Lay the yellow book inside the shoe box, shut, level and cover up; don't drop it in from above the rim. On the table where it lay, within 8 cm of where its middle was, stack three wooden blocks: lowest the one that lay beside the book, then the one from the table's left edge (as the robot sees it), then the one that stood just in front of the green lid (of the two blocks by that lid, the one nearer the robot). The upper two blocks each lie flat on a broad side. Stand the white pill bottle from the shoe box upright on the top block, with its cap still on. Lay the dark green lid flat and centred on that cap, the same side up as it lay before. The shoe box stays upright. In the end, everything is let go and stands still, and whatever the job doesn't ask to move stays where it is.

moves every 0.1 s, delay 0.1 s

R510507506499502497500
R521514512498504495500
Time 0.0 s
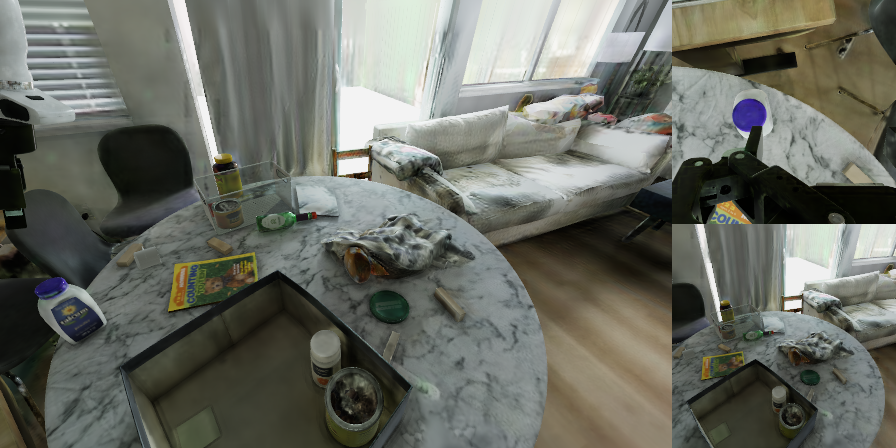C535 R369570342475595481430496571088e358459249

R530520517497506492500
R535523522496508491500
R536524525495508491500
R536524526495508491500
R536523527495508490500
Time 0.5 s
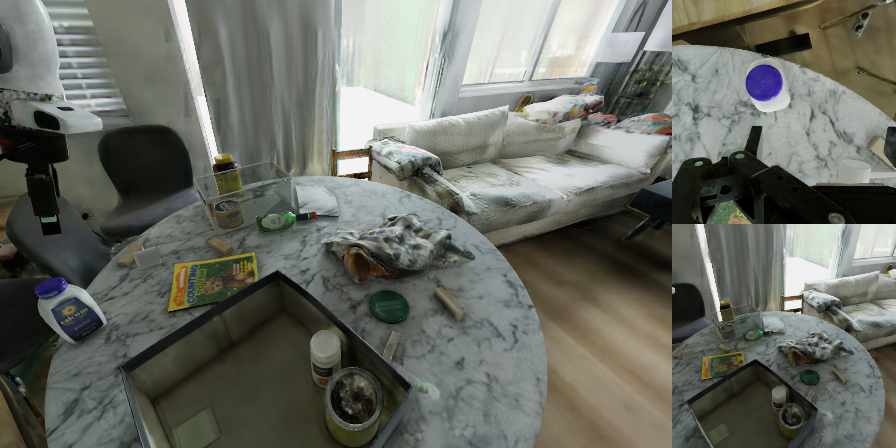C535 R381579347484596478437507577088e363460258

R536523527495508490500
R535523527495508490500
R535523527496508491500
R536523527496508491500
R536523527496509491500
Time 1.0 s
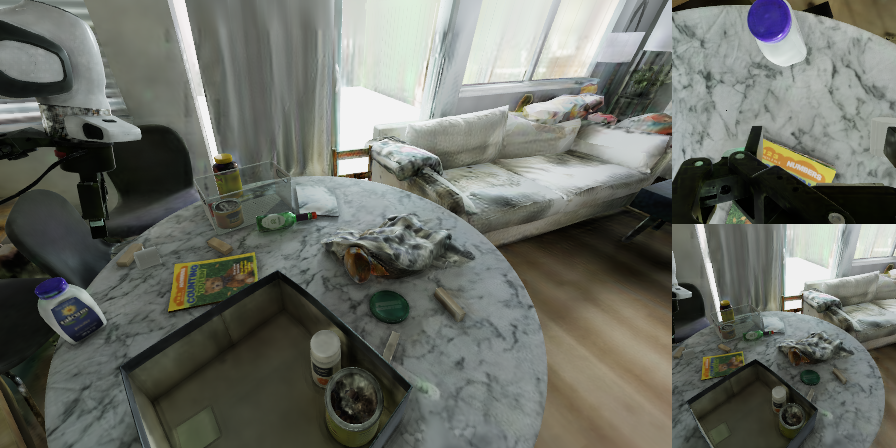C535 R393586354492596475445517582088e370462270

R536524527496509490500
R536524527496509490500
R537524527496508490500
R538524527496508491500
R539524527496508491500
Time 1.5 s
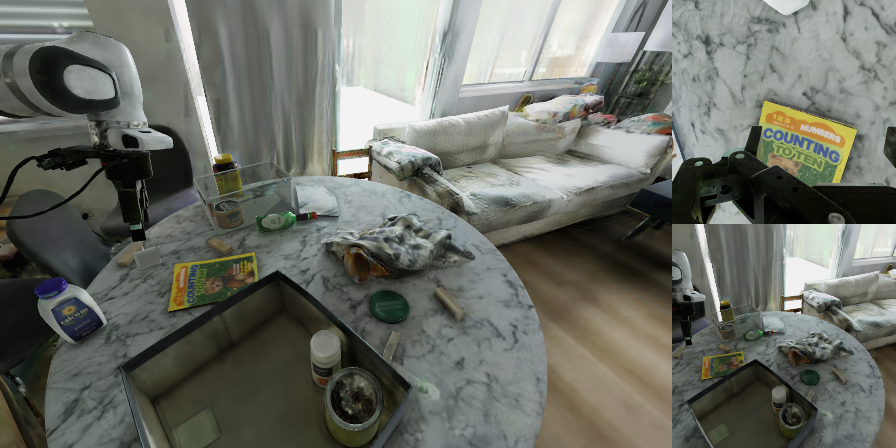C535 R407595362501595470456527586088e379467284

R539525527496509491500
R536523525496508491500
R531520523496507491500
R526516519496506492500
R517510514496504494500
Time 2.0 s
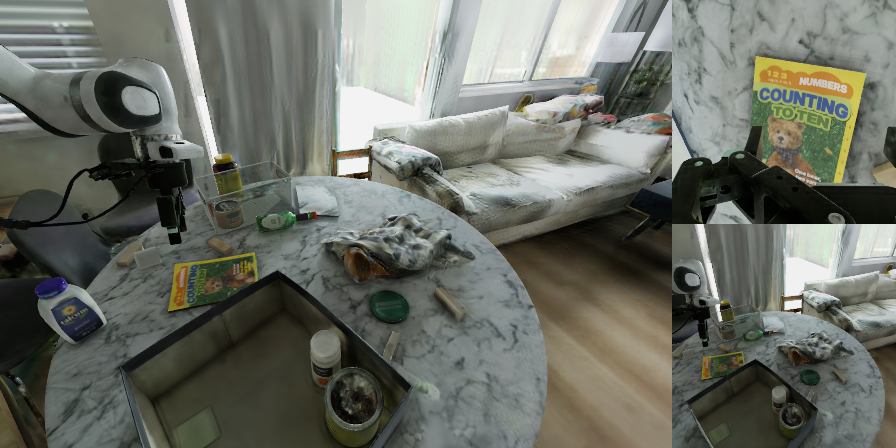C535 R417603369506594468466532588088e385473293

R515507511496504495500
R513504508496503495500
R513503507496503495500
R513503506496503496500
R512503505497503496500
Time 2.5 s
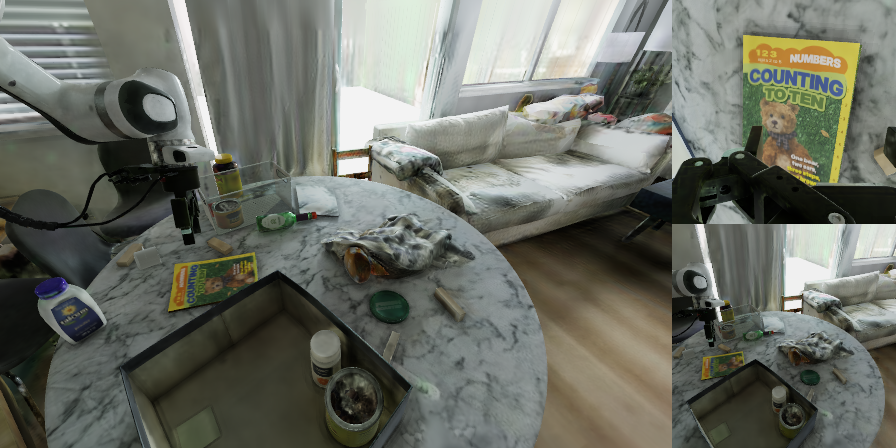C535 R422606372509593465470535589088e387478298

R512503505497503496500
R511503504497502496500
R510503504497502496500
R507501503497501496500
R505500501497501497500
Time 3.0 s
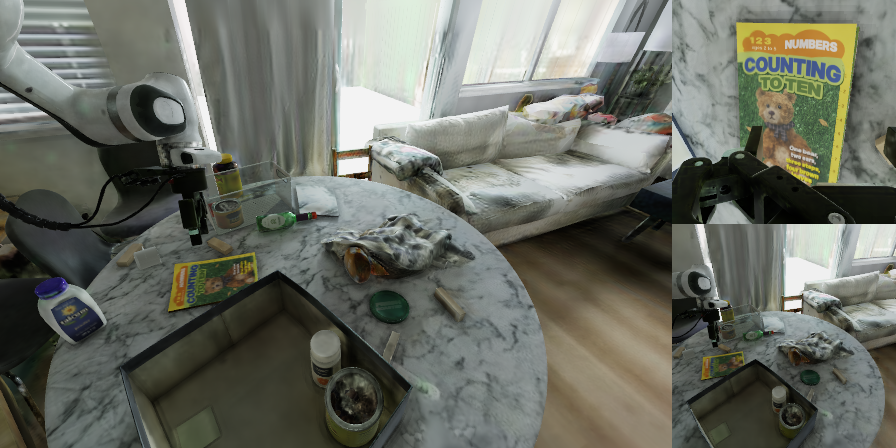C535 R424608374510593465472536589088e388480300

R504498500497501497500
R503497499497501498500
R504497499497501498500
R503497499497501498500
R503498500
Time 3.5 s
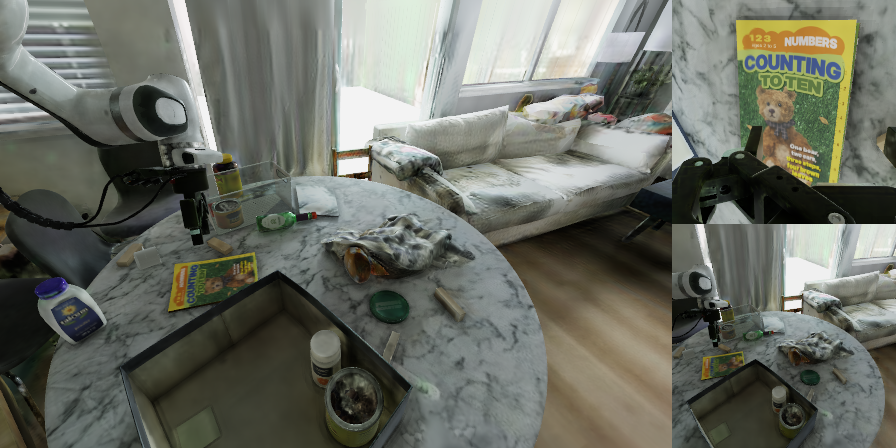C535 R425608374510592463473538589088e389481301

hold
hold
hold
hold
hold
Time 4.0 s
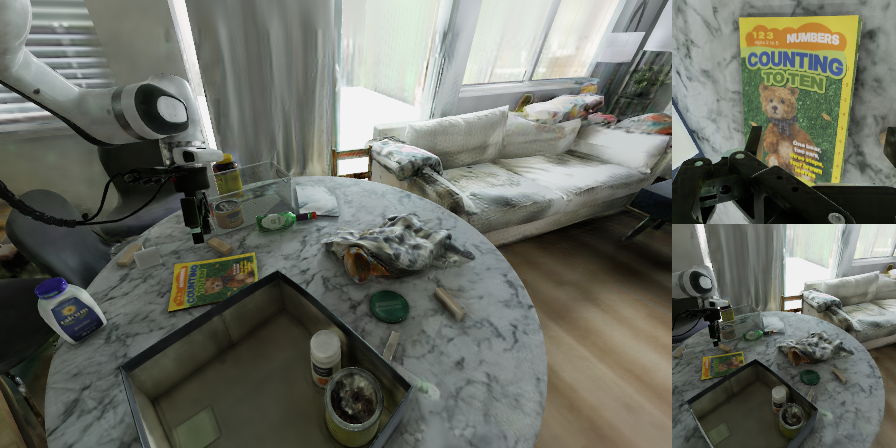C535 R425608374511592462474540588088e388481302

hold
hold
R504511499497500499463
R508522498494500498463
R507521499495500498466
R507526500494500498475
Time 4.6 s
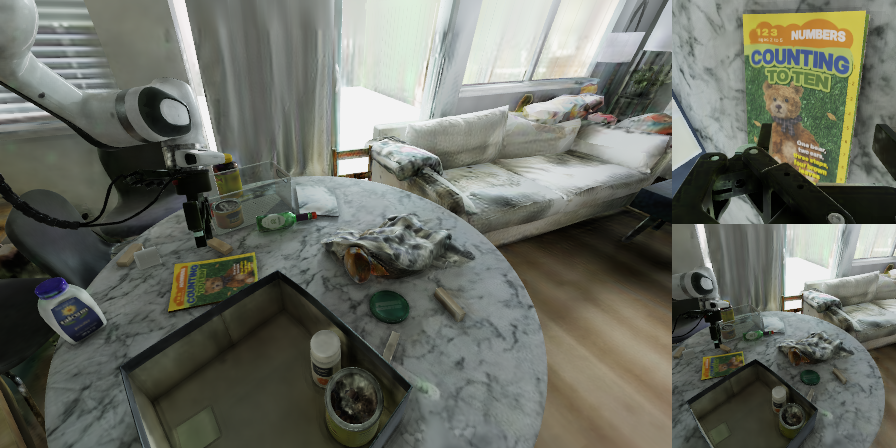C535 R427611373513590459475543586066e389484304

R506525501495501498485
R506523502495501499494
R504517503497501499500
R503514503
R502512503
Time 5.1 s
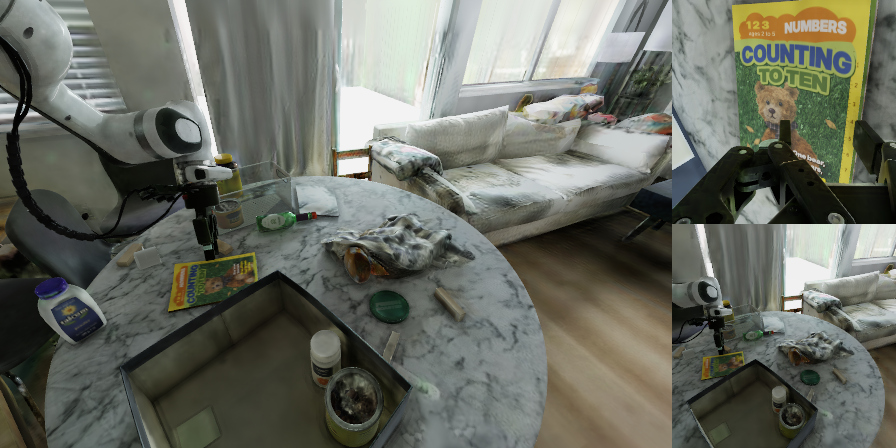C535 R429619372514588454476548584050e391490309

R501511502
R501511502
R501511502
R501512502
R501512503
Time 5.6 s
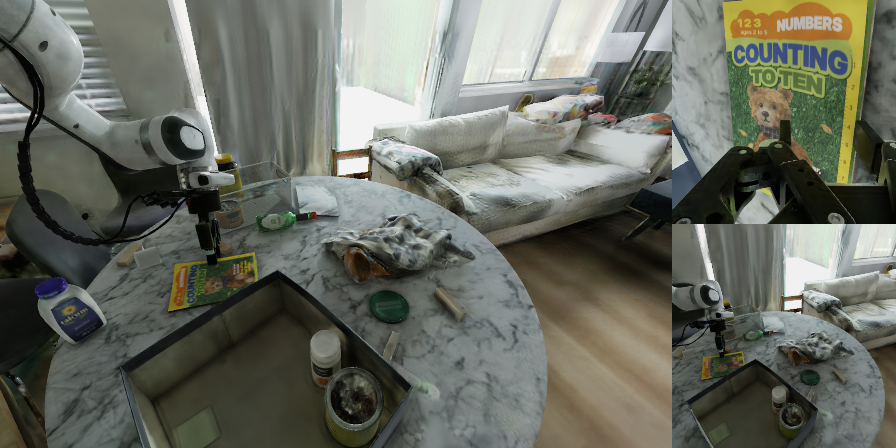C535 R429623372514587452477550584050e391492311

R500510504
R500507504
R500505505
R501504505
R501504505
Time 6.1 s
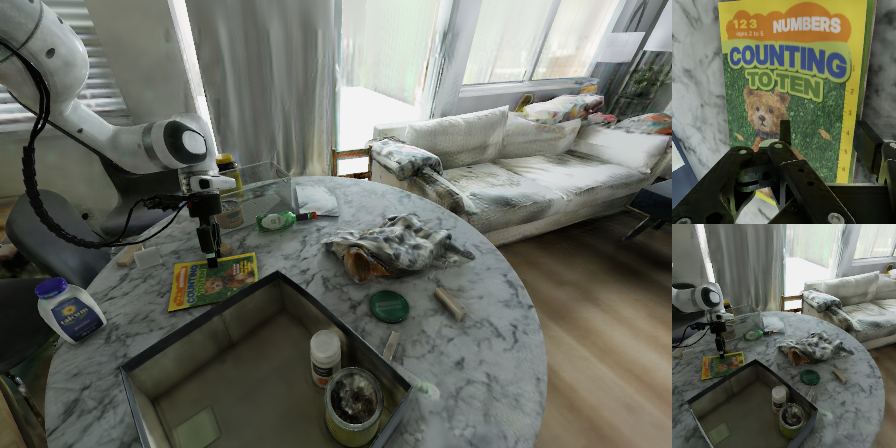C535 R429624372514586452477550583050e392493312

R501504504
R500504503
R500503502
hold
hold
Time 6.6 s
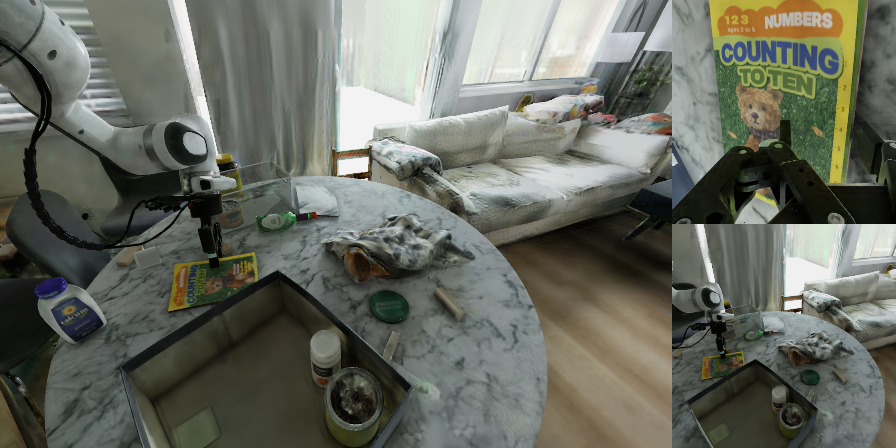C535 R429625373514587453477549584050e392493312

hold
hold
R499500499500500500460
R499500499500500500460
R499500499500500500460
R499499498499500500463
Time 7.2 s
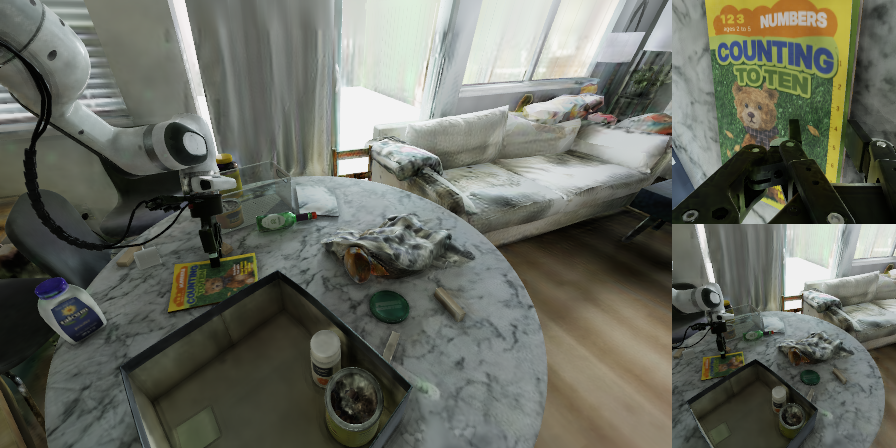C535 R429625373514587454477549584024e392493312

R500499497499500500472
R499501499500500501480
R499502499500500501480
R499502499500500501480
R499502499
R499502499
R499502499
R499502499
R499502499
R499502499
R499502499
R499502499
R499502499
R499502499
R499502499
R499502499
R499502499
R499501499
R499501499
R499502499
R499501499
R500487496
R501473492
R503459486
R504447480
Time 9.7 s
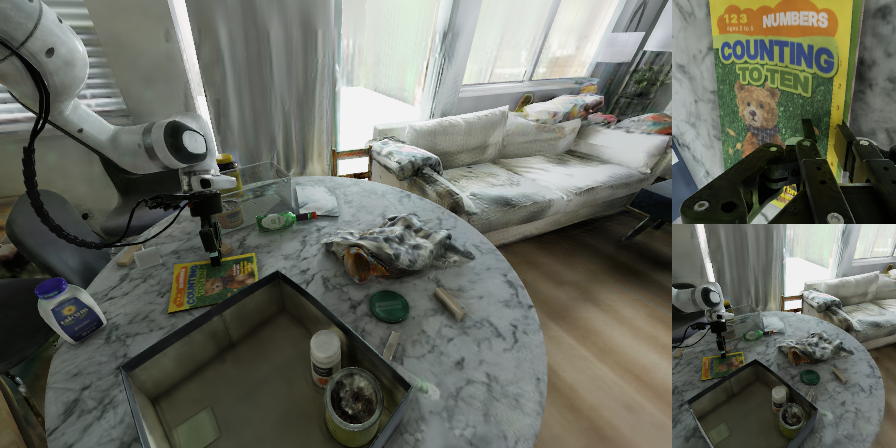C535 R430622373514588454476548584018e391491310

R506443471499500500482
R506443464499500499485
R505440464499500499488
R504435466499500500490
R500424479498500500493
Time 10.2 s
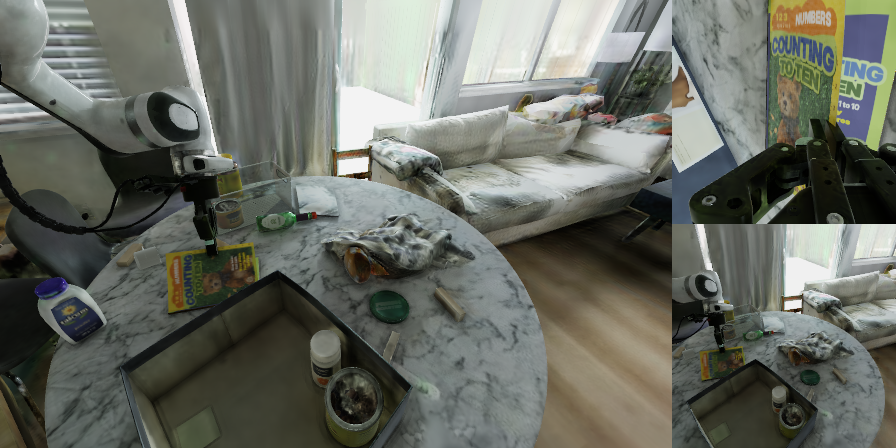C535 R433605363514587453476549584004e388481301

R496414494498500499500
R494429500
R493424507493500498500
R493420513489500497500
R500412510490506497498
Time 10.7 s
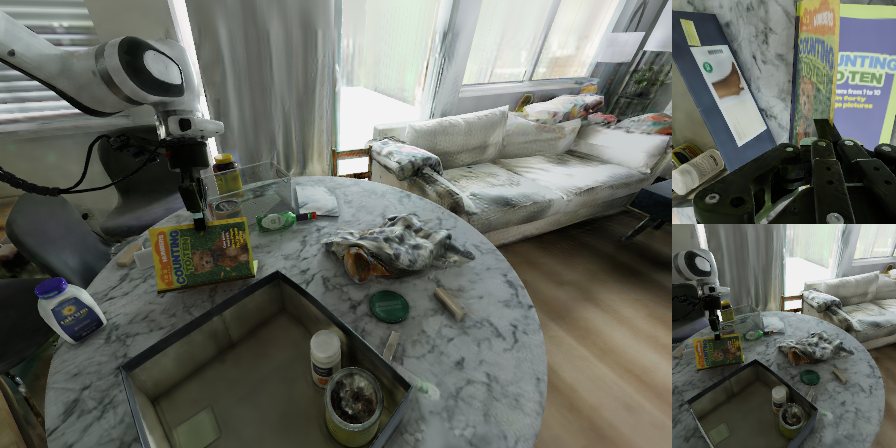C535 R432582363514585449477553582003e385475295

R502430509493506498498
R509429503495512498498
R515426492496517499498
R520418486497521499498
R525414482499524499498
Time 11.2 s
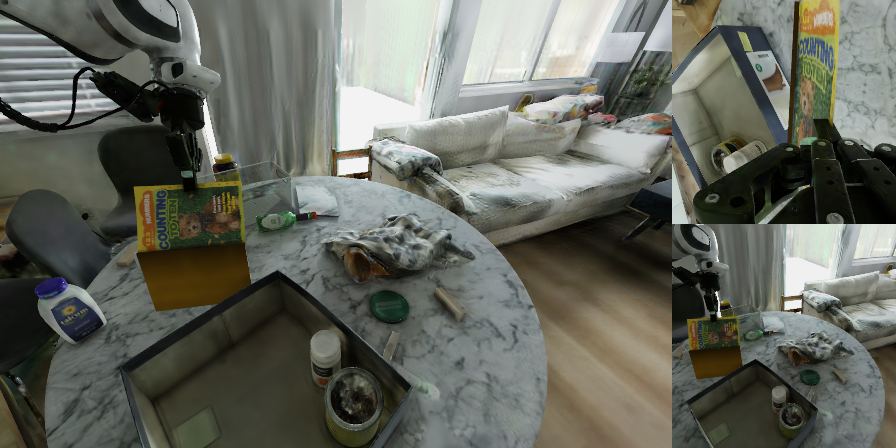C535 R436560361506582443489557581003e386475295

R518433487499519499498
R517433484499519499498
R517445480498519499498
R520450476498520498498
R526461474499519498498
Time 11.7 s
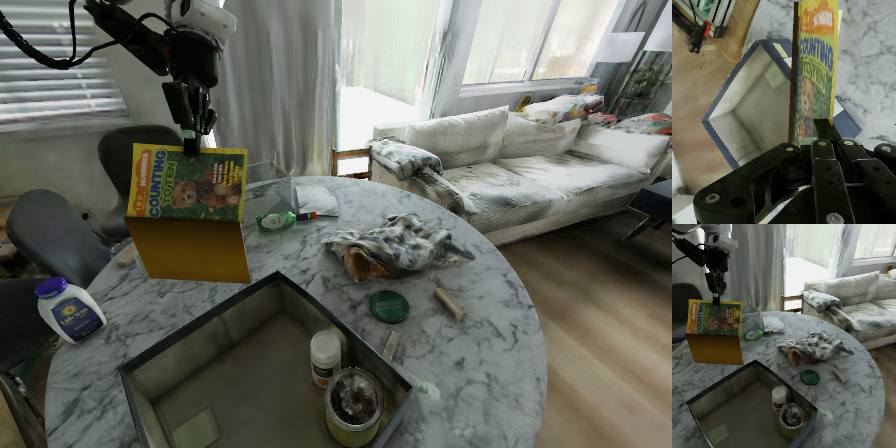C535 R445544354495582443505557582002e389475293

R529470471499519499498
R529478469498518499498
R529482468498518499498
R528483468498517499498
R527483469498517499498
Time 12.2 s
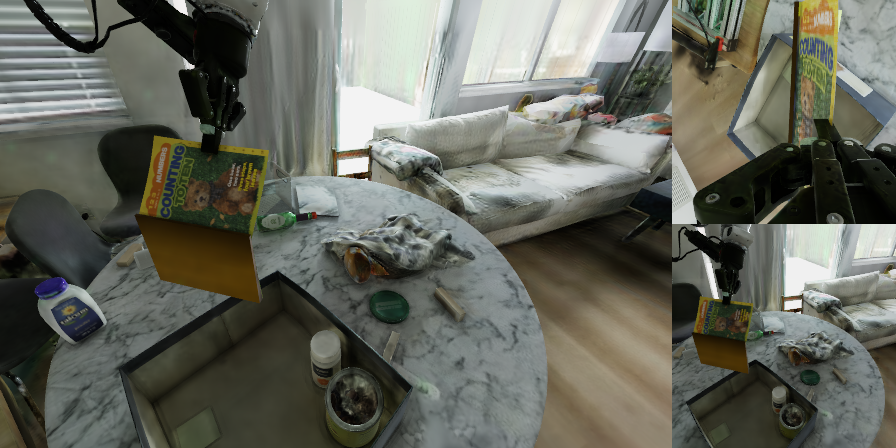C535 R460541341484582446523557579002e395476290

R527482470498517499498
R527482470498517499498
R527482470498517500498
R527482470498516500498
R528482470498516500498
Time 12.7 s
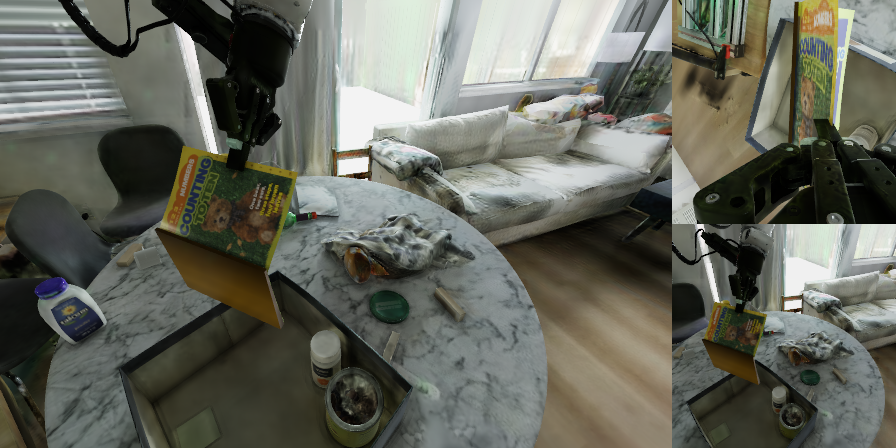C535 R471541329475582449535557574002e401478289

R529482471498516499498
R518482482498512499498
R516482484498512499498
R513481487498511500498
R513481487498511500498
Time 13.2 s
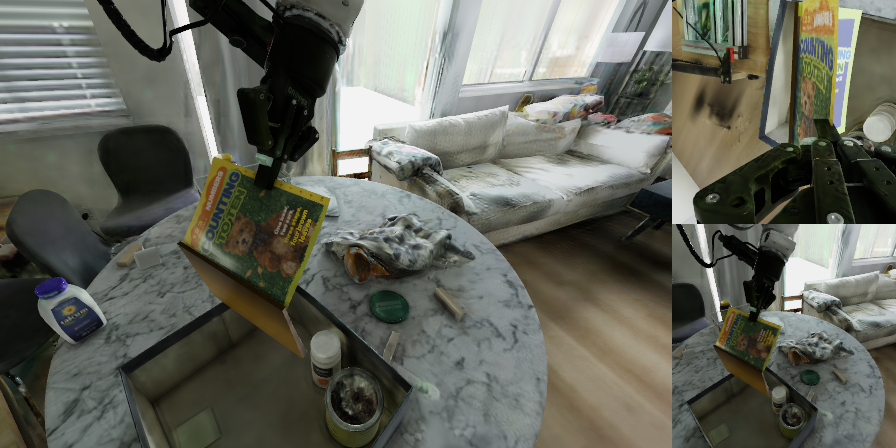C535 R482542319468582453545557569002e407481287

R508481491498509500498
R507481492498508500498
R505481494498507499498
R504481494498507499498
R503481495498506499498
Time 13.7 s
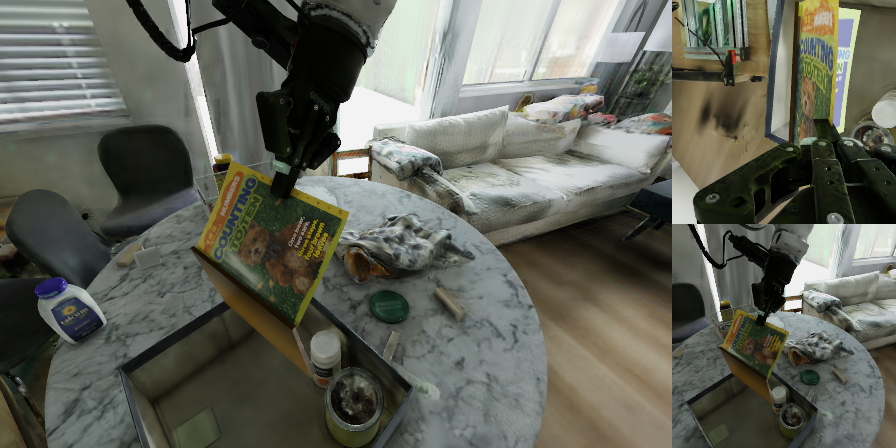C535 R487542315465582455550557565002e412485287

R502481495498506500498
R501481495498506500498
R501482495498506500498
R501482496499506500498
R499482498499505500498
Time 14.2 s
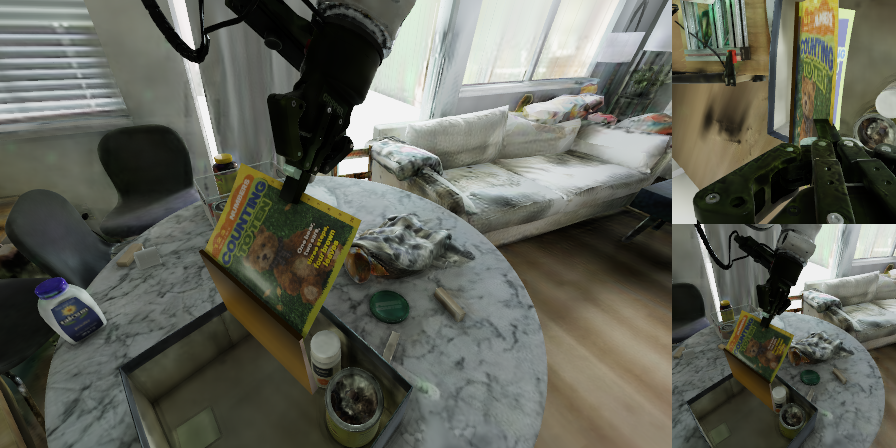C535 R490542312463582457552557563002e414487287

R497481500498504500498
R494481501498503500498
R493481502498503500498
R493481502498503500498
R493481502498503500498
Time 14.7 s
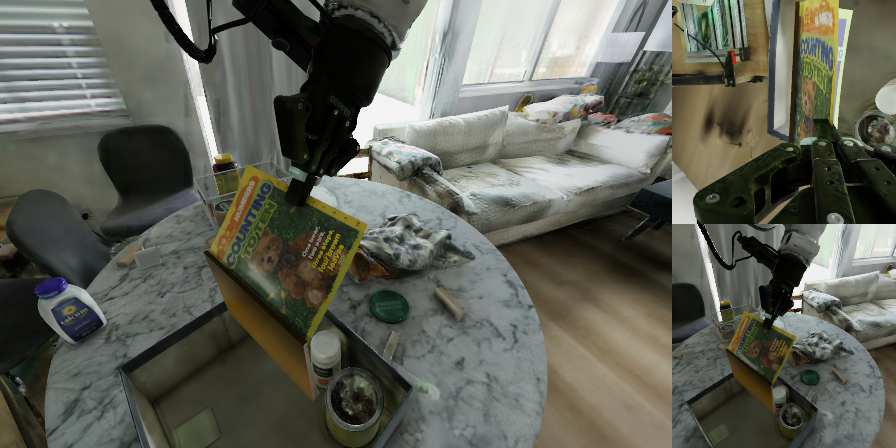C535 R491541312462582457553557562002e415488287

R494483502
R496488501
R498494501
hold
hold
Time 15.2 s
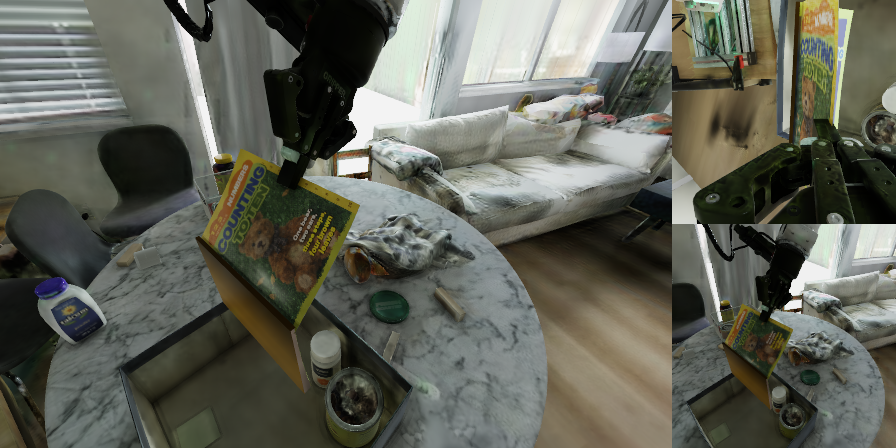C535 R489537312461582457555558560002e416489287

hold
hold
hold
R499498499
R499498499
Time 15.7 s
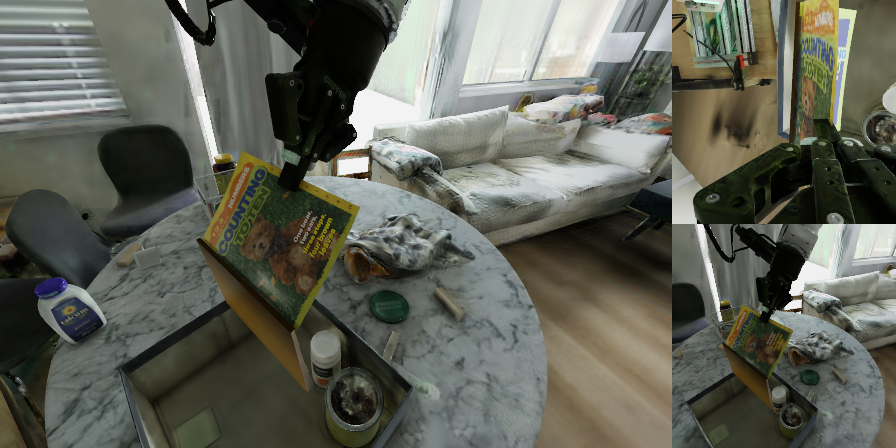C535 R489538312461581456555558560002e416489288

R499498499
hold
hold
hold
hold
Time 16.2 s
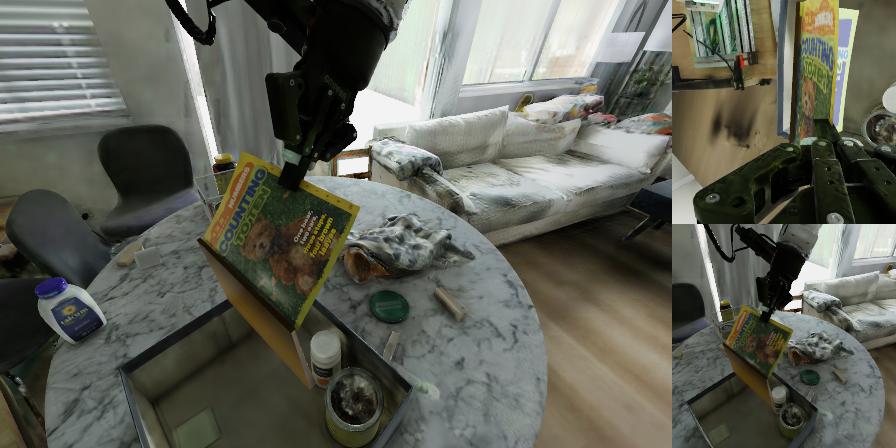C535 R489537312461581456555558560002e416489288

hold
hold
hold
hold
hold
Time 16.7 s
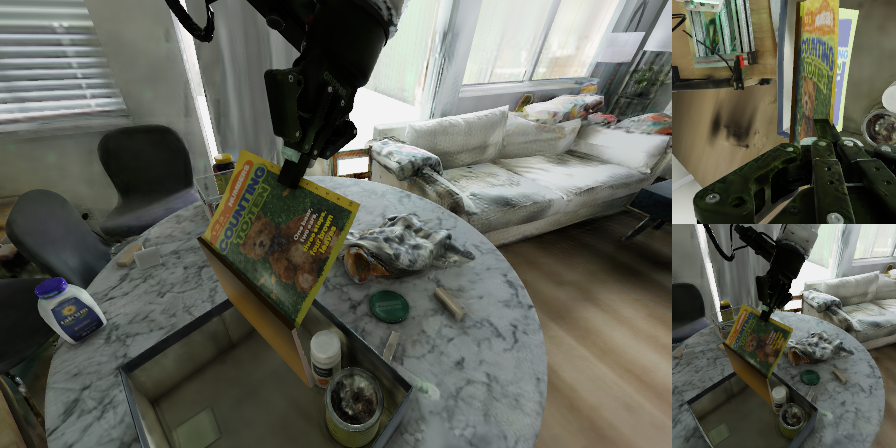C535 R489537312461582457555558560002e416489288

hold
hold
R499502499
hold
hold
hold
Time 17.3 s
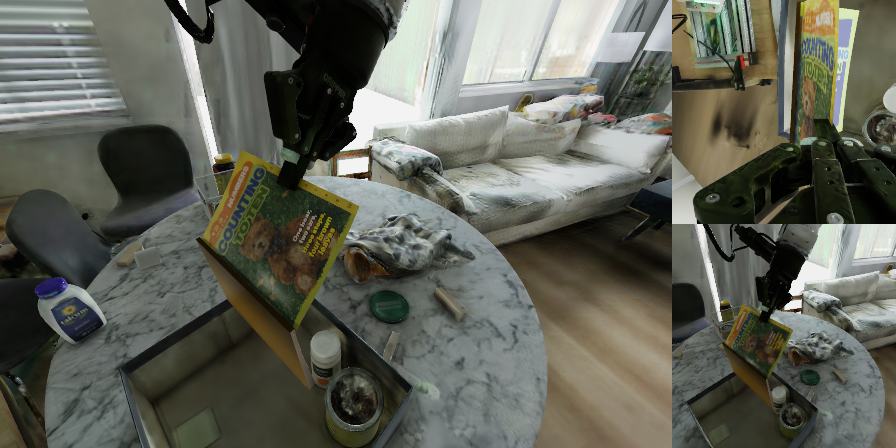C535 R489537312461581456555558560002e416489288

hold
hold
hold
hold
hold
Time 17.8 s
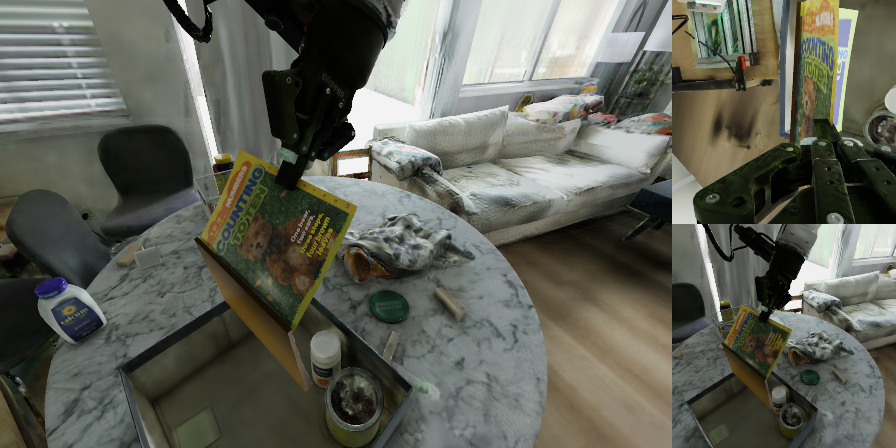C535 R489537312461581457554559560002e416488287

R502501501
R503515499500500499498
R504529498501502499498
R503540496
R501546496500503500498
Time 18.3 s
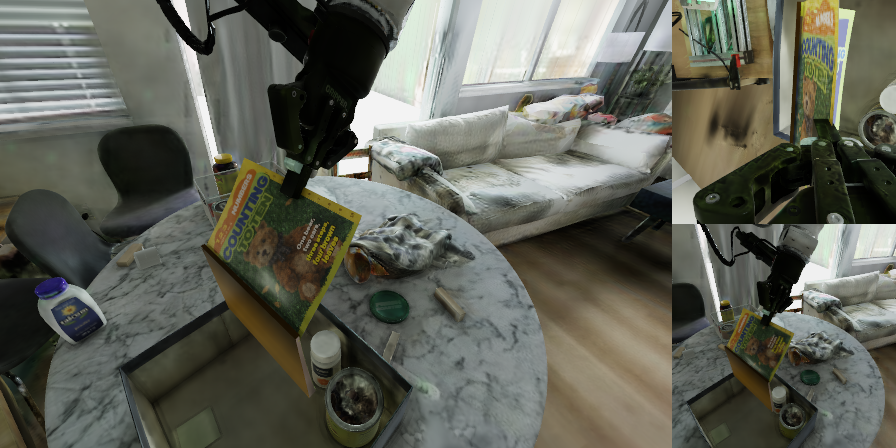C535 R490543312462582457555558561002e415488287

R499547497500503500498
R497546498500503500498
R496545499
R495544500
R495544500
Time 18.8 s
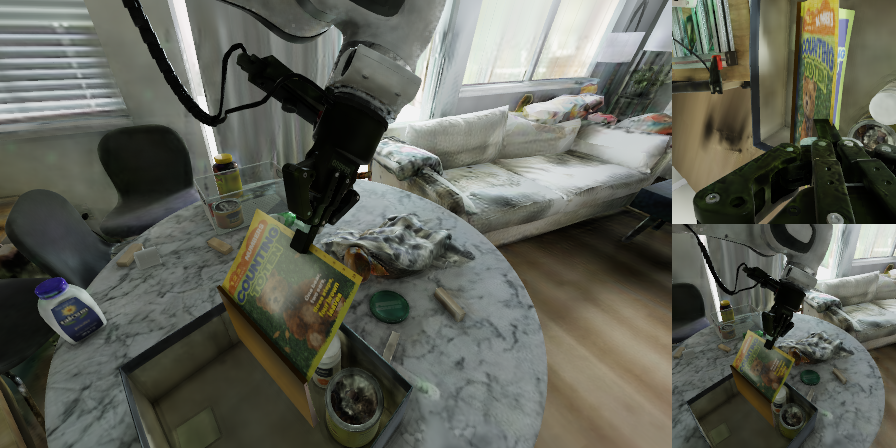C535 R491563311461581457554558560002e415487287

R495543500
R488535492
R481526485
R474518479
R470511475
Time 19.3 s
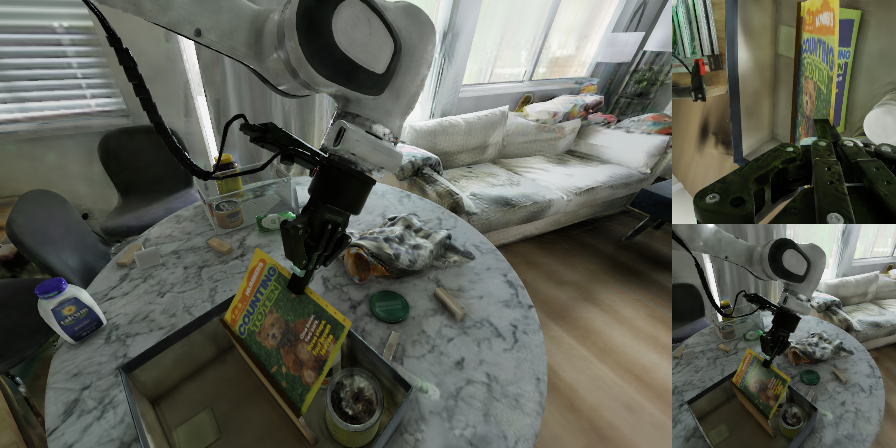C535 R487576307460581457554559560002e413485286

R470510473
R471513472500501497498
R472518473
R474522474
R478526476
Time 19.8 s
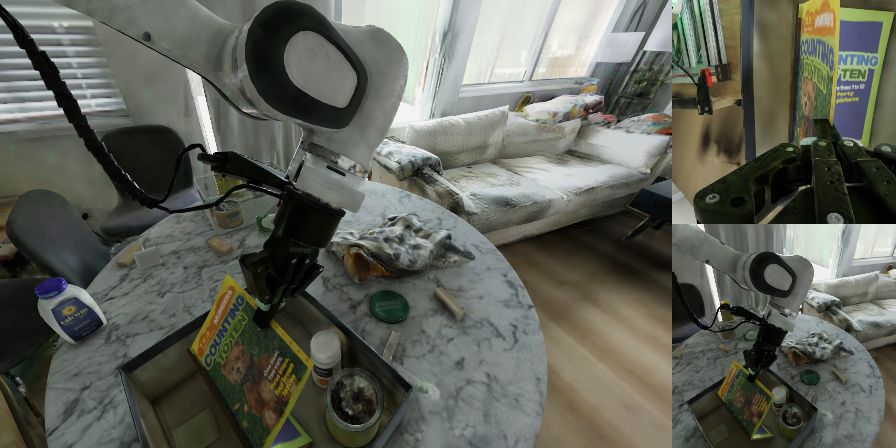C535 R477582298459581459555558560002e406477281

R481529479
R486531482
R490531485498500497498
R496522489498500497498
R500519492498500497498
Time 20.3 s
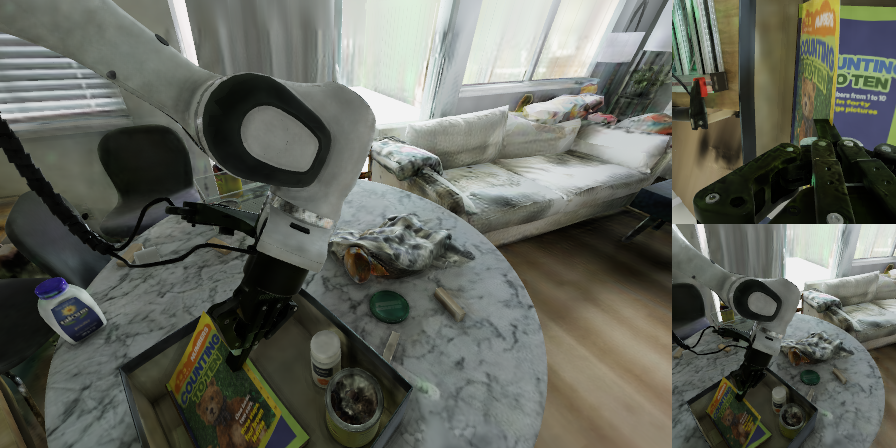C535 R468595292459581459555558560002e404474278

R503516494498500497498
R505515496498500497498
R507512496498500498498
R508512497
R510511498498500498498
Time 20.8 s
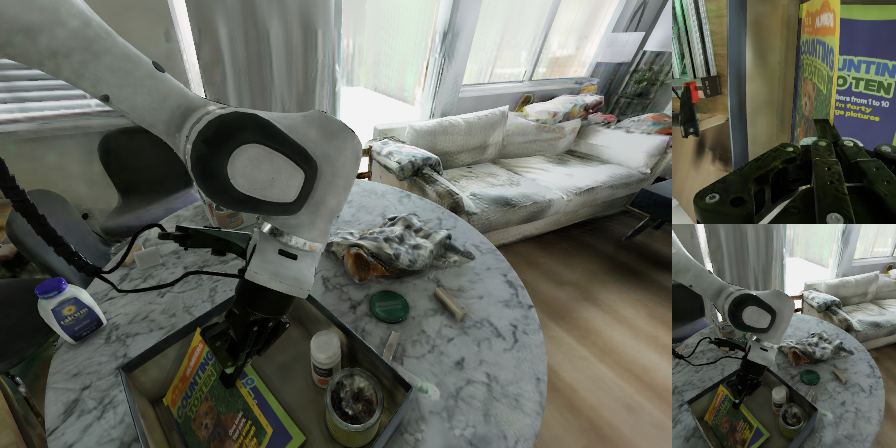C535 R467600291459582459555557561002e404475279

R510512499498500498498
R511512499498500498498
R511513499498501498498
R511513499498501498498
R512510500498501498498
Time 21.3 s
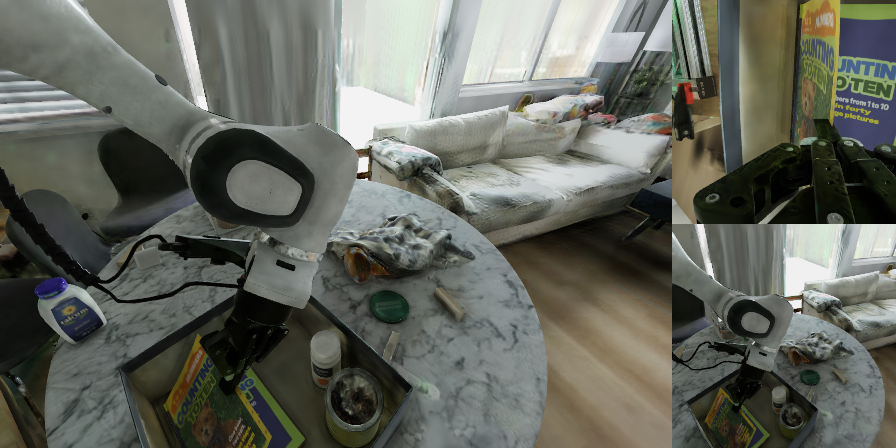C535 R466603290460582459555557561002e405475279

R512507500498501498498
R512504501
R512503501498501498540
R512503501498501498540
R512503501498501498540
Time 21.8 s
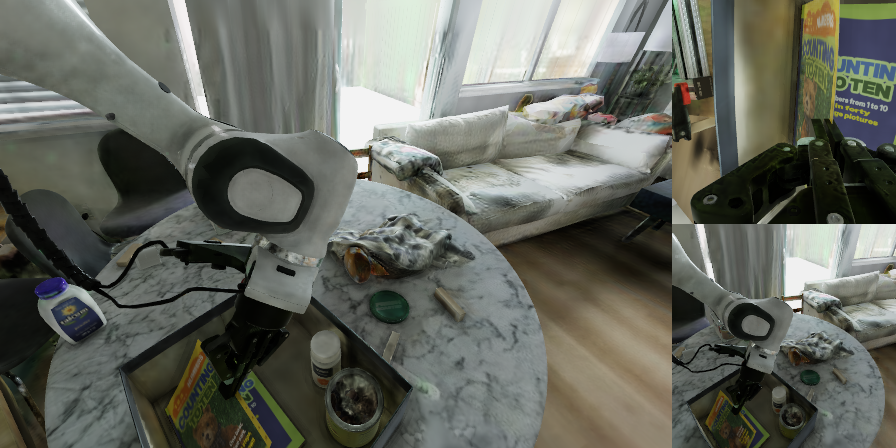C535 R466604290460582459555557561015e405476280

R512503501498501498534
R511502501498500499525
R508502500498500499516
R505501500499499500507
hold
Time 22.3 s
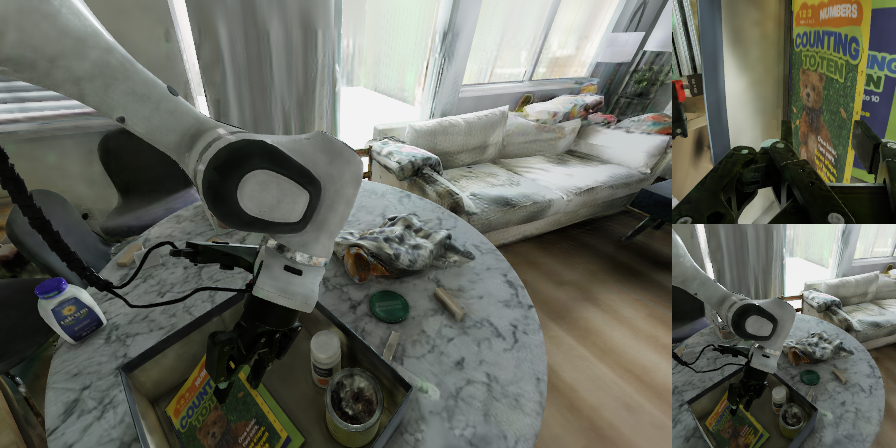C535 R469605290461582458557557559049e406477281

hold
R498498499
R498497499
R497498499
R497498499
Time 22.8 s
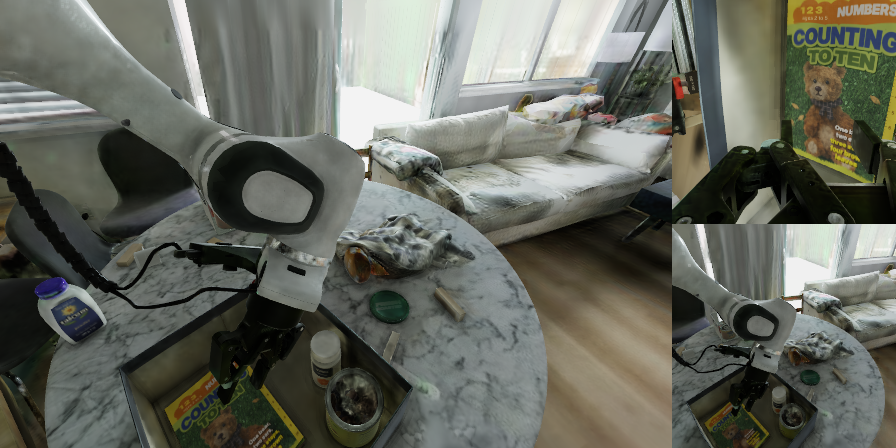C535 R470605291461582458557557559049e407478281

R497498499
R497498499
R498498499
R498498499
R499498499
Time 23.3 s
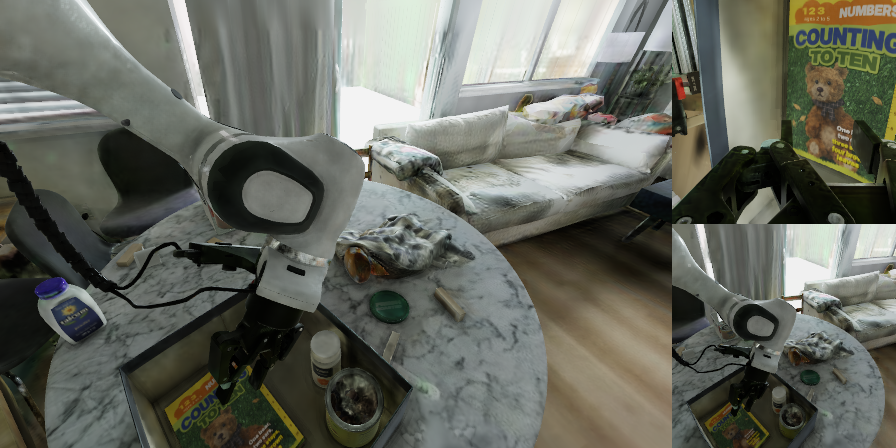C535 R469605290461582458556558559049e407478281

R499498500
hold
hold
hold
hold
hold
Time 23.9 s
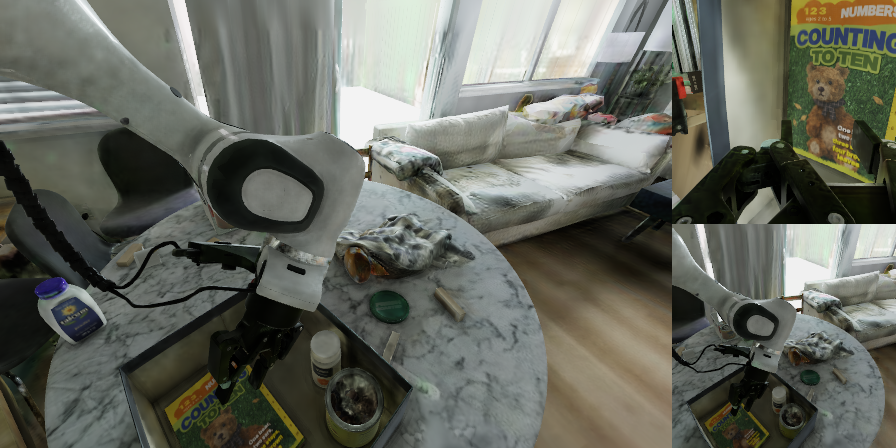C535 R469604290461582458556558560049e406477281

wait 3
R506484510500499500500
R513467520501497500500
R512462526502489500500
R509463528504481500500
R500472527505476500500
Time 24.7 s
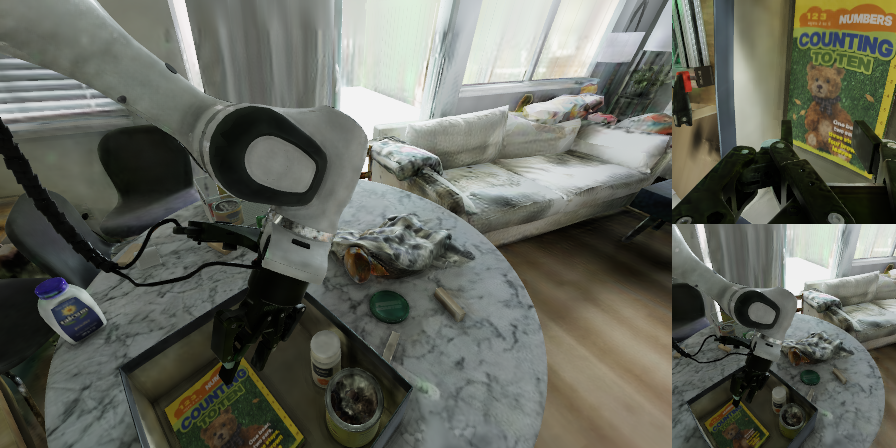C535 R472595296464583456551556565049e404475281

R493479526505474500500
R489486526505473500500
R487490525506473500500
R487495526507472499500
R487497527507472499500
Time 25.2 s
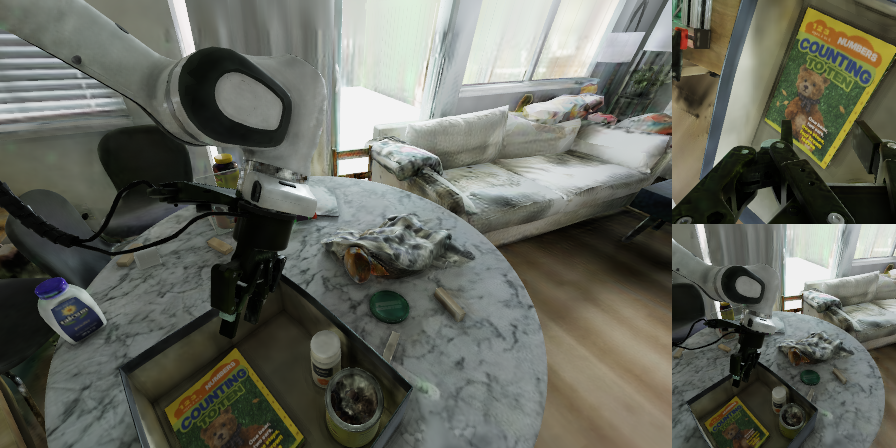C535 R468588306478585451525553581049e397471279

R487500528507472499500
R487501529507472499500
R487502530508472499500
R487503531508472499500
R487502531508472499500
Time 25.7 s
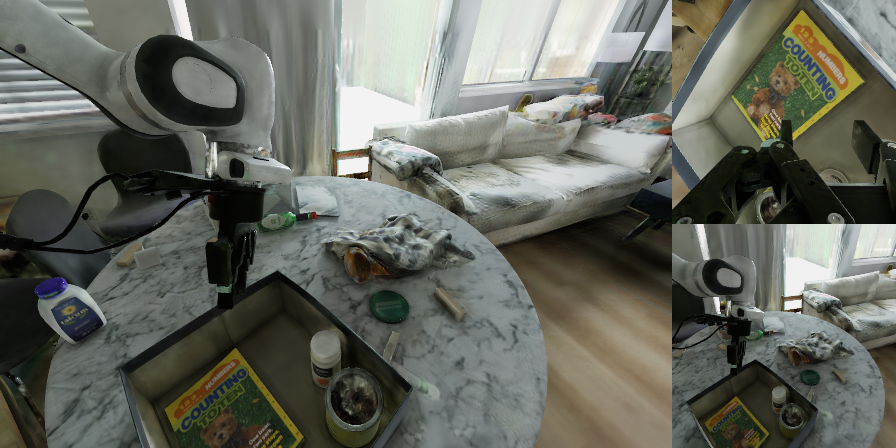C535 R462588317495588453494547588049e390468277

R486502531508472499500
R486502531508472499500
R486502532508472499500
R486501532508472500500
R486501532507471500500
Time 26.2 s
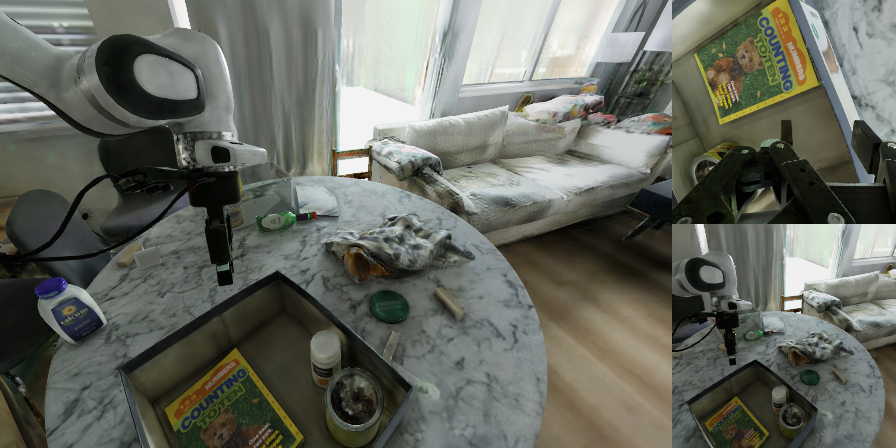C535 R456588330510592462460539583049e384465275

R487501532507471500500
R487501533508472499500
R486501533508472499500
R486500533508472499500
R485500533507472501500
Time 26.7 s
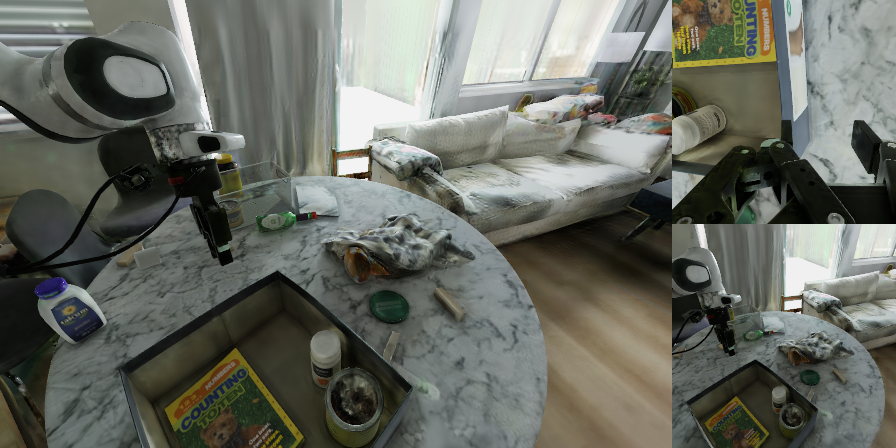C535 R451588341520594473435533568049e381464273

R485500533505472502500
R486500534504472503500
R486501535503472504500
R486503535502472505500
R485505536502473506500
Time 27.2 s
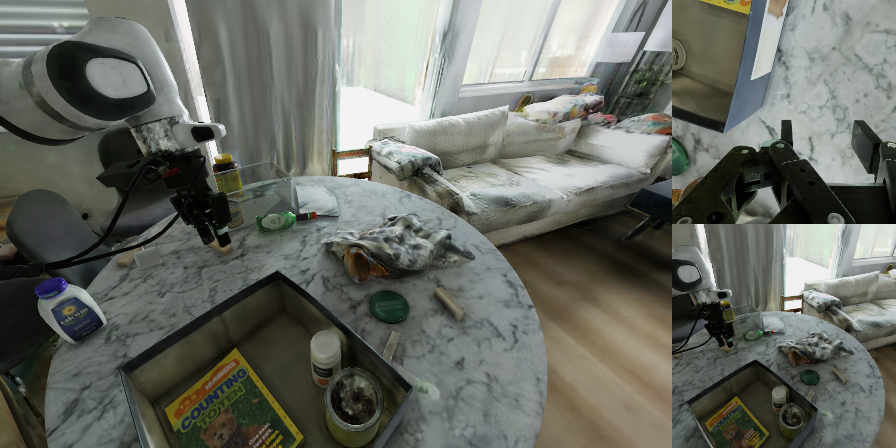C535 R444588352524596484412529538049e379463273

R485508537502473507500
R486511539501473507500
R487514540501473508500
R488516542501473508500
R489517543501474508500
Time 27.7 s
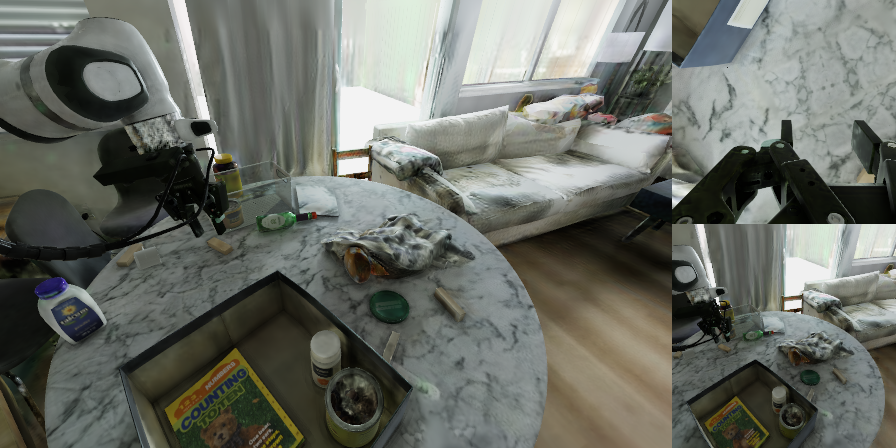C535 R438590360522597490403522507049e379464276

R490518543502474508500
R490520543502474508500
R490522543502474508500
R491523542502474508500
R491525542502474508500
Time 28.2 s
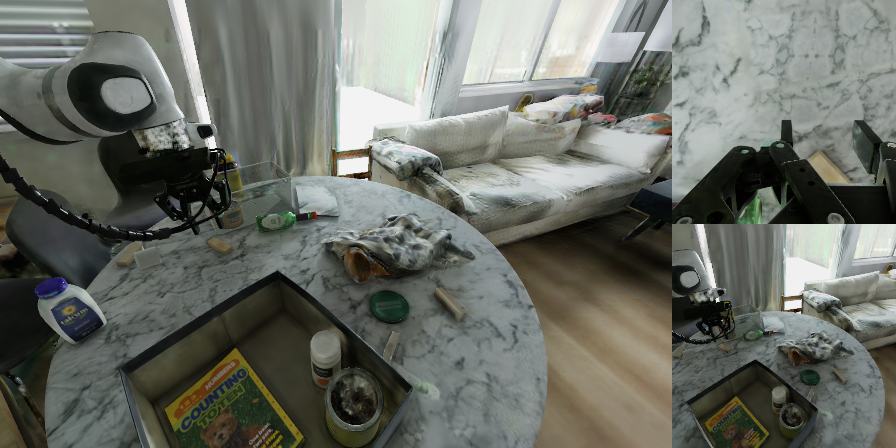C535 R432595371516599495406514469049e382467282

R492526541502474508500
R493528541502474508500
R493529540502474508500
R493529541502474508500
R493528539502476508500
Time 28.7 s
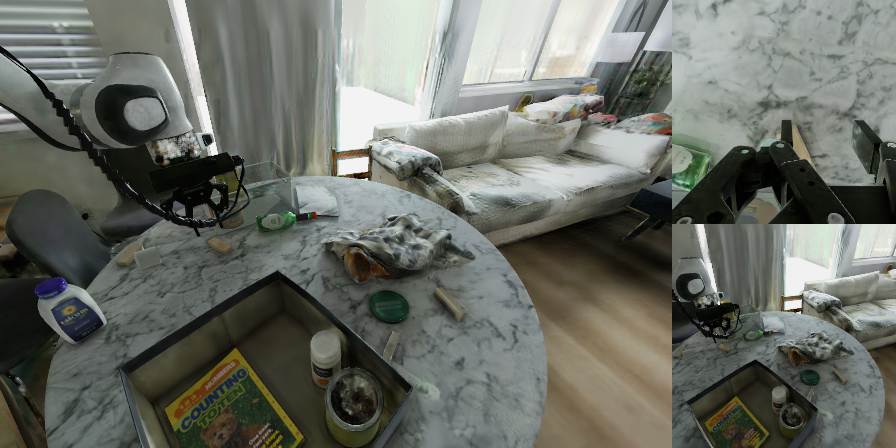C535 R428603379510599497420507440049e386471288

R494525537502479508500
R496522534503483507500
R499516528503489506500
R500514525503492505500
R500512523503493505500
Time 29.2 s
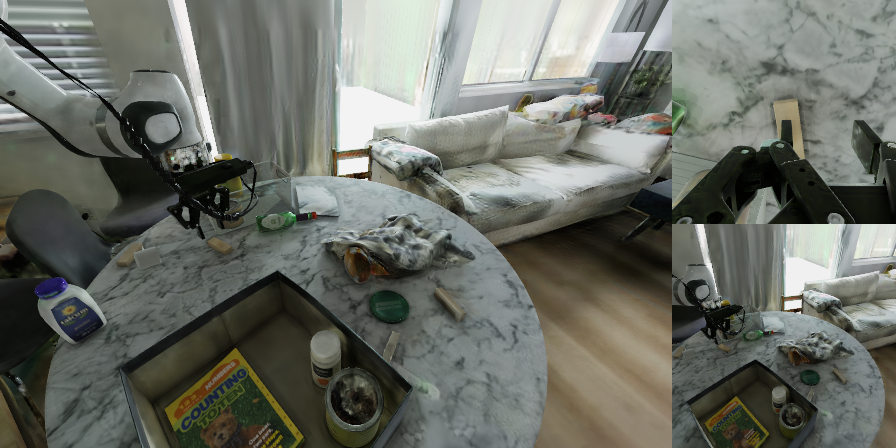C535 R425609385506600498437502422049e391476294

R499512522503493505500
R498512521503494505500
R498512521502494505500
R498512521502494505500
R499511520502495505500
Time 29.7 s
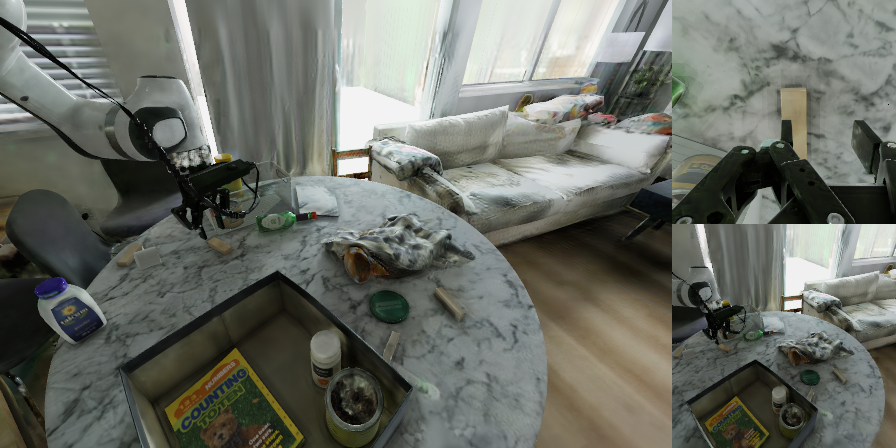C535 R424611389504600498446501416049e393479296

R500509517502498505500
R502507514502500504500
R502505512502501504500
R502504511502502504500
R501504511502502504500
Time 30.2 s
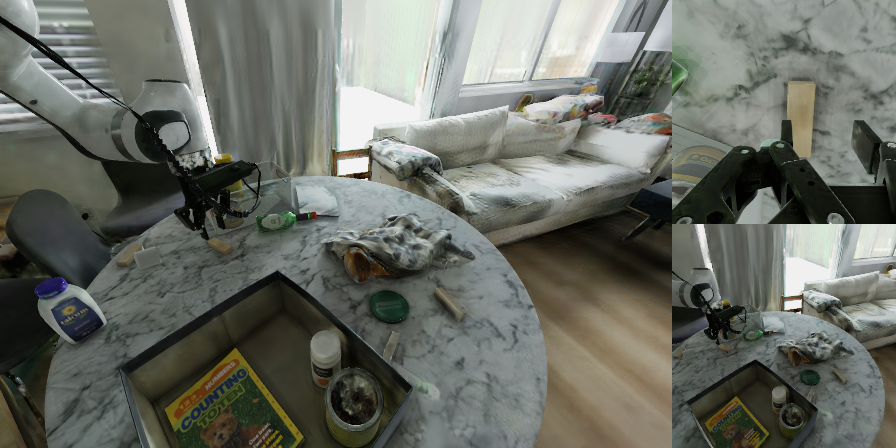C535 R424612390502600499448500415049e394480298

R501504509501502503500
R501504506
R500502504
hold
hold
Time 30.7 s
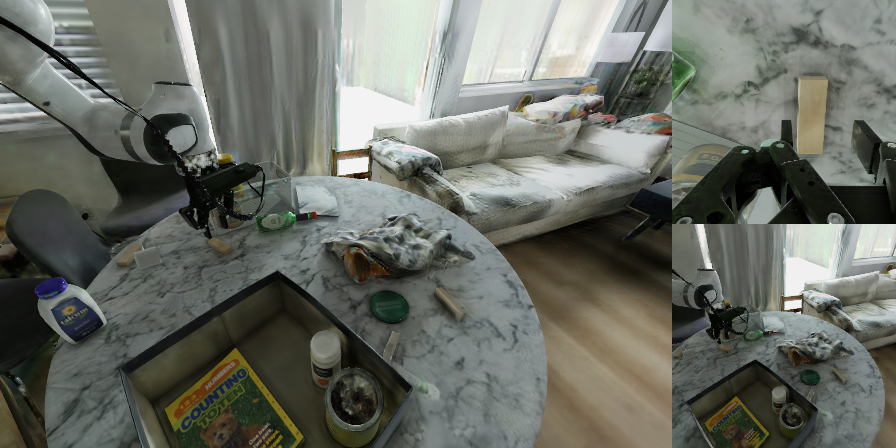C535 R424614393499600500446500416049e396482299

R499498498
R500498498
R500499497
R500499498
R500499498
R500499498
R500499498
R500499498
R501510497
R502519497
R503526497
R504524499
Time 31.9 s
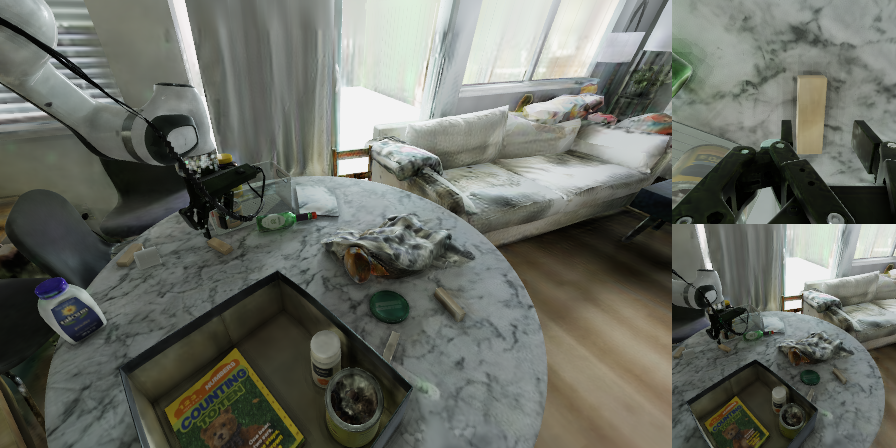C535 R424616392498600499446498416049e397483299

R504524502
R505522504502500498500
R505520505503500497500
R506519505503500497500
R505517505502500497500
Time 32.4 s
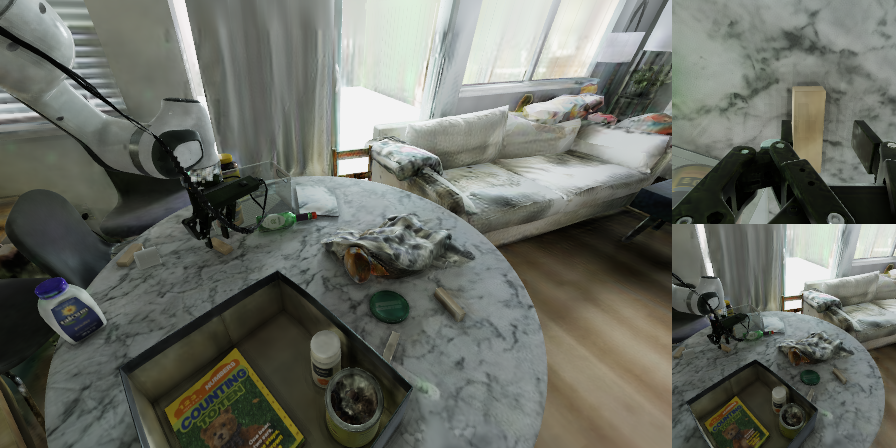C535 R424622391497600499445498416049e398485301

R504517504502500497500
R504516505502500497500
R504516506502500497500
R504513506502500497500
R504510506502500497500
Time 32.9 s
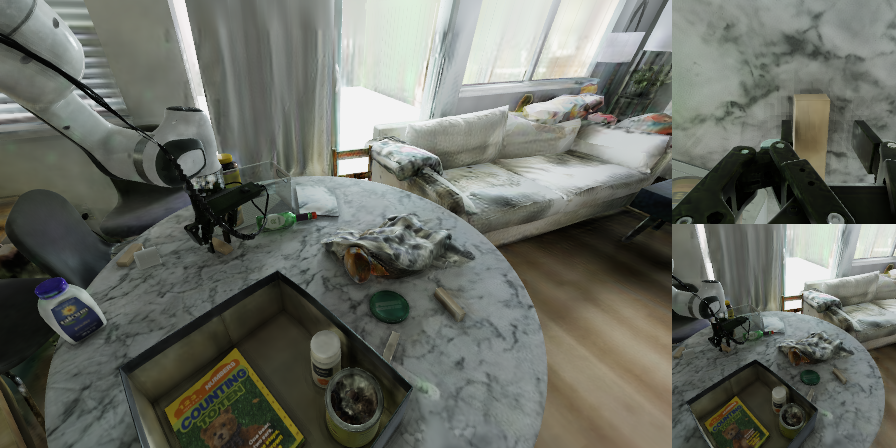C535 R424626390497600499445497416049e399487302

R505508506502500497500
R505506506502500497500
R505506506502500497500
R504506506502500497500
R503506505
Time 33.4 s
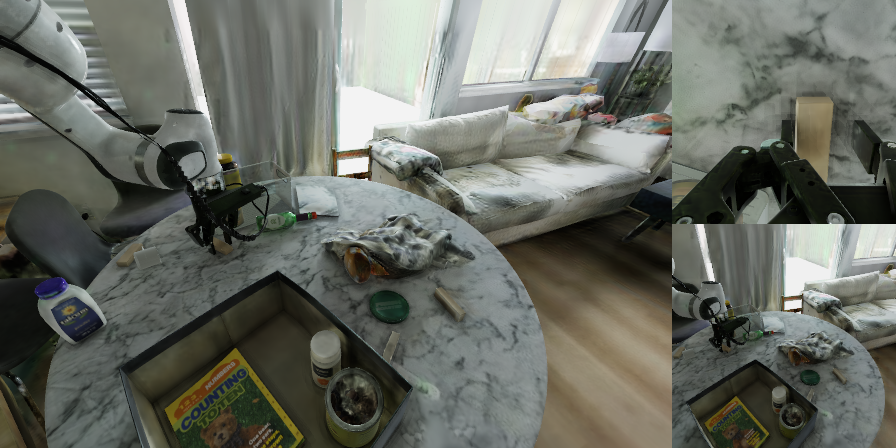C535 R425626391498600500446499416049e399488303

R501505504
R501503503
R501501502
R501499501
R501499501
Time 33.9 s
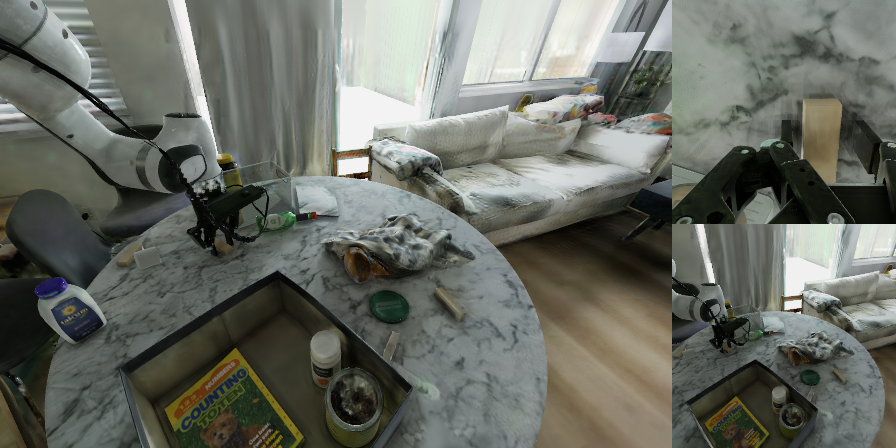C535 R425628392500600501445501416049e399489304

hold
hold
hold
hold
R500500499499500500460
R500500499499500500460
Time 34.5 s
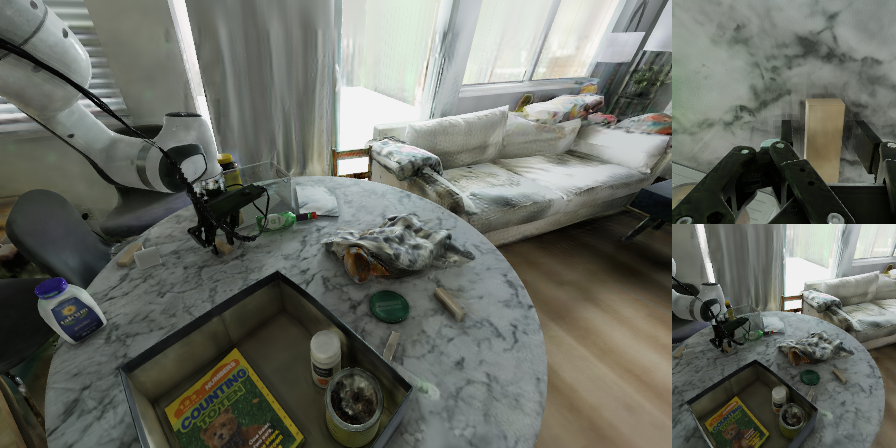C535 R426627392500600501445501416045e399489304

R500500499499500500460
R500500499499500500465
R500499499499500500474
R500499499499500500476
R500499499499500500476
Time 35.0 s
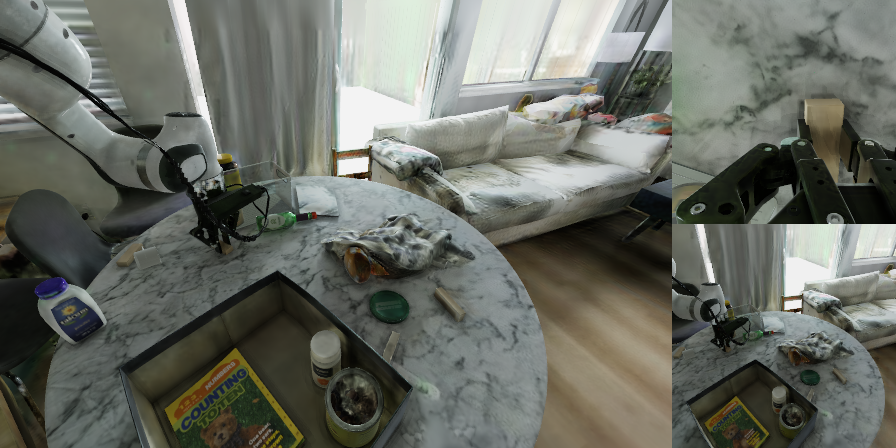C535 R426627392500600501445501416025e399489304

R500500499500500500476
hold
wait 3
R501485493500503500490
R502471486500506500490
R505472472500512500490
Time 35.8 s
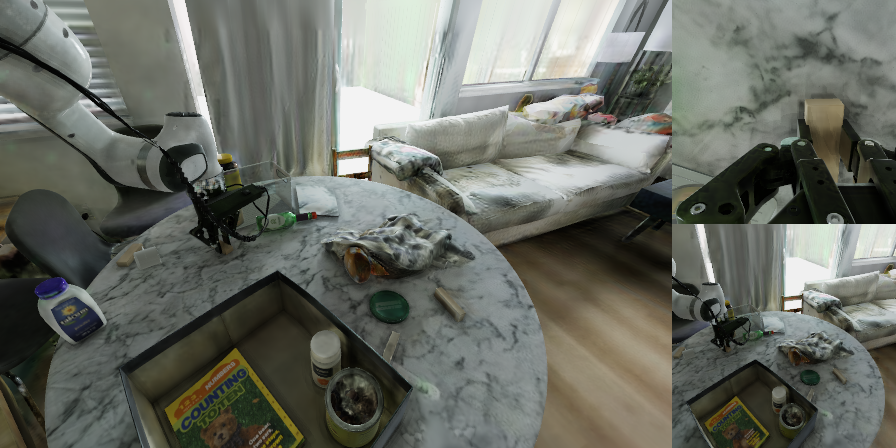C535 R427626392501600500443501418025e399487302

R507476458500517500490
R506485447500521501490
R504491442500522502490
R503494443502523501490
R502495446503523501490
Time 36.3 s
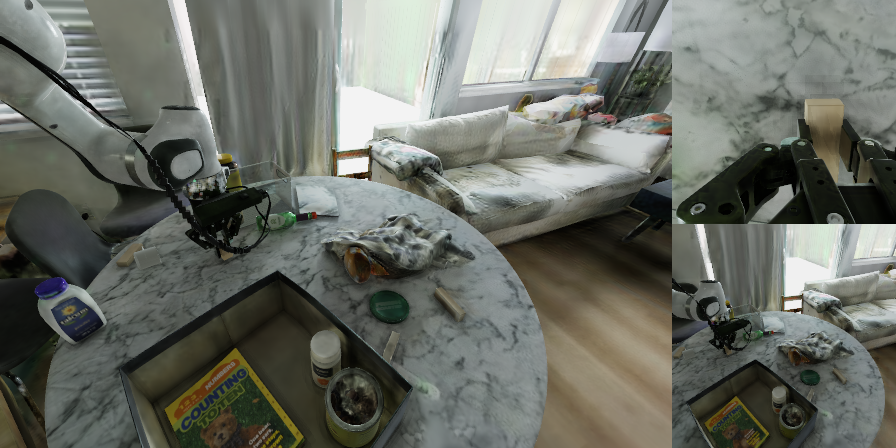C535 R431623378501600498426499432025e397481297

R499494459503517501490
R498493463503515501490
R499492468503514500490
R499493469503514500490
R498493474503511500490
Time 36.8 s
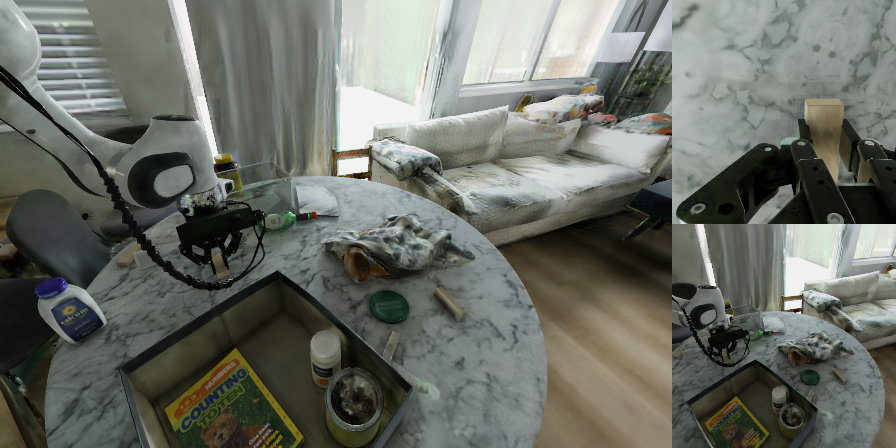C535 R433623365500600498414499449025e396477292

R497497479503509500490
R497500484503507500490
R497502487503506500490
R497503489503505500490
R497504490503505500490
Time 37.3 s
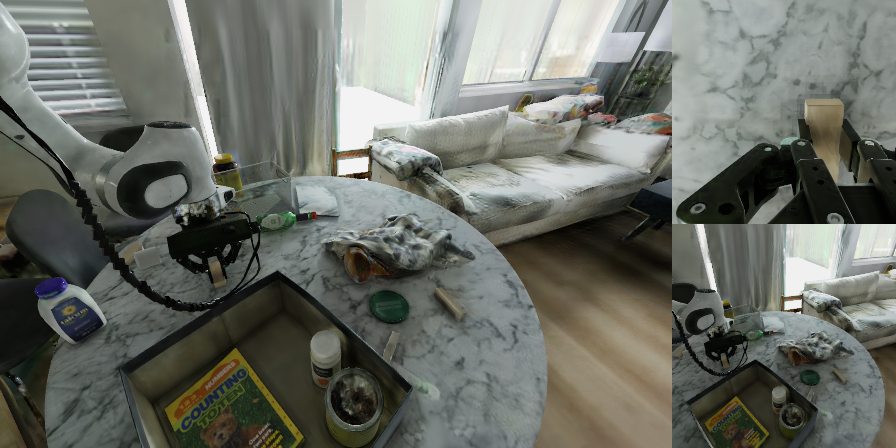C535 R434625361501600498411500455025e396476291

R497502493503504500490
R497503493503503501490
R497505494503502501490
R497504495
R497503496
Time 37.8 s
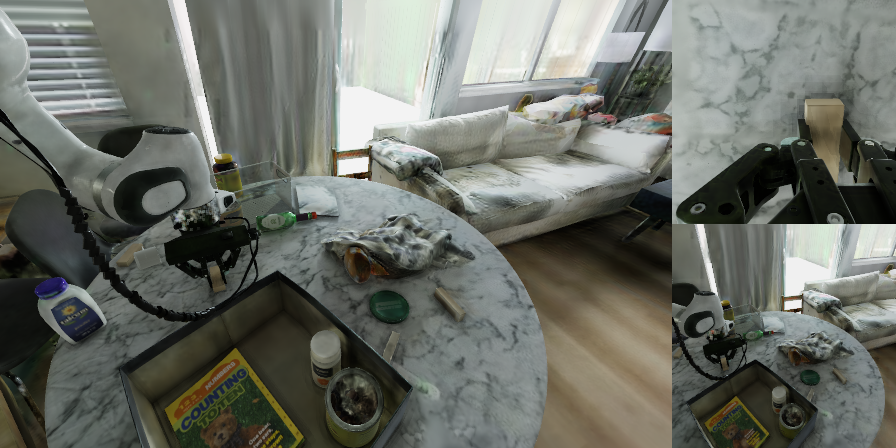C535 R434626359500600498410500457025e396476290

R497502497
R498501498
R498500498
R498499498501500500525
R498498499501499500526
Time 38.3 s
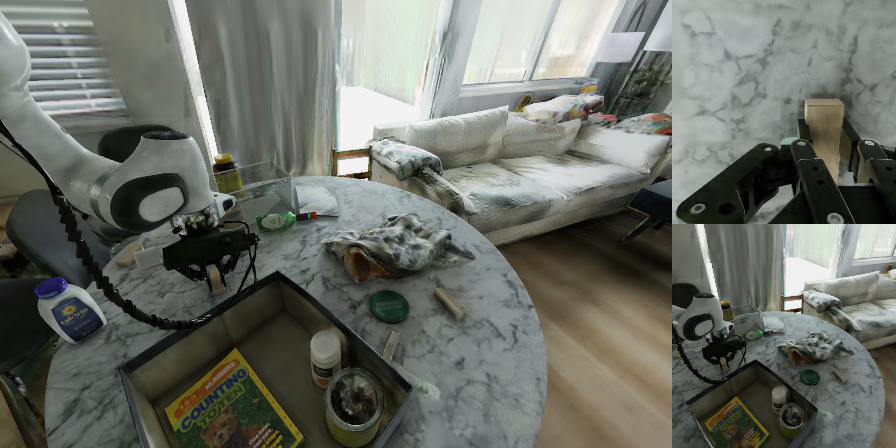C535 R434627358500600500409500459025e396476290

R498497500500498500526
R498497500500499500517
R499497500500499500508
R500497499
R500497499
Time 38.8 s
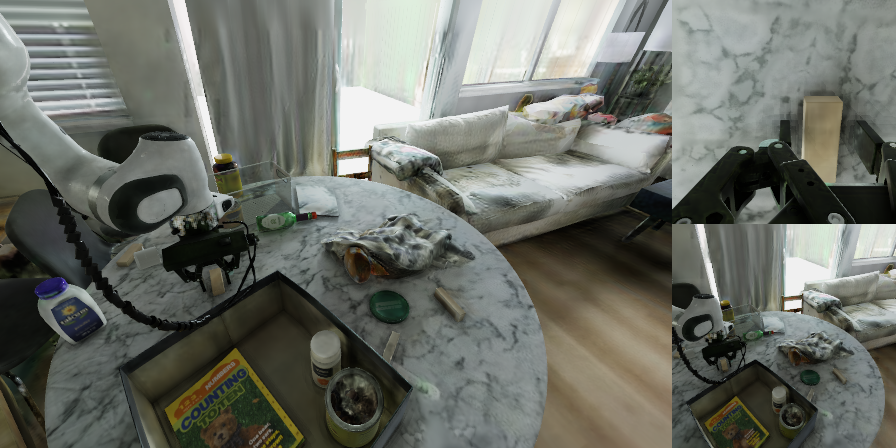C535 R433627359500600501409500458050e396476290

R500498498
hold
hold
hold
hold
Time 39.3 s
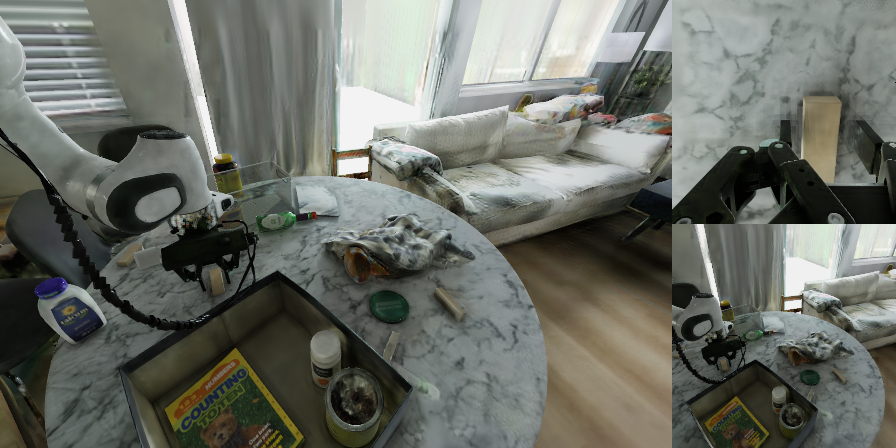C535 R433627358500600501409500458049e394474288

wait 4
R494479503499501500490
R489457505498502500490
R478450509497503499493
R471451512497504498500
R463464514496505498500
R457477515496506498500
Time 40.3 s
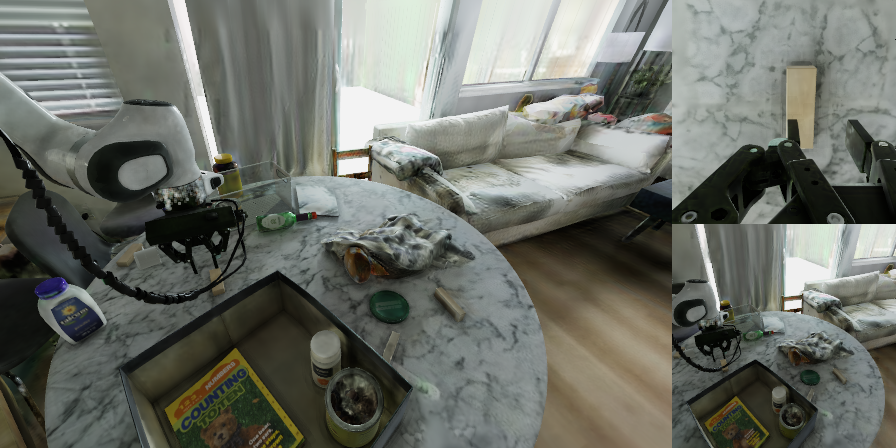C535 R426613362501600498409500459040e388470285

R455488515495507498500
R456494516495507498500
R458497517495506497500
R461498519496506497500
R463499521496506496500
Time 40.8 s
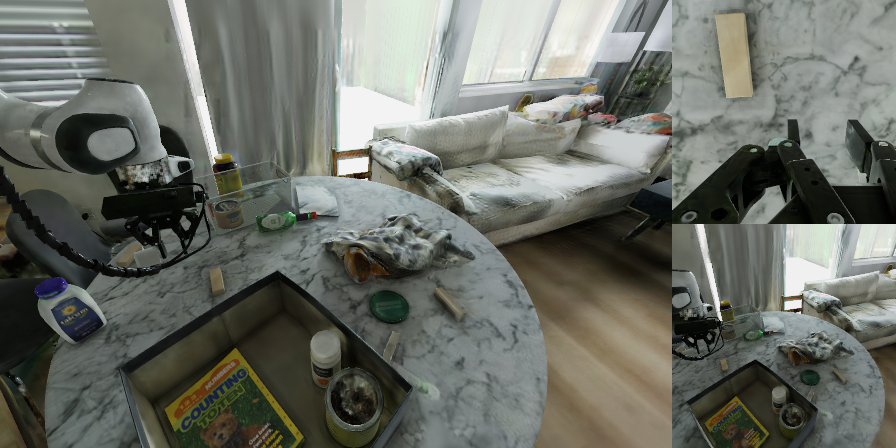C535 R407609367500600493406498465040e382468285

R463499522496506496500
R463500524495505496500
R463502525495505496500
R462504527495505497500
R462506528495506497500
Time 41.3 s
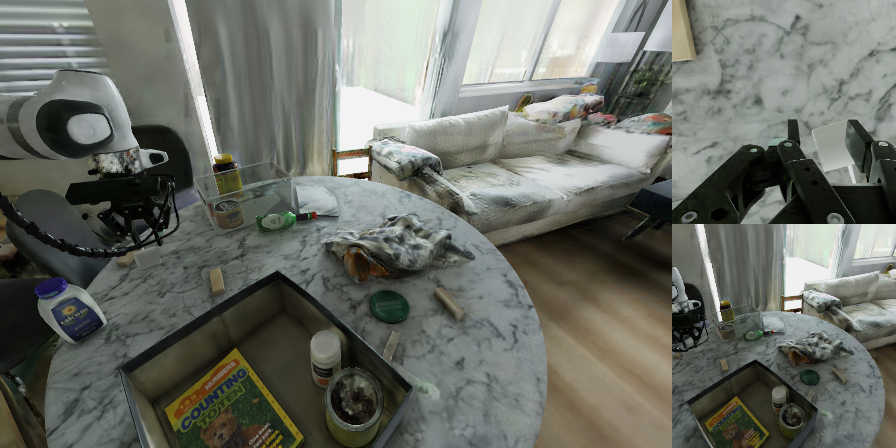C535 R389607373502599488405498470040e377469288

R463508529495506497500
R463509529495506496500
R476510524496505497500
R478511523497504497500
R481512521497504497500
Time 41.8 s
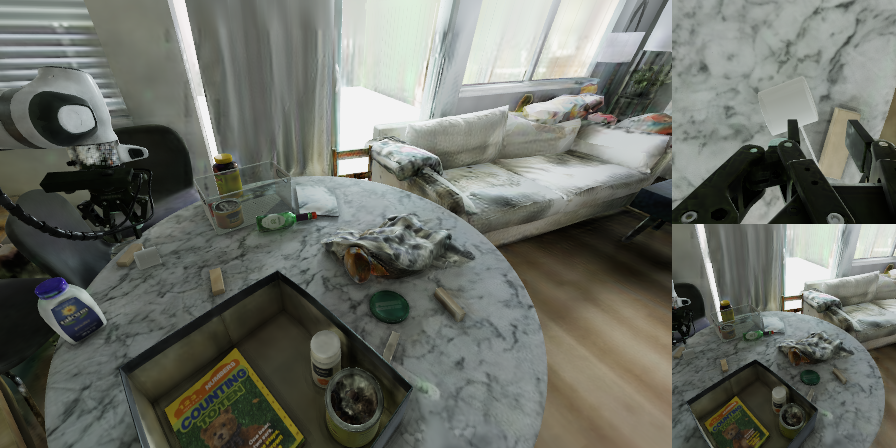C535 R376608379502599484403497474040e375471293

R481511521497504496500
R486510518497503496500
R488511517498503496500
R491512516498503497500
R493513515498503497500
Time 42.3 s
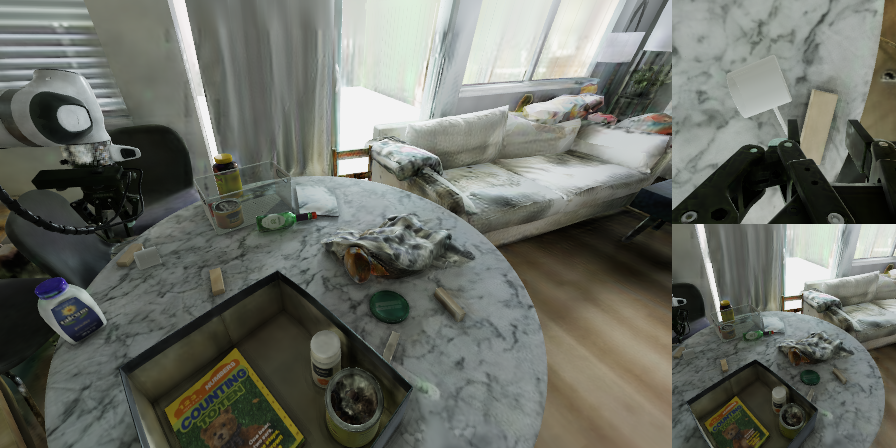C535 R369609382502598482403498477040e375474297

R494513514498503497500
R494512514498503496500
R494512514498503496500
R494511514498502496500
R495511514498502496500
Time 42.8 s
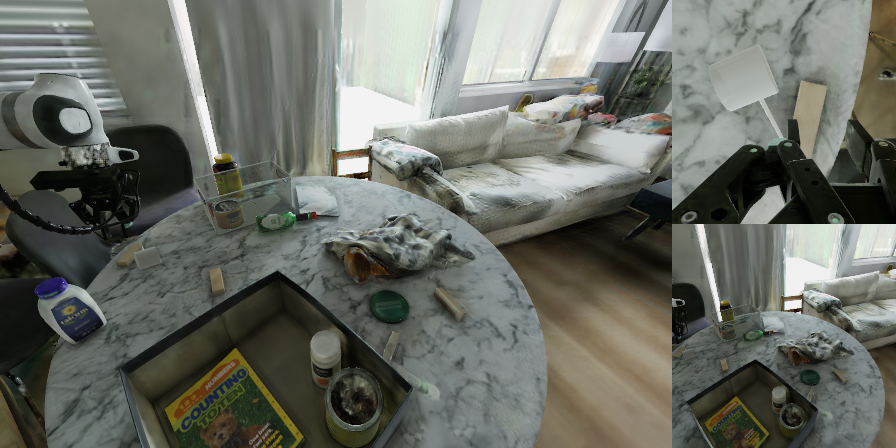C535 R366611383502598481402498478040e374476300

R498510512499502497500
R500509511499502497500
R502508510499502497500
R503507509499502497500
R503507509499502497500
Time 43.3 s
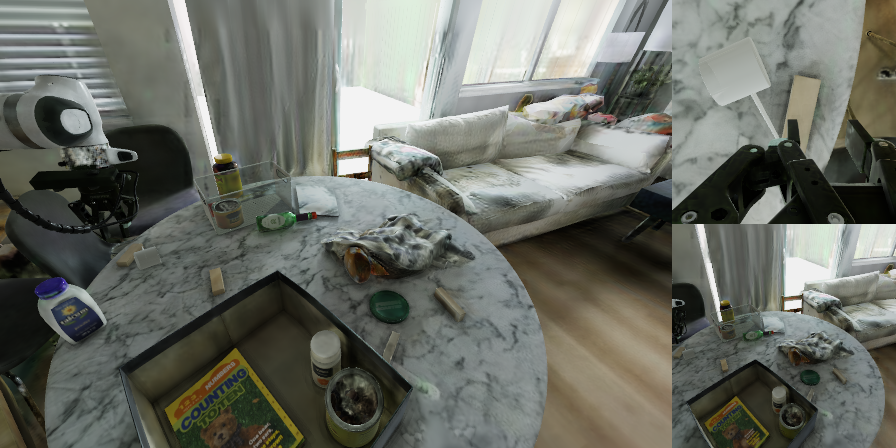C535 R365612384502598480402498479040e374477302

R503507509499501497500
R502507508499501497500
R501506506
R501504503
R502501501
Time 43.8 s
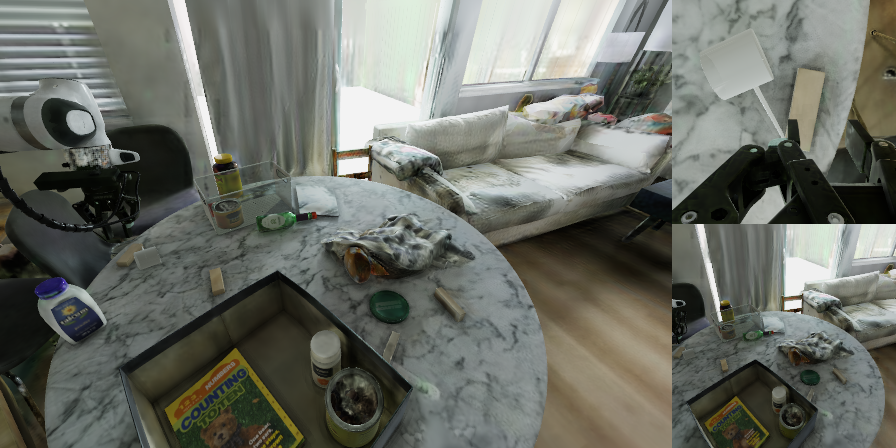C535 R365614386504598479402500480040e374479303

R502499500
R502498499
R501498498
R500498498
R500498498
R500498498
R500498498
R501498498
R501498498
R504505491501508500500
R506512484501516500500
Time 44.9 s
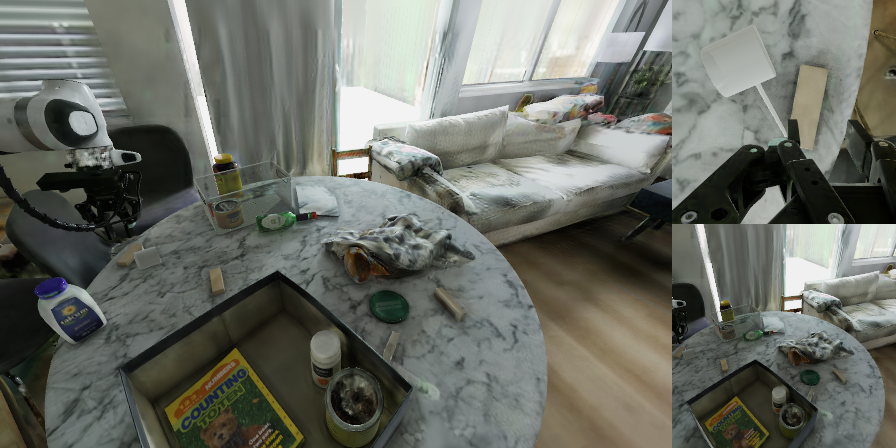C535 R366614387504598479402500481040e374479304

R505512484501515500500
R502515486502511501500
R499517489502508502500
R497513492503506503500
R496515494503504503500
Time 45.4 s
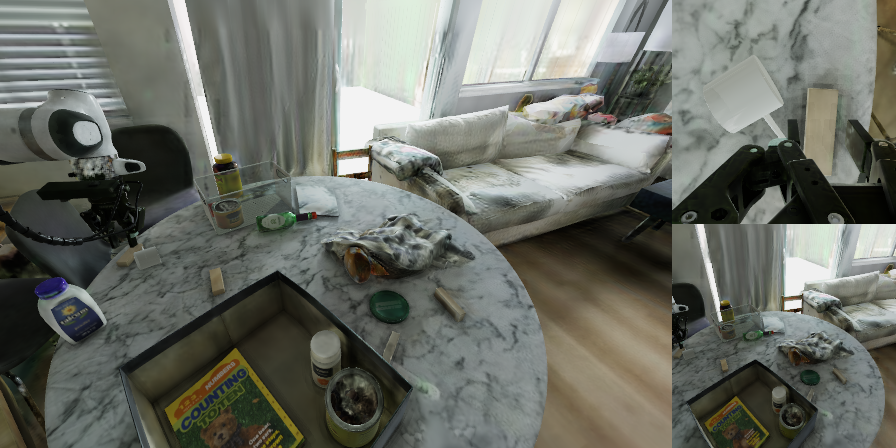C535 R369619381504597477400503493040e375479304

R495515497503503503500
R495516498502503503500
R495513499502503502500
R495514500502502502500
R495516501502502502500
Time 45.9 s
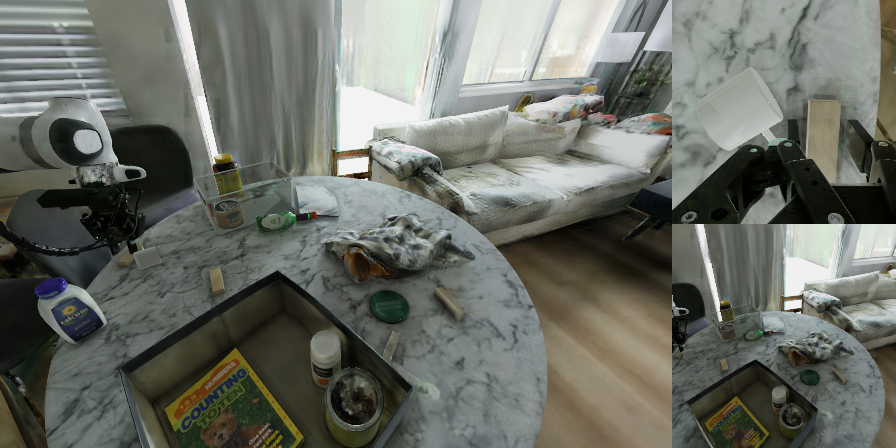C535 R369621380503597478400502494040e375480304

R495517501502502502500
R496518501502502502500
R496517502502502502500
R496514502502501502500
R496511503502501502500
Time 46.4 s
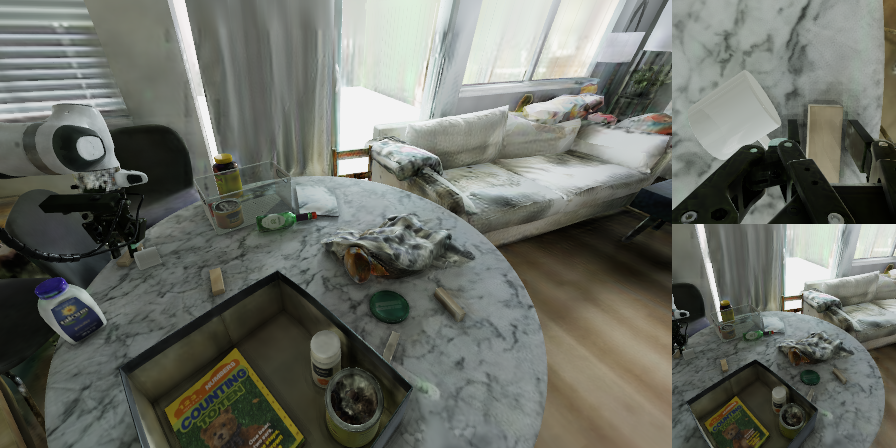C535 R368625379503597477400502495040e375481305

R496509503502501502500
R496508504503501501500
R496508504503501501500
R497507502
R498505500
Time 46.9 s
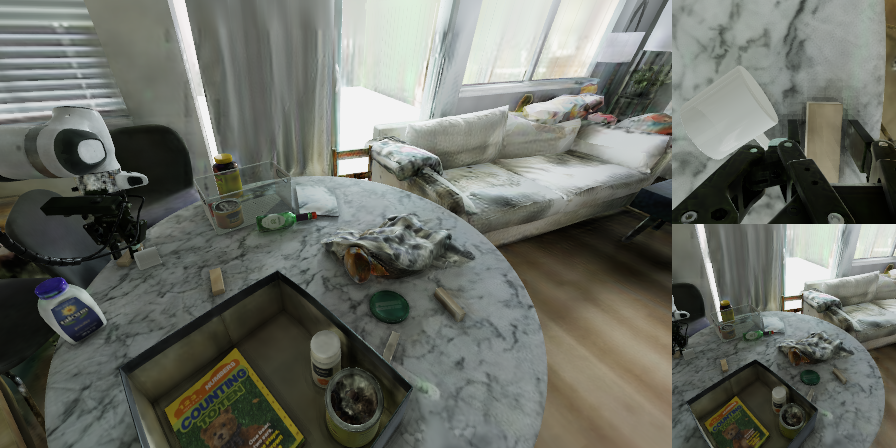C535 R368626380502598479400501495040e376481306

R499503500
hold
hold
hold
hold
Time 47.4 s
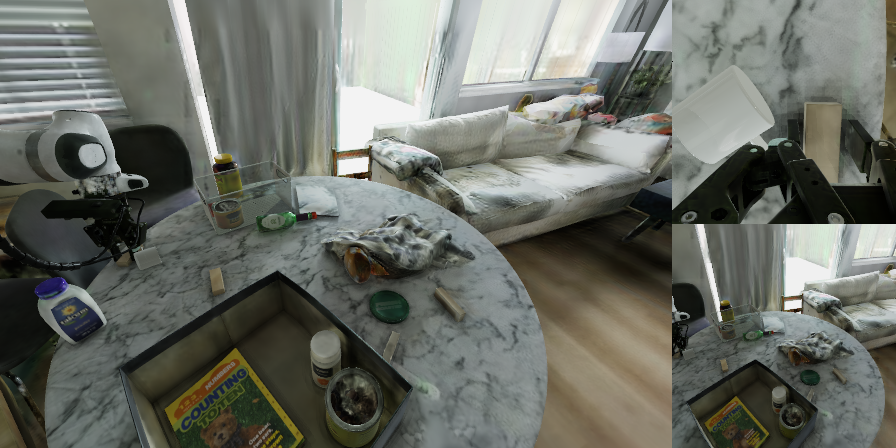C535 R367627380501598480400501496040e376482306

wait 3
R500499500500500500460
R500499500500500500460
R500499500500500500464
R500499500500500500474
R500499500500500500476
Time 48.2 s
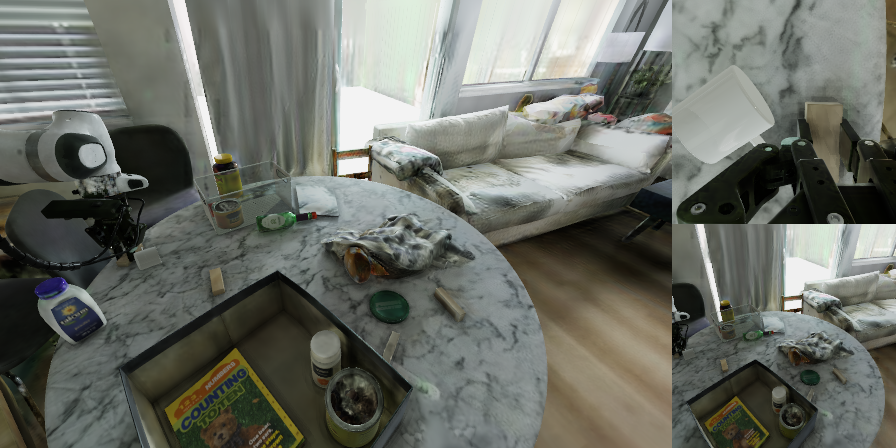C535 R367627380501598480400501496025e376481306

R500499500500500500476
R500499500500500500476
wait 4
R500475499
R501452499
R512443494499497500490
R522442487498494501490
R532455481498492502490
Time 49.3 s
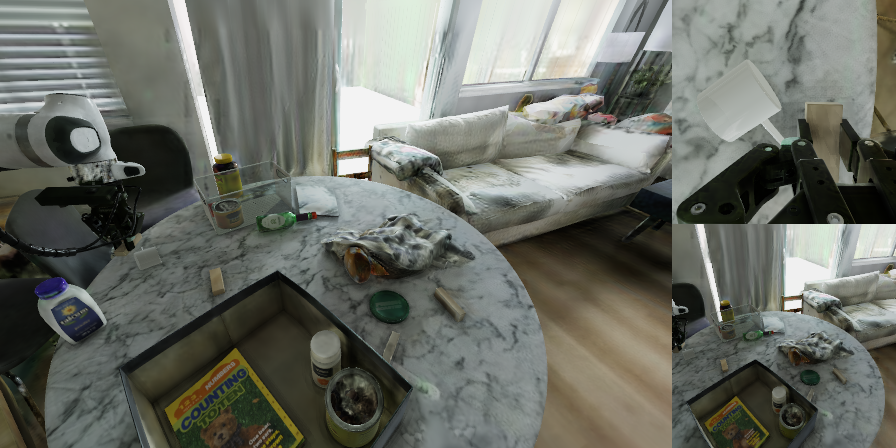C535 R370615382503598481400502495025e375477301

R539469476498491502490
R541483474498491502490
R542490474497491502490
R542495475497491502490
R543496477498491502490
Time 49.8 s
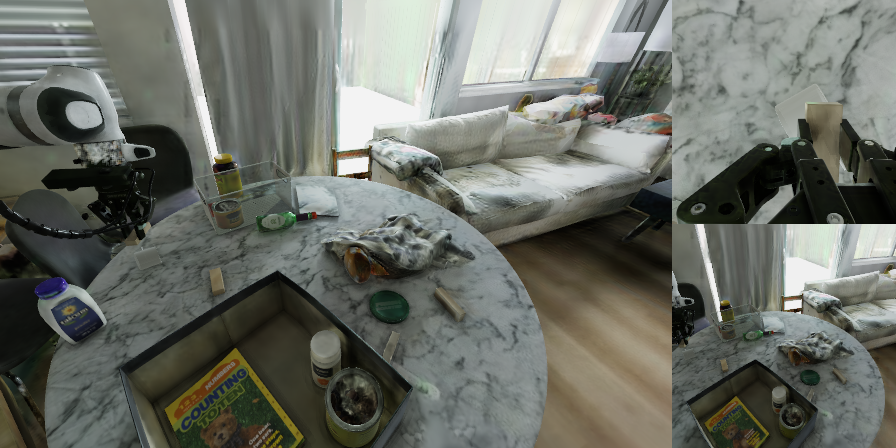C535 R387607375504598481401502485025e377471292

R544497478498491502490
R544498479499490501490
R545498480499490501490
R545499480500490500490
R546500481500490500490
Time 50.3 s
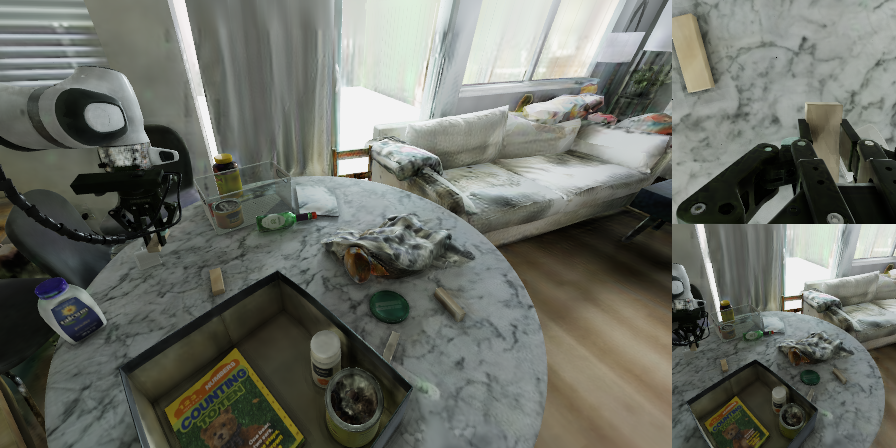C535 R402606369504598480402500478025e380470289

R546502482501490500490
R545505483501489500490
R545507483501489500490
R544511483500489500490
R543514484500489500490
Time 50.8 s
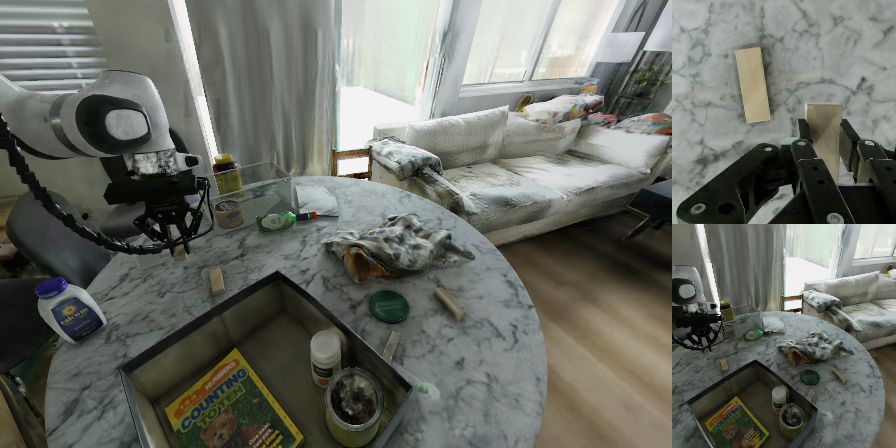C535 R419607363507598481405500469025e383470287

R530513489500492500490
R527517492500492500490
R523520494500492501490
R523521495500492501490
R519518496500494501490
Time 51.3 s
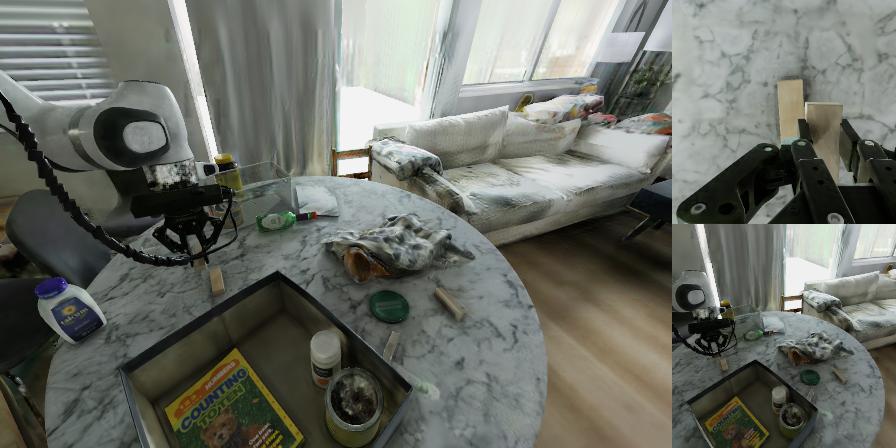C535 R429611359508598481407500462025e386471287

R515519498500495500490
R511519500500496500490
R508519501500496500490
R507518501500496501490
R507517501500496501490
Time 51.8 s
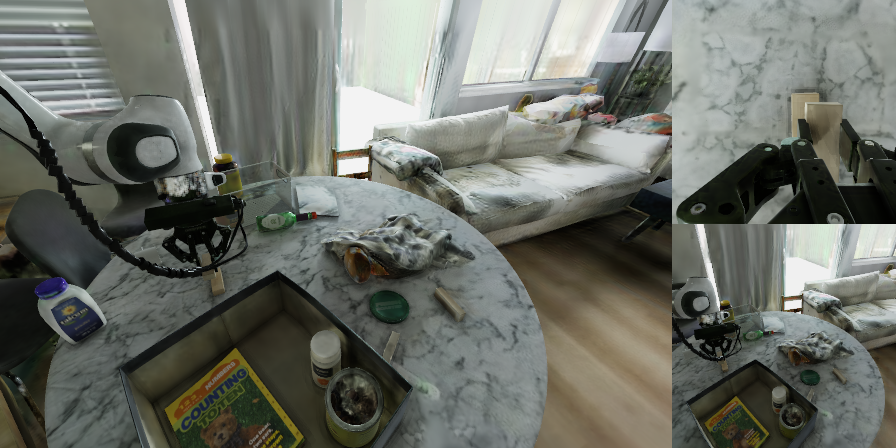C535 R432616358508598482408501460025e389473289

R508516501500496500490
R509516501500496500490
R508515501500497500490
R507513502
R506510502
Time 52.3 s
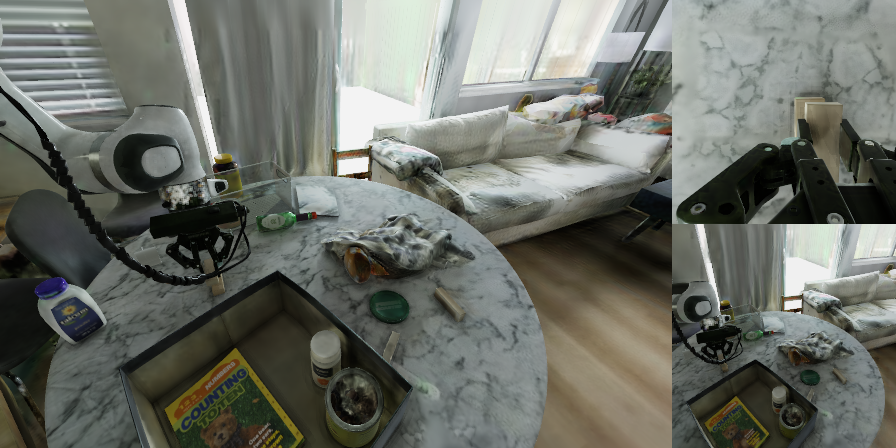C535 R433619357509598482409501459025e390474291

R506508503
R506507503
R506506503
R506506503
R505506503
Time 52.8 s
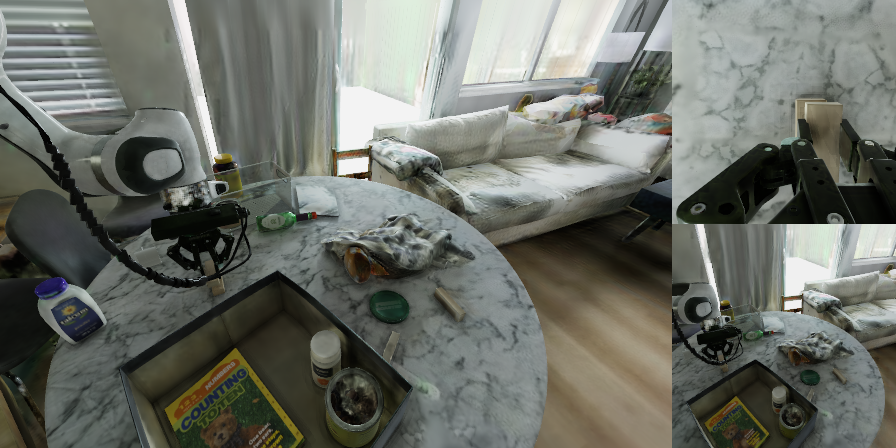C535 R433620357509598482409501459025e391475291

R504505503
R502503503
R500501502
R499499502
R498498501
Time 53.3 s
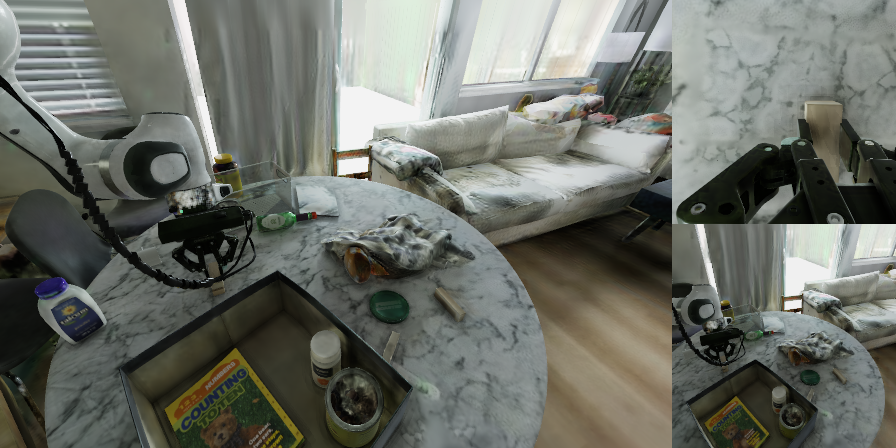C535 R434622358509598482409501457025e392476292

R499498500
R499499498
R500499498
R500499498
R499499498
R499499498
R499499498
R499500498
R499501498
R499502498
R498503497
R498505497
R498506497
R498505498
R499505498
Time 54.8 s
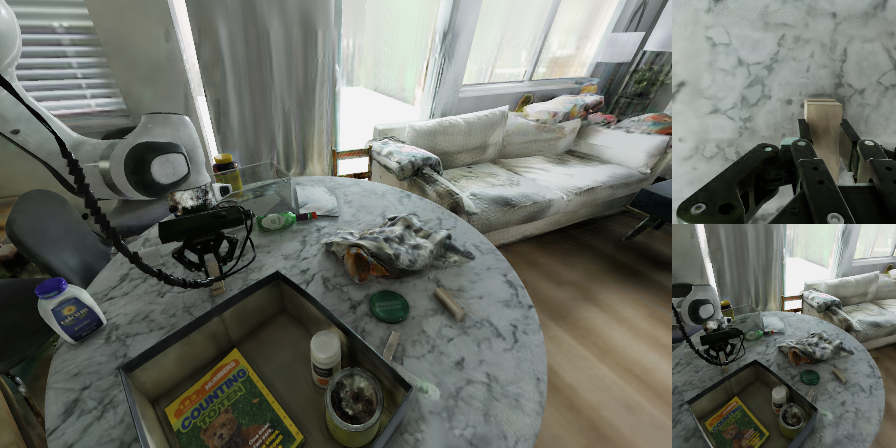C535 R434622358509598482410500457025e392476292

R499504499
R499503499
R499503499500500500526
R499503499500500500526
R499502500500500500526
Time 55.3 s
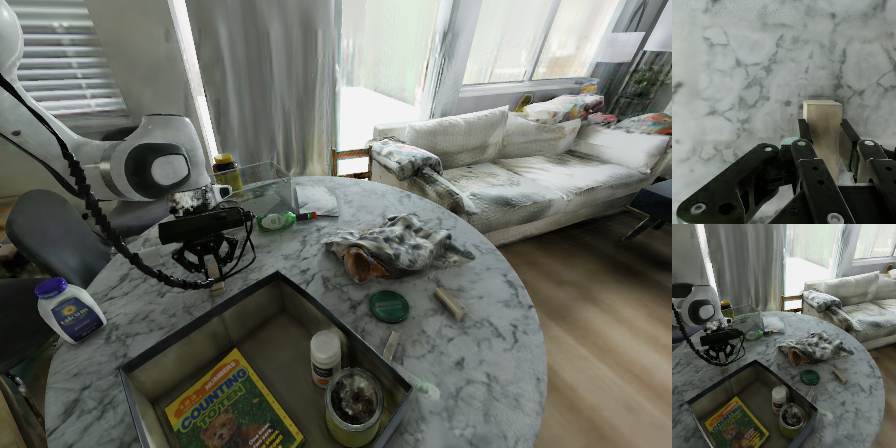C535 R434622358509598482410500457033e393476293

R500501500500500500517
R500501500500500500508
hold
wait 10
R506478498501502500492
R512455495501505500492
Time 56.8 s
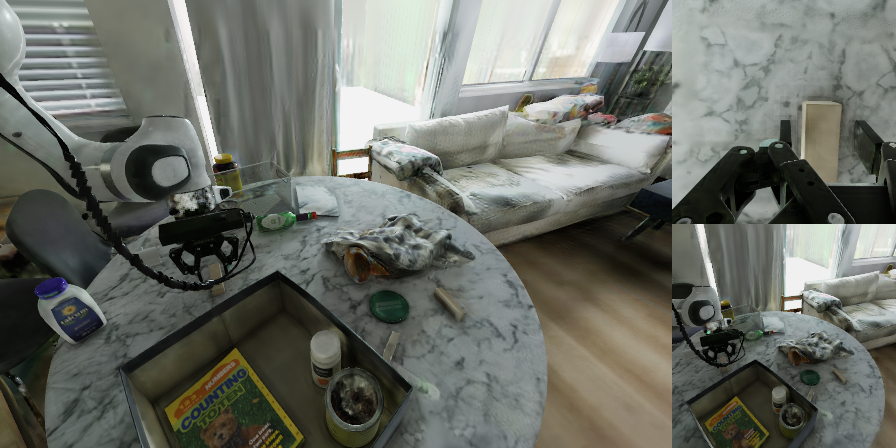C535 R434623357509598481410500457048e392475291

R526438489502509500495
R536427482502513501500
R542425477503515501500
R543429475503516502500
R538441477503515503500
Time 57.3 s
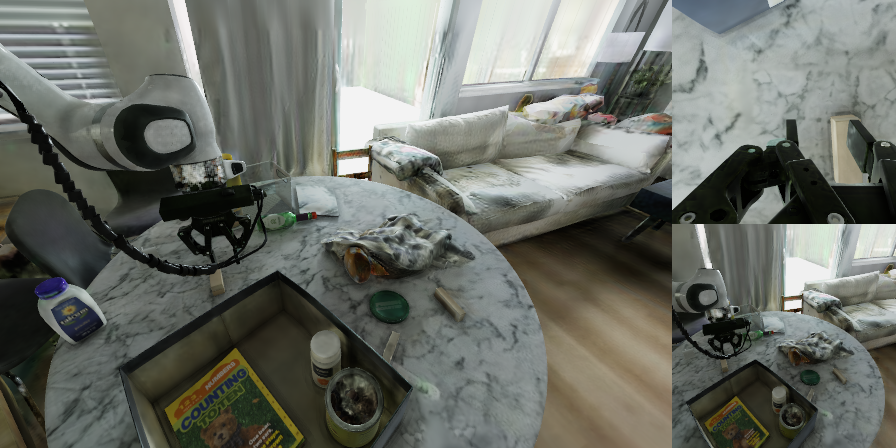C535 R449602353509598485404504472042e389470283

R532453480502513503500
R529464483502512503500
R529471484502511504500
R531477484502511504500
R534481483502510504500
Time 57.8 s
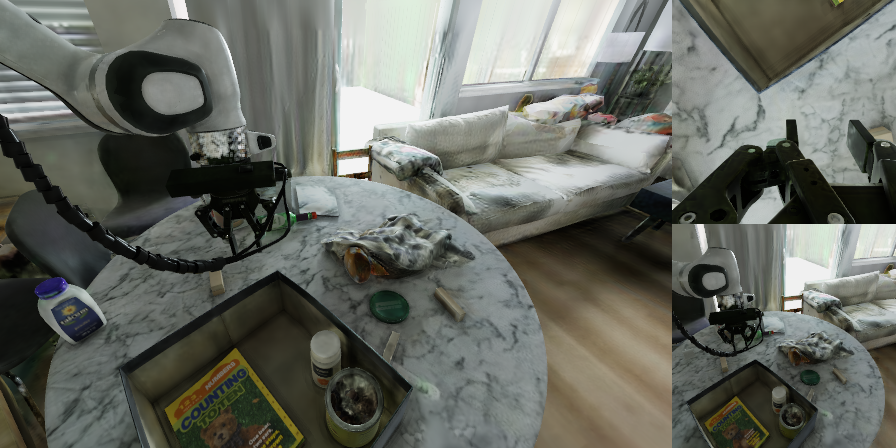C535 R465588345507599487401506489042e389467276

R536486483502510504500
R537490484502510504500
R538495486503510504500
R539498487503510505500
R540501488503510505500
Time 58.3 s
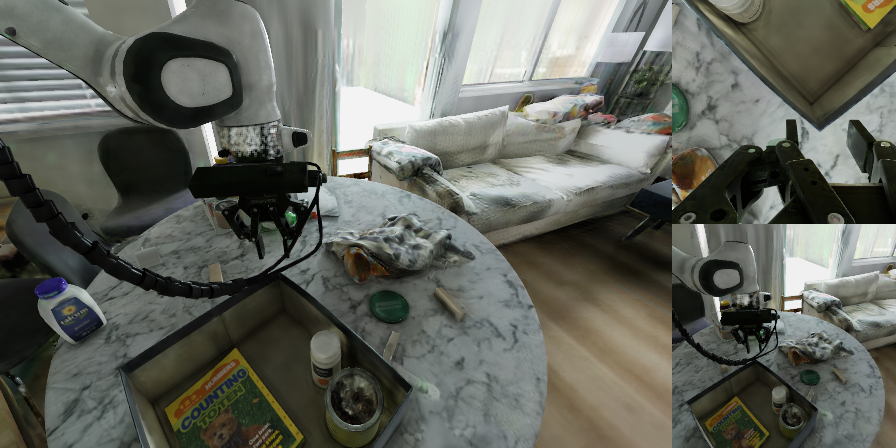C535 R479586337506599489400507502042e392468275

R541502488503509505500
R541505489502509504500
R541507489503510504500
R540511490503510504500
R540514490503510504500
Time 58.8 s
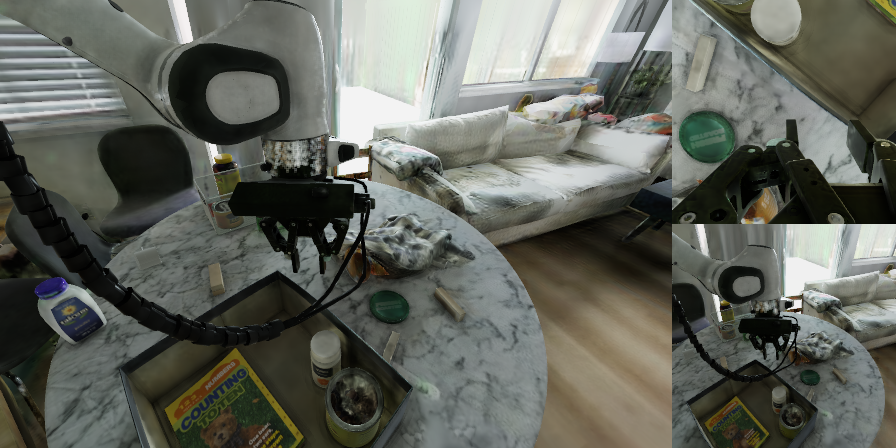C535 R494588330505600492401506515042e400472277

R540518491503510504500
R540520492504510504500
R539524493504510504500
R539526494504510503500
R538529495505510503500
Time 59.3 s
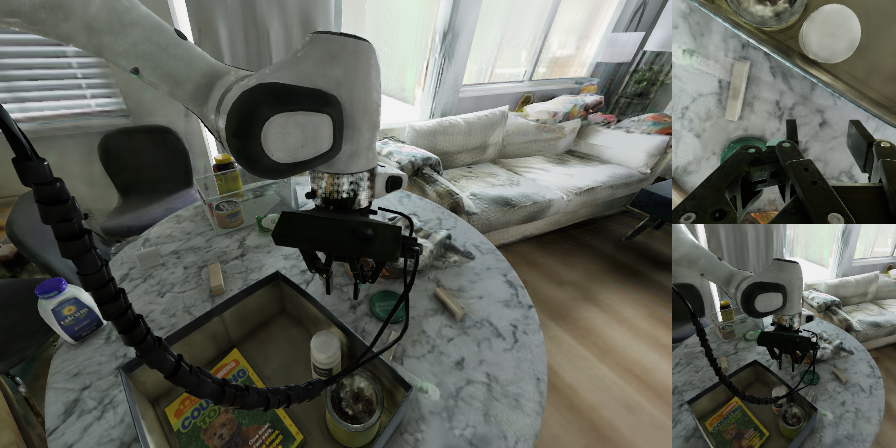C535 R509596322502600494405504530042e411479279

R538531496505510502500
R528522501504508502500
R527521501504507501500
R524518503504507501500
R524517503504507501500
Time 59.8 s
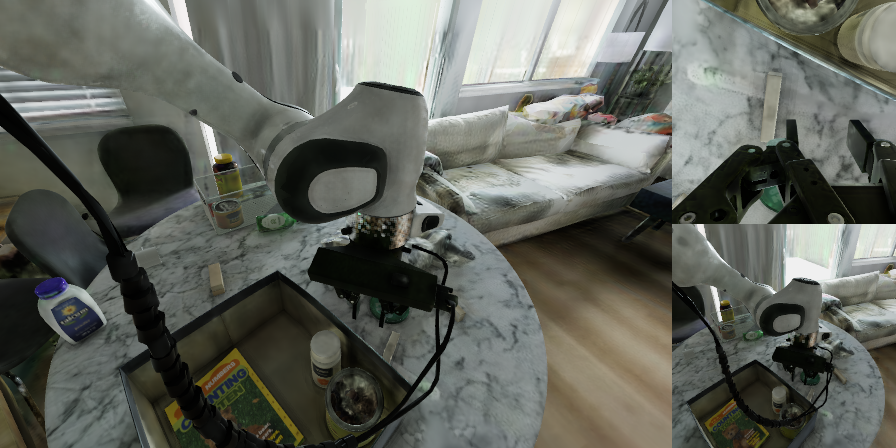C535 R518604319501600496407503537042e418486280

R518512504504506501500
R517511504504505501500
R515510504503505501500
R514509504503505501500
R513509504503505501500
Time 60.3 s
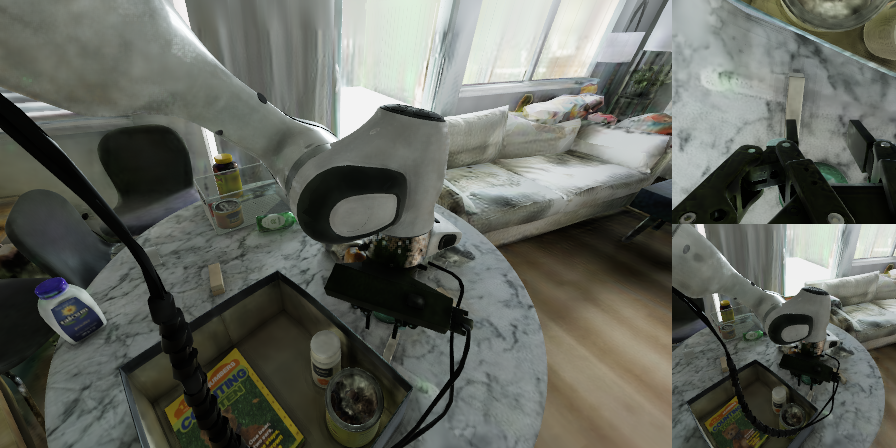C535 R524609317501600497409503542042e422491281

R512508505503504501500
R511507505503504501500
R511507505503504501500
R510507504504504501500
R508505505503503501500
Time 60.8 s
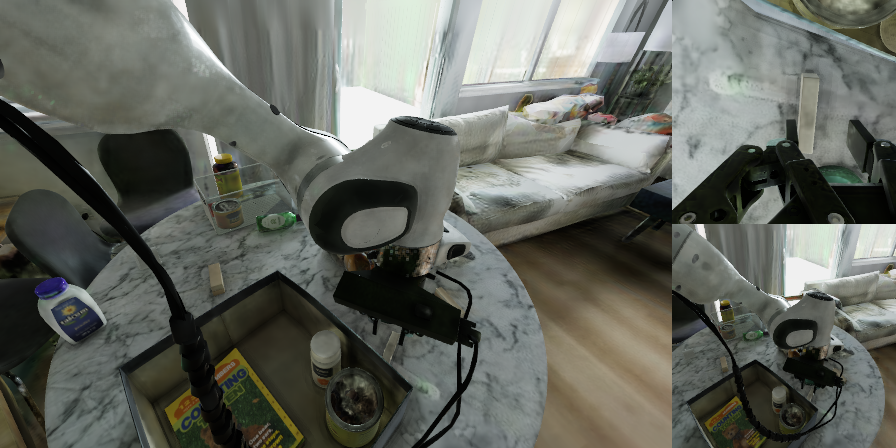C535 R526611316501600497410503545042e424493281

R506503505503503501500
R505502507503502501500
R504501507503502501500
R503500507503502501500
R503500507503502502500
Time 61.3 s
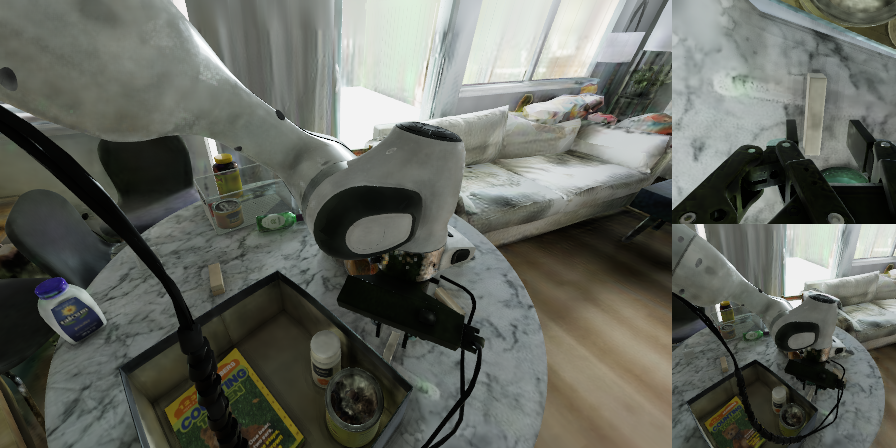C535 R527612316501600498411502546042e425495281

R502500506502501501500
R501501503
R499501502
R498500501
R497499500
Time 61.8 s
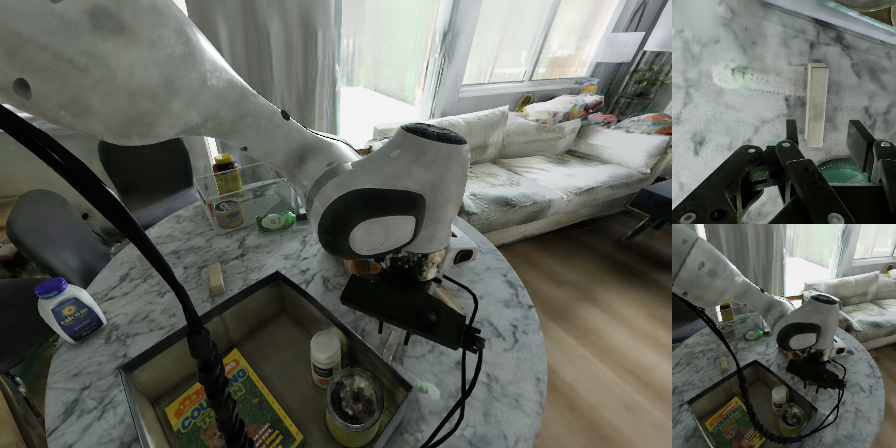C535 R528613318502600500412501547042e426496281

R497499500
R498499500
R498499500
hold
hold
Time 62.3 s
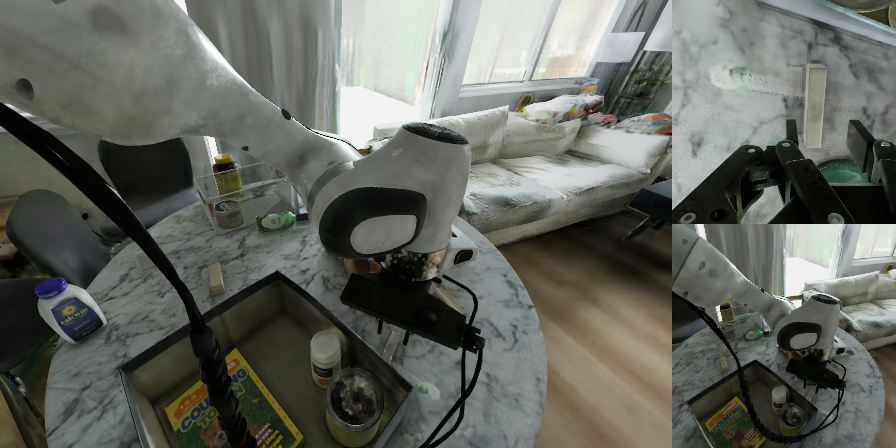C535 R528613318501600500412501547042e426496281

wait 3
R499510498
R499519498
R499525498500501500500
R500523498
R502522500
R504519501
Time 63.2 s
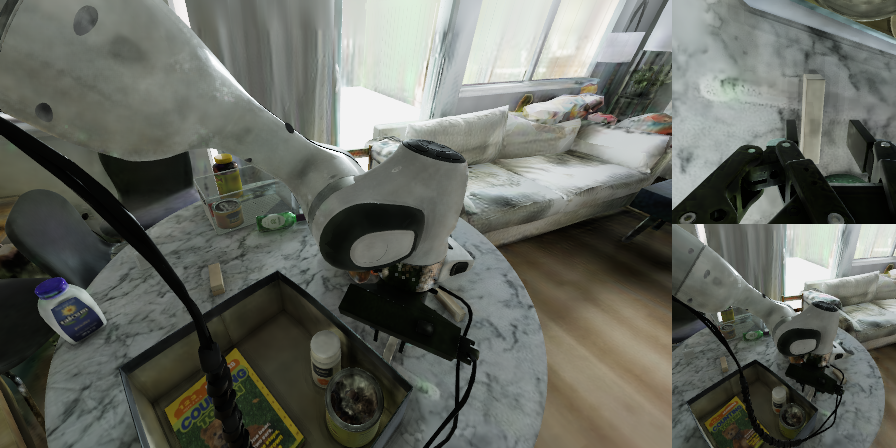C535 R526618317498600499412499547042e427498281

R504517501
R505515501
R505514501
R505514502
R505514502
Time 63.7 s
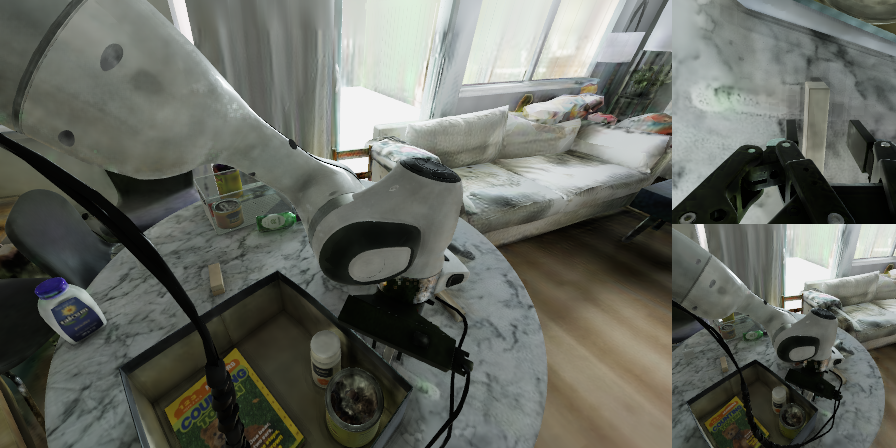C535 R526623316498600499412499547042e428500282

R505513502
R505510502
R505507502
R506505502
R506504502
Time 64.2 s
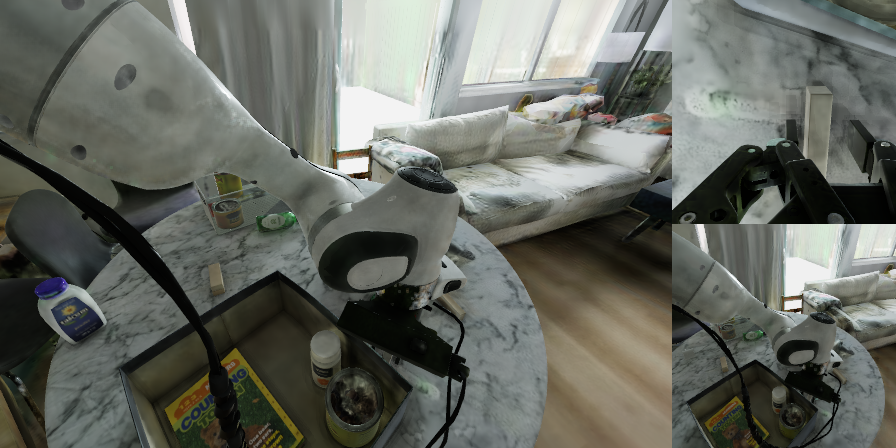C535 R526625316498600499412499547042e429501282

R506504502
R506504502
R504504502
R502503501
hold
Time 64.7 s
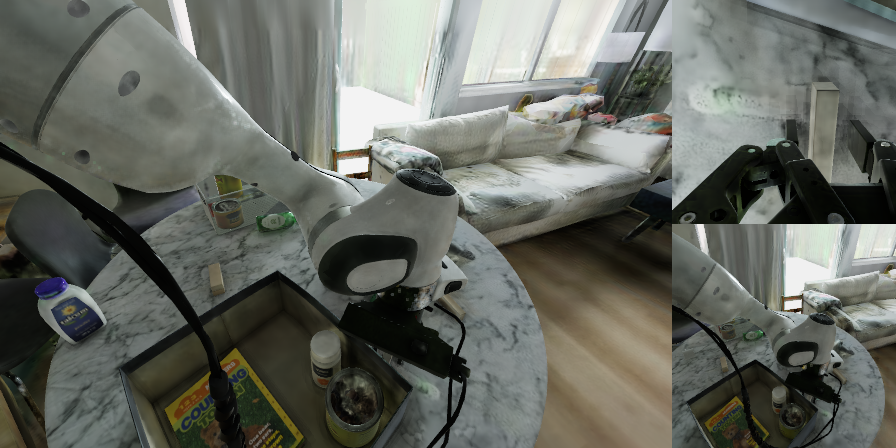C535 R527626317500600500412500547042e429502282

hold
hold
hold
R499499500500500501460
R499499500500500501460
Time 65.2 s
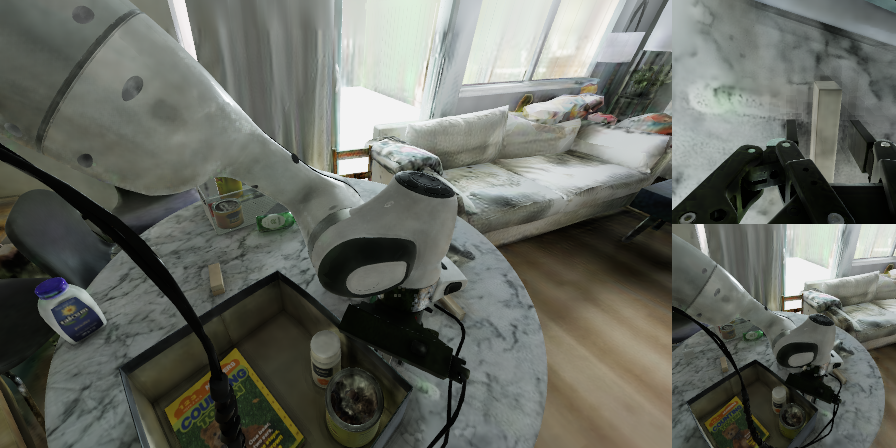C535 R528626317501600500412501547039e429502282

R499499500500500501462
R499499500500500501471
R499499500500500501481
R499499500500500501485
R499499500500500501485
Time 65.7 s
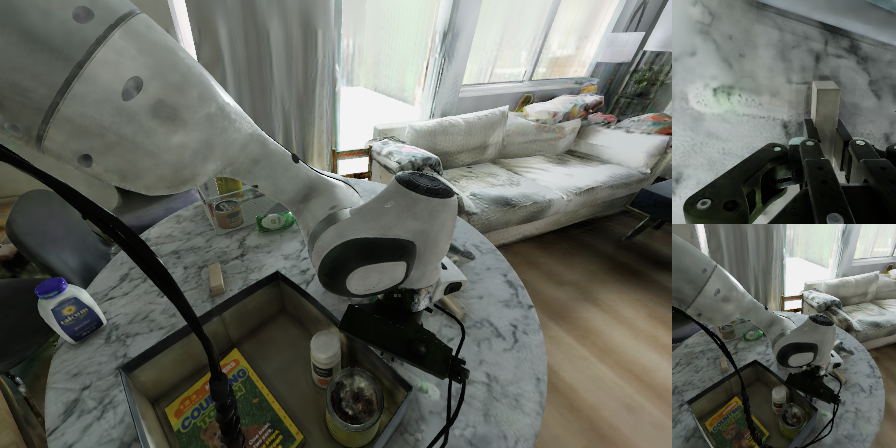C535 R528626317500600500412500548015e429502282

R499499500500500501485
hold
hold
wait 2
R496481505
R492463510500499500490
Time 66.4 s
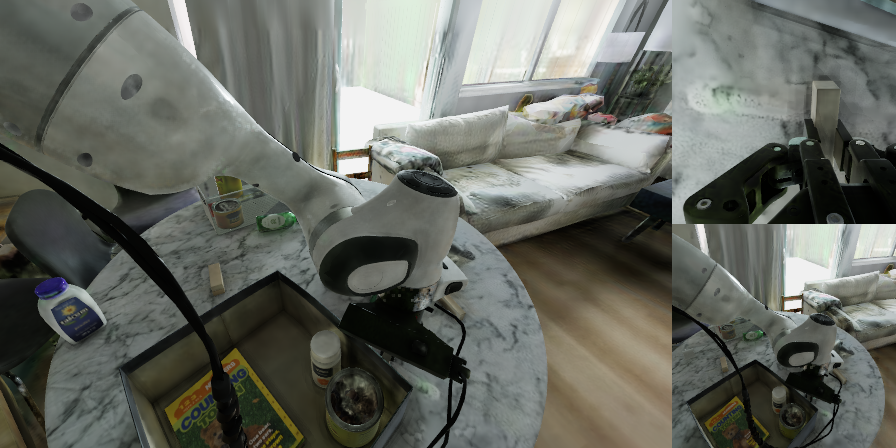C535 R527626317500600500412500547015e429501282

R483464521500498500490
R475471529500497499490
R467484534499496499490
R461496535498496500490
R459502533497497500490
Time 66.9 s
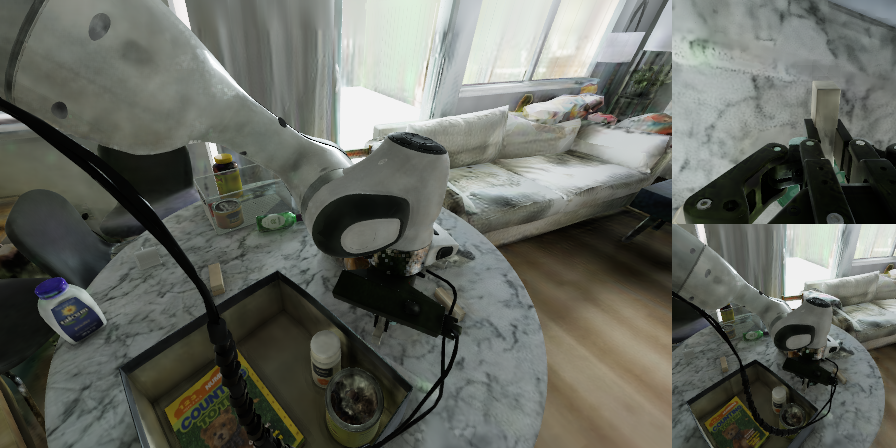C535 R520617331498600503409497542015e425497285

R461502531497497499490
R464501529497498498490
R466499529498498497490
R467498529498497496490
R467498529498497496490
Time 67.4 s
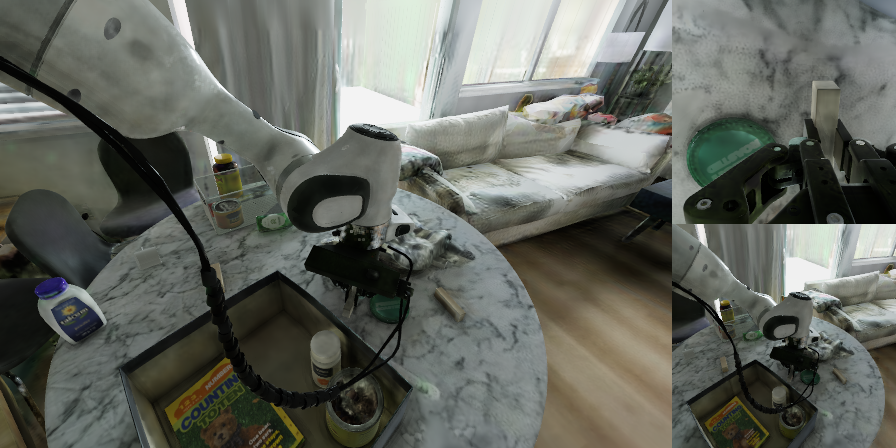C535 R509619344496600502407496537015e421496290

R467499529498497496490
R467499530498497496490
R468500530498497496490
R469500530498498495490
R469500530498498495490
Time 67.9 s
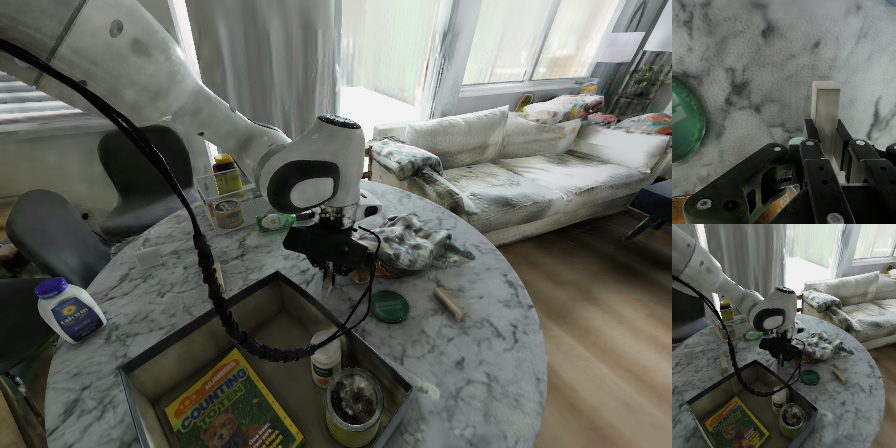C535 R497620359496600502405495532015e417496294

R470500530498498495490
R479500519498498496490
R482500516498499496490
R485501514499499496490
R487501513499499496490
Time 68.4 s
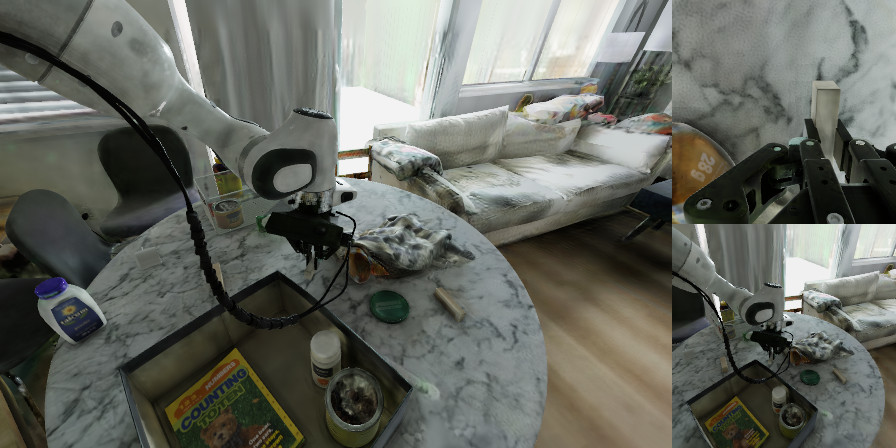C535 R488620370496600501404496528015e414496298

R489501511499500496490
R492505508498500495490
R495509506498500495490
R497511504499500495490
R499513503499501496490
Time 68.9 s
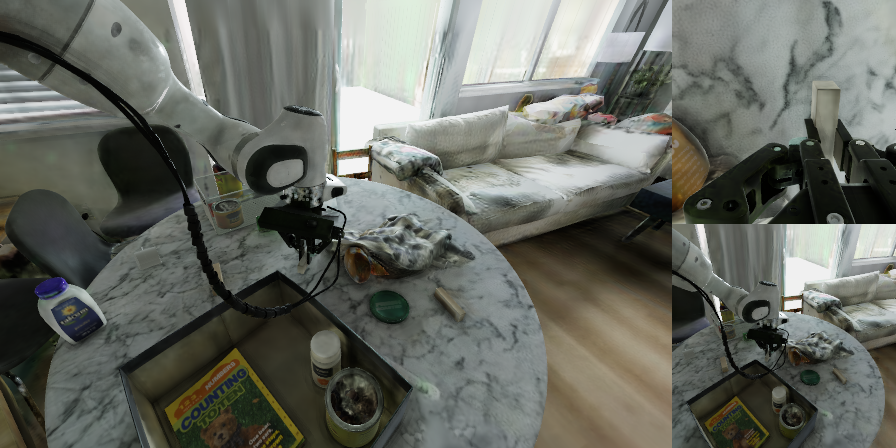C535 R484621374496600501403496526015e413496300

R500513503499501496490
R501511502499501496490
R501510504499501495490
R501510505499501495490
R501509505499501495490
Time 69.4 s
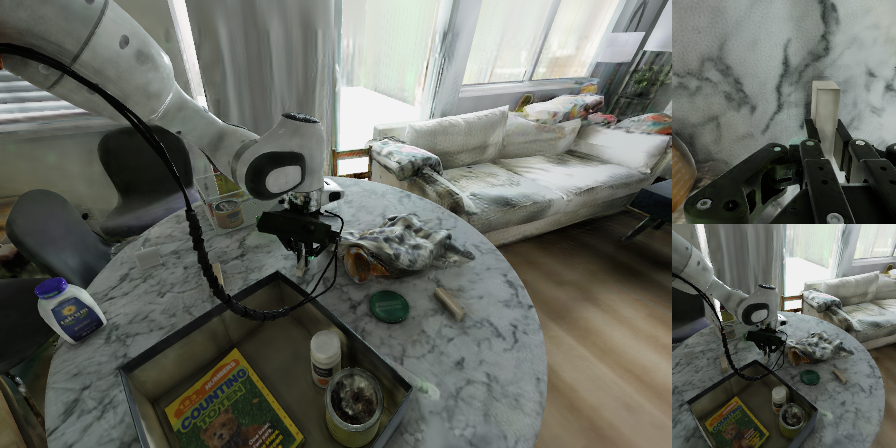C535 R482624374496600501403496525015e413497301

R502507504499501495490
R504505502499501495490
R505504501499501495490
R505503501499501496490
R503503501499501497527
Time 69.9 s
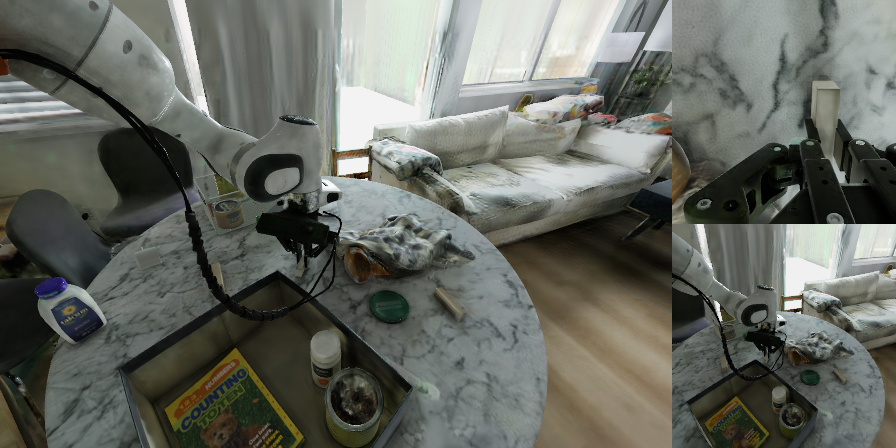C535 R483625375498600501403498526015e413498301

R501502500500501498527
R501501499500501498526
R501500498500500499517
R500500497499500500509
R499500497
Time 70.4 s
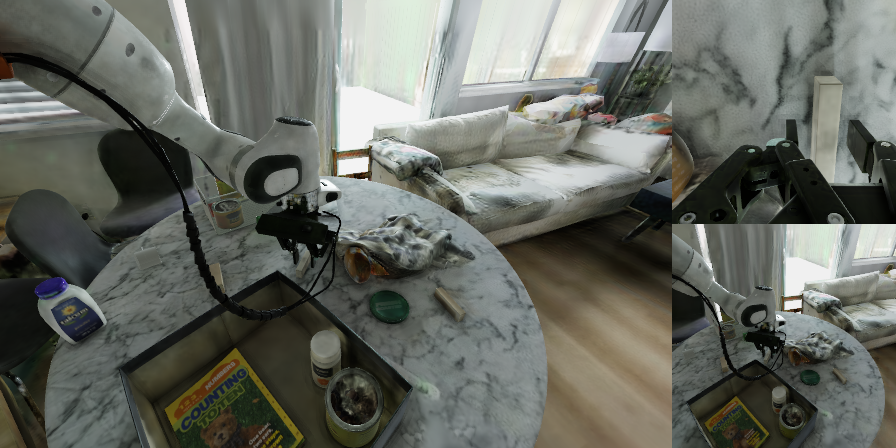C535 R483625376500600501404500526042e413498302

R499500497
R498500498
R498500498
R498500499
R498499499
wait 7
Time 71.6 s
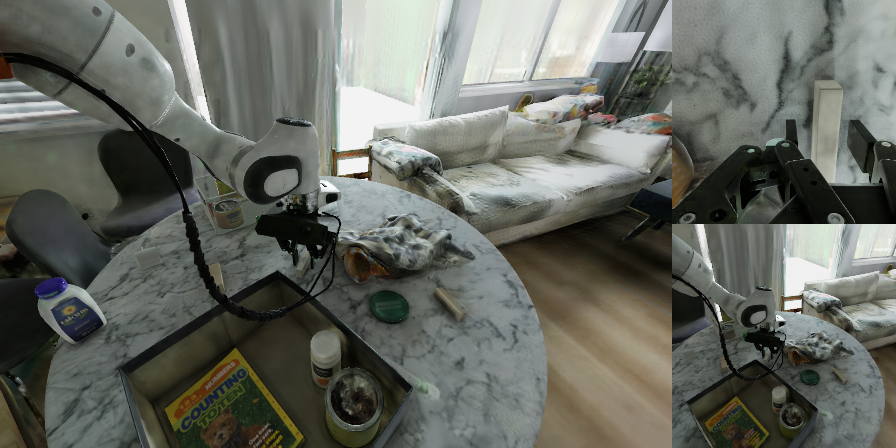C535 R483626375500600500404500526043e413498302

hold
hold
hold
hold
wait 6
R499486500500499499540
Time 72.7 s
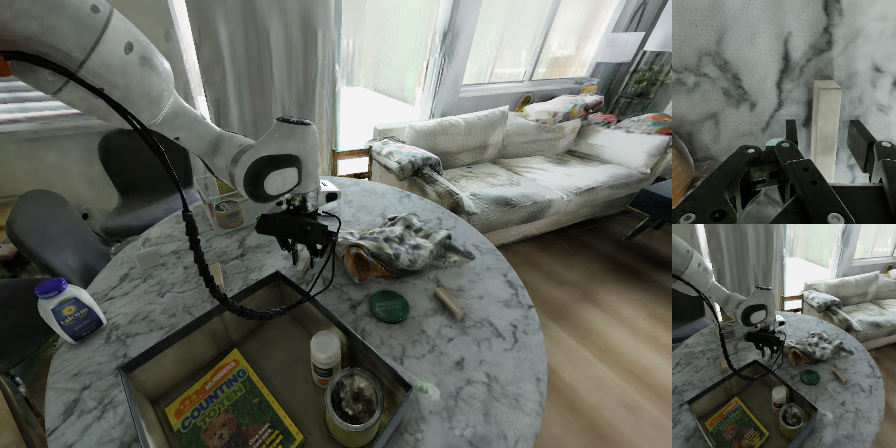C535 R483625375500600500404500526044e412497301

R499471500500498499540
R499472500497494498540
R498478499495490497534
R498489498494487496525
R499498498494485496516
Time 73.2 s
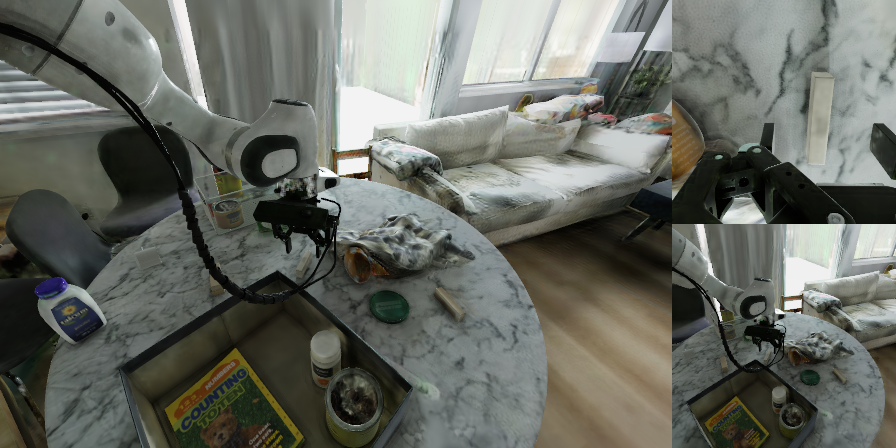C535 R483617376502600497402503520081e410495301

R500502498492482495507
R501501498490479494500
R502501499489477494500
R502500501489476494500
R503499502489476494500
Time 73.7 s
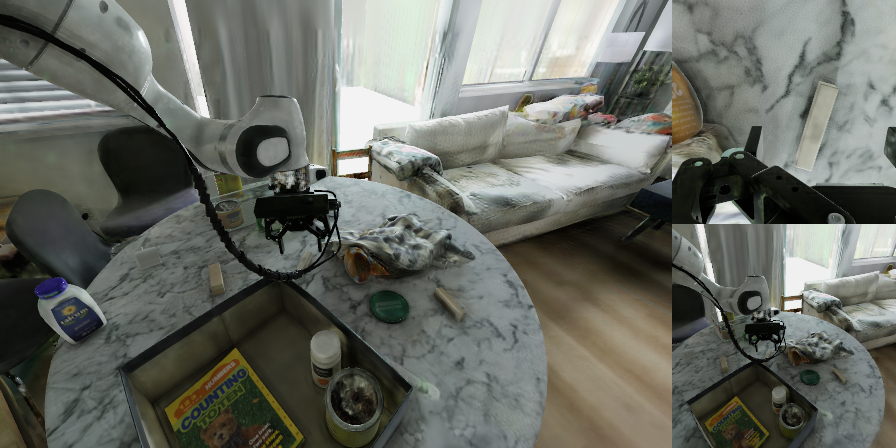C535 R482617374511598486401510494088e407494303

R504499503489476493500
R505499503489475493500
R504499503489475493500
R503500503489475494500
R502502502489476494500
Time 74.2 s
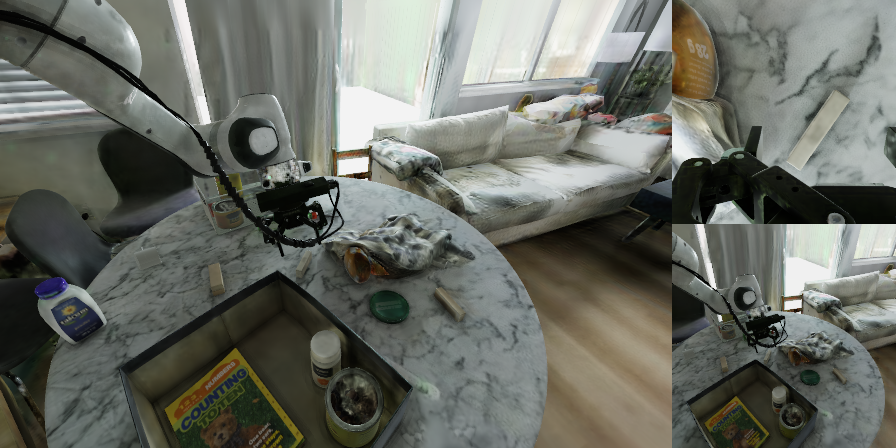C535 R483615374526594477410516460088e404494306

R502502501489476494500
R501502501489475494500
R501502501489475494500
R500501502490475494500
R499501503491474494500
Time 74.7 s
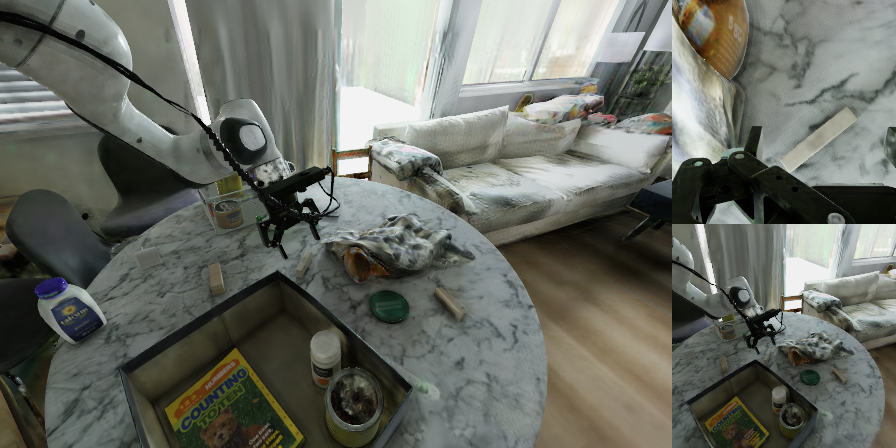C535 R484615374540588473425514436088e401494308

R499500504491474495500
R498500504491474495500
R497499504491474495500
R496499504491474495500
R495500503491474496500
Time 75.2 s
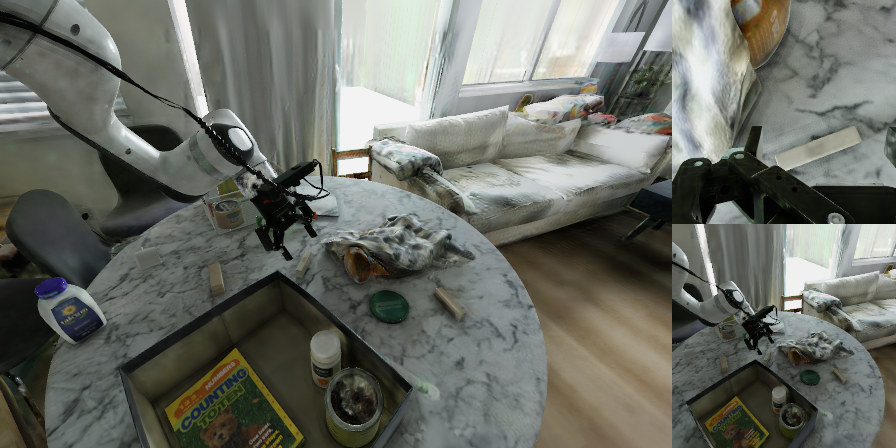C535 R485614374556579475451508413088e397493309

R495500503491474496500
R495500503491474496500
R495501503494481498500
R493501503497488500500
R494502504499493501500
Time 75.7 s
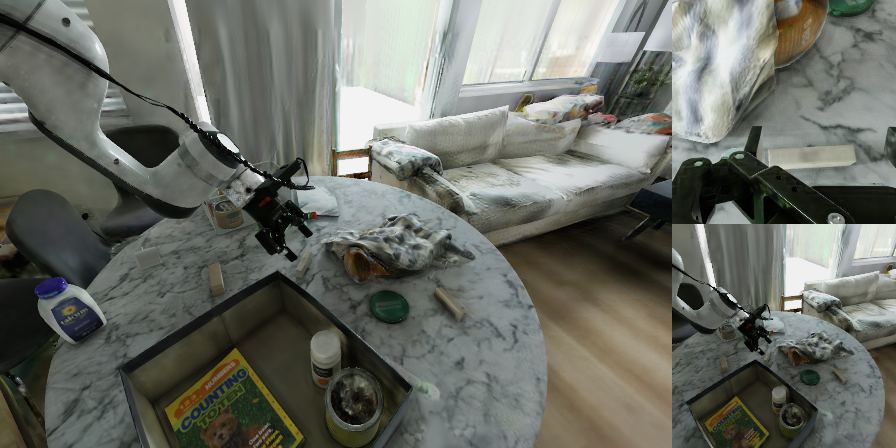C535 R485613374565573480471500404088e395491309

R495501505501495501500
R495502505501496502500
R495503505502497502500
R496502504501497502500
R497502502
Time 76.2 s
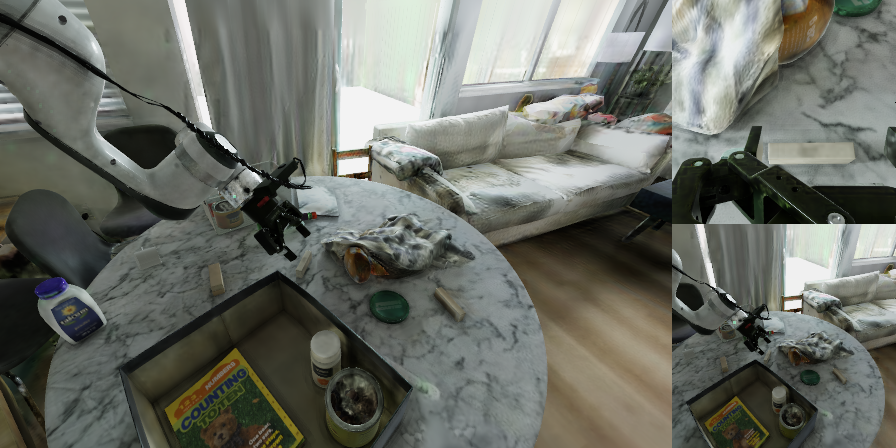C535 R484613375565574483474500403088e394490308

R498501501
hold
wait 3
R501510501
R501518501
R502524502
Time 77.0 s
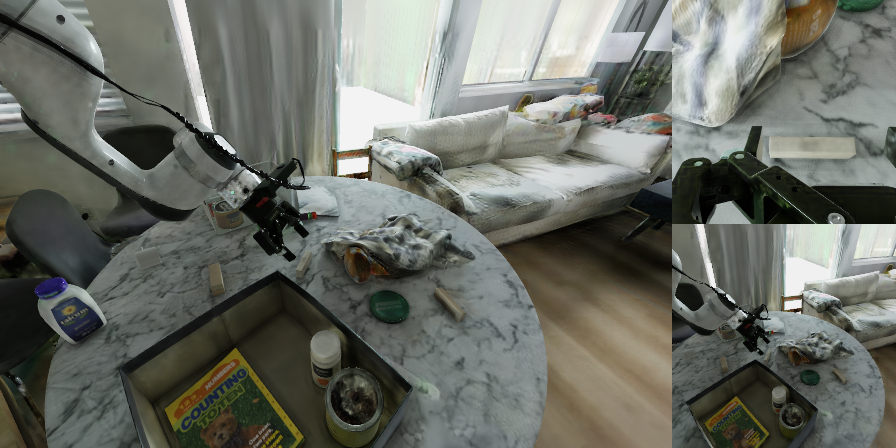C535 R483614375565575484476500403088e394490308

R503522502
R504523503
R505520505501502498500
R506519506502502498500
R506518508502502498500
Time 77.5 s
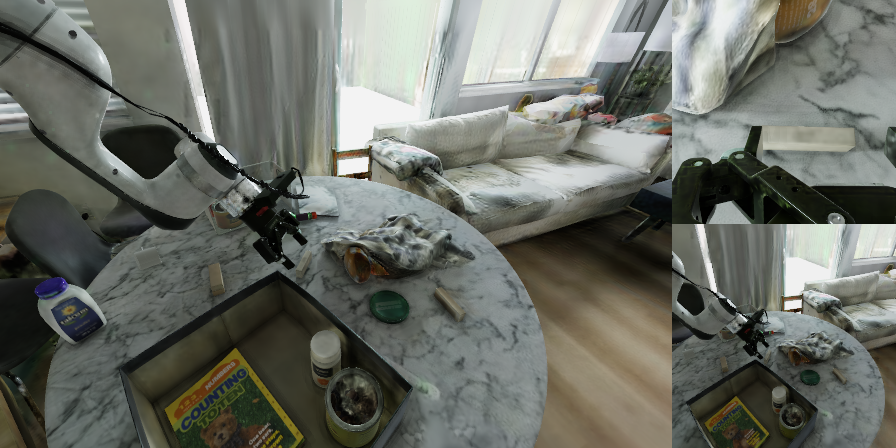C535 R482620373564575483476499403088e395492310

R507518509502502498500
R507517509502502498500
R508517510502502497500
R508515510502501497500
R508512510501501498500
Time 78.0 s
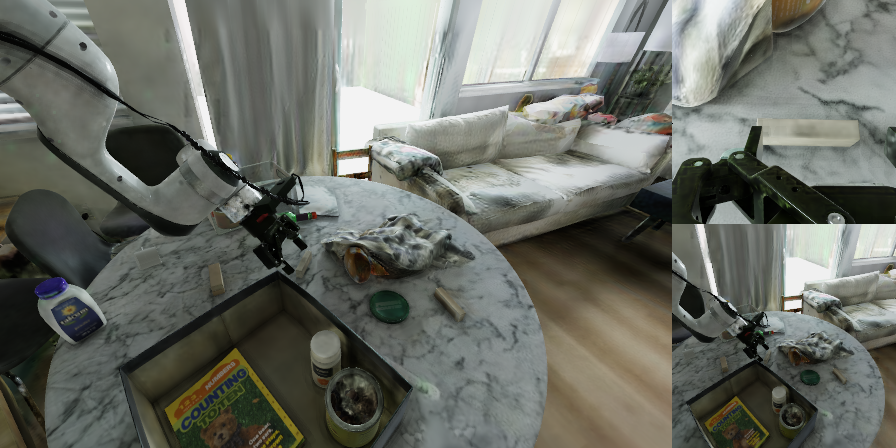C535 R482623373564575483476499403088e395494311

R507510509
R507508509501502498500
R507507509
R507507508
R506507507
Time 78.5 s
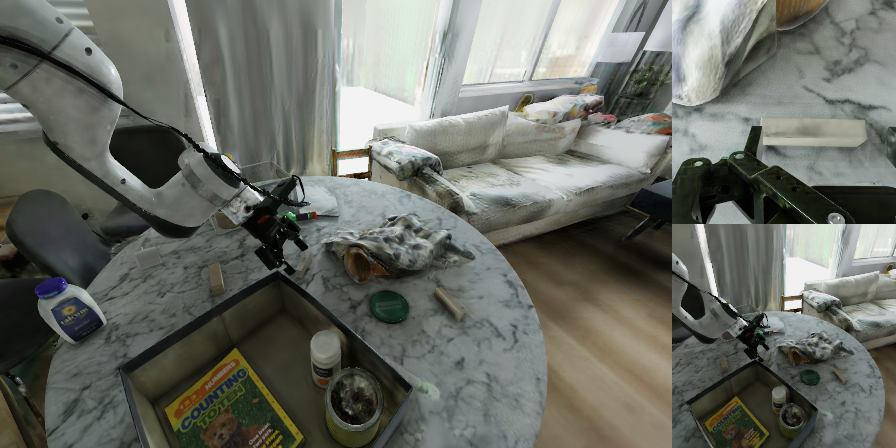C535 R483624374564575484476500403088e396496312

R504506504
R502503502
hold
R500498498
R499497497
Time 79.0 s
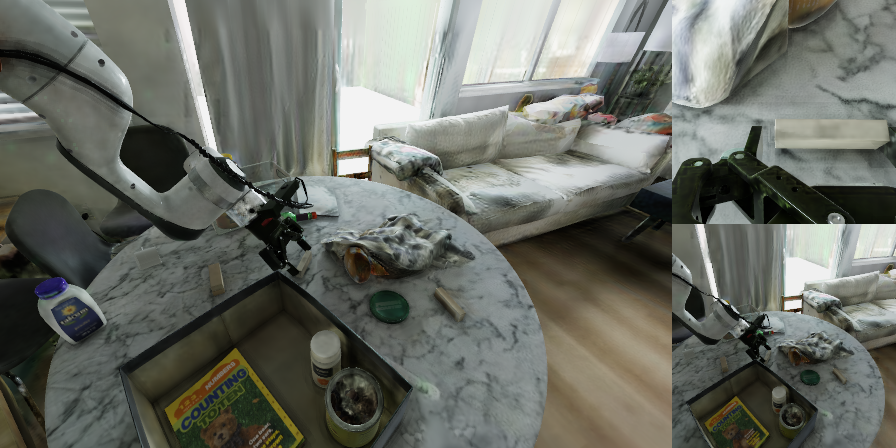C535 R485626376565574484475501403088e397499314

R498497497
R498498498
R498498498
R498498498
R498498498
R498498498
R498498498
R498498498500500500460
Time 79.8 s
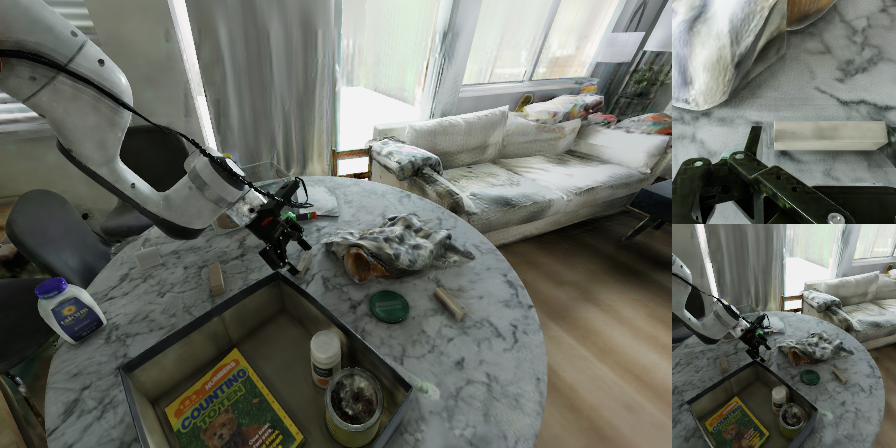C535 R485626376565574483474500403088e396499314

R498498498500500500460
R498499498500500500460
R498500498500499500460
R499501497500500501460
R499500498500500500460
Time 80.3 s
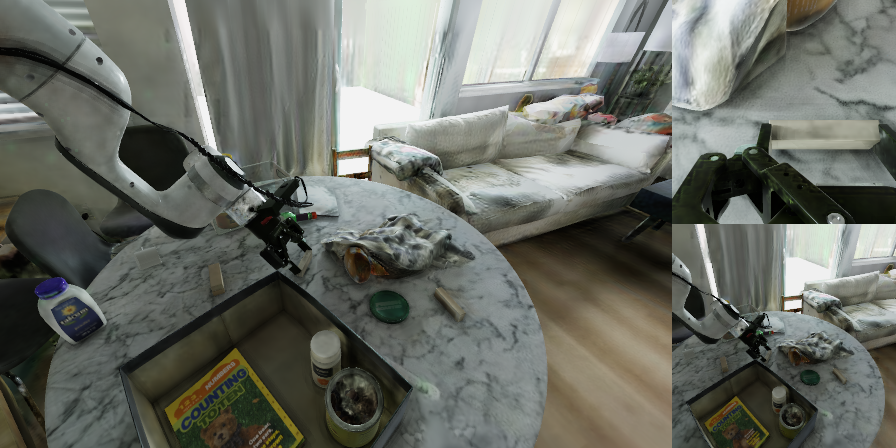C535 R484626376565574483474500403076e396498313

hold
hold
hold
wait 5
R498482500500498503490
R495464499500497506490
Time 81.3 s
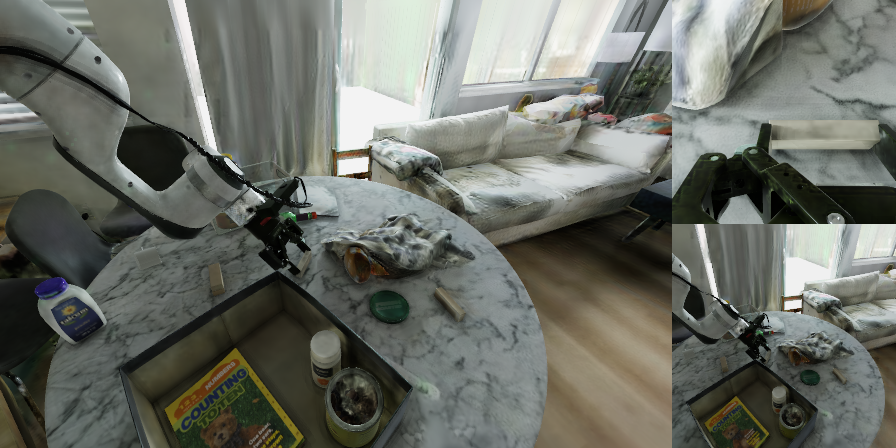C535 R484624376565574483475500403076e396495311

R488456497499495514490
R481455493498493521490
R476460490497491525490
R474464487497490527490
R473467487496489527490
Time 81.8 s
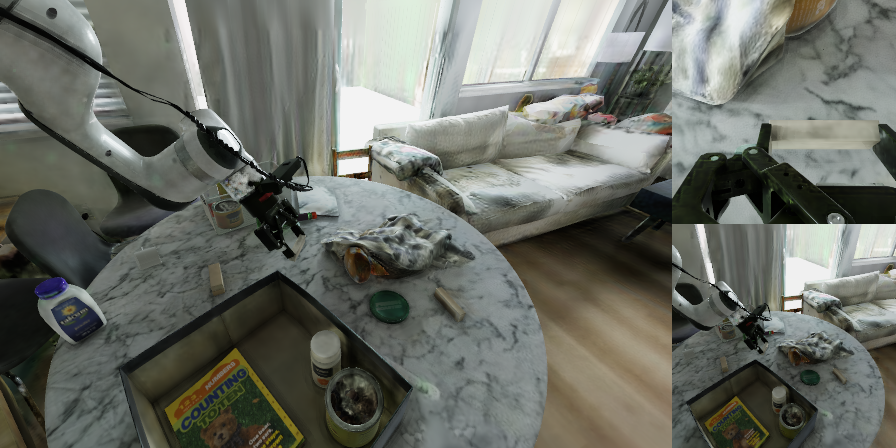C535 R479610375549586486481495402076e397486303

R472468488496489527490
R472469490497489527490
R472469492497489527490
R472470493498489527490
R474471494498489527490
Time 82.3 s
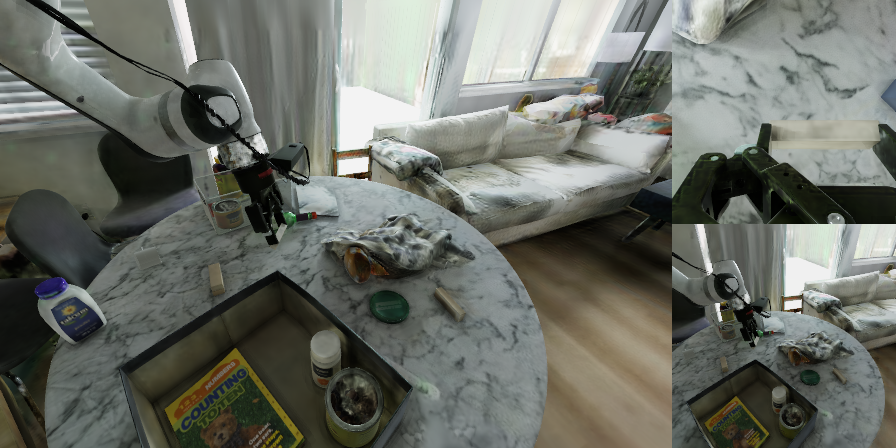C535 R468599370521597486495487401076e398479292

R475473497499488528490
R475475498499488528490
R473486499500489528490
R471495499500489528490
R470506500500489528490
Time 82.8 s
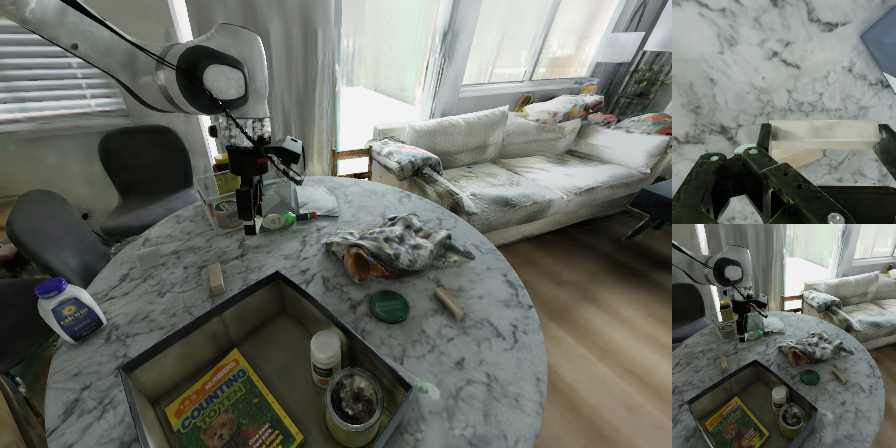C535 R456591365490598482511483402076e400477288

R472515502501489529490
R474521504501490529490
R476524505501490530490
R477525505502491530490
R477525506502491530490
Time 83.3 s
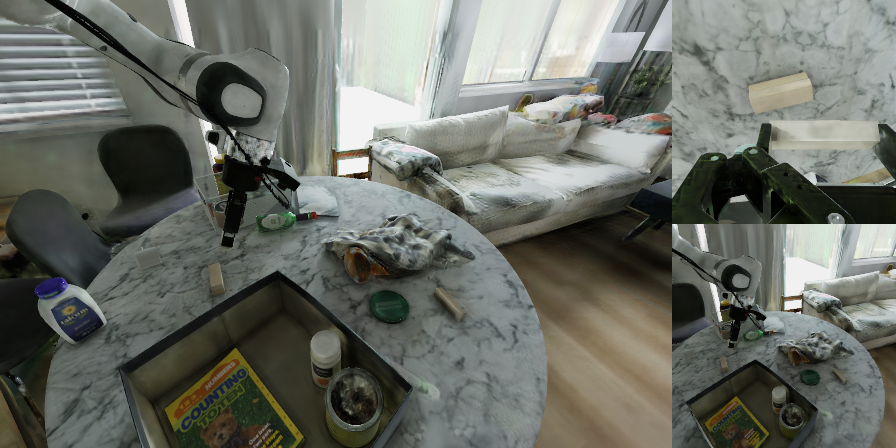C535 R443597361462589475527485405076e406483290

R478525506502491530490
R479525507503491530490
R484527509503493527490
R489527510504494523490e539554508
R495524511504496518490e535549504
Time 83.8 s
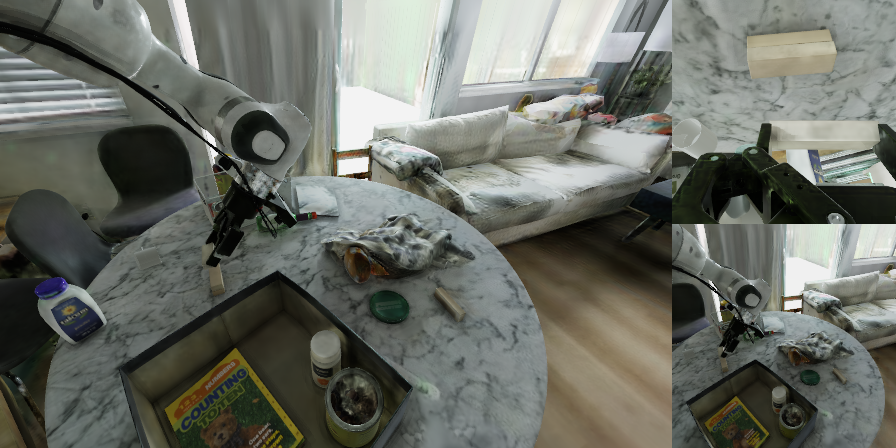C535 R432606358440573467540492409076e415494295

R501521511505498513490
R507517510505499508490
R510514509505499506490
R510511508504499504490
R509510508504499503490e517522495
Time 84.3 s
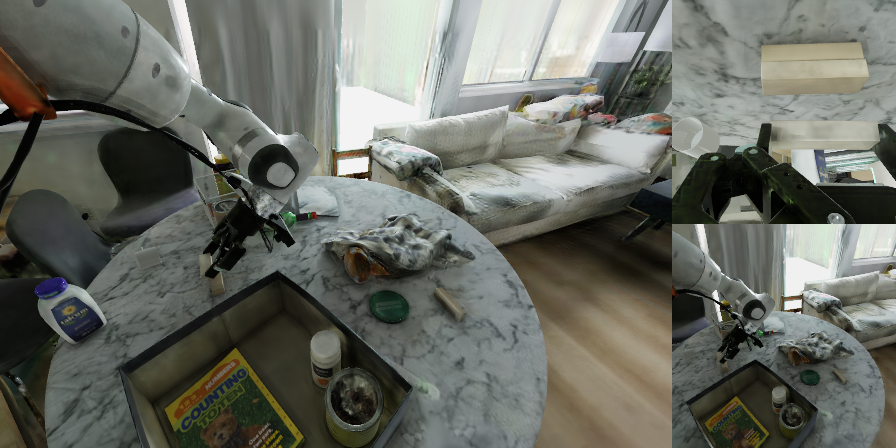C535 R430614359435568467542496409076e422503296

R509510507504499503490e518521493
R509511508504500503490
R510511508504501503490
R510509509504501502490
R510507509504501502490
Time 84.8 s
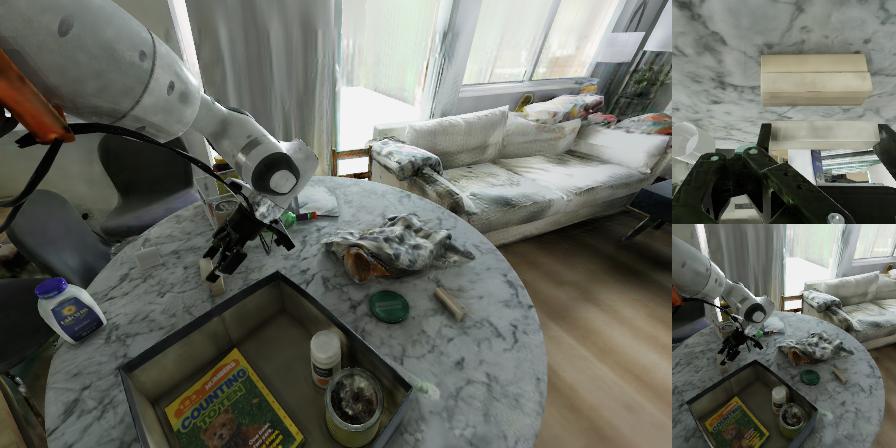C535 R429616358434567465544497410076e424506295

R510505510504501501490
R510504510504502501490
R511503510504502501490
R511503510504502501490
R510504508503502501490
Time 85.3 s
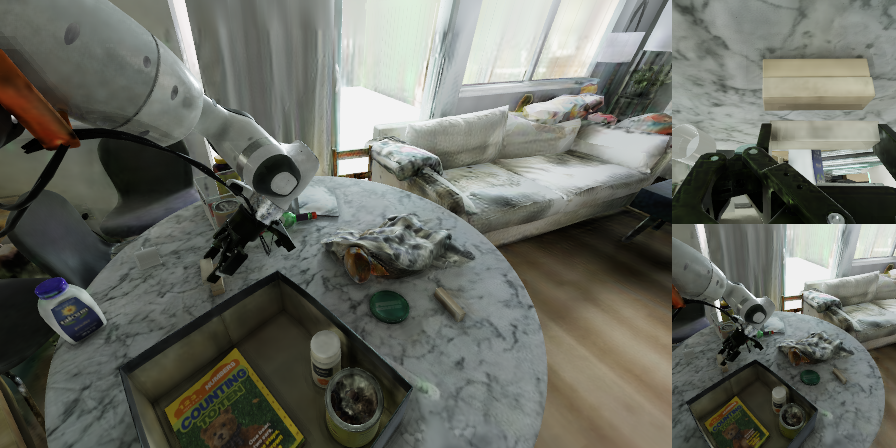C535 R430616359434567467543498410076e425507295

R507504506
R503503503
R500501501
R498499500
R498498499
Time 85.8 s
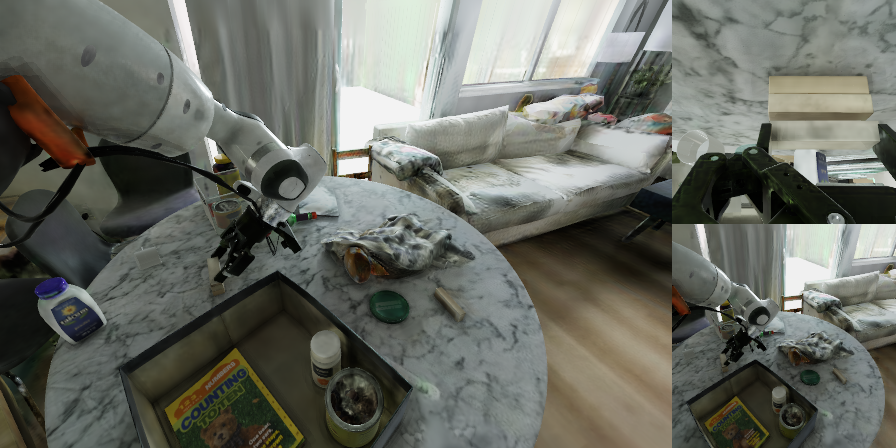C535 R432618361433567469541500409076e426510294

R499498499
R499498498
R500498498
R500498498
R500498498
R500498498
R500498498
R500499498
R499500497
R499502497
R499503497
R499504497e505504495
R499505497e507505494
R498504498
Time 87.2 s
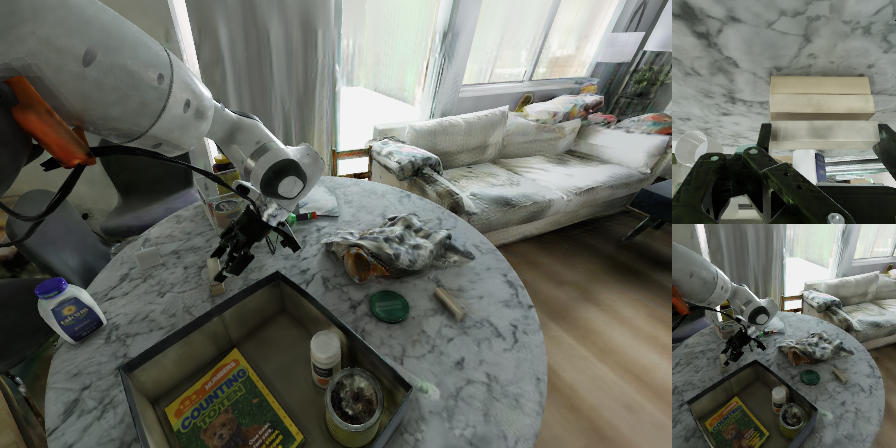C535 R433618361435568468544499410076e427510294

R496504499
R496504499
R495504499
R496503500500501502514
R497503500500501501513
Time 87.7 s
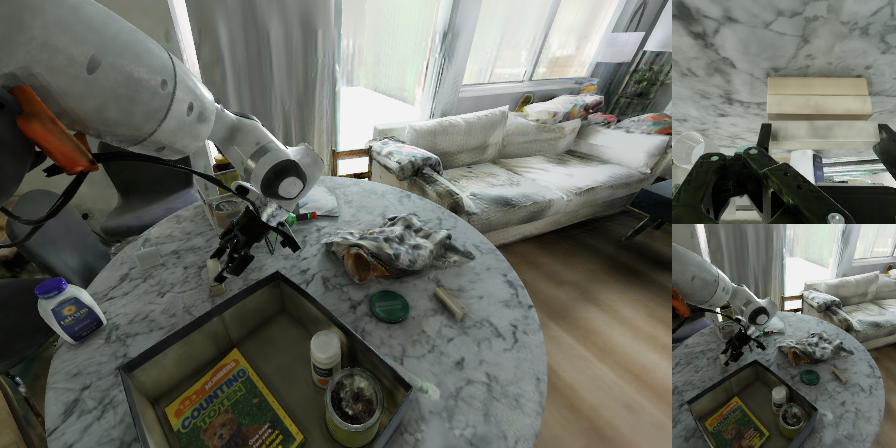C535 R432619360433567468543500410076e427510294

R499502501500500500513
R500500501500500500506
hold
hold
hold
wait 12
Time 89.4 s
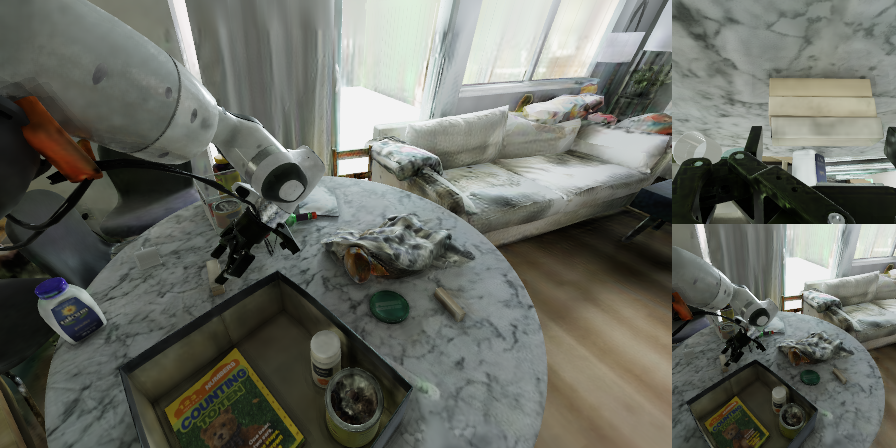C535 R432619360433567468543500410088e427509293

R500476500
R500452500
R501429498
R501414498
R502426495500509498500
R503444492499517496500
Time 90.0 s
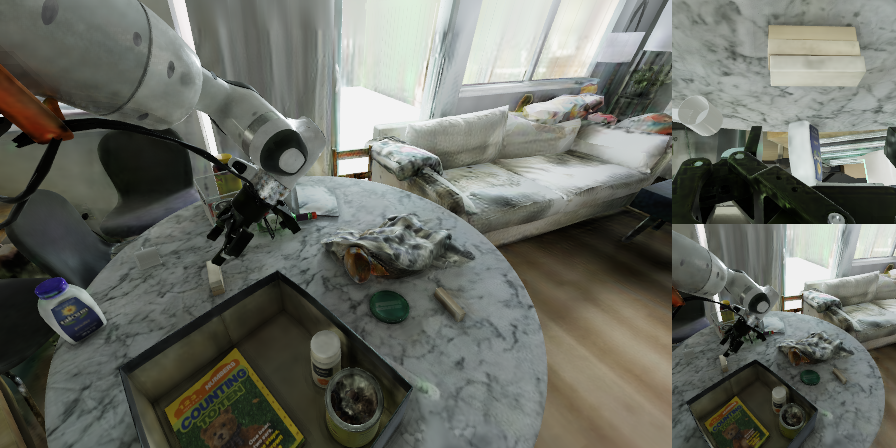C535 R434599361435569468543499410088e425502290

R506467486499524495500e489457462
R507483480498527494500e489458460
R509493478499529494500
R509497477498529493500
R509498478498529492500
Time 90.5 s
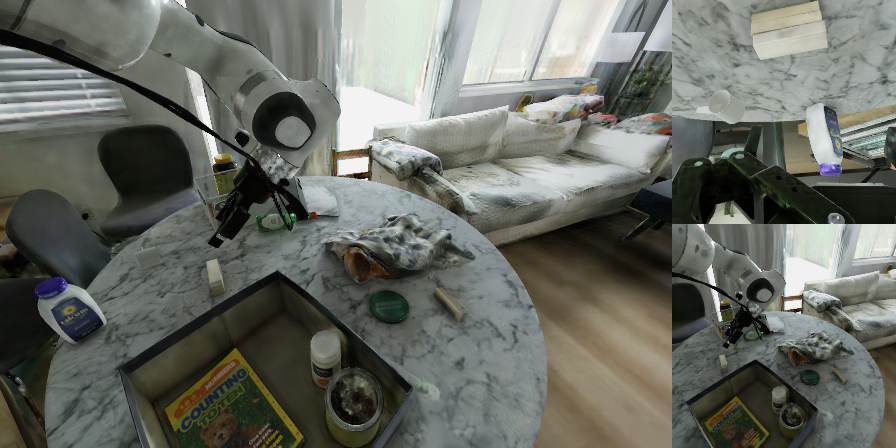C535 R441590357433573487514495401088e422490280

R509498479498529491500
R510498479498529491500
R512498477497529491500
R513499476497529490500
R514500476497529490500
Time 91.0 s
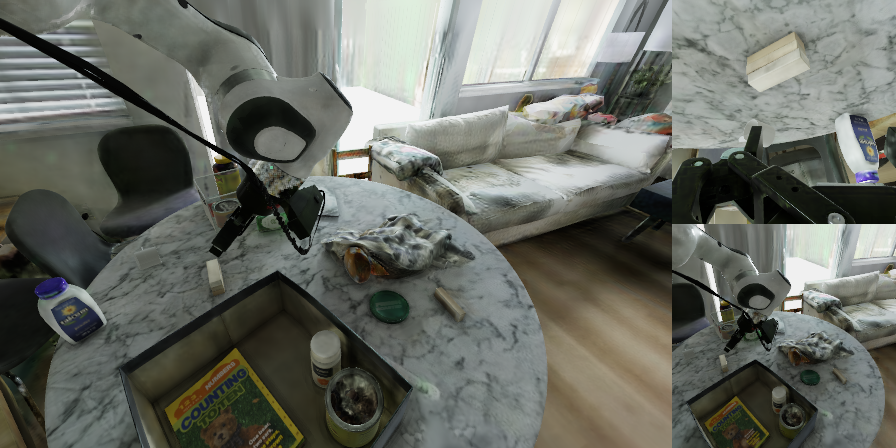C535 R449589351440580506480492402088e415480271

R514500477498529490500
R514500477498530490500
R515500476497530490500
R515500475497530490500
R515499475497529490500
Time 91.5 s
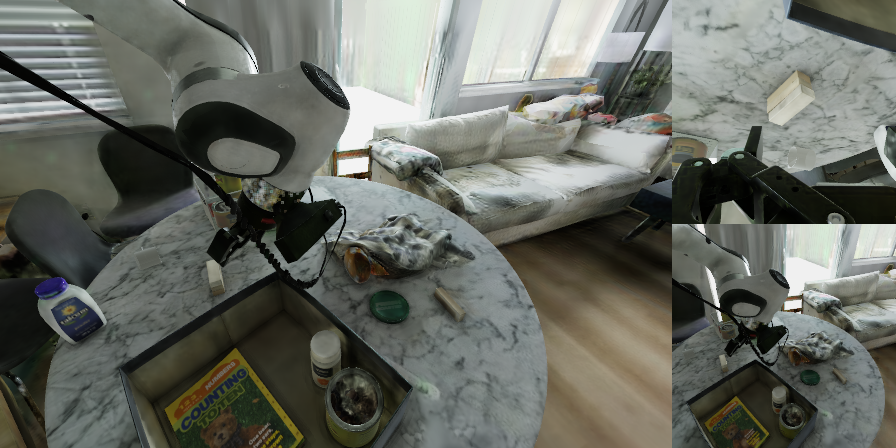C535 R458590344454586523447494415088e406472266

R515499476497529491500
R515499476497530491500
R516500476497530491500
R516500475495530493500
R516500474493530496500
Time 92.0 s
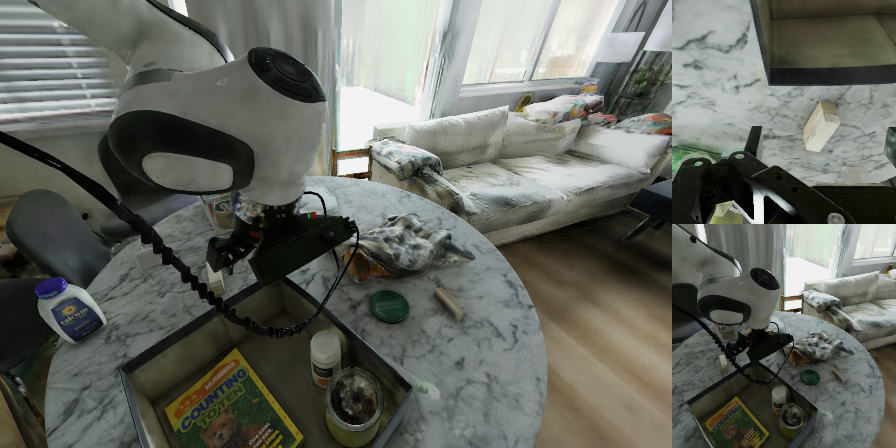C535 R467590337474591532419498441088e398467264

R516500475492530498500
R518500476492530499500
R518501476491529499500
R519501475490529499500
R519502475490528499500
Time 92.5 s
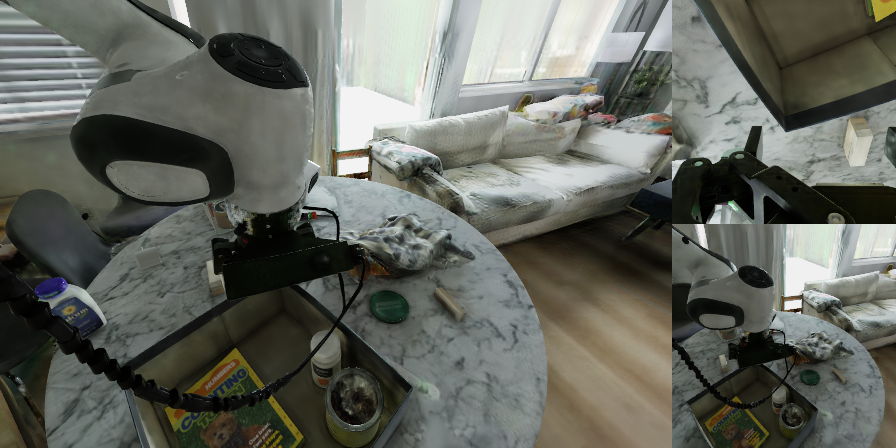C535 R474589330484594531405494470088e395466263

R519501476490528499500
R519502477490528499500
R519502477490529500500
R519501479490529500500
R521501480490528500500
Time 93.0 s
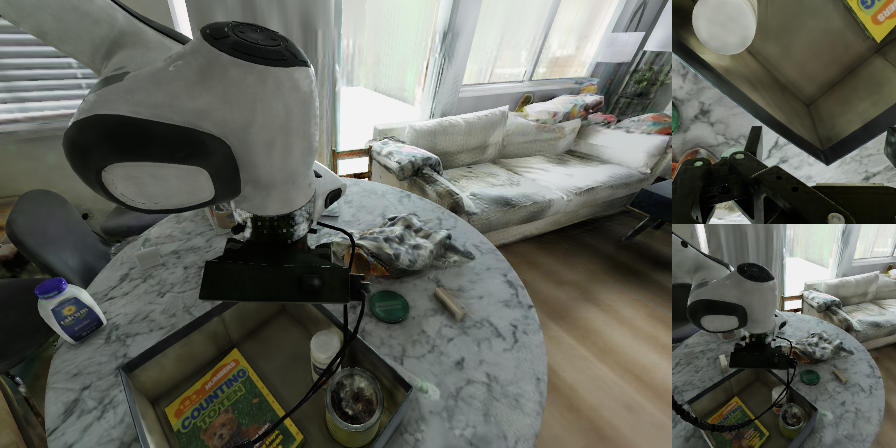C535 R482590322493597523400491505088e395466262

R522501482491528499500
R524502483491528499500
R524505484491528500500
R524508485492528500500
R518508492495520500500
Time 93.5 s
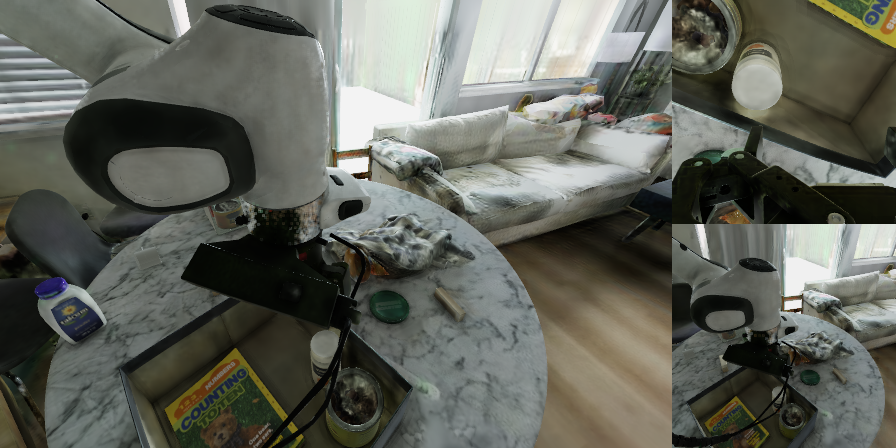C535 R490589313500599511409495541088e396466262

R517510493495519501500
R516510493495518501500
R515510493495517501500
R511509496496512501500
R509509496496511501500
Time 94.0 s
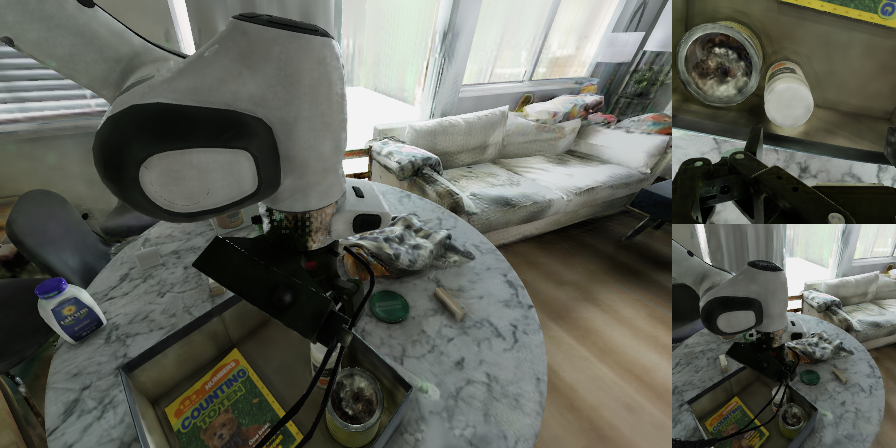C535 R495591310502600506419498558088e399468263

R507509496496510502500
R507509496496511502500
R507509496496511502500
R508510495496511502500
R506509496496509502500
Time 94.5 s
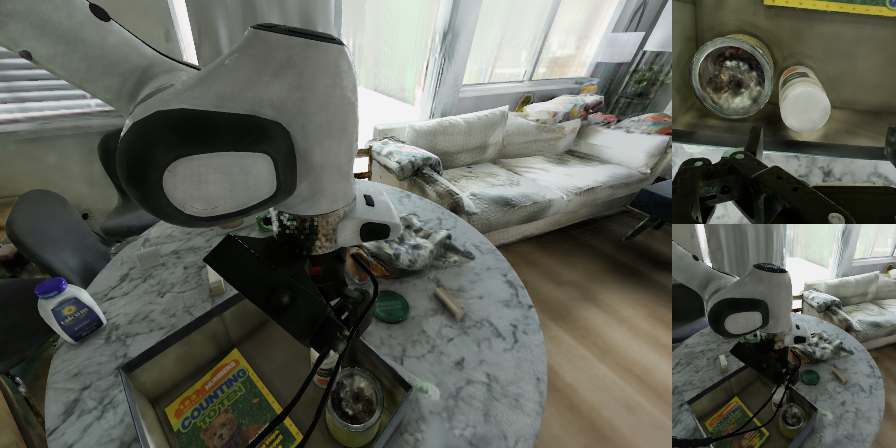C535 R498592308502600502426500568088e402469263

R504508498497506502500
R502506499498504502500
R501505500499502502500
R500505500
R500505500
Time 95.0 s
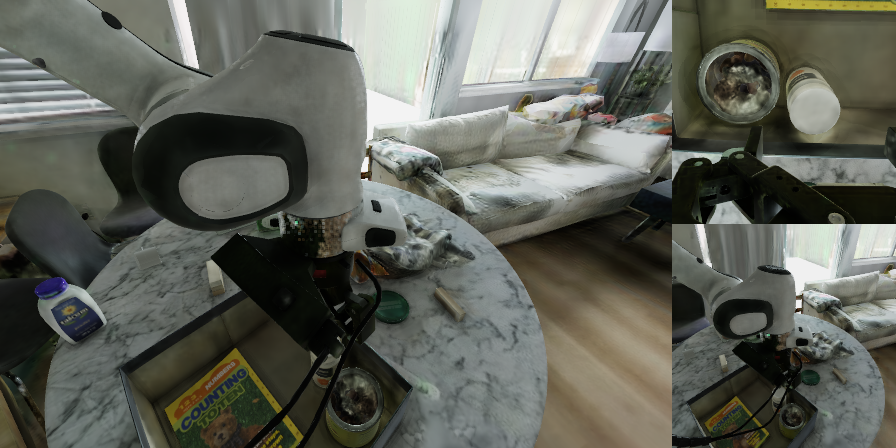C535 R499593308501600501429500570088e403470264

R500505500
R500503500
R500502500
hold
hold
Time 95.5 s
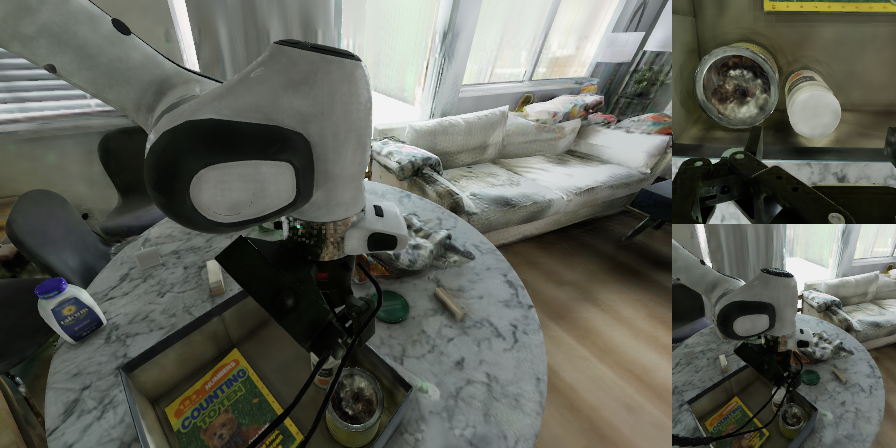C535 R499594308500600501429499571088e404471264

hold
hold
R500512500499500499478
R500524500499500499478
R500533501500501499481
R501536502501501499491
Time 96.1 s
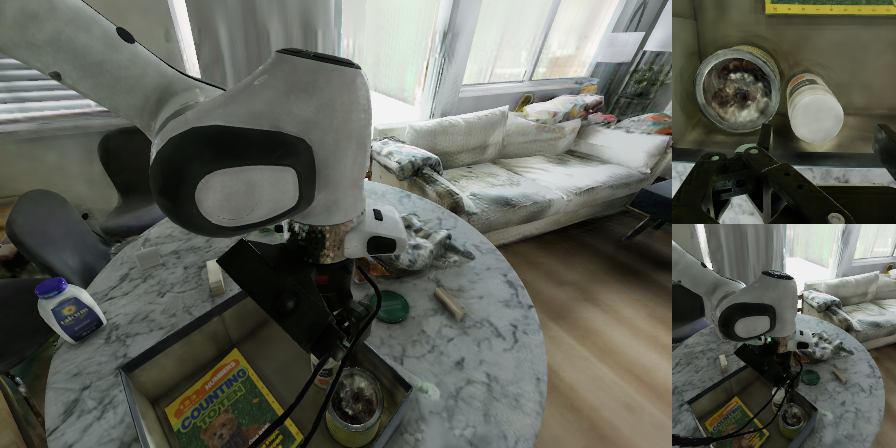C535 R498599308499600499429500571066e407472264

R501534501
R501523501
R502518501
R502513502
R502512502501500497500
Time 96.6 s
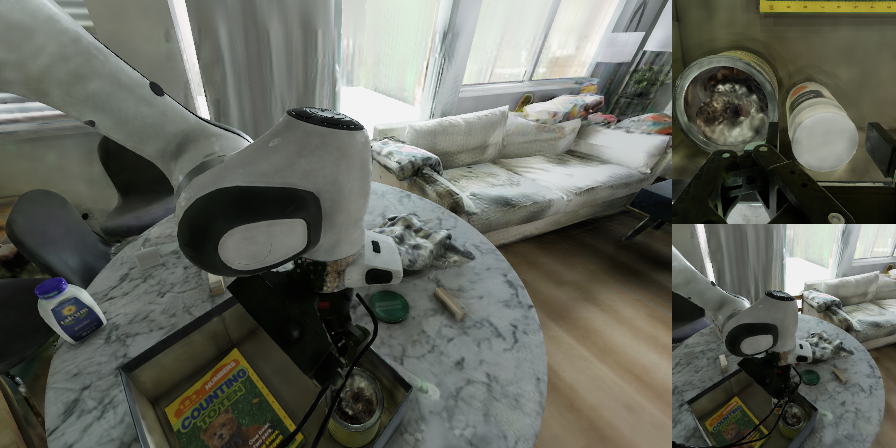C535 R498607308498600499430499571066e411475265

R501512502
R501512502
R501513501
R501513501
R501510501
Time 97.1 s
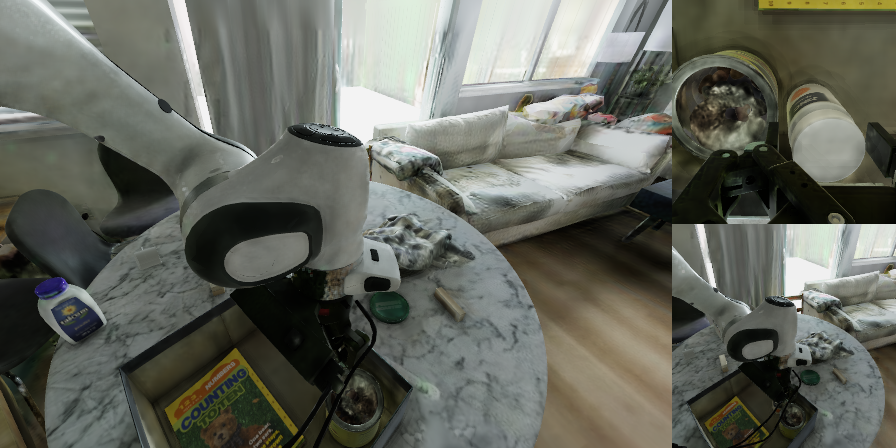C535 R499611308499600499430500571066e413476266

R501507501
R501504501
R501502501
hold
R498501500
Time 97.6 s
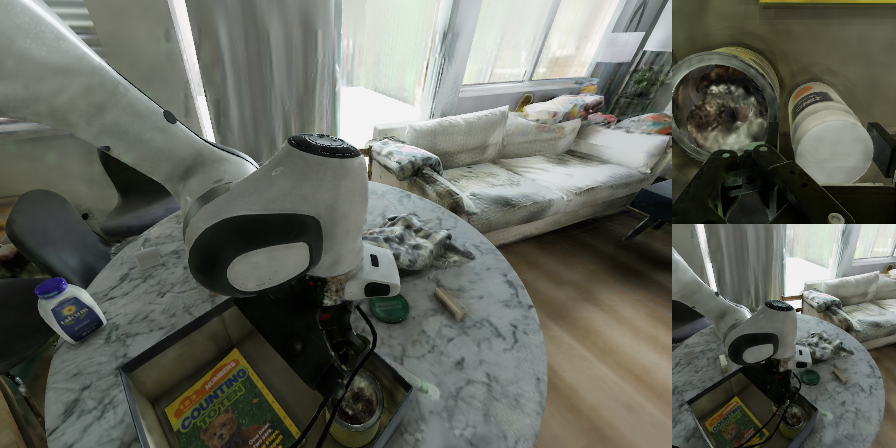C535 R499613308500600500430500571066e414477266

R497501499
R497500499
R497500498
R497500498
R497500498
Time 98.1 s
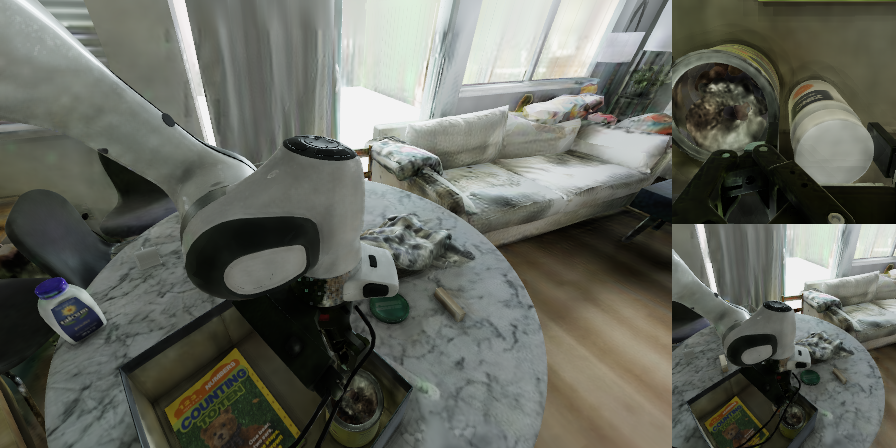C535 R499613308501600500430501571066e414477266

R497500498
R497500498
R498500498
R498500499
hold
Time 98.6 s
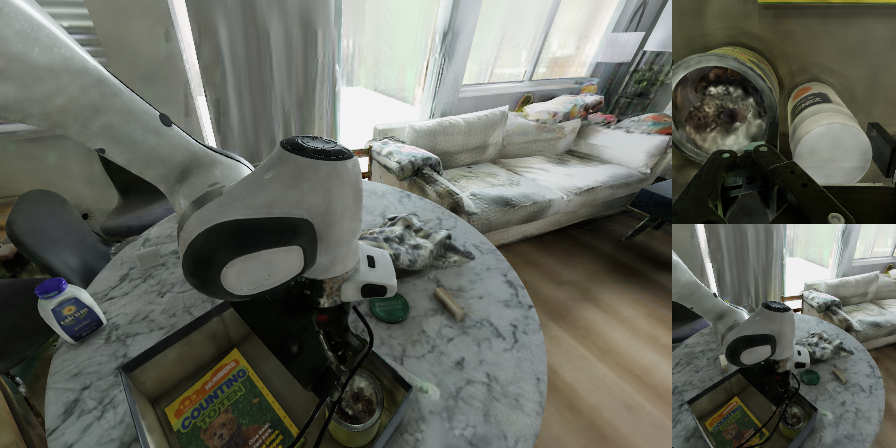C535 R499613308501600500430501571066e413477266

hold
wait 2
R500500500500500500460
R500500500500500500460
R500500500500500501460
R499502500500500501460
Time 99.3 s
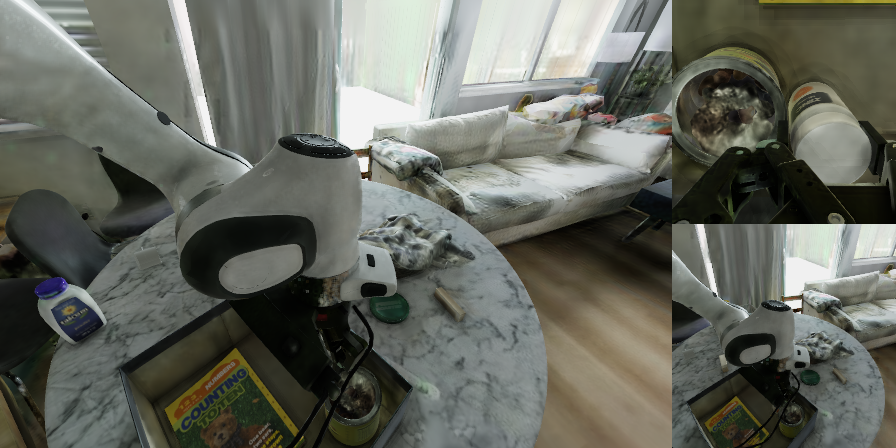C535 R499612308501600500430501571049e413477266

R499502500500500501460
R499502500500500501460
R499502500500500501460
R499502500
R499502500
R499502500
R499502500
R495479499
R491455499
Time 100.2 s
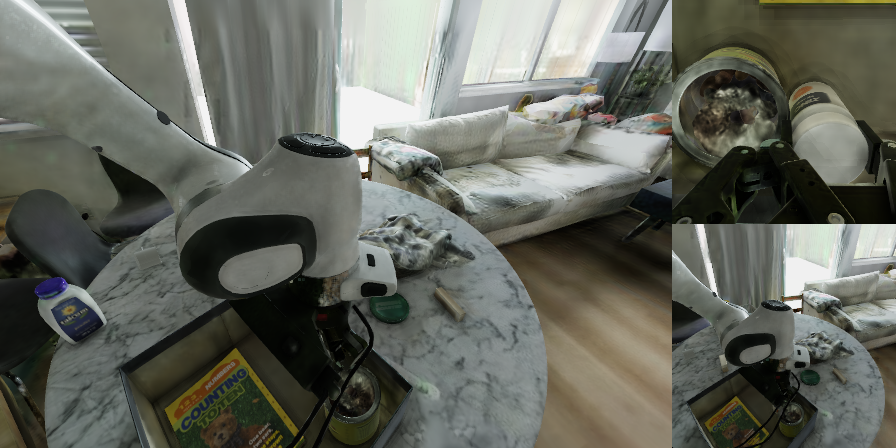C535 R499612308501600500430501571049e411475266

R483433501
R480414505
R483427506502498497490
R475432508502497497490
R467439510502496497490
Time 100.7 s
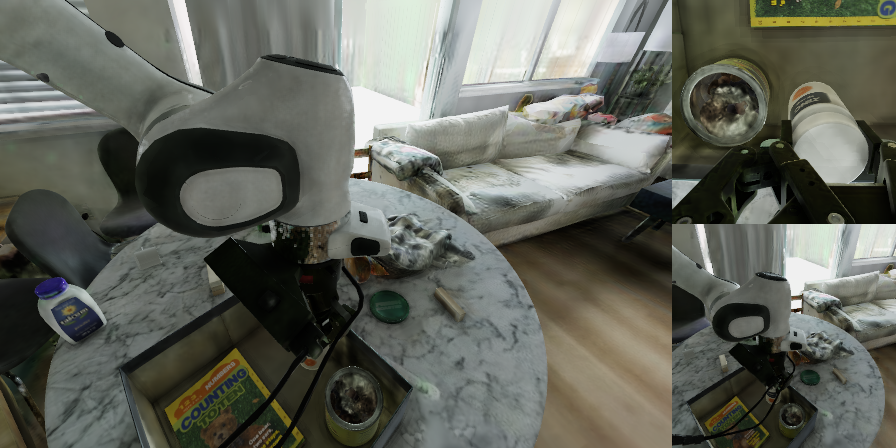C535 R493593308499600498430501571049e400469264

R462447513502496498490
R460452516502496497490
R459459519502496497490
R459466522502496497490
R458472524502496497490
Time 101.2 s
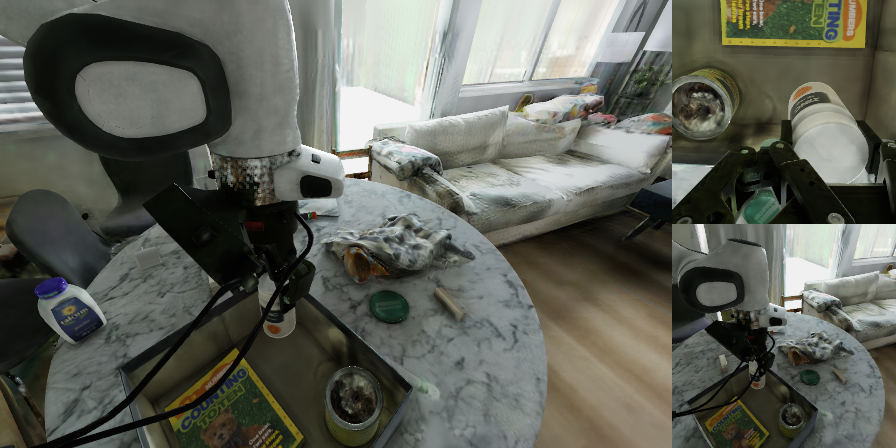C535 R477580315498600498427500568049e384463263

R459477526502497497490
R459481527502498497490
R459483528502499497490
R460485529502499496490
R461485530502499496490
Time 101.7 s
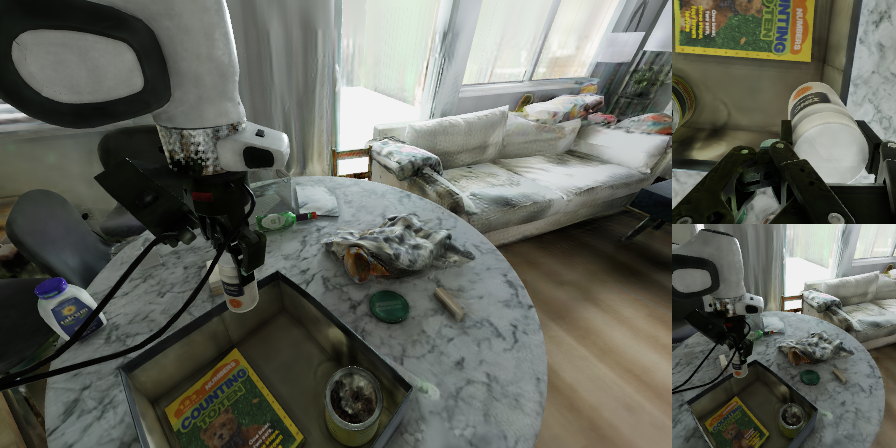C535 R462579323497600498424499565049e375461263

R462487531502499496490
R464489533503498496490
R467493535503498496490
R469496537503499496490
R473500539504499495490
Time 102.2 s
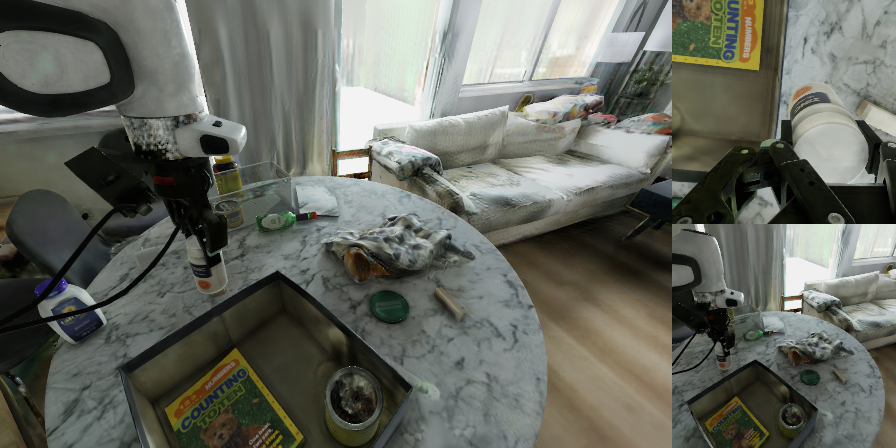C535 R447580333497600496422500563049e369460264

R476503542504499495490
R480508544504499496490
R484512547504498496490
R489517548504498497490
R493520549504498497490
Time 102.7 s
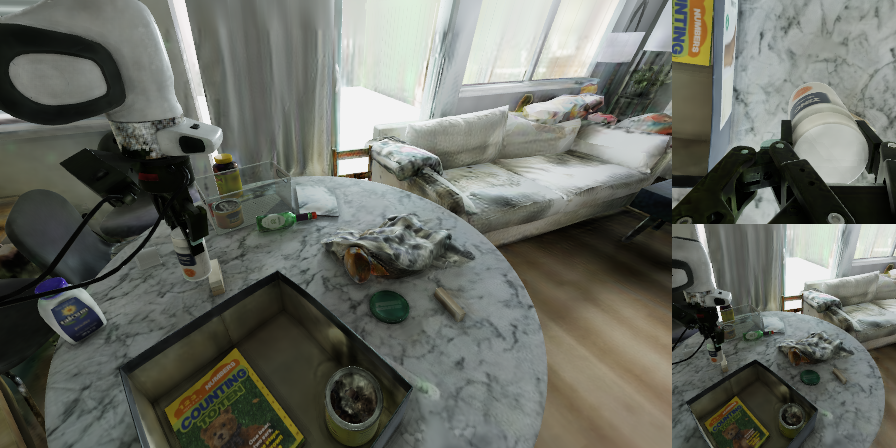C535 R435587345499600497420501561049e371461267

R500513540504499497490
R502510541504499497490
R504507541504499497490
R503506541504499497490
R504502537504499497490
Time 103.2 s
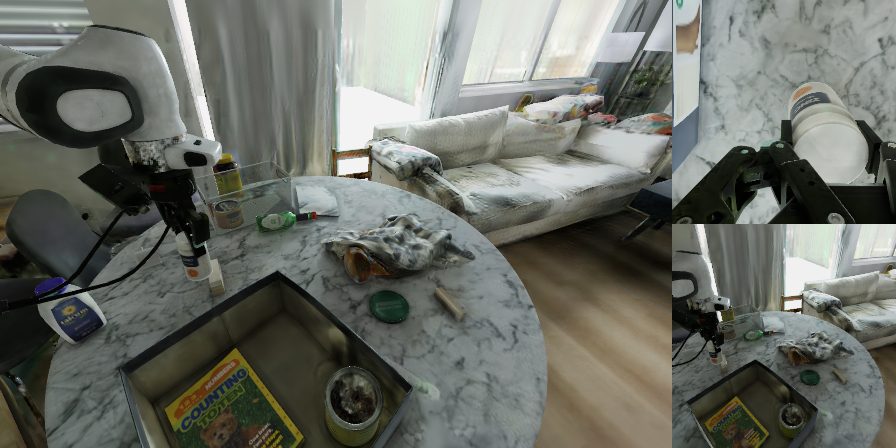C535 R432595353499600496420502559049e379463271

R505503532504499498490
R507503528505499498490
R508503526505500497490
R508502524504500497490
R508500524504500497490
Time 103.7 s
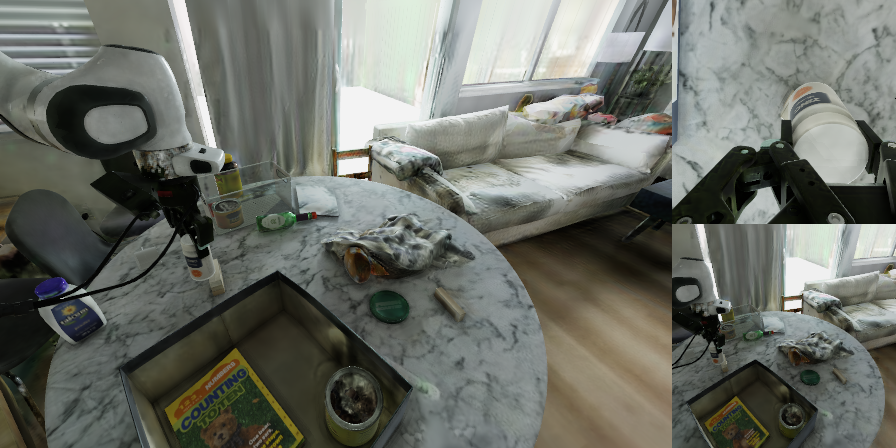C535 R431599355499600496419501559049e384464273

R508499524504500497490
R508499524505500497490
R508499523505500497490
R509496521504500497490
R508496520504500497490
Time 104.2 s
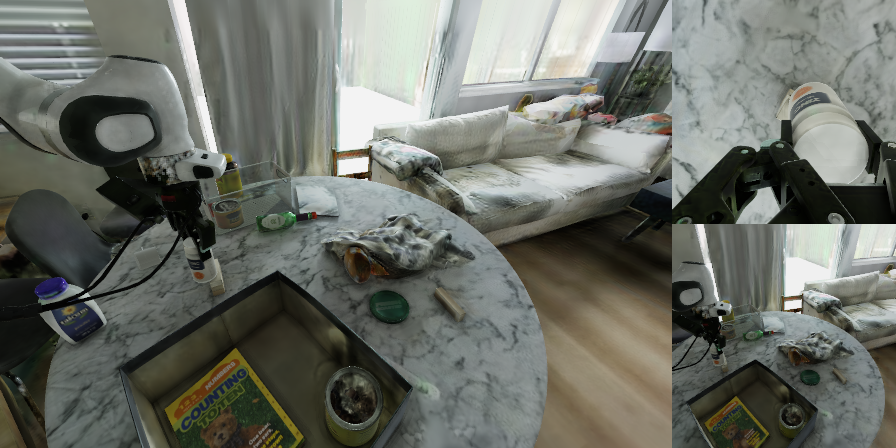C535 R431601357499600496419502559049e386465275

R508496520504500498490
R507496519504500498490
R507496519504500498490
R507496518504500498490
R507496516504500498490
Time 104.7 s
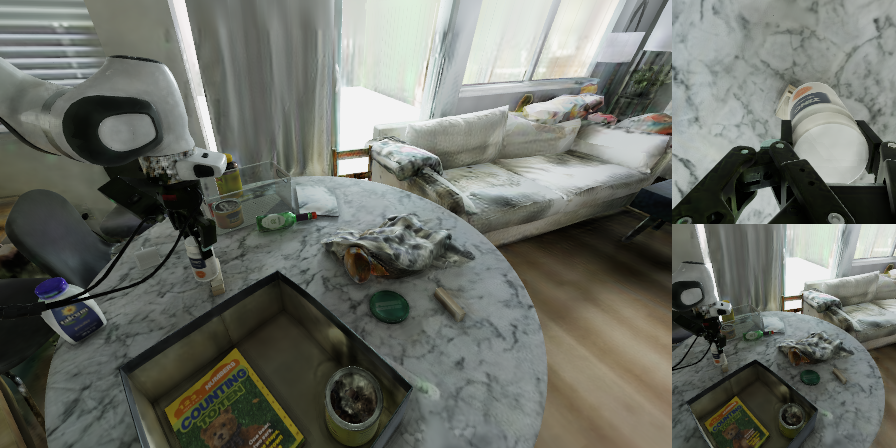C535 R431601360500600498419501559049e387466275

R506496511
R504496505
R503496501
R501496499
R500497498
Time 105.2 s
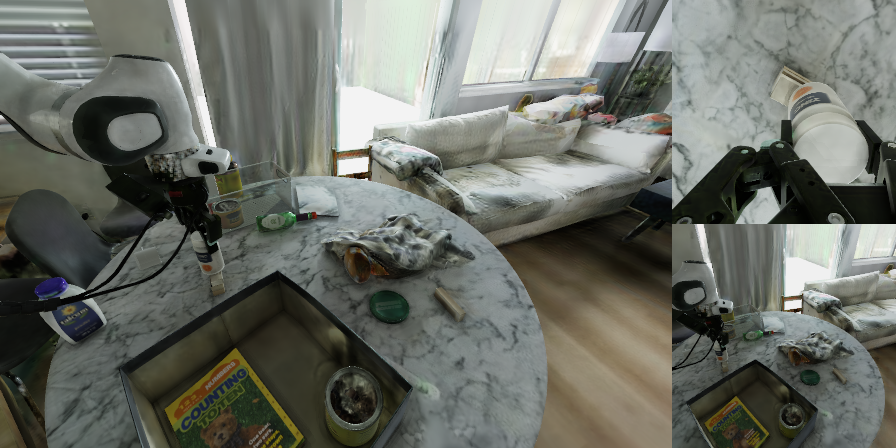C535 R433601362501600500419501559049e388466276

R500498498
R500498497
R500498497
R500498497
R500498498
R499498498
R499499497
R499500497
R499501497
R498501497
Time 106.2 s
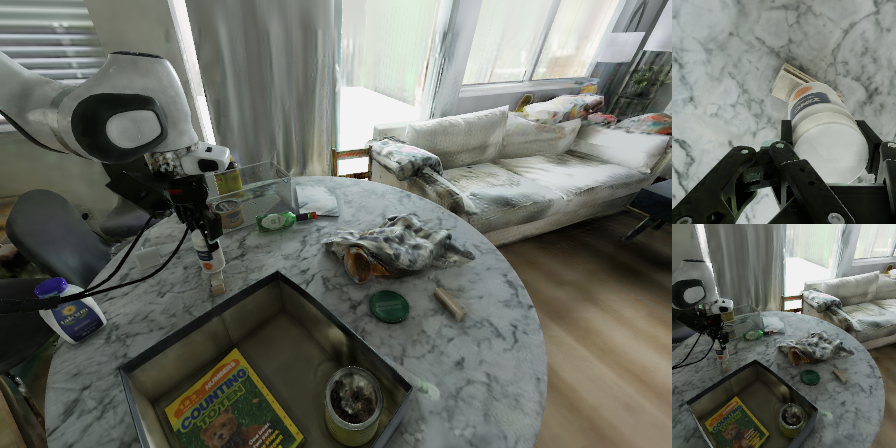C535 R433600362502600501419501559049e388466275

R499501497
hold
hold
hold
hold
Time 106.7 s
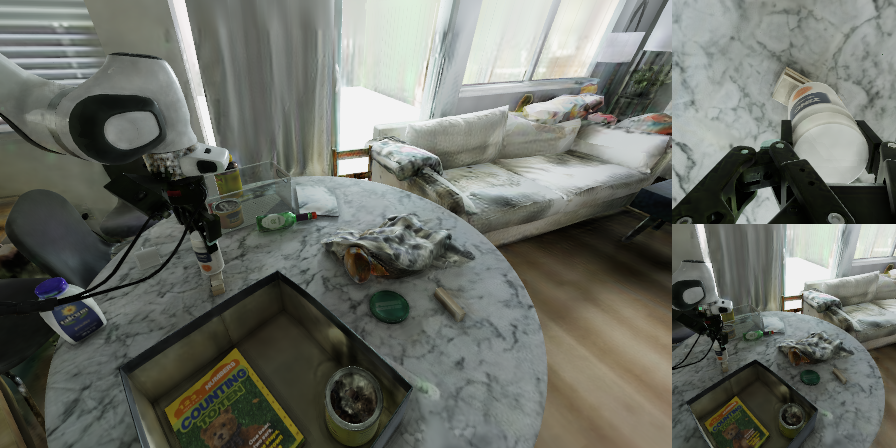C535 R433600361502600500419501559049e388466275

hold
R501500501
R502501502499500499490
R502502502
R501502502
R501503502
R501503502
R501504502
R500504502
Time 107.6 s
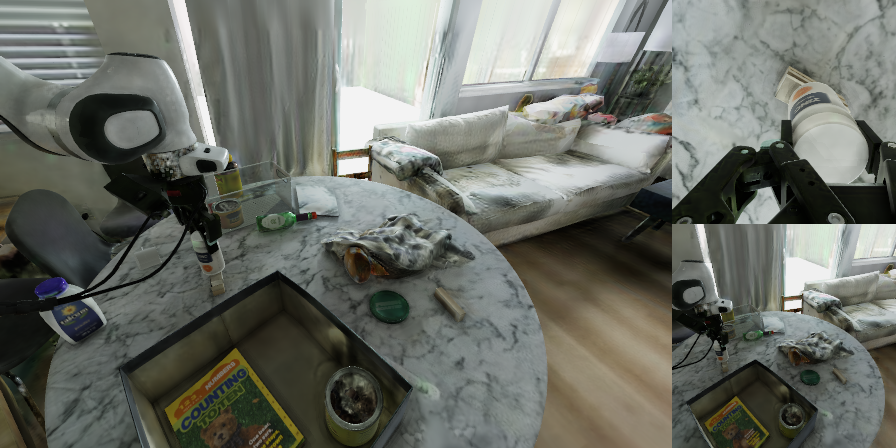C535 R433600361503600499419503559049e387466275

R500504503
R500504503
R500504503
R500504503
R500504503500500500532
R500503503500500500532
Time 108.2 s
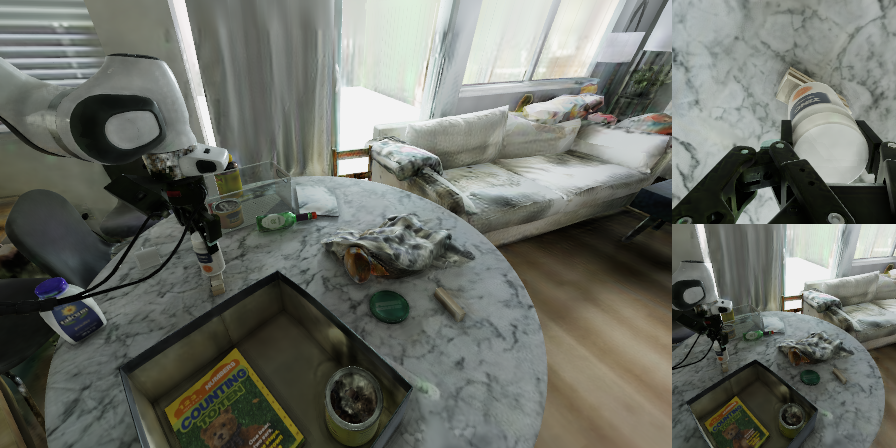C535 R433601361503600499419503559049e388466276

R501501503500500500532
R501500504501500500524
R501500504501500500515
R501500503501500500506
hold
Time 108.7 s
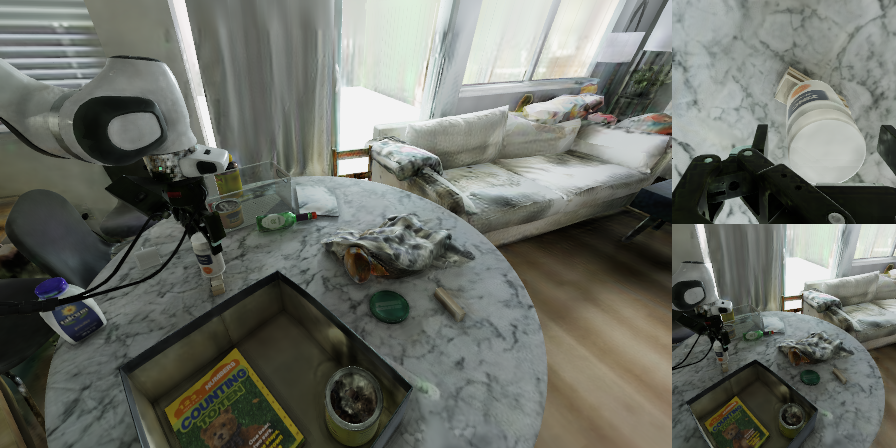C535 R433601362503600499419503559081e388467276

hold
hold
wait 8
R503477499
R506455498
R518452495499500501508
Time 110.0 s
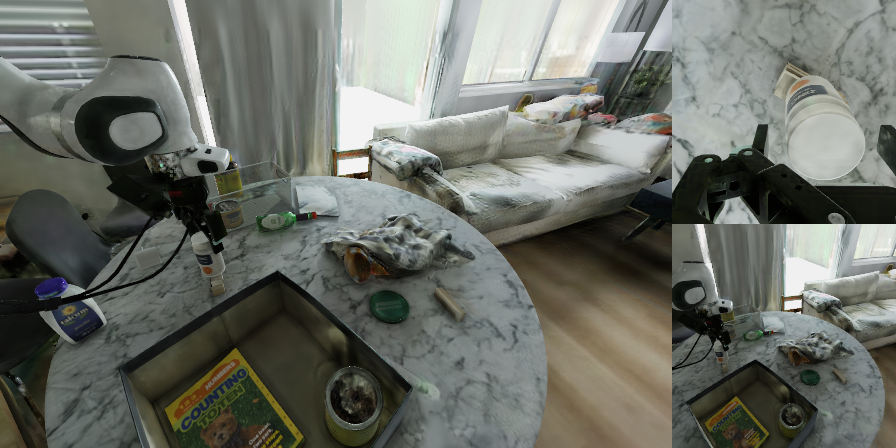C535 R434599363503600500419502559081e388466275

R528456489498500501508
R535474485498499502506
R539490484498499503500
R540501484498499504500
R541506487498499504500
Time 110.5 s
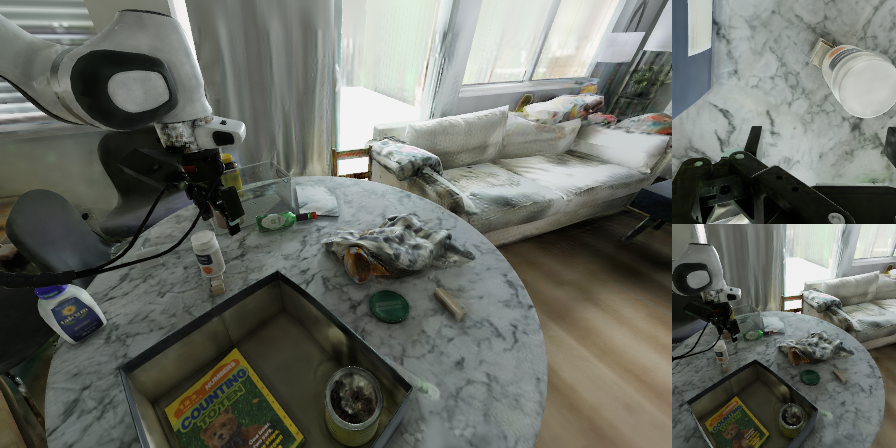C535 R448588360505600500420504560088e387465273

R542509489498499504500
R543509491498499504500
R544508491498499504500
R544508491498498504500
R545507491498498504500
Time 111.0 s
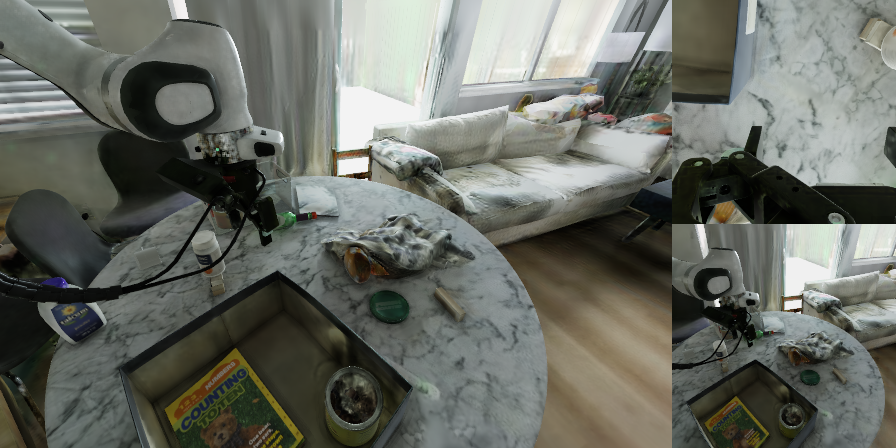C535 R464591356504600500421503561088e396469274

R545507492498498503500
R545507492498498503500
R545507492498498503500
R545507492498498504500
R545507492498499504500
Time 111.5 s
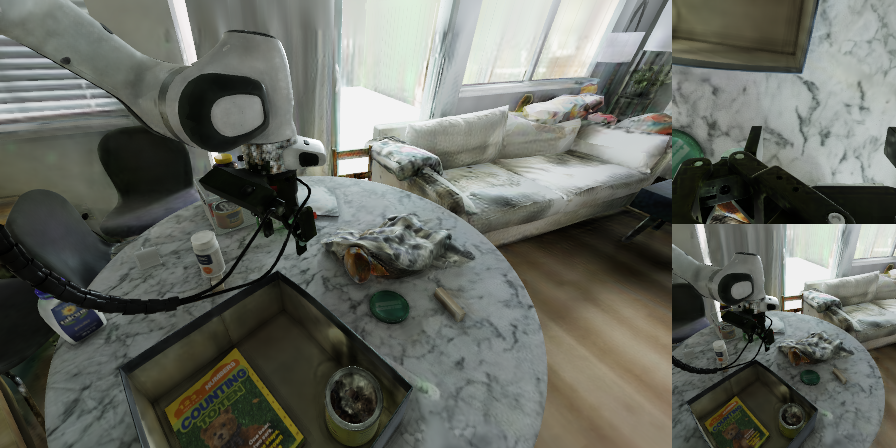C535 R481594353503600499421503561088e406475275

R546508492498499504500
R546509492499498504500
R545511492499498504500
R545513492499498503500
R544515492499499503500
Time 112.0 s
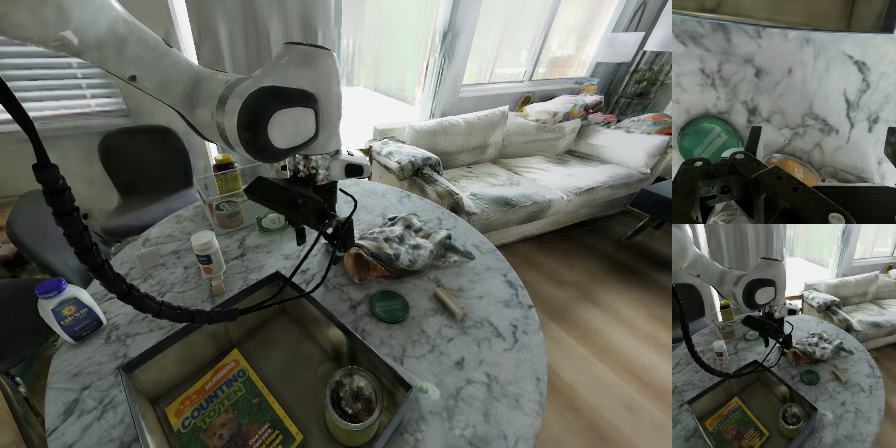C535 R497597349501600498421503562088e416483276

R544517493499499503500
R543520493499499504500
R543522493499498504500
R542524494499498504500
R541526494499498503500
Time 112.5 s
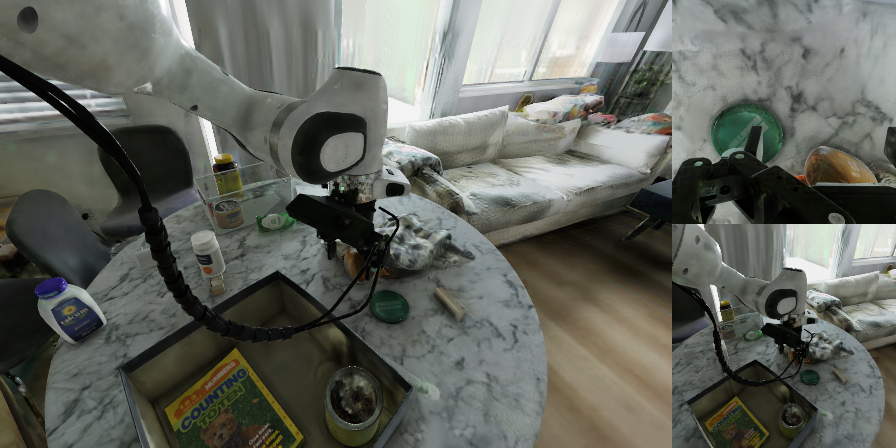C535 R514605346500600497422502562088e426495278

R529519497499499503500
R526518497499499503500
R523516498499498503500
R523515497499498502500
R517511498499498502500
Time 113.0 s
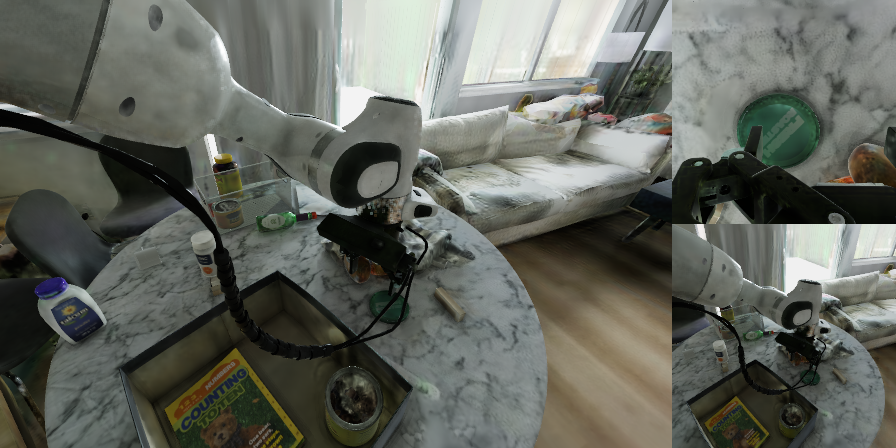C535 R523612344499600497422501563088e432504280

R515511497
R513509497499498502500
R512507497499499502500
R511507497499499502500
R509506497499498503500
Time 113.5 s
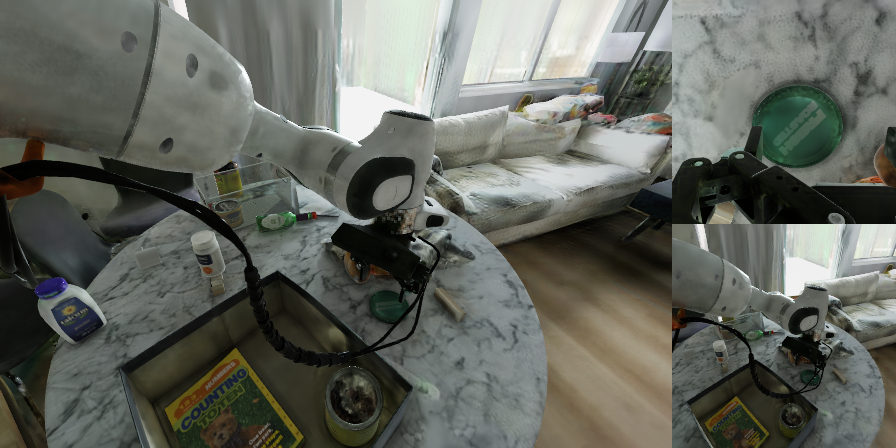C535 R527616344499600497422501563088e434511281

R509506496499498503500
R509506496499498502500
R508505496
R505504496
R503501497
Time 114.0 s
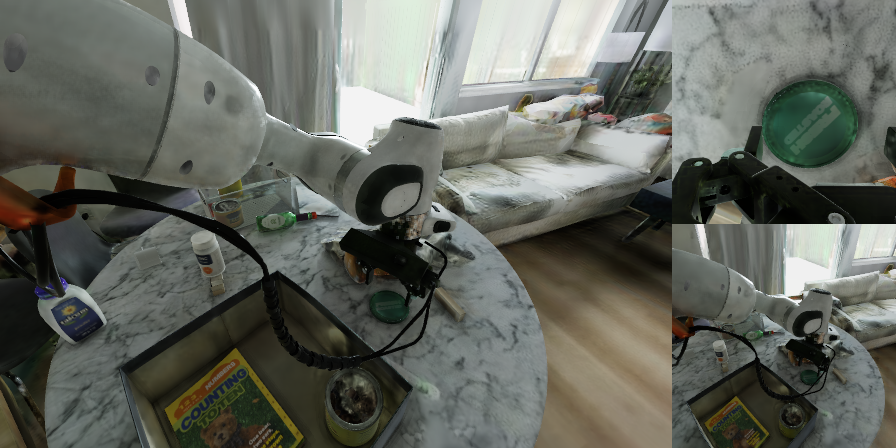C535 R530618344499600497422501563088e436515282

R501500497
R500499496499499502500
R500499496499499502500
R500499495499499503500
R500499497
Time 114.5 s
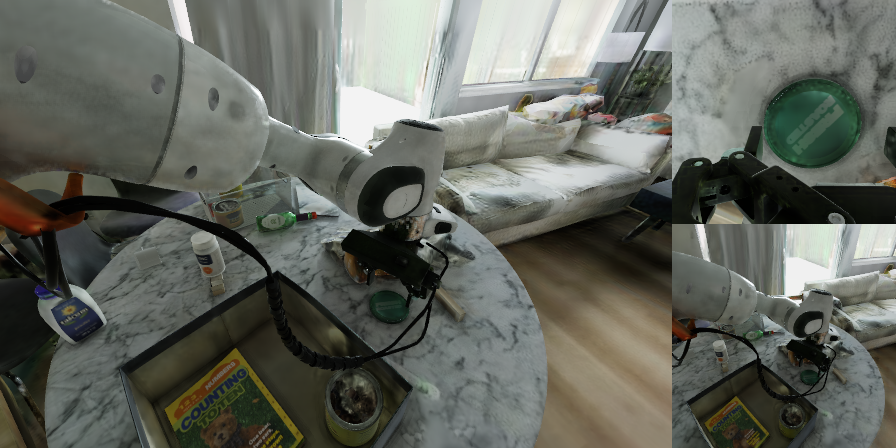C535 R530618343498600496422501562088e436517283

hold
hold
hold
R499500502
hold
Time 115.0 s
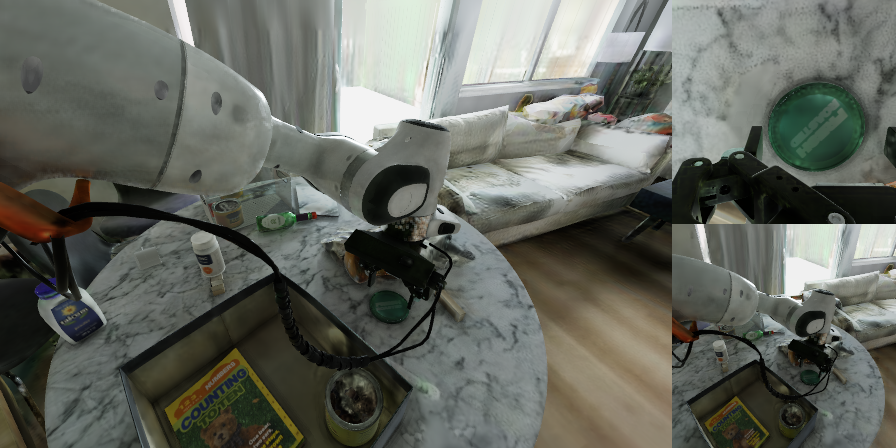C535 R531619343497600495421501562088e436518283

hold
hold
hold
hold
hold
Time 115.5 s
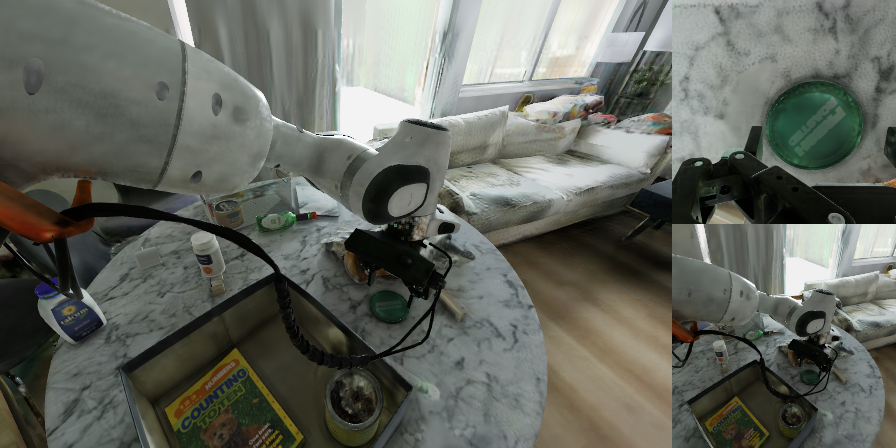C535 R531618343496600496421500562088e436518283

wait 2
R497509496
R495517493
R493522492
R494520493
R496518495
R498515497
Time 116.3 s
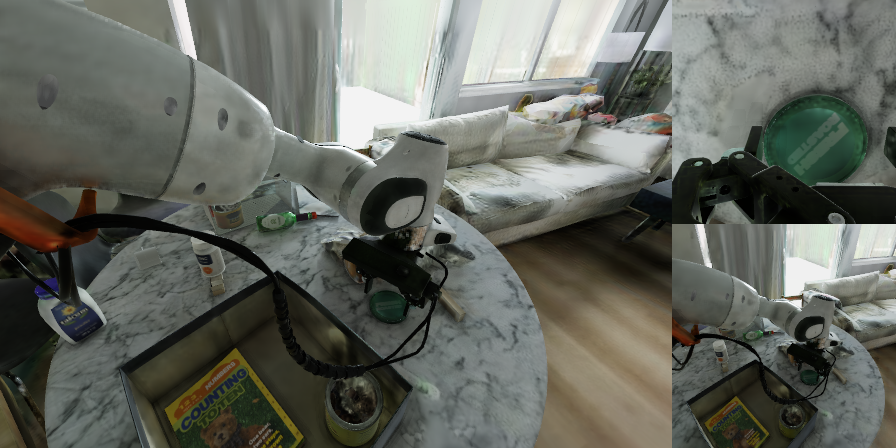C535 R529624341495600495422499562088e437519283

R499514498
R499513498
R499513498
R499513498
R499513499
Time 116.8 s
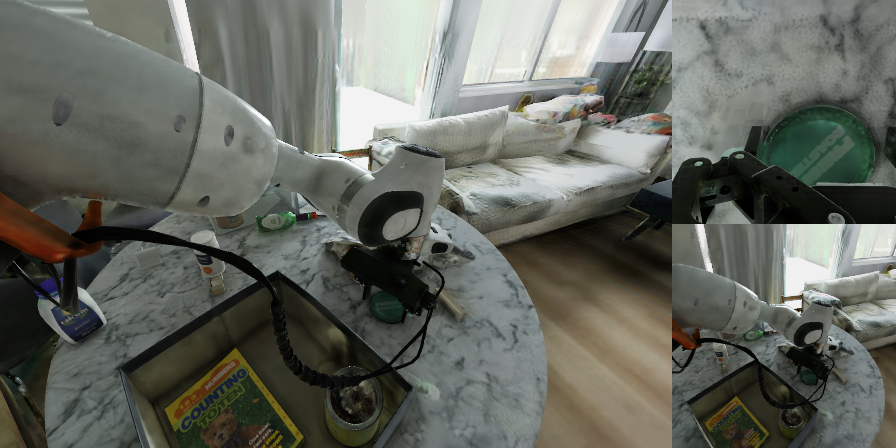C535 R528628341495600495422499562088e437520283

R499511499
R500508499
R500505499
R501503499501500497500
R501503500501500497500
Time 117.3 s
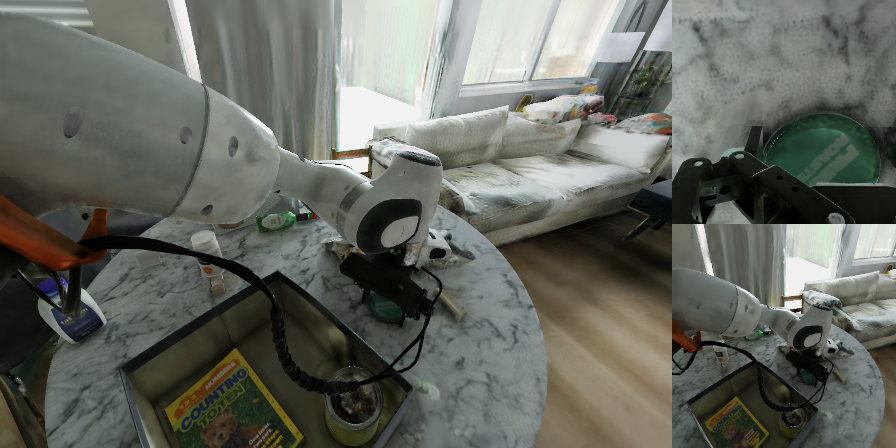C535 R528630341495600495422499562088e437521283

R500503499
R498502498
R498499497
R498498497
R498498497
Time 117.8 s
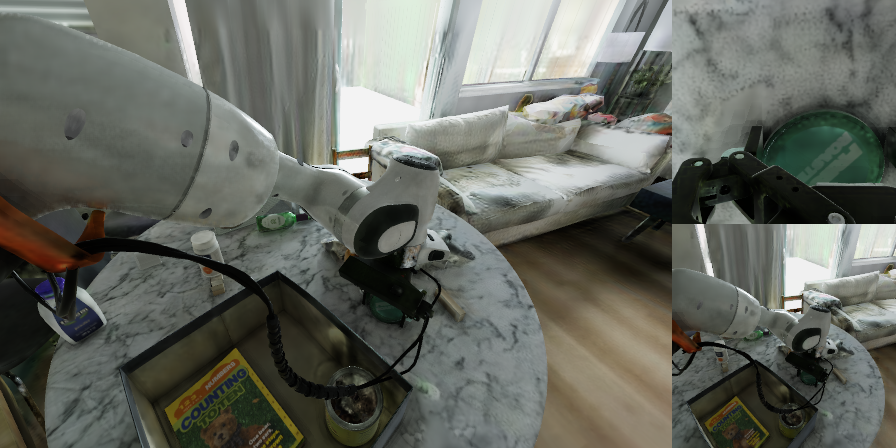C535 R528631341497600497421500562088e437520282

R499497498
R500497499
R500498500
hold
hold
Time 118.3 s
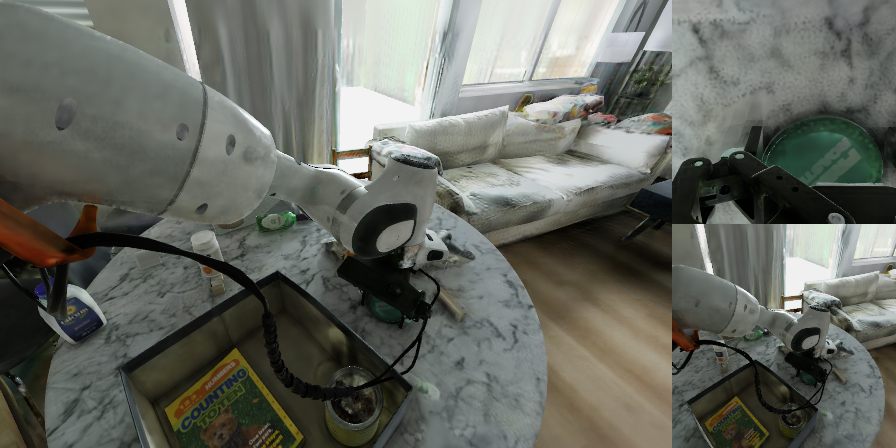C535 R528631340497600496421500562088e437519282

hold
hold
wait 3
R501500501500499500460
R501500501500499500460
R501500501500500500460
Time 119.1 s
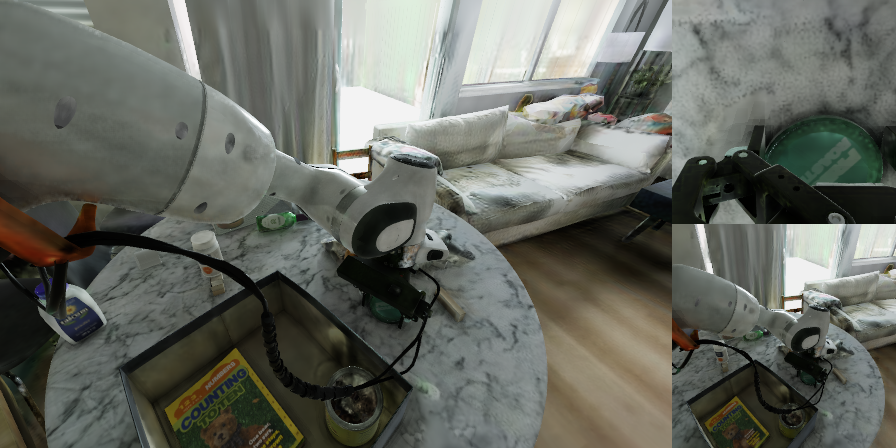C535 R528630340497600496421501562079e437519282

R500502500500500501460
R500502500500500501460
R500502500500500501460
R500502500
R500502500
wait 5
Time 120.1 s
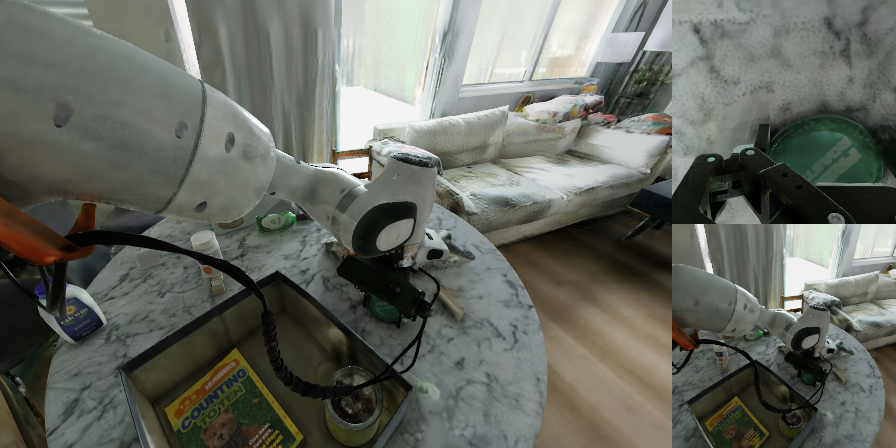C535 R528630340497600495422501562079e437519282

hold
R500501502
R500501502
R500501502
R499501502
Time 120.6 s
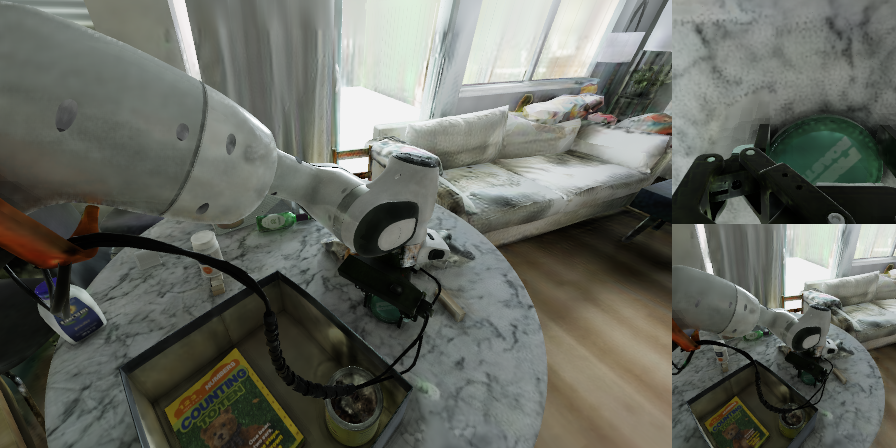C535 R528630340497600495422500562079e437519282

R499501501
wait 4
R487492500
R475484498
R464472496
R456459492
R453440491
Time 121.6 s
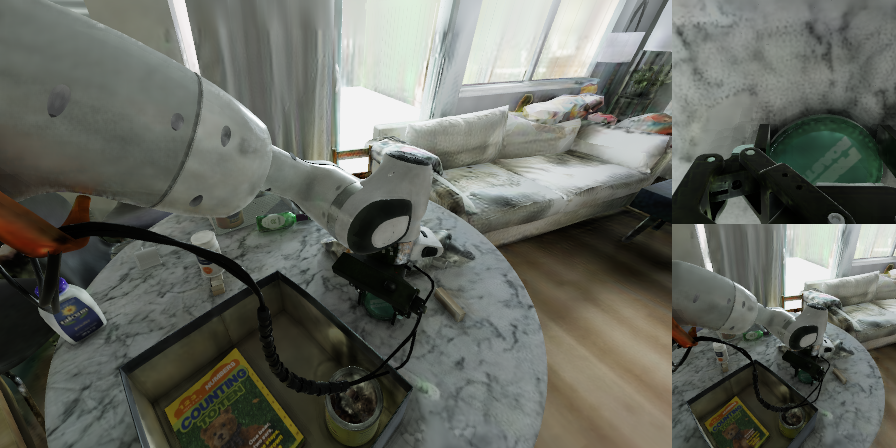C535 R523628342495600496420499560079e435514281

R451425490
R462438489500502498490
R456439489499502498490
R448442490
R444447491
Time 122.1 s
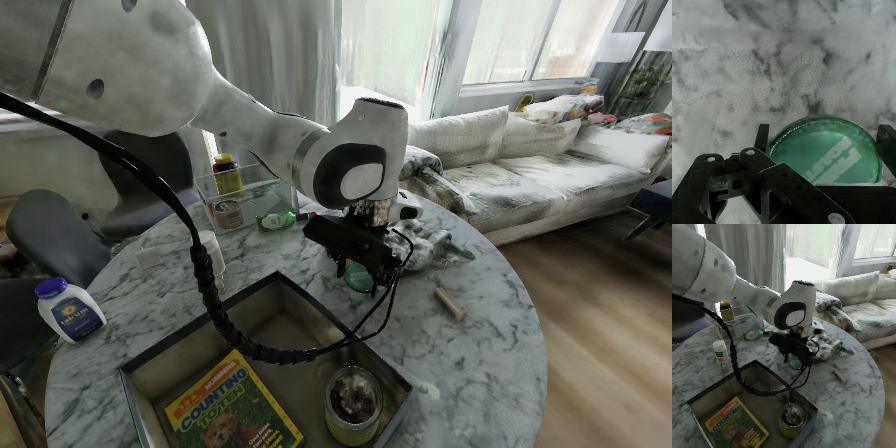C535 R511608344496600497420498559079e426495278

R443449492
R444455490498502498490
R445462489498502498490
R444469489498502498490
R444475490499502498490
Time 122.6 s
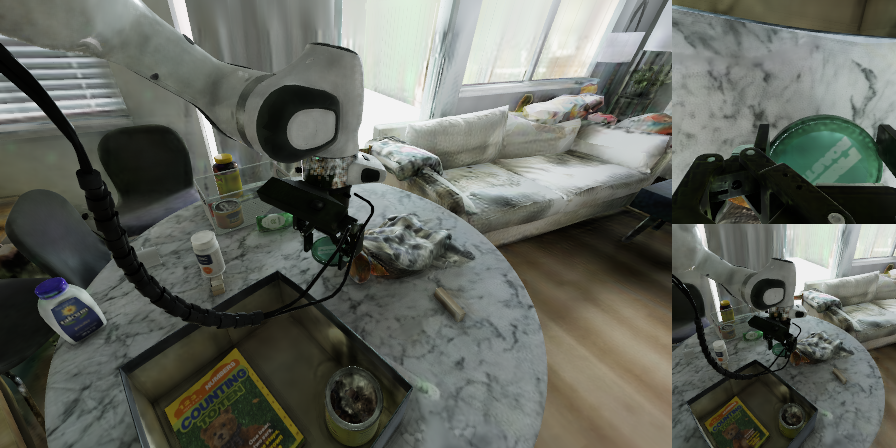C535 R493595348495600497419498558079e415482276

R444481492499503498490
R445485493499503497490
R446488495499503496490
R447489496500503496490
R447490496500503496490
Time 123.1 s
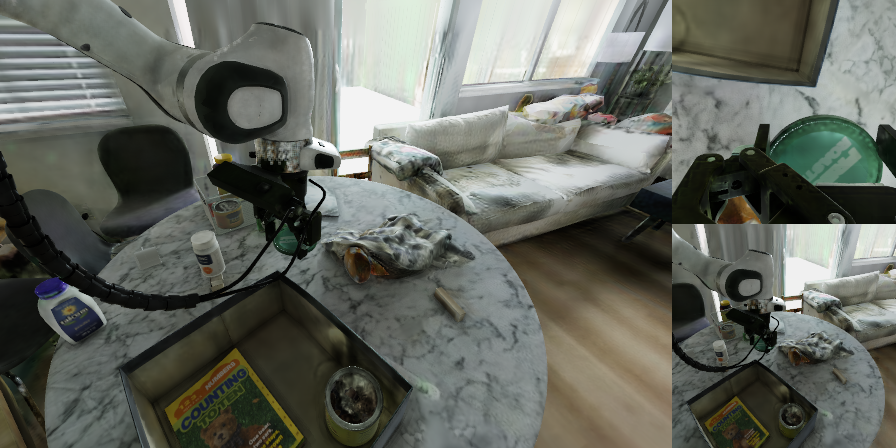C535 R474592350493600496418497558079e404474275

R447489495500503495490
R448490495500502495490
R448490495500502495490
R449490495500503495490
R450490495500503495490
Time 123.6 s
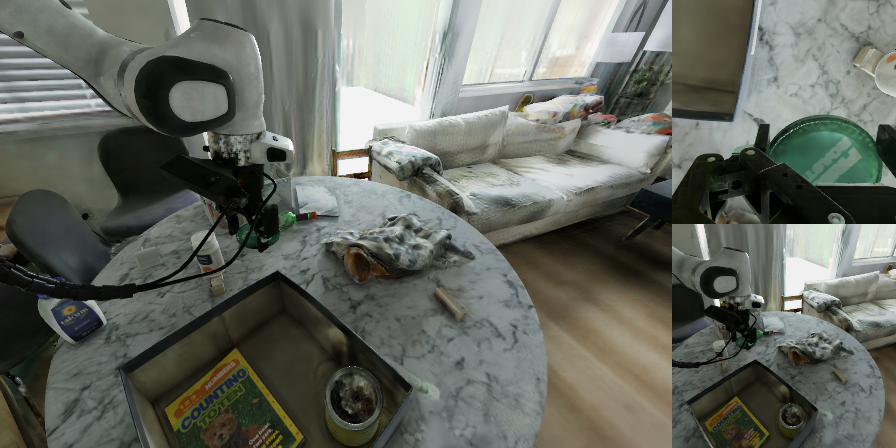C535 R456591353493600496418496557079e395468274

R451490495500503495490
R452491495500503495490
R466492493500503495490
R470492493500503494490
R474493492501503495490
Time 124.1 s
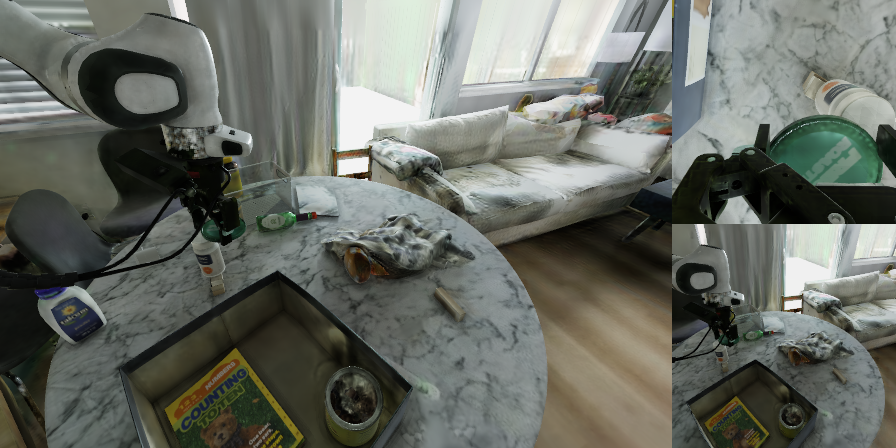C535 R439589356493600495417497556079e386465273

R475493493501503495490
R480494493501503495490
R485498492500503495490
R489501492501504495490
R492504492501504495490
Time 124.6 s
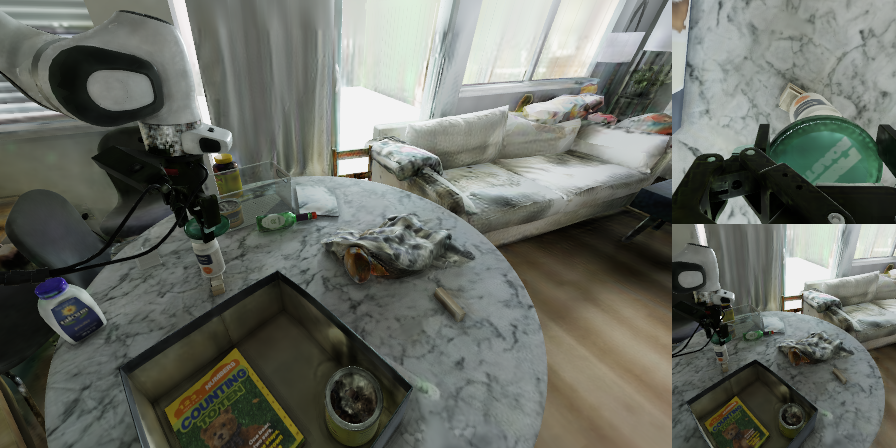C535 R432589357493600495417497556079e382464272

R494505492501503495490
R494505492501503496490
R494504493500503496490
R495504494500503496490
R496503495501503495490
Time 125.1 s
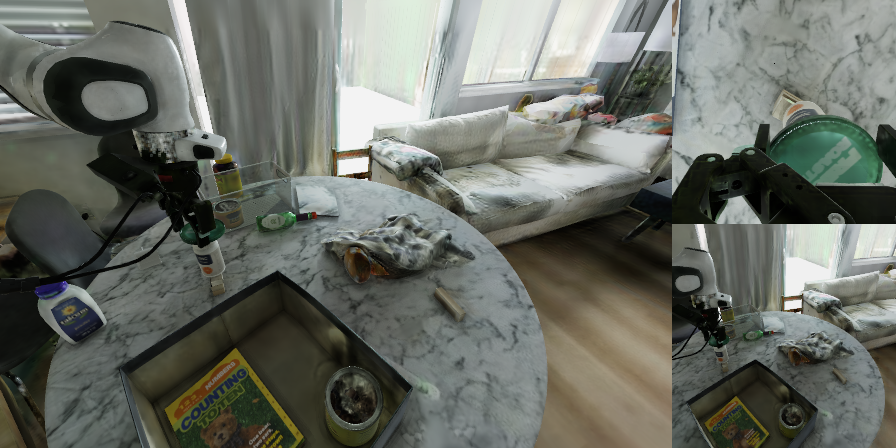C535 R429592356493600495418497557079e381464272

R498502495501503495490
R500501494501503496490
R501500494500502496490
R502499494500502496490
R502499494500502496490
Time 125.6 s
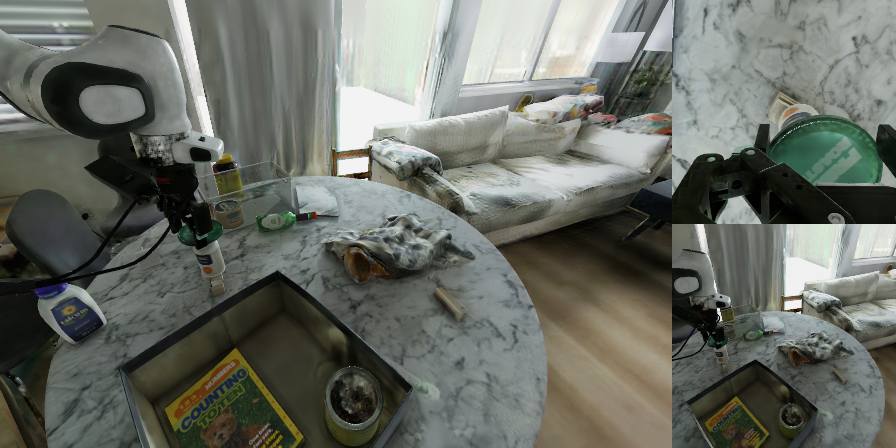C535 R428593357493600495418497557079e381463272

R502498494500502496490
R502497494500501496490
R502496494500501497490
R501497496
R501498498
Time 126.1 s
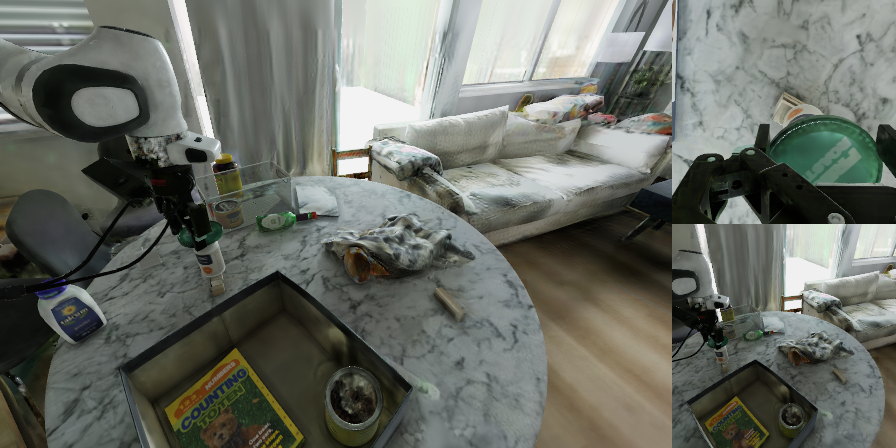C535 R429593355497600496419500559079e379463272

hold
hold
hold
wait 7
R500503501
R500504502
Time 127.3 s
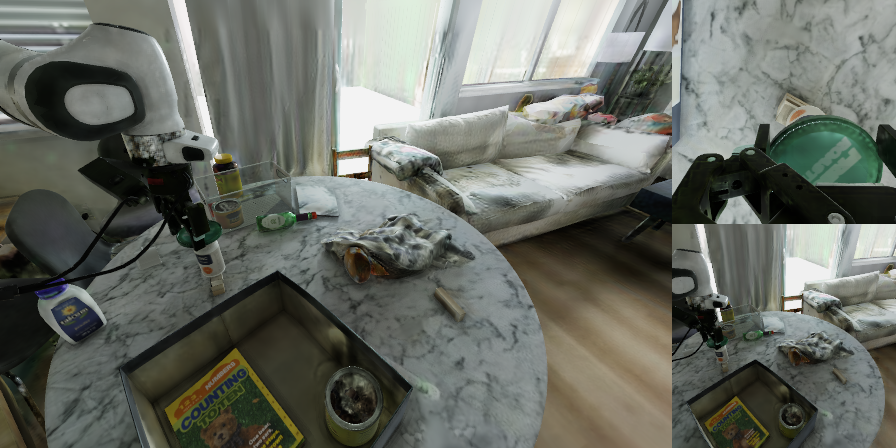C535 R429593355497600496419500559079e379463271

R501504502
R501505502
R501505502
R501505502
R501503501
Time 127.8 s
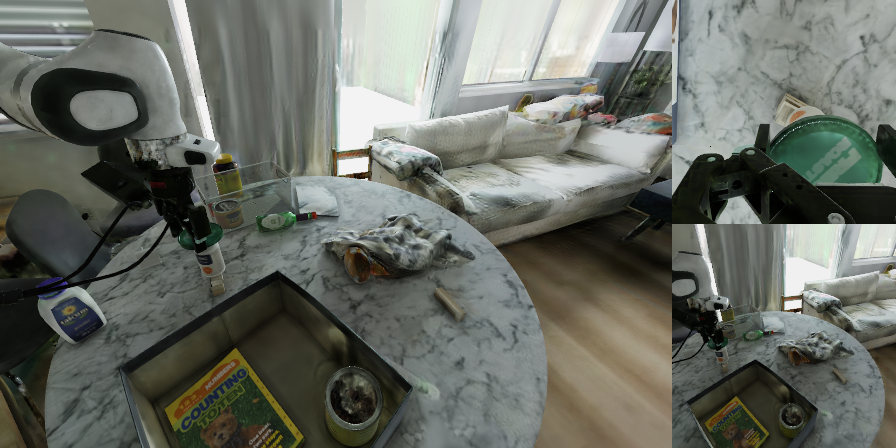C535 R429594355497600496419500559079e380463272

hold
hold
hold
R500501501499500500514
R500501501499500500510
R500501501500500500510
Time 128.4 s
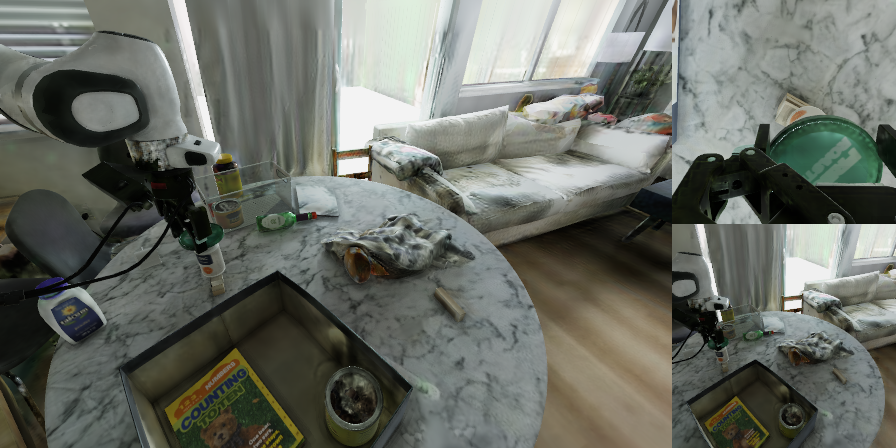C535 R429595355497600495419500559086e380463272

R500501501500500501505
hold
R501498502
R501497502
R500498501
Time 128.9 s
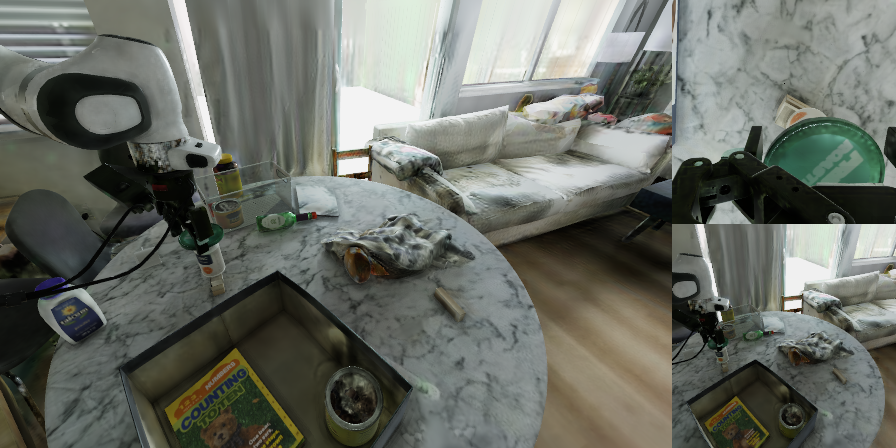C535 R429595355497600496419500559088e381463272

hold
hold
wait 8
R493486491
R488472484
R487457480
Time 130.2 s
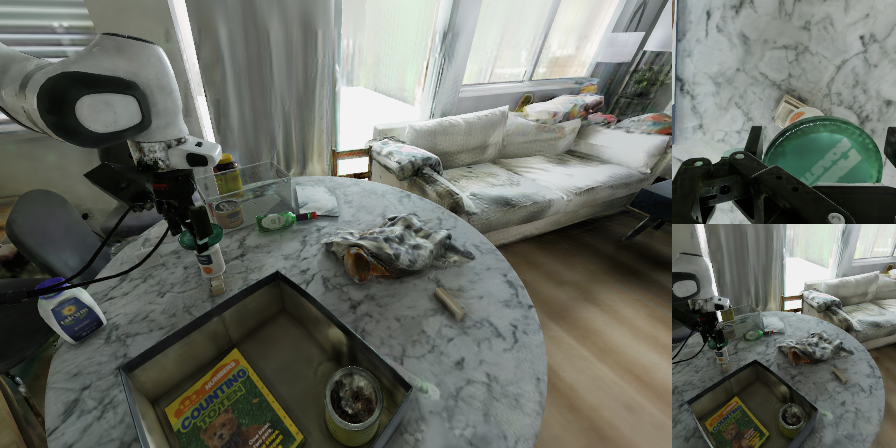C535 R428594355495600495419498559088e378463271

R487445478
R488441476500499496500
R488441475500499496500
R492459478500500496500
R495476483500500497500
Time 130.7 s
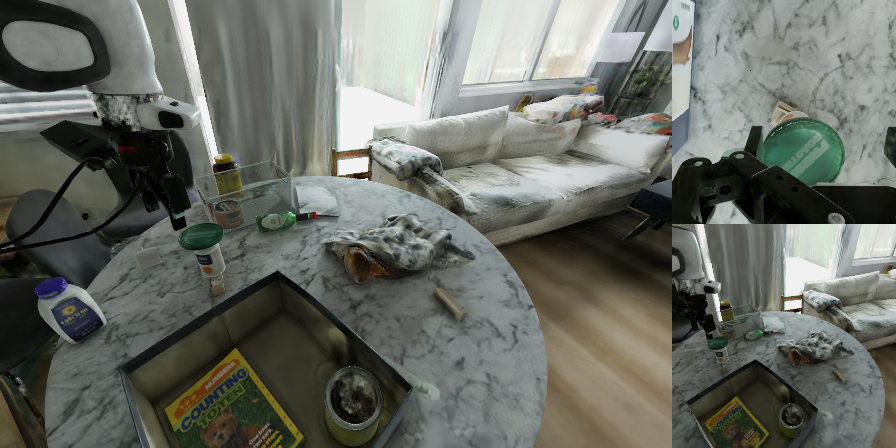C535 R423573350496600495419499558088e364460265

R498491487
R499500490
R499502492
R500501493
R500500495
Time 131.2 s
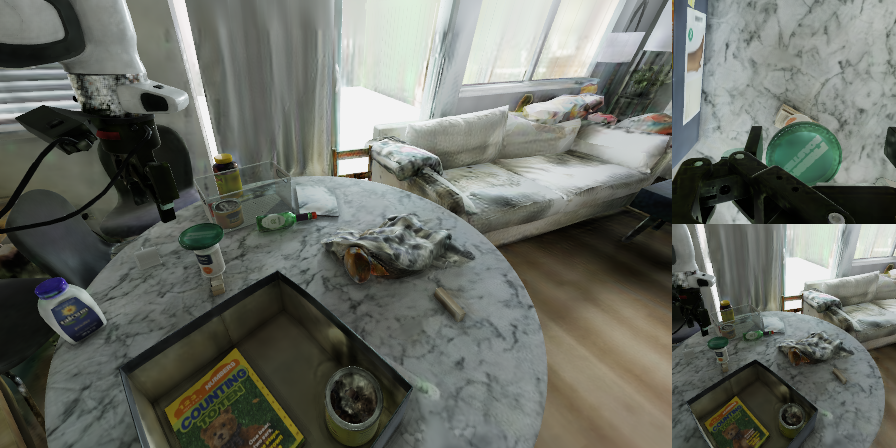C535 R423573348496600494419500558088e359460263

R500498497
hold
hold
hold
R501501502
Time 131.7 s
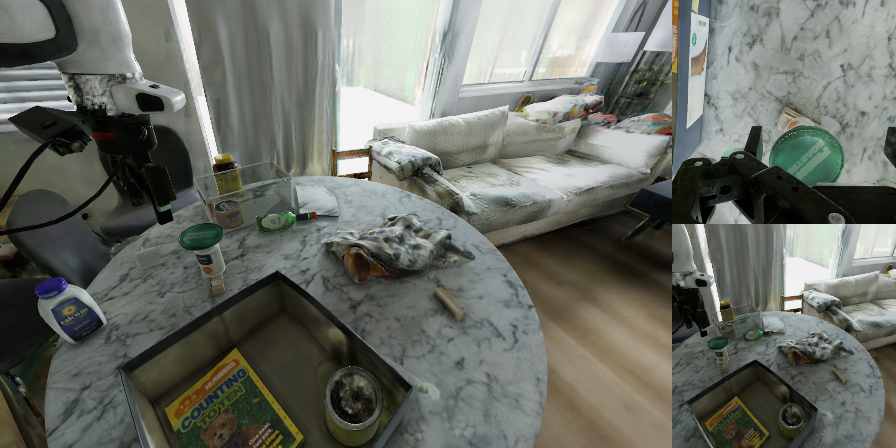C535 R423572347497600495419501558088e358460262

R501502502
R501502502
R501502502
R501501502
hold
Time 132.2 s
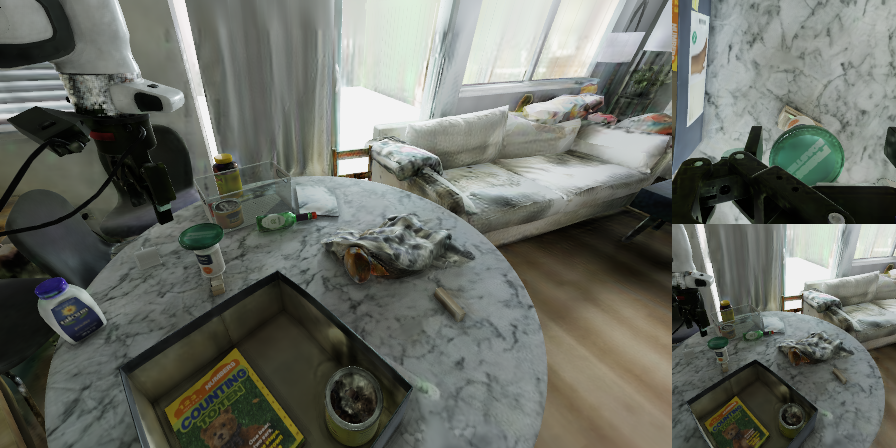C535 R423572347497600495419501558088e358460262

hold
hold
hold
hold
hold
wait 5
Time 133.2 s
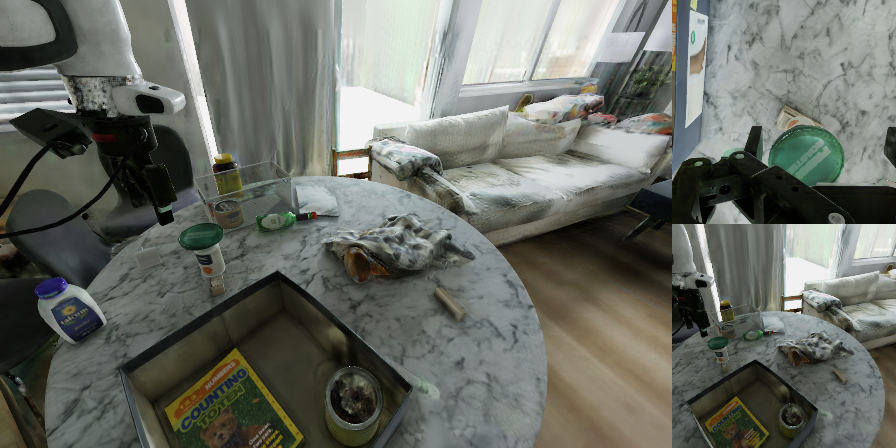C535 R423572347497600495419500558088e358460262

hold
hold
hold
hold
hold
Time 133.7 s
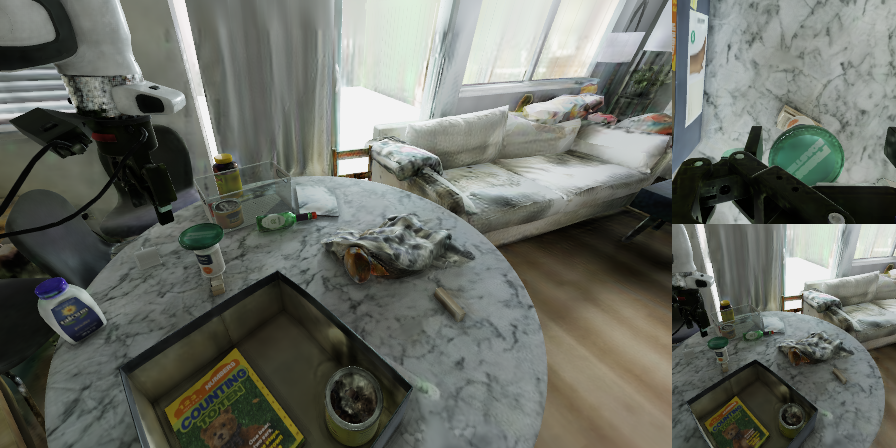C535 R423572347497600495419500558088e358460262

done
